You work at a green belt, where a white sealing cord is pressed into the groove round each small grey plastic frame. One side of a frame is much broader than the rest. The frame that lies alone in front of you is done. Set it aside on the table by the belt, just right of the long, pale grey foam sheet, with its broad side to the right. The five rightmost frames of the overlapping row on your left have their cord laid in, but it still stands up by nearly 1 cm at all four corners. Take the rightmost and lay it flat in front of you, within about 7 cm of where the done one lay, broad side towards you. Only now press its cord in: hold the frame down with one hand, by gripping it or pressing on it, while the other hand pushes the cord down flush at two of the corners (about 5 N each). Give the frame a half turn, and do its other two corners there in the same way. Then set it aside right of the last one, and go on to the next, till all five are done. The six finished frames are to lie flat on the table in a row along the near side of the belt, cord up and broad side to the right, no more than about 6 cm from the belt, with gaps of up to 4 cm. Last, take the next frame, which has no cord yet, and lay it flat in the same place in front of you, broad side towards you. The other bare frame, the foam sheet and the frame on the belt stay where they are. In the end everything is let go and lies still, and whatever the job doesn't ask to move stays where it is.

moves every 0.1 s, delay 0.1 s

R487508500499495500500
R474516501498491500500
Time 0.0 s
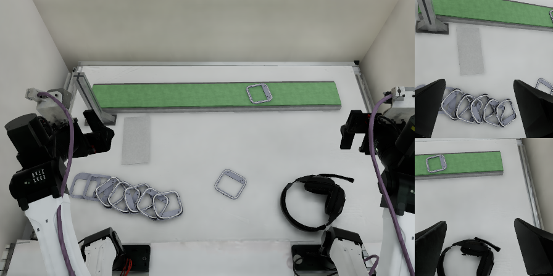C559 R596658353505535593600494497092 L431667355518545588595470496093

R463524501497487501500
R470516501499489501500
R472514502501491501460
R471512504502491502460
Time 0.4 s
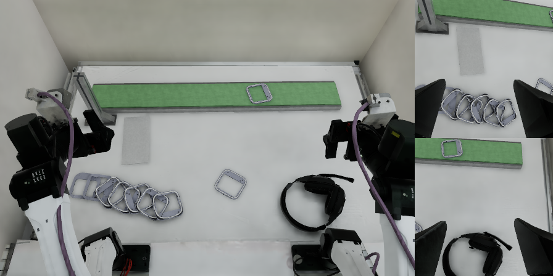C559 R586666352493541591599494510087 L431667355518545588595470496093

R461517504501487502462
R471510505501491502488
R473510505502492502492
R471511506503491503500
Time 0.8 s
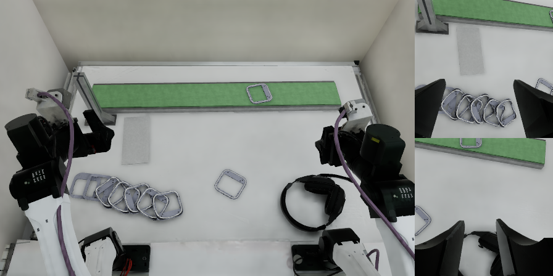C559 R577673352481543588597494523043 L431667355518545588595470496093

R462518506502488503500
R470512505502491503500
R470509506502491503500
R469511507502490503500
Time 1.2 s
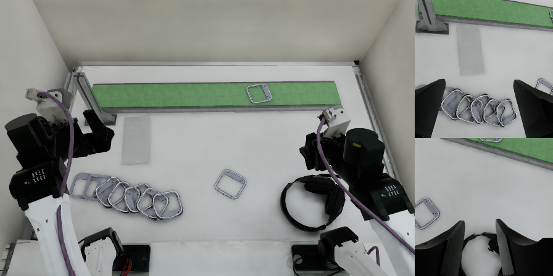C559 R568680352471545584594495535043 L431667355518545588595470496093

R461519507501487503500
R468516506500490503500
R468516506501490503500
R466514506502489504500
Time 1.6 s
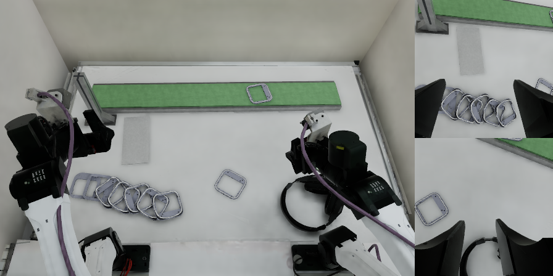C559 R559687352462547579589495546043 L431667355518545588595470496093

R459520505502486504500
R467515504501489504500
R466515504501488504500
R464514504502486504500
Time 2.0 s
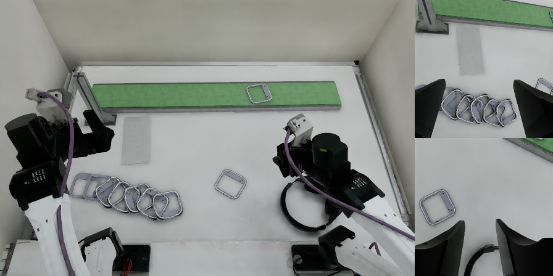C559 R552694353455549575584496553043 L431667355518545588595470496093

R457520502502483504500
R465516501502485504500
R466517501502485504500
R465516502503484505500
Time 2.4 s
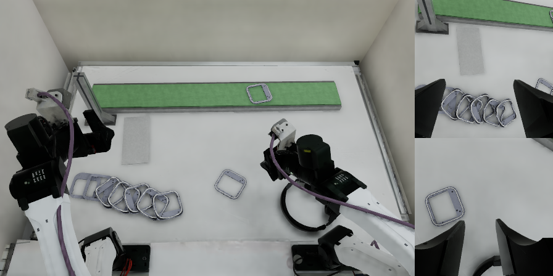C559 R544704353447552567578498563043 L431667355518545588595470496093

R460521501504481505500
R466516500503484504500
R470517499503484504500
R473511499504485505500
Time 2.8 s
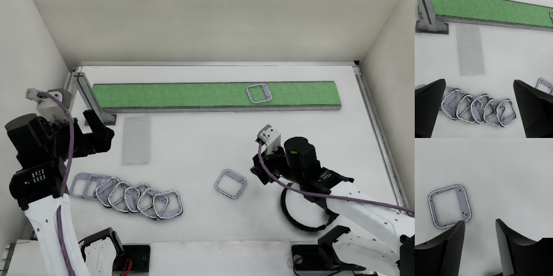C559 R538714354440554559570500571043 L431667355518545588595470496093

R473509500505485506500
R476513498503486505500
R479506498504488504500
R482502498504490505500
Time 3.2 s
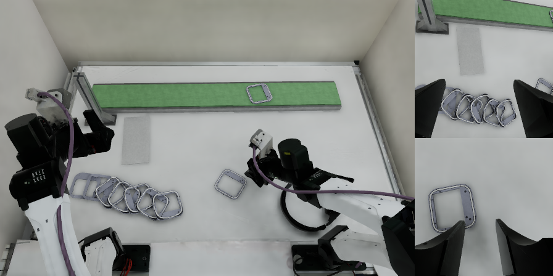C559 R534720354435554553563500578043 L431667355518545588595470496093

R484500499504490505500
R486503497503491504500
R488505496502491503500
R489504497502492503500
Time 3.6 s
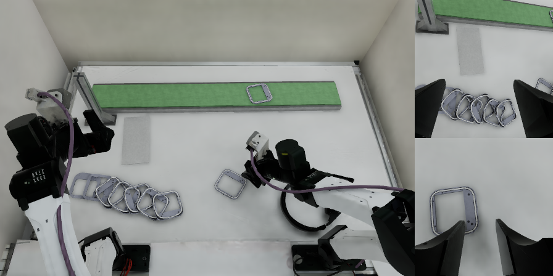C559 R532723354431552550559500581043 L431667355518545588595470496093

R490504498502492503500
R491504498501493503500
R492502498501494503500
R493499498501495503500
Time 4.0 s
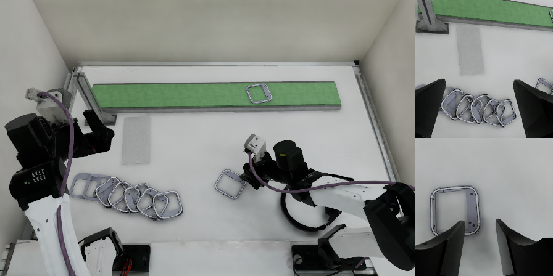C559 R530725353429552547555500583043 L431667355518545588595470496093

R493497498502496503500
R494497498501496503500
R495498498501497503500
R495498498500497503500
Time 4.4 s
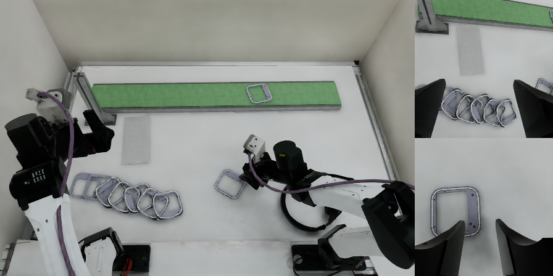C559 R530725353428551546554499584043 L431667355518545588595470496093

R496499498500497502500
R497499499
R498499499
hold
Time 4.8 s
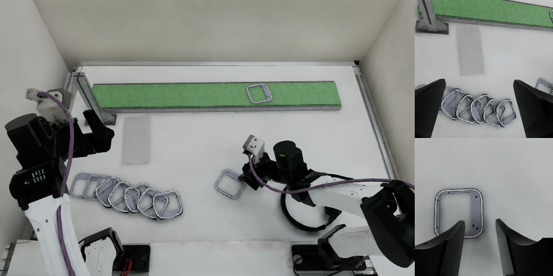C559 R529725353426550544552500586043 L431667355518545588595470496093

hold
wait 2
R494505501
R488510501
R489509502
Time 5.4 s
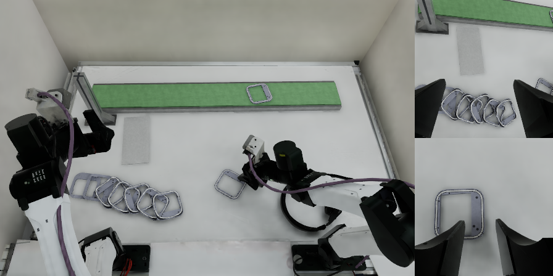C559 R528726353425550544551500586043 L431667355518545588595470496093

R490510501
R493507503502503501500
R495507503502503501500
R497510501501503501500
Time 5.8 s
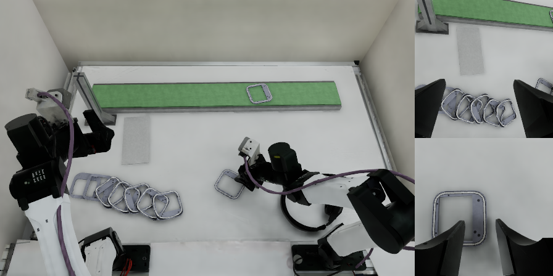C559 R526730353425550543550500587043 L431667355518545588595470496093

R498508501
R498506501
R498507501
R498507501
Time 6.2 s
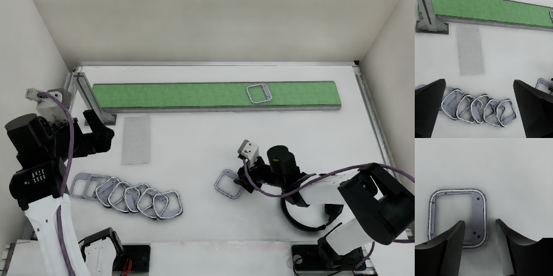C559 R526733353425550544551500586043 L431667355518545588595470496093

R498507500
R498507500
R498504500
R498502500
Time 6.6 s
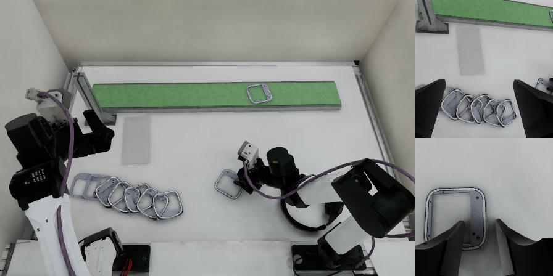C559 R526735353425549544551500586043 L431667355518545588595470496093

hold
R499501498
R499502499
R500501499
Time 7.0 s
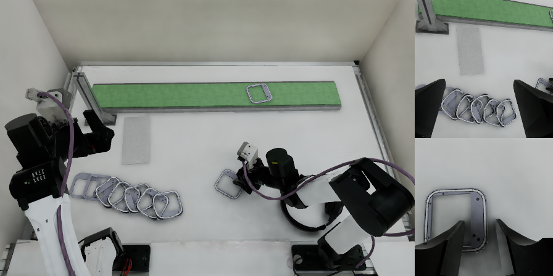C559 R525735353425549545551500586043 L431667355518545588595470496093

hold
hold
hold
R501503499 L501506494495500502500
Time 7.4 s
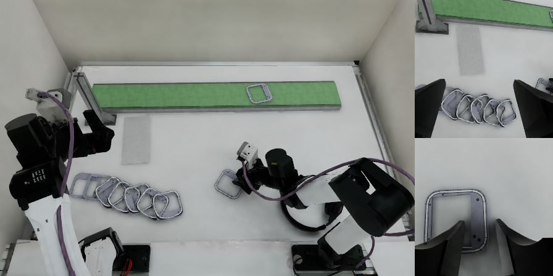C559 R525735354426549546552500585043 L431667355518545588595470496093

R501504499 L502511488489500505500
R501504499499500499460 L502516482484499507500
R501504499499500499460 L502517479482499509500
R501504498499499499472 L499517477481498510500
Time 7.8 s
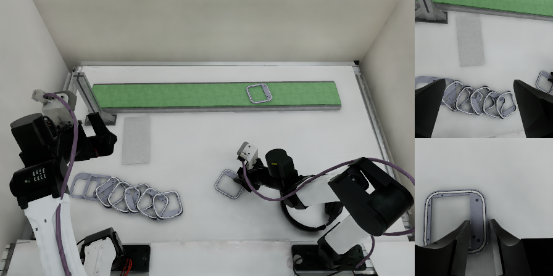C559 R525735354426548546553499585025 L433670352517553583596472498093

R501504498499499499479 L498520476480497510500
R500491499499501499479 L496520476480497510460
R500478499499503499479 L496519475480496510460
R494466505499509499490 L496518476481495509460
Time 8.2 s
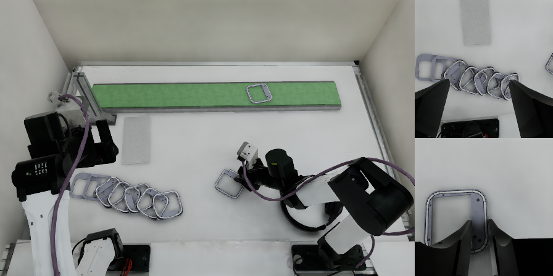C559 R525735353426549546553500585022 L434677346513569571598479502068

R487455514500514500490 L496515478483495508469
R483456520501515501490 L495511481486494506474
R481465527500518500490 L495510483487493506487
R480474530498520499490 L496509484487494505500
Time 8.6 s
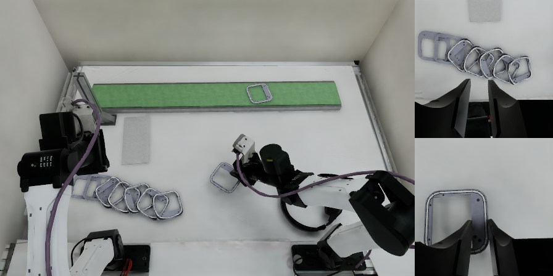C559 R521724355430549553560499580022 L434683341507581558599487506025

R476475533499521499490 L498509484487494505500
R472478537499522500490 L497510484487493505500
R473482538500523500490 L497510484487493505500
R473483538501523500490 L497510484488493505500
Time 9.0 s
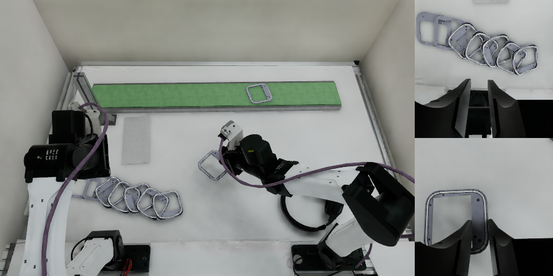C559 R512719364440551562572500569022 L435686337502588548599492510024

R472485539501523501490 L497512483487493505500
R471485539502523501490 L497513483486493505500
R471485539502523501490 L497515482486493505500
R472487538502523501490 L497517481485492505500
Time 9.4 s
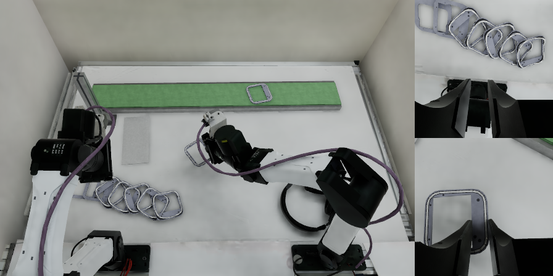C559 R502718374453551572584499555022 L435689333498592538599497514024

R472488537502523501490 L498519480484492505500
R474489536502523501490 L497519480484492505500
R474492536501523500490 L497520480484492506500
R475494536501523500490 L497519480484492506500
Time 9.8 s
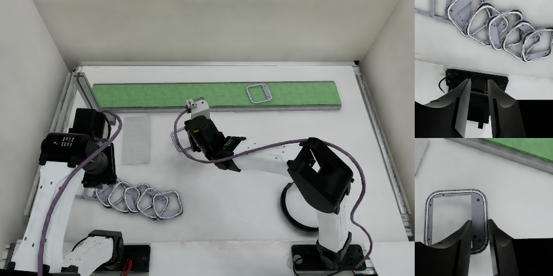C559 R490718385467551580592499538022 L436694330494596526598501518024

R476496534501522499490 L497519480484493506500
R479500532501522499490 L496520480483492506500
R483503527500521498490 L496520480483492506500
R488503522500519498490 L496518481484492505500
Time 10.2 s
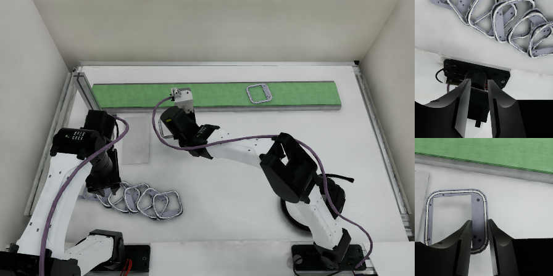C559 R479719396482550585598500521022 L436699326490599513597507523024

R494505516500515497490 L496517482485492505500
R500506512500512497490 L496517483486492505500
R502505509501509497490 L496516484486493505500
R502501508501507498490 L496513485488494505500
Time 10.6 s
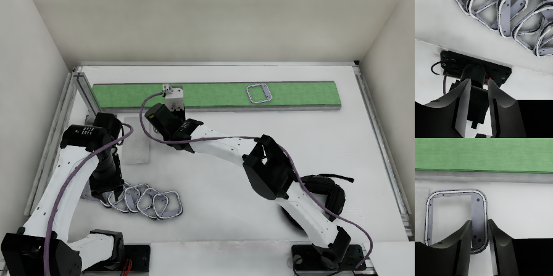C559 R474724401493551586600500509022 L437705324488599500596511527024

R502498506502506499490 L496511488490495505500
R502495505502504499490 L496510489491495504500
R503494505503504500490 L496510490491495504500
R502495505503503500490 L495510491490495504500
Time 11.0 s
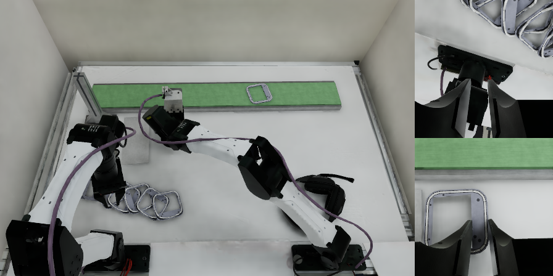C559 R474728402496552585600499506022 L437708322487599492594515530024

R501496505503503500490 L496510491490495504500
R501496505503503500490 L496509491492496504500
R501495505503503500490 L496506491494496504500
R501492505503502500490 L495503491495497503500
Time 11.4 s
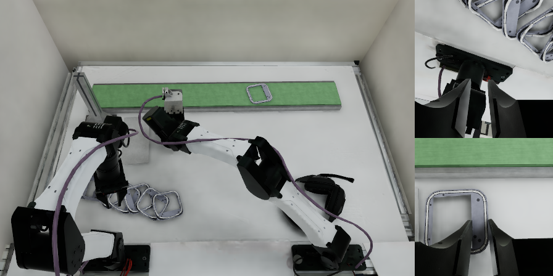C559 R475729402497552585600498505022 L437711322486598487593517531024

R500488505504502501490 L495501491496498503500
R500488505504502501490 L495500491495498503500
R500488505504502501490 L495500491495498503500
R500489505503502501490 L495500491495498503500
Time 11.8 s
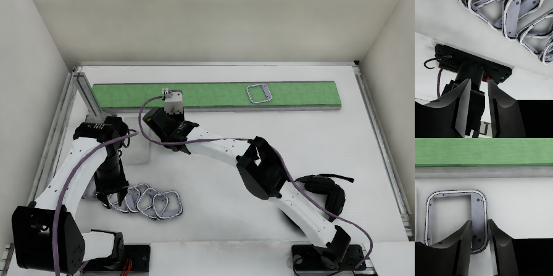C559 R475730402497552585600498505022 L437711322486598487593517532024

R500490504 L495500491495498503500
R499491503 L495500491496499503500
R499493502 L497499493497499502500
R500496501 L498499496
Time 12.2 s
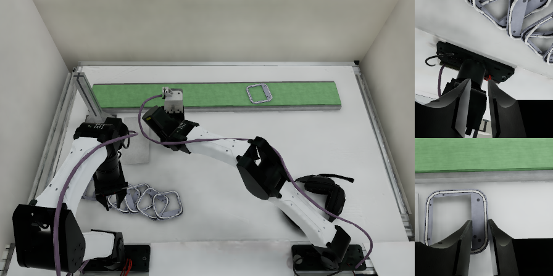C559 R475728403498550587600498503022 L436712321484597484592520533024

R500497500 L499499498
hold
hold
hold
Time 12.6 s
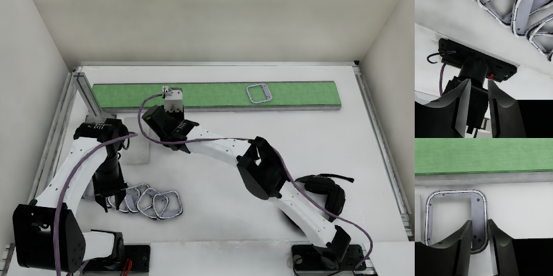C559 R475727404498550587600498503022 L436711320484597482592522533024

hold
R499505499
R498512499
R498516499
R498520499
R499524499
R500529498
R502532497498500497490
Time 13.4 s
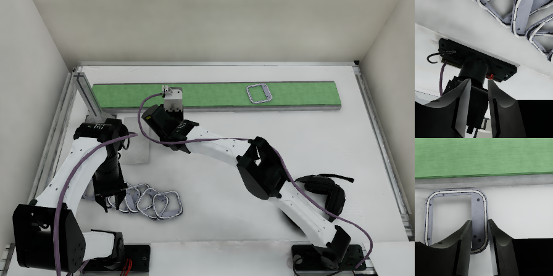C559 R474727404497548588600501503022 L436711320484597482592522533024

R503533496498500497490
R503529495498500496490
R503525495498500497490
R503522496498500497515
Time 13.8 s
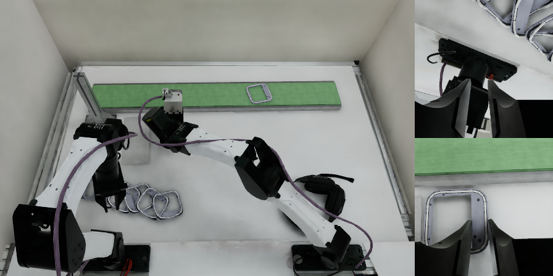C559 R473730404497548588600500503022 L436711320484597482592522533024

R503520496498500497515
R503520496498500497514
R504520496498500497500
R503519496498500497500
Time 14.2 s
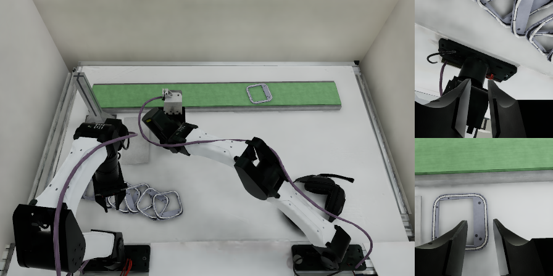C559 R473731404497548588600500503036 L436711320484597482592522533024

R503516497
R501508498
R499493502502500502500
R497485504503501504500
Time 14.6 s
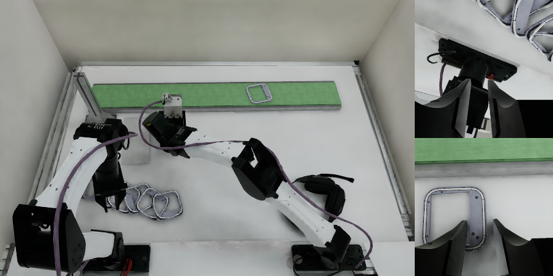C559 R474735403498549587600498503036 L436711320484597482592522533024

R497471504503501503500
R498458503
R504445499502497502500
R509434495502494503500
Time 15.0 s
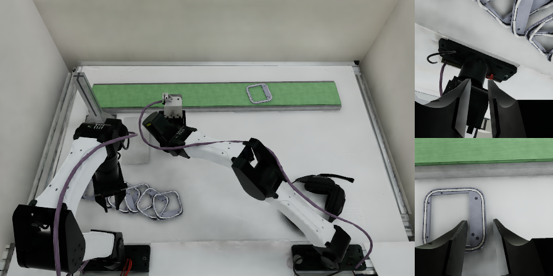C559 R474734404499549587600498502036 L436711320484597482592522533024

R515428491502491503500
R520429487503487505500
R523437486503484507500
R529451484503482506500
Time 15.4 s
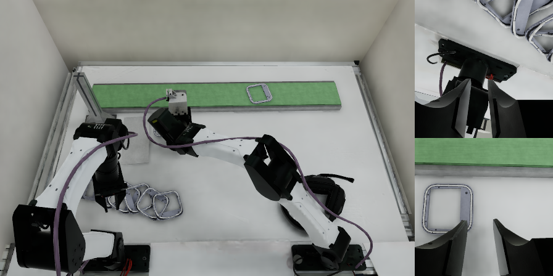C559 R480724398495550586600495509036 L436711320484597482592521533024

R518461493503485507500
R518465495503484507500
R519467493504483507500
R528470484503481506500
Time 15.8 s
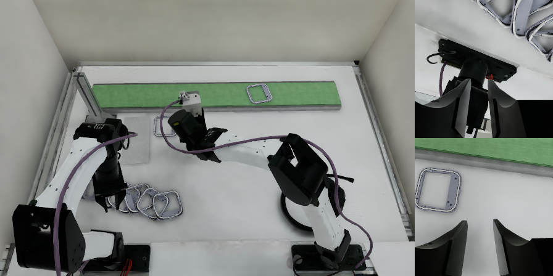C559 R490719391483551584598496522036 L436711320484597483592521533024

R519465490504484507500
R515460492505483509500
R516463490505482508500
R527472483503480506500
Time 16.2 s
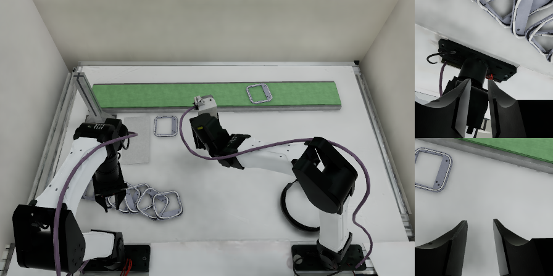C559 R499717385472552581594497534036 L436711320484597483592521533024

R519473487503483505500
R518471489504483506470
R518472486505482506470
R526478479504479505480
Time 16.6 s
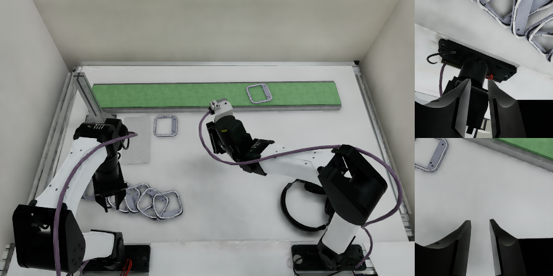C559 R509715380464552578590498543026 L436711320484597483592521533024

R519477484504482505500
R518474486505482506500 L515500504
R518476484504481506500 L529500508
R526482476503478504500 L541501512
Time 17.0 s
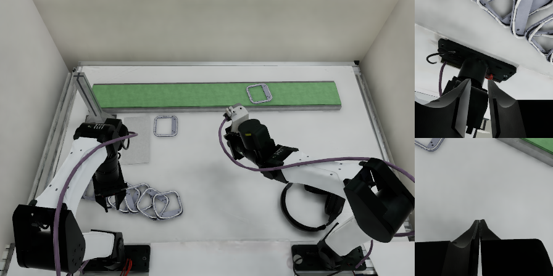C559 R518714374455552572584499554002 L436711320484597483592521533024

R520481482503481504500 L536500512
R520482480503481503500 L536500515501496500500
R521487475502479502500 L539501515502495499500
R528493468501477501500 L546502517502496500500
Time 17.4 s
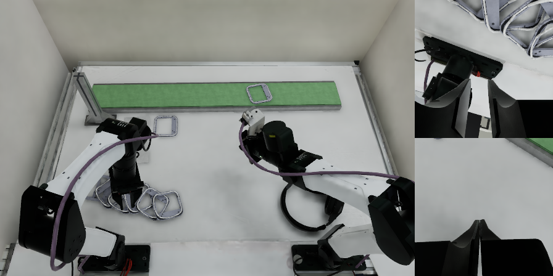C559 R528711368444550566576500565002 L447712322483597482593522530024

R523492474501480502500 L538502514501496499500
R521491473501479502500 L534507513501495499500
R522493471500477501500 L530512512501495499500
R526496466499476501500 L531515511501497500500
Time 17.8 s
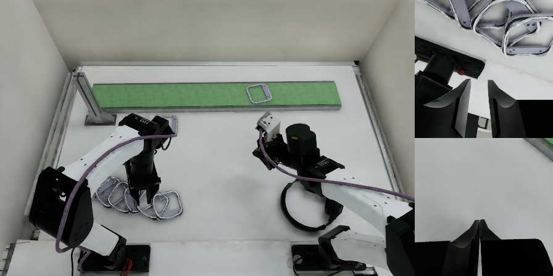C559 R538710362436550559567499574002 L457714325483597481593522530024

R522495470500479502500 L528513511
R515496469500479502500 L521512510502498499500
R510498469499480502500 L514510508503497498500
R510497472499482502500 L510510506502498499500
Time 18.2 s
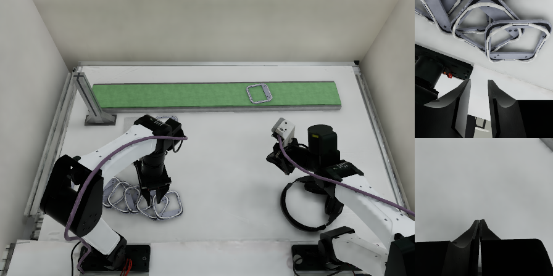C559 R547709356430551550558498582002 L463718327483597481592523531024

R510496475499484503500 L508510503
R506494478500485504500 L505511500
R504492480500486504500 L504511498
R501489483501487505500 L503510497
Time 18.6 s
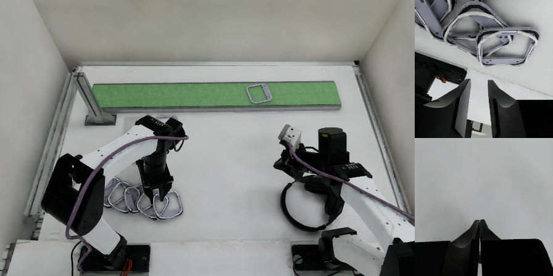C559 R552711351427553543550499586002 L464720328484597484592520533024

R501487485502489505500 L504509498
R500484488503490506500 L504509497
R500483490503490506500 L503509497
R498482492503491506500 L503508497
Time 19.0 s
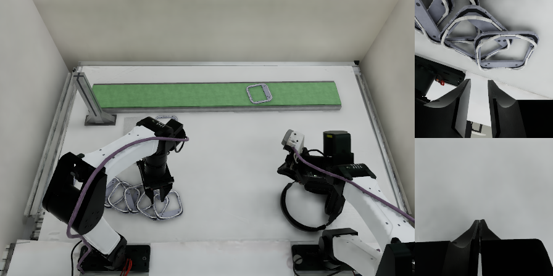C559 R555713348425554538546501589002 L465722329484597484592520533024

R496481494503492506500 L503506497
R494481497503493506500 L503505497
R493481498503494506500 L502504496
R493481499503495507500 L502504496
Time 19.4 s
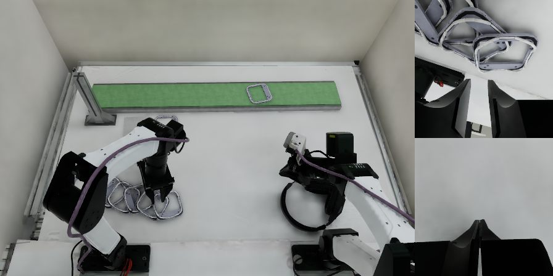C559 R556713346424555536543501590002 L465723329484597484592520533024

R493481499503495507500 L502503496
R494483499503496506500 L501502498
R495487498502496505500
R495492497501497504500
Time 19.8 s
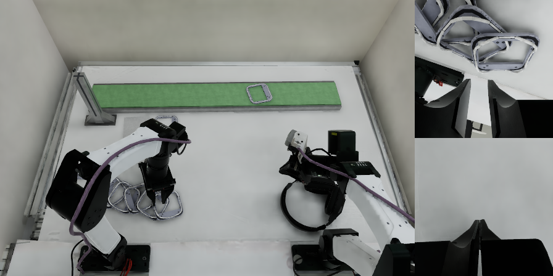C559 R555710347422552535541500591002 L465724328483597482592522533024

R497496498
R499499499
hold
hold
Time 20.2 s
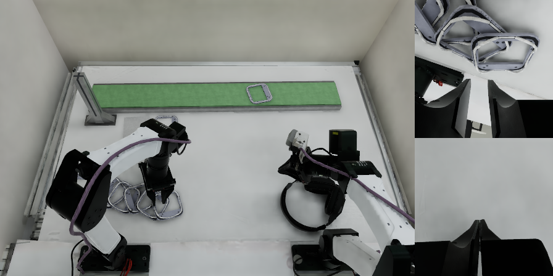C559 R554708346419549533538501592002 L465724328483597482592522533024

hold
hold
L496507498
L493513497499499500500
L492515497
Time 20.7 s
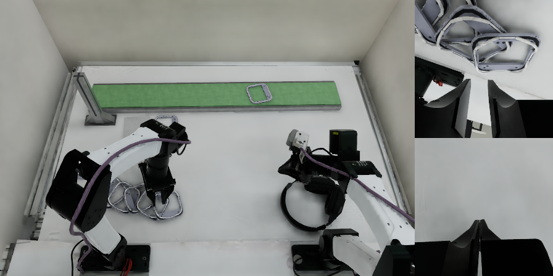C559 R554708346419549533538501592002 L465725327483597482592522533024

L494515501
L496513504
L497513504501499498500
L498509504
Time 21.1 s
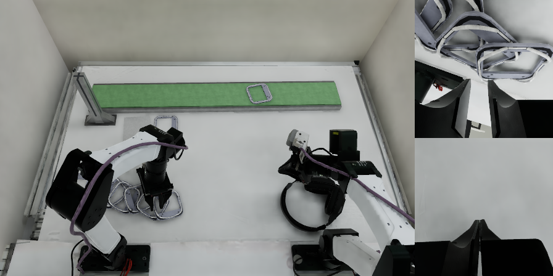C559 R554708346419549533539501592002 L463729326483596480591523534024

L498508504
L498508504
L497508503
L497508503
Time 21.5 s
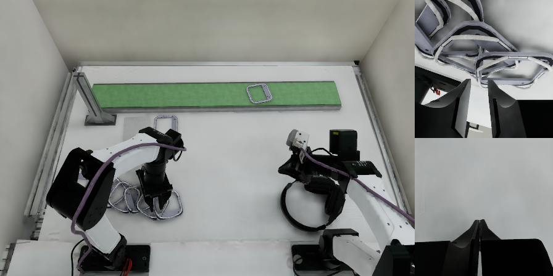C559 R554708346419549533539501592002 L463731326483597480591523535024

L497508503
L498506503
L498504503
L499502503
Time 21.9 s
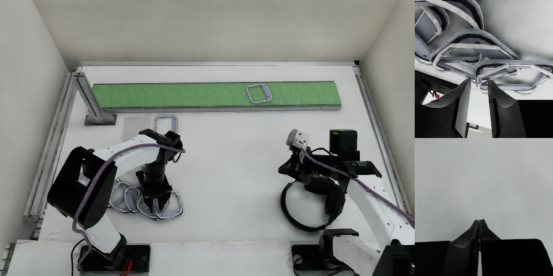C559 R554708346419549533539501592002 L462733326484597480591523535024

L498501503
L498501502
L498500502
hold
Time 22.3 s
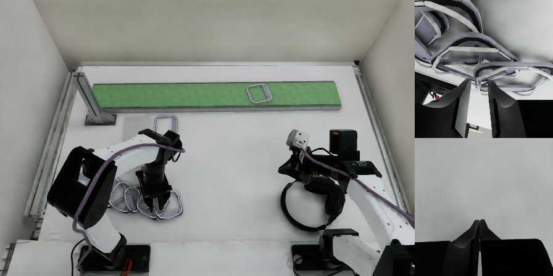C559 R554708346419549533539501592002 L462734326484597481591522535024

hold
hold
hold
R500504500500498500500 L500500500500500500476
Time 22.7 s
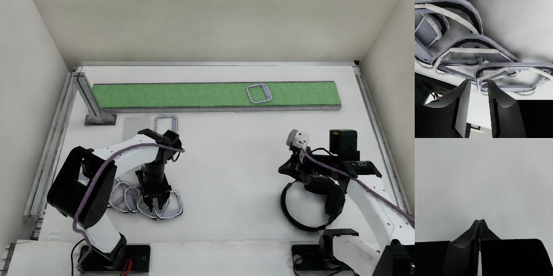C559 R554708346419549533539501592002 L462734326484597481592522534024

R500507499500496500500 L500500500500500500476
R500510499500494500500 L500500500500500500485
R499511498499493500500 L500500500500500500493
R498511496499491501500 L502491501500500500493
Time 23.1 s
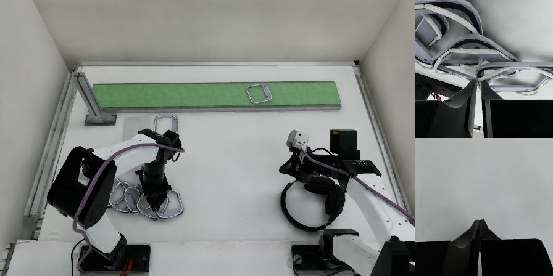C559 R555709347420550533538499593002 L462734326484597481592522534008

R497508495499490502500 L503483501500500500493
R496505495500490503500 L514474506500502499493
R495503495500490504500 L526467511501504497493
R494501496501490504500 L538470516501506495493
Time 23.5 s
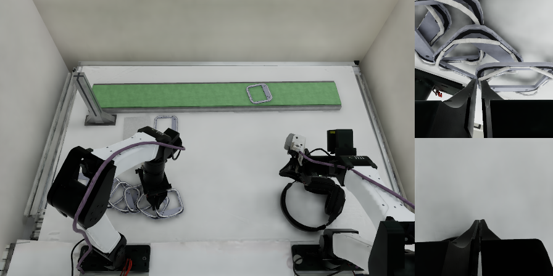C559 R556715347419553527532500595002 L463731328484597481592521533008

R494500497501491505500 L543478513499507495493
R494498497500491505500 L542486509496506495493
R494498497500492505500 L542490510497506495493
R494497497500492505500 L544491512498506494493
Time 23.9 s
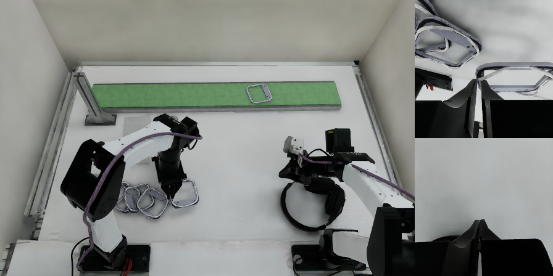C559 R556718347418553522525499597002 L475726333488598483595516525008

R494498495499493505500 L547492513499507493493
R494499495499493505500 L548495513499508493493
R494499496499493505500 L548498513499508493493
R494499496499493505500 L546499512499509493493
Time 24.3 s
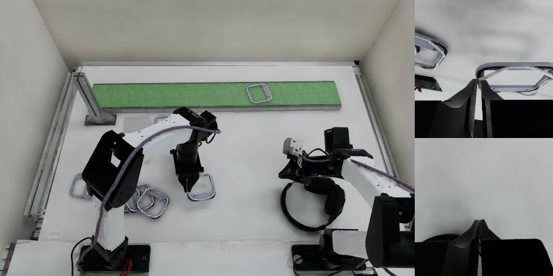C559 R557720346417553518520499598002 L488726339492598483598511519008

R495499496499492505500 L545504512499509493493
R495500496499492506500 L544507512499509493493
R494498496498493506500 L532505507499507494493
R480494489498494506500 L525505504500506495493
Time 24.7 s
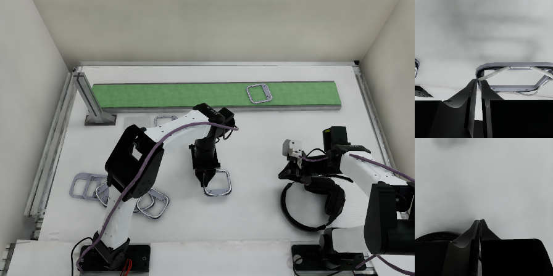C559 R557722347416553513514499599002 L501729344495598483599507511008

R465490483499494506500 L519504502500505495493
R454488478498493506500 L522506505502506494493
R462491479497495505500 L520505504502505494493
R465496482495497504500 L518506503502504494493
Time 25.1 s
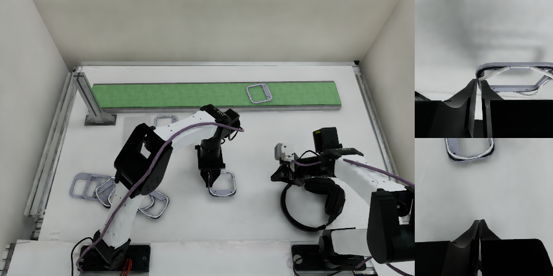C559 R549721343415551508507496600002 L504733345496598481600505507008

R465501482494499502500 L516505503502503495493
R460504478495497501500 L515507503502502495493
R461506480496498501500 L513509501501502496493
R467507488497500501500 L512509500501502497493
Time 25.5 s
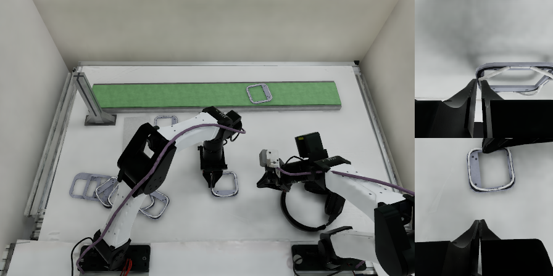C559 R538720338413550502501498600002 L506735346498598482600503506008

R473508491497501501500 L510508499501502497493
R479511494 L509507497500502498493
R485514495497501500500 L508506496
R489516495 L507505496
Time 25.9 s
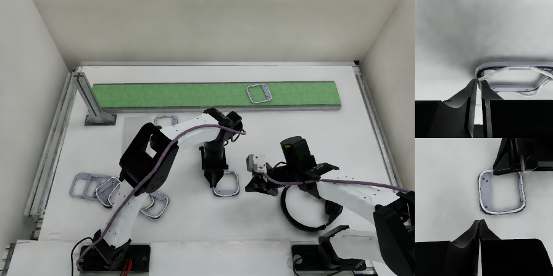C559 R530722335413549500499498600002 L507738347499599483600502506008

R491514495498500500500 L507505496
R493510495 L506503495
R495509495 L506503495
R496510494498498500500 L505502495
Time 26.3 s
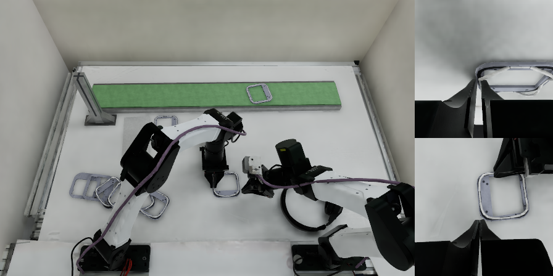C559 R528725336413549500500499600002 L507739347499598483600502505008

R497513493498498500500 L505502495
R497515491497497499500 L505502496
R497511491498497500500 L505502496
R497507492 L504502496
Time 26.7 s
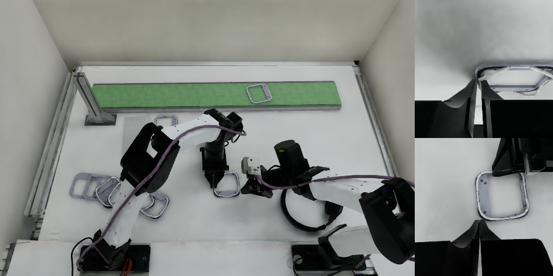C559 R528728336413550500500499600002 L508739346499598482600501505008

R497504492 L503502497
R497504491 L501502498
R498505491
R498505490
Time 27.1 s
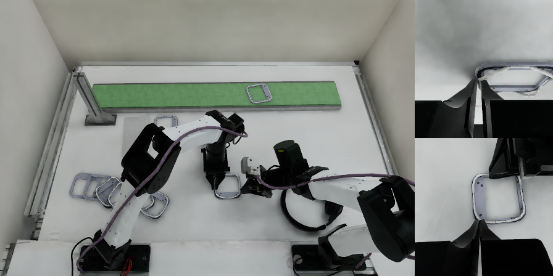C559 R528728336413549501500499600002 L508739345500598482600501504008

R498504491
R499502494
R499500497
hold
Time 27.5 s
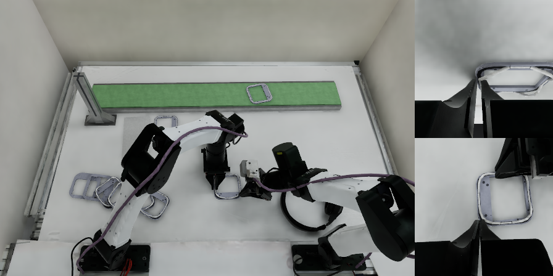C559 R527729334413550498498500600002 L508739345500598482600501504008

hold
R497500501
R495501503499498500500
R494502504
R494501505500497501500
R493498507502497502500
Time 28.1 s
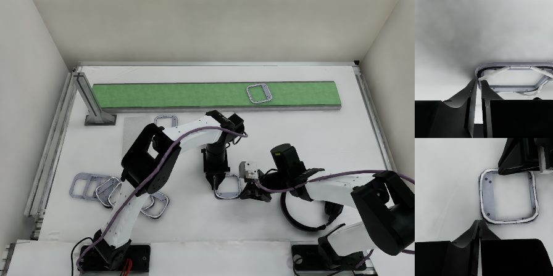C559 R528732333414551496498503600002 L508739345500598482600501504008

R492494509504497503500
R493491510504498503500
R493489510505499503500
R493489510504499503500
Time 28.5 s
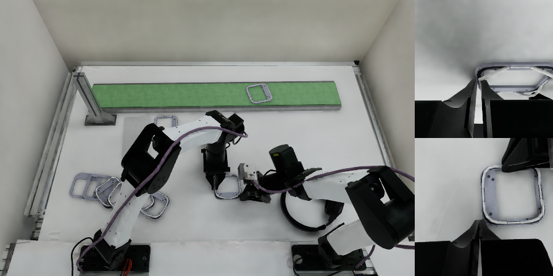C559 R527734333414552494496504600002 L508739345500598482600501504008

R493489510504499503500
R494489509503499503500
R495491508503499502500
R497494505
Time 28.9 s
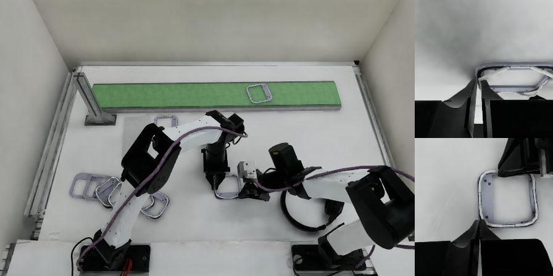C559 R526733334414550495495503600002 L508739345500598482600501504008

R497495505
R498496504
R498497504
R498497504
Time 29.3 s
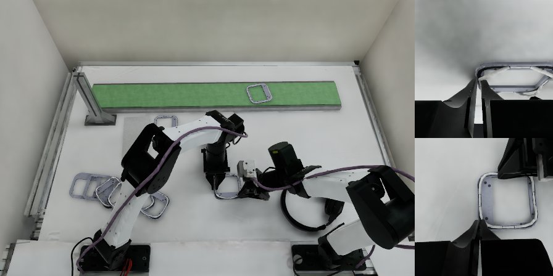C559 R526732334414550494495503600002 L508739345500598482600501504008

R500499503
R502502499
R503504496
R503504496
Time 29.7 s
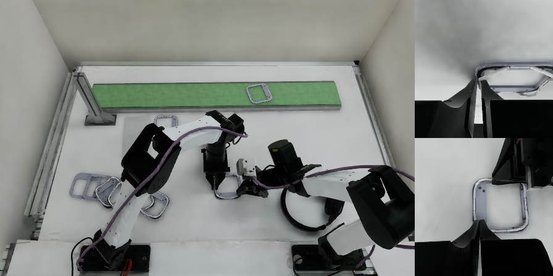C559 R525730336413549495494499600002 L508739345500598482600501504008

R503504496
R503504496
R503504496
R503504497
R503504496
R503504496
R503504497
R502503498
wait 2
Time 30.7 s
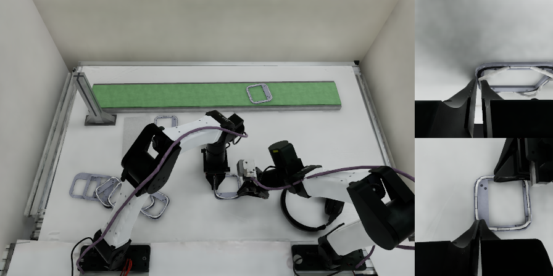C559 R526731336413549495494500600002 L508739345500598482600501504008

hold
R499503500499501500500
R499505500
R503513497497503497500
R507519495496503495500
R513529491493504490500
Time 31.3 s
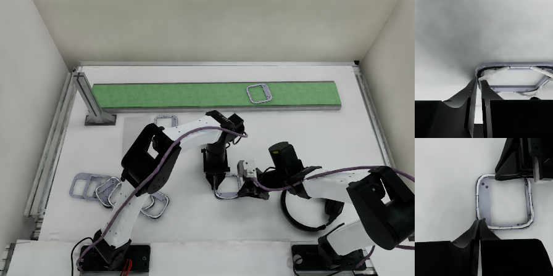C559 R526732335413549496495501600002 L508739345500598482600501504008

R520537486490505486500
R524542481488506483500
R528544478487506481500
R527538479488506483500
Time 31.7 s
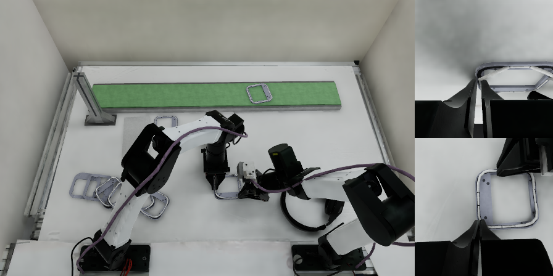C559 R526734335414550496496502600002 L508739345500598482600501504008

R526538480487506483500
R518526486491504488500
R510515492495503493500
R502503498499501498500
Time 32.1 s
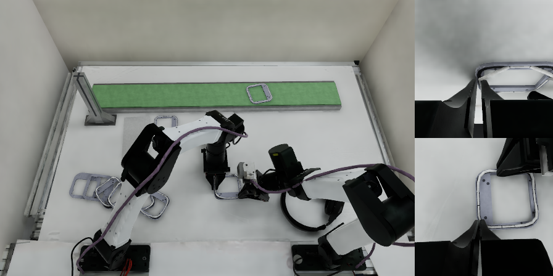C559 R526734335414550496496501600002 L508739345500598482600501504008

R495493504502499502500
R496482504
R496471504
R496463512
R494459522
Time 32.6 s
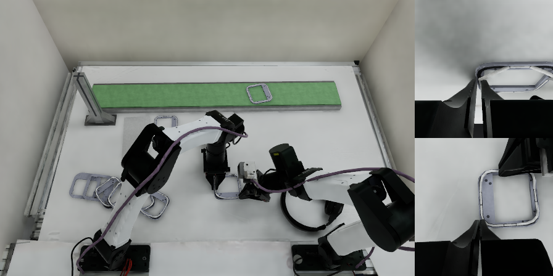C559 R527731334414550496496502600002 L508739345500598482600501504008

R495471534
R498484539
R500494534
R500502527498498501500
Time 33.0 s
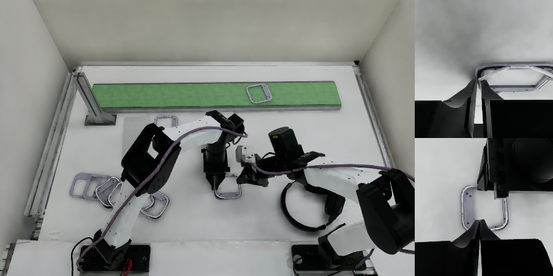C559 R525723344414551498498500600002 L508739345500598482600501504008

R498503521500497503500
R496502521501497504500
R496503518502497505500
R496501516503498505500
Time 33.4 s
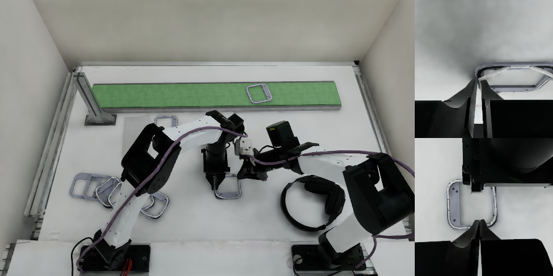C559 R526727348415553496498504600002 L508739345500598482600501504008

R495500513503498505500
R494499513504498506500
R494500512504498506500
R495501511504498505500
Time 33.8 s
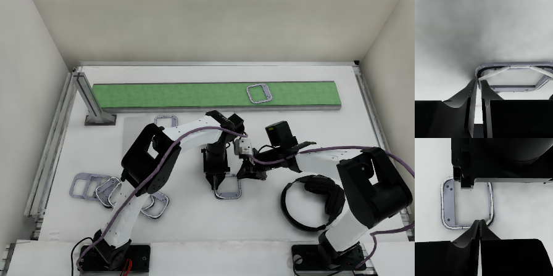C559 R526729350415553496498504600002 L508739345500598482600501504008

R496502509503498505500
R497501507502498505500
R498500506502498505500
R498498505502498504500
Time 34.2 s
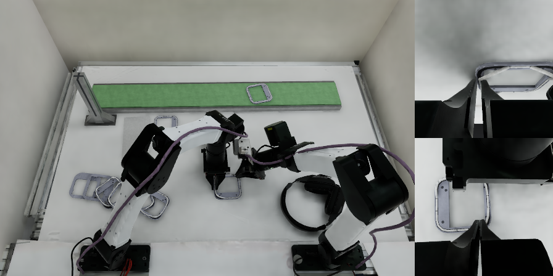C559 R525731351415553497497502600002 L508739345500598482600501504008

R498498504502498504500
R498498504501498504500
R499498504501498504500
R499498504501499504500
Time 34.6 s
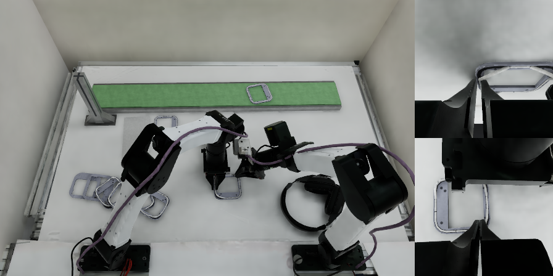C559 R525731351415552496497502600002 L508739345500598482600501504008

R499498503501499503500
R498497502
R499498500
hold
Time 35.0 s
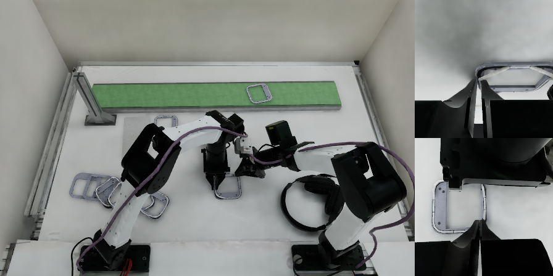C559 R524730352413549496496501600002 L508739345500598482600501504008

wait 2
R501502501
R502503501
R502504501
R501504501
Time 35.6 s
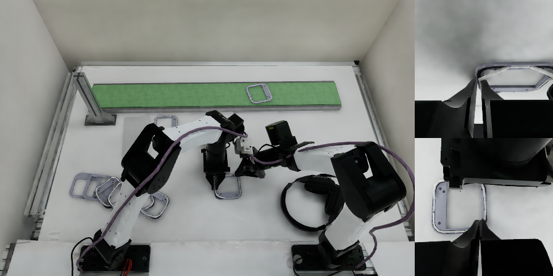C559 R525731352413549496495501600002 L508739345500598482600501504008

R501503501
R500502501
hold
hold
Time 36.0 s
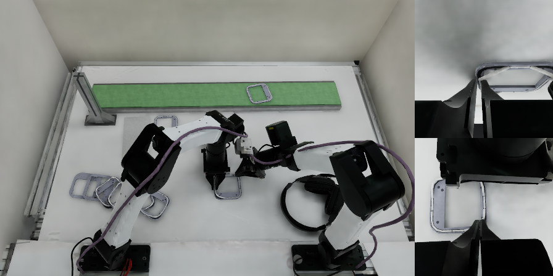C559 R525731352413549496496501600002 L508739345500598482600501504008

hold
R500504500
R501508500
R505516496498501497500
R510523492495503493500
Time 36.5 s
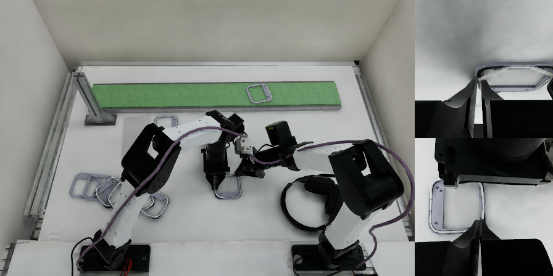C559 R524732353413548495495500600002 L508739345500598482600501504008

R516532487493504489500
R522542483490506484500
R527547480488507481500
R532551475485508478500
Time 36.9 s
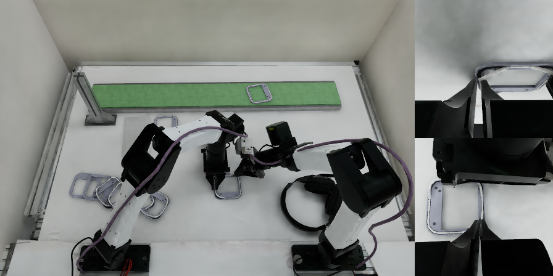C559 R524733353412547496495500600002 L508739345500598482600501504008

R530547474485507479500
R530544474486507479500
R522531480489505484500
R515520486493504489500
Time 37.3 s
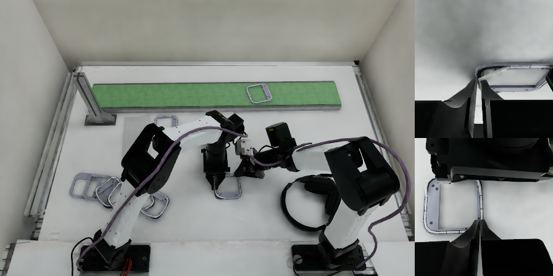C559 R525734353412547496495500600003 L508739345500598482600501504008

R508508492496502494500
R502497498500501499500
R502486498
R503474497499501497500
R514467493499501497500
R524463493
R528473492
R526485490
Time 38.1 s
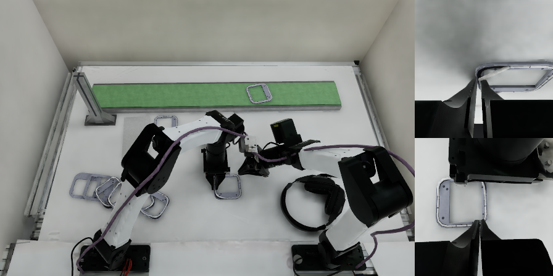C559 R528726352413548497496499600002 L508739345500598482600501504008

R518493488
R512496488498498499500
R510494490
R510493491
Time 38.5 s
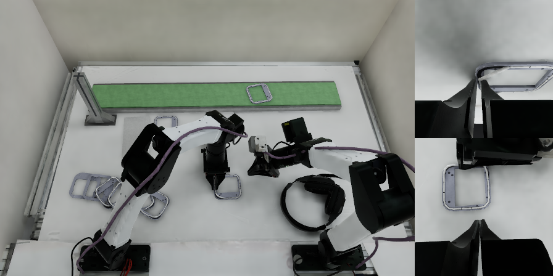C559 R534725350413550497497501600002 L508739345500598482600501504008

R510493491
R510494490
R507495490
R505496490
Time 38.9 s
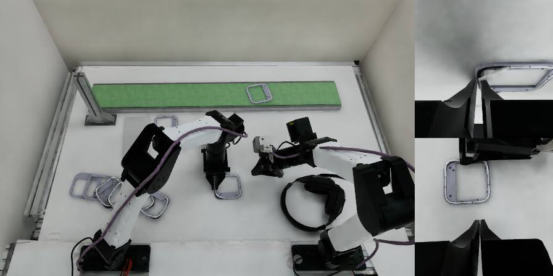C559 R537724350413550498497499600002 L508739345500598482600501504008

R502497491
R501497492
R501497493
R501497493
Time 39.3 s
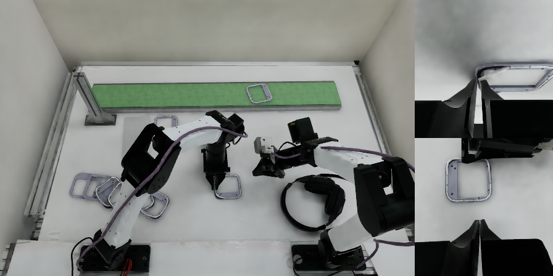C559 R538724349413550497496499600002 L508739345500598482600501504008

R501497493
R501499495
R501501496
R501502498
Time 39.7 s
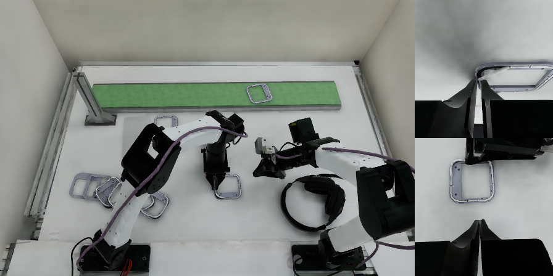C559 R538722348413549496496500600002 L508739345500598482600501504008

hold
hold
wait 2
R514499499500504500500 L502491500501504500493
R529497497500507500500 L502482500501508500493
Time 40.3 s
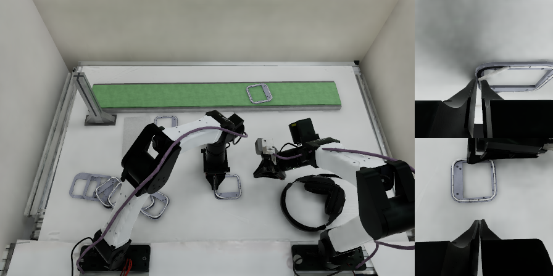C559 R538723348413550496496501600002 L508739345500598482600501504008

R533497496500508500500 L503479501500509500493
R536494494501508500500 L506469503501513499493
R536494491500508501500 L506462505501516500493
R531496489499506501500 L504463503501515500493
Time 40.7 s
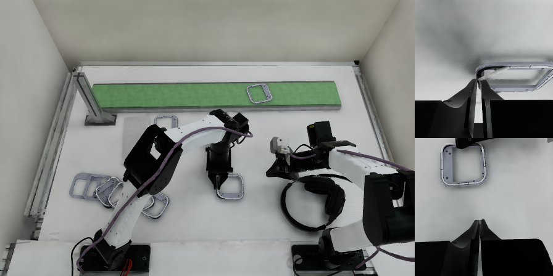C559 R549722348413550506507500600002 L511736345500598482600499494008

R519497491499503500500 L499472501500535502493
R505499492 L493482498499553503493
R498499493 L490488499500570503493
R498499496 L488489500500579503493
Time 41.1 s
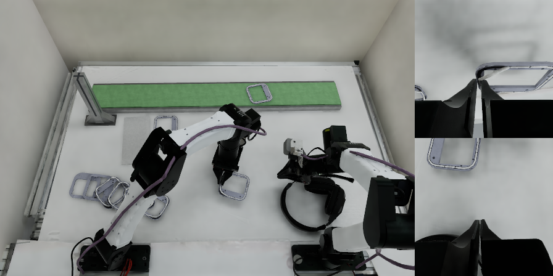C559 R556721347414550511513500599002 L514731346496599484593498462008

R498498497 L487486503500583502493
R498498498 L490484509501584501493
R498498498 L492485512501584500493
R498498499 L492485512501585500493
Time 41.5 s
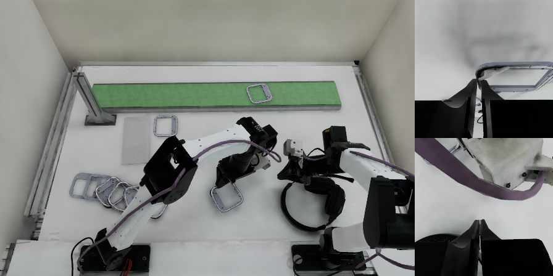C559 R556721346414550510512500599002 L514732344484598491539498408008

R498498500 L494481513502585498493
L501474516503586494493
L508471519503586492493
L512474519503586492493
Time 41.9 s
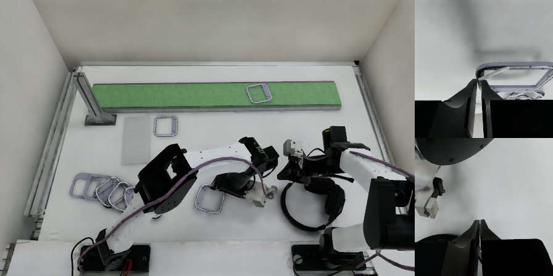C559 R556721346414550510512500599002 L510734342478598499470493405008

L527478515503571493493
L542480510503556494493
L542481508504536494493
L546483504504529495493
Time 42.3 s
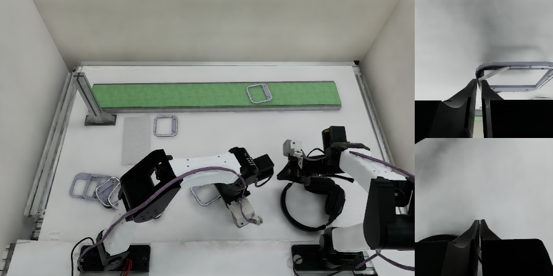C559 R556721345414550510511500599002 L515732343488599511412495452008

L545489502503526497493
L535491502502520498493
L529500501502519498493
L523506502502519498493
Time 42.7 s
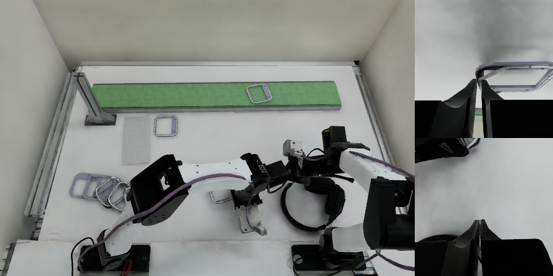C559 R556721345414550510511500599002 L527732341494599514403497476008

L518511504502518498493
L513517504501517498493
L506516503501511499493
L505512504501507498493
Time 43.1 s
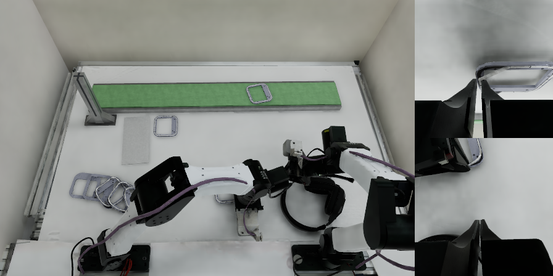C559 R556721345414550510511500599002 L531738340496599515400498492008

L506504505501503498493
L505503504
L504503503499501498519
L504503503499500498519
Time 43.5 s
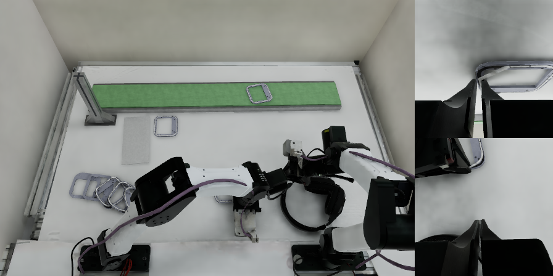C559 R556721345414550510511500599002 L531739341497599517400497496008

L503503503499500498517
L501503501
L500503500
L499503498
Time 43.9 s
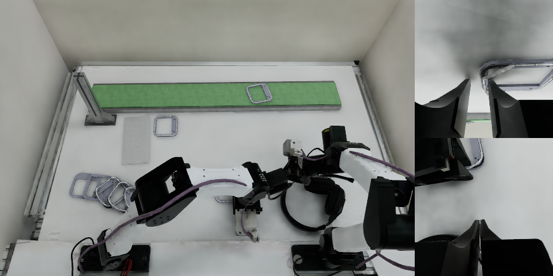C559 R556721346414550510511500599002 L532739342498598518400499497025

L499503498
L499488498
L499473498
L499467499
L500464500
L500464502
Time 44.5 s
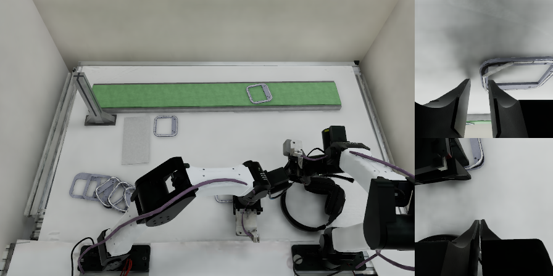C559 R556721346414550510511500599002 L533737341498599515400498497025

L489467506501496492500
L480467511502493485500
R486499495500499500500 L475469514502491481500
R472498490500497500500 L480468517503490478500
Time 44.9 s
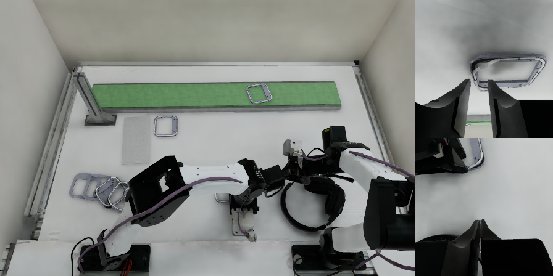C559 R555721346414550510511500599002 L527736340499599513400500495025

R461498485500496500500 L491472518504491477500
R472503487 L499477513504494482500
R474508490497502499500 L497480513503494482475
R473511493497503497500 L496481514503493481475
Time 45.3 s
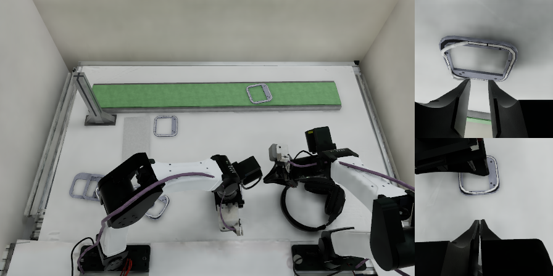C559 R544717341412547503502498600002 L520734343510599513401512488025

R466513490498502496500 L489482514502492480484
R467514493500502496500 L491485516502491478500
R472515499501504497500 L497488515502492476500
R478516504501506497500 L501491514503493477500
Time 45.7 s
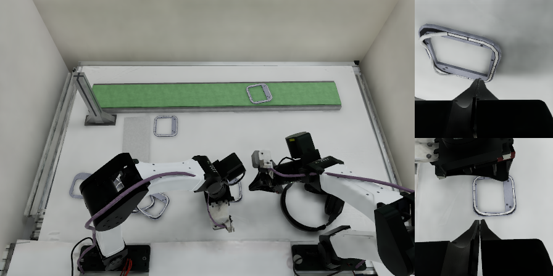C559 R533718335412547495496502600002 L514735344521597512404523481000

R485520506501506497500 L507486512503495481500
R491523507501506496500 L509483511503496487500
R495523508502506496500 L508484510503496491500
R497521507502505497500 L507484508503497493500
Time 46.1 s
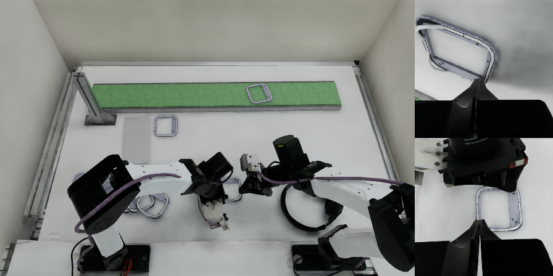C559 R525721334412547494495502600002 L513737346534593513410536478000

R500517507503505497500 L505485507502497494500
R502517507502505497500 L504485507502497495500
R503518506502504497500 L504485506502497495500
R504521505502504497500 L504486506502497496500
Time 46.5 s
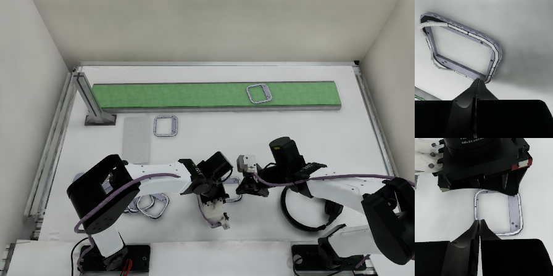C559 R524723334412547495495502600002 L514736347536592514411539478000

R504522504502503497500 L503489504501498497500
R504519503502503497500 L502494503
R504514504503503497500 L502497502
R504511504503504497500 L502498501
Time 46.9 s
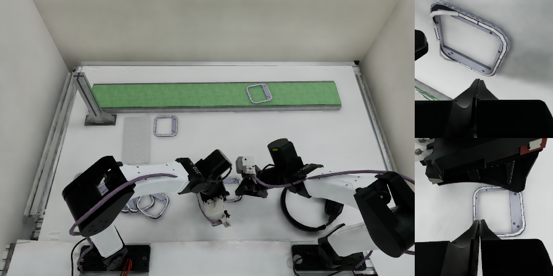C559 R523726335412547494495503600002 L514733348539591516412541476000

R505511504503504497500 L502498501
R506512503502504497500 L502499501
R506511504502504497500
R505510503501504497500
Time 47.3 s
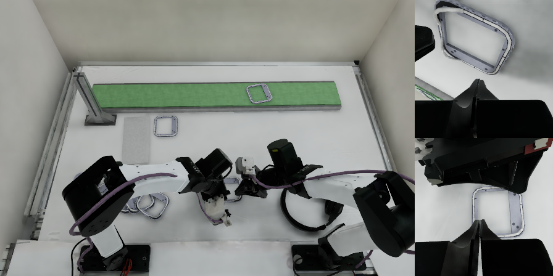C559 R524727335412547495495501600002 L515732348539590516413542476000

R503506504501503498500 L498502498
R502503503 L498503498
R501502501 L498503498
L499502499
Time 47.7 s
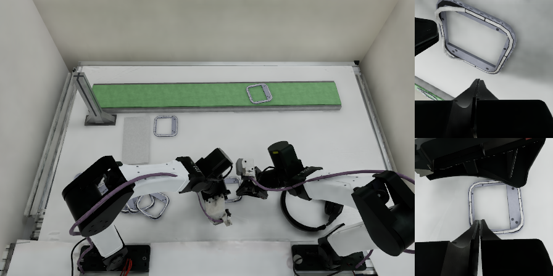C559 R524729335413549498498500600002 L515732348539591516413542476000

L499502499
L499502499
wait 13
R502501497500499500500 L500506499
R504502494 L500509499
R504502493500498500500 L500511500
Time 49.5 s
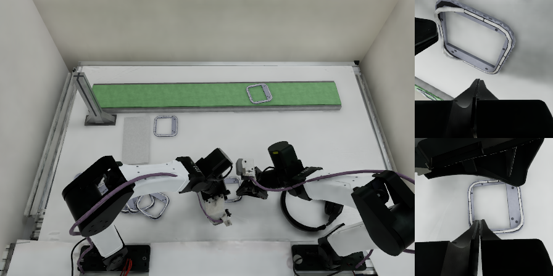C559 R525729335413550498498500600002 L515732348539591516412542476000

R503502495501497501500 L500513500
R501501498502497502500 L500512500
R501500499502497502500 L501509501
R500500499502497502500 L501508501
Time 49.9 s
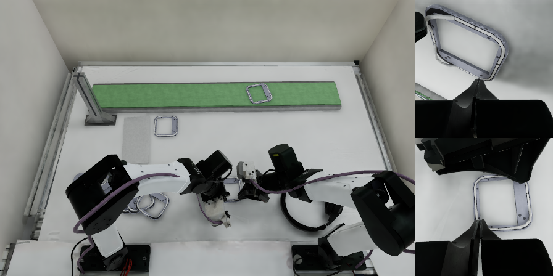C559 R526731333414551496497502600002 L514736348538591515412541476000

R499498501502498502500 L502508501
R499498501502498501500 L502507501
R499498501502498501500 L501506501
R499498501502498501500 L500505500
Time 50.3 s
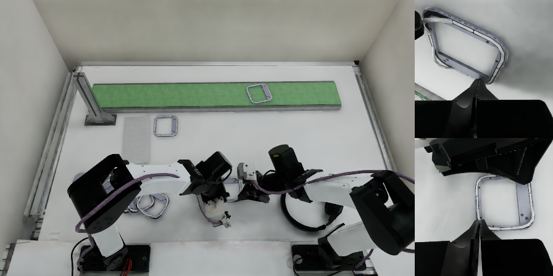C559 R526732333414550496496502600002 L515737348539591516412542476000

R499498501 L499505499
R499498501 L499505499
R499498501 L499505499
R499498502 L499505499
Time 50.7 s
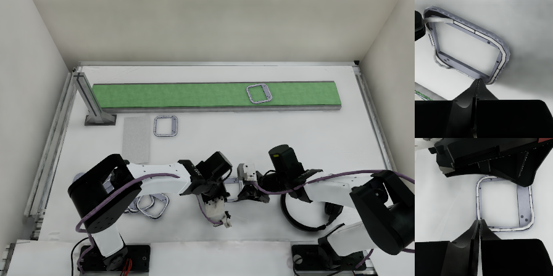C559 R526732333413550495495501600002 L515737348540590516413542476000

R499499501 L498505499
R499499501 L498505498
R499498502 L497505498
R499498502 L497505498
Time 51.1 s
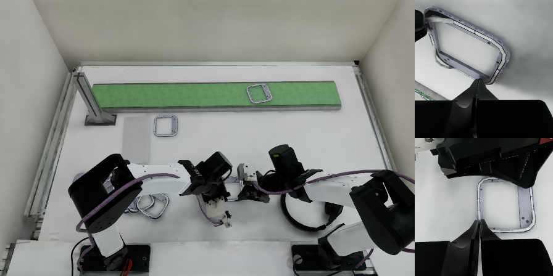C559 R526732333413550495494501600002 L516737349540590517413543476000

R499498502 L497505498
R499498502 L496505498
R499498502 L496505497
R499498502 L496505497
R499498502 L496505497
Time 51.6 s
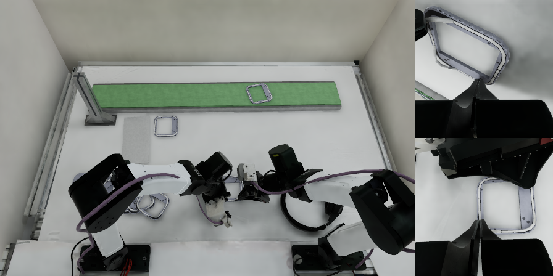C559 R526731333413550495494501600002 L516737349541590517413544476000

L496505497
L496505497
L496505497
L496505497
R501500501 L496505497
R502500501500501500500 L496505497
R503499502 L496505497
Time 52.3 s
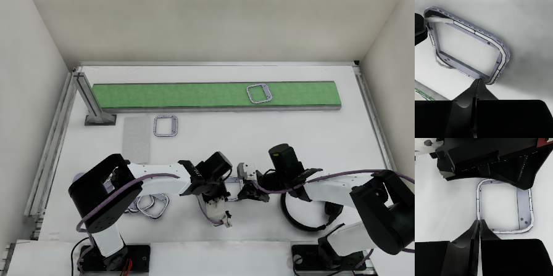C559 R526731333413550495495501600002 L516737349541590517413544476000

R503499501 L496505497
R502499501 L496505497
L496505497
L496504497
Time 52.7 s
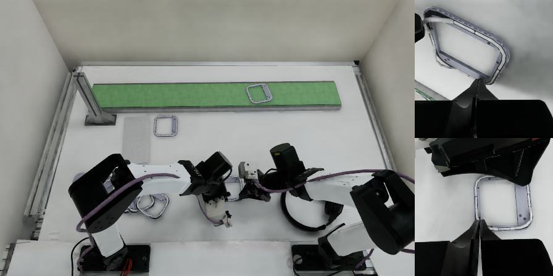C559 R527731334414550496496501600002 L516737349541590517413544476000

R499498500 L496504497
L496505497
L496505497
L496505497
L496505497
R500502500 L496504497
R500506500 L496505497
R505513497498502498500 L496505497
R509521493496503495500 L496504497
R516530488493504490500 L496505497
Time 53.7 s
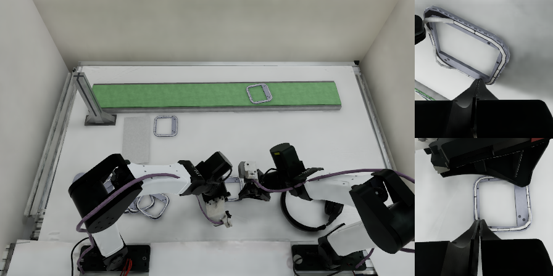C559 R527732334413550496496501600002 L516737349541590517413544476000

R522537483491505487500 L496505497
R527542479489506484500 L496505497
R532548476487507480500 L496505497
R531545476487507481500 L496505497
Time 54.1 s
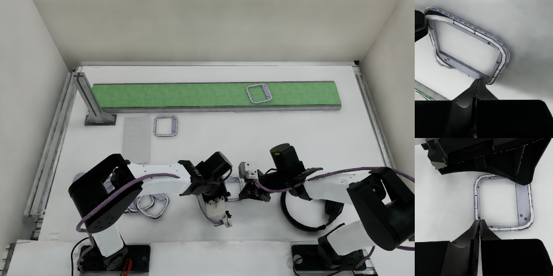C559 R527733334413550495496503600002 L516737349541590517413544476000

R529541478489507482500 L496505497
R521527484493505488500 L496505497
R513516490497503493500 L496505497
R505505496500502498500 L496505497
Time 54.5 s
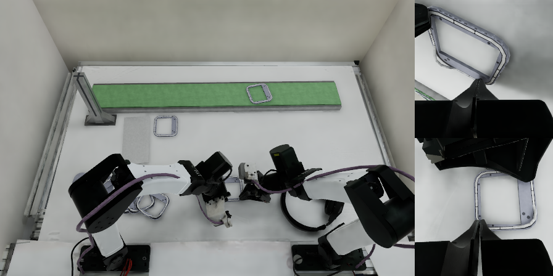C559 R527734333414550495496503600002 L516737349541590517413544476000

R498495502503500502500 L496505497
R498483502503500502500 L496505497
R499472502503500501500 L496504497
R499466510 L496505497
R500468517 L495505497
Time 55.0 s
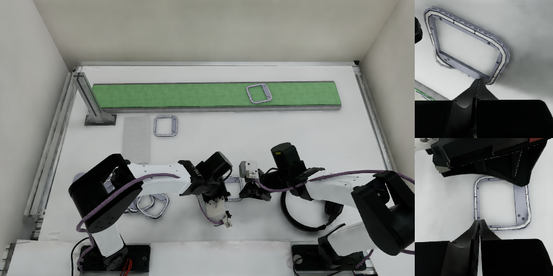C559 R527728335413549497496500600002 L516737349541590517413544476000

R502485526497501498500 L495505497
R505500528495501497500 L496505497
R505509521494500497500 L496505497
R504515516495499497500 L496505497
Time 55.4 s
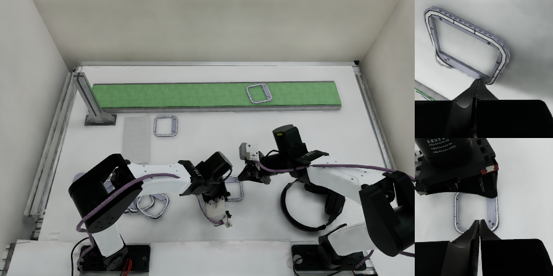C559 R526720345412548499497497600002 L516737349541590517413544476000

R502514512497498499500 L496505497
R500514512 L496504497
R500516508 L495505497
R500515504 L495505497
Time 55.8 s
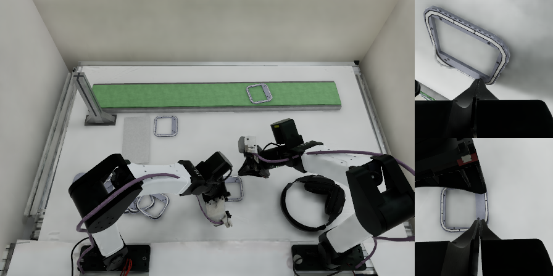C559 R526724350413549497497500600002 L516737349541590517413544476000

R500513502 L496505497
R499512502 L496505497
R500513501 L496504497
R500514500 L496505497
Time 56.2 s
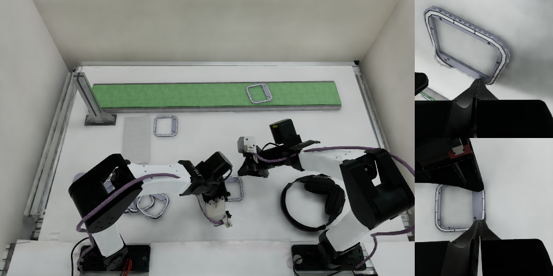C559 R526727351413549496496501600002 L516737349541590517413544476000

R501516499 L495505497
R501514497 L496505497
R502513495 L496505497
R503511494 L496505497
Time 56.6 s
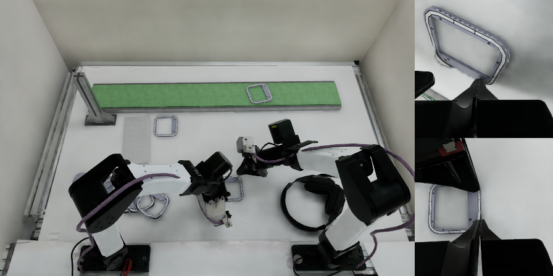C559 R526728352413549497496499600002 L516737349541590517413544476000

R503511493 L495505497
R503511492 L496505497
R504511492497500499500 L496505497
R503510493497500499500 L495505497
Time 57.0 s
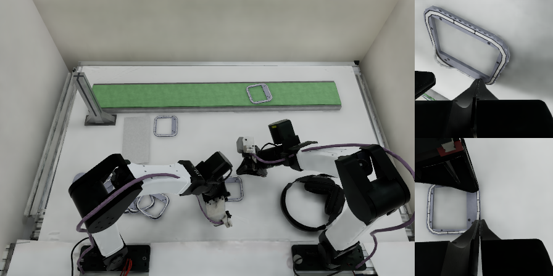C559 R526729352413549497496499600002 L516737349541590517413544476000

R502506496 L496505497
R501502499 L495505497
L495505497
L496505497
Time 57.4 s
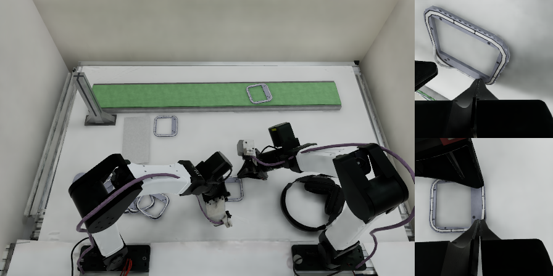C559 R526731351413549496496501600002 L516737349541590517413544476000

L496505497
L496505497
R500504499 L495505497
R500508498 L495505497
R504516495498502497500 L496505497
R507522493496503494500 L495505497
R514530489493504489500 L495505497
R520540485489506484500 L496505497
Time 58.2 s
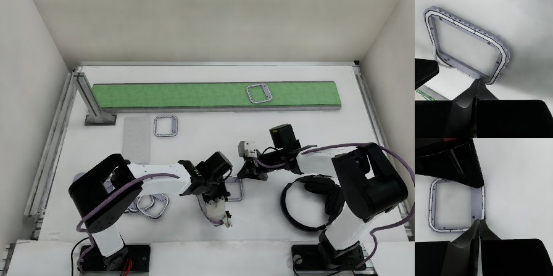C559 R527732351412547496495499600002 L516737349541590517413544476000

R524545480487507481500 L495505497
R528548476485507479500 L495505497
R526542476486506480500 L496505497
R526541475486506480500 L496504497
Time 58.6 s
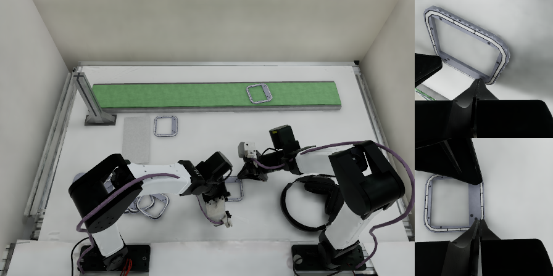C559 R527734351412548497496500600002 L516737349541590517413544476000

R519529481489505485500 L496504497
R512518487493503490500 L495505497
R505507493496502495500 L495505497
R498496499500500499500 L495505497
R499485499 L495505497
R499473498 L496505497
R503472498499500498540 L496505497
R505473502501500499540 L495505497
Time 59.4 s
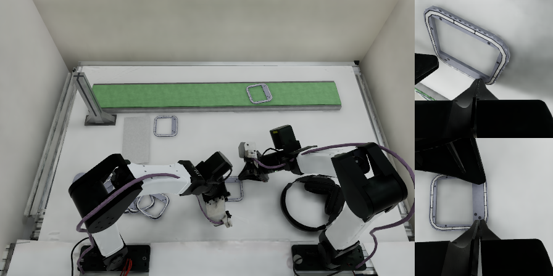C559 R527732350413548496496501600008 L516737349541590517413544476000

R507484502501500499529 L496505497
R509493500 L496505497
R509495500 L495505497
R506495500 L496505497
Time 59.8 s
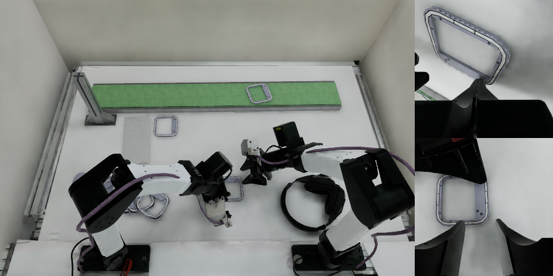C559 R529729350413549496496502600042 L516737349541590517413544476000

R503494500 L496505497
R501493500 L496505497
R500493500 L495505497
R500493500 L496504497
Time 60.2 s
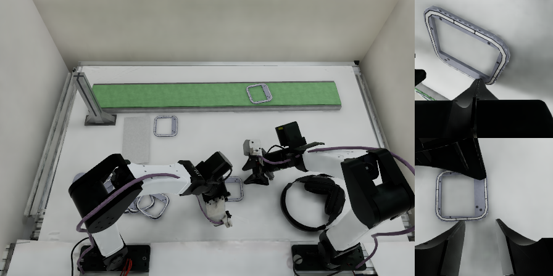C559 R531729350413550496496501600042 L516737349541590517413544476000

R499493500 L496505497
R499493501 L496505497
R499494502 L496505497
R499495502 L495504497
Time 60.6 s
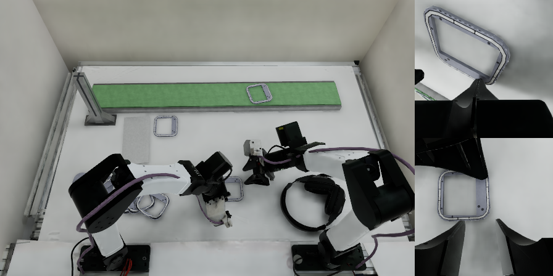C559 R531728349413550496496501600042 L516737349541590517413544476000

R499497503 L496504497
R499497503 L496505497
R499498503 L495505497
R499499502 L495505497
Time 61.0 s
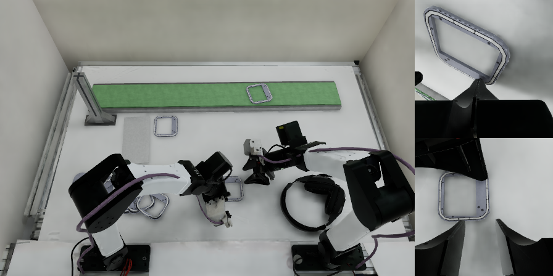C559 R531727349413549496496501600042 L516737349541590517413544476000

L496505497
L495505497
R486502500 L496505497
R473504500 L495505497
R468510501 L495505497
R469518501 L495505497
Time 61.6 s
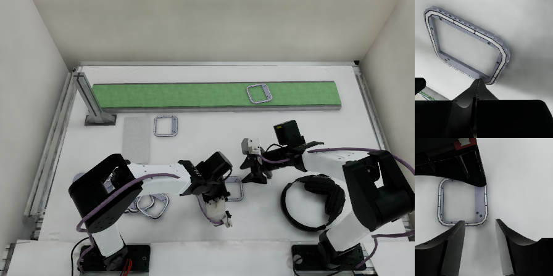C559 R527726349412548495494500600042 L516737349541590517413544476000

R481526505499504497500 L499498501501499501500
R490528506499505497500 L502492504503499499500
R496527505500505497500 L495482501501500501500
R499527502500504497500 L488472497499500503500
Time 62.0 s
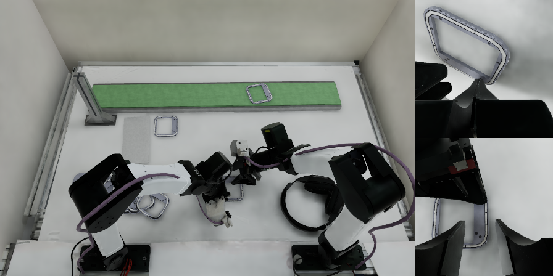C559 R520730350412547494494500600042 L516737349541590517413544477000

R506532494497504493500 L480471493495493505500
R512537487493505489500 L476469492493485506500
R512533487493505489500 L478469494493478504500
R509527488494504491500 L477471495493473505500
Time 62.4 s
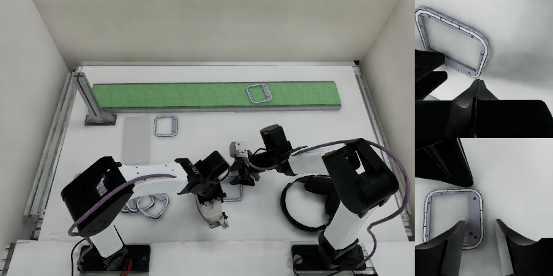C559 R521734351412548496496501600042 L510735345534593513412536470000

R507522489495503492460 L475473494494471505500
R507522488495503492460 L474472495495470506500
R507522488495503492472 L474472494496469506500
R507522489495503492479 L475471493496469506500
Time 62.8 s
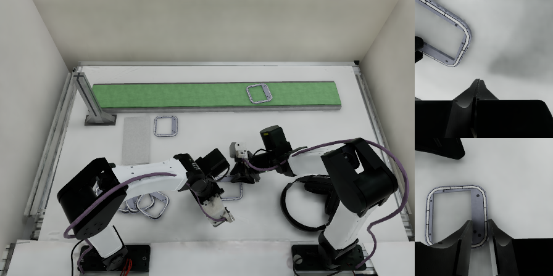C559 R521735351413549496496501600022 L502733343523597510420525446000

R503507492498501495479 L476471493497470505500
R499493496500500499479 L476472493498471505500
R498489497501500500490 L481473496500477503500
R499478498501503500490 L481473496500476503500
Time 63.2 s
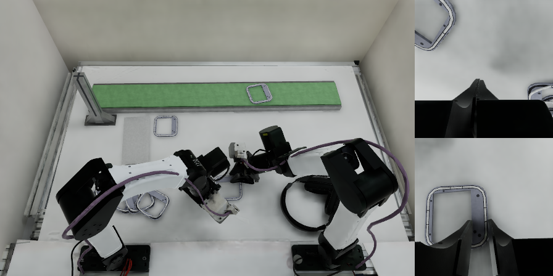C559 R521735351413549496497501600022 L496731341514599508433515428000

R498467502501506500490 L480473495501475504500
R496460508502514500490 L478472495501472505500
R494459513501521500490 L476471494501470505500
R491465521501527500490 L474471494501469505500
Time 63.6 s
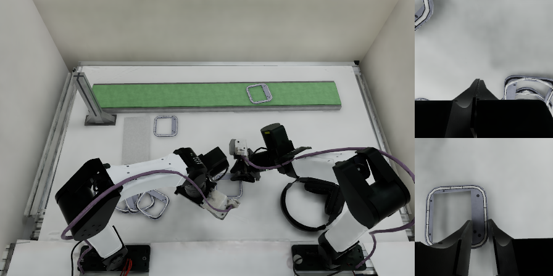C559 R520727350413550502503501600022 L489729337504600505451507413000

R490472527500530501490 L473472493502468505500
R489478535500532501490 L472472494502468506524
R488479540501533502490 L472473494503468506524
R486477546504534502490 L472473494503468506521
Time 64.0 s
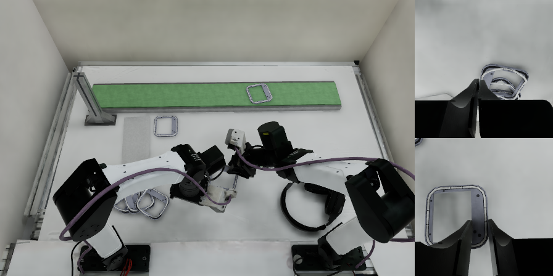C559 R518722354418553521527503596022 L481726334496600502475501403012

R483473551506534504490 L472473494504468506500
R481473554507534504490 L472473493505468506500
R483476554506535504490 L472473493506469506500
R484478553506535504490 L472474493506469506500
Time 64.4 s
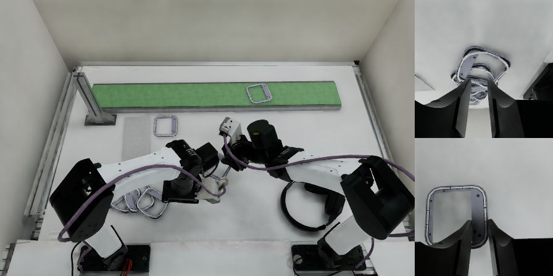C559 R514720364429556543552502585022 L473724331489599498504498400024

R484478553507535505490 L471475492506469507500
R485480552507535505490 L470477491506469508500
R485481552507535505490 L469478490506469509500
R486481551508535504490 L468480489507469509500
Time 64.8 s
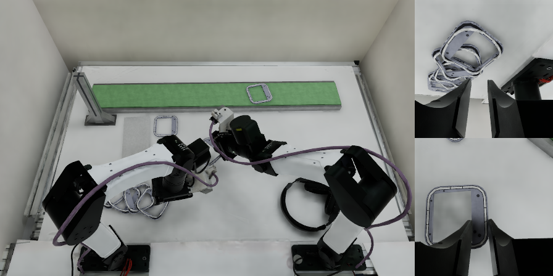C559 R509720375444556561574500567022 L467720328484599495531500405024

R487483549507535504490 L466481488507469509500
R490487546506535503490 L465482487507470509500
R491490544505535503490 L465482487507470510500
R493495542505535502490 L465483487507471510500
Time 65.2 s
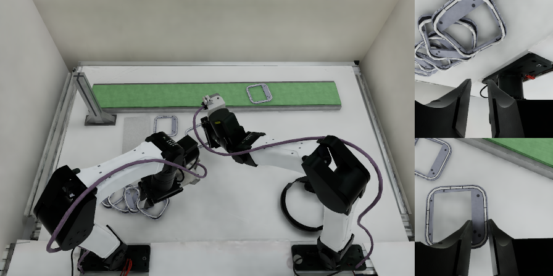C559 R503719388464554576590498543022 L459718325480598493557505418024

R495498538505534502490 L466484487508472510500
R499497528505527502490 L473486490507479509500
R502499522505522502490 L475487491507481508500
R503499518505518502490 L477489492507483508500
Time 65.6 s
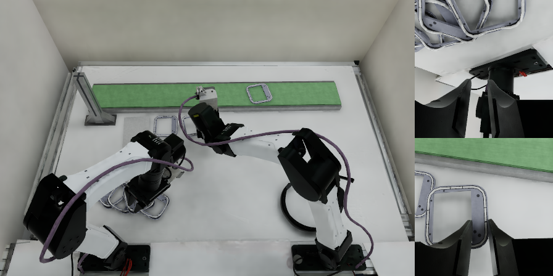C559 R500722397485554583598498519022 L452716322477597490575512434024

R499498519505515502490 L476490492506483508500
R498497517505512502490 L479490493506486507500
R498497512505509502490 L482492495506489507500
R499495509505507502490 L484495496505492506500
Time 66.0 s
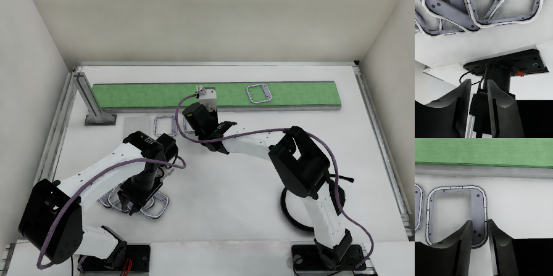C559 R501726401495554584600497508022 L448716320475596489583516446024

R498494509506505502490 L485497496505493506500
R497494509506504502490 L485499498505493505500
R497495509506504502490 L486499499506493505500
R496494509506504503490 L488499502507494504500
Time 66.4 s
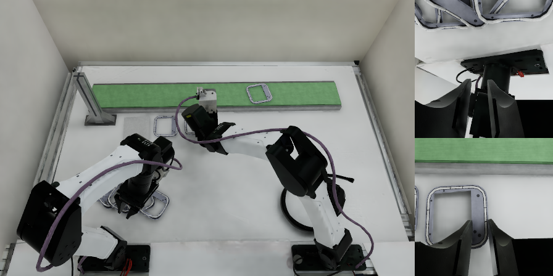C559 R501728401497554584600496506022 L445717318473595487586518452024

R496492509506504503490 L491496503507496504500
R496490509506504503490 L493495504507497503500
R496489509506503503490 L493493504506498503500
R496488510507503503490 L493493504506499503500
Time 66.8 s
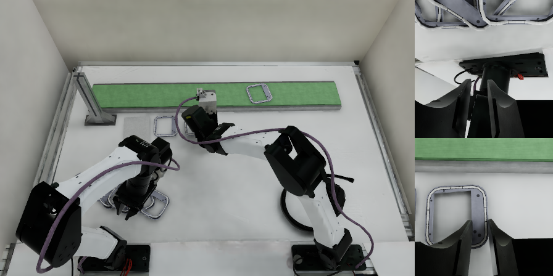C559 R501730401497555584600496506022 L444718317472595487587519455024

R496488510507503503490 L492493503505499503500
R496489508506503503490 L492493503505499503500
R497492506504502502490 L493493503505499503500
R497494504502501501490 L495495501503499503500
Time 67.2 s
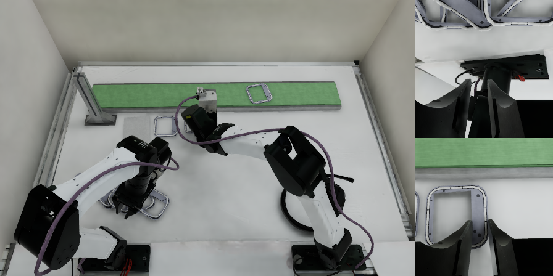C559 R501728402498551586600497504022 L443718318472596490587521456024

R498495503 L496496499
R499497501 L498498499
hold
hold
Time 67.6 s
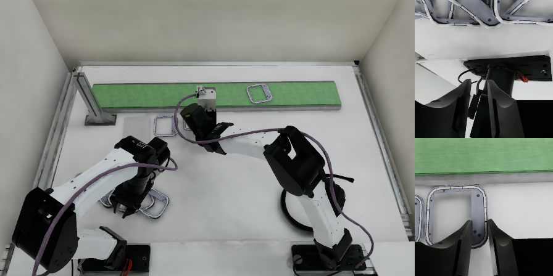C559 R500726404498549587600498503022 L442717318470595492587524457024

hold
hold
L502499501
L502500501
L502499501
L502500501
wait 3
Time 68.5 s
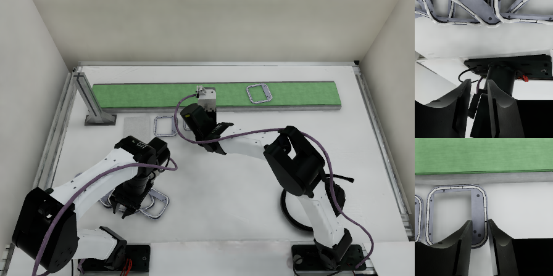C559 R500727403498550587600498503022 L442717318469595492587524457024

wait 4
R500506498
R500512496
R500517495
R500522495
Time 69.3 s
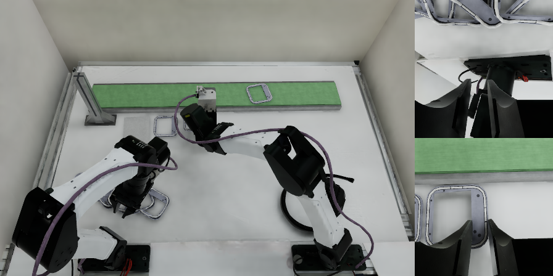C559 R500727403498550587600498503022 L442717318469595492587524457024

R501524495
R501524496
R502522497
R501519498
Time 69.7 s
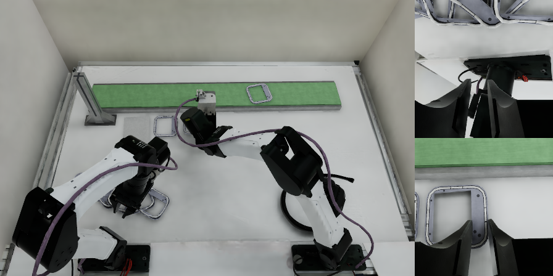C559 R500730403498550587600498503022 L442717318469595492587524457024

R501515498
R502513497
R502512497500500500515
R502511497500500500515
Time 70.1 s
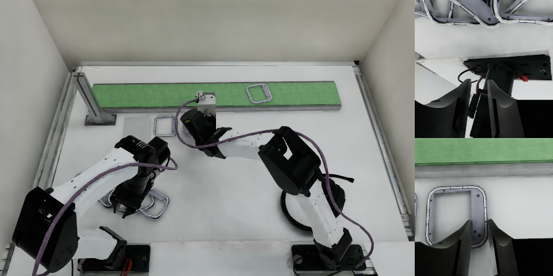C559 R500732403498550587600499503022 L442717318470595491587524457024

R502511497500500500515
R503511496
R503511496
R501507498
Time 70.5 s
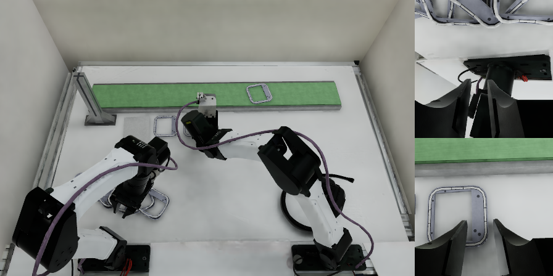C559 R500734402498549587600499503036 L442717318470595491587524457024

R500503500
R498493503502501501500
R497486506504501503500
R497473505504501503500
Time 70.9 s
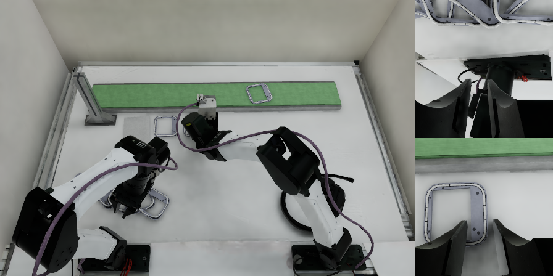C559 R500735402497549587600499503036 L442717318470595492587524457024

R497459505503501502500
R502447501503498501500
R505433497503495502500
R505426497504493503500
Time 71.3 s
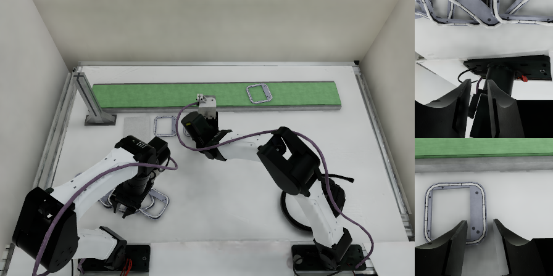C559 R500733402498550587600499504036 L442717318470595492587524457024

R515435488503488502500
R526455479501483500500
R531475477499483497500
R531478478500481499500
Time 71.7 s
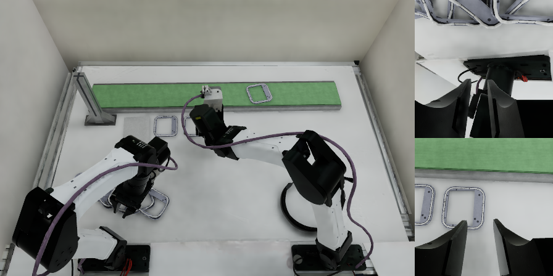C559 R504718396487548587599501514036 L442717318470595492587524457024

R528473481503480501500
R524473481503480502500
R524471480504479503500
R522471480505478504500
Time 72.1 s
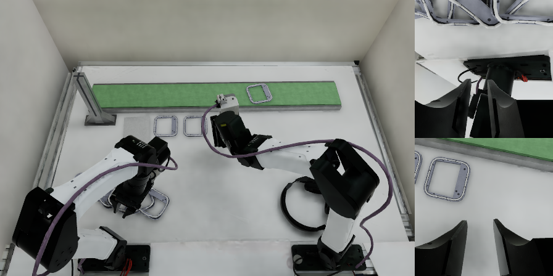C559 R514717387475552582596499530036 L442717318470595492587524457024

R522477479504479503500
R524479478504478502469
R523478477504477502469
R521482476504478502479
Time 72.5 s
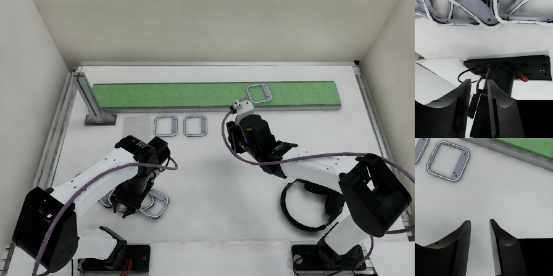C559 R523714379461551577589500545014 L442717318470595492587524457024

R521483476504478502500 L514500504
R520485474503478501500 L529500508
R522489472502477500505 L541500512
R516491478501482500505 L533501508
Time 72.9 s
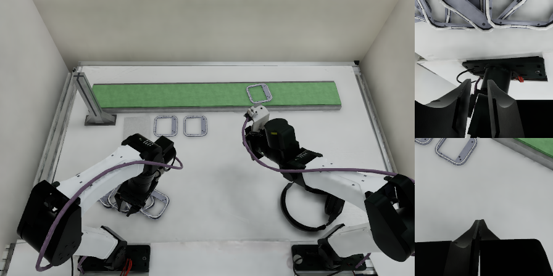C559 R531711372448549570581501559001 L447717320469595492586524456024

R516493476501481500500 L532503507500497499500
R518497473500480499500 L534504506500497499500
R524499466500478499500 L542504509
R519497473500483499500 L533504506
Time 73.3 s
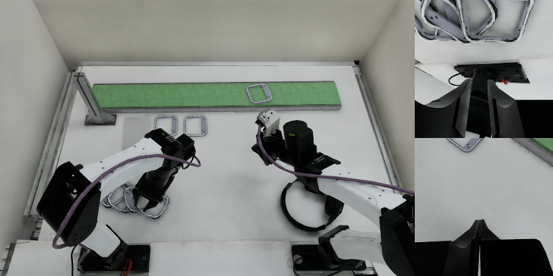C559 R538710366439549563572501569001 L458717324469595492586524456024

R518496469500480500500 L529510505
R518498467499478500500 L525514504
R522501464498478500500 L527517505
R516500470499482500500 L522514504
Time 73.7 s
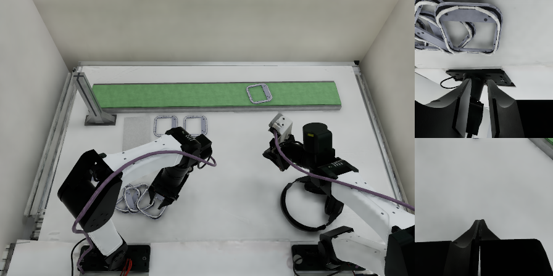C559 R546709360432549555563499578001 L467721326469595491587524456024

R509500470499482500500 L513512502
R506502471498482501500 L506510500
R509501474498485501500 L503510499
R509498477499487502500 L501511498
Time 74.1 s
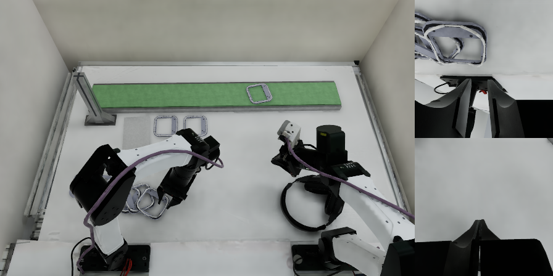C559 R551710354427551546553499585001 L472724327470595492587524457024

R505494479500487502500 L500511496
R503492482501488503500 L498511494
R503490484501489503500 L497511493
R503488487502490504500 L496510493498500502500
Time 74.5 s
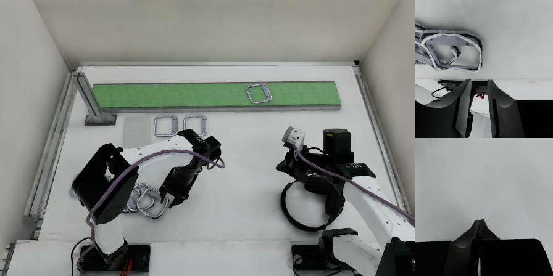C559 R554712350425553540547501588001 L473726328471596493588523458024

R503486488502491504500 L496510493
R500485491502492504500 L496509493
R498484493502493504500 L495507493498501502500
R496485495502494504500 L495505493498501502500
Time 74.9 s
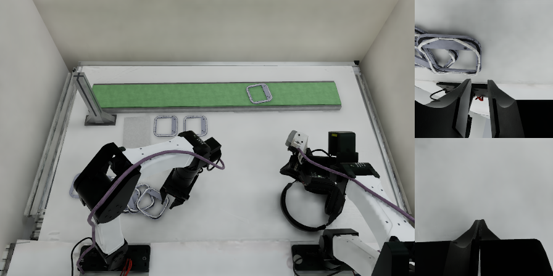C559 R556712347424553536543501590001 L473728328472596493588523458024

R496485497502495505500 L495504493498501502500
R496485498502496505500 L494504493498501502500
R496485498502497505500 L494504493497501502500
R496487498502497504500 L495503493498501502500
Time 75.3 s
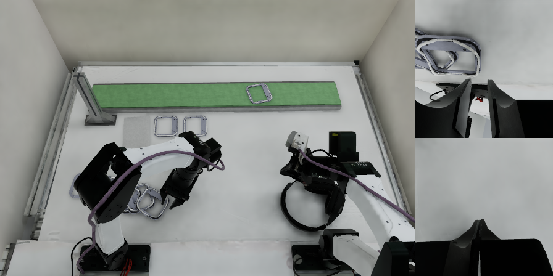C559 R556711347422552535541500591001 L473729328471595493588523458024

R497491498501498503500 L498501496
R498495498 L499500498
R499498499
hold
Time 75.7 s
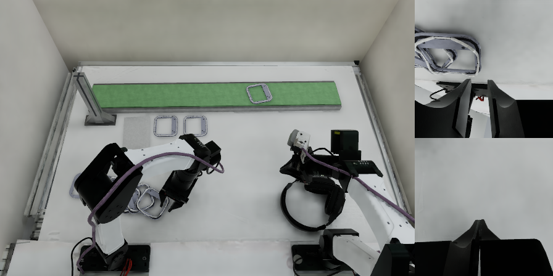C559 R555708346420549533539501592001 L472729327470595492587524457024

hold
hold
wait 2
L496506501499500498500
L493512501499500497500
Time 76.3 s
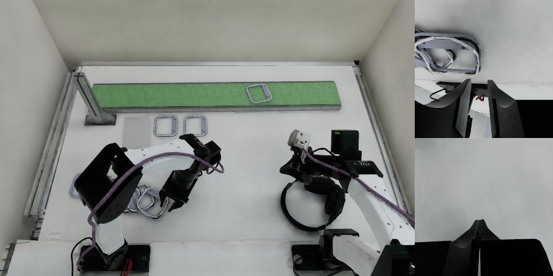C559 R555708346420549533539500592001 L472729327470595492587524457024

L494513501499500496500
L496512504500500495500
L501510507502501493500
L502510507502501493500
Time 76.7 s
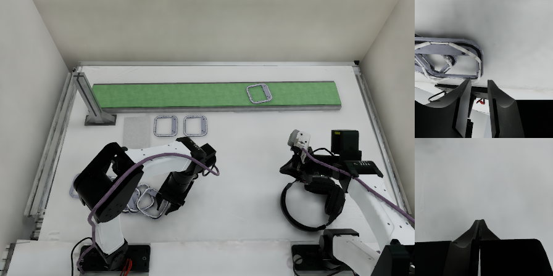C559 R555708346420549533539500592001 L469733325470595489588522457024

L502509507502501494500
L502508507502501495500
L503506507502501496500
L502506506502501497500
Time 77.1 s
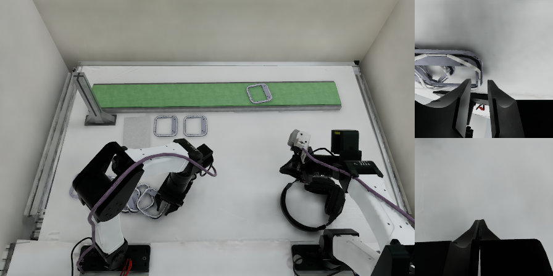C559 R555708346420549534539500592001 L469736326473596489588520457024

L501506506502501497500
L501505505
L500503504
L501502504
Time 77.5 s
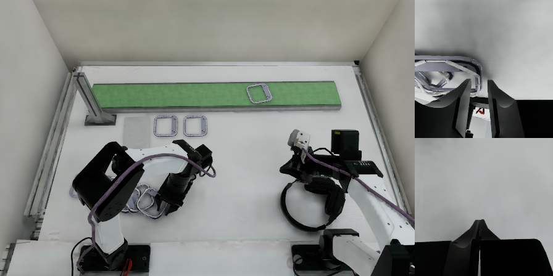C559 R555708346420549534539500592001 L469738326474596490588519457024

L501501504
L501501504
L501501504
L500500503
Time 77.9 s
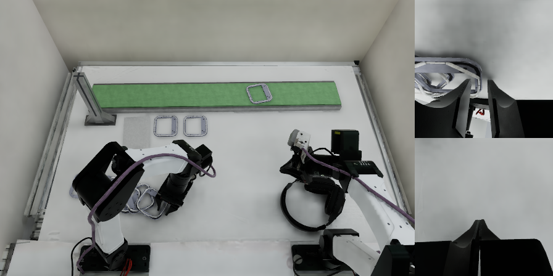C559 R555708346420549534539500592001 L469738327475596490588519457024

L500500502
hold
hold
hold
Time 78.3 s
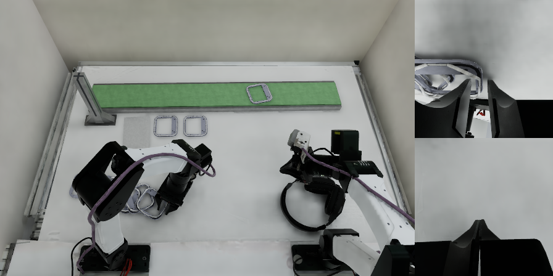C559 R555708346420549534539500592001 L469738327475596490588518456024

hold
hold
R500512500500492500500 L501500501500500500476
R500525499500483500500 L501500501500500500476
R499535498500476500500 L500499501500500500485
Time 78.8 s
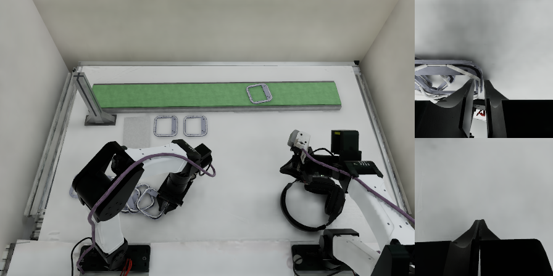C559 R555710347420550533537499593001 L469738327476597490588518456011

R497539496500471502500 L500499501500500500493
R494516498505476504500 L500490501500500500493
R493495503510483505500 L501481501500500500493
R493484504510490506500 L511471504499505498493
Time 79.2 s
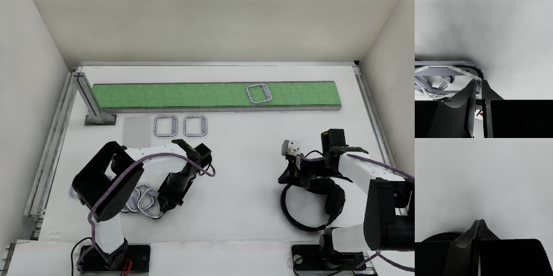C559 R557725344417554511518508598001 L469738327476597490588518457008

R493483503507494506500 L523462508499510495493
R494485502504496506500 L522468507499510495493
R494485502503497505500 L527476506497513495493
R495487502502498505500 L530483503495516495493
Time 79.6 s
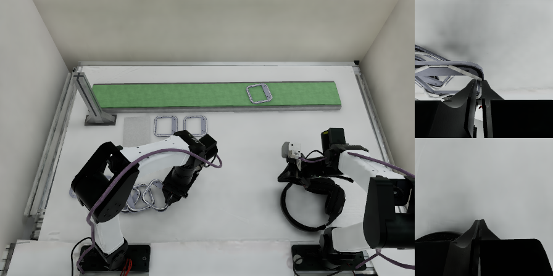C559 R556724345415552510512501599001 L475731331480598493586515452008

R496491501501499503500 L533486505495516495493
R498496499 L539492507496518494493
L540495506495520494493
L536496505496518495493
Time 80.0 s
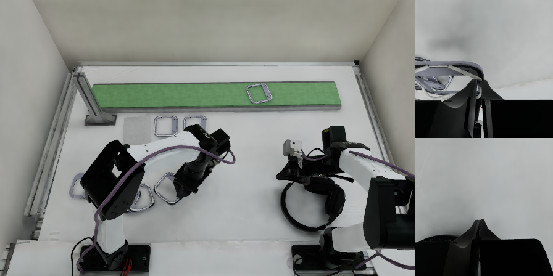C559 R555721345413549509511500599001 L485727335485599495579509440008

L540497507496519494493
L541497508497520493493
L539498507497518494493
L527499503497537496493
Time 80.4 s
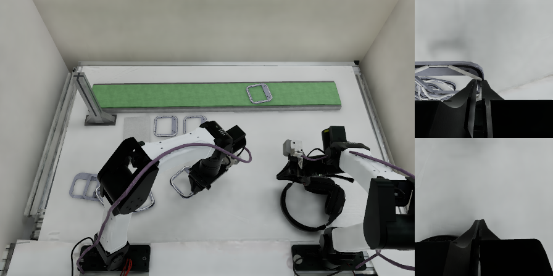C559 R555721345413549509511500599001 L496726339491600496568503427008

L514499498497555499493
L506499496497572500493
L504499498498581501493
L501500500499585501493
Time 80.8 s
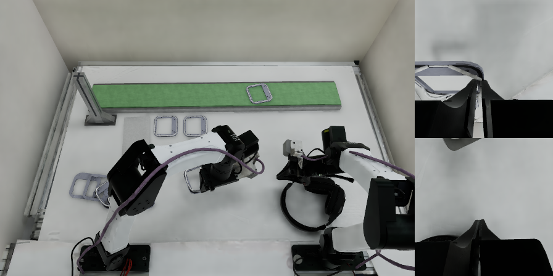C559 R555721345413549509511500599001 L502727338492600497527499404008

L501496503501586499493
L505492506501587497493
L509490508502588496493
L518493510502573496493
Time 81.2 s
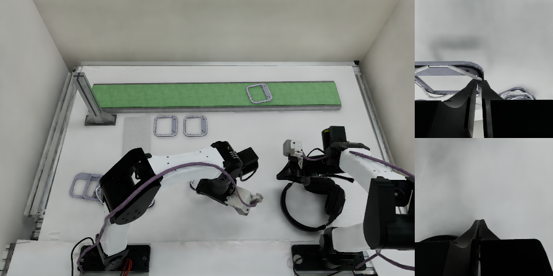C559 R555721345413549509511500599001 L500728337490600500450496413008

L525496510502558498493
L530501511502546498493
L530505509502539499493
L526512507501536499493
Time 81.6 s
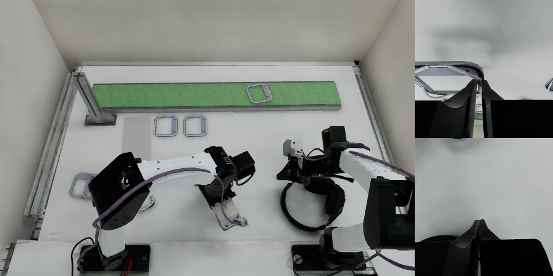C559 R555721345413549509511500599001 L504727339495600505412498452008

L522518505501534500493
L517521502501528500493
L511523499500521501493
L508521499500514501493
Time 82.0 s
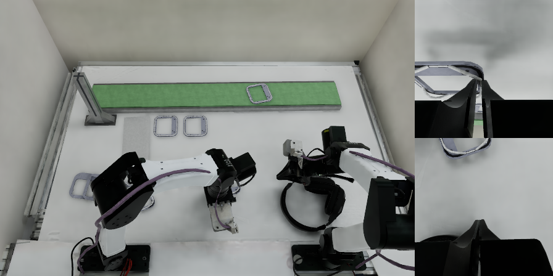C559 R555721345413549509511501599001 L509731340498600507402500479008

L508518499500509501493
L506515499500506500493
L504515498500504501493
L502513497
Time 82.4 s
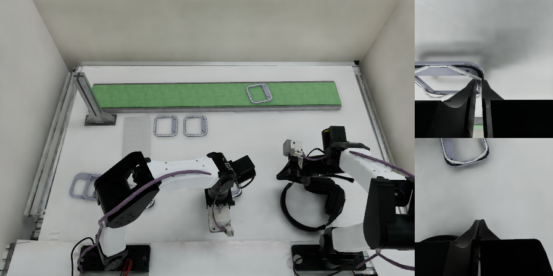C559 R555721345413549509511501599001 L511735341499600507401500487008

L502513497
L502513497
L501512497
L501510497
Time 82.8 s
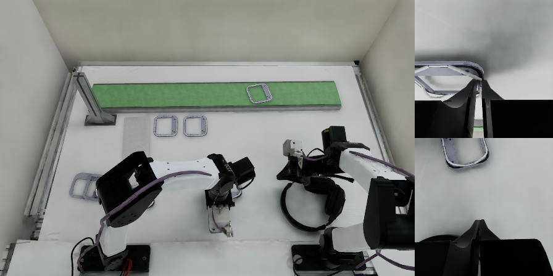C559 R555721345414549509511501599001 L511737341500600508401500488008

L501508497
L501507497
L500506497
L500507497
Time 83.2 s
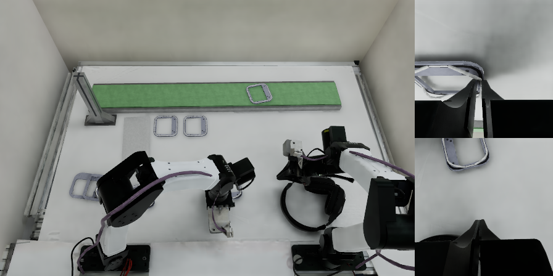C559 R555721345414549509511501599001 L511737341500600508401501488008

L500506497
L500504497
L500502497
L500501497
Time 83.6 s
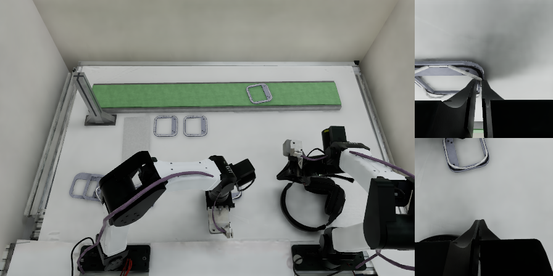C559 R555721345414549509511501599001 L511739341498600508401499489008

L500501497
L499501498
L499501498
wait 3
L500501499499500500517
L500501499499500500517
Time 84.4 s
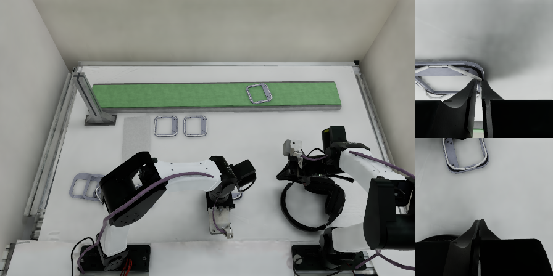C559 R555721345414549509511501599001 L511739341498600508401499489008

L500501499499500500515
hold
L498501499
L498500499
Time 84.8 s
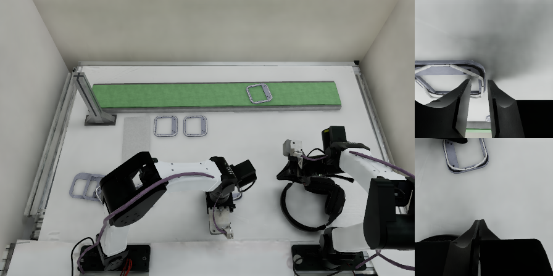C559 R555721345414549509511501599001 L512739341499600508401500490024

hold
L498491499
L498482499
L498470507504496501500
L499458517510493500500
L503460520512470499500
L504466519512447499500
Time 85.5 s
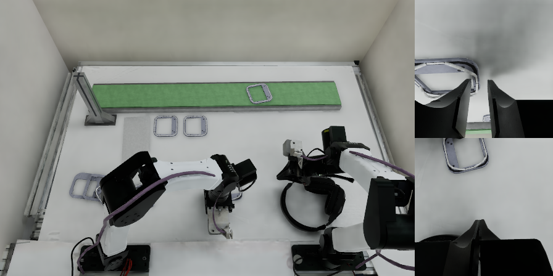C559 R555721345414549509511501599001 L510736340494600507401495487024

L503474514510428500500
L498486508507419502500
L492491502505414503500
L489489500505412503500
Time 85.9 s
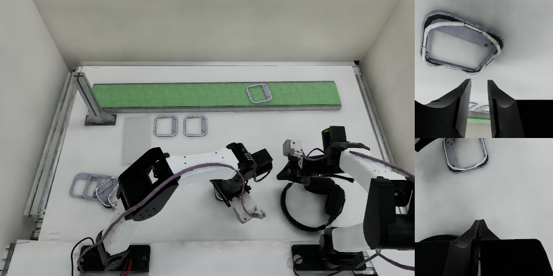C559 R555721345414549509511501599001 L513732344489599507424496435024

L490486501506410502500
L492487500505409501500
L495488498504410501500
L498489496504410501500
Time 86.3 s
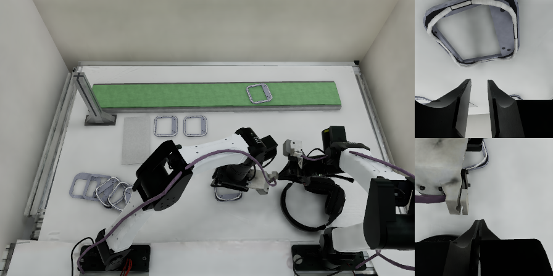C559 R555721345414549509511501599001 L510731346483598497495496400024

L501490496503411501500
L505490498504411501500
L508490500504411501500
L510491501504411501500
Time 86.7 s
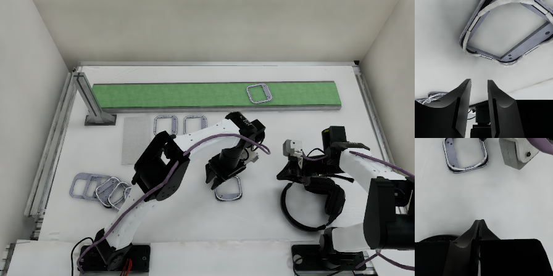C559 R555721345414549509511501599001 L507731344487598484570498429024

L509491504504427500500
L512486511507443498500
L516485517510460495500
L515488517510471495500
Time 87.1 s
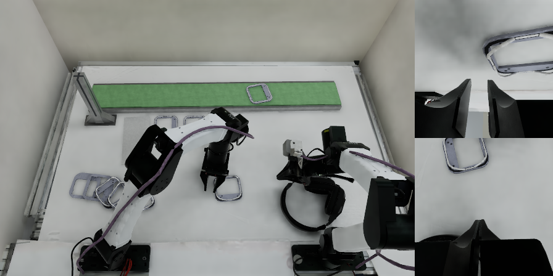C559 R555721345414549509511501599001 L505733342492597476599505487024

L511491514508478495500
L509490514508485496500
L508488514508490495500
L507485515508493495500
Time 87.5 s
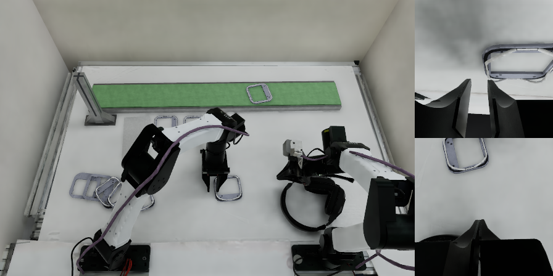C559 R555721345414549509511501599001 L507734342496597476600505504024

L506484514508495495500
L505484514508495496500
L505484513508496496500
L504485512507497496500
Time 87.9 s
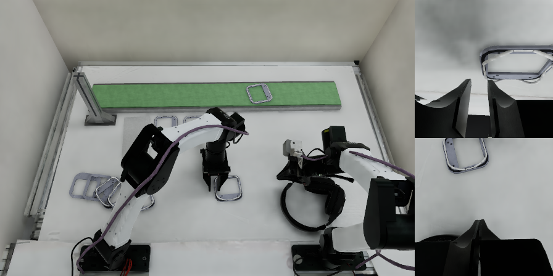C559 R555721345414549509511501599001 L508734343498597477600504507024

L503490509505498498500
L501497506503499499500
L500502503
L500502503
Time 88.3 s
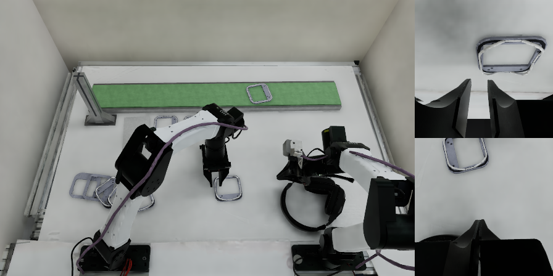C559 R555721345414549509511501599001 L509730344502598482599499510024

L499502502
L499502501
hold
hold
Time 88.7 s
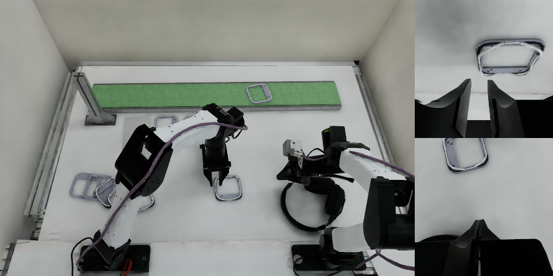C559 R555721345414549509511501599001 L509730345502598482599500510024

hold
R485499495500497500500 L500506499500500501500
R471499490500495500500 L500511498500499501500
R459499485500492500500 L500515497500498501500
R468501487500494500500 L499515495
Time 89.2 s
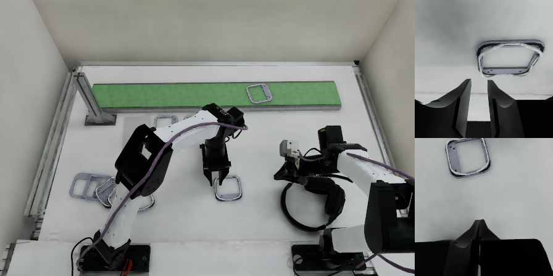C559 R551720344413549507507500600001 L509731345502599483599499511024

R469504491499496500500 L499515494498498501500
R467507492499497499500 L499515495
R461508489499495499500 L500515495498498501500
R461509490500495500500 L499516495498498501500
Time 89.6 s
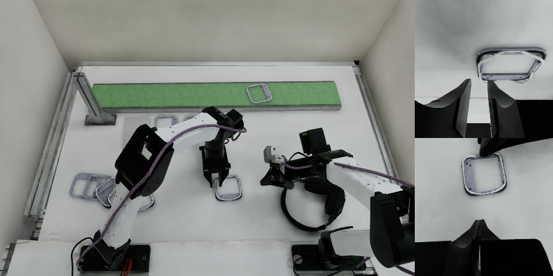C559 R540721339413549499499501600001 L509733345503599484599499512024

R467509496501497500500 L499516495498498501500
R472511498501498500500 L498516494498499502500
R479515499500498499500 L498515494497499502500
R485517500 L498514494497499502500
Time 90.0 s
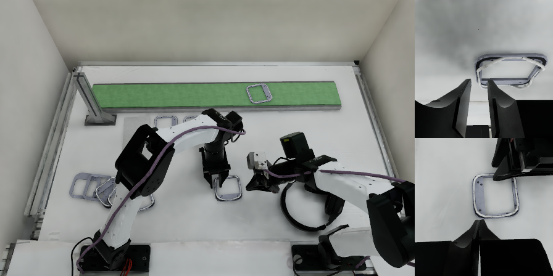C559 R531722336413549493493501600001 L509735345504599485599498513024

R489517500501499500500 L498514494497499502500
R490516499 L497515493497500502500
R492511500 L497514493496500503500
R494510500501498500500 L496513493496500503500
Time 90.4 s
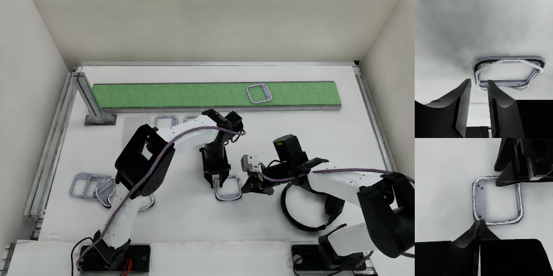C559 R528726336413549492492501600001 L510736346504599485599498514024

R495511500 L497512493496500503500
R496513499501497499500 L497511493497500502500
R496514499501497500500 L497510493497500502500
R496510499502497500500 L497509493497500502500
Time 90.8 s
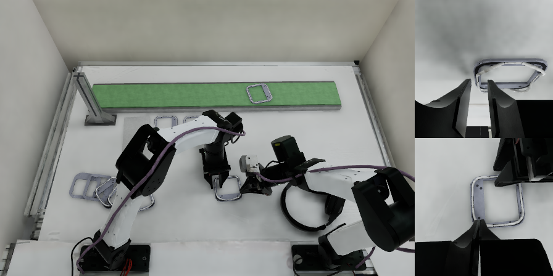C559 R527728336413549492492503600001 L509737345504599485599499514024

R496507498503497501500 L498507495497500502500
R496505498503497501500 L500504496
R496504497502497501500 L501501498
R497504497502497500500
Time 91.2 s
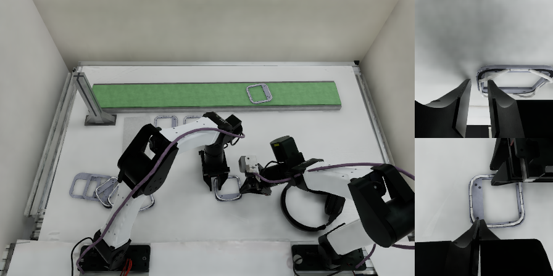C559 R527729337413549492492502600001 L509739345502598483599500514024

R497505496502497500500
R497504497
R498504498
R499502499
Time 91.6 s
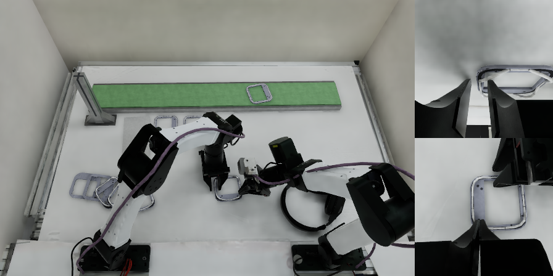C559 R526730336414549490489501599001 L509739345502598483599500514024

hold
hold
hold
hold
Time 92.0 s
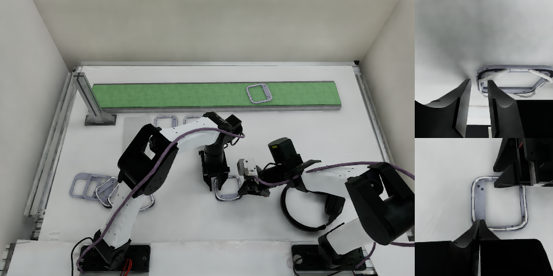C559 R526731336414549490489500599001 L509739344502598482599500514024

hold
hold
R501500499 L500500500501500500476
R501500497 L500500500501500500476
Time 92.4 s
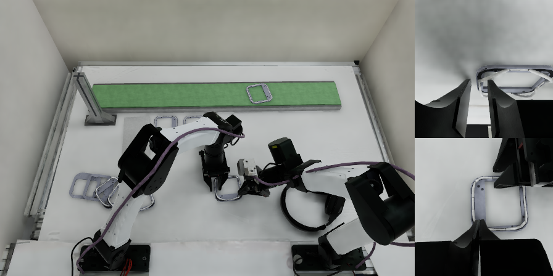C559 R526731336414549490489500599001 L509739344502598482599500514019

R501501496 L499500500501500500486
R500501497 L498500501501500500493
L498500501501500500493
L498500500501500501493
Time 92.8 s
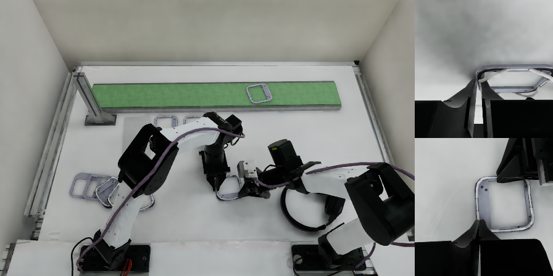C559 R526732335414550490488500599001 L509739344503598482599500514008

L498500499
R500498501 L498500499
R500498500 L497500500
L497500500
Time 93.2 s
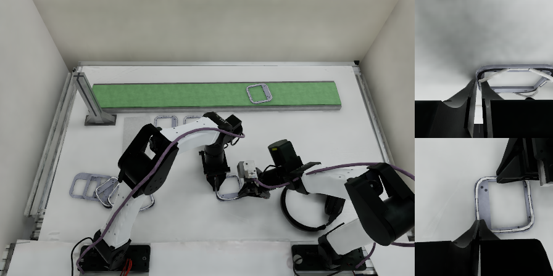C559 R526732335414550490488500599001 L509739344503598482599500515008

L497500500
L497500500
L497500500
L497500500
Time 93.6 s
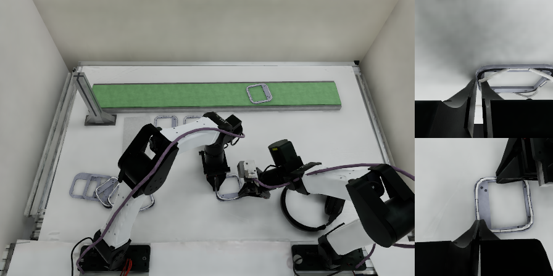C559 R526731335414550491489500599001 L509739344503598482599500515008

R501500501 L497500500
R502499502 L497500500
R502499502 L497500500
R503499503 L497500500
R503499503 L497500500
R502498504 L497500500
R502498504 L497500500
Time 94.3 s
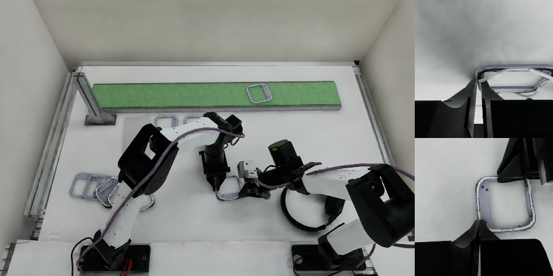C559 R527731334414550490489501599001 L509739344503598482599500515008

R502498504 L497500500
R502498505 L497500500
R502497505 L497500500
R501497504 L497500500
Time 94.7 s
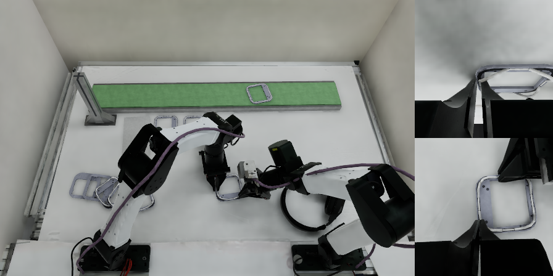C559 R527732334414550490489501599001 L509739344503598482599500515008

R500497503 L497500500
R499497503 L497500500
R498497502 L497500500
R498497502 L497500500
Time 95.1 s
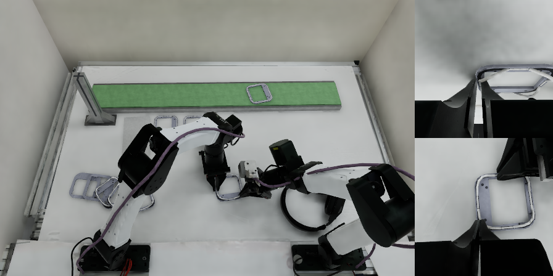C559 R527731335414550490489501599001 L509739344503598482599500515008

R498498501 L497500500
L497500500
L497500500
L497500500
R500503500 L497500500
R500507502 L497500500
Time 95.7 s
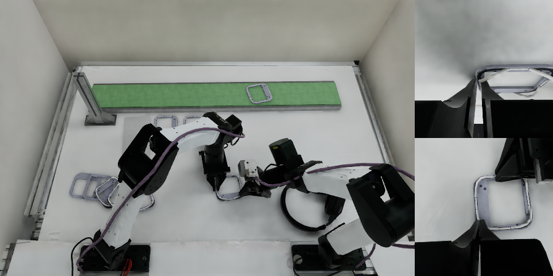C559 R527731335414550490489500599001 L509739344503598482599500515008

R505514499498501498500 L497500500
R509520496496502494500 L497500500
R514527492495504490500 L497500500
R520535488493505486500 L497500500
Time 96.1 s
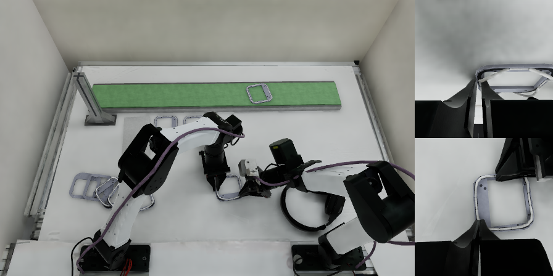C559 R527732335413549489489502599001 L509739344503598482599500515008

R525540485492506482500 L497500500
R530545482490507480500 L497500500
R529541482491506481500 L497500500
R528538483492506482500 L497500500
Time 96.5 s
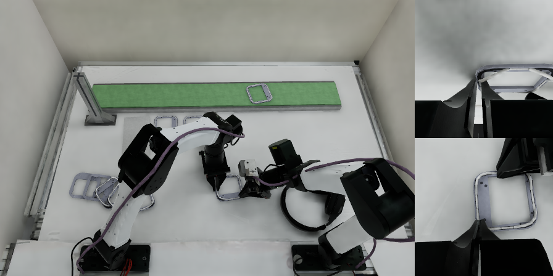C559 R528734335414549488489504599001 L509739344503598482599500515008

R519525488496504487500 L497500500
R512515493499503492500 L497500500
R505504498501501497500 L497500500
R498495503504500502500 L497500500
R499483503504500501500 L497500500
R499471503504501501500 L497500500
R499465511503501500500 L497500500
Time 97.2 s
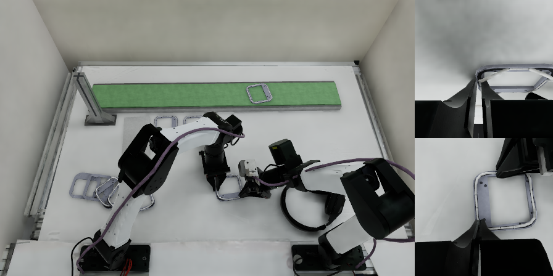C559 R527732335414549489489503599001 L509739344503598482599500515008

R498467518 L497500500
R499483527 L497500500
R501497529496500497500 L497500500
R502507521495499497500 L497500500
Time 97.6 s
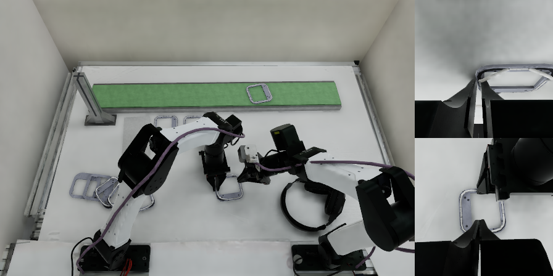C559 R525720344412548493490496599001 L509739344503598482599500515008

R502514515495499497500 L497500500
R500514511497499499500 L497500500
R499514511 L497500500
R499515507 L497500500
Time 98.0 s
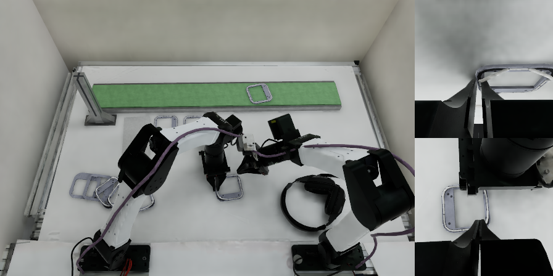C559 R525723351414549491490500599001 L509739344503598482599500515008

R499513505 L497500500
R499511504 L497500500
R499510503 L497500500
R499511502 L497500500
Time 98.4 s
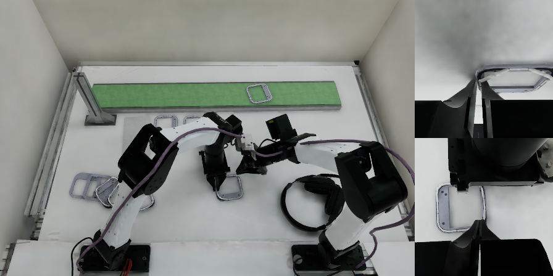C559 R525727352414550490489501599001 L509739344503598482599500515008

R500512500 L497500500
R500514499 L497500500
R501512497 L497500500
R502511496 L497500500
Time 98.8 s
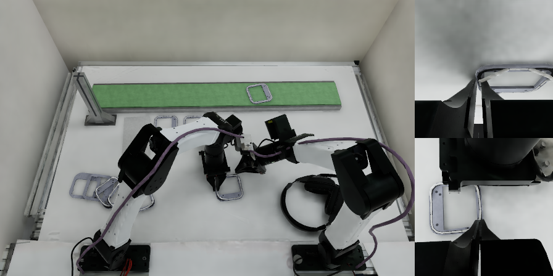C559 R525728353413549491489500599001 L509739344503598482599500515008

R502509494 L497500500
R503509493 L497500500
R503509493 L497500500
R503510493 L497500500
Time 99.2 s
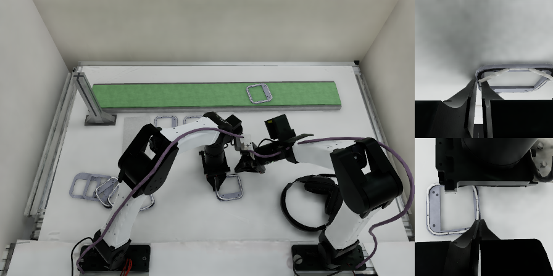C559 R524729354413549491489499599001 L509739344503598482599500515008

R503509493 L497500500
R502506495 L497500500
R501502498 L497500500
L497500500
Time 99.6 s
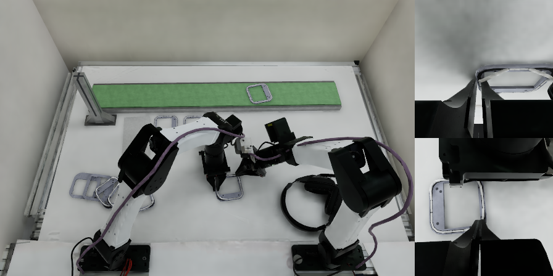C559 R525731352414549490489501599001 L509739344503598482599500515008

L497500500
L497500500
L497500500
R499504500 L497500500
R499509499 L497500500
R503516497498501496500 L497500500
R508523494496502493500 L497500500
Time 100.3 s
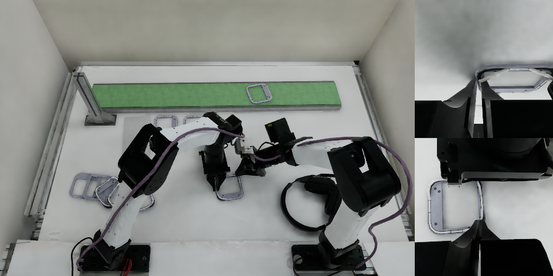C559 R525732353413548490489500599001 L509739344503598482599500515008

R514531490494503488500 L498500500
R520540486491504484500 L497500500
R524545483490505481500 L497500500
R528548478488506479500 L497500500
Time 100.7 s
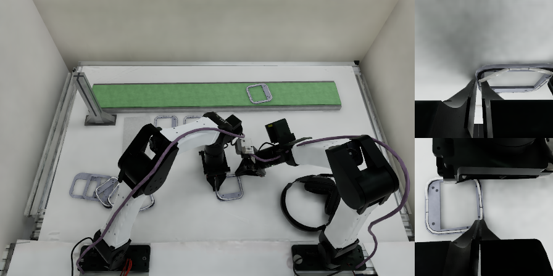C559 R525733353413548490489500599001 L509739344503598482599500515008

R526542478489505480500 L497500500
R526541478489505480500 L497500500
R519530483491504485500 L497500500
R512518488494503490500 L497500500
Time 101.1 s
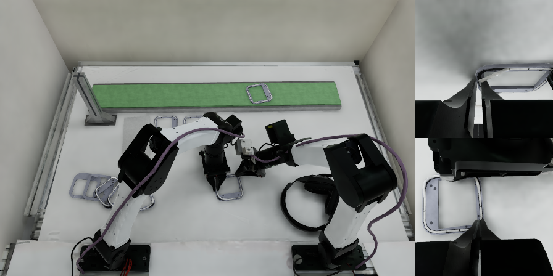C559 R525734353413548490489500599001 L509739344503598482599500515008

R505507493497501494500 L497500500
R498496498500500499500 L497500500
R499485498 L498500500
R500474498 L497500500
R512466493 L497500500
R523461492 L497500500
R527469492 L497500500
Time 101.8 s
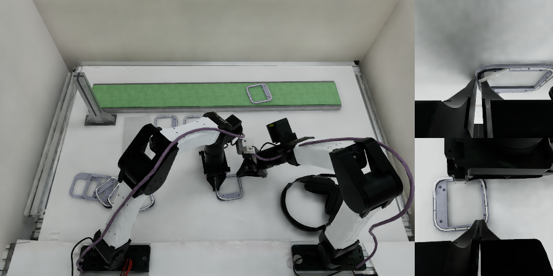C559 R527729351413549490489502599001 L509739344503598482599500515008

R525480492 L497500500
R518490490 L497500500
R512494490499497499500 L497500500
R510492492 L497500500
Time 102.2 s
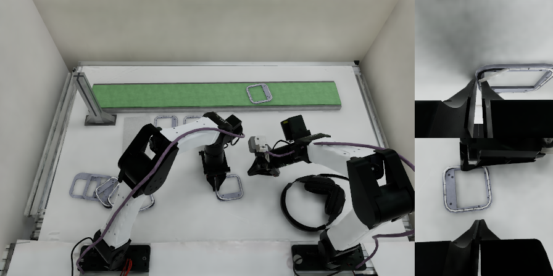C559 R534725350413549492491501600001 L509739344503598482599500515008

R509491493 L497500500
R509490495 L497500500
R508490495 L497500500
R507491494 L497500500
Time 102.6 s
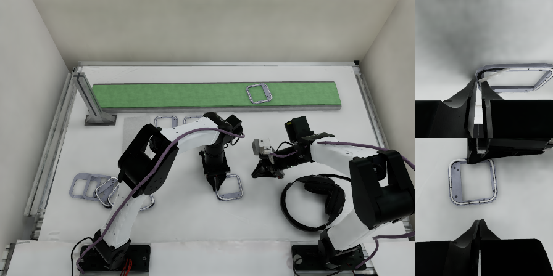C559 R538725348414550490489501599001 L509739344503598482599500515008

R504492495 L497500500
R502492496 L497500500
R500492496 L497500500
R500492497 L497500500
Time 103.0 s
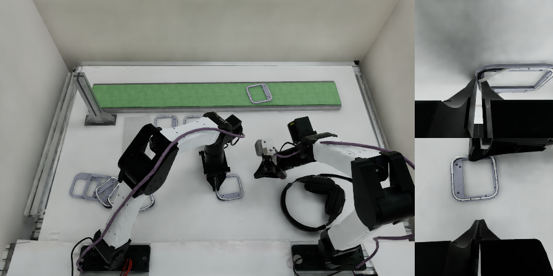C559 R539725347414550490489500599001 L509739344503598482599500515008

R500492498 L497500500
R500492498 L497500500
R499493499 L497500500
R499494500 L497500500
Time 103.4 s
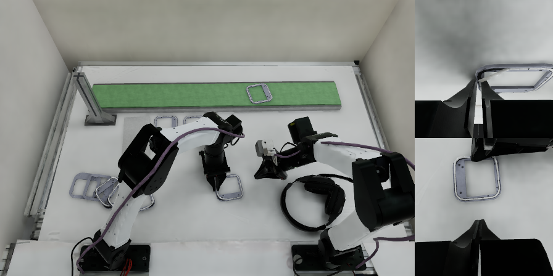C559 R539724346414550489488501599001 L509739344503598482599500515008

R499497501 L497500500
R499498502 L497500500
R499498503 L497500500
R499499503 L497500500
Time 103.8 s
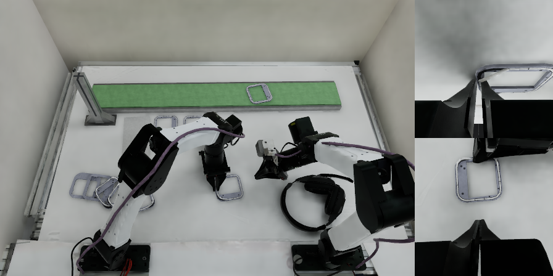C559 R539723346414550489488501599001 L509739344503598482599500515008

R500499502 L498500500
L497500500
L497500500
L497500500
R515499499500506500500 L498490500500505500493
R530498498500512500500 L499481500500510500493
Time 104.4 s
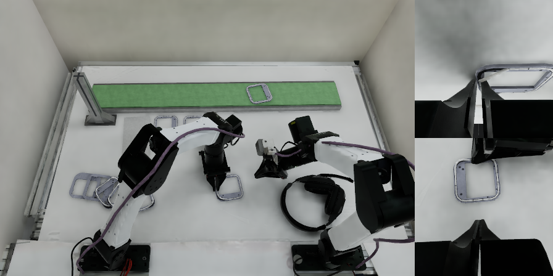C559 R539722347414550490488500599001 L509739344503598482599500515008

R531498496500512500500 L500478501501510500493
R535500490498513500500 L505469502501515499493
R536503486496513500500 L510463500500520499493
R531506485495511500500 L510466498500519499493
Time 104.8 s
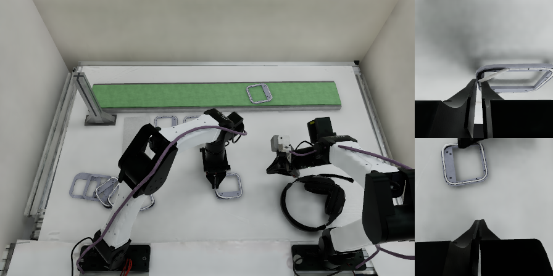C559 R549719349413549505503497600001 L509735345500599483600501509008

R520507486495507500500 L505475496499536499493
R505508486496501500500 L497485493498551501493
R499509486496499501500 L495491495497566501493
R499509487496499500500 L496492496498574501493
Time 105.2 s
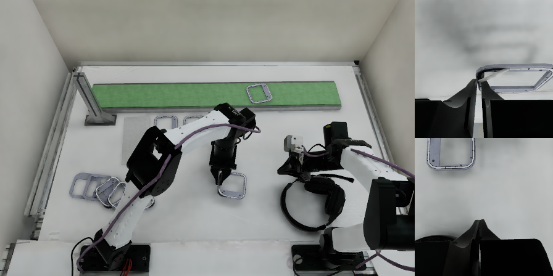C559 R556719349414549512512497599001 L512730346496599485597501478008

R499509488496499500500 L495489498498578500493
R499508489496500500500 L495487501498579499493
R499507491496500500500 L496487504498580499493
R499504494 L497488506498580499493
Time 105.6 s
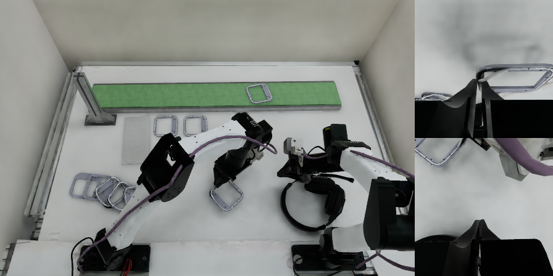C559 R556720347414549511512499599001 L512731345485598490560501420008

R499501498 L498489506499580499493
L499487506499580498493
L505481510500580494493
L511477513500580491493
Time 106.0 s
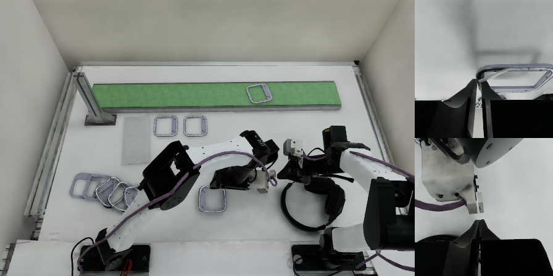C559 R556721346414549510512500599001 L509734343476597498492496400008

L515478513500580491493
L516481512500581492493
L533483507500568493493
L548483503501556493493
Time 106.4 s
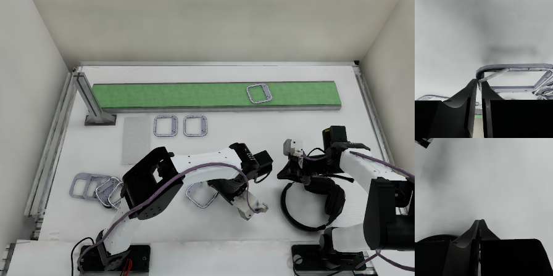C559 R556721346414549510512500599001 L508732344482598509429494430008

L549484502501538493493
L553488499501532494493
L551494497500529496493
L541497497500523497493
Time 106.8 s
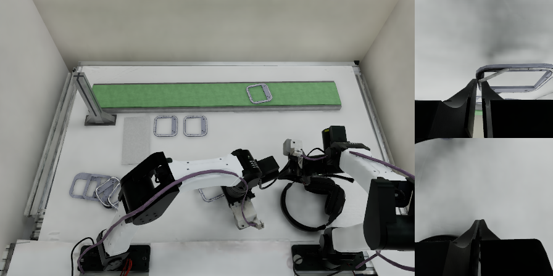C559 R555721346414549510512500599001 L520730343491599515408497462008

L535505495500523498493
L531510496500523497493
L526514498500522497493
L521518498499521497493
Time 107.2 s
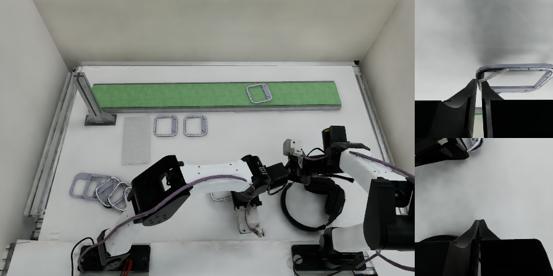C559 R555721346414549510512501599001 L527733342493599515403496478008

L514517498499516497493
L511515498499511497493
L511508498499507497493
L511504499499505497493
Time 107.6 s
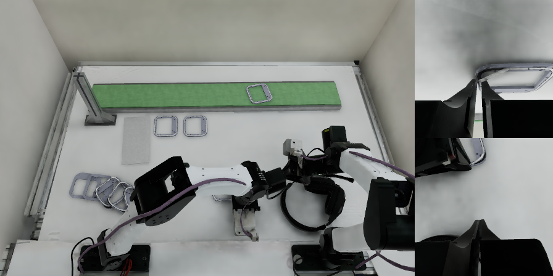C559 R555721346414549510512501599001 L529739342495598517400497492008

L508504497498505498519
L508504497498505498519
L508504496498504498517
L507504495497504498500
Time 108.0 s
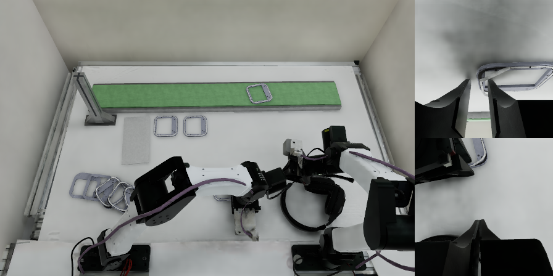C559 R555721346414549510512501599001 L530739342497598519400498493025

L505504495497503499500
L504504494497503499500
L504504494496502499500
L504489494496502499500
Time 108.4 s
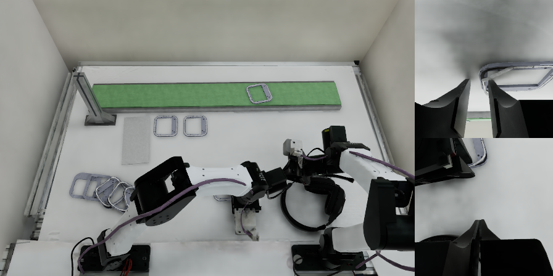C559 R555721346414549510512501599001 L531739343497598519400498494026

L504474494496502499500
L504468494497502499500
L505465496498502498500
L503466497
L493469501499499491500
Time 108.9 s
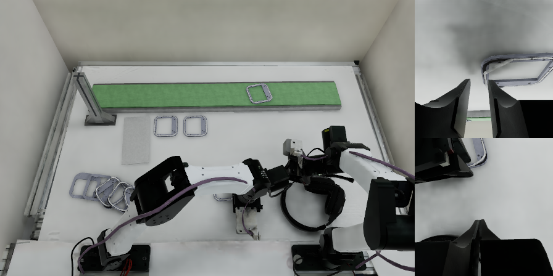C559 R555721346414549510512501599001 L531736342496598517400497495026

L485468505500495484500
R486499495501498500500 L480470508500494480500
R473498489500497500500 L484472513501493478500
R461497485501496500500 L492477515501493477500
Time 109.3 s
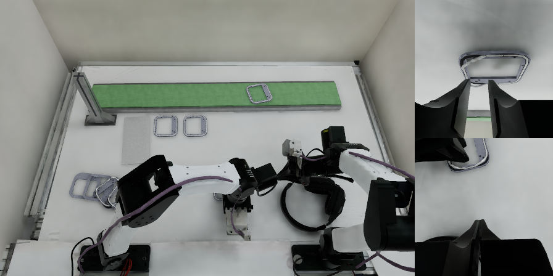C559 R553721344413549508510502599001 L523733341501599515400503491026

R472496494 L501482511501495481500
R473499500502501499500 L500485509501496481474
R471501502501502498500 L500484511501495480474
R464503498501500498500 L493485511500494478484
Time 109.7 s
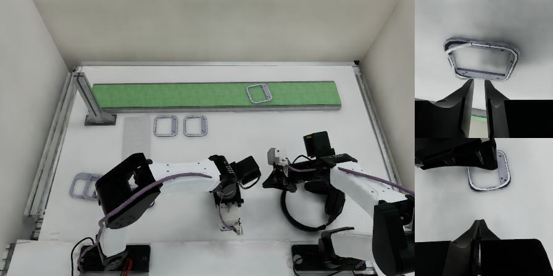C559 R542720337412548501502502600001 L519734343513598515402515485008

R464505499 L494488513500493476500
R469505505504503499500 L500491513501493475500
R474506509504504499500 L505493511501495476500
R479507513505504500500 L512489510502497481500
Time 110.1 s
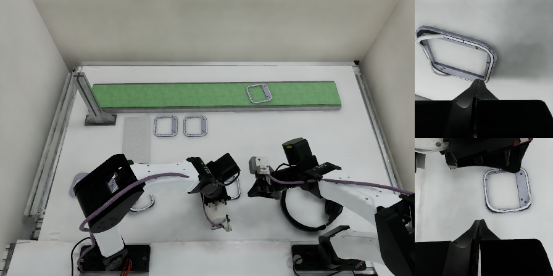C559 R531722331413549495496504600001 L512736345525596514407528478000

R484510515504504500500 L515484509502498485500
R489513514504504499500 L514484507501499489500
R491510513505504500500 L511484505501499491500
R493506513505504500500 L508486505501499493500
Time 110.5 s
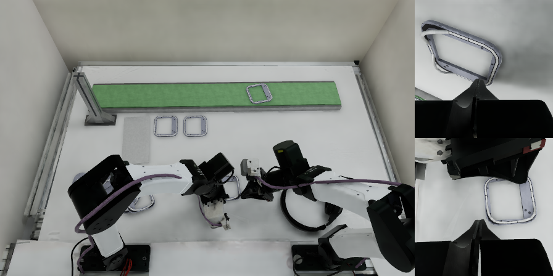C559 R527725331413549494496505600001 L513736347533593515410536477000

R495505513505503500500 L507486504501499494500
R496507514505503500500 L506487504501499494500
R497509513505502500500 L505488503501499495500
R497511512505502500500 L504491502500499497500
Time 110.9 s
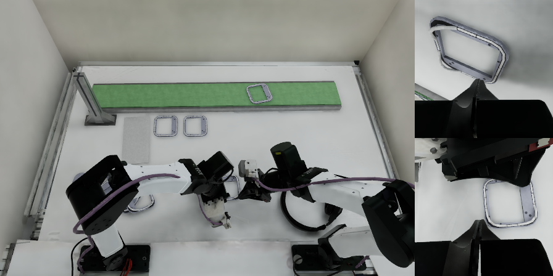C559 R526727331413549495496504600001 L514734347537592516411540477000

R497507511505502500500 L501496501
R497504511505502500500
R497501512505502500500
R498501511505502500500
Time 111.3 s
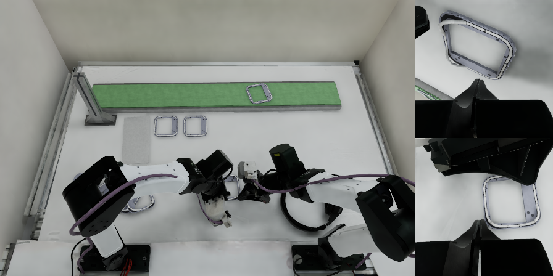C559 R526729331413549494496504600001 L515733348539591516412542477000

R498501511504502500500
R498501511504502500500
R499501510504502499500
R499500508503502500500
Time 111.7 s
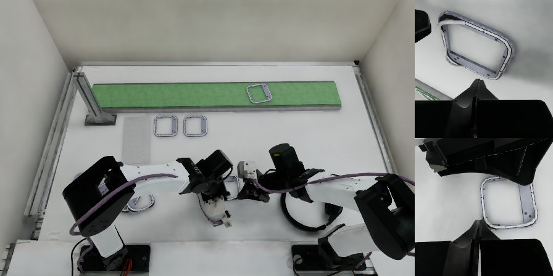C559 R525729333413549496497503600001 L515733347539591516412541476000

R499498506503501500500
R499498504
R500499502
hold
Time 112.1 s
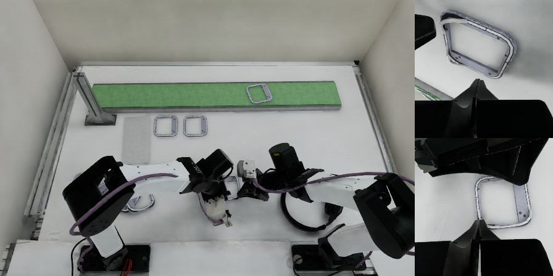C559 R525729334413549498498501600001 L515733348539591516412542476000

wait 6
R499500502500498500500 L498505501
R499501502500497500500 L496508502
R499502502499496500500 L496510503
R500503500499496501500 L496513501
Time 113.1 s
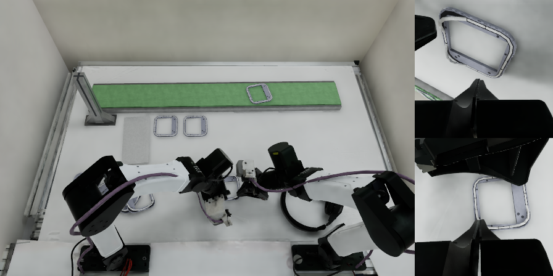C559 R525730335414550497497499600001 L515733348539591516412542475000

R500503499498495501500 L497515499
R500501497498495502500 L497515497
R499499498498496502500 L496517496
R499497497498497502500 L496517496
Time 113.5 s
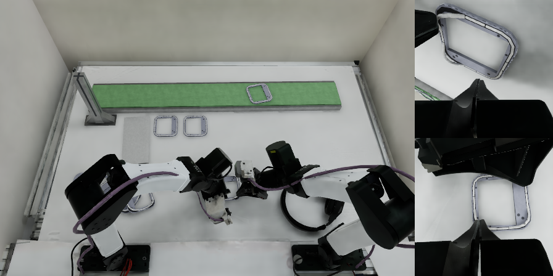C559 R525732335414551495493499600001 L515734350539591517413542475000

R499497497498498502500 L496515496
R500497497498498502500 L497512496
R500497497498498502500 L497509496
R500498497498499502500 L497509495
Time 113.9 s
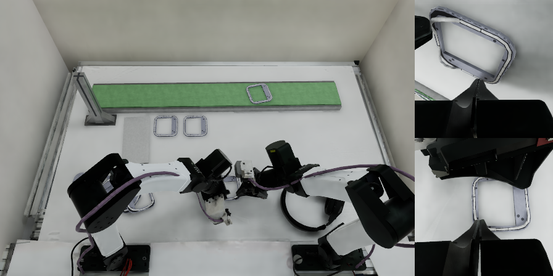C559 R525731335414551494492499600001 L515736350539591517413542474000

R499498498 L496509495
R500499498 L496509495
L496508495
L499505497
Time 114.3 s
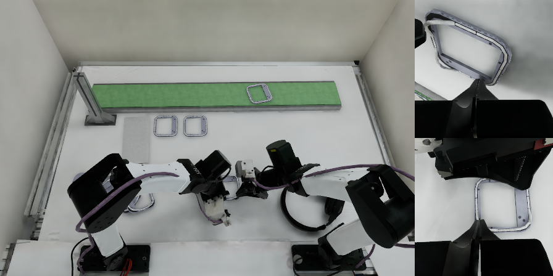C559 R525731335413549492491500600001 L514737349539591517413542475000

L498505496
L497505496
L497505496
R501504500 L497505496
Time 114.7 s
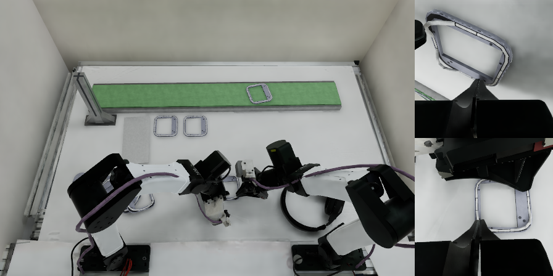C559 R525731335413549492491500600001 L514737350540590517413543476000

R502508501 L497505496
R506516498498502496500 L497505496
R510523494495503493500 L497505496
R516529488493504490500 L497505496
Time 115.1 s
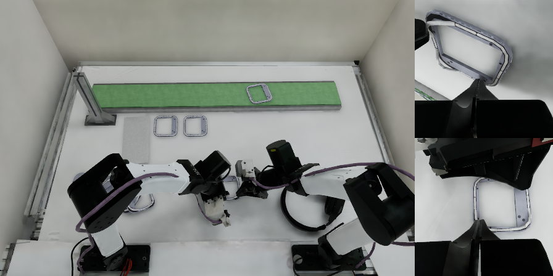C559 R525732335413549492491501600001 L515737350540590518413543477000

R523537485491506486500 L497505496
R528543481490506482500 L497505496
R532547478488507479500 L497505496
R530542479489506480500 L497505496
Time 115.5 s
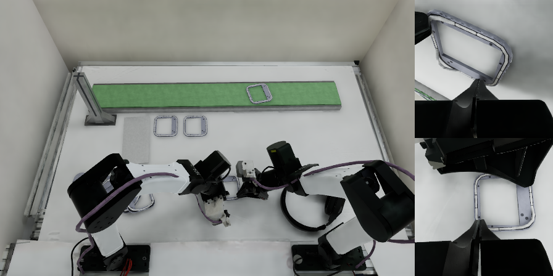C559 R525733335413549491492503600001 L515737350540590518413543477000

R528538480490506482500 L497505496
R520527486493505487500 L497505496
R513516491497503492500 L497504496
R505505497500501497500 L497505496
R498495502503500501500 L497505496
R499484502503500501500 L497505496
R499472502 L497504496
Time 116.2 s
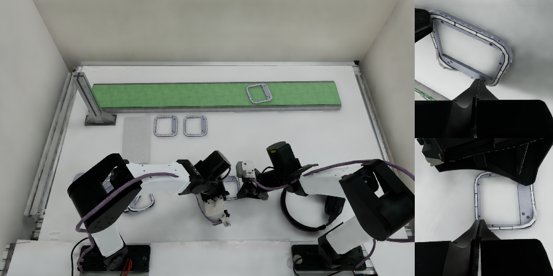C559 R526734335413549491492503600001 L515737350540590518413543477000

R498465510 L497504496
R498464519 L497505496
R498478530 L497504496
R501492532498500497500 L497505496
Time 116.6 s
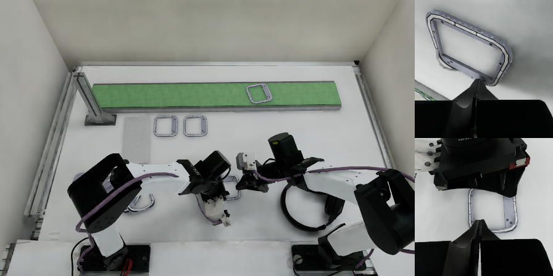C559 R524723339412547494492498600001 L515737350540590518413543477000

R501503524497499497500 L497504496
R501510517497498497500 L497505496
R501511513498497499500 L497505496
R499510513 L497505496
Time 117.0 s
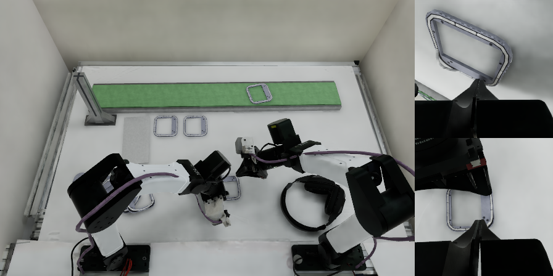C559 R524723349413549494494501600001 L515737350540590518413543477000

R499511510 L497504496
R499510505 L497504496
R498509503 L497504496
R497508503503499501500 L497504496
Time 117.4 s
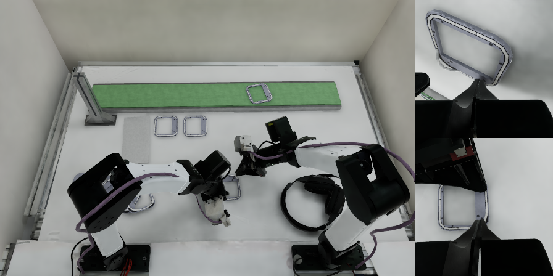C559 R525727351414550492493503600001 L515737350540590518413543477000

R498508503503499501500 L497504496
R498509502 L497504496
R500513500 L497505496
R501513497 L497505496
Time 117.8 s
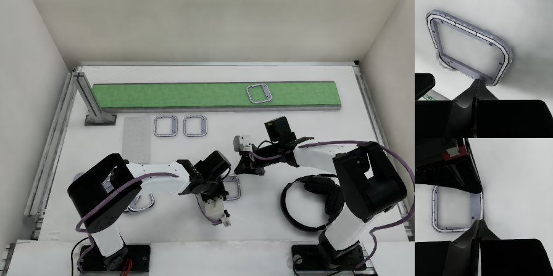C559 R524728353413549493493500600001 L515737350540590518413543477000

R501510496 L497505496
R501507495 L496505496
R501506496 L497504496
R502506496 L497504496
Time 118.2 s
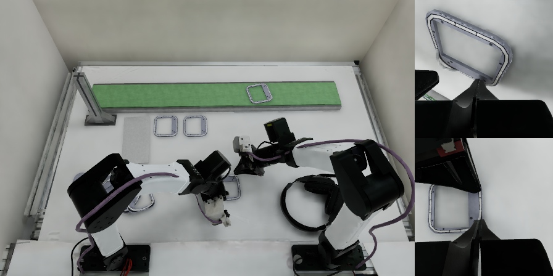C559 R524729353413549494493500600001 L515737350540590518413543477000

R502506496 L497504496
R502506496 L497504496
R501505497 L497504496
R501503498 L497504496
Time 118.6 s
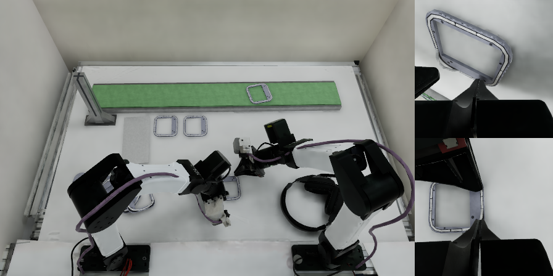C559 R524731352413549493492501600001 L515737350540590518413543477000

L497504496
L497504496
L497505496
L497504496
R499503500 L497505496
R498507499 L497504496
R503515496498501497500 L497504496
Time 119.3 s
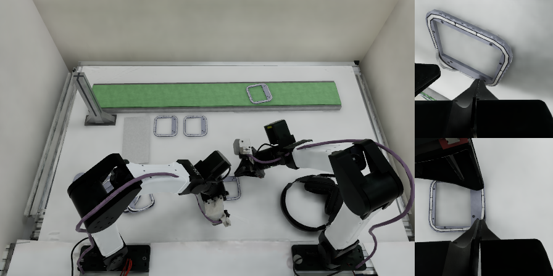C559 R524731352413549493492500600001 L515737350540590518413543477000

R507522493495502494500 L497504496
R514531488492504489500 L497504496
R520540484489505485500 L497505496
R524545480488506482500 L497504496
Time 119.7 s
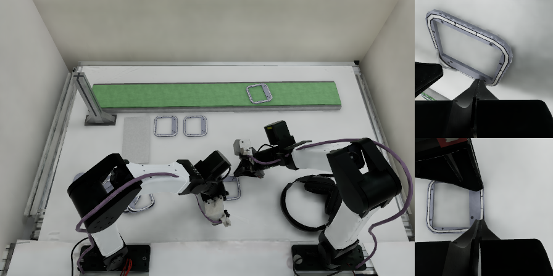C559 R524732352413548493492499600001 L515737350540590518413543477000

R528548476486506479500 L497504496
R527542475486506480500 L497504496
R526541475486506480500 L497504496
R519530481490504485500 L497504496
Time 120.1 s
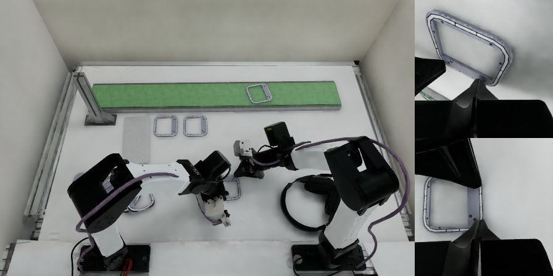C559 R524734353413548493492499600001 L515737350540590518413543477000

R512518486493503490500 L496505496
R505507492496501495500 L497504496
R498496497499499500500 L497504496
R499485497 L497504496
R499473497 L497505496
R503472496498500499540 L497505496
R505472500501500499540 L497504496
R507481502501500500529 L497504496
R508489501 L497504496
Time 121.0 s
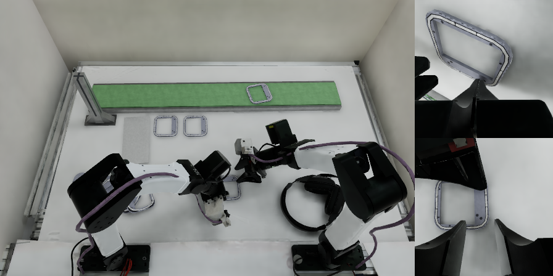C559 R525729351413549492492501600040 L515737350540590518413543477000

R508493503 L497504496
R505492502 L496505496
R502491502 L497504496
R500491501 L497504496
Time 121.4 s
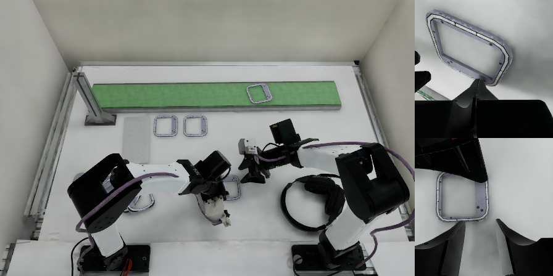C559 R528729351414550492492502600041 L515737350540590518413543477000

R499491501 L497504496
R499491502 L496505496
R499491502 L497504496
R499491502 L497504496
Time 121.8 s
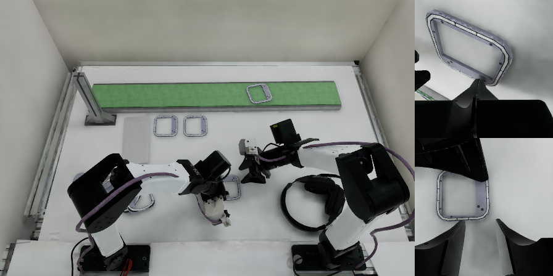C559 R528730350414550492492502600041 L515737350540590518413543477000

R498491502 L497504496
R498491503 L496505496
R498492504 L496505496
R498495503 L497504496
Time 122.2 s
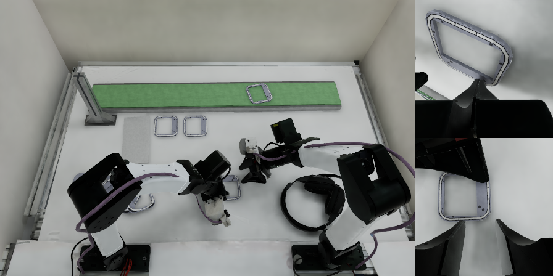C559 R528728350414550492492502600041 L515737350540590518413543477000

L497504496
L497504496
L497504496
R487503499 L497504496
R474506498 L497504496
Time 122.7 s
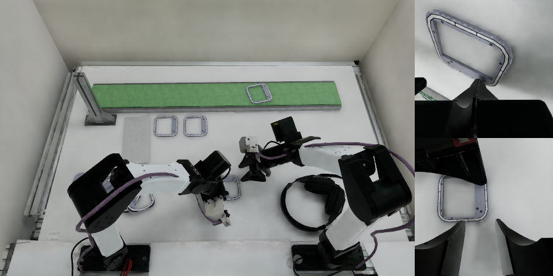C559 R528727351413549492492501600041 L515737350540590518413543477000

R469511499 L497504496
R469519499 L496505496
R481527503500504497500 L503494503502500498500
R490530505500505496500 L509483509506499495500
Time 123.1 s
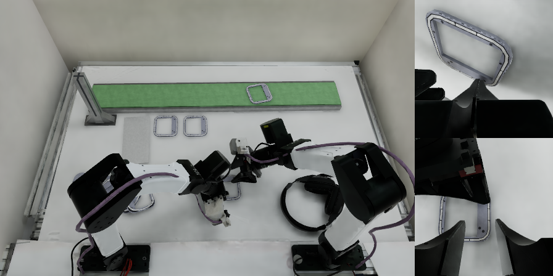C559 R520727350412547490488500599041 L515737350540590518413543477000

R496529504500504496500 L499478502502500498500
R500530500500503496500 L489473495498500502500
R507534494497504493500 L479471494495493504500
R513538488494505489500 L474470497494486506500
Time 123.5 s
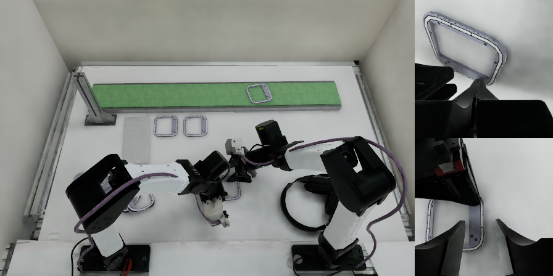C559 R517732352412547491490499600041 L512737348537592515412540476000

R512533489494505489500 L475469503495479505500
R509526491495504491500 L475470506496475505500
R507522491496503492460 L471471507497472506500
R507522491496503492460 L469470507498471507500
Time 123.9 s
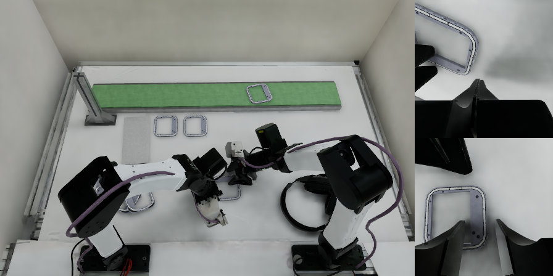C559 R519735351413549492491501600035 L504735345527596509413528460000

R507522491496503492472 L469470508499470507500
R508523491496503492479 L469470508500470507500
R503508494498502496479 L469471508501471507500
R499493497500501499479 L470471508502471507500
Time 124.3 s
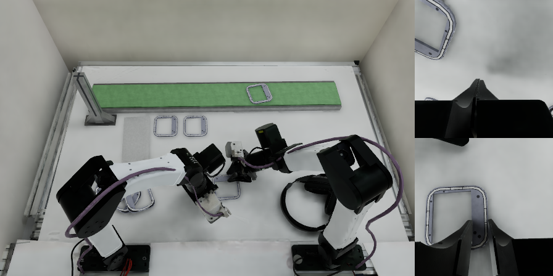C559 R518735351413549492492501600022 L495733344515599507423516439000

R498489498501500500490 L477472509504477505500
R498479499501503500490 L477472508504476505500
R498469501501505500490 L475473508504475506500
R498462506502513501490 L471472508505472507524
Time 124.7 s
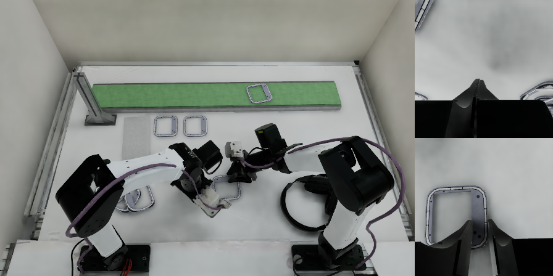C559 R519734351414550493493503600022 L487731343505600505436507423000

R499460511502519501490 L469473508505471507524
R500466516502525501490 L468474506506471508521
R501472522501528501490 L467475506506471509500
R502476529501529501490 L468474506507471509500
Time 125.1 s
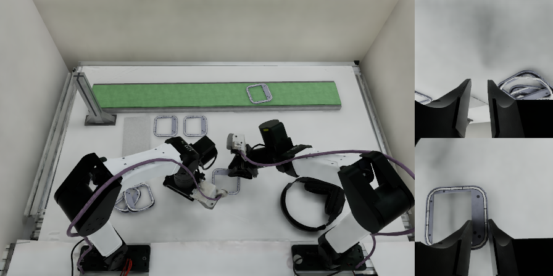C559 R519724352414551507509502600022 L478729343495600503456500410024

R502478534502530501490 L468474506507471509500
R503479538503530502490 L468476506508471509500
R502478540505531502490 L467477505508471510500
R501476542506531503490 L467478505509471510500
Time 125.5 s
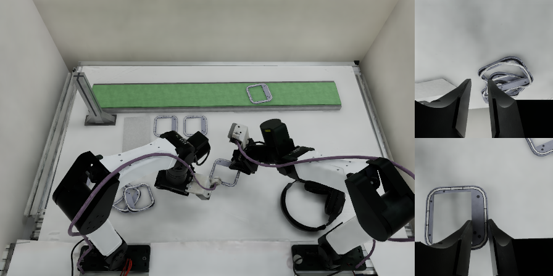C559 R520722359420554527535504594022 L468727342486599500481497402024

R501474544507531503490 L466478505509471511500
R500473547508531504490 L466479506510472511500
R500471551509531505490 L466480506510472511500
R499473552509531505490 L466482505511473511500
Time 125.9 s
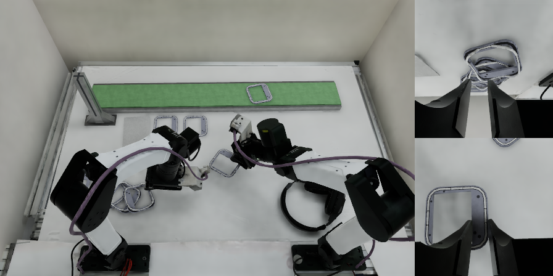C559 R522721367432557547559503581022 L459725341477597496507498400024

R500478550509531504490 L466484504511473512500
R501480549508532504490 L470493504511477511500
R501479548509532504490 L473502503510480511500
R502479549509532504490 L481502503508487509500
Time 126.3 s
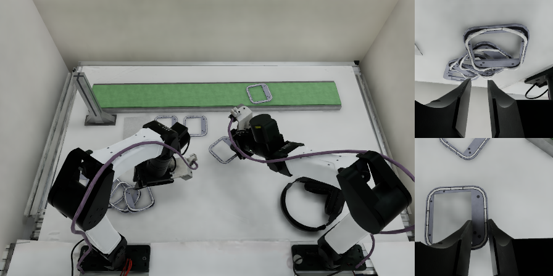C559 R523721377448557564578501563022 L450724341471595494531504405024

R503479549509532504490 L488499506508492506500
R503482547509532504490 L494494510508496504500
R505485545508532503490 L495492510508498503500
R506491541507532503490 L494491509507498504500
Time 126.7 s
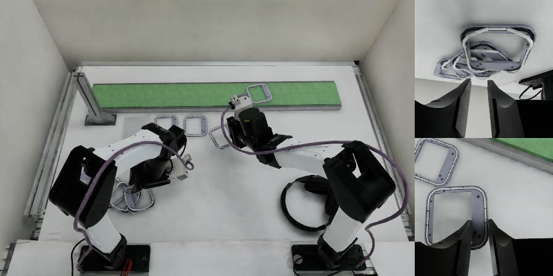C559 R524721388468555577592499540022 L448727340468594493538506408024

R507494538507532502490 L494491509507498504500
R506492529506525502490 L495491508506499503500
R505494523506520502490 L497492507505499502500
R505494520506515503490 L499493505504500501500
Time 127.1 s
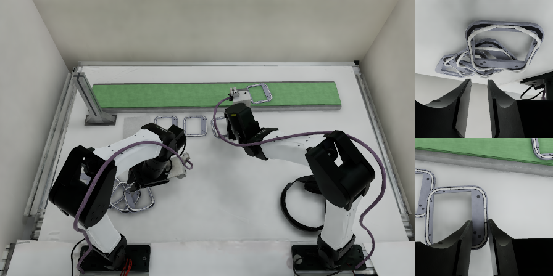C559 R525724397488555583599497516022 L446726341465593495539510408024

R503494520507512503490 L501494504503500500500
R501495518507510502490 L502496503
R500493517507508503490 L502497502
R498490517508506503490 L502499501
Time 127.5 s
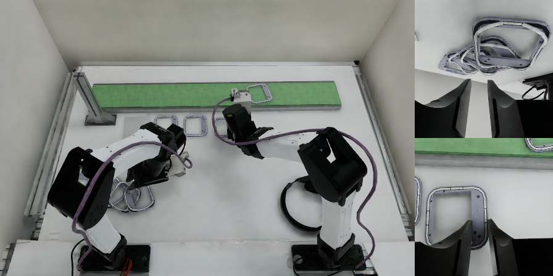C559 R527728398495556583600496508022 L446725342464593498539513409024

R497488516508505504490
R496488517509504504490
R496488516509504504490
R497487516509504504490
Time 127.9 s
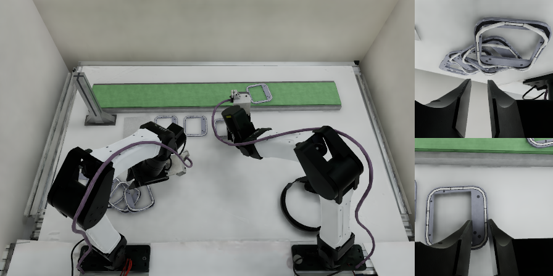C559 R527730399496556583600496507022 L446725343464593498539513409024

R498486514508504503490
R498485513508504503490
R499485513507504503490
R499485513507504503490
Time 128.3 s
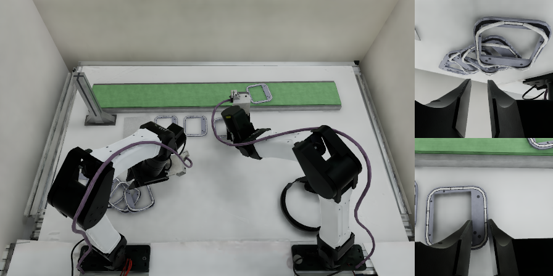C559 R527731400496555583600497507022 L446724342464593498539513409024

R498485512507504503490
R498486512507504503490
R498488510505503502490
R498491507504501502490
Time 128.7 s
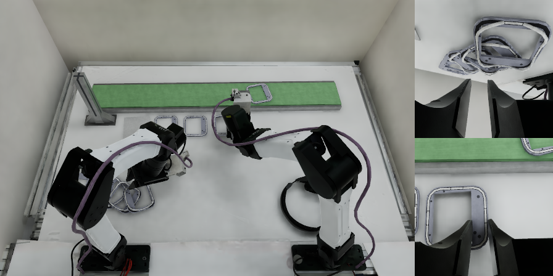C559 R527729401498552586600498504022 L446724342464593498539513409024

R499496503
hold
R501502498
R502503498
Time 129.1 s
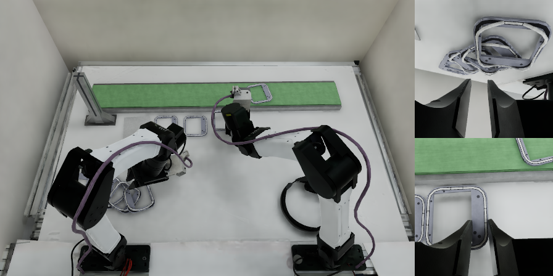C559 R526726403498549587600500503022 L446724342464593498539513409024

R502503498
R502503497
R502503498
R502503498
R502503498
R502503498
R502503498
R502503498
R501503498
R501502498
hold
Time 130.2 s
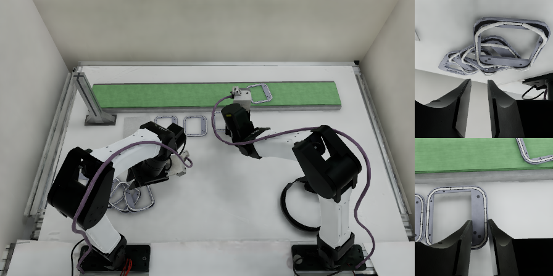C559 R526727403498549587600499503022 L446725342465593498539513409024

hold
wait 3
R500505499
R500512498
R500516498
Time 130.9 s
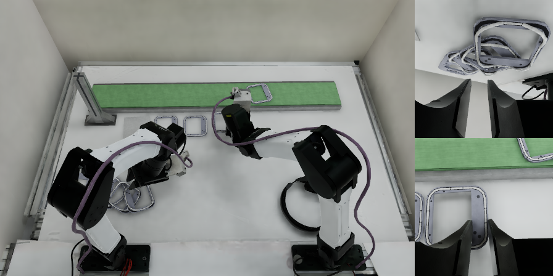C559 R526728402498550587600499503022 L446725342465593498539513409024

R499517499
R497516501
R497514502
R496511503
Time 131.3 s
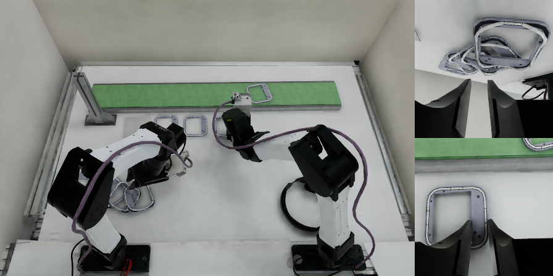C559 R527732401498551586600498503022 L446725342465593498539513409024

R496509503
R496506502
R496504502
R497504501501500500515
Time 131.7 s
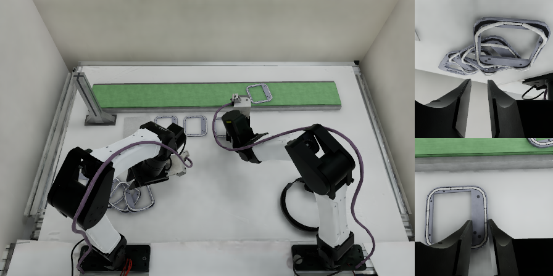C559 R527734402498550586600498503022 L446725342465593498539513409024

R497503501501500500515
R497503501501500500514
R497503501
R497503501
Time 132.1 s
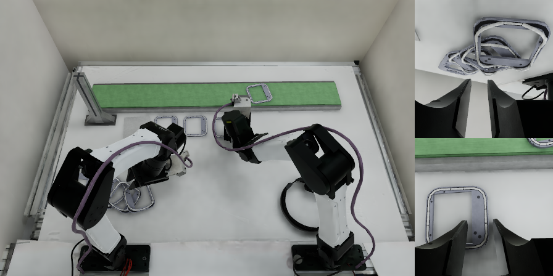C559 R527734402498550587600499503035 L446725342465593498539513409024

R498502500
hold
R497494503502501501500
R496488506504501502500
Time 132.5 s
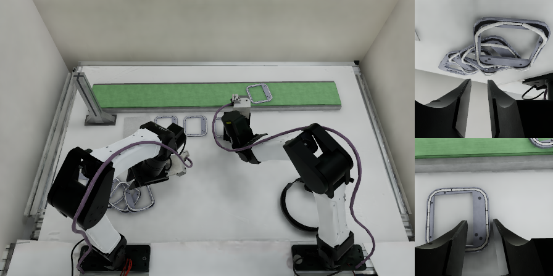C559 R527735402497549587600499503035 L446725342465593498539513409024

R496474505504501502500 L497507503497499497500
R496460505504501502500 L495515507493498495500
R497447503503498502500 L496519507492498494500
R497432502503495502500 L498520507493498494500
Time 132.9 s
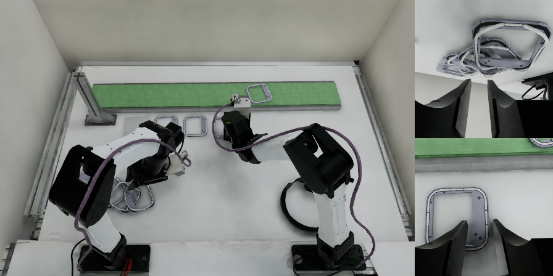C559 R527734402498550587600499503035 L445727343466594493541508409024

R497428502504494503500 L502516504496500494500
R503437491503489503470 L504514503498501495500
R511452479500485501470 L503513503499501496500
R516467474498485499480 L502512502499501497500
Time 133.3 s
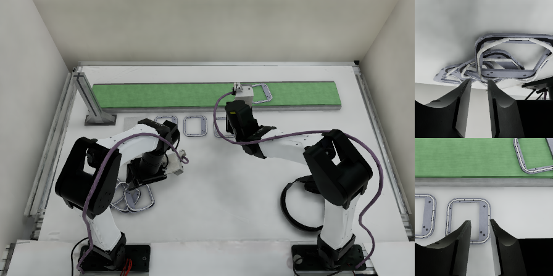C559 R525717401491546588600501510014 L444731344469594488543503410024

R522479467497483498500 L500512500
R521486466498483498500 L499511499
R520492464497482498500 L498510498
R513491475498486500500 L498509496
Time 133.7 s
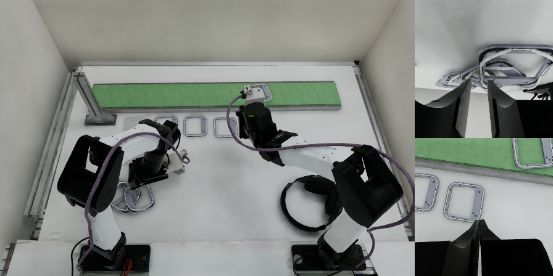C559 R531712393481547586598500522002 L445733345470595488542502409024

R509489480499488501500 L497509495
R508492482499489501500 L497508494
R509496480499490500500 L496508494
R509494483499491500500 L496507494
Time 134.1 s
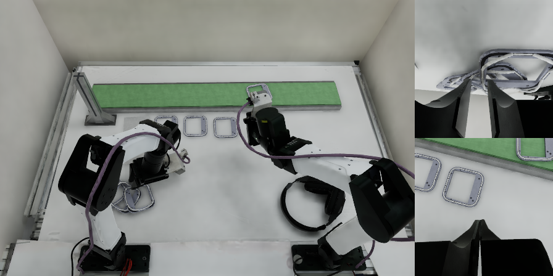C559 R535711385472549582594499533002 L446734346471595489542503409024

R507492486500492501500 L496507494
R506493488500493501500 L496507494
R507494488500494501500 L496507493
R506495488499494501500 L497506494
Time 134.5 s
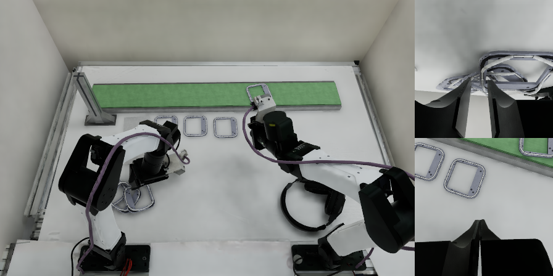C559 R537710381467549581592498538002 L445735346471595489542503409024

R506495489499495501500 L499504497
R505494491499495501500
R504495493500496501500
R503496495
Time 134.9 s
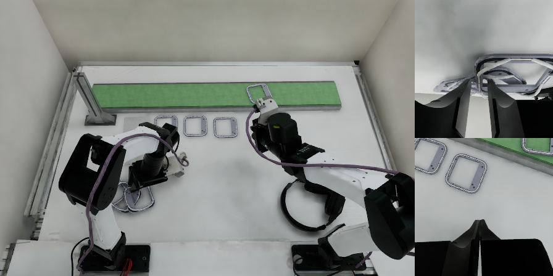C559 R538710379464550579591498542002 L445736344471595487542501409024

R503496496
R503495497
R502494498
R502494498
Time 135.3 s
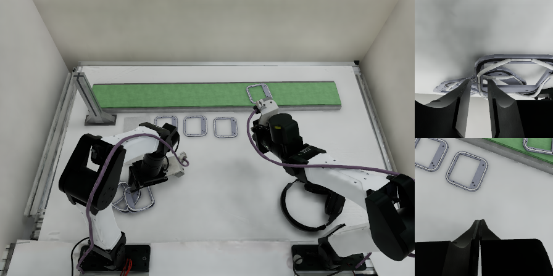C559 R538710378463550578590498544002 L445736344471595487542501409024

R501497498
R501500498
R501503499
R500502499
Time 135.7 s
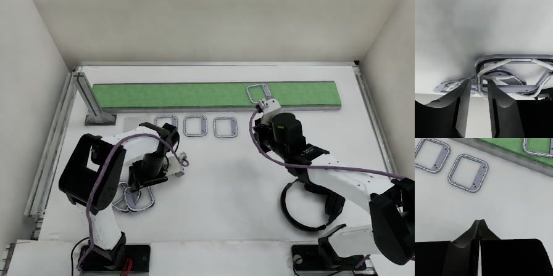C559 R539708378462549578590499545002 L445736344471595487542501409024

hold
hold
hold
R503502495500496500500 L500500500500499500476
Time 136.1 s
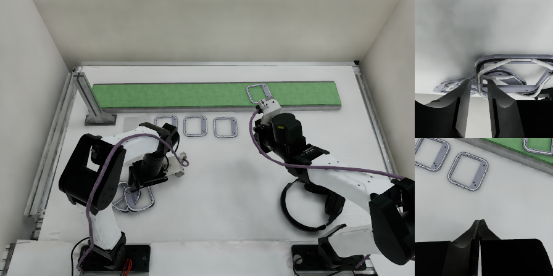C559 R539709378462550578589499545002 L445736344471595487542501409024

R506504490500491500500 L500500500500499500476
R508506484500486500500 L500500500500499500485
R507504483501482501500 L500499500500500500493
R503503482501480501500 L501491500500500500493
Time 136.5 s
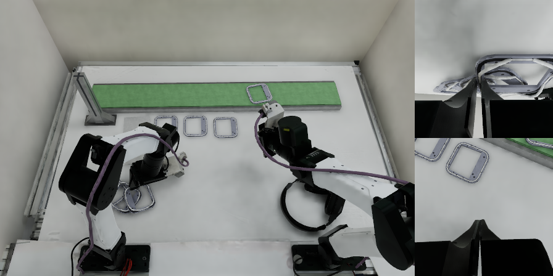C559 R542711374457551575587499550002 L445736344471595487542501409007

R501503481501478501500 L503482500500500500493
R500504480501478501500 L515475500502494500493
R500505478501477501500 L529469503505488498493
R501506477501477501500 L542471505508481497493
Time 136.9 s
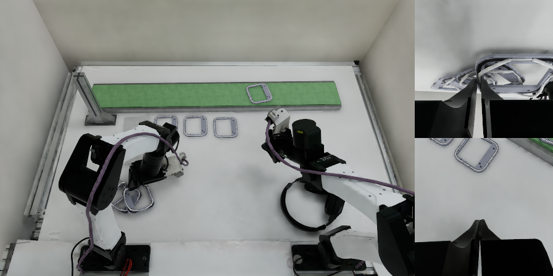C559 R545713370445550567577500563002 L445734344470594485544500410007

R501506477500477501500 L549476501508477497493
R501506476500477501500 L550483497507473497493
R501507475500476501500 L550488495506470497493
R501508474499476501500 L552491495506469497493
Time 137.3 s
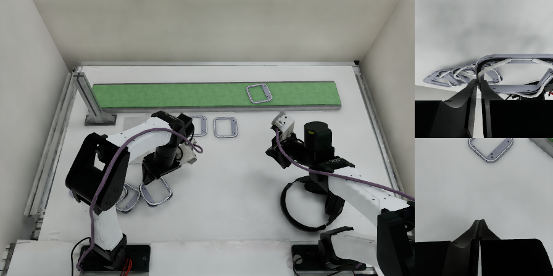C559 R548714365435550557565499576002 L458728345476596488560505420007

R501508473499476501500 L553492497507469496493
R501509472499476501500 L555493498507469496493
R501509472499476502500 L555494498506468496493
R502508472498476502500 L556496499506468495493
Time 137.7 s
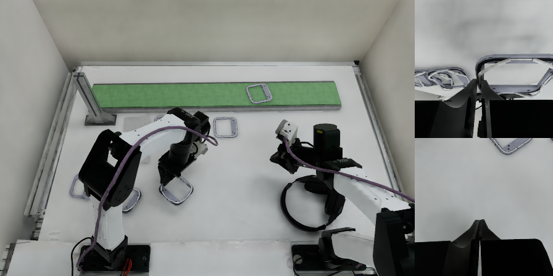C559 R551716359426550545551498586002 L472727345482598488579507439007

R502508472498476502500 L556497499506468495493
R501506473498476503500 L556499498506469495493
R501501476499476503500 L557500500506469494493
R501500476499476504500 L558504501506469494493
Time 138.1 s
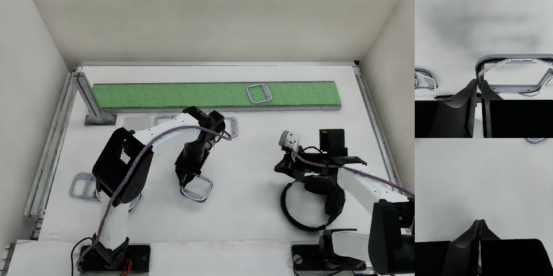C559 R554721352420552529534499594002 L486727344487598488592507463007

R502500475499476504500 L558507503506469493493
R485497474499480505500 L551508505506473493493
R467494473499484505500 L543507505505477493493
R453490474499488506500 L537506506505481493493
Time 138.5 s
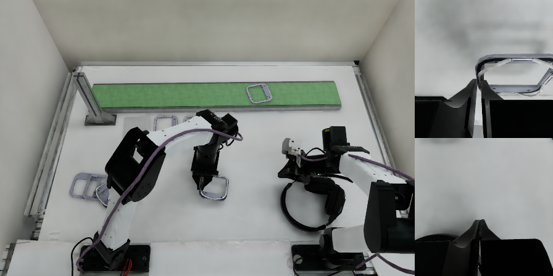C559 R556723348417553514516499599002 L498731342492599487599506487007

R460492478498492505500 L530502507505486494493
R463496483496496504500 L527503507505491494493
R462500487495498503500 L524505506505494495493
R457503484495497502500 L523506506504496495493
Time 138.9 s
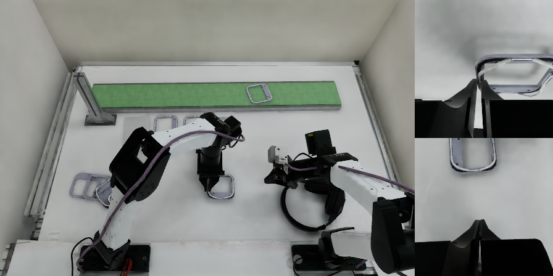C559 R544721341414550506505496600002 L503734342496599488600504500007

R458505486496498501500 L520508505504497496493
R464506492 L517508504503498496493
R470507496498501501500 L516506504504499496493
R477511498 L514505503503499496493
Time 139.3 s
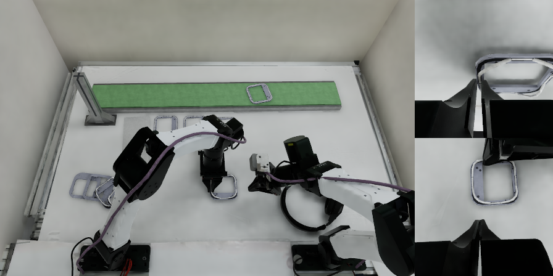C559 R532722336413549500499498600002 L505737343497599489600504503007

R483513500 L512505502503499497493
R487514499498501499500 L510505500502499498493
R489512499 L508505499
R491508499 L508504499
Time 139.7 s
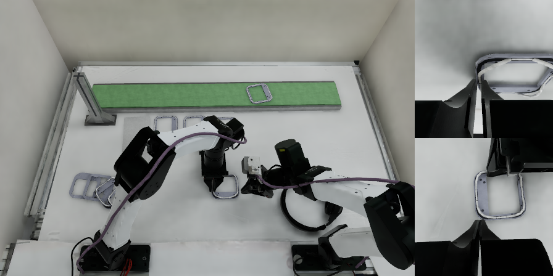C559 R527726336413549500499499600002 L506738344498599490600502504007

R494509499 L508503499
R495510498498499500500 L508501499
R496513497497499500500 L508501499
R496514495497498500500 L508501499
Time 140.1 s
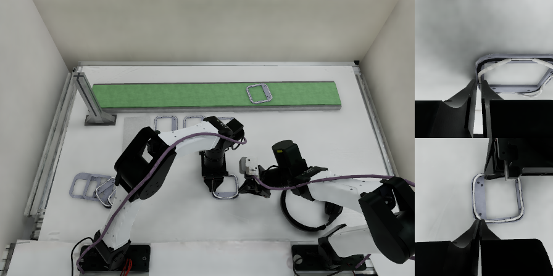C559 R526727336413549501500498600002 L507739344498599490600502504007

R496510495 L507501499
R496506496 L504501500
R496503496 L503501501
R496502495 L502501501
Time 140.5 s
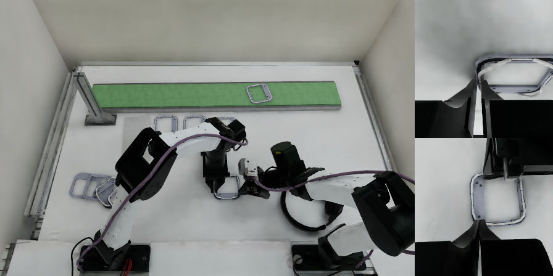C559 R526730336413549500500499600002 L508739343499600490600502504007

R496503494 L502501501
R497503494498498500500 L502501501
R497503494 L502501501
R498502495 L502501501
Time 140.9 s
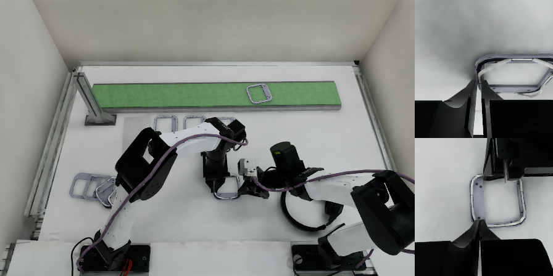C559 R526730336413549500499499600002 L508739343499600490600502504007

R498501497 L502501501
R499500498 L502501501
L502501501
L502501501
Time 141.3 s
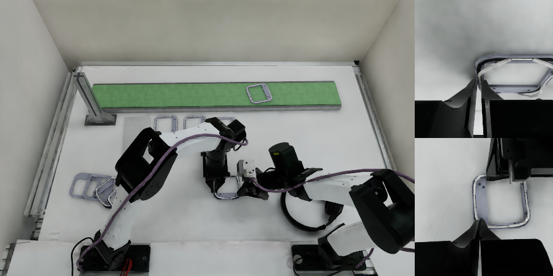C559 R525731336413550499498500600002 L508739343499600490600502504007

L502501501
R499503499499498500500 L502501501
R498507499 L502501501
R502515496497499497500 L502501501
R507519494497500494500 L502501501
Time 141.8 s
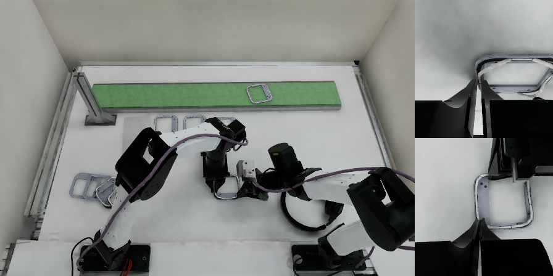C559 R525732335413549497497501600002 L508739343499600490600502504007

R516529489493502489500 L502501501
R523538484490504485500 L502501501
R528543480488505482500 L502501501
R532544477488506479500 L502501501
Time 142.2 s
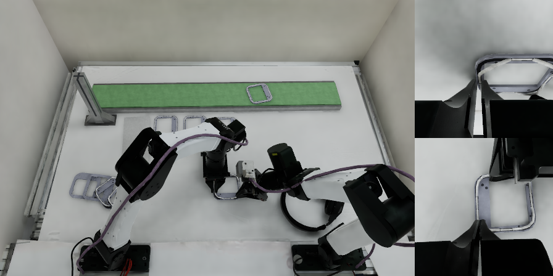C559 R525733335413549496496502600002 L508739343499600490600502504007

R531539479488506480500 L502501501
R531539479488506480500 L502501501
R523527485492504485500 L502501501
R515516491496503490500 L502501501
R507505497499501495500 L502501501
R499494504503499500500 L502501501
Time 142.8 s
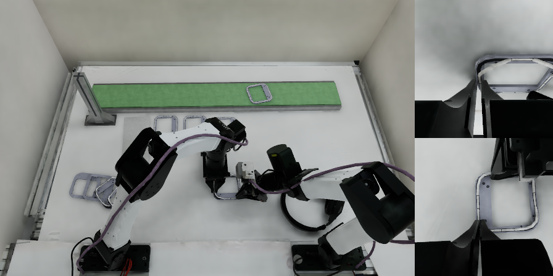C559 R525734334413549495496502600002 L508739343499600490600502504007

R500483504 L502501501
R500471504 L501501501
R500463512502500502500
R499460523503500505500
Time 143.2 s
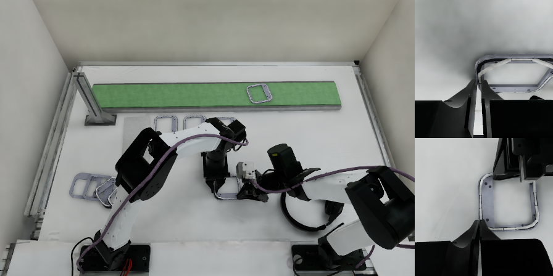C559 R525732333413549495496503600002 L508739343499600490600502504007

R500473535501500507500
R503485540500501507500
R502493534499500506500
R501499528500499506500
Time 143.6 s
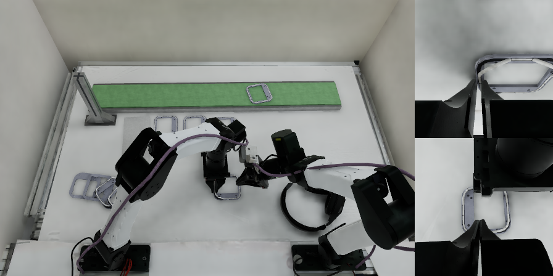C559 R525724343410544497497502600002 L508739343499600490600502504007

R499499525503498507500
R499499525504498507500
R499500523505499506500
R499499520506500506500
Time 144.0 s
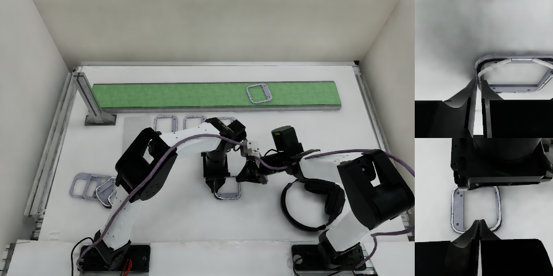C559 R525727347409540494496507600002 L508739343499600490600502504007

R498498517507500506500
R499499516506500505500
R500502512505500504500
R502505509503501502500
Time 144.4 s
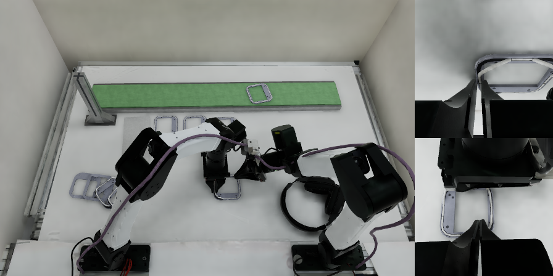C559 R524729349407537494495503600002 L508739343499600490600502504007

R503506508503501502500
R504504506
R504503505
R504500505
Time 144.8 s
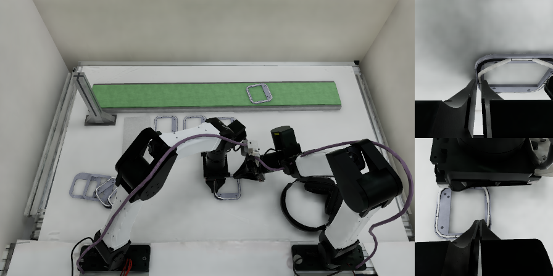C559 R523730350407535494494501600002 L508739343499600490600502504007

R504499505
R504500504
R505501504
R504501503
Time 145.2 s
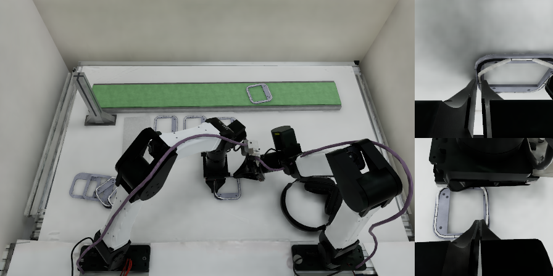C559 R524730351406535495495500600002 L508739343499600490600502504007

R503501502
hold
hold
hold
R501504500
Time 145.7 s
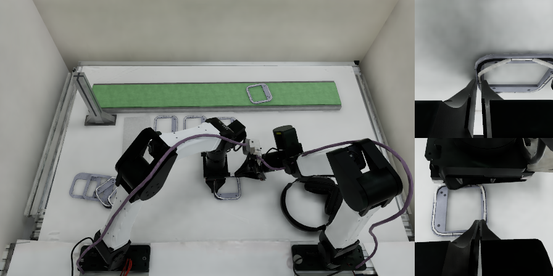C559 R524730352406535496496500600002 L508739343499600490600502504007

R502509501
R502508501
R501505501
R504513498498502495500
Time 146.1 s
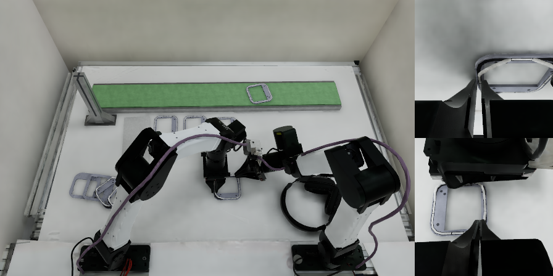C559 R525731352406533495495501600002 L508739343499600490600502504007

R508521496495504492500
R512531492492506488500
R518541489489508485500
R521546486487509482500
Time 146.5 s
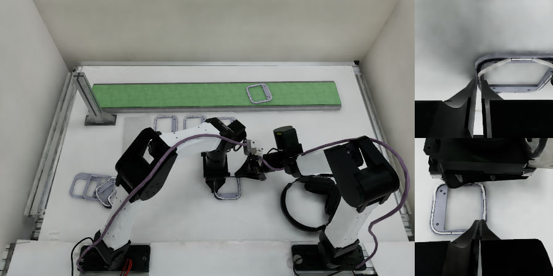C559 R525732352406533495494500600002 L508739343499600490600502504007

R524550481484509480500
R522544481485509481500
R521543481485508481500
R516531486489507486500
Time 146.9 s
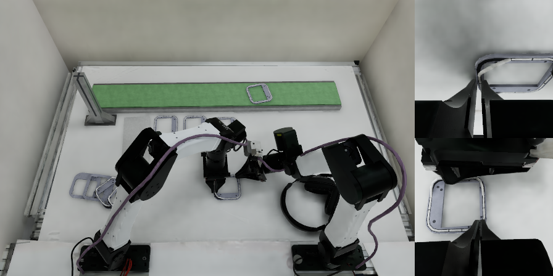C559 R525734352406534495495500600002 L508739343499600490600501504007

R510519491493505490500
R504507496497502495500
R498495501500500499500
R499484501
R500473501
R510465497
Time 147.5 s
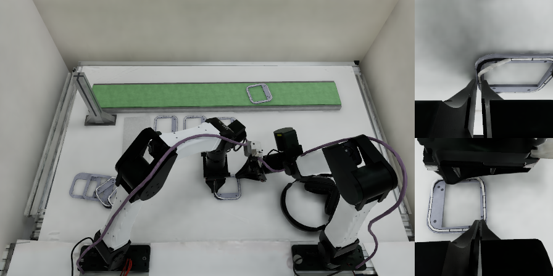C559 R526733351406534495495501600002 L508739343499600490600501504007

R519461497
R523471496
R522483494
R515492492
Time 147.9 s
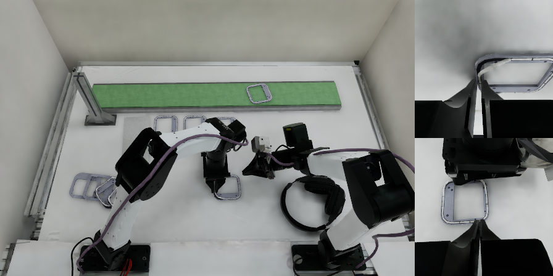C559 R530724351406535497497500600002 L508739343499600490600501504007

R510493492
R508490495
R507488497
R507487499503499501500
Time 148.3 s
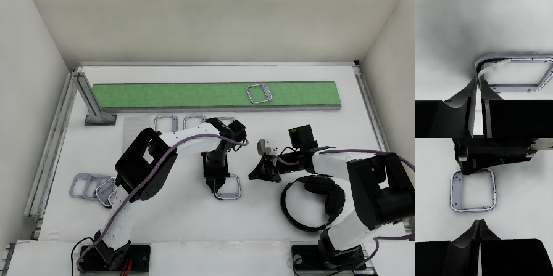C559 R535725347407536496497503600002 L508739343499600490600501504007

R507487499503499502500
R504488500503499502500
R502488501
R499489501
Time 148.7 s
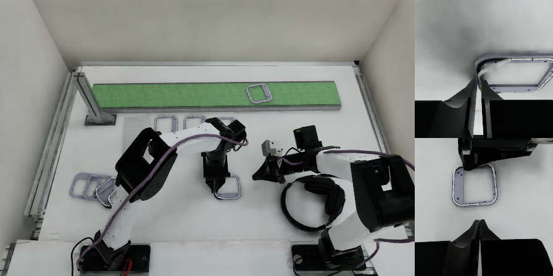C559 R538725347407536496497502600002 L508739343499600490600501504007

R499489502
R498489502
R498489502
R498490503
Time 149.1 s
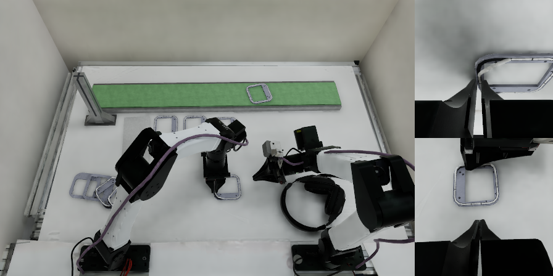C559 R538724346407536496496502600002 L508739343499600490600501504007

R498492503
R499496502
hold
hold
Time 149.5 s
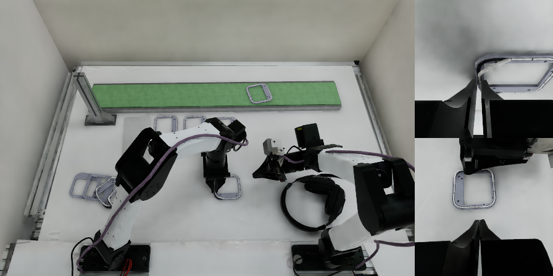C559 R537722347406535496496500600002 L508739343499600490600501504007

hold
hold
R515500500500504496500 L502492501501505499493
R530499499500508492500 L503483501501509499493
R535499498500509491500 L503479501500510499493
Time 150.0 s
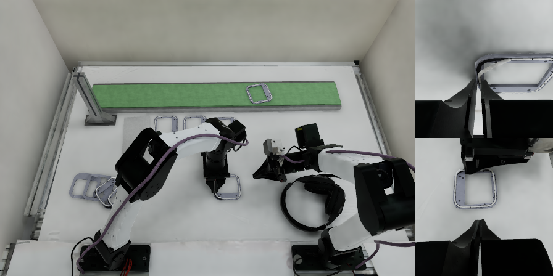C559 R539722347406535497497501600002 L508739343499600490600501504007

R541500496500510488500 L506469502500515499493
R543505492498509485500 L504463503499518500493
R539508491496508485500 L500466500499518502493
R528510491496505488500 L494476497498537503493
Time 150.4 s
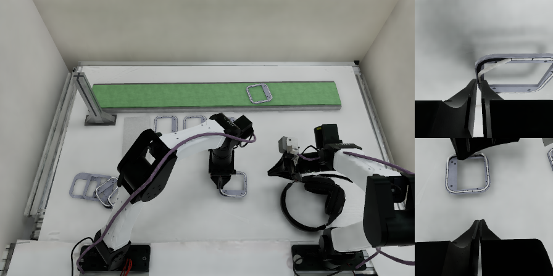C559 R550718348409541509509498600002 L513733345503600494600497493007

R514510491496501491500 L488485494498556505493
R507511492497499493500 L486491496498573506493
R505509495498500494500 L486491499499582505493
R505509497498500495500 L486489502500586504493
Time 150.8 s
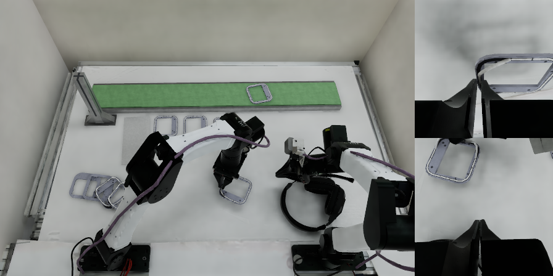C559 R554719346411545511512499599002 L515731343499600493586497448007

R505508498498500495500 L485488506500587503493
R504507498498500496500 L487488508501588503493
R503505498499500497500 L487488509501589503493
R501504499 L488486509501589502493
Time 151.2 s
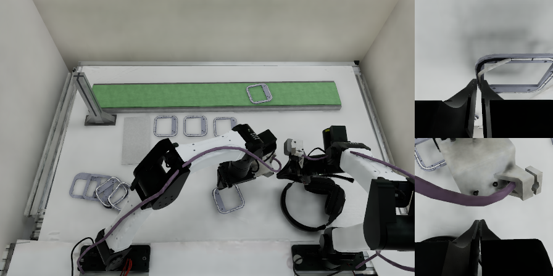C559 R555720346413548510511500599002 L515732342493600496523498403007

R500502500 L493480512502589499493
L498476514502589497493
L501476514502589496493
L518479513502575497493
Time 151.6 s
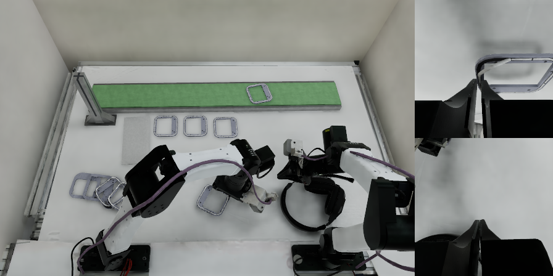C559 R556721346414550510512500599002 L513733341491600501445496416007

L533481512502560498493
L532484510502539498493
L537488509502532499493
L535495507501529501493
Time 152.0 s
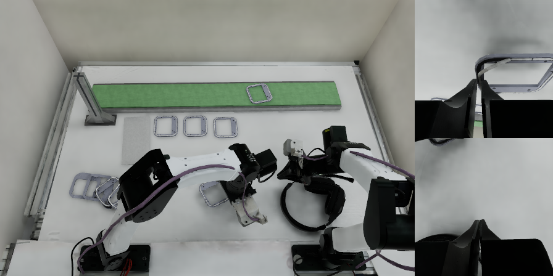C559 R556721346414550510512500599002 L521730343497600506410500457007

L525496506501523502493
L519503504500522503493
L513509503500523503493
L510514505501522502493
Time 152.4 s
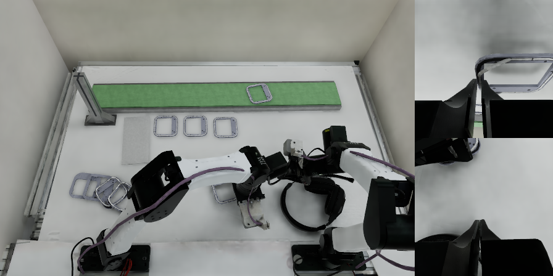C559 R556721346414550510512500599002 L530732343499600507403501476007

L508517505501520502493
L503515503501515501493
L499514503500510502493
L497508502500507502493
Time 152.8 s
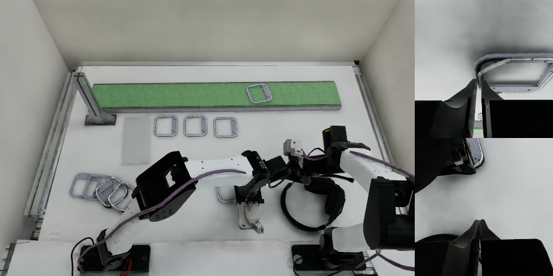C559 R556721346414550510512500599002 L533738343500600507400501491007

L496504502500505502493
L495504501499504503519
L494504501499503503519
L493504500498503503517
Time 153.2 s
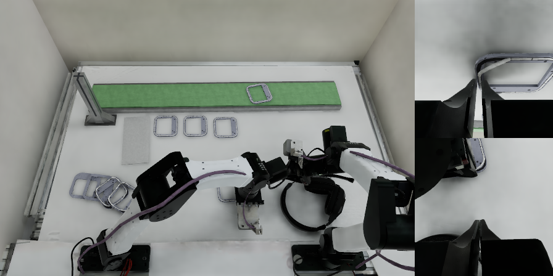C559 R556721346414550510511500599002 L534739344502600509400503494016

L490504499498503505500
L489504498497502505500
L490504498498501504500
L491504497498500504500
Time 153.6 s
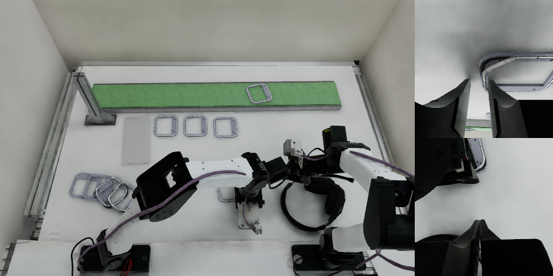C559 R556721346414550510511500599002 L535739344503599510400503497025

L491489497498500504500
L491474498498499504500
L491468498498499503500
L498464501
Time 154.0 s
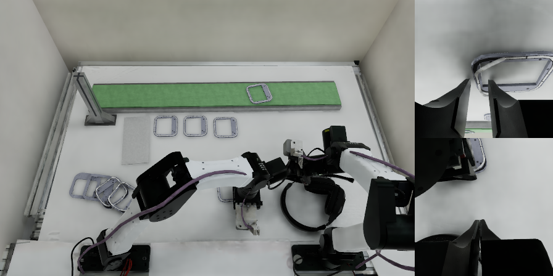C559 R556721346414550510511500599002 L532738343498600508400498498025

L505464504501499496500
L498466507503496489500
L491467510505493481500
R486499494500499500500 L486469512506491477500
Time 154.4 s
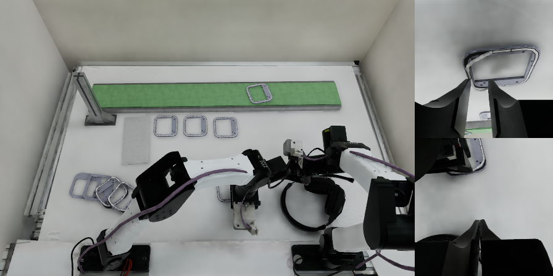C559 R556721346414550510511500599002 L530736342493600506400493498025

R472498488500497500500 L491469516507490474500
R461497483500496500500 L503471519508490472500
R471495490 L511476516507492476500
R473497496502501499500 L509479515506492477475
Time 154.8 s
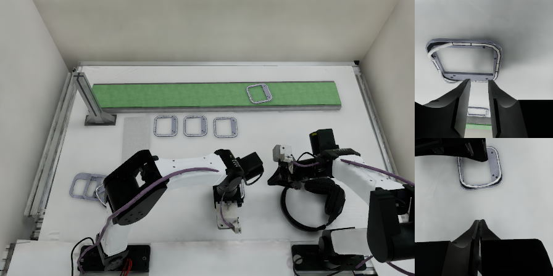C559 R546720340412548502504502600002 L518734343505600507401506490025

R473501498501502498500 L508479516506491476475
R466504494501501497500 L501481516506490475484
R466505496503502497500 L501484517506488473500
R470506502504504497500 L507486518506488472500
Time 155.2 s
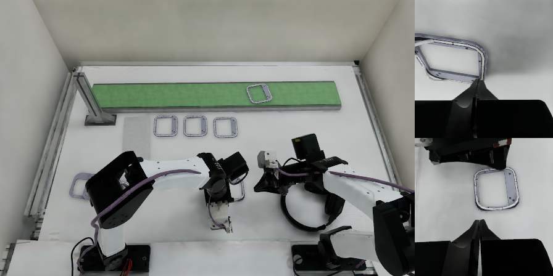C559 R535721334412547496498505600002 L513736343515598508403517485000

R476506507505505498500 L512487517506489472500
R486503513506506498500 L519482517506491477500
R491508514505506498500 L521479516505494481500
R494511513505505498500 L520479514504495486500
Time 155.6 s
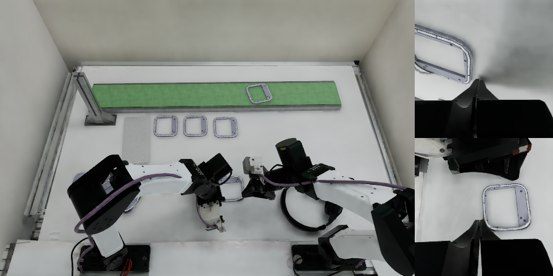C559 R528722332412547494496505600002 L510738345529595512407531479000

R494514510505504498500 L517480512504496488500
R494513509505503498500 L515481511503496489500
R496507511506504498500 L514481510503496490500
R498506512506504499500 L513482509503496491500
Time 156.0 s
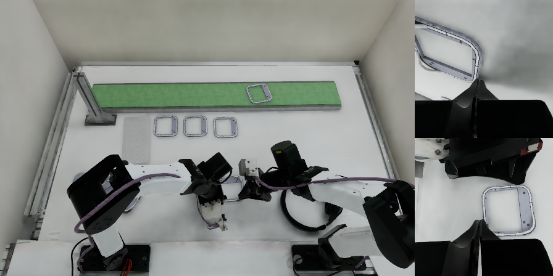C559 R525725331413548493495506600002 L512737346533594513409535478000

R500507512506504499500 L510484508503497493500
R501511511505503498500 L508488506502499495500
R501512510505503498500 L505493504
R500508510505503498500 L503496502
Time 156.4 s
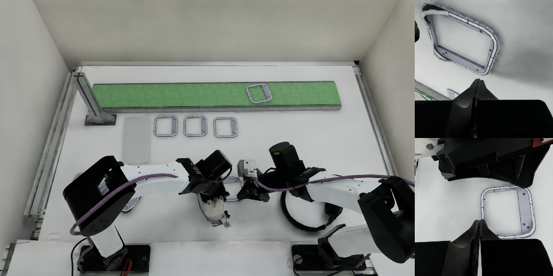C559 R525727332413548494496505600002 L514734347538591516412541476000

R501505510506503499500 L502497501
R501502511506503499500 L502497501
R501502510506503499500 L502498501
R502503509505503498500
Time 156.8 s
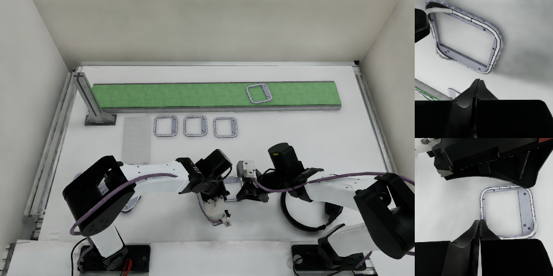C559 R524728332412548494495505600002 L514733348539591516412542476000

R502503509505503498500
R502502508504503498500
R501501506504502499500 L499501499
R501501504 L499501499
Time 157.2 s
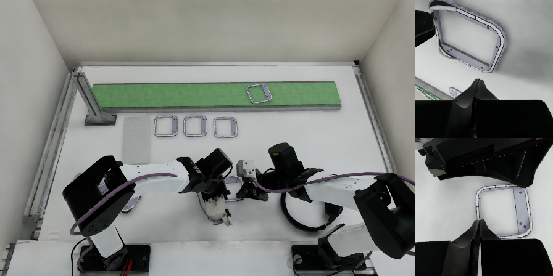C559 R525729333413549497497502600002 L515733348539590516413542476000

R500500502
hold
hold
hold
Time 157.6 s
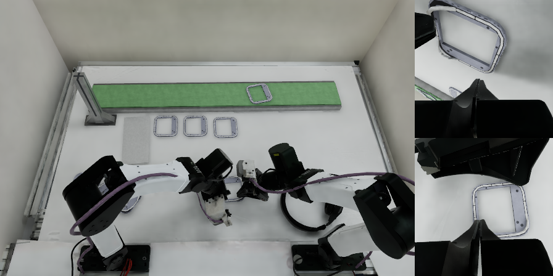C559 R525729334413550499499501600002 L515733348539591516413542476000

hold
hold
hold
R504500499500498500500 L505499500
R509501499500496500500 L510497500
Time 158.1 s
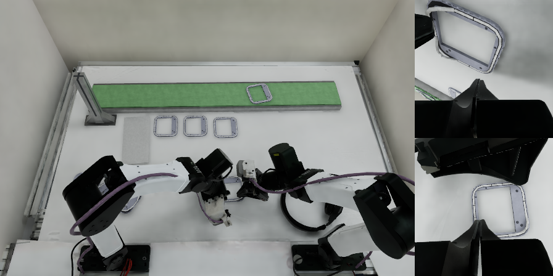C559 R525729334413550499498500600002 L515733348539591516412542476000

R511503499499495500500 L509498500
R510505498498495501500 L505502499
R506503498497496501500 L500513496
R502500498497496502500 L498518496499499503500
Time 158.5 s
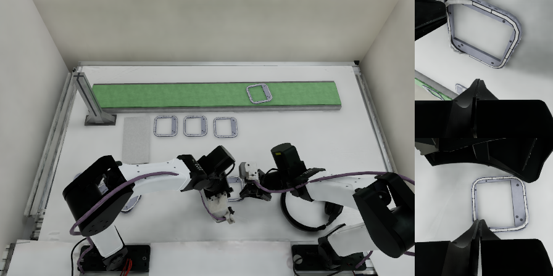C559 R528731334414551497495498600002 L517730349541590517413544477000

R500498498497497502500 L498521496499499503500
R500497499497498502500 L498522497
R500497499497499502500 L497523497
R500497500496500501500 L496523496
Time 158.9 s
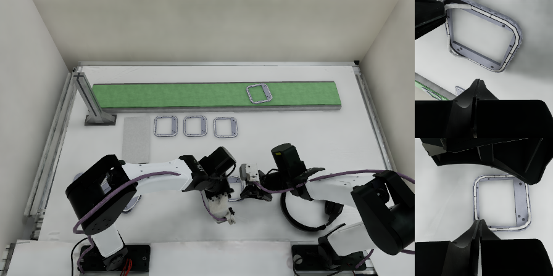C559 R528732334414551495493498600002 L518731349541590517413544477000

R500496500497500501500 L495524496499499503500
R499497501 L495524496499499503500
R499497501 L495521496499499503500
R499498501 L494519495499499503500
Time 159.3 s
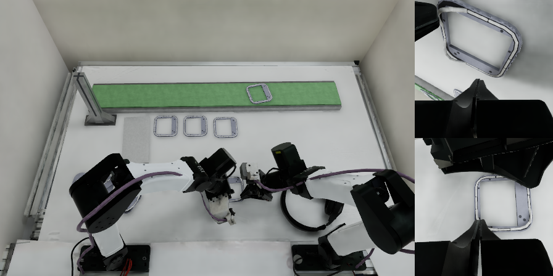C559 R528731333414550493492500600002 L518734350541590517413544477000

L494516495499499503500
L494516495499499503500
L494516495499499503500
L494516495499499503500
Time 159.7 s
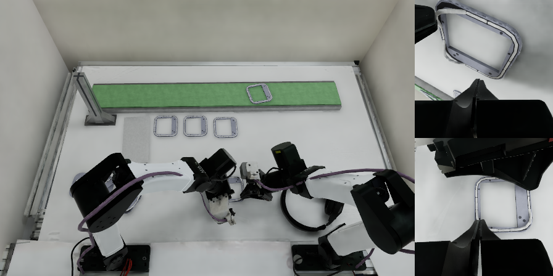C559 R528731333413550493492501600002 L518734350541590517413544477000

L494514495499499503500
L496509498
L496505499
L496505499
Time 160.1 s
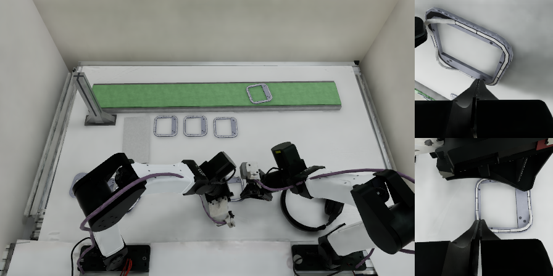C559 R528731333413550493492501600002 L518737349540590517413543477000

L495505498
L495505498
L495505498
R501500501 L495505497
R501500502 L495505497
R502500502 L495505497
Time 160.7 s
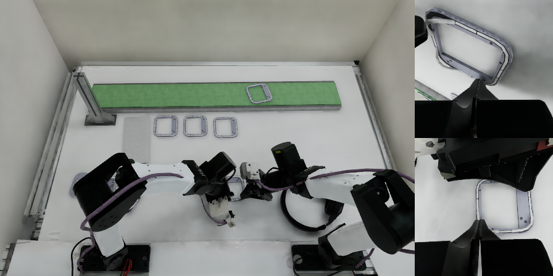C559 R528731333413550493492501600002 L518737349541590518413544477000

R502500501 L495505498
L495505497
L495505497
L495505497
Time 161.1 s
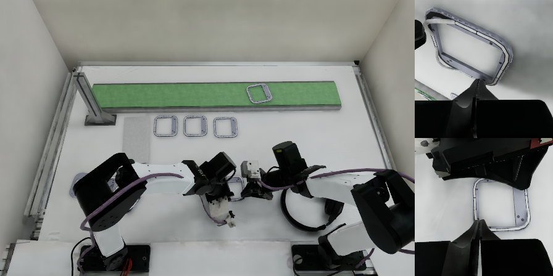C559 R528731334413550494493500600002 L518737349540590518413544477000

L495505497
L495505497
L495505497
L495505497
L495505497
L495505498
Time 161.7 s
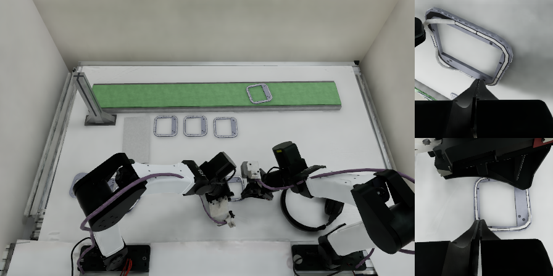C559 R528731334413550493493500600002 L518737349541590518413544477000

L495505497
L495505497
R500503501 L495505497
R500506501 L495505497
R505514498498502497500 L495505498
R508519495496503495500 L495505497
R515527490494504490500 L495505497
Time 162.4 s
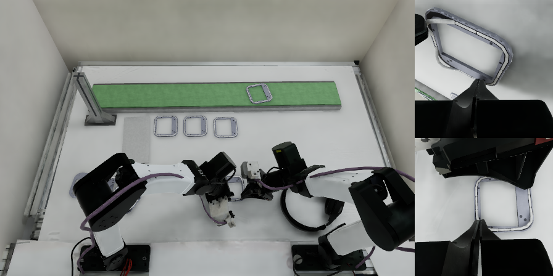C559 R528732334413549493492501600002 L518737349540590518413544477000

R521535486492506486500 L495505497
R526540482490507483500 L495505497
R530545479489507480500 L495505497
R530543479489507480500 L495505497
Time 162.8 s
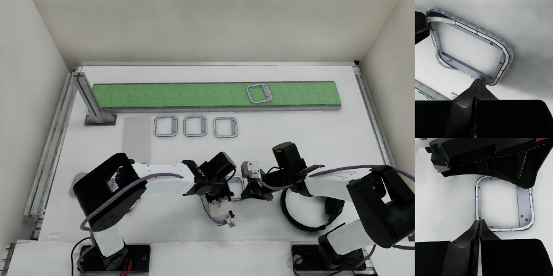C559 R529733334413549492492503600002 L518737349541590518413544477000

R528539481490507481500 L496504497
R520525486495505487500 L496505497
R513515492498504492500 L495505497
R505504498501502497500 L495505497
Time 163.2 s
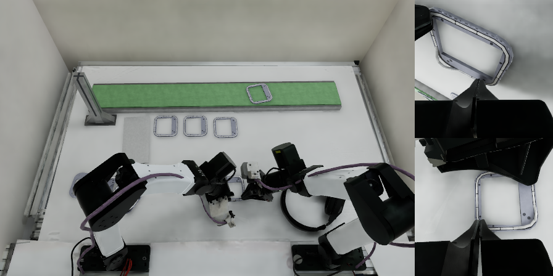C559 R529734334414550492493504600002 L518737349541590518413544477000

R498494503504500502500 L495505497
R499483502504501501500 L495505497498500502500
R499471502503501501500 L495505497
R499465510503501501500 L495505497
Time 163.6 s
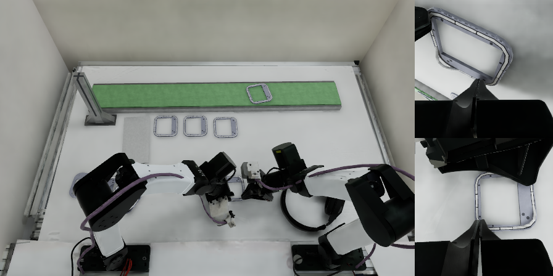C559 R529732334413549493493502600002 L518737349541590518413544477000

R499466518 L495505497
R501481528 L495505497
R502495530496500497500 L496505497
R502504523496499497500 L496505497
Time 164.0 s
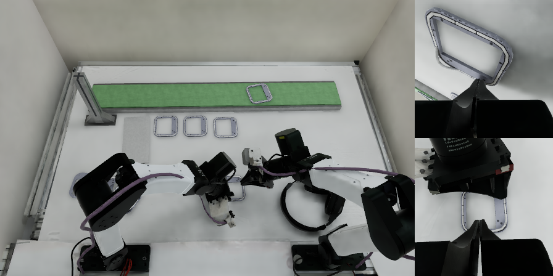C559 R527721342412548496494497600002 L518737349541590518413544477000

R502511516496499498500 L495505497498500502500
R502512511 L495504497
R500511511 L496504497
R499512509 L496504497
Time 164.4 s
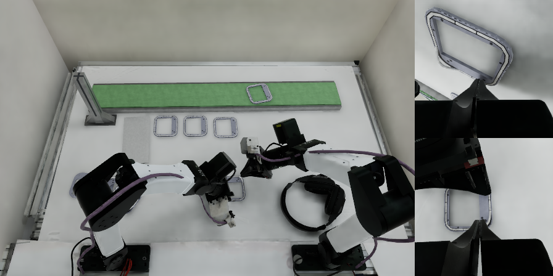C559 R528724349413549494494501600002 L518737349541590518413544477000

R499511506 L495505497
R498510504 L495505497498500502500
R498509504 L496504497
R499509503 L496504497
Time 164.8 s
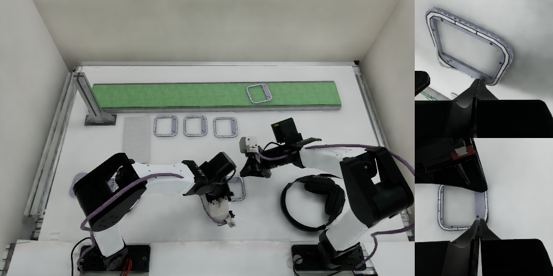C559 R528727350414550493494503600002 L518737349541590518413544477000

R499510501 L496504497
R500511500 L495505497
R500510498 L495505497498500502500
R501509496 L495505497498500502500
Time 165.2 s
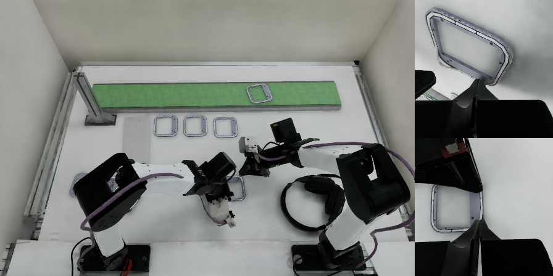C559 R528729352413549494494501600002 L518737349541590518413544477000

R501508495 L496504497
R502507494 L496504497
R502507493 L496504497
R502507493 L495504497
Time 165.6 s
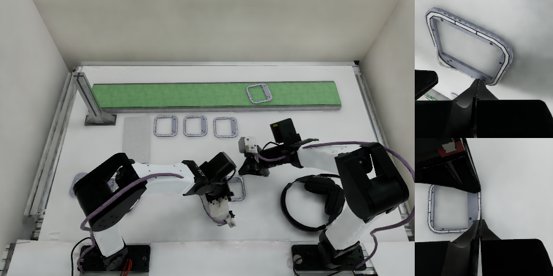C559 R528729352413549495494500600002 L518737349541590518413544477000

R501504496 L495505497498500502500
L495504497
L495505497
L496504497
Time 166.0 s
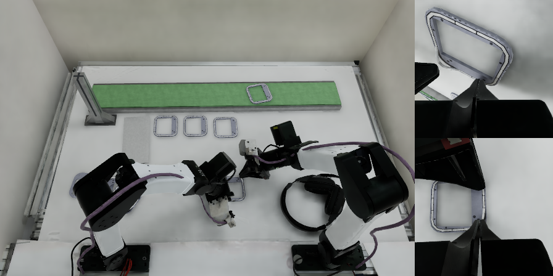C559 R528731351413549494494501600002 L518737349541590518413544477000

R499504499 L496504497
R499509499 L496505497498500502500
R499509499 L495504497
R500506500 L495504497
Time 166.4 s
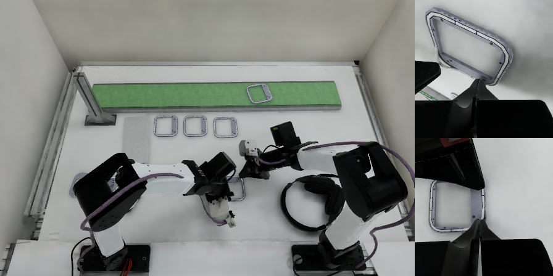C559 R528732351413548494493500600002 L518737349541590518413544477000

R505513497498502495500 L495505497498500502500
R510521494495503492500 L495504497
R515530489493504488500 L495505497
R521539485490505484500 L495504497
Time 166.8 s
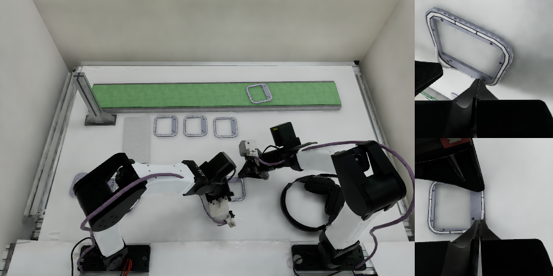C559 R527732351412547494493500600002 L518737349541590518413544477000

R525544481489506481500 L496505497
R529547477487507478500 L496504497
R528543477487507479500 L496505497
R528540477486507479500 L495504497498500502500
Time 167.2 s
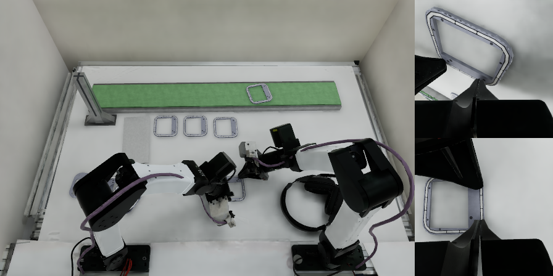C559 R527734352412547494493499600002 L518737349541590518413544477000

R521528482489505484500 L495504497498500502500
R514517487493504489500 L495505497498500502500
R507506493496502494500 L495505497498500502500
R500496498499500498500 L496504497498500502500
R501484499 L495505497498500502500
R501472498498501497500 L496504497
R505471498498501497540 L495505497498500502500
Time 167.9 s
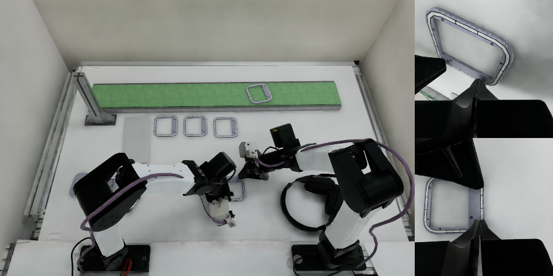C559 R528733351412548494493500600002 L518737349541590518413544477000

R507473502501501498540 L495505497498500502500
R509484502501501498529 L495505497498500502500
R511493501 L495505496498500502500
R510496502 L496504496498500502500
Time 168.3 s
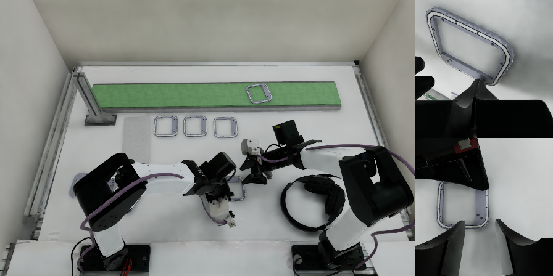C559 R529728350413549493493502600042 L518737349541590518413544477000

R508495502 L495505497498500502500
R504494502 L495505497498500502500
R502493501 L495504497498500502500
R500493501 L496504496498500502500
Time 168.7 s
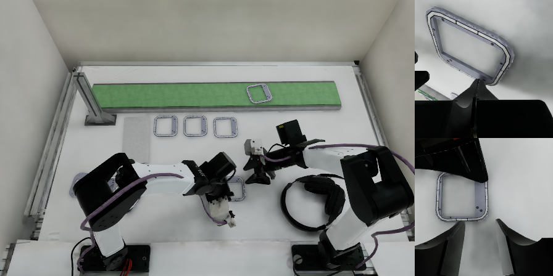C559 R532729350413550494494502600042 L518737349541590518413544477000

R500493501 L495505497498500502500
R500492502 L495505497498500502500
R500492502 L495504497498500502500
R500492502 L495504497498500502500
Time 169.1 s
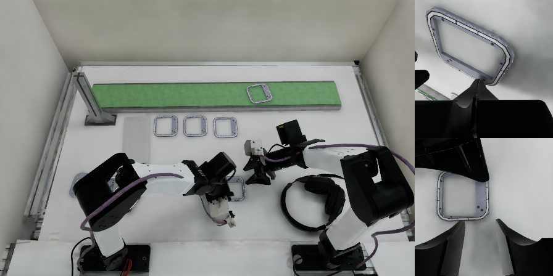C559 R532729349414550493493502600042 L518737349541590518413544477000

R499492503 L495505497498500502500
R498493504 L495505497498500502500
R499496504 L496504496498500502500
R499499502 L496505496498500502500
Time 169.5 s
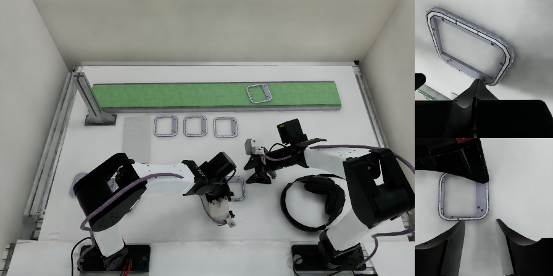C559 R532727350413550494493501600042 L518737349541590518413544477000

L495505497498500502500
L495504497498500502500
L495505497498500502500
R487503499 L495504497498500502500
R474505498 L495505497498500502500
R469511499500502500500 L495504497498500502500
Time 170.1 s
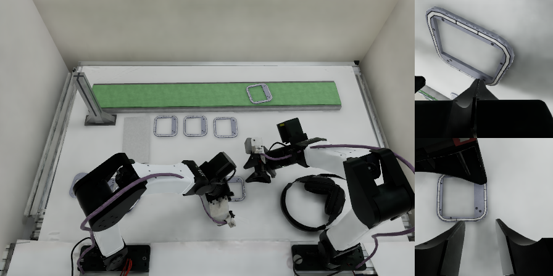C559 R531727350413549494493500600042 L518737349541590518413544477000

R469519498 L496505496498500502500
R482528501498505497500 L504493503501500498500
R493533501498506496500 L512482509505500494500
R499527501499505496500 L512481509505500494500
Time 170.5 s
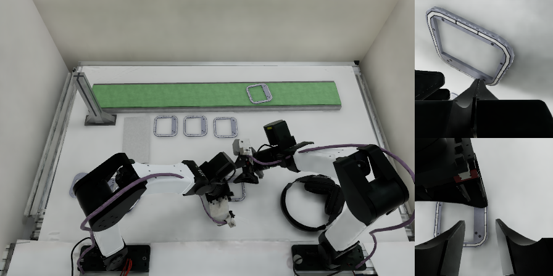C559 R522728350412547493491499600042 L518737349541590518413544477000

R500525500500504497500 L500477503501500498500
R500523499500503497500 L488473496497500502500
R504528494497503494500 L473470492496496505500
R509531490495504491500 L465468490496493506500
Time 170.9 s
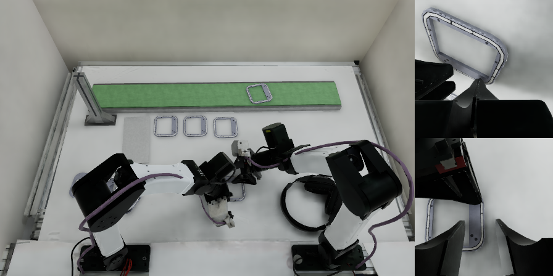C559 R521732351412546495494499600042 L515737348537591516412540476000

R511531488494504489500 L464467494497491505500
R510527488495504490500 L460470497498489505500
R508523489495503492500 L456474496498488506500
R507521489495503493500 L456477495499488506500
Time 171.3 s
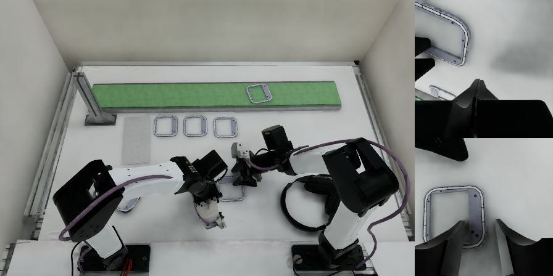C559 R522735351413549495495501600042 L504732344527595513411530466000

R507522489495503493460 L455477493499487507524
R507521489495503493460 L455477494500487507524
R507521489495503493471 L456477494500487507521
R507521489495502492479 L454478494500487507500
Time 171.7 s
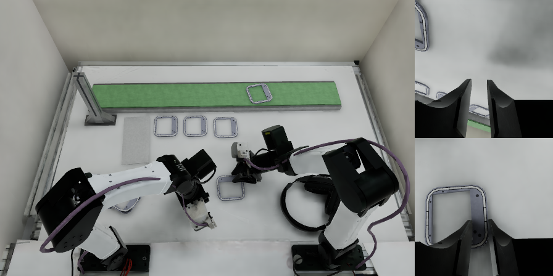C559 R522735351413549496496501600022 L490729341516598512413520455023

R507521489495502492479 L454478493501487507500
R507521489495502492479 L454479493501488507500
R504510491497501495490 L454480492501488507500
R501499494499500497490 L453480492501487508500
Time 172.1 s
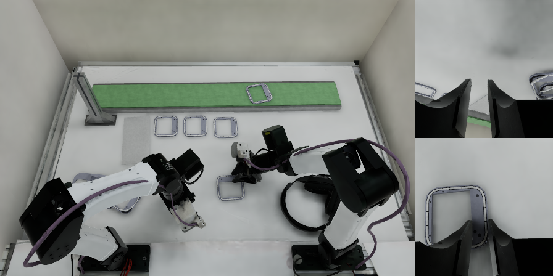C559 R522735351413548496496501600022 L476726338505599511418511444024

R498489496501499499490 L454481492501487508500
R498481497500502499490 L453481492502488508500
R498474500501504499490 L452482491502488509500
R498470504502506500490 L453482491502488509500
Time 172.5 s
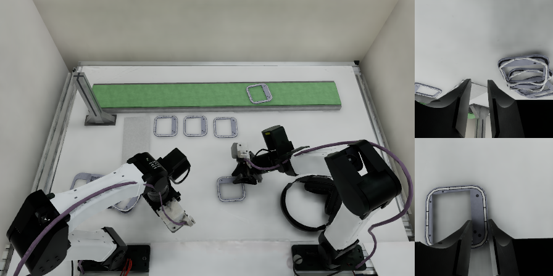C559 R523733350413549495496502600022 L463723335495599509425503434024

R501469510502514499490 L468485494502469506500
R504469515501521499490 L481488497502449504500
R509472522500527499490 L493490501503432501500
R513476526500530499490 L500488506506422500500
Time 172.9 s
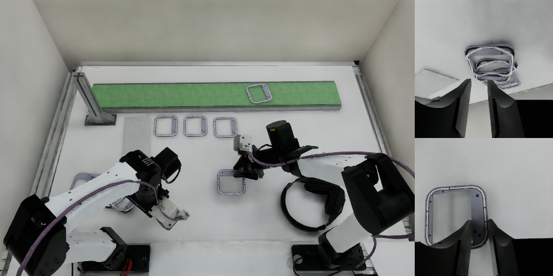C559 R523723352413548506507500600022 L452722332483599502449493414024

R517484532499532499490 L503487506509417498500
R520489536499533499490 L504487503508415499500
R523491540500534499490 L506489500507415498500
R524491542501535499490 L508489500506415498500
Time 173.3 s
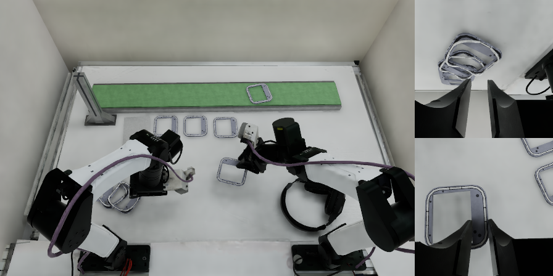C559 R526718358417550526531502595022 L449721334480598492524497403024

R525491544503535500490 L509490500506415498500
R526490545504535500490 L511489501506416498500
R526489547505535501490 L512489503506416498500
R527490548505536501490 L513489505506416498500
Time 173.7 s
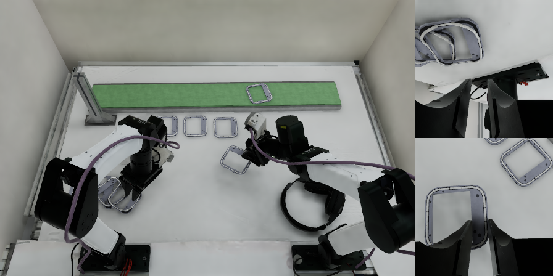C559 R531718367429553547557503582022 L448721332489598481588501452024

R527490549505536501490 L513489507506416498500
R527491551505536501490 L512489508506416498500
R527490553506536501490 L501489505507432500500
R526486555508537501490 L491490503508449502500
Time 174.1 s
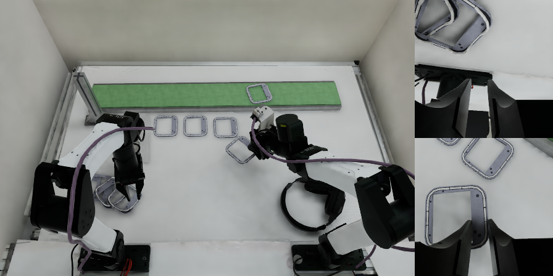C559 R538720376447556564578502563022 L448721330502598478595505530024

R527487554508537501490 L482491503508463505500
R527488553509537501490 L476493502508470506500
R528491551509537501490 L472494501508473507500
R528493548509536501490 L469495500508475508500
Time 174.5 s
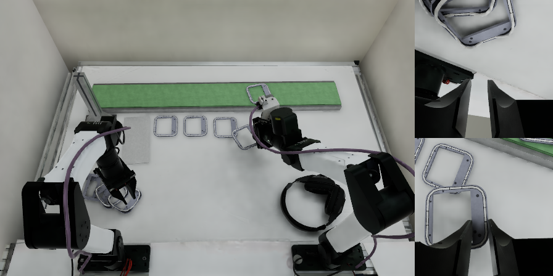C559 R544721387468556576592500538022 L444720328506598482574507567024

R522490539509528502490 L477495502507483507500
R519492534509523502490 L478497503507486508500
R516493530509519502490 L480498503507488507500
R514495529509517502490 L478499503508487507500
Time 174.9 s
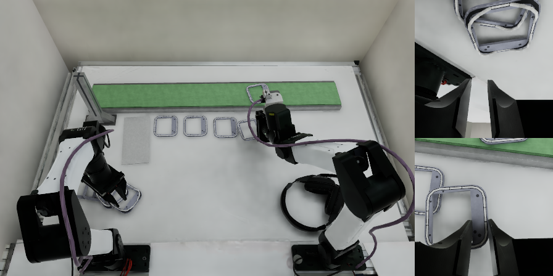C559 R548724395486557581598499518022 L438721326505599484559510580024

R512494526509515501490 L481497505508489507500
R510492522509512502490 L485499507508493507500
R508489520509509502490 L488501508508495506500
R506488519509508502490 L489504508508496505500
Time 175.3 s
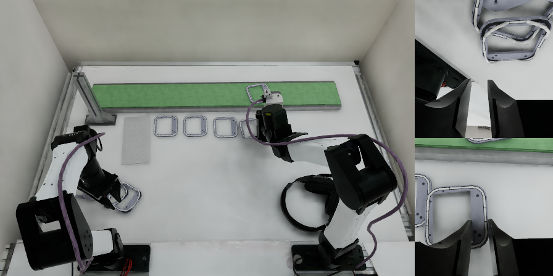C559 R550728397493557582599498510022 L434722325503599485550512586024

R506490518509507501490 L489503509508496505500
R506492517509507501490 L489503510508496505500
R506494517508506501490 L489503510508496505500
R507493516508506501490 L490501510508497505500
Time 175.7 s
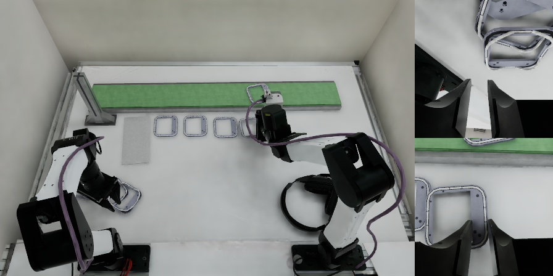C559 R550729398493556583600499509022 L433725324502599485546512588024

R507491514507506501490 L491498510508498505500
R507490513507506501490 L491495511508499505500
R507489513507506501490 L492494510508500504500
R507489513507506501490 L492494510507500504500
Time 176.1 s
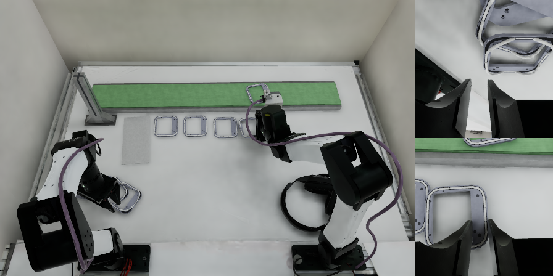C559 R550730399493555583600499509022 L433726324501599486544512589024

R507489512507506501490 L493494509507500504500
R506491511506505501490 L493494508506500503500
R505493508505504500490 L495496506504500502500
R502496505503502500490 L496497505
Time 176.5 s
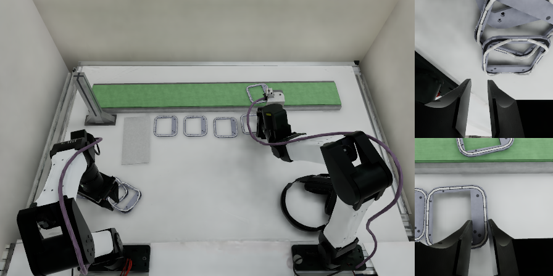C559 R551728401496552585600499506022 L432726325499600490543509590024

R501498502 L498498504
L499498503
L499498503
L500499502
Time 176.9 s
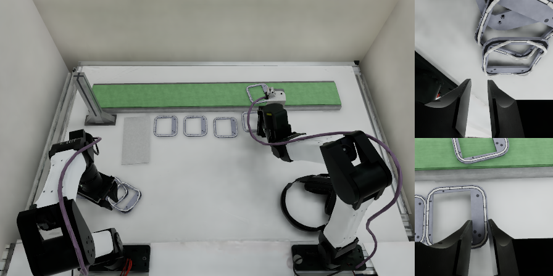C559 R552727402498549587600499503022 L431725326498600491542509590024

L500499501
R499501499
hold
hold
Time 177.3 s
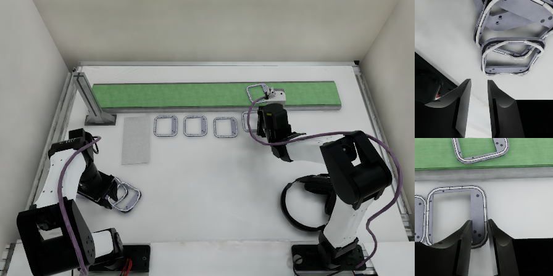C559 R552727402498549587600499503022 L431725326498600492543508590024

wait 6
R500507497
R500514495
R501518495
R501521495
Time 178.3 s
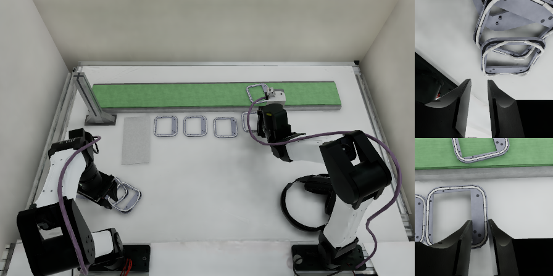C559 R552728402498549587600499503022 L431725326498600492543508590024

R502520495
R501516496
R501513497
R501511497
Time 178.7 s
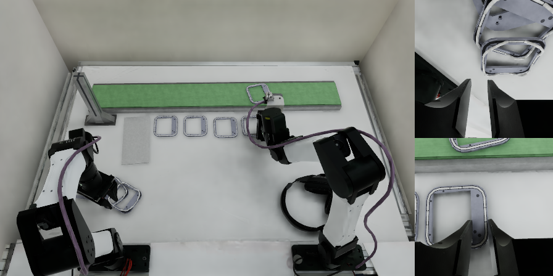C559 R552733402498550586600498503022 L431725326498600492543508590024

R501509497
R502506496
R502505496500500500515
R502505495500500500515
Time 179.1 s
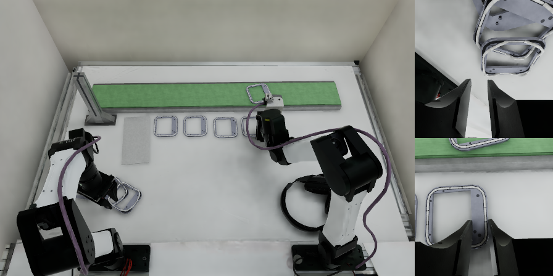C559 R552734402498550587600499503022 L431725326498600492543508590024

R502505495500500500514
R502505495
R502504496
R501502498
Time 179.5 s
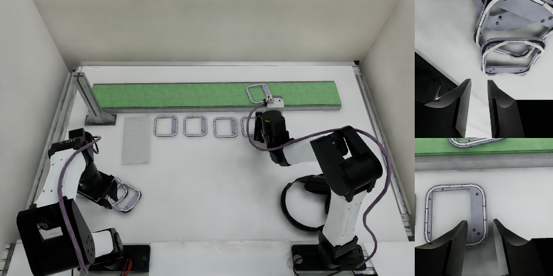C559 R552735401498550587600499503036 L431725326498600492543508590024

hold
R499495503502501501500
R497488507505501502500
R497475507504501502500
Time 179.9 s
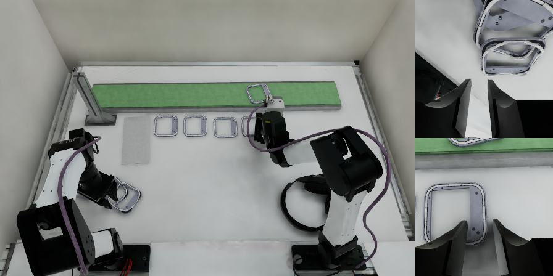C559 R552735401498549587600499503036 L431725326498600492543508590024

R498462506504501502500
R498449503503498501500 L502507501498501499500
R498436503503495501500 L503515502497501499500
R497438504503494501500 L504517502496501498500
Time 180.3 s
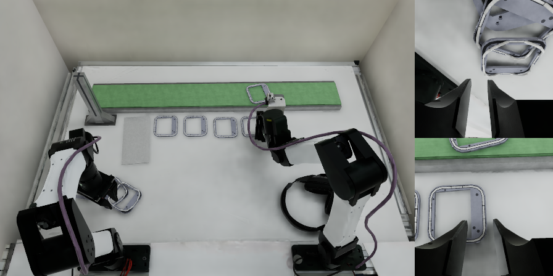C559 R552729401497548588600500503036 L431725326499600491543509590024

R497448491501488500470 L503519501496500498500
R500461476498483498470 L504519497496500498500
R500474473496483497480 L504517495496501498500
R501483464496482497500 L504515494497501499500
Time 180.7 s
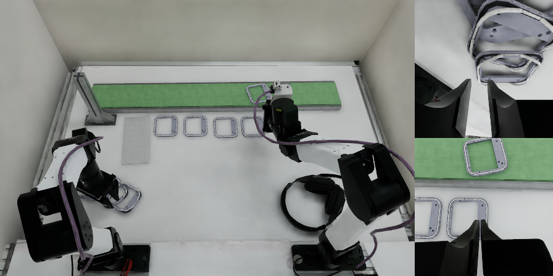C559 R552713400489544589599501512002 L430730328500599487543511589024

R499493462495481497500 L504513495
R500501458494481496500 L504512494
R499500470496485497500 L504510493
R498497475497487498500 L504508493
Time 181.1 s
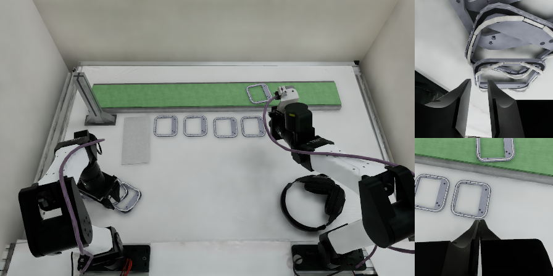C559 R553710390477547585597501526002 L431733328500599487543512589024

R497499478498488498500 L504507493
R499500477497489498500 L504507493
R500499479498490498500 L504507492
R499497483499491499500 L504507492
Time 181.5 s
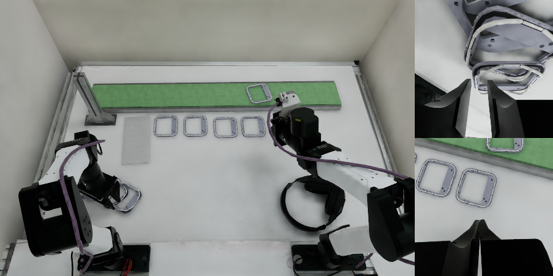C559 R553710384470548582594500534002 L430733328500599488543511589024

R499498484499492499500 L504507492
R499499485498493499500 L504507492
R499499485498493499500 L504506492
R499498486499493499500 L504506492
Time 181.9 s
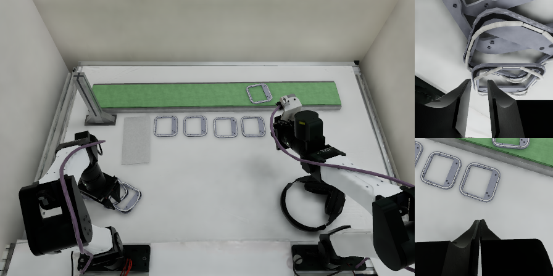C559 R553709381466549580592500539002 L430734329500599488543511589024

R500499488499494499500 L504505491
R499499491499495499500 L504505491
R499499494499496499500 L503504492
R499499495499497499500 L502502496
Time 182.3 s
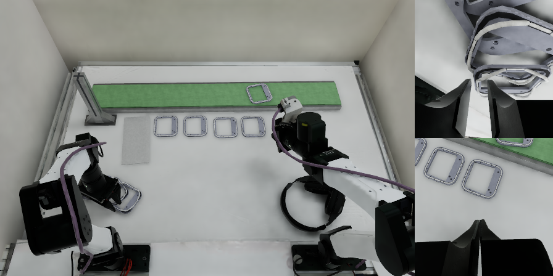C559 R553709379464549579591500542002 L431735327500599486543513589024

R499499495
R499499495
R499498496
R499497497
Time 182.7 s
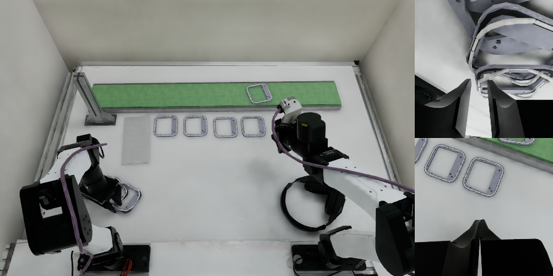C559 R553709378463550578590500543002 L431735326500599485544513589024

R499498499
hold
hold
hold
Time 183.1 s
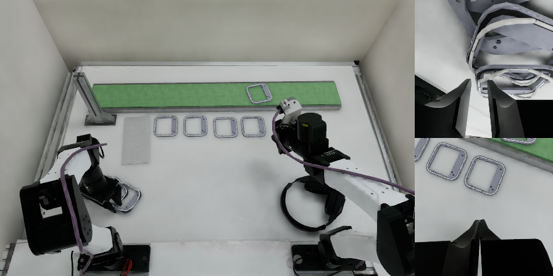C559 R553709377462550578590500544002 L431735326500599485544513589024

hold
R500499501
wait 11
R500501496501495500500 L500500500500499500476
R500503490500490500500 L500500500500499500476
R500506485500485500500 L500500500500500500486
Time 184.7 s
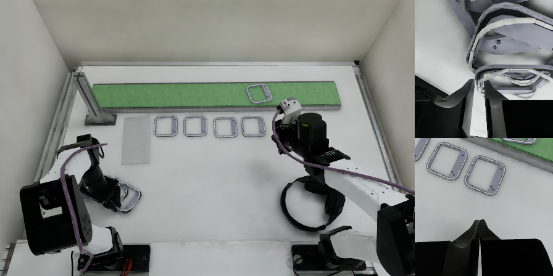C559 R553709377461550577589499545002 L431736326500599485544513589011

R499508479500482500500 L500500501500500500493
R497511476499480500500 L502491501500499500493
R496512474499479500500 L504483502500499500493
R495513474498478500500 L517476505500504499493
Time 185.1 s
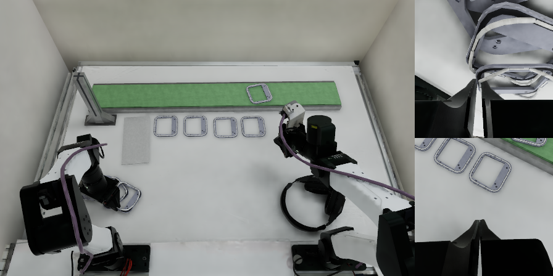C559 R555710374451548573582499557002 L432735326500599485544513589008

R495515472497478500500 L528470510501508498493
R495513476497482500500 L524476510501506498493
R495513476496484500500 L528481508500507497493
R495513476496484500500 L532484507498508497493
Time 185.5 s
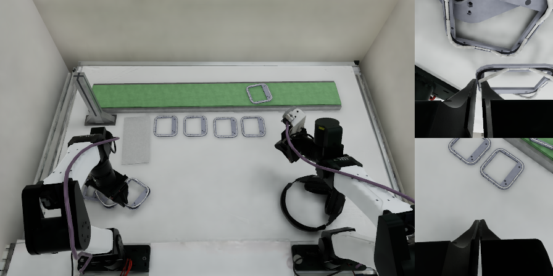C559 R555711370440548564572498569002 L438730328501599485554512583008

R496513476496485501500 L536485510499510497493
R497514475496485501500 L541487513499512497493
R497514474495484501500 L542490513498511497493
R496514474495484500500 L540491512498511497493
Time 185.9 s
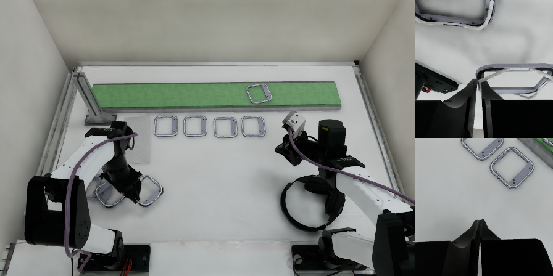C559 R555712366433548557564497577002 L449727330501599485567511574008

R496513474495484501500 L542492513498511497493
R495513474495483501500 L542493513499511497493
R496513475495484501500 L540493512499511497493
R496513475494484501500 L542494512499512497493
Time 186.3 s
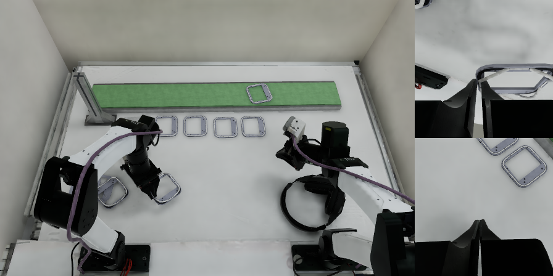C559 R555714362427548549554496584002 L462726333500599483579510561008

R496511475495484501500 L543495513500513497493
R495509477495485502500 L541496512500512497493
R495506478496484502500 L543497512500513496493
R495505478496484503500 L543498512499514496493
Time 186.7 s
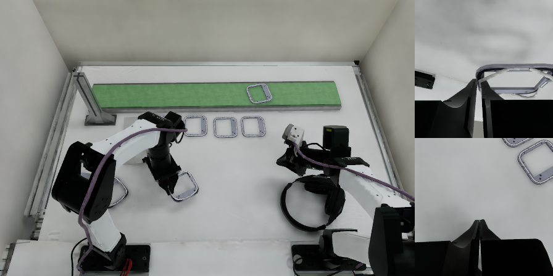C559 R556718357423550539543497590002 L474726337500598482588508547008

R496503479496484503500 L542498513500514496493
R496503478496484503500 L543500512500516496493
R495503477496484503500 L542501510500517497493
R494503477495485504500 L539501511500516497493
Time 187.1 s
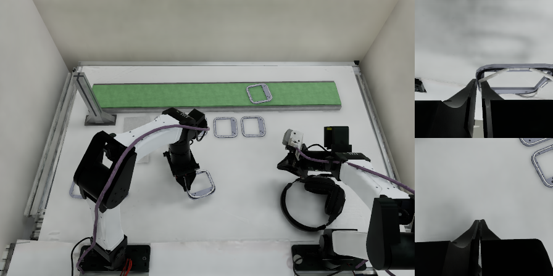C559 R556719354420551530533496594002 L486727340501598483593506536008

R495504474495483504500 L541504510500517497493
R495503472495482504500 L540506509499518497493
R495501476495485504500 L529504507499514498493
R480498474495488505500 L522504505499511498493
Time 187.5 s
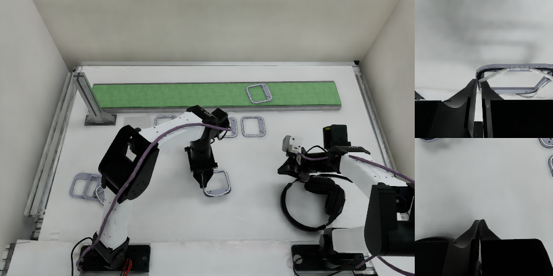C559 R557722350417552518518495598002 L500730344500599483598503517008

R466495473494491505500 L514503503499509498493
R454494471494492505500 L515504505500509498493
R461496473493495505500 L514504504500507498493
R464500477492498503500 L513506502500505499493
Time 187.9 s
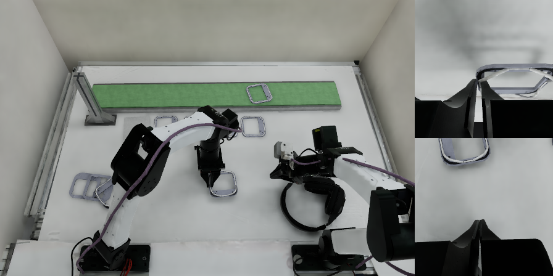C559 R548720345414551509506494600002 L505733345500599483600502508008

R465505480492499502500 L511506502500503499493
R459508477492498500500 L511507504501503498493
R461511479493498500500 L511508505501502498493
R467511485494500499500 L510508505501502497493
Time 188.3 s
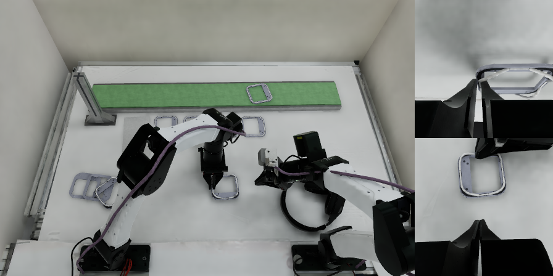C559 R536720339413549502500496600002 L506736344498598482600503505008

R473513489495502499500 L509508505501501497493
R480518490494502498500 L508507505501501497493
R487520491494502498500 L507506504
R492520493494501498500 L506506502
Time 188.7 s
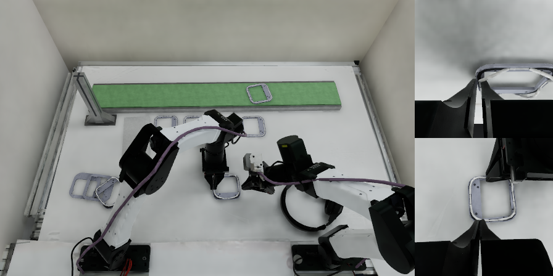C559 R528722337412548501498496600002 L507738345499598483600501505008

R494518493495501498500 L504506501
R496515492496500498500 L504505501
R497515490496500498500 L503504500
R499516490495499498500 L502504500
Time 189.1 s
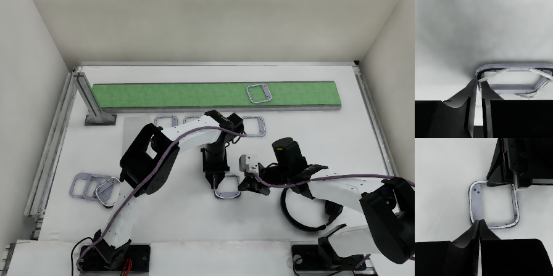C559 R525725338412548501499496600002 L508739346500599483600501505008

R500518490495499498500 L502503499
R500519489494499497500 L502503499
R501516489495499498500 L502502499
R501512489495499498500 L501502499
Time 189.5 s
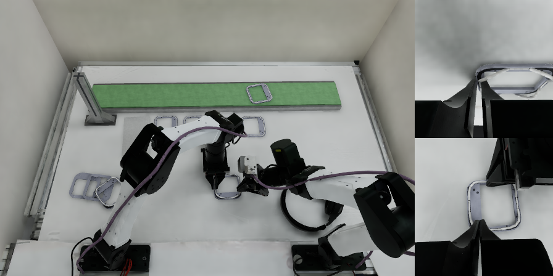C559 R525728338412548501499496600002 L508739346501599483600500504008

R501510489495499498500 L501502500
R501510488495499498500
R501510488495499498500
R502510488494499497500
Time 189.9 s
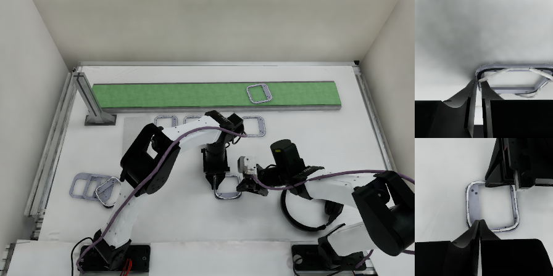C559 R525728338412547501499496600002 L509739346501598482600500504008

R502509489495499497500
R501506493496500498500
R502504494497500499500
R502504496497500499500
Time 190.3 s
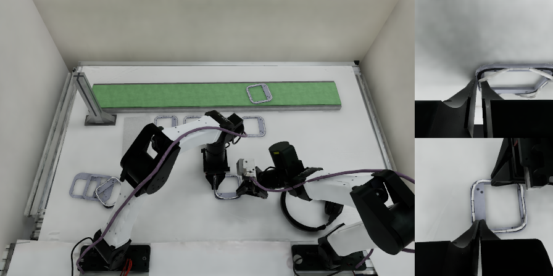C559 R525729336412548499498498600002 L509739346501598482600500504008

R502502498
hold
hold
R499498502
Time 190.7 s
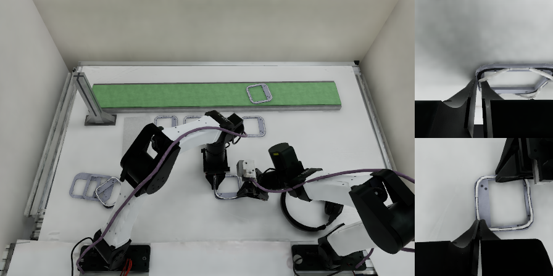C559 R525731335413550498498501600002 L509739346501598482600500504008

R499498502
R499498502
R499498502
R499498502
R499498502
R499498502
R499498502
R499498502
R499498502
R499498502
R499498502
R499498502
R499501503501499500500
R500504503501497500500
R504512499499499497500
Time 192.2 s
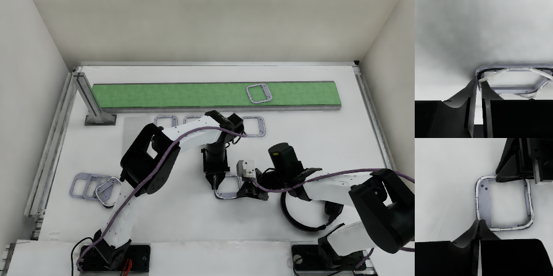C559 R525731335413550497497501600002 L509739346501598482600500504008

R510519494496501494500
R516528490494503490500
R523536485491505486500
R528541481489506483500
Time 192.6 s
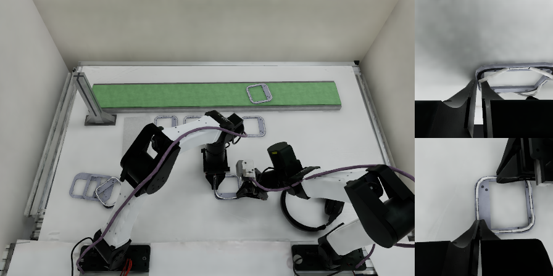C559 R525732335413549495495502600002 L509739346501598482600500504008

R533545477487507479500
R532543478489507480500
R531540479490507480500
R523528486494505486500
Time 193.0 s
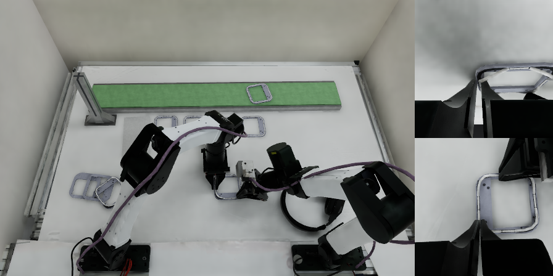C559 R525733334413549493495504600002 L509739346501598482600500504008

R515516492497504491500
R507505499501502496500
R500494504504501501500
R501483504504501500500
R501471504504501500500
R501464512504501500500
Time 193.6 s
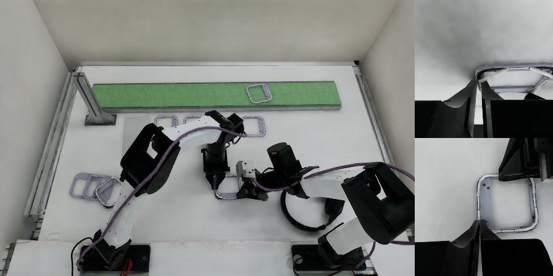C559 R525732334413549494495503600002 L509739346501598482600500504008

R501465519
R503481528499501497500
R505495529496501496500
R505504521495500496500
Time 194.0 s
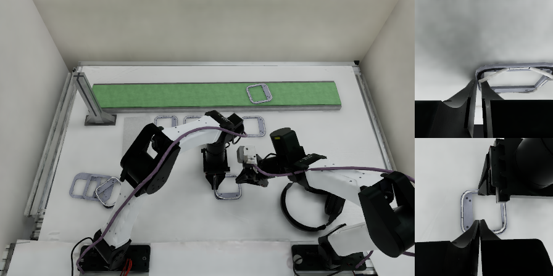C559 R524720344412547499496496600002 L509739346501598482600500504008

R504512514495499497500
R503512510497498499500
R501511510
R500512507
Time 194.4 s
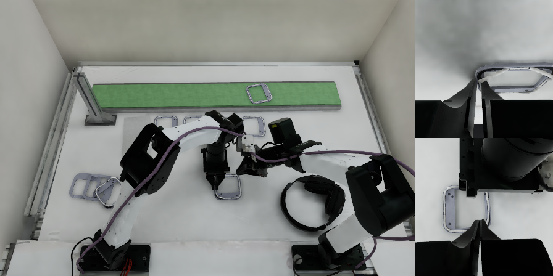C559 R525723350413550497497500600002 L509739346501598482600500504008

R500510503
R499508501
R499507502
R499507500
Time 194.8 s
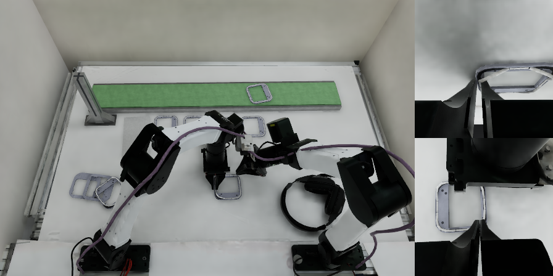C559 R525727352414550496497501600002 L509739346501598482600500504008

R499509499
R500510498
R501509496
R502508494
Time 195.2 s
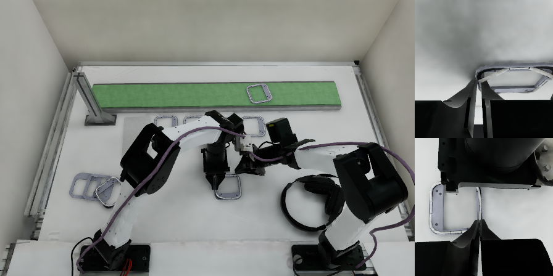C559 R524728353413550497496500600002 L509739346501598482600500504008

R502506493
R503506492
R503506491
R503507491
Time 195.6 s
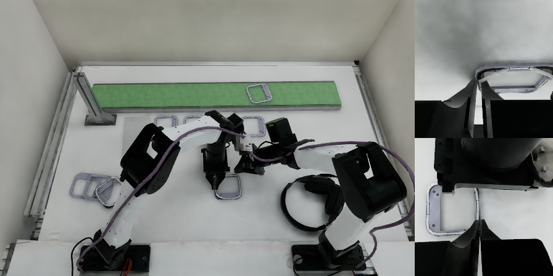C559 R524729354413549497496499600002 L509739346501598482600500504008

R503505492
R501503496
hold
hold
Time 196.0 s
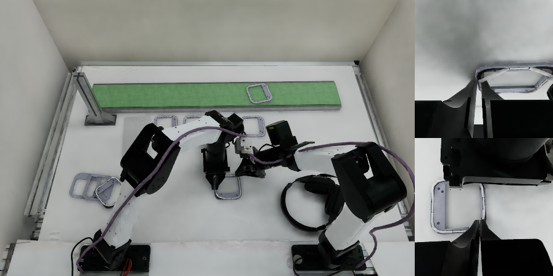C559 R525730352413549496496501600002 L509739346501598482600500504008

hold
R501505500
R501509500
R501509500
R501506500
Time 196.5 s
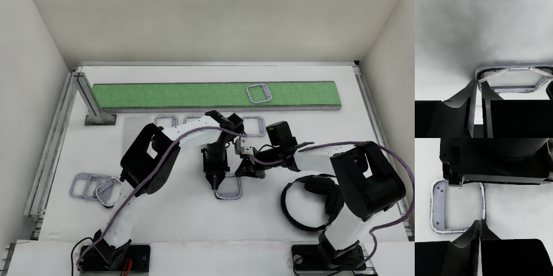C559 R525731352413549496496501600002 L509739346501598482600500504008

R505512497498501496500
R509520494495502493500
R515529489492504489500
R521539485490505485500
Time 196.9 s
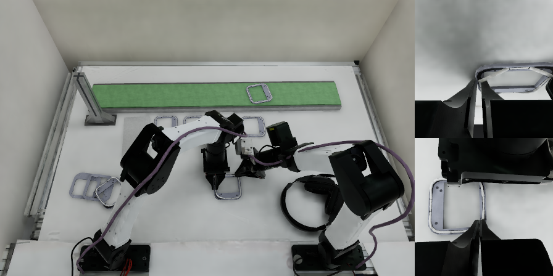C559 R525732352412548496495500600002 L509739346501598482600500504008

R525544481488506481500
R529549477486507478500
R528544476486506480500
R526540477487506481500
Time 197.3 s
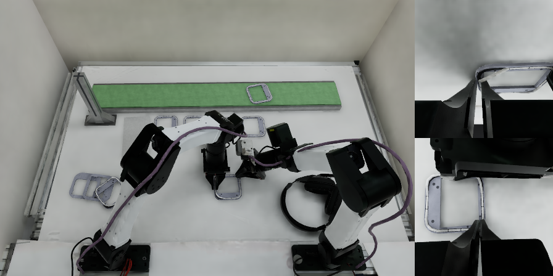C559 R525734352412548496495501600002 L509739345501598482600500504008

R519528483490505485500
R512517488494503490500
R505505494497501495500
R498494500501500500500
R499483501
R500471500
R511464496
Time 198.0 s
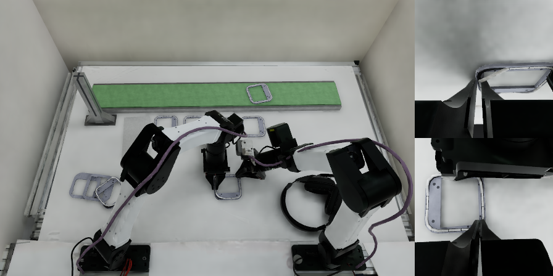C559 R526733352413548495495501600002 L509739345501598482600500504008

R521459495
R525469495
R523481493
R516490492
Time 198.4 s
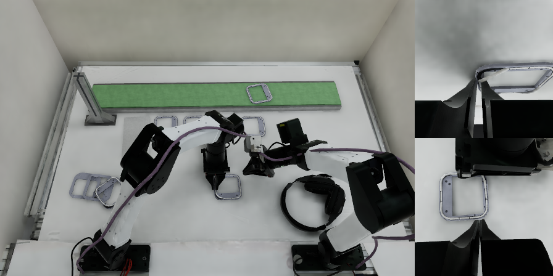C559 R531724351413549498497499600002 L509739345501598482600500504008

R511493492498497499500
R510492494
R509490496
R508488498
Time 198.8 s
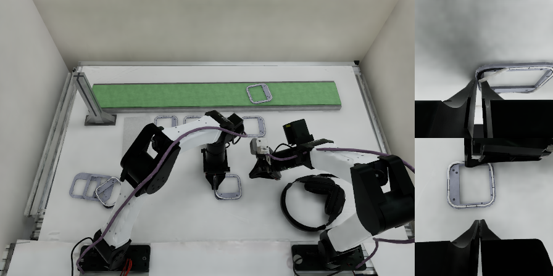C559 R536725348414550495496503600002 L509739345501598482600500504008

R507487498
R505487499
R502488500
R500489500
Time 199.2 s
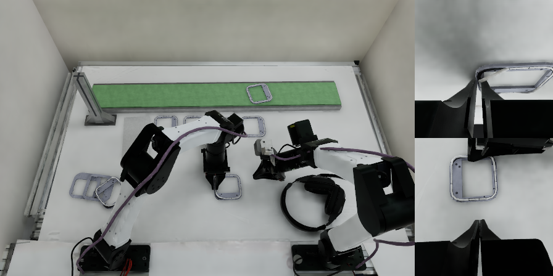C559 R538725347414550495496502600002 L509739345501598482600500504008

R499489501
R499489502
R499489502
R499490503
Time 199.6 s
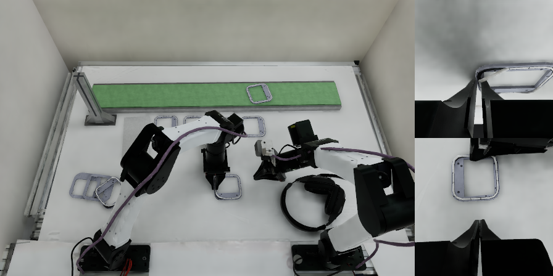C559 R538724346414550494495503600002 L509739345501598482600500504008

R499492503
R499496502
R500500500
hold
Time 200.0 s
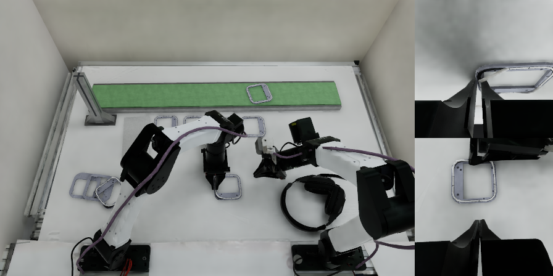C559 R538722347413549495495501600002 L509739345501598482600500504008

hold
R492500492
R483498484
R475501475
R471508469
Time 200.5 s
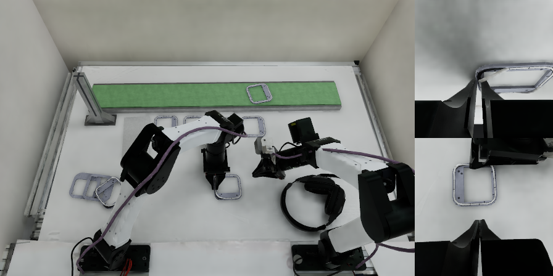C559 R536720346412548495494500600002 L509739345501598482600500504008

R479513477499503498500
R485519488499505497500
R489521494500506497500
R490521495501506496500
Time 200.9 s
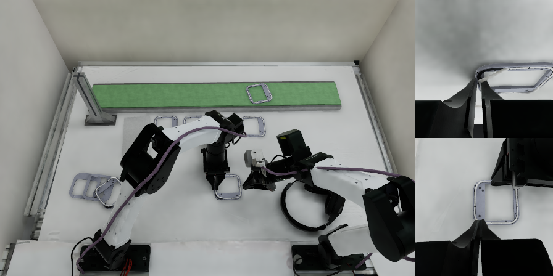C559 R528721337412546492491501600002 L509739345501598482600500504008

R494522497501505496500
R497521500501505497500
R499521503501504497500
R500522501500504496500
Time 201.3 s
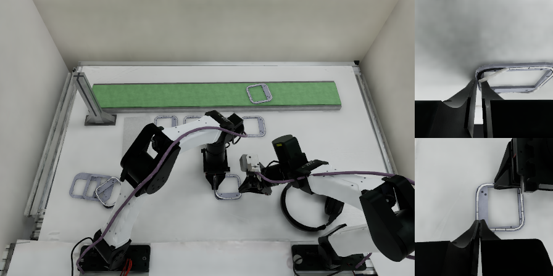C559 R526724336412546493493501600002 L509739345501598482600500504008

R501522500500503496500
R501522499501503496500
R502523498501503497500
R502520498500502496500
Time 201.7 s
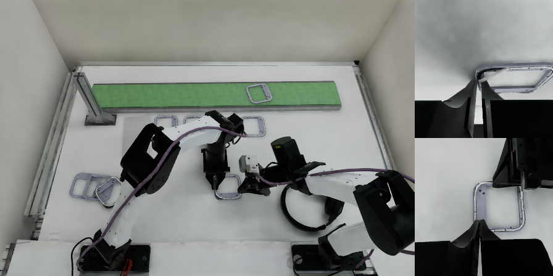C559 R526726336412547494494501600002 L509739345501598482600500504008

R502516499500502496500
R501513500501502497500
R501511500501502497500
R501511500501502497500
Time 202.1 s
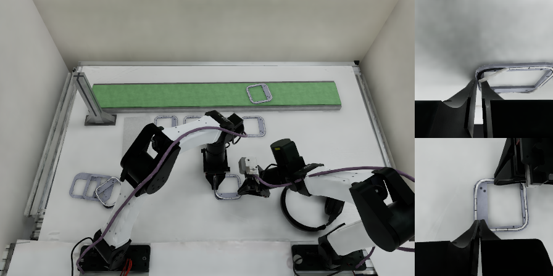C559 R526729336412547494494501600002 L509739345501598482600500504008

R502512499500502496500
R502511498500502497500
R502508498500502497500
R501504499
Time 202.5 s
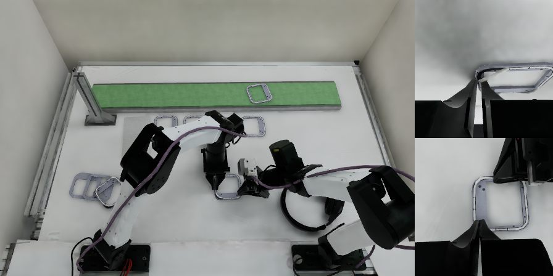C559 R526731336413549495495501600002 L509739345501598482600500504008

hold
hold
hold
hold
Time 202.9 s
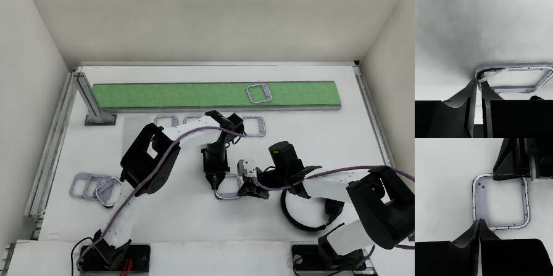C559 R526732336413550497496500600002 L509739345501598482600500504008

hold
R500501498
R499503497500498501500
R504512494497500497500
R509519491495501494500
R516528486492503490500
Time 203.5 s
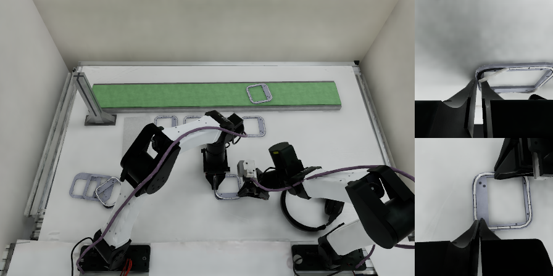C559 R526733335414550496496501600002 L509739345501598482600500504008

R521534483489504486500
R527540478487505483500
R532544473484505479500
R532542473485505480500
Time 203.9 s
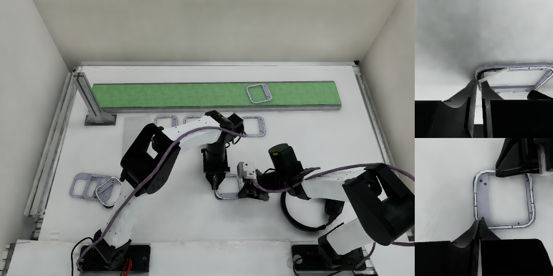C559 R526734335414550496496501600002 L509739345501598482600500504008

R531540474485505480500
R522528481490504486500
R513515488494502492500
R504503495498500497500
R496493501501498502500
R497482500
R498471500
R507465510
R513464520
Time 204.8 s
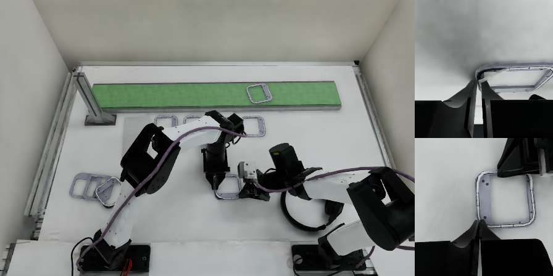C559 R527733334414551496496501600002 L509739345501598482600500504008

R519473522
R522485517497498501500
R518492508496496501500
R514495505496495502500
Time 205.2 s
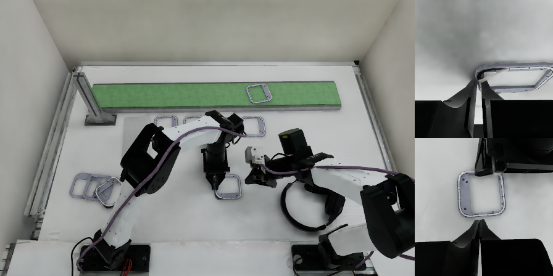C559 R532724343414551500499498600002 L509739345501598482600500504008

R510494505498495503500
R508491506499496504500
R506490507500496504500
R505490507500497504500
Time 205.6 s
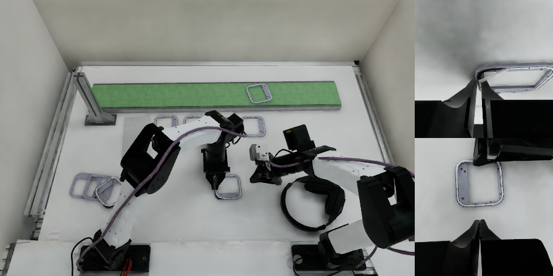C559 R536725344415552497497501600002 L509739345501598482600500504008

R505490507500497504500
R505490507499498504500
R503490506499498504500
R501490504499498504500
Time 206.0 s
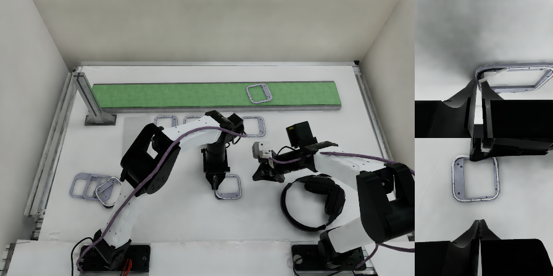C559 R538725346415553497496500600002 L509739345501598482600500504008

R499491502499498504500
R499490502499498505500
R498490503499498505500
R498490503499499505500
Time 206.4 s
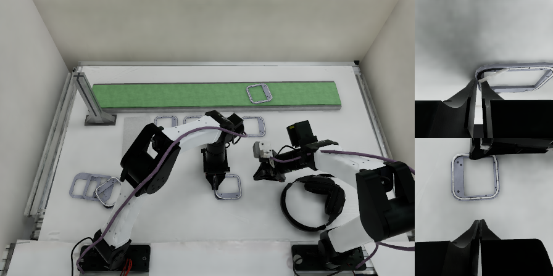C559 R538724346415553496495501600002 L509739345501598482600500504008

R498491503500499504500
R499494500
R500497499
hold
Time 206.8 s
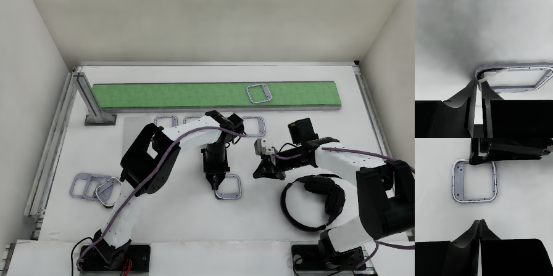C559 R538722347413550495494501600002 L509739345501598482600500504008

hold
hold
hold
R515499500500504499500 L500492501501504501493
R530498499500509500500 L501483500501508501493
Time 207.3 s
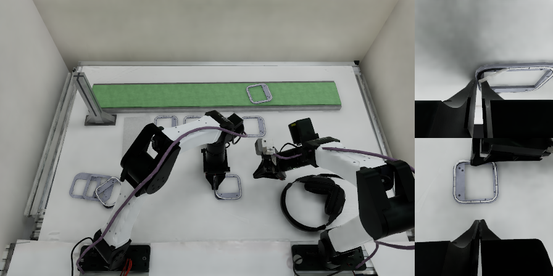C559 R538722347413549494494501600002 L509739345501598482600500504008

R534498497500510500500 L502479501501509501493
R537498491500510500500 L504469501501513500493
R537501484498508500500 L504463502501516501493
R533504482497507500500 L502465501501515501493
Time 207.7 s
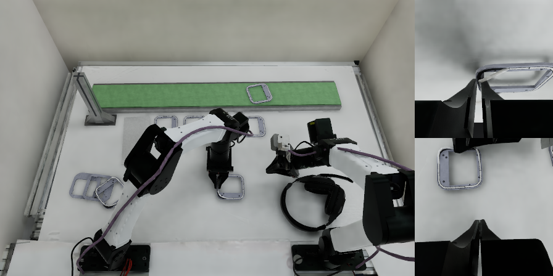C559 R549720350413549507507498600002 L511735346500598482600499495008

R521505483496504500500 L497475499501535502493
R506506482497500500500 L490484497500553503493
R498506483497498500500 L488490499501570503493
R498506486497498500500 L488491500501579503493
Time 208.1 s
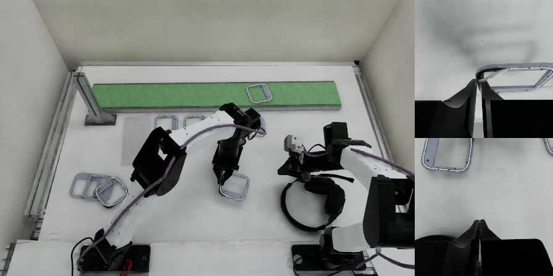C559 R556719349414549512513498599002 L514730346496599484593498463008

R498505488497499500500 L487488502501583502493
R498505489497499500500 L488486507501585501493
R498505490497499500500 L490487510502585500493
R498503493 L490487512502585500493
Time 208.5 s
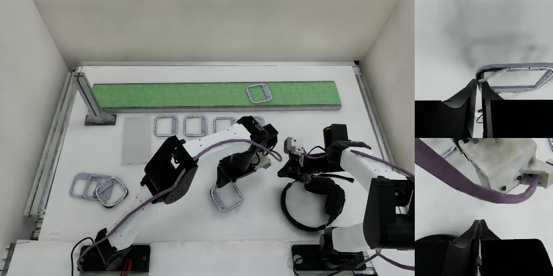C559 R556720347414549511513499599002 L514732344484598490539497408008

R498501497 L493483513503586498493
R498500498 L501476517503586494493
L506474518504586492493
L509476519504586492493
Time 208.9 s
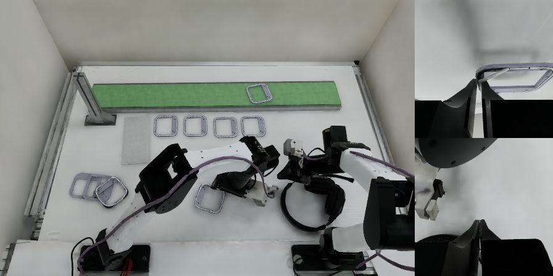C559 R556721346414549510512500599002 L511734343479598500461492408008

L524479514504571493493
L541480509504556493493
L541482507504536494493
L544485503504529494493
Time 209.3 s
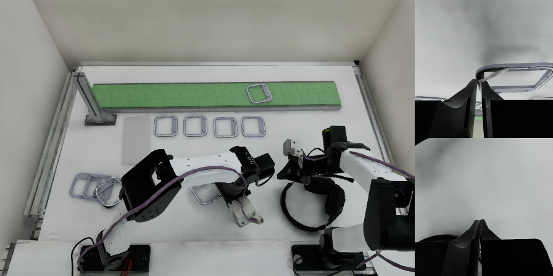C559 R556721346414549510512500599002 L516731343488599510412494452008

L543491501503526497493
L533494502503520498493
L528502500503520498493
L521508501503519498493
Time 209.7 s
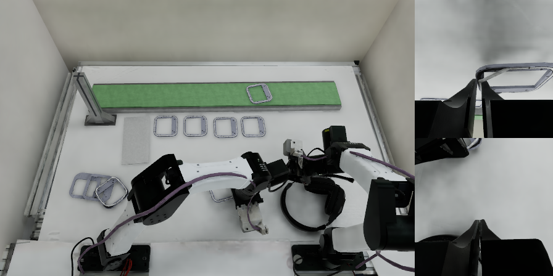C559 R556721346414549510512500599002 L528732341494599513403497475008

L515513503503518498493
L509519503502517499493
L503518503502512499493
L503513504502507498493
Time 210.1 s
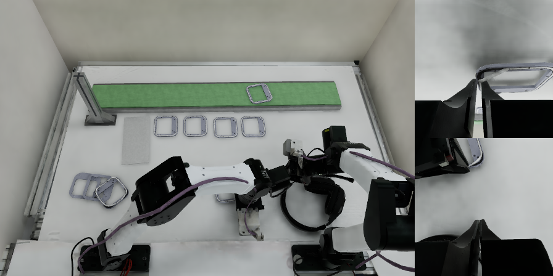C559 R556721346414549510512500599002 L531738340496599514400497491008

L504505505502503497493
L502504504
L500504502500501499519
L498504501499501499519
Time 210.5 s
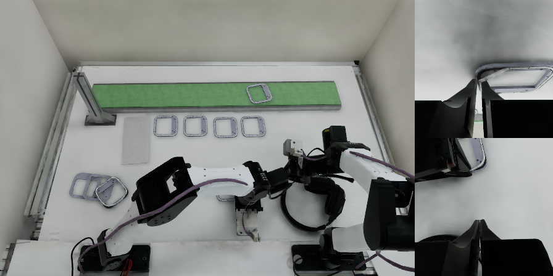C559 R556721346414549510512500599002 L532739341498599517400499496008

L498504501499500500517
L494504500
L493504498
L493504498
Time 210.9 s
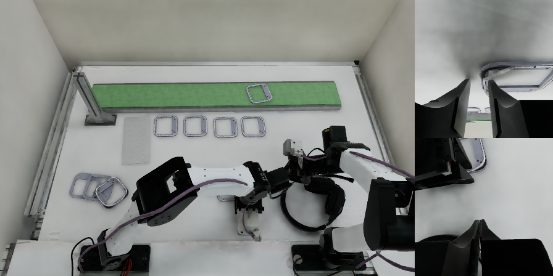C559 R556721346414549510512500599002 L534739342500598518400500497026

L493504497
L493489497
L493474497
L494468498
L496464499
L502462502
L494465506501497490500
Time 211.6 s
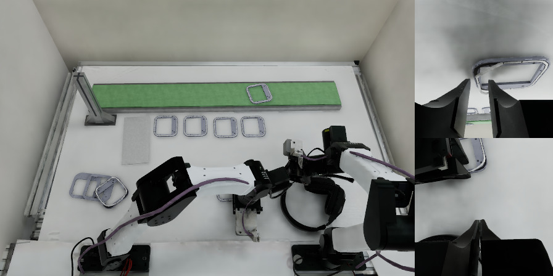C559 R556721346414549510512500599002 L532737341495599515400496497026

L484467510502494483500
R487499494500499500500 L479470513502492479500
R473498489500497500500 L483470518503491476500
R461497485500496500500 L495473519503491475500
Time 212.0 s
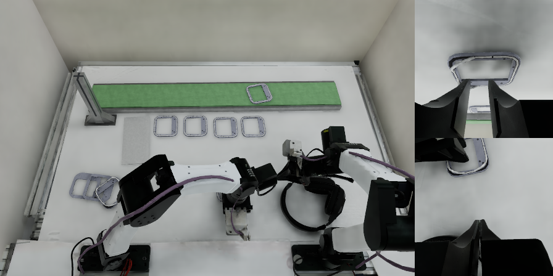C559 R555721345414549509511501599002 L524735340498599513400499494026

R472494495 L503478514503494480500
R473497500502501499500 L502481513503494480474
R472500502502502498500 L500482514503494479474
R465502497502501498500 L493484515502493478484
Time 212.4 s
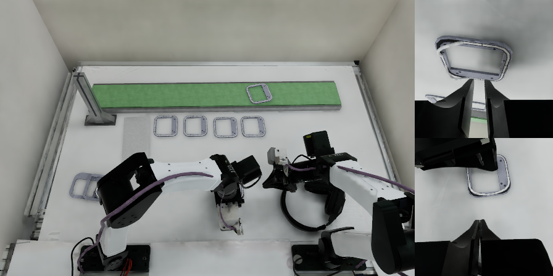C559 R544720338412548501503503600002 L520734343511598513402513487016

R465503499503502498500 L495486517502492476500
R469503506505504499500 L501488517502492475500
R474504511505505499500 L505491515502493475500
R480507514506505500500 L511486513503495480500
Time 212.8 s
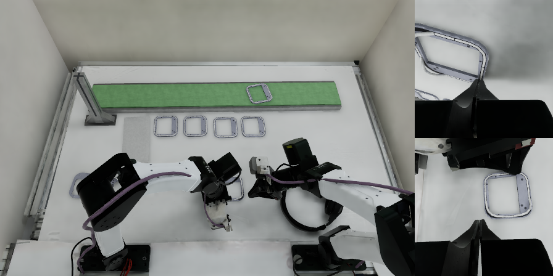C559 R532722331413549494496505600002 L512737345524596513406527478000

R485509515505505500500 L513482512503496484500
R489510515505505500500 L513482509503497489500
R491508515505504500500 L510483508503498491500
R493504515506504500500 L508483507502497492500
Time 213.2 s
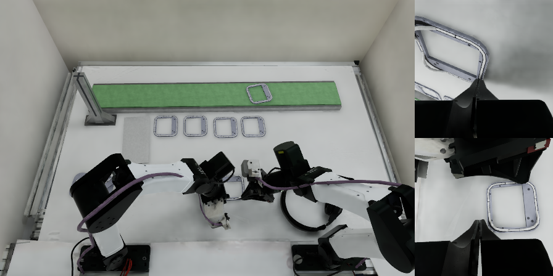C559 R527725330413549494496506600002 L514737347533593514409535477000

R495504514506503500500 L507484507502497493500
R497505513506503500500 L506484506502497494500
R497507513505503500500 L505486505502498495500
R498509512505503500500 L503491504501498497500
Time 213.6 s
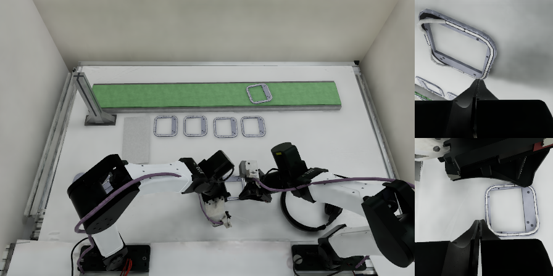C559 R526727331413549494496505600002 L515734348537592515411540477000

R497506512505503500500 L502496502
R497502512505503500500
R497499513506503500500
R498498513505503500500
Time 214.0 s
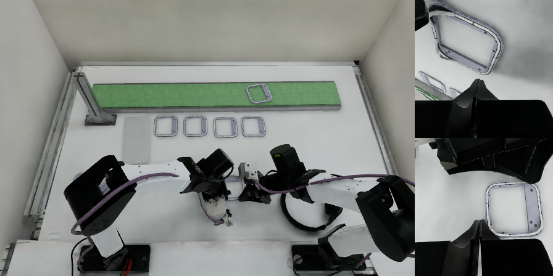C559 R526729331413549494496505600002 L515733348539591516412542475000

R498499513505503500500
R498499512505503500500
R498499511504503500500
R499499509503502500500
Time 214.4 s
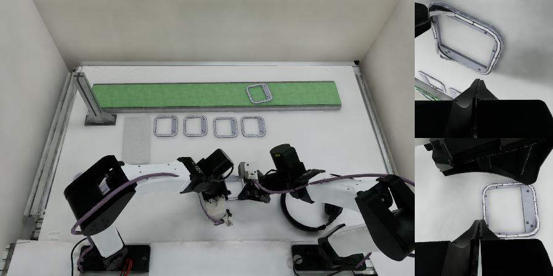C559 R526729332413549496497503600002 L515733348539591516412542475000

R499499506
R500499503
R500498502 L499502500
R500498502 L499503499
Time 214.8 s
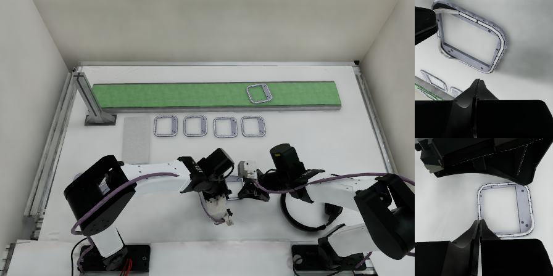C559 R526730334413549498498501600002 L516732349539590516413542476000

R500498502 L499503499
R500498501 L499503499
R499498501 L499502500
R499498501 L499502500
R500498501 L499502500
R499498501 L499502500
R499498501
R499498501
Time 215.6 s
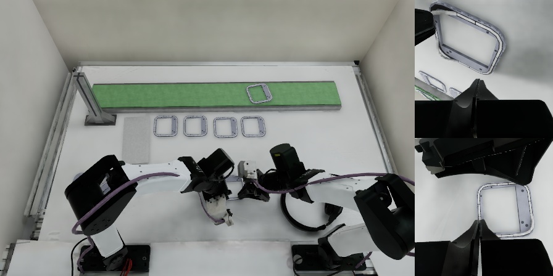C559 R526730334413549498498501600002 L516733348539591516412542475000

R500498501
R500498501
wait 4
R504500501500499500500 L505498502
R509501502500498500500 L510497505
R510504502 L509497504
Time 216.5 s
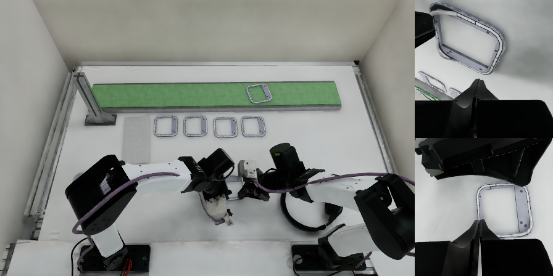C559 R526729334413550498498501600002 L516733349539591516412541475000

R508506500500496500500 L505499502
R503507495499495500500 L500505499
R501506494498495500500 L498510499
R500504494498496501500 L499512499
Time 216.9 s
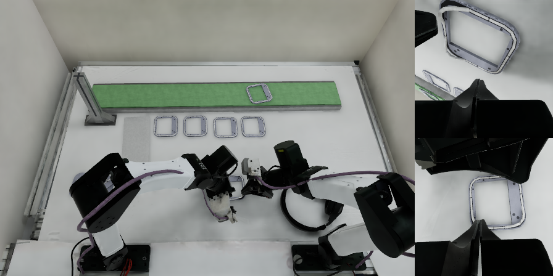C559 R529730336413550499498499600002 L518732350539591516413542475000

R500503495498497501500 L499512499
R499503494498498501500 L499513499
R500503495 L498512498
R500503495 L497514497
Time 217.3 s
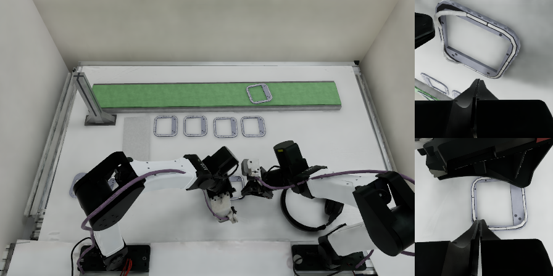C559 R528730336413550497496499600002 L519734350539591516412542475000

R500503497 L497515497
R500502497 L497512497
R501502498 L496510497
L496507497
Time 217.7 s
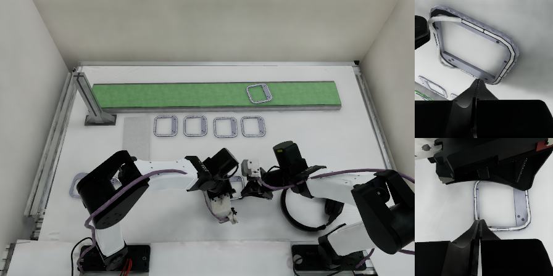C559 R528731335413549496496501600002 L519736351539591516412542475000

L496506497
L496506497
L496506496
L496505497
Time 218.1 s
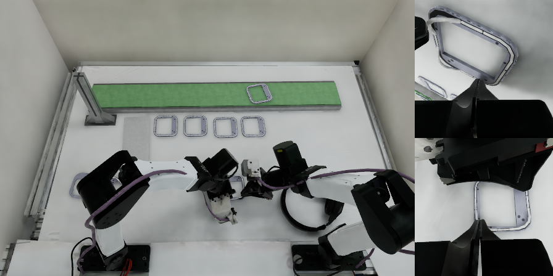C559 R528731335413549496495501600002 L519737351539591516413542475000

L495505497
L494505496
L494505496
L494505495
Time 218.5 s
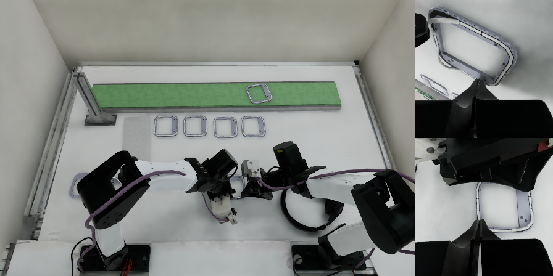C559 R528731335413549495495501600002 L519737351541590518413544476000

L494505496498500503500
L494505495498500503500
R500499501 L494505496498500503500
R501499502 L494505496498500503500
R501499502 L494505496498500503500
R501500503 L494505496498500503500
R501500502 L494505496498500503500
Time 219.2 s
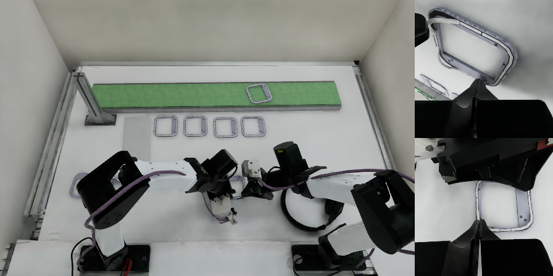C559 R529731335413549496496501600002 L519737351541590518414544476000

L494505495498500503500
L494505495498500503500
L494505496498500503500
L494505496498500503500
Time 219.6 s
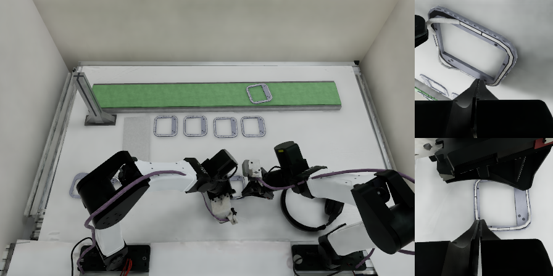C559 R529731335413549496496500600002 L519737351541590518414544476000

L494505496498500503500
L494505496498500503500
L494505496498500503500
L494505496498500503500
R499498502 L494505496498500503500
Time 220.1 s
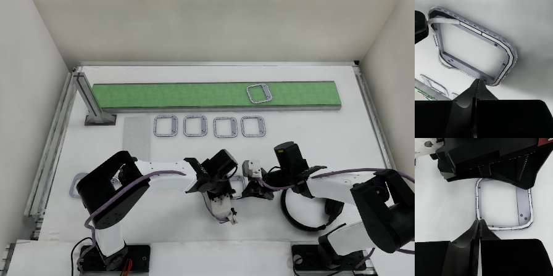C559 R529731335413549495495501600002 L519737351541590518414544476000

R499497502 L494505495498500503500
R498497502 L494505495498500503500
R499498502 L494505496498500503500
R499498501 L494505496498500503500
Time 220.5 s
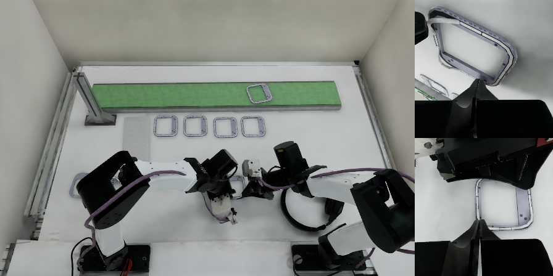C559 R529731335413549495495501600002 L519737351541590518414544476000

L494505496498500503500
L494505496498500503500
L494505496498500503500
R500503501 L494505496498500503500
R500506501 L494505495498500503500
R504514498499501497500 L494505495498500503500
R508520494496502494500 L494505496498500503500
R514527489494504491500 L494505496498500503500
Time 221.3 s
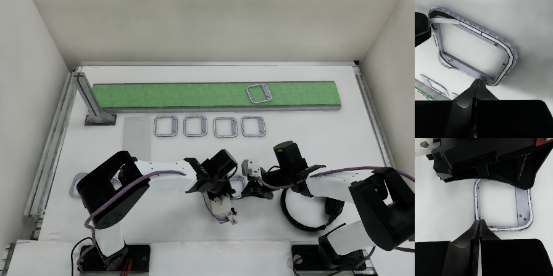C559 R529732335413549495495502600002 L519737351541590518414544476000

R521536485491505486500 L494505495498500503500
R526541481490506483500 L494505496498500503500
R530546477488507480500 L494505496498500502500
R529543478489507481500 L494505496498500502500
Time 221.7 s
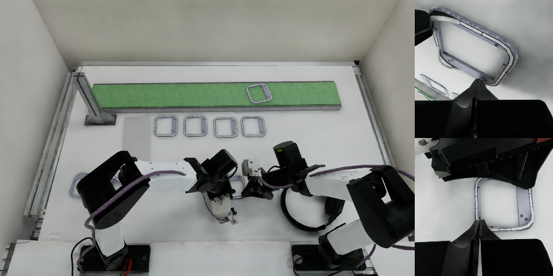C559 R529733335413549494495503600002 L519737351541590518414544476000

R528539479490506482500 L495504496
R519526485494505488500 L496504496
R512515491497503493500 L496504496
R505504497501501497500 L495504496
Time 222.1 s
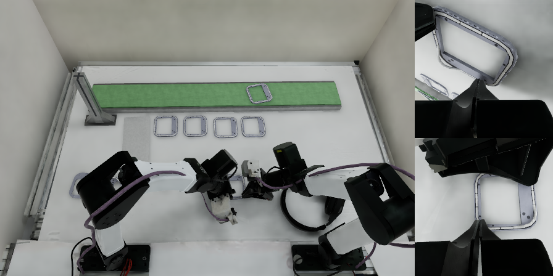C559 R529734335413550494496504600002 L519737351541589518414544476000

R498495502504500502500 L495504496
R499483502504500501500 L495504496
R499472502503500501500 L495504496498500502500
R499466509 L495504496498500502500
R500467517 L495504496498500502500
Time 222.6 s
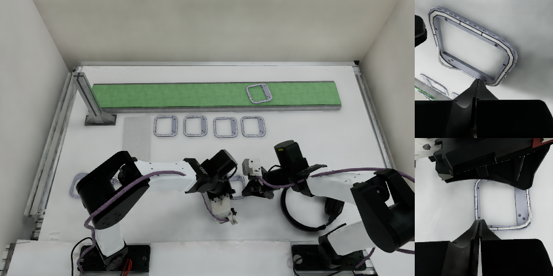C559 R529729336413549496496500600002 L519737351541589518414545476000

R502483526 L495504496498500502500
R504496528496500497500 L495504496498500502500
R504506521495499497500 L495504496498500502500
R503513515496499498500 L495504496498500502500
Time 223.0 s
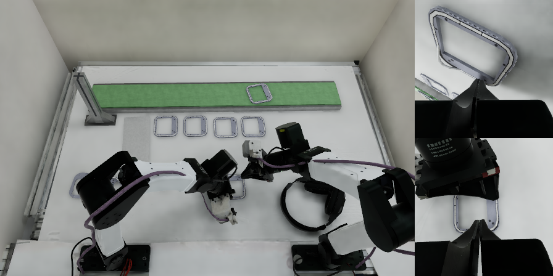C559 R528721347412548498497498600002 L519737351541589518414545476000

R502514511497499499500 L495504496498500502500
R500513511 L495504496498500502500
R500514508 L495504496
R499512506 L495504496498500502500
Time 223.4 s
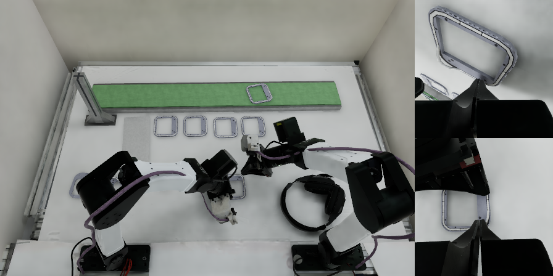C559 R529724351413550496496501600002 L519737351541589518414545476000

R499511503 L495504496498500502500
R499510502 L495504496498500502500
R499511501 L495504496498500502500
R500512500 L495504496498500502500
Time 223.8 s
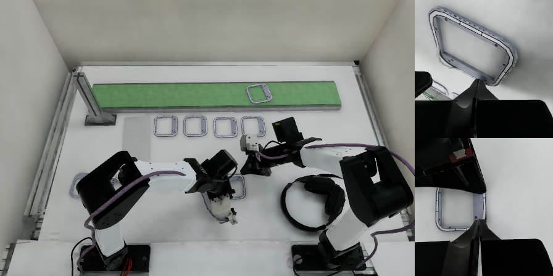C559 R529727352413550496496501600002 L519737351541589518414545476000

R500514499 L495504496498500502500
R501513497 L495504496498500502500
R502511495 L495504496498500502500
R502509494 L495504496498500502500
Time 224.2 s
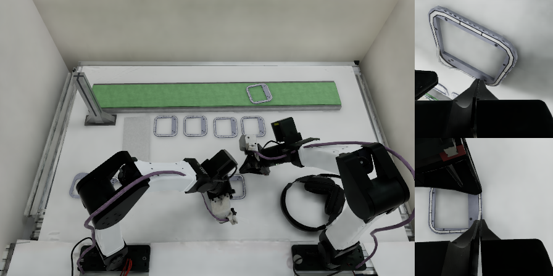C559 R528729354413549497496500600002 L519737351541589518414545476000

R503508493 L495504496498500502500
R503509492 L495504496498500502500
R503509492 L495504496498500502500
R502508493 L495504496498500502500
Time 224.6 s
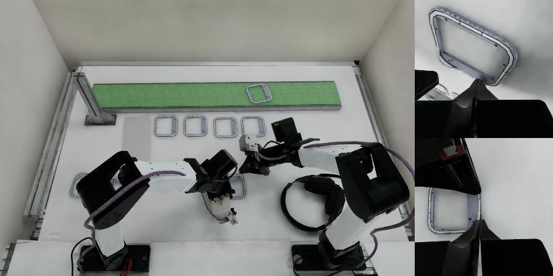C559 R528729354413549497496500600002 L519737351541589518414545476000

R501505496 L495504496498500502500
R500502499 L495504496498500502500
L495504496498500502500
L495504496498500502500
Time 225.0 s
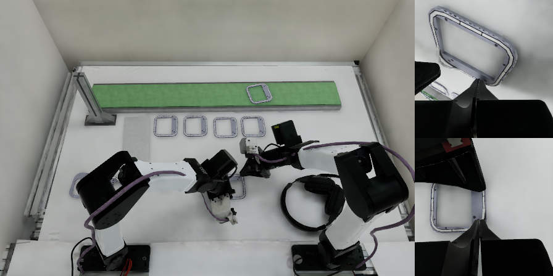C559 R529731352413549496496501600002 L519737351541589518414545476000

L495504496498500502500
L495504496498500502500
R500504499 L495504496498500502500
R500509499 L495504496
R500508499 L495504496498500502500
R500505500 L495504496498500502500
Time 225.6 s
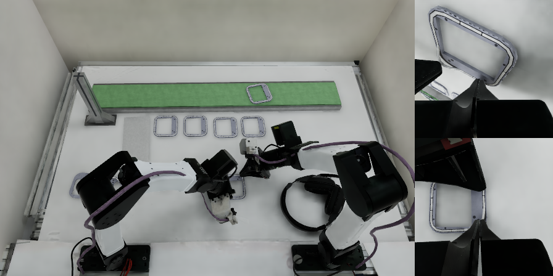C559 R528732352413549496496501600002 L519737351541589518414545476000

R505512497498502496500 L495504496498500502500
R510520494496503492500 L495504496498500502500
R515530489493504489500 L495504496498500502500
R521539485490506484500 L495504496498500502500
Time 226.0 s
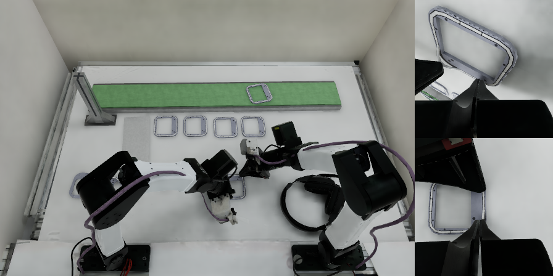C559 R528732352412547496495500600002 L519737351541589518414545476000

R525544482488507481500 L495504496498500502500
R528547477486507479500 L495504496498500502500
R526542476486506480500 L495504496498500502500
R525540477487506481500 L495504496498500502500
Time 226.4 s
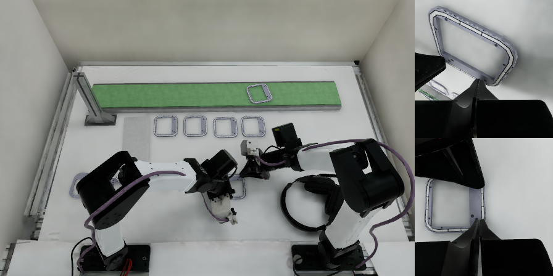C559 R529734353412548496496500600002 L519737351541589518414545476000

R518528483490504485500 L495504496498500502500
R512517488494503490500 L495504496498500502500
R505506494497501495500 L495504496498500502500
R498495500500500499500 L495504496498500502500
R499484500 L495504496498500502500
R500472499 L495504496498500502500
R504471499500500498540 L495504496498500502500
R506472502502500499540 L495504496498500502500
R508482503502500499529 L495504496498500502500
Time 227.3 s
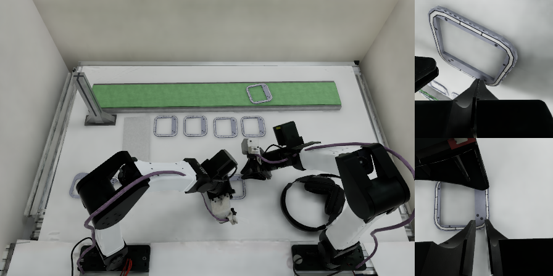C559 R529730351413548495496502600026 L519737351541589518414545476000

R509492501 L495504496498500502500
R508494502 L495504496498500502500
R506493503 L495504496498500502500
R503492502 L495504496498500502500
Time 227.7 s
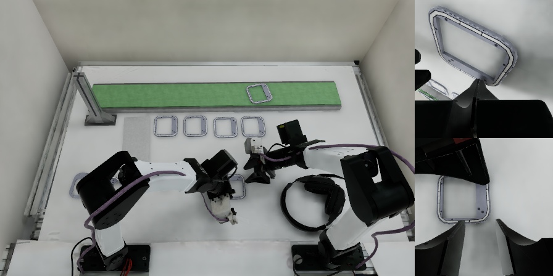C559 R532729351413550496496502600042 L519737351541589518414545476000

R501492502 L495504496498500502500
R499491502 L495504496
R499491502 L495504496498500502500
R499491502 L495504496498500502500
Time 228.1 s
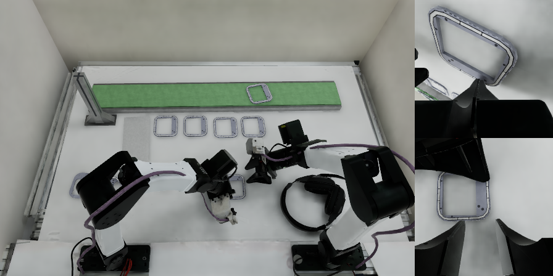C559 R533729351413550496496502600042 L519737351541589518414545476000

R499491503 L495504496498500502500
R499491503 L495504496498500502500
R498491505 L495504496498500502500
R498493504 L495504496498500502500
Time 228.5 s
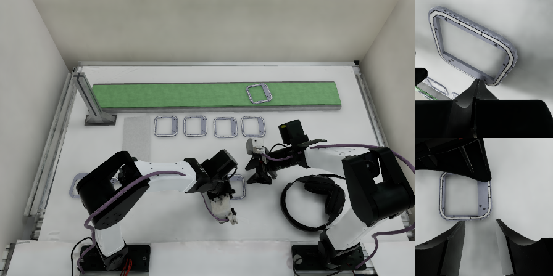C559 R533728350413550495496502600042 L519737351541589518414545476000

R499497503 L495504496498500502500
L495504496498500502500
L495504496498500502500
L495504496498500502500
R487503500 L495504496498500502500
R474505500 L495504496498500502500
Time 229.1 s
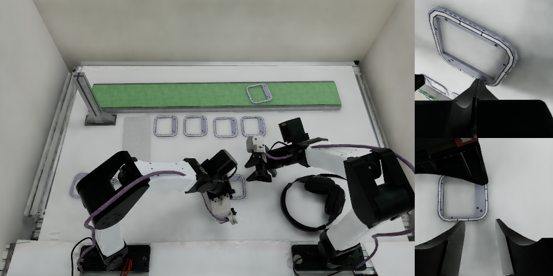C559 R533727351413549496496501600042 L519737351541589518414545476000

R469511501 L495504496498500502500
R468518500 L495504496498500502500
R481526503499504497500 L504493503502501498500
R490529504499505497500 L512482510506501494500
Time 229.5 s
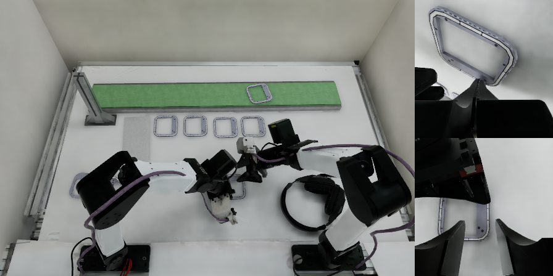C559 R525727351412547493492500600042 L519737351541589518414545476000

R497525503500505496500 L513480511506501493500
R500526500499504496500 L499477502501500499500
R501525498499503496500 L487473495497500503500
R504529493497503494500 L473471494496497505500
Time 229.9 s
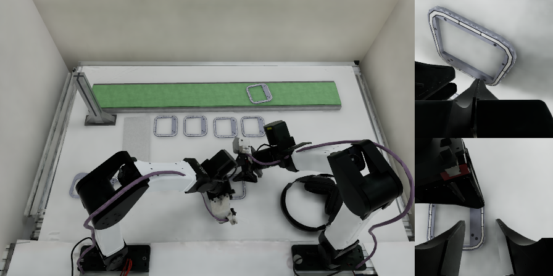C559 R522731353411546496495499600042 L518737350539590517413543476000

R509532489495504491500 L467470498497494505500
R512533487494504489500 L465471504499492503500
R510527489495504490500 L461476506500490504500
R508524489495503492500 L458481505500489505500
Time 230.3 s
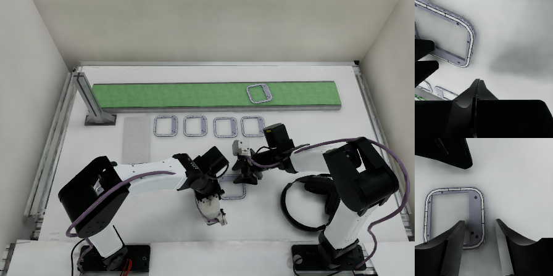C559 R523735353413549496496501600042 L506732347530595513410533470000

R507521489496502493500 L457483504500488506500
R507521489495502493460 L457482505500488506500
R507521489495502493460 L457482506501487506500
R507521489495502493472 L457482506501487506500
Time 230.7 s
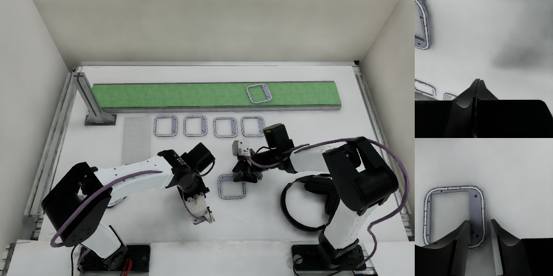C559 R523735353413549496496501600025 L492730346519597512411522460000

R506521489496502493479 L456484505502487506524
R507521489496502493479 L456484504502487506524
R507520489495502493479 L456485504503488506521
R504509492497501495490 L456485505503488506500
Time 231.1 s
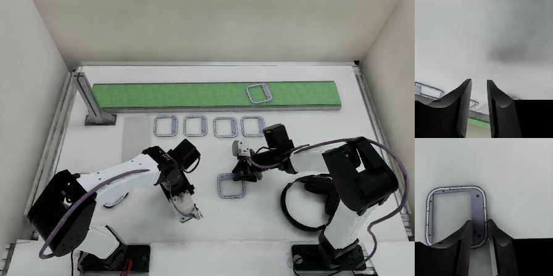C559 R523735353413549497497501600022 L477729346509599511415513450023

R501498494499500497490 L455486505503488507500
R498489497500499499490 L455486505503488507500
R499481498500502499490 L455487505504489508500
R500473501501504500490 L454487505504490508500
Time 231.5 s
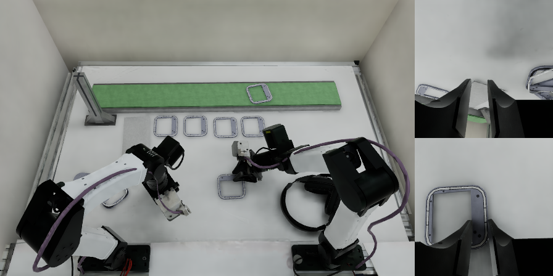C559 R523735352413549496497502600022 L463727345499599510421506439024

R499466505502506501490 L454488505504491508500
R504462512503512501490 L454490506505491509500
R510463517502518501490 L455492506505492509500
R512470517501518500490 L465493507505494508500
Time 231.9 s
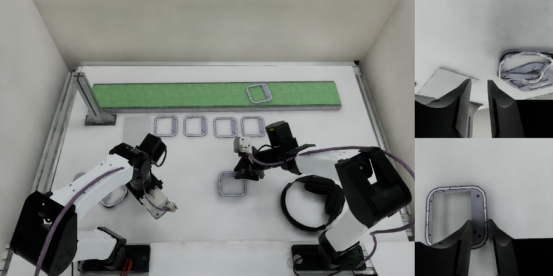C559 R524727352413550502503501600022 L448726344489599509430499429024

R520475522500522500490 L473499508505496506500
R528481527499526500490 L479506510506498505500
R535485532499530500490 L487505511506499503500
R537484536501531500490 L494500515508500501500
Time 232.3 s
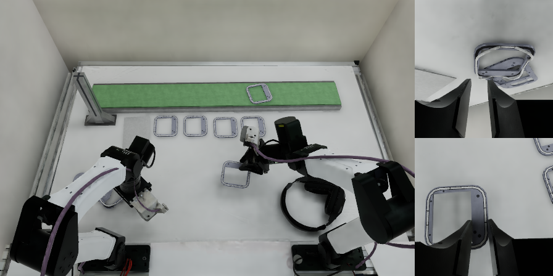C559 R529720357415550518521502598022 L438729342481598505435492425024

R536484539503531501490 L501493520509501500500
R536484542504531501490 L502492519508501499500
R537486542504532501490 L501492517507501499500
R537485543505532501490 L501492515507501500500
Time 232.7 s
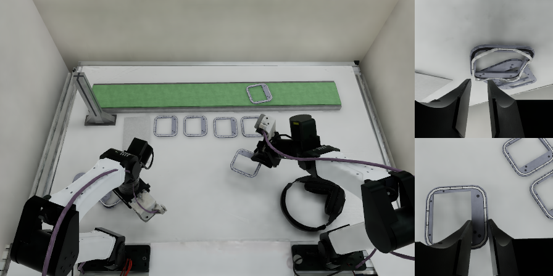C559 R539719366424553539548504588022 L437730342481598507435492424024

R538485543506532501490 L501492514506501500500
R539485543506532501490 L502493512505501500500
R541486544507533501490 L502494509504501499500
R541487545507533501490 L502494507503500499500
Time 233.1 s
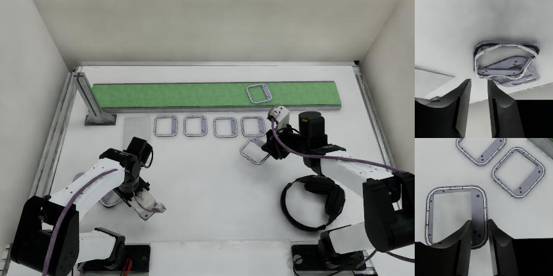C559 R549719375439554558571503571022 L437730344480598510434494425024

R542489545507533501490 L501495505
R542491546506533500490 L500497502
R543490548507534500490
R543486551509534500490
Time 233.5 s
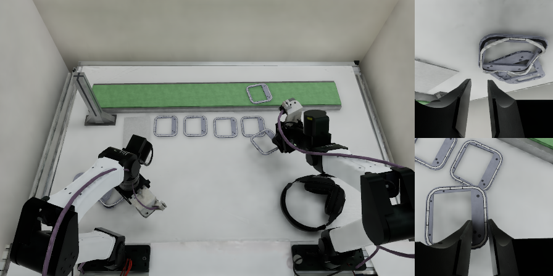C559 R560722383459557571588503548022 L437728346481597512434497425024

R542483552511533500490
R540482550512531500490
R533481543512526501490
R527484538512521501490
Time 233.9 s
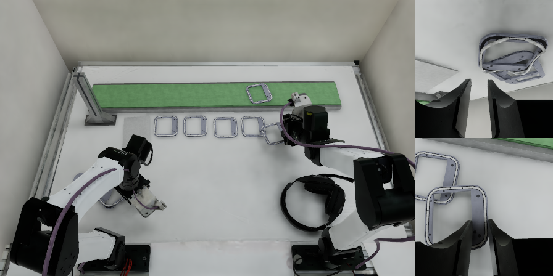C559 R569725392481559579597501524022 L437728346481597513434497425024

R523485534512517501490
R520485532512514501490
R518484530511512501490
R515479528512509501490
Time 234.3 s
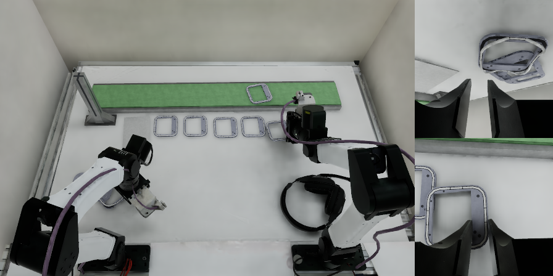C559 R574729395491559580599500511022 L437728346481597513434497425024

R511479527512507501490
R510481524512506500490
R508484523511505500490
R508486521510505500490
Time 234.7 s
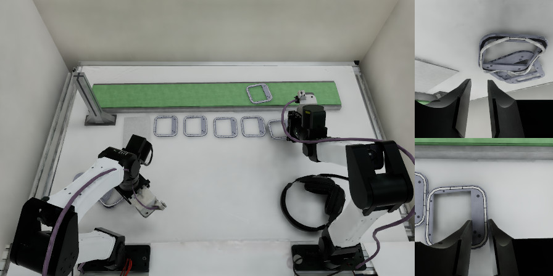C559 R576730397494558581600500508022 L437728346481597513434497425024

R508487520510504501490
R508484520510504501490
R508483519510504501490
R507481517510504501490
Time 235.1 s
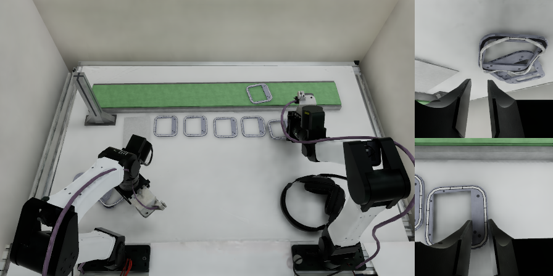C559 R576732398494557582600500507022 L437728346481597513434497425024

R506481517510504501490
R506482516509504501490
R507483515508504500490
R506485514507503500490
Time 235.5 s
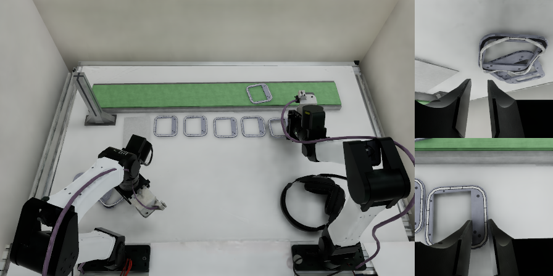C559 R576731399495555583600500506022 L437728346481597513434497425024

R505487511506503500490
R502489509505502500490
R500493506503501500490
R500496503
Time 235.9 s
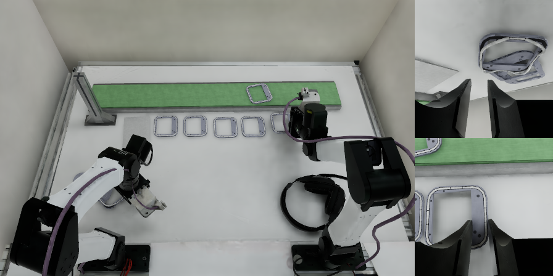C559 R578728402497551586600500503022 L437728346481597513434497425024

hold
hold
R499502498
R499502498
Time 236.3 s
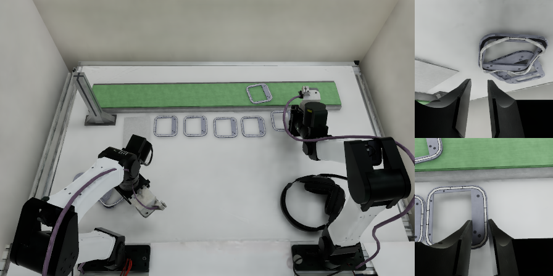C559 R578727403498549587600500503022 L437728346481597513434497425024

R499502498
R500502498
R500502498
R500502498
R500502498
R500502498
R500502498
R500502498
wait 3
R499507497
R499513495
R500518495
R501522494
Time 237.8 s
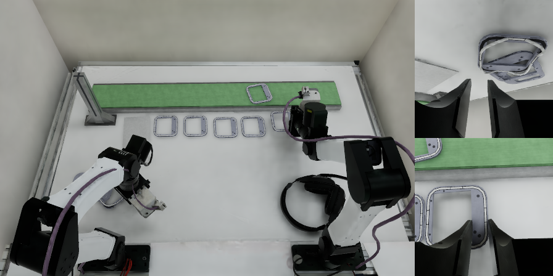C559 R578727403498550587600499503022 L437728346481597512434497425024

R501520496
R500515498
R500510499
R500509499
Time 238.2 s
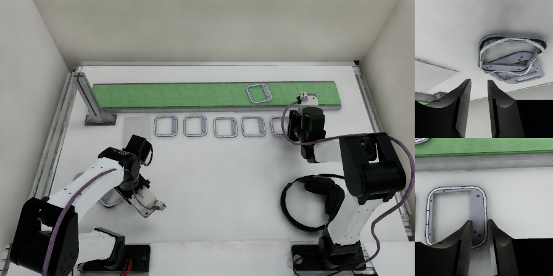C559 R578733402498552586600499503022 L437728346481597512434497425024

R500507498
R500506498
R500505497501500500515
R500504497501500500515
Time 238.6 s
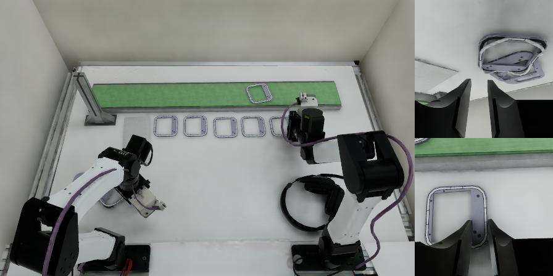C559 R578734402498550586600499503022 L437728346481597512434497425024

R500505496500500500515
R500506496
R500506496
R500504498
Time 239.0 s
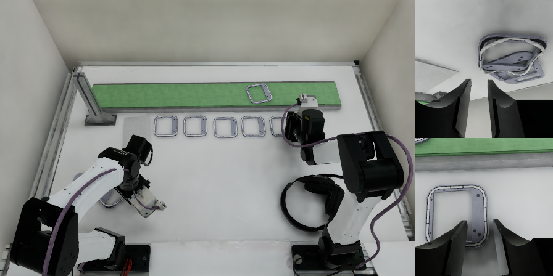C559 R578735402498550587600499503036 L437728346481597512434497425024

hold
R500495503503500500500
R499488508505500501500
R499474507505500501500
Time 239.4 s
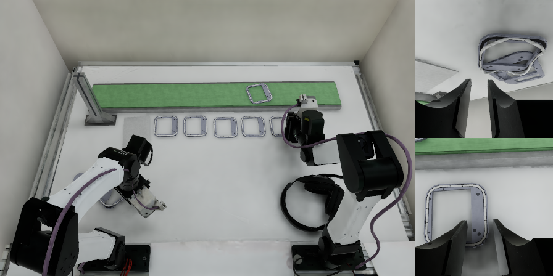C559 R578735402498549587600500503036 L437728346481597512434497425024

R499462507504500500500
R499448504503497500500 L499507500
R498436504503494500500 L498514500500500501500
R497439504503493500500 L498516500
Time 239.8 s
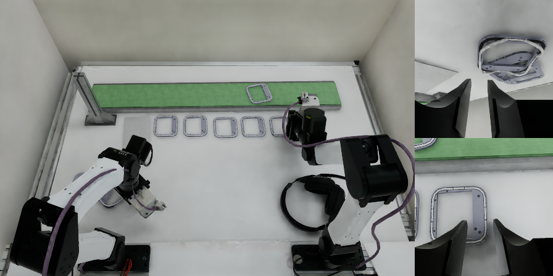C559 R578729402497548588600500503036 L437729345481597512434496425024

R493451490500488500469 L499516503
R489465475497484499469 L500515505502501501500
R487475471495483499479 L500513505
R484481464496481499500 L500512505
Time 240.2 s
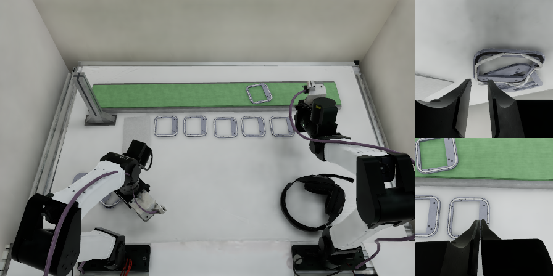C559 R577713400490545589599500511002 L436734344481597511435496424024

R483491460495481499500 L500509506
R484500457494482499505 L500508505
R487500468495486499505 L499506504
R489499474497487499505 L499505504
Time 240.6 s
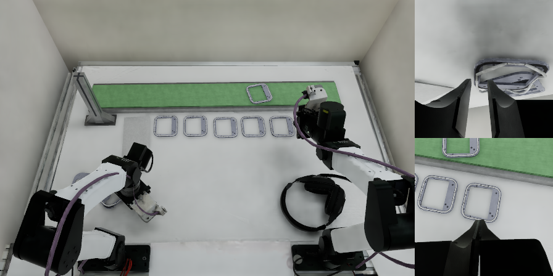C559 R573709390477547585597500526001 L437737345481597512435497424024

R490499477497489499500 L499504503
R491500476497489499500 L499504503
R492498478498490499500 L499504502
R492497482499491500500 L499504502
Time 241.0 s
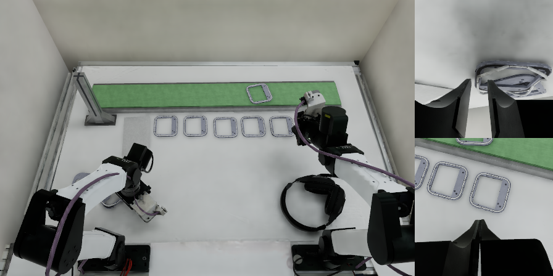C559 R570710385470549582594500534001 L437737345481597513435498424024

R493498484499492500500 L498504502
R493499484498493500500 L498503502
R494498485498493500500 L499503502
R494498485499493500500 L499503502
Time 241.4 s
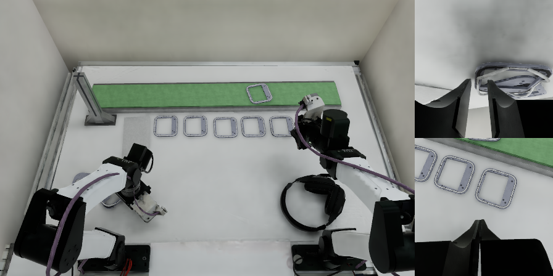C559 R569710382467549581592500538001 L437738345481597513435498424024

R495498487499494500500 L499503502
R496499489499495500500 L499503501
R497498492499496500500
R497498494499497500500
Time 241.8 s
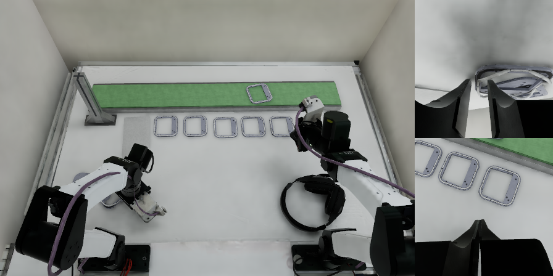C559 R568709379464549579591500541001 L436739345480597513434497425024

R497498494499497500500
R498498494499497500500
R499498495
R499498497
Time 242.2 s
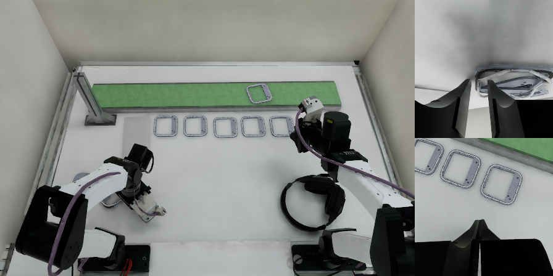C559 R568709378463550578590500543001 L436739346480597513434496425024

hold
hold
hold
R500498502
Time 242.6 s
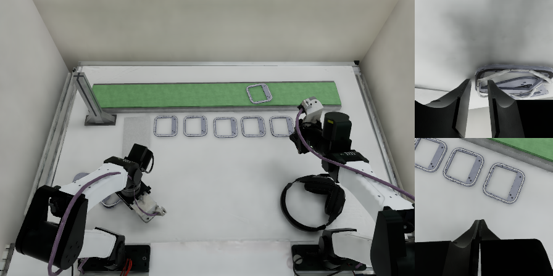C559 R567709377462550577590500544001 L436739346480597513434496425024

R500498502
R500498502
R500498502
R500498502
R500498502
R500498502
R500498502
R500498502
R501498502
R501498502
R501498502
R500498502
R500498502
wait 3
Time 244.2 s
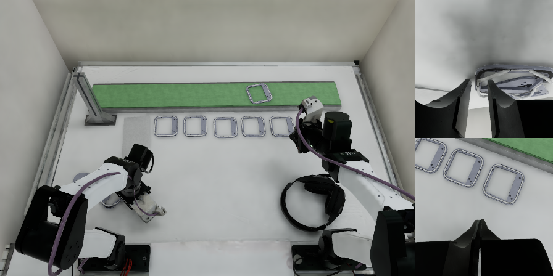C559 R567709378462550578590500544001 L436739346480597513434496425024

hold
hold
R499502496500496500500 L500500500500499500476
R497504491500492500500 L500500500500499500476
R494505487500488500500 L500500500500500500486
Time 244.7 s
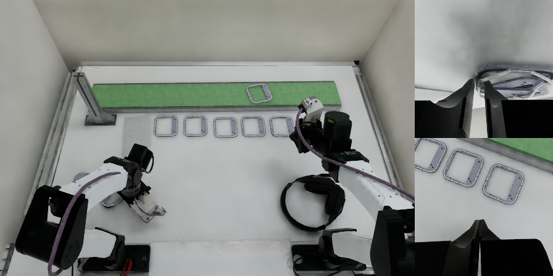C559 R568709378461550578589500545001 L436739346480597513434496425011

R491508482500485501500 L500499501500499500493
R489510478499483501500 L501491501500499500493
R488513475498483501500 L502482501500500500493
R488515472497482501500 L512473501501496499493
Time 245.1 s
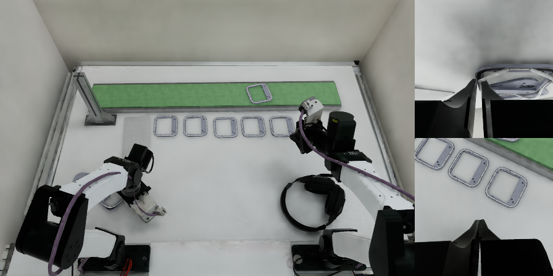C559 R567708377454548575584498554001 L436739345479597512434495425008

R487517470496482501500 L524465504502492498493
R489517471496483501500 L537467505503487498493
R489517471496484501500 L541475502502482498493
R489516473496485501500 L538485497500480498493
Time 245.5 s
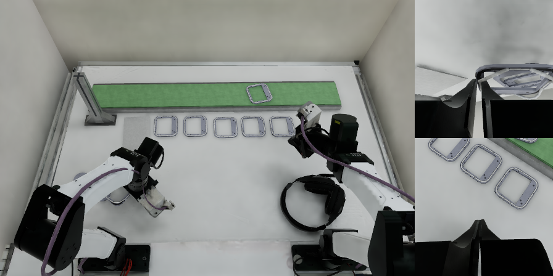C559 R565709373445548568576497564001 L444730347481597513437498423008

R489516473496486501500 L537490495500478498493
R490515473495487502500 L539490496501477497493
R490516473495487502500 L543491498501477496493
R491516473495487502500 L546492498501477496493
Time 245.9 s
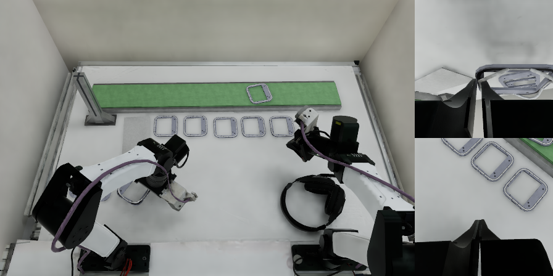C559 R564710370438548562569496572001 L457728347478597510449497414008

R490516472495487502500 L547493497500477496493
R490517472494487502500 L547493496500477496493
R490517472494487502500 L547494496500477496493
R490517472493487503500 L546494495500477496493
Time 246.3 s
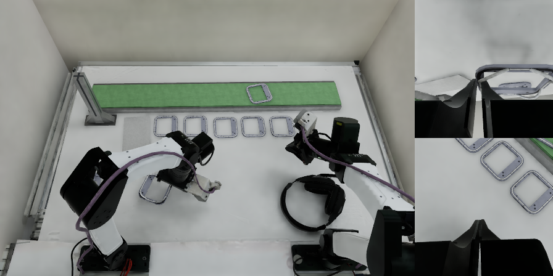C559 R563711367433548557562494578001 L471728348479597507466499406008

R490517472493487503500 L546494495499478496493
R490517472493487503500 L547495495499479496493
R490515472494487503500 L547495494498479496493
R490513473494487503500 L547495494498479496493
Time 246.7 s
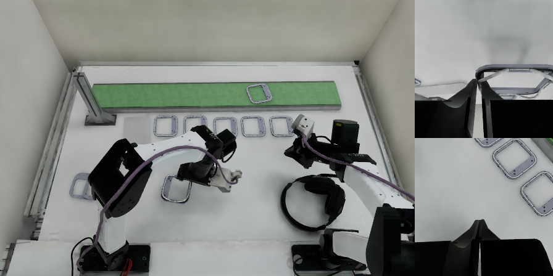C559 R562713363428549550554495584001 L485728349481598504483501401008

R489513472494485503500 L532495493498460497493
R488513471494484503500 L517494492499442498493
R488511471495483504500 L505494491499426499493
R488508472496483504500 L499493492498418499493
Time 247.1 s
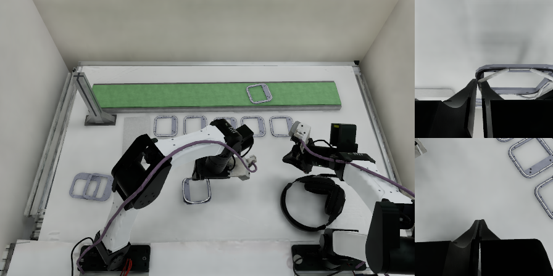C559 R560717359424551540545496589001 L495728348483598498518501402008

R488506472496482504500 L501493493499414499493
R487505471496482504500 L505493493499414498493
R487505471495482504500 L522494493499429498493
R487505469495483505500 L535495494499445498493
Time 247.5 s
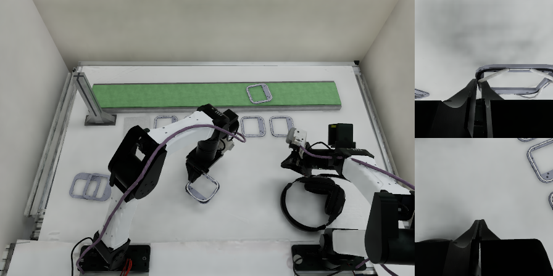C559 R559719355420552529532495595001 L492728348488598487582502443008

R487505469495483505500 L545498495500458498493
R487504468495483506500 L550502498500465497493
R474501468495485506500 L541507497500472497493
R460498467495487506500 L531510499500476497493
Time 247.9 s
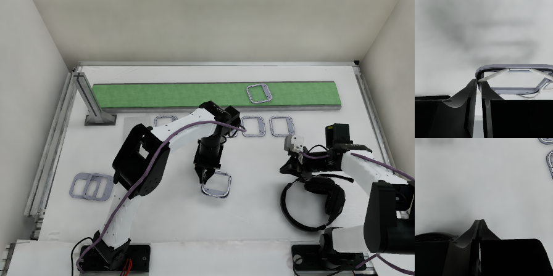C559 R558722351417553518518495598001 L501729346494598483598503481008

R449496465494489506500 L524510501501480497493
R460497469494494505500 L519507502501485497493
R464501472492497504500 L514509501500490497493
R465506475492499502500 L511511499499494498493
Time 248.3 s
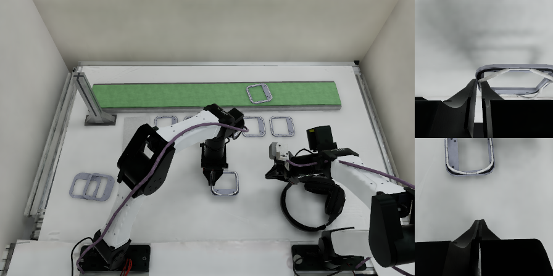C559 R546719345414550508505493600001 L506732346498599484600502499008

R460510472491498501500 L509514498499496498493
R462514474492498500500 L507514498499497498493
R468514480494500500500 L506512498
R474515484494501500500 L507509498
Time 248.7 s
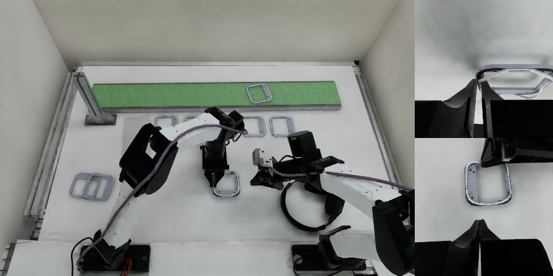C559 R533720340413549502500495600001 L507736346498599483600503503008

R482520485494501499500 L507508499
R488522487494501499500 L507507499
R493523488494501499500 L506506498
R495521487495500499500 L506505498
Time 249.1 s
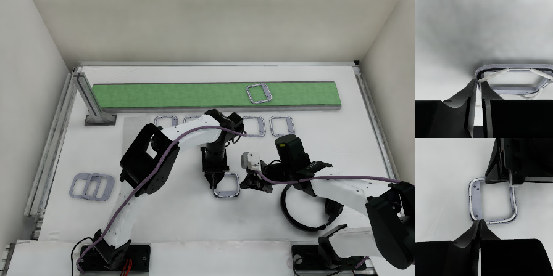C559 R527723339412548501499496600001 L507738346498599484600502503008

R497516487495499499500 L505504497
R499515486495499499500 L505502497
R501516486495499498500 L505502497
R501519485495498498500 L504502497
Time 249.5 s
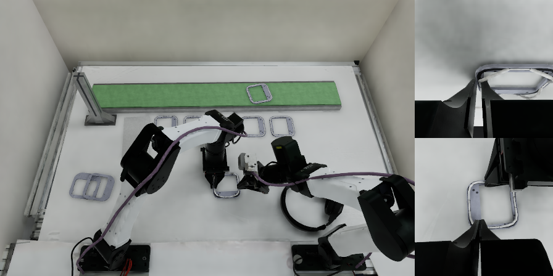C559 R525725339412548502500496600001 L508739346499599484600502504008

R502522483494498498500 L504502497
R503519483494498498500 L504501497
R503515483495498498500 L503501498
R502511484495498498500 L502501498
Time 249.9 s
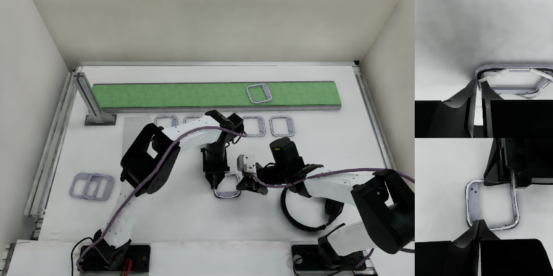C559 R525728339412548501499496600001 L508739346500599483600501504008

R502510484495498498500
R503510483495498498500
R503510484495498498500
R503510485495499498500
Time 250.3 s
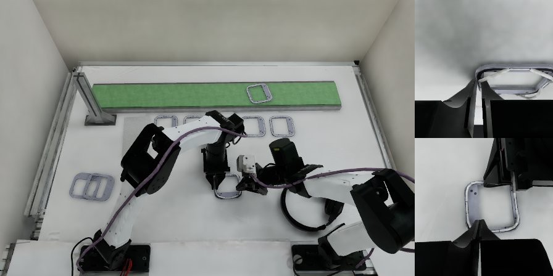C559 R525729338413548500499497600001 L508739346500598482600501504008

R503507490496499499500
R501503494
R501501498
hold
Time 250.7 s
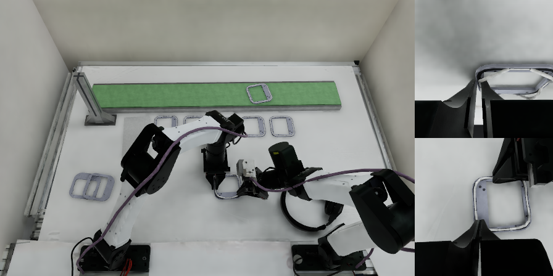C559 R525730336413550498498499600001 L509739346500598482600501504008

R500500498
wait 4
R501504499500498500500
R502507500500496500500
R506514497498497497500
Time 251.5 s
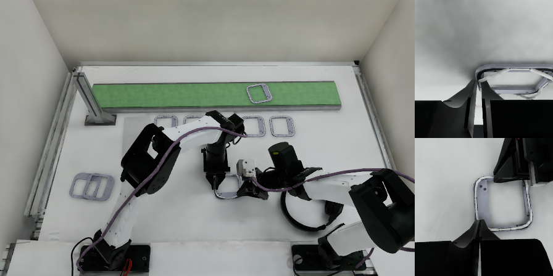C559 R525731335413550497497501600001 L509739345500598482600501504008

R511520495496500494500
R517527491493503490500
R523536487490505485500
R528540483489506482500
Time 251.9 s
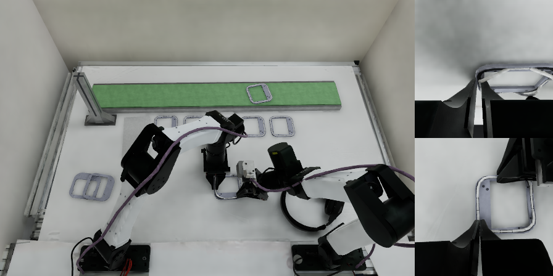C559 R525732335413548495495501600002 L509739345500598482600501504008

R533543480488506480500
R532539480489506481500
R531537481489506481500
R523526487492505486500
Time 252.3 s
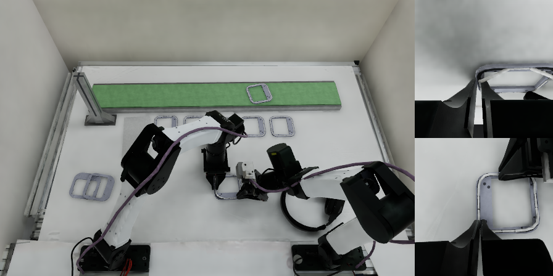C559 R525734334413549494494502600003 L509739345500598482600501504008

R515514493496503491500
R507503499499502496500
R500493505503500501500
R500481505503500501500
R501470505
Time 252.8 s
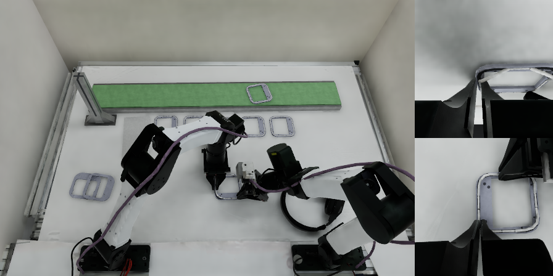C559 R525734334413549494494503600003 L509739345500598482600500504008

R500463513
R498459525504501501500 L499501502
R498470538503500501500 L499501502
R500482541 L499501502
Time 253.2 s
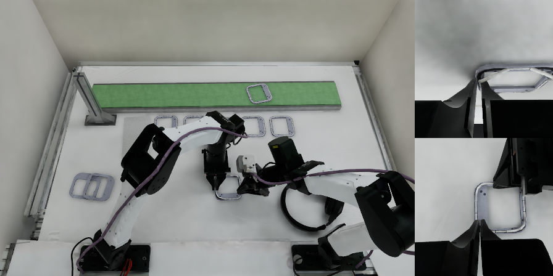C559 R525725337413549494495502600002 L509739345500598482600500504008

R501492534 L499501502
R500501527 L499501502
R499502522503498501500 L499501502
R498501523504498502500 L499501502
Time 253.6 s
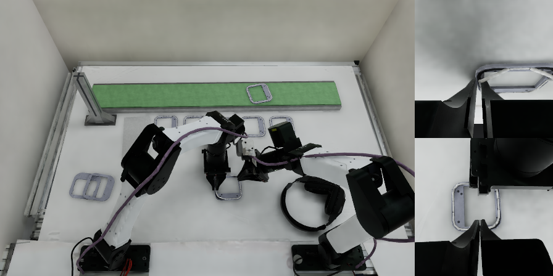C559 R525725346414551494496505600002 L509739345500598482600500504008

R498501520505499502500 L499501502
R498500518506499503500 L499501502
R497499515506499503500 L499501502
R497499515506499503500 L499501502
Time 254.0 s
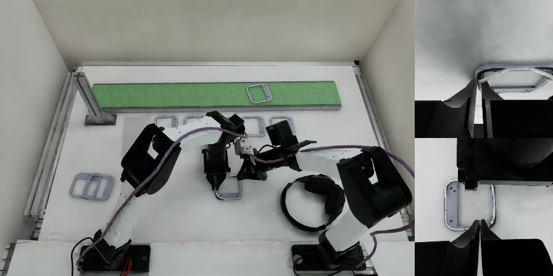C559 R526729348415552493495506600002 L509739345500598482600500504008

R497500514506499503500 L499501502
R497500513506499503500 L499501502
R498500513506500503500 L499501502
R498498512506500503500 L499501502
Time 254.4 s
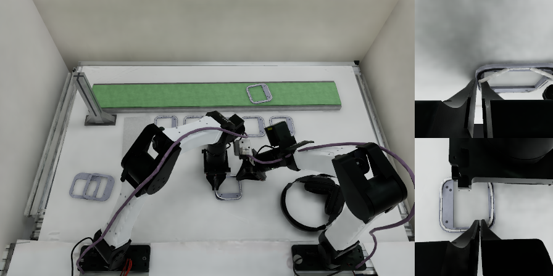C559 R525731349415552492495506600002 L509739345500598482600500504008

R499497510506500503500 L499501502
R499497508505500503500 L499501502
R500497507504499502500 L499501502
R501497506504500502500 L499501502
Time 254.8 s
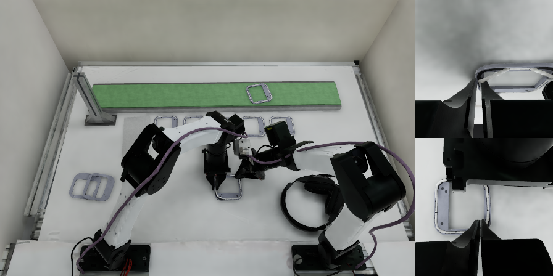C559 R525731350414551494495504600002 L509739345500598482600500504008

R501497506503500502500 L499501502
R500497506503500502500 L499501502
R500498504 L499501502
R500499502 L499501502
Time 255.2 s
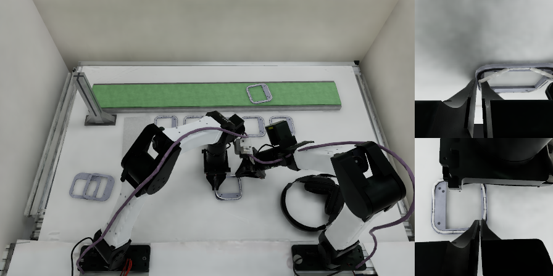C559 R525731352413550495495502600002 L509739345500598482600500504008

L499501502
L499501502
L499501502
L499501502
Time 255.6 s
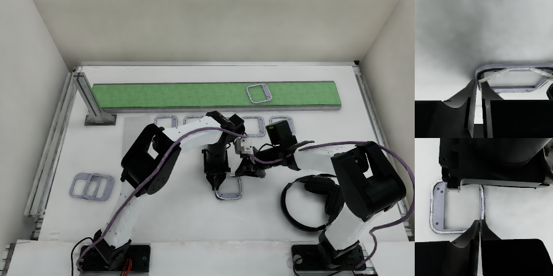C559 R525730352413549495494500600002 L509739345500598482600500504008

R501505498 L499501502
R503510498499501500500 L499501502
R503509498 L499501502
R502506499 L499501502
R506513496498502496500 L499501502
R510521493495503492500 L499501502
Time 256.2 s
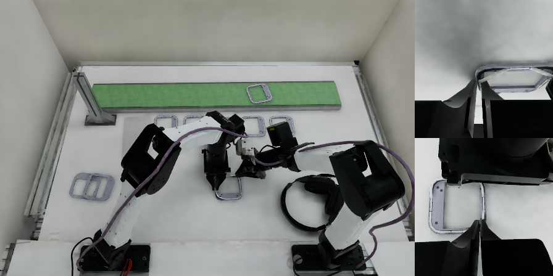C559 R525732352412548495494500600002 L509739345500598482600500504008

R515530488492505488500 L499501502
R521540483489506484500 L499501502
R526545480487507481500 L499501502
R530549476485508478500 L499501502
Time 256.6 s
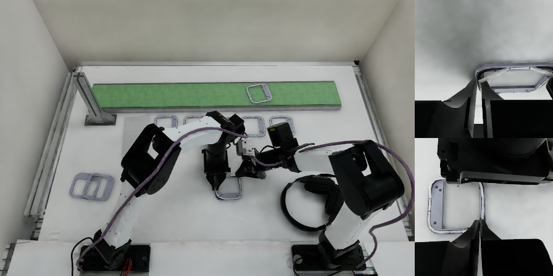C559 R525732352412547496494499600002 L509739345500598482600500504008

R529546475485507479500 L499501502
R528541475486507480500 L499501502
R520529481489505485500 L499501502
R513517487493504490500 L499501502
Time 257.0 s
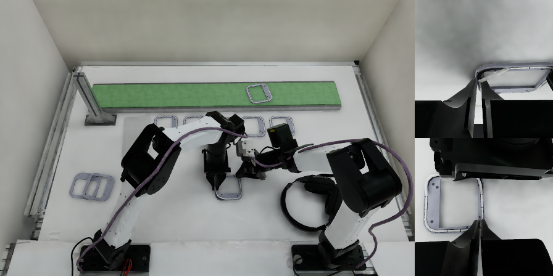C559 R526734352412548496495499600002 L509739345501598482600500504008

R506506493496502495500 L499501502
R499495499499500499500 L499501502
R500484499 L499501502
R501472498 L499501502
R512465494 L499501502
R521459495 L499501502
R526469494 L499501502
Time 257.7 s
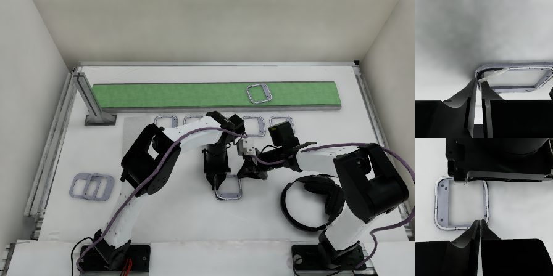C559 R527729350413549495495501600002 L509739345501598482600500504008

R524481492 L499501502
R517491490 L499501502
R511493490 L499501502
R509492492 L499501502
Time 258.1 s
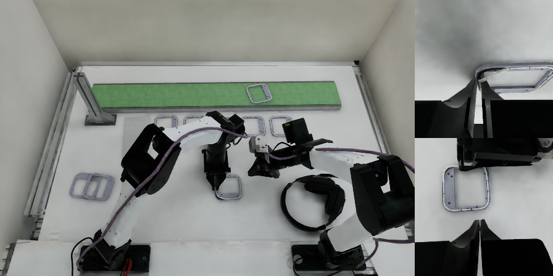C559 R534725349413550497497501600002 L509739345501598482600500504008

R508491494 L499501502
R509491495 L499501502
R509492494 L499501502
R507492494 L499501502
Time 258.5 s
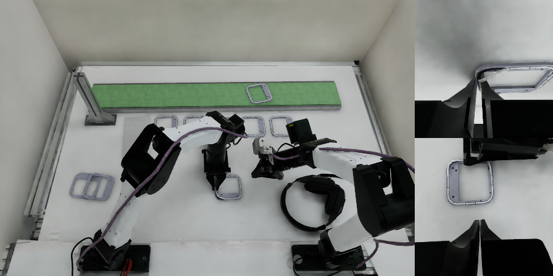C559 R537724348413550496496501600002 L509739345501598482600500504008

R504492495 L499501502
R501492495 L499501502
R500493496 L499501502
R500493497 L499501502
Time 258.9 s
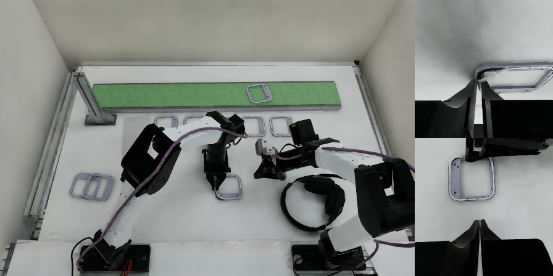C559 R539724347413550496496501600002 L509739345501598482600500504008

R499492497 L499501502
R499493498 L499501502
R499495499 L499501502
R500497501 L499501502
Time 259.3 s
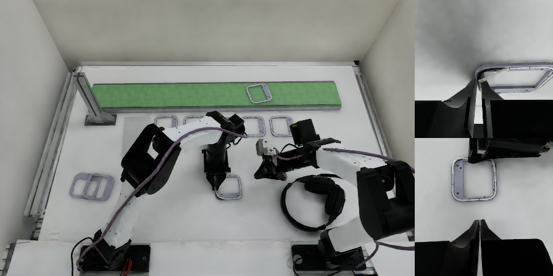C559 R539723347413550495495501600002 L509739345501598482600500504008

R500499502 L499501502
R499499502 L499501502
R499499503 L499501502
R499499503 L499501502
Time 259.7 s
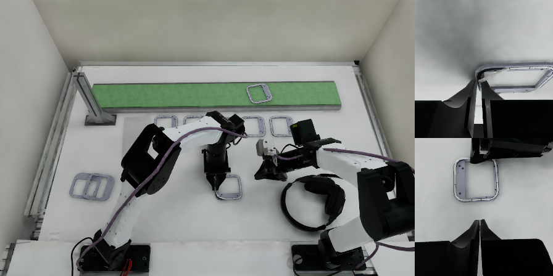C559 R539723346413550495495502600002 L509739345501598482600500504008

R500499503 L499501502
L499501502
L499501502
L499501502
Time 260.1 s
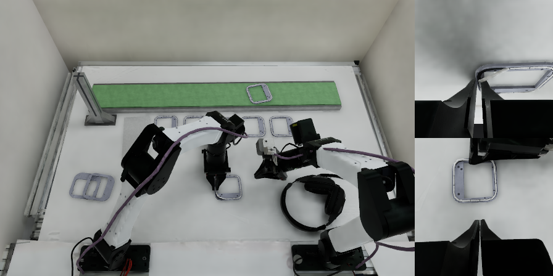C559 R539722347413549495495501600002 L509739345501598482600500504008

L499501502
R515500500500504500500 L500491502500505500493
R529498498500508500500 L500481502500509500493
R532498497500509500500 L501479502500510500493
R536499490499509500500 L505469503501514500493
R537503482497508500500 L506460502501518500493
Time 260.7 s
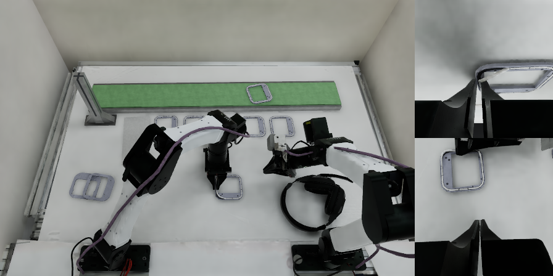C559 R547720350413549505505497600002 L510738345500598482600500500008

R532506480495507500500 L505462502501518500493
R520507481495504500500 L499471500500537500493
R505506481495500500500 L492481498499555502493
R498506482495498501500 L490487498499572502493
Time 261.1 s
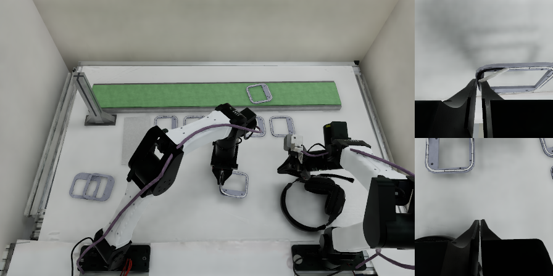C559 R556719350414550513513497599002 L514731347498599484598499479008

R498506484495498501500 L491488499499581502493
R498506485496499501500 L490485501499586501493
R498506486496499501500 L491483507500587500493
R499506488496499500500 L491483510500588500493
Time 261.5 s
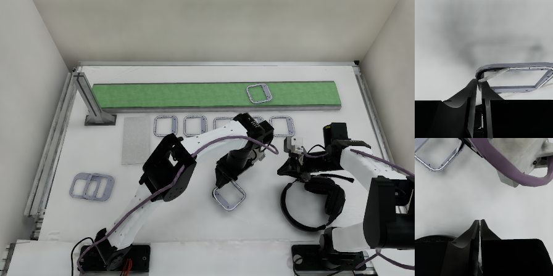C559 R556720348414549512512497599002 L514732344486598489559499419008

R499503493 L492484511500588500493
R499501497 L496479513501588497493
L503473516501588493493
L509471518502588491493
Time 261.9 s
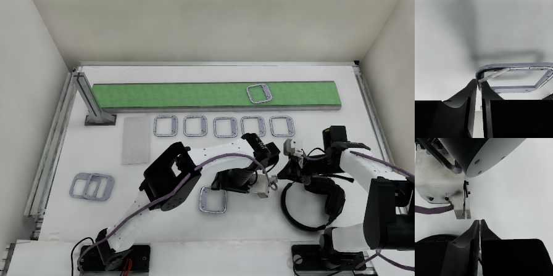C559 R556721346414549510512500599002 L510735343477597498482494402008

L512473519502589491493
L529477514502574493493
L545478509503559494493
L546480507503538494493
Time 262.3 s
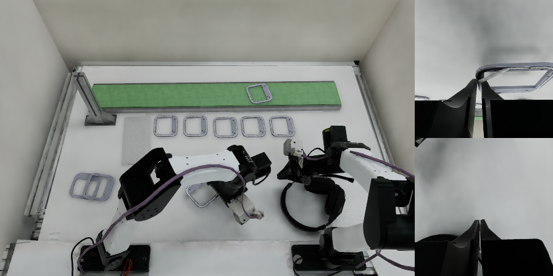C559 R556721346414549510512500599002 L511732343485598509420493441008

L548484502503532495493
L546490500502528497493
L536492501501522498493
L532499500501522498493
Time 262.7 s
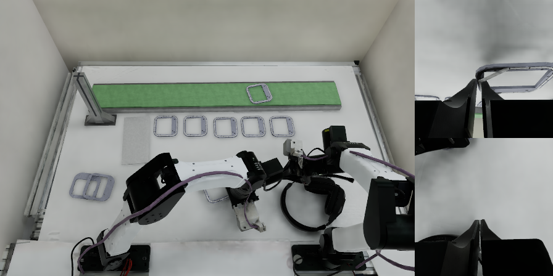C559 R556721346414549510511500599002 L524732342492599514405497468008

L526505501501522497493
L521510502501521497493
L516515502501520497493
L510514501500515498493
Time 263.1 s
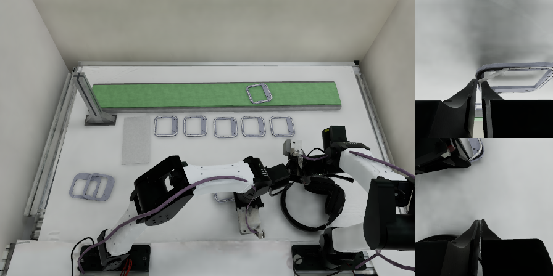C559 R556721346414549510511500599002 L530736341496599515401498485008

L508511502500510498493
L508504503500506498493
L505504501499504499493
L503503500498503499519
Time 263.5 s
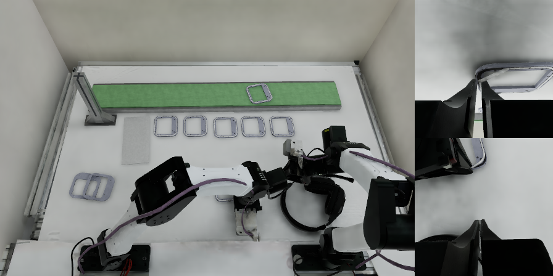C559 R556721346414549510511500599002 L531739342497598518400499493008

L502504499498503500519
L502504499498503500517
L498504497497503501500
L496504497497503502500
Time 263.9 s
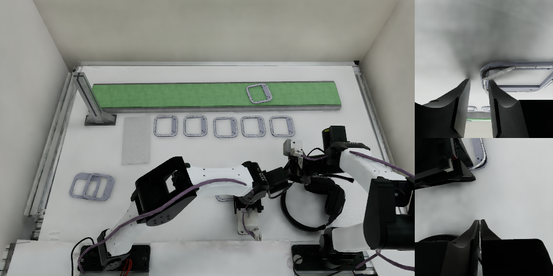C559 R556721346414549510511500599002 L533739343500598519400501494026

L496504497497502502500
L496504497497502502500
L496489497497502502500
L496474497497502502500
L497468497497501501500
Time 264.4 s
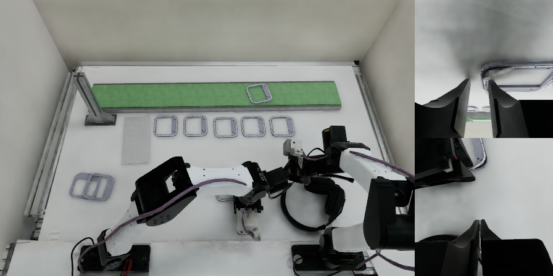C559 R556721346414549510511500599002 L533739342499598519400500495026

L499464499
L503463501
L494466505500498491500
L486467509500495483500
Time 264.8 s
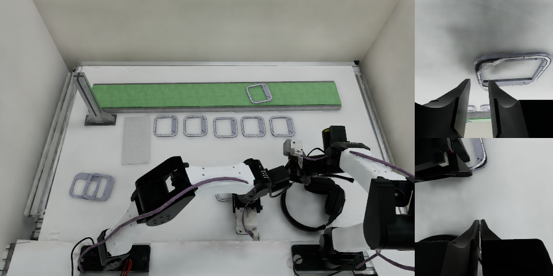C559 R556721346414549510511500599002 L531736341495599516400496495026

R487499494500499500500 L482470511500493479500
R473498488500497500500 L485470516501492476500
R461496484500496500500 L496472519502493475500
R473494494 L504478514502496480500
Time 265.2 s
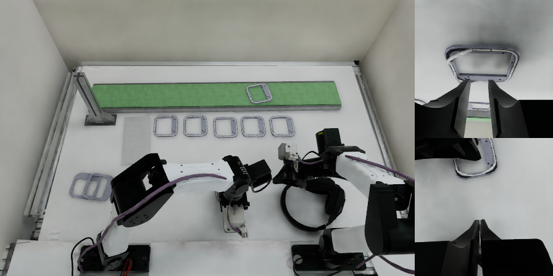C559 R550721341413549504506502600002 L522734342504599514401506489026

R474496500502502499500 L504480513502496480474
R472500501501503499500 L502481514502495479474
R466502497501501499500 L496482514501494478484
R466502499 L497485516501493476500
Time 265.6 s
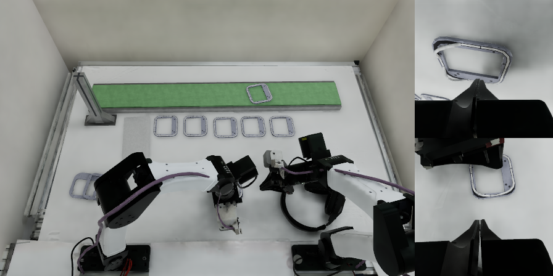C559 R540721335413549498499503600002 L517735344515598514403517483000

R471502506503504499500 L503487516502494474500
R475503509504505500500 L507490514502494475500
R480505512504505500500 L512485512502497479500
R486508513504505500500 L513484510502498485500
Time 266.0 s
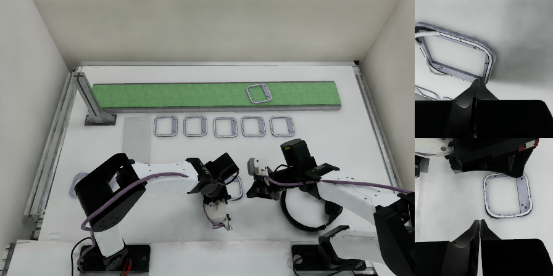C559 R531723331413549495496503600002 L513737347529595515408532477000

R490510513503504500500 L512484508501498490500
R491507513504504500500 L510484506501499492500
R493503513504504501500 L509484505501499493500
R495503512505503501500 L508484506501499493500
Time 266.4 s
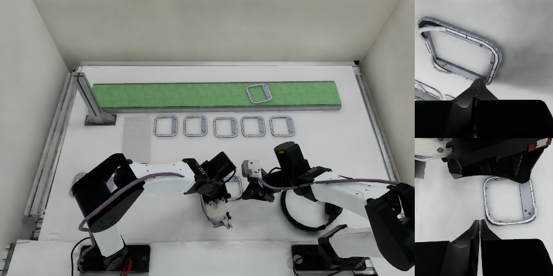C559 R528726331413550494496504600002 L515737347533593515410536477000

R496504512504503501500 L507485506501498494500
R497507511504502500500 L506485506501498494500
R497508511504502500500 L505488504501499496500
R497505510504502500500 L505491503501500497500
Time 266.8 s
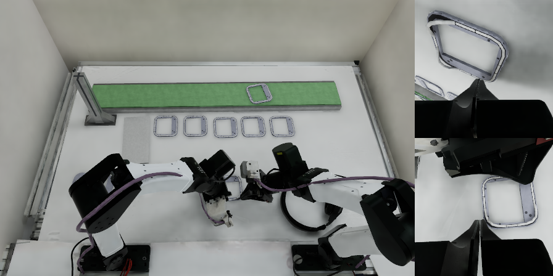C559 R527728332413550495496504600002 L515735348537592515411540476000

R497501511504502501500 L504495502
R497498511505502501500 L503497502
R498498511505503501500 L502498502
R498498510504503501500 L502498502
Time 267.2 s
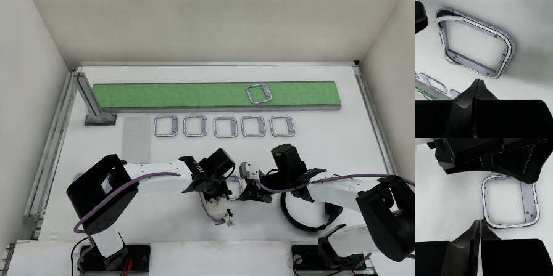C559 R527730332413550494496504600002 L516733348539591516412541476000

R498498510504503500500
R498498509503502500500
R499499507
R499499505 L498502500
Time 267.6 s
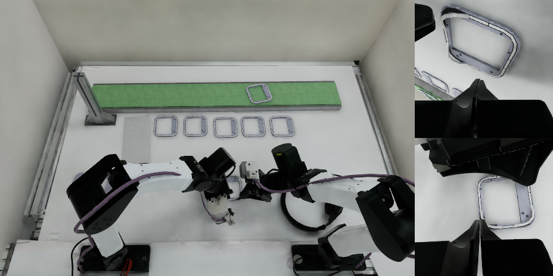C559 R527729333413549497497501600002 L517732349539591516413542476000

R499499504 L498502499
R499498503 L499502499
R499498502 L499502499
R499497502 L499502499
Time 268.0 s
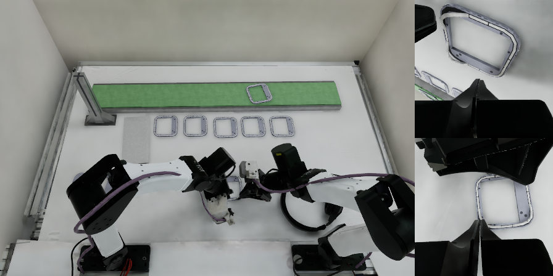C559 R527730334413550498498501600002 L517732349539591516413542476000

R499497502 L499502499
R499497502 L499502499
R499498502 L499502499
R500498501 L499502499
L499502499
L499502499
L499502499
L499502499
L499502499
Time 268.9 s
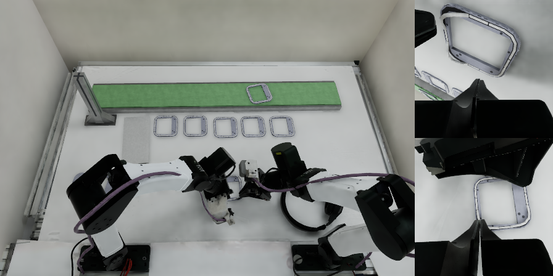C559 R527729334413550498498500600002 L517732349539591516413542476000

L499502499
L499502499
L499502499
L499502499
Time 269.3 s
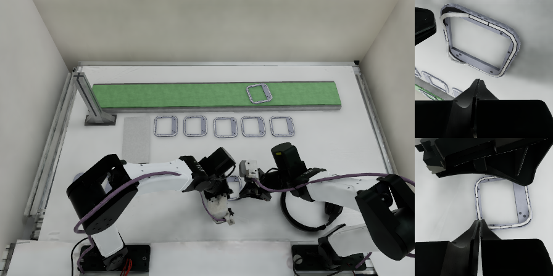C559 R527729334413550497498501600002 L517732349539591516413542476000

R500501502501498501500 L499506499
R499502502501497501500 L499509499
R499503502501496501500 L499511499
R499505500499495501500 L499514499
R499505497499494501500 L499514500
R499505496499494501500 L499512500
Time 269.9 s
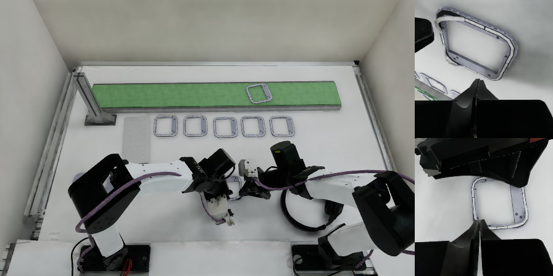C559 R527730335414550497496500600002 L517734349539591516413542476000

R499503495499495501500 L500511500
R499502495499496501500 L500511500
R500501496498497501500 L500509500
R500501496498498501500 L499508500
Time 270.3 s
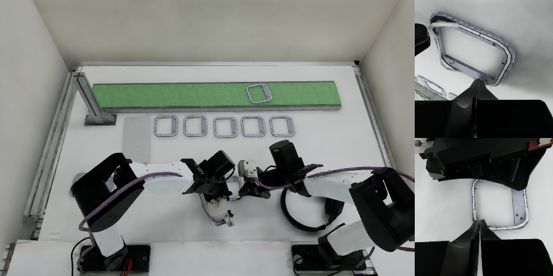C559 R527731335414550494493499600002 L517737349539591516413542476000

R500502496498498501500 L499506500
R499502496 L498506499
R500501497 L498506499
R500501498 L498506499
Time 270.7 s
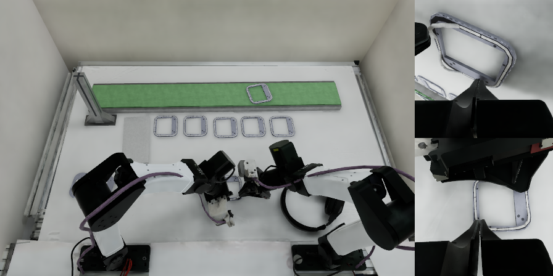C559 R527731335414550493492500600002 L517737349540590516413543476000

L498506499
L497506498
L496506498
L496505497
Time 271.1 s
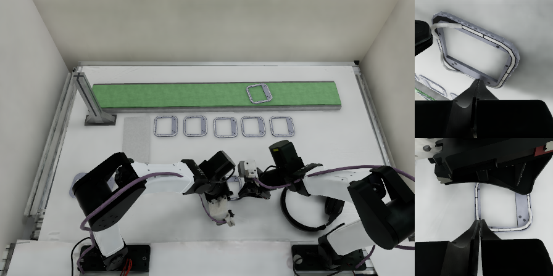C559 R526731334413549492491501600002 L518737349541590517413544477000

L495505497
L496505497
R501504500 L496505497
R501507501 L496505497
R505514498498502497500 L496505497
R509520495497503494500 L496505497
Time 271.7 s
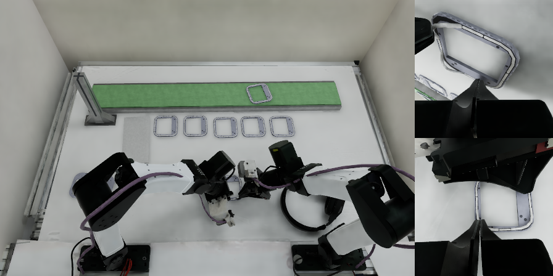C559 R527732334413549491491502600002 L518737350541590517413544477000

R516527490495504490500 L496505497
R522536486493506486500 L496505497
R527541483491507482500 L496505497
R531546479489507479500 L496505497
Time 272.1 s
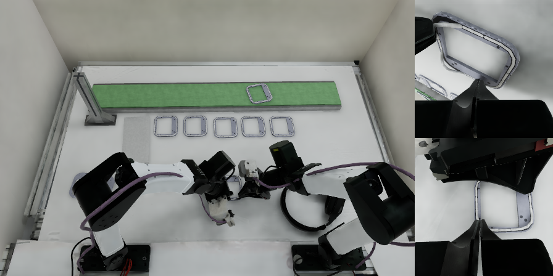C559 R527732335413548491491502600002 L518737350541590517413544477000

R530542480490507480500 L496505497
R528538481491506481500 L495505497
R521526487494505486500 L495505497
R513515492498504491500 L495505497
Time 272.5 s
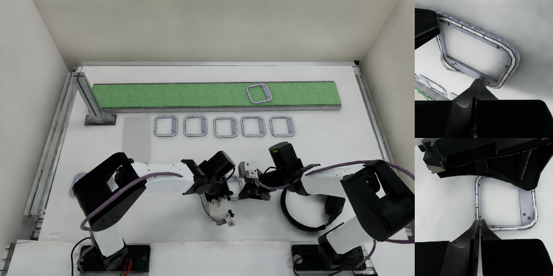C559 R527734334413549491491503600002 L518737350541590517413544477000

R506505497501502496500 L496505497
R498494503504500501500 L495505497
R499484503503500500500 L495505497
R499471502503501500500 L495505497
R499464511503501500500 L495505497
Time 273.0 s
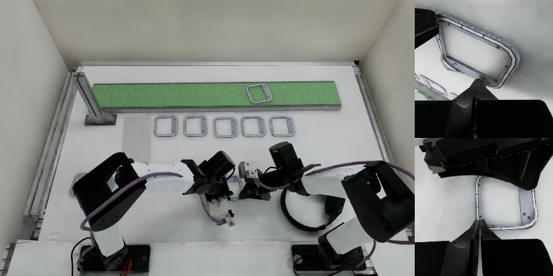C559 R527733334413549491491503600002 L518737350541590517413544477000

R498463519503501500500 L495505497
R499478530 L495505497
R502492532498500498500 L495505497
R502501524497499497500 L495505497
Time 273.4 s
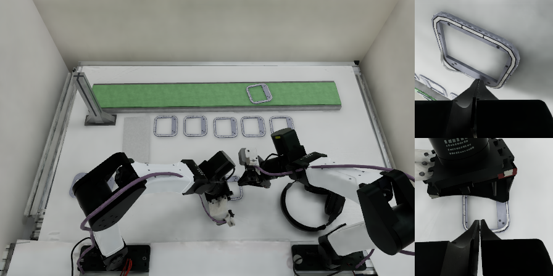C559 R526722342412548495492498600002 L518737350541590517413544477000

R502508518497499498500 L495505497
R500508513 L495505497
R499508513 L495505497
R499510510 L495505497
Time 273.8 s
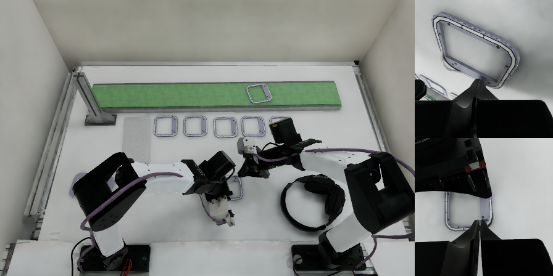C559 R526725349414550493493501600002 L518737350541590517413544477000

R499508506 L495505497
R498507504 L495505497
R497506504502499502500 L495505497
R498507503 L495505497
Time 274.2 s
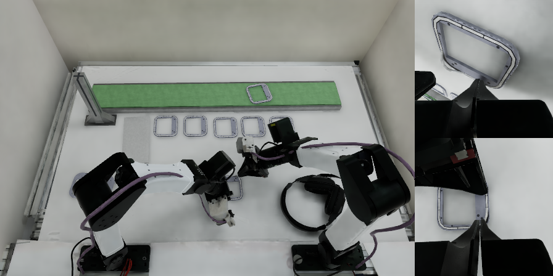C559 R526728351414550492493503600002 L518737350541590517413544477000

R498507502 L495505497
R499508501 L495505497
R499507499 L495505497
R500506497 L495505497
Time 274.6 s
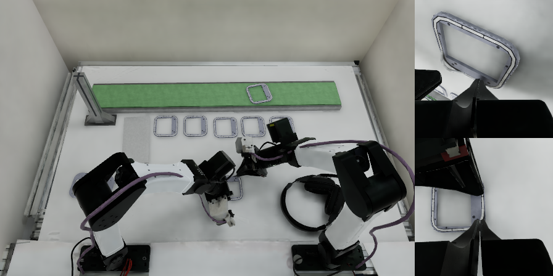C559 R526730352414550493492501600002 L518737350541590517413544477000

R501504496 L495505497
R501504495 L495505497
R501504495 L495505497
R501504495 L495505497
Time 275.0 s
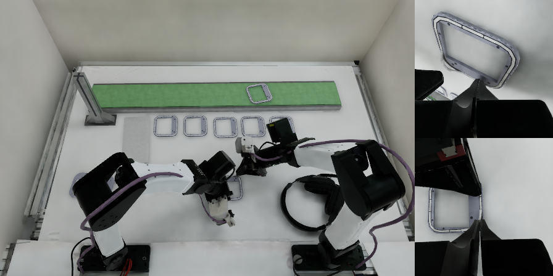C559 R526730353413549493492500600002 L518737350541590517413544477000

R501503495 L495505497
R501502497 L495505497
L495505497
L495505497
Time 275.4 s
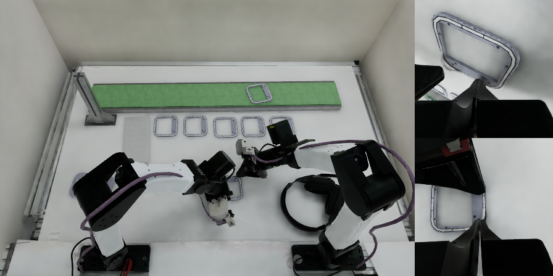C559 R526731351413549492492501600002 L518737350541590517413544477000

L495505497
L495505497
R500504500 L495505497
R499508500 L495505497
R503516497498501497500 L495505497
R507522494496502494500 L495505497
R515530491494504489500 L495505497
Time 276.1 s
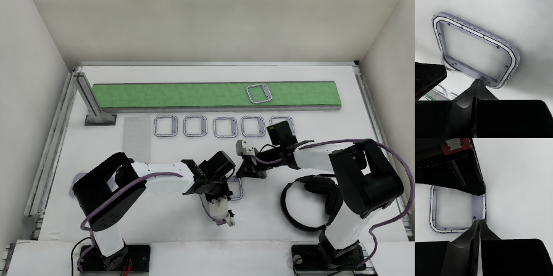C559 R526732351413548492491501600002 L518737350541590517413544477000

R520539487492505484500 L495505497
R525544483490506481500 L495505497
R528548479487506478500 L495505497
R527544478487506479500 L495505497
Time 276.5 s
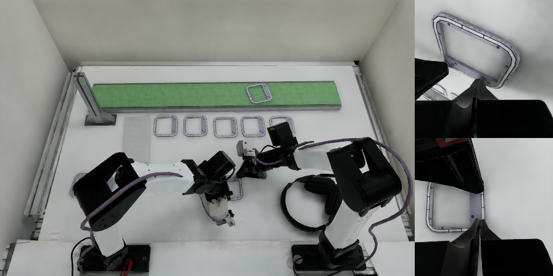C559 R526733352412547493492500600002 L518737350541590517413544477000

R526541479488506480500 L495505497
R519529484491504485500 L495505497
R512518489494503490500 L495505497
R505507495497501495500 L495505497
R498496500500500499500 L495505497
R499484500 L495505497
R499473500 L495505497
R503471500500500498540 L495505497
R505472503501500499540 L495505497
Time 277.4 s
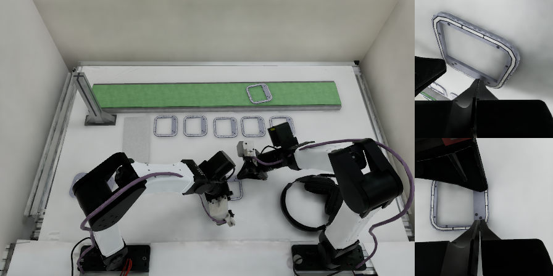C559 R527732351413548492492502600008 L518737350541590517413544477000

R508483503501500499528 L495505497
R509492501 L495505497
R509494502 L495505497
R506494502 L495505497
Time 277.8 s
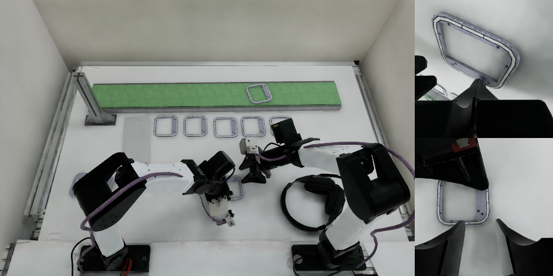C559 R529729350413549492492502600042 L518737350541590517413544477000

R503493502 L495505497
R501492502 L495505497
R500492502 L495505497
R499492502 L495505497
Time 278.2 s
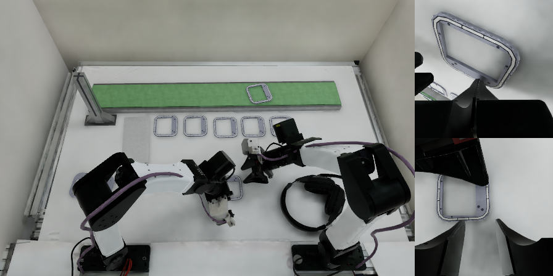C559 R530729350414549492491502600042 L518737350541590517413544477000

R499492502 L495505497
R499492503 L495505497499500503500
R499492503 L495505497
R499492504 L495505497
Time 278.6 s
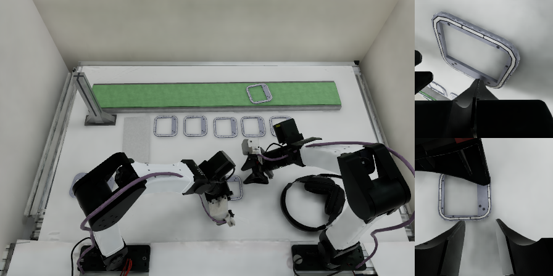C559 R530729350414550491491503600042 L518737350541590517413544477000

R498493504 L495505497
R499496503 L495505497
L495505497
L495505497
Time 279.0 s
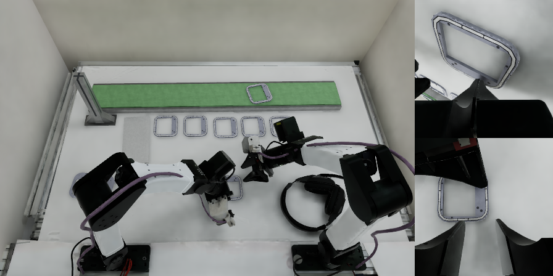C559 R530727351413549492491501600042 L518737350541590517413544477000

L495505497
R487503499 L495505497
R474505498 L495505497
R469511499 L495505497
R468518499 L495505497
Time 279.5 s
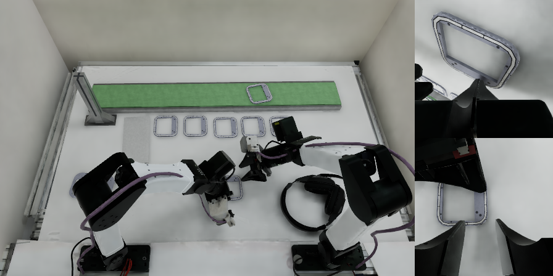C559 R528726351413548492491501600042 L518737350541590517413544477000

R481527502499503497500 L501496502501500500500
R491532503499505496500 L507487507504500497500
R497530502500505496500 L498480502501500500500
R499530499500504496500 L488473496498500503500
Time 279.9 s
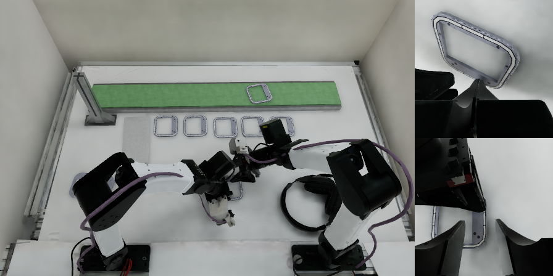C559 R520729351412546491489500599042 L518737350541590517413544477000

R505533493497504492500 L476466496498500503500
R511537489495505489500 L467459498
R511533489495504489500 L465453503502500497500
R509527489495503491500 L464456501502501496500
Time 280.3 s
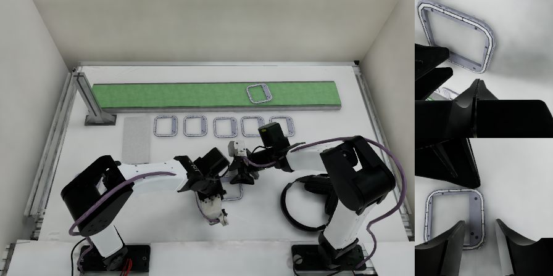C559 R520734351413548492492501600042 L510732349536592515412539474000

R507522491496503492460 L476469497501502497500
R507522491496503492460 L489480496501503498500
R507522490496503492472 L500487497500503498500
R507522490496502493479 L503489498501503497500
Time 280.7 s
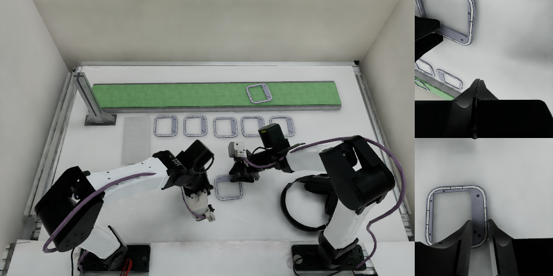C559 R521735351413549492492501600022 L501726349536592516412539474000

R507522491496502493479 L505487500501502496500
R507521491496502493479 L506486501502502496500
R507521491496502493490 L505486502502501496500
R508521491496502493490 L505487502502501496500
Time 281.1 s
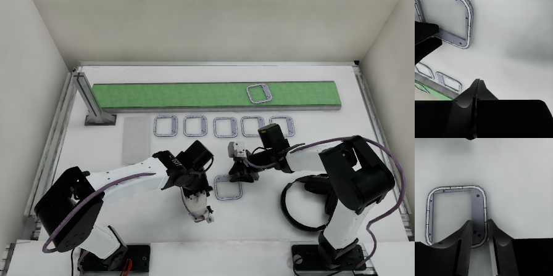C559 R520735351413549493492501600022 L501726348536592515411538474000

R503507494498501496490 L505490503502500497500
R499493497500500499490 L504493503
R498489498501500499490 L503496503
R500477499501502499490 L503496503
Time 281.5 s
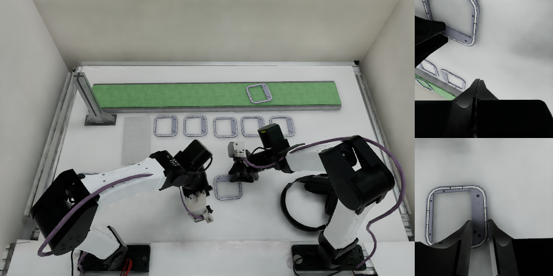C559 R520735351413549493492501600022 L502723348538591515412541476000

R502465502501505500490 L502497503
R511457511502512501490 L501499502
R519455519503518501490
R521466520502518501490
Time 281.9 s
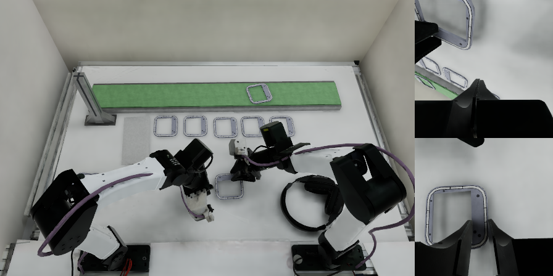C559 R521727350413549496497501600022 L502722348539591516412542476000

R530478522500520500490
R536487521498522499490
R533492518497519499490
R535489521499521499490
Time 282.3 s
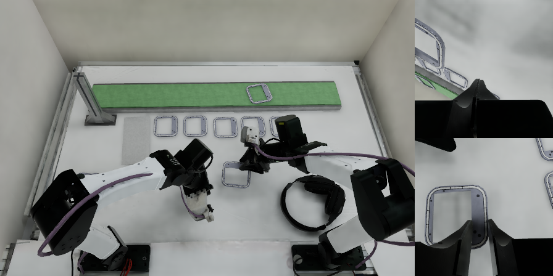C559 R529720357414549513515500599022 L502722348539591516412542476000

R536488523500521500490
R532490520501519500490
R536491522501520500490
R537491524501521500490
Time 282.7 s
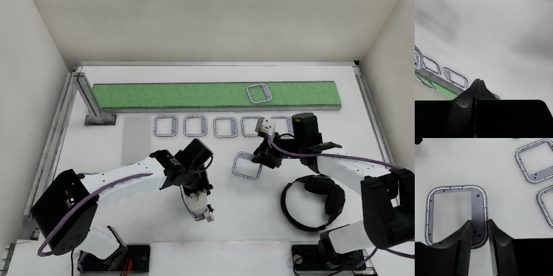C559 R539718363418550528534502594022 L502722348539591516412542476000

R532492522502518500490
R535491525503520501490
R537491526503521501490
R533491524504519501490
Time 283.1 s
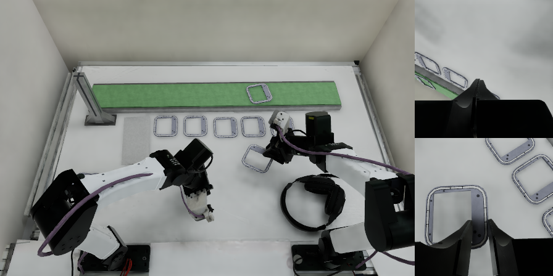C559 R548718368425552541550504587022 L502722348539591516412542476000

R536489528505521500490
R538489529506522500490
R533489526506519500490
R537489528506521500490
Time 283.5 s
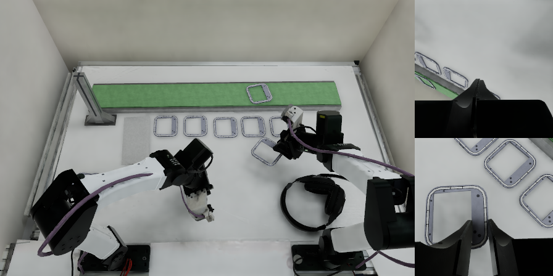C559 R558718374434552554565504576022 L503722349539591516413542476000

R540490530505522500490
R536491527505520499490
R539492530505521499490
R541492532505522499490
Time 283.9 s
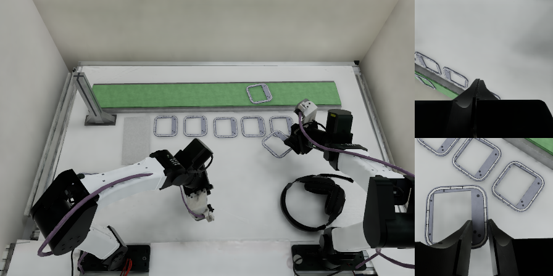C559 R568718379445553565578504563022 L503722349539591516413542476000

R537491531506520499490
R541489535507522499490
R543485539509523499490
R539483537509520499490
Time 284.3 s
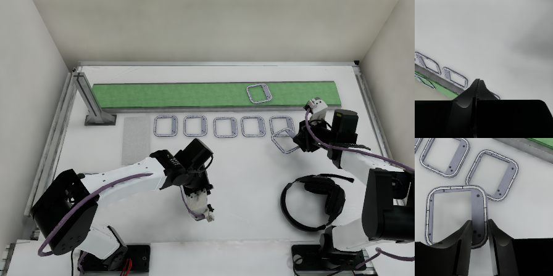C559 R577721383458555572588505548022 L502722349539591516412542476000

R543483539509522498490
R545483540509523498490
R541482537510521498490
R543485536509522498490
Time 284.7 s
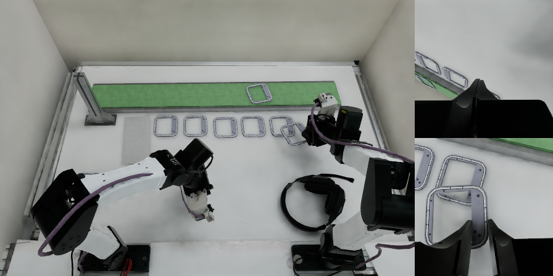C559 R586723390472556578595504531022 L502722349539591516412542476000

R541486534509521497490
R540486535510520497490
R536488532510517497490
R532488528510514497490
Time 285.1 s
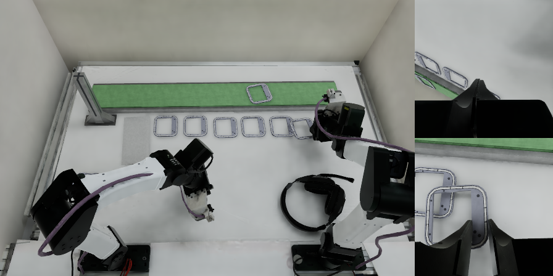C559 R595726395486557581599503515022 L502722349539591516412542476000

R528487526510511498490
R524485525511509498490
R520482523511507498490
R517482521510505497490
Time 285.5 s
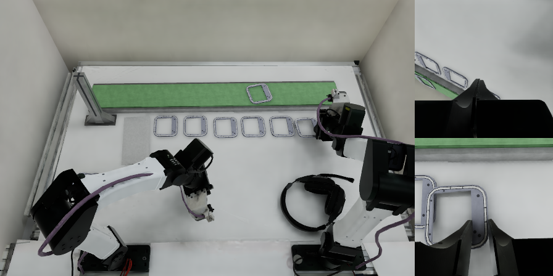C559 R600729398493557582600503507022 L502722349539591516412542476000

R515483520510504497490
R514485519510504497490
R514487519510504497490
R514488518509504498490
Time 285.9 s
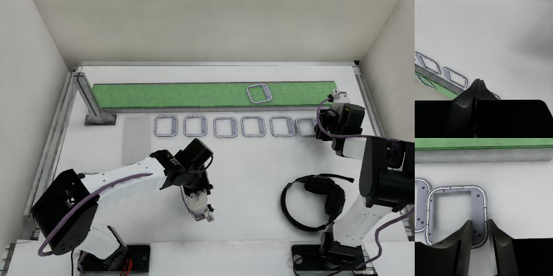C559 R601730399494557582600502506022 L502722349539591516412542476000

R513486516509504498490
R513484515509503498490
R512482515509503498490
R512482514509503498490
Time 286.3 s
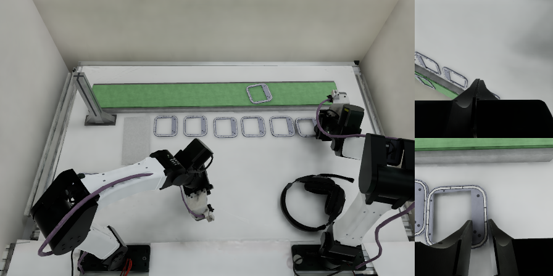C559 R601731400494556583600502506022 L502722349539591516412542476000

R511483513508503498490
R511483513508503498490
R510485512507503498490
R507487510506502498490
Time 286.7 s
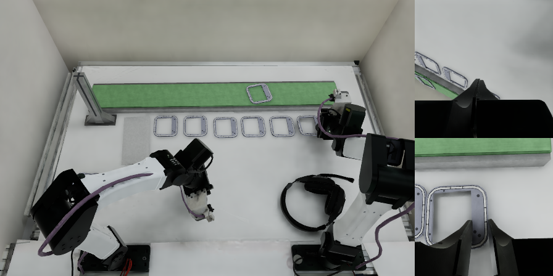C559 R603730401496554584600501504022 L502722349539591516412542476000

R504490508504501499490
R502494505
R501497502
hold
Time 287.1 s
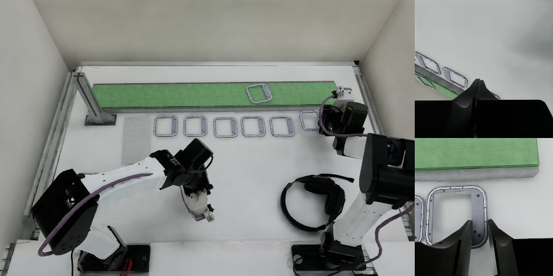C559 R604727403497549587600500503022 L502722349539591516412542476000

R499502498
R499502498
R500502498
R499502498
R499502498
R499502498
R499502498
R500502498
R499502498
R499502499
R500502499
R500502499
R500501499
R500501499
hold
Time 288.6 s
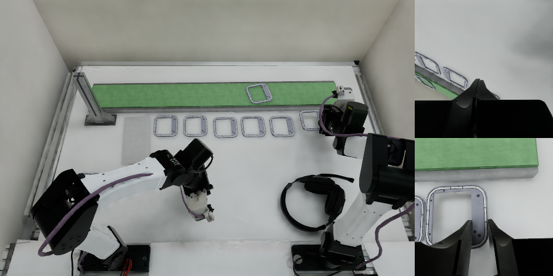C559 R604727403497550587600500503022 L502723349539591516412542476000

hold
hold
R500506498 L490499500496493501500
R500512495 L481498499493486503500
R500517495 L472497499490479504500
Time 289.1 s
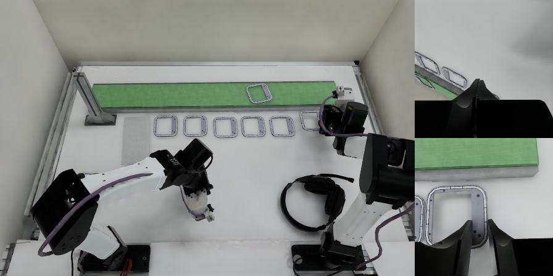C559 R604727403498550587600500503022 L501723349538591516413541473000

R499521495 L468495499489476505500
R499520496 L467490500490474505500
R499516497 L468486501491473504500
R499511499 L468485501491473504500
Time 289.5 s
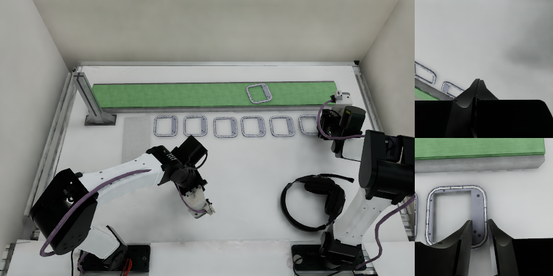C559 R604733402498551586600500503022 L492725348529595513419531450000

R499509499 L468485500491473504500
R499507499 L468485500492473504500
R499506498 L468485499492473504500
R499504497501500500515 L467486498492473505500
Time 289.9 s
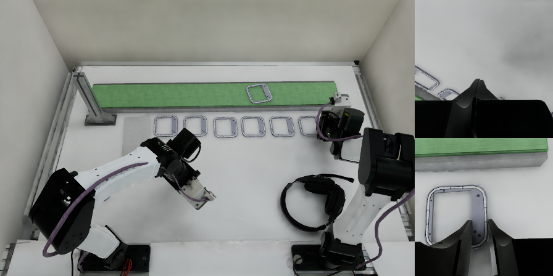C559 R605734403498551586600500503022 L482724349521597510434522428000

R498504497501500500515 L467487498492473505500
R499498501503500499514 L467487498493473505500
R499492505505499499500 L467489498492473505500
R500478505505500499500 L467489498492472505500
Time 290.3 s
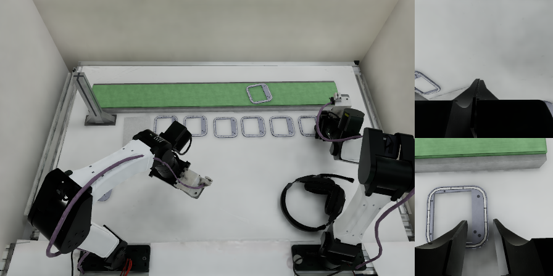C559 R605734403498549587600500503035 L472723349514599507455513412000

R500466504504500499500 L468489498492472506500
R499453502503500499500 L471491497493475506500
R499441503503500499500 L474492496494478505500
R500438504 L477492496495481505500
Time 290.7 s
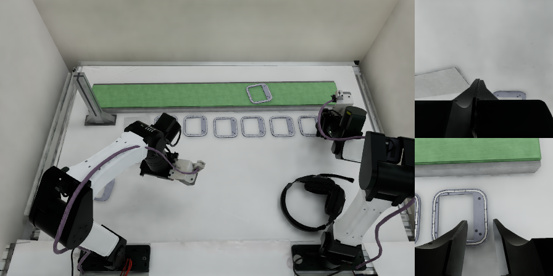C559 R604728403498548588600499503035 L463722350508600503479505402000

R500444498 L478491498496481504525
R500453489497500501500 L478491499496481505525
R499459484495500501500 L479491500496482504522
R500462475496500501540 L478491499496482504500
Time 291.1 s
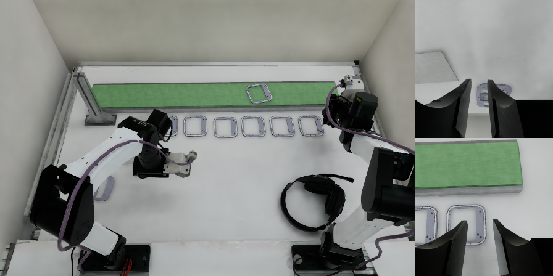C559 R605710403499545590600498502035 L456721350504600501499501400024

R498465468497499501540 L478491498496482504500
R497470463497498501540 L479491498496482504500
R496478458497498501519 L479491499496482505500
R495489453495497501514 L479491499496482505500
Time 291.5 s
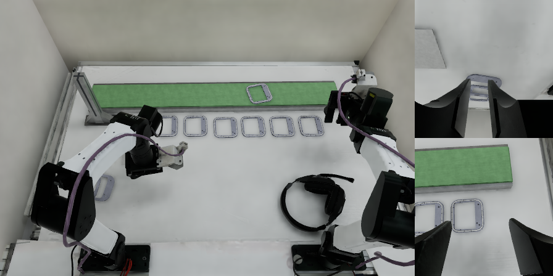C559 R606698396501544590600499500083 L449721349501600497517497402025

R494498450494497501505 L479491499497483505500
R494504447493497501500 L478491498497482505500
R494506447494496501500 L478491498497482505500
R493507449494496501500 L478491499497482504500
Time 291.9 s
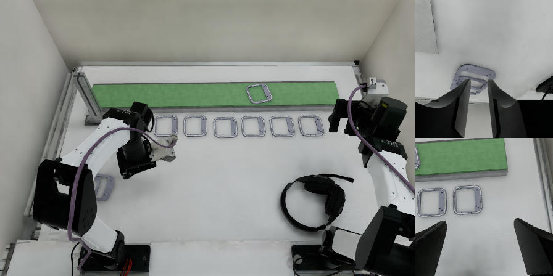C559 R607693383502545589600499499092 L442721349498600494535496406025

R493509449494496501500 L478491499497482504500
R492510449494495501500 L478491499498482504500
R491512449494495501500 L479491498498483505500
R491512464494495502500 L476491498497480505500
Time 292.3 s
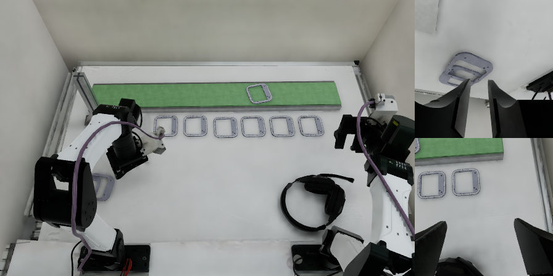C559 R607691368503545589600498498092 L436721349497600492552495415025

R489513479495494502500 L473491498497478506500
R489514491495494502500 L469492499497475506500
R491515495495495502500 L468492498498474507500
R493512496496496502500 L469492498498474507500
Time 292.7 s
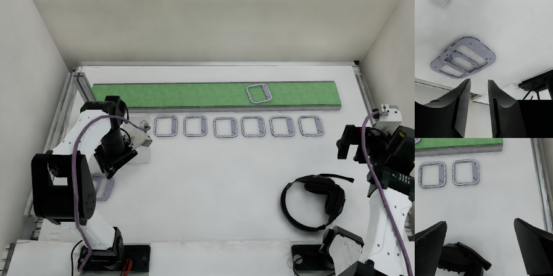C559 R607691362502546589600498499092 L427721349495599489571496430025

R493511496496496502500 L469492498498474507500
R494509497497497502500 L469493498499474507500
R496506498 L469494498499473507500
R498503499 L479494498499481505500
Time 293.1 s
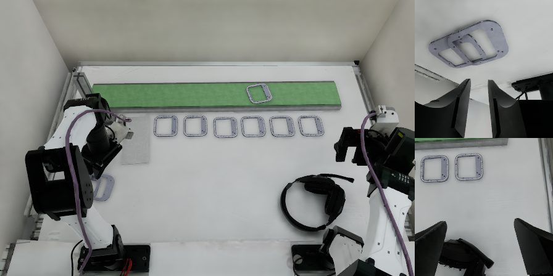C559 R605693361499549587600500501092 L417721349493599486588500452025

L481495499499483505500
L483497500500485504500
L482498500500484504500
L485497501500488504500
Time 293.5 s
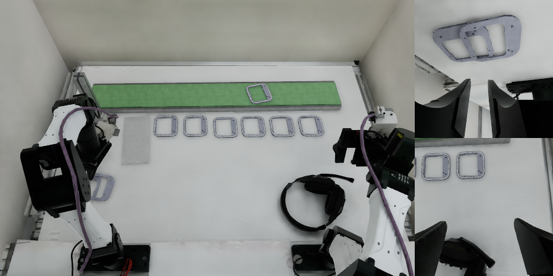C559 R605694361498549587600500502092 L412722348492598484595502469025

L489499503501492504500
L493500505501495503500
L493502505502495503500
L493504503501495503500
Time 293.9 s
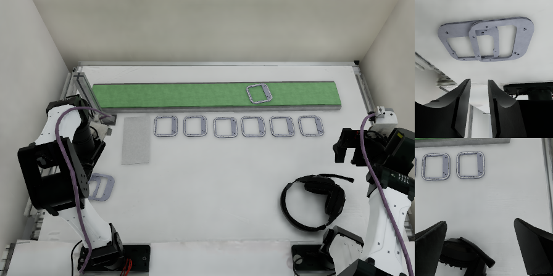C559 R605694361498549587600500502092 L409723348492598483597504478025

L493504502501495503500
L494506500500495503500
L495505498499497502500
L496503496498498502500
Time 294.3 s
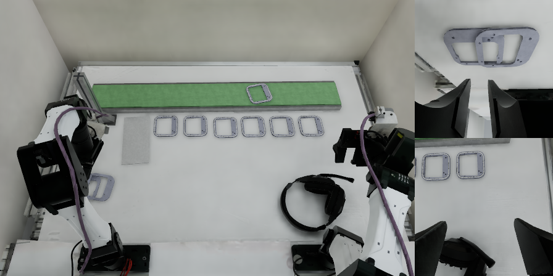C559 R605694361498549587600500502092 L408725349491599485598506483025

L497500497
L498499496
L498499496
L498499496
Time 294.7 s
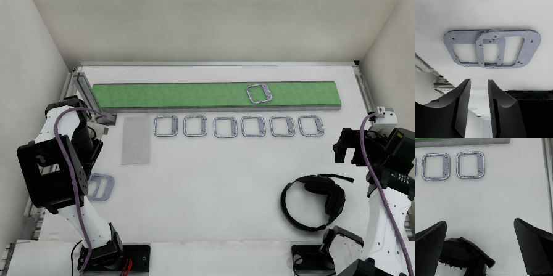C559 R605694361498549587600500502092 L407725349491598485599506484025

L498499496
L499499497
L499499498
hold
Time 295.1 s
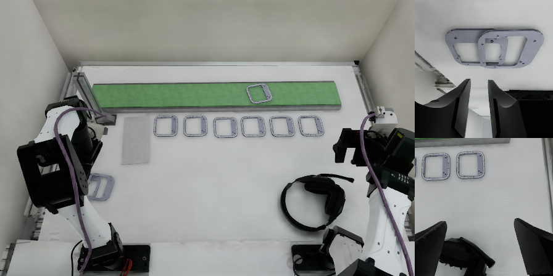C559 R605694361498549587600500502092 L407725349490598484598508484025

hold
hold
hold
hold
hold
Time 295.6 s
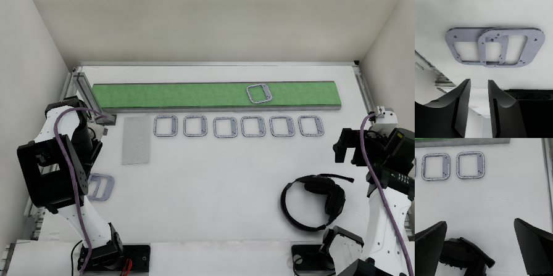C559 R605694361498549587600500502092 L407725348490598483598507484025

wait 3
L500509500500499500500
L500517500501498500500
L500518500
L500520501501498500500
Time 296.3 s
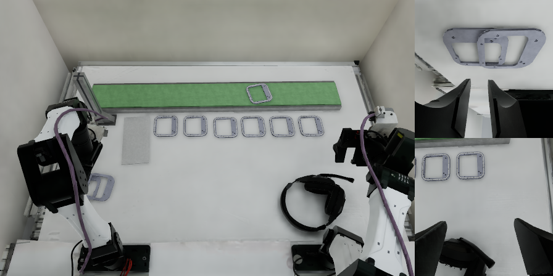C559 R605694361498549587600500502092 L407727347490598482599507485025

L499518504503498500500
L499515505503498500500
L500514504503498500500
L500513505503498500500
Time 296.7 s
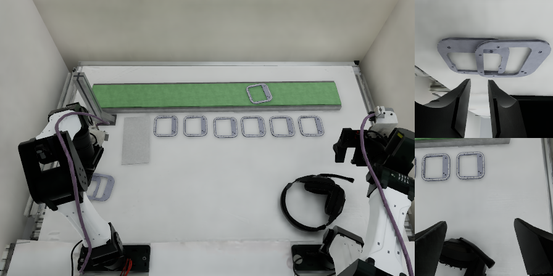C559 R605694361498549587600500502092 L406732347491598481599507486025

L501512504503498500500
L501513503
L501513503
L500512503
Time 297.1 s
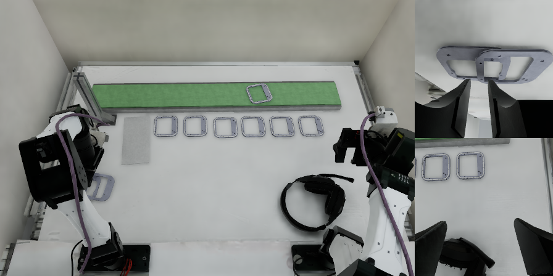C559 R605694361498549587600500502092 L406734347491598482599507487025

L500511503
L500508504
L501506504
L501505503
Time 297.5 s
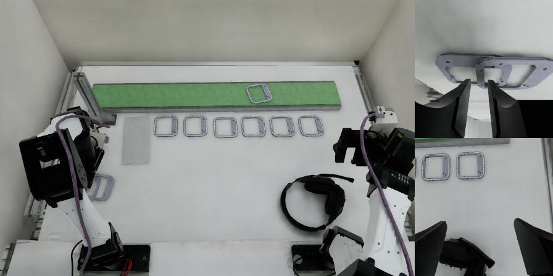C559 R605694361498549587600500502092 L406736347491598482599507488025

L502504503
L502504502
L502503502
L502503502
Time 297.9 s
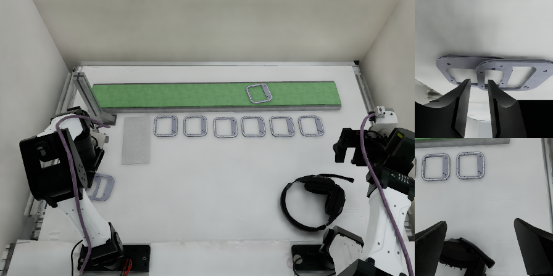C559 R605694361498549587600500502092 L406737347490598483599508488025

L502502502
L501501501
hold
hold
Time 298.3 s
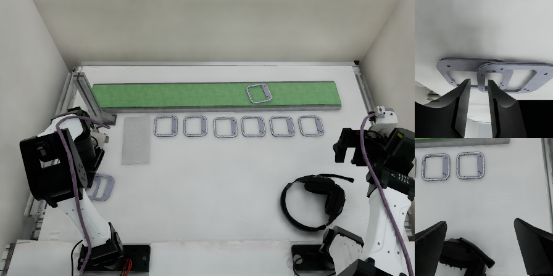C559 R605694361498549587600500502092 L406737348490598483599508488025

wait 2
L501500500
L501501500
L501501500500500500475
L500501500500500500475
L500500501500500500485
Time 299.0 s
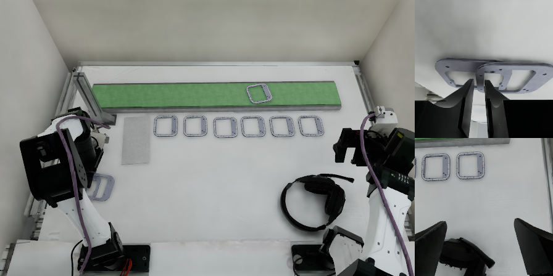C559 R605694361498549587600500502092 L406738347491598483599507488012

L500500501500500500492
L500500500500500500492
L500500500499500500492
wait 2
L503491501
L506483501
L519477501499505500492
L531473504500509500492
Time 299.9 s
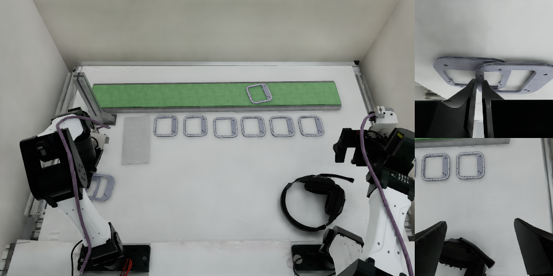C559 R605694361498549587600500502092 L407737347491598482599507489008

L530475505501510500492
L533476505502511500492
L534478504503512500492
L539480505502514500492
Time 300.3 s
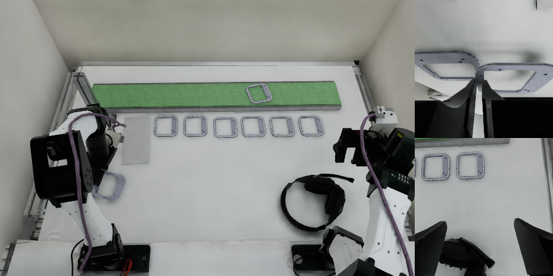C559 R605694361498549587600500502092 L417733347490597480597506477008

L545481505502516499492
L546483504502516499492
L545484504502515498492
L546484506503516498492
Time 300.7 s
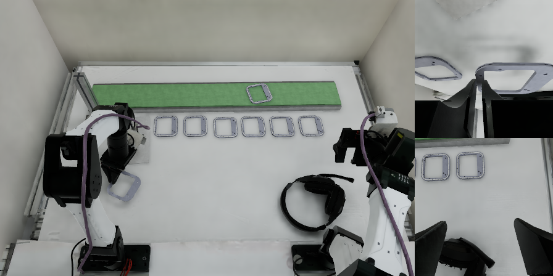C559 R605694361498549587600500502092 L431731348486597481591505459008

L546485507503516498492
L547486506502516498492
L547489505501515498492
L547492504499515498492
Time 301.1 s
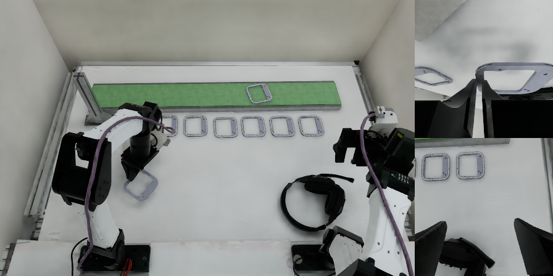C559 R605694361498549587600500502092 L446729350485598486582505443008

L546494503499516499492
L546494503499516499492
L547494503499516499492
L547494503499516498492
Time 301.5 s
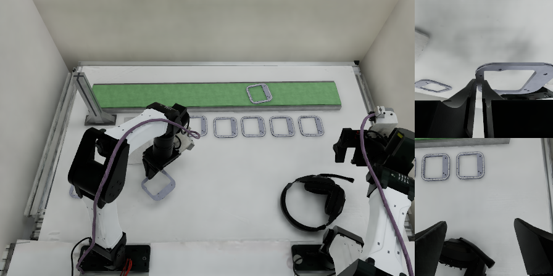C559 R605694361498549587600500502092 L459728351484598488572503431008

L546495503499516498492
L546495502499517499492
L546495502499518499492
L547495502499519499492
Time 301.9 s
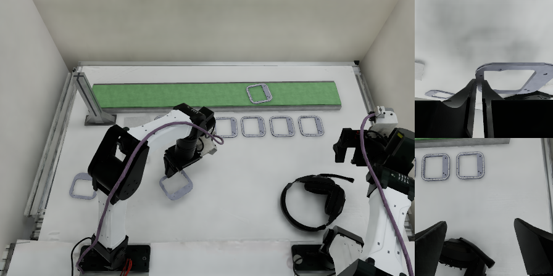C559 R605694361498549587600500502092 L476729352483598491558502418008

L546496502499519499492
L545496502498520499492
L544497502498520499492
L544498502498521499492
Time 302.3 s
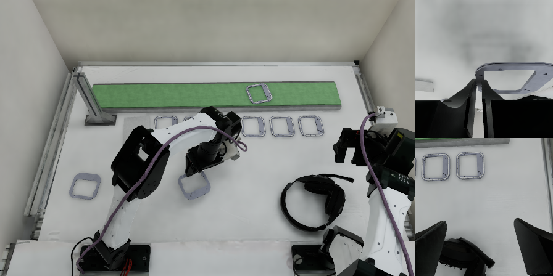C559 R605694361498549587600500502092 L492730353482598494543502410008

L544498501498521499492
L544499501498522499492
L543500501498522499492
L533500500498518500492
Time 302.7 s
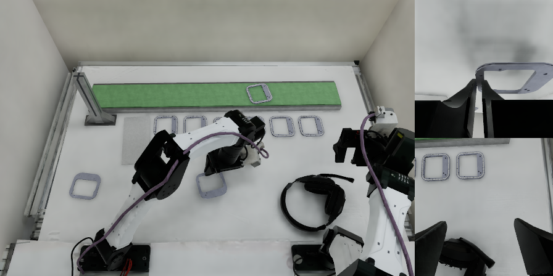C559 R605694361498549587600500502092 L507732354483598497526501403008

L527501500498517500492
L522501500498515501492
L518500500499513500492
L516501500499510500492
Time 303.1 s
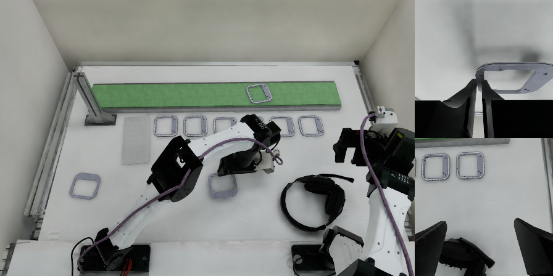C559 R605694361498549587600500502092 L517734355483599498513500401008

L512502499499508501492
L511502501500507500492
L508503500500506500492
L505502499500505500492
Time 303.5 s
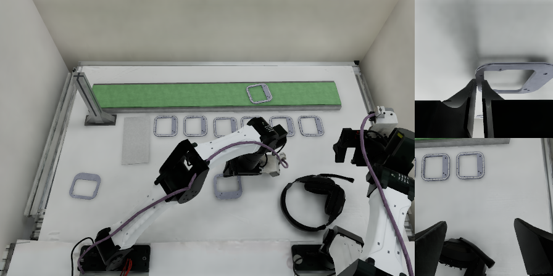C559 R605694361498549587600500502092 L520737355483598498508500400008

L506502500500505500492
L506502501501504499492
L506503501501504499492
L505503501501504498492
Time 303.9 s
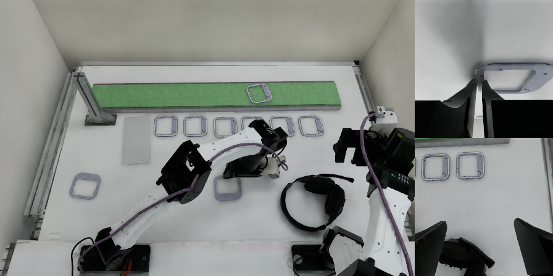C559 R605694361498549587600500502092 L520739354482598497508499400008

L506502501501504498492
L505502501501504499492
L504502501501504499492
L504502501501504499492
L504502501501504499492
L504502501501504499492
L504502501501504499492
L504502501501503499492
L504502501
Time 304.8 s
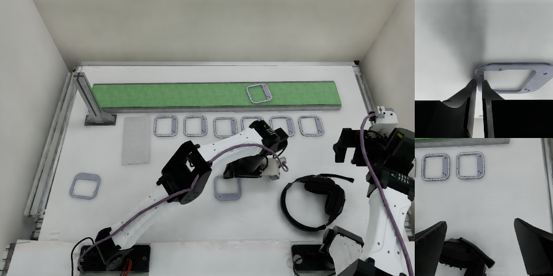C559 R605694361498549587600500502092 L521739354481598498505499400009

L504502501
L504502501
L504502501
L504502501500499498517
L504502501500499498517
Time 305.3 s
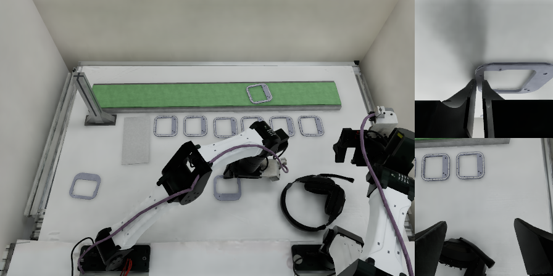C559 R605694361498549587600500502092 L521739354480598499503499400009

L504502500500499498515
L503502497498498498500
L503502497498498498500
L503502497498498498500
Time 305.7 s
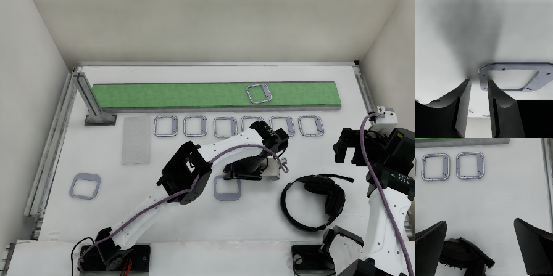C559 R605694361498549587600500502092 L521739355480598501502501400024

L503502497498498498500
L503502497498498498500
L503502497498498498500
L498494496498498500500
L492486496499498502500
L492477496
L492467496
L492452496499495500500
L491437497499491499500
L479428493499484498500
L465424489498476497500
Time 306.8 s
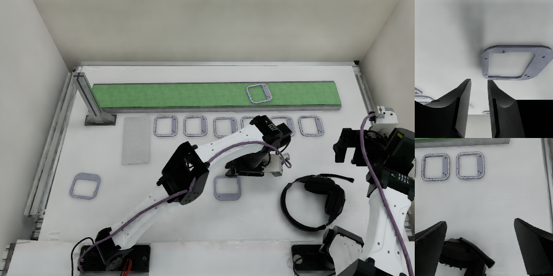C559 R605694361498549587600500502092 L522731356483599501504502400024

L464440487498479499540
L458446489499477498540
L456456489500477497540
L453465485498477498531
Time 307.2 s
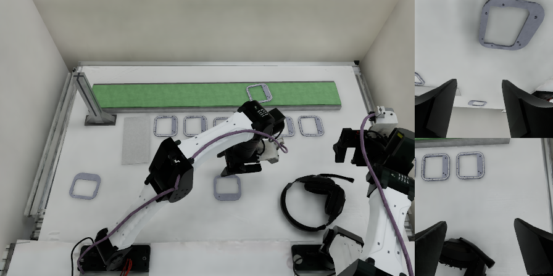C559 R605694361498549587600500502092 L514718354486599498519501402064

L453467488501476495526
L456468491503476493513
L457473491504476493500
L457476491504476493500
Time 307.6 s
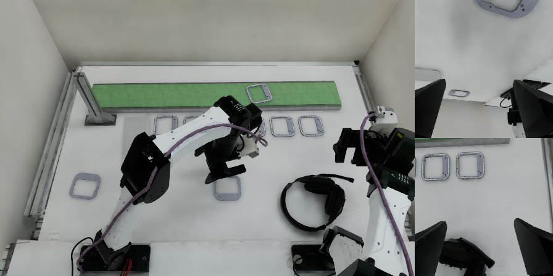C559 R605694361498549587600500502092 L499712350487599494537500407092

L457479491504476493500
L458482490504477493500
L457482490505476493500
L457483490505476493500
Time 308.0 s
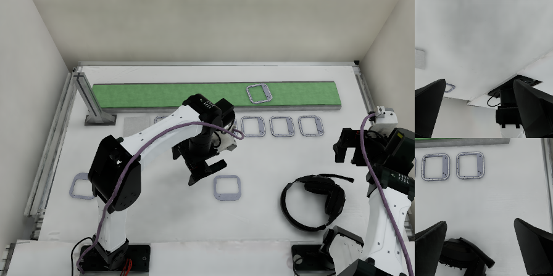C559 R605694361498549587600500502092 L486710347492600495554500416092

L458485490504477494500
L457486490504477495500
L457488490504477495500
L459489489504479496500
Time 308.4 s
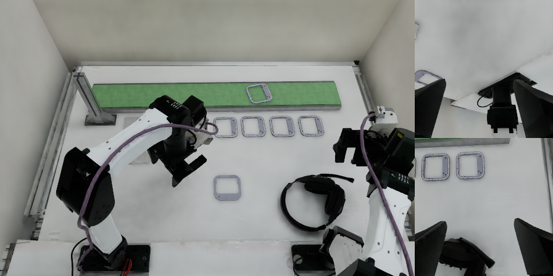C559 R605694361498549587600500502092 L472708344497600498569500428092

L471489491503483496500
L476490492503486497500
L480492493502487497500
L478493492502487498500
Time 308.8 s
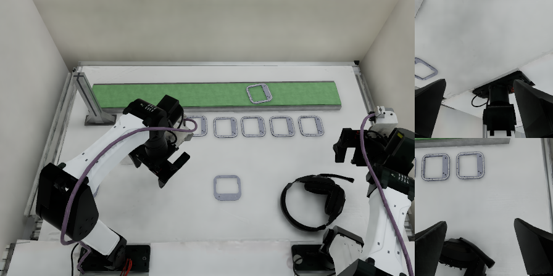C559 R605694361498549587600500502092 L463707342500600501578500438092

L480492492502488498500
L483491493502489498500
L486492493501490498500
L487492494501491498500
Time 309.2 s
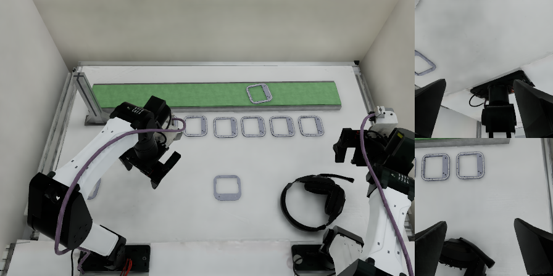C559 R605694361498549587600500502092 L457707341501600503583500444092

L487493493501491498500
L488492493501492498500
L489492493501492498500
L492492494501494499500
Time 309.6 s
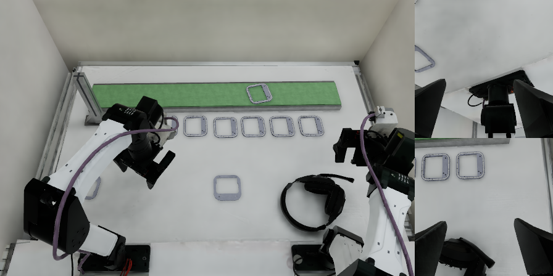C559 R605694361498549587600500502092 L454707341502600504586500448092

L494493494500495499500
L496493495500496499500
L496493495500496499500
L496493495500496499500
L496493495500495499500
L496494495500496499500
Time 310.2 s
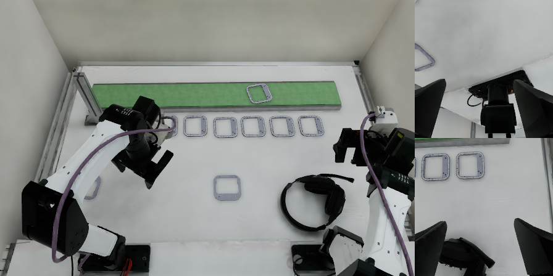C559 R605694361498549587600500502092 L453706341502600504586500450092

L498495495499497500500
L499497495
L500499497
hold
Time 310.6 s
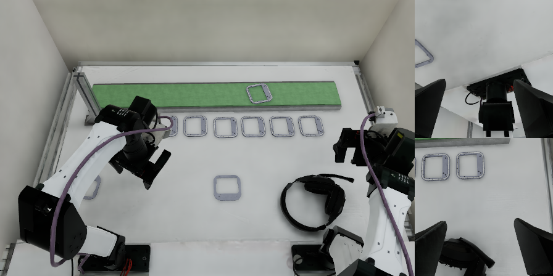C559 R605694361498549587600500502092 L452705339503600504588500452092

hold
L501499502
L501499502
L501499502
L501499502
L501499502
L501499502
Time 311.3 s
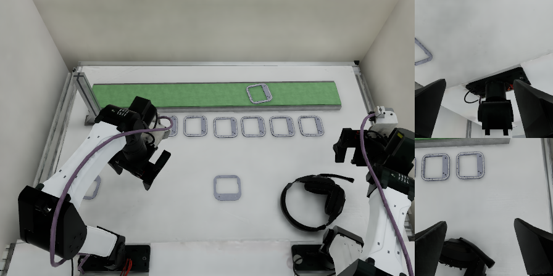C559 R605694361498549587600500502092 L452705339502600504588500453092

hold
hold
hold
hold
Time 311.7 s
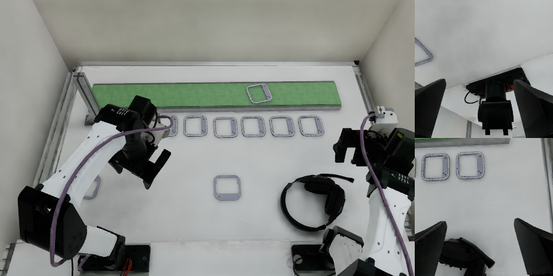C559 R605694361498549587600500502092 L452705339503600504588500453092

hold
hold
hold
hold
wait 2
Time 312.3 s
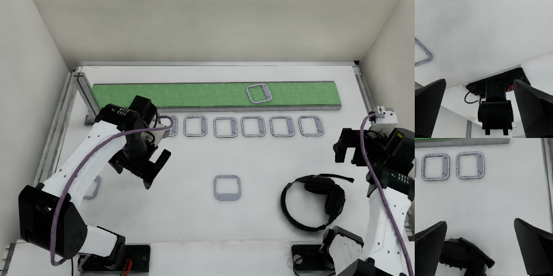C559 R605694361498549587600500502092 L452705339502600504588500453092

hold
hold
hold
hold
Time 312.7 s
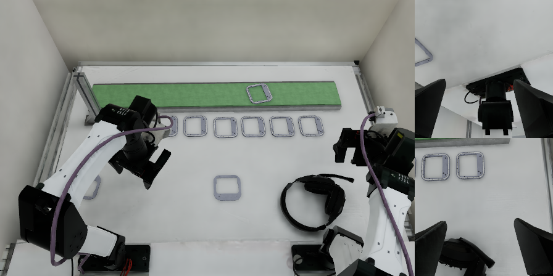C559 R605694361498549587600500502092 L452705339502600504588500453092

done
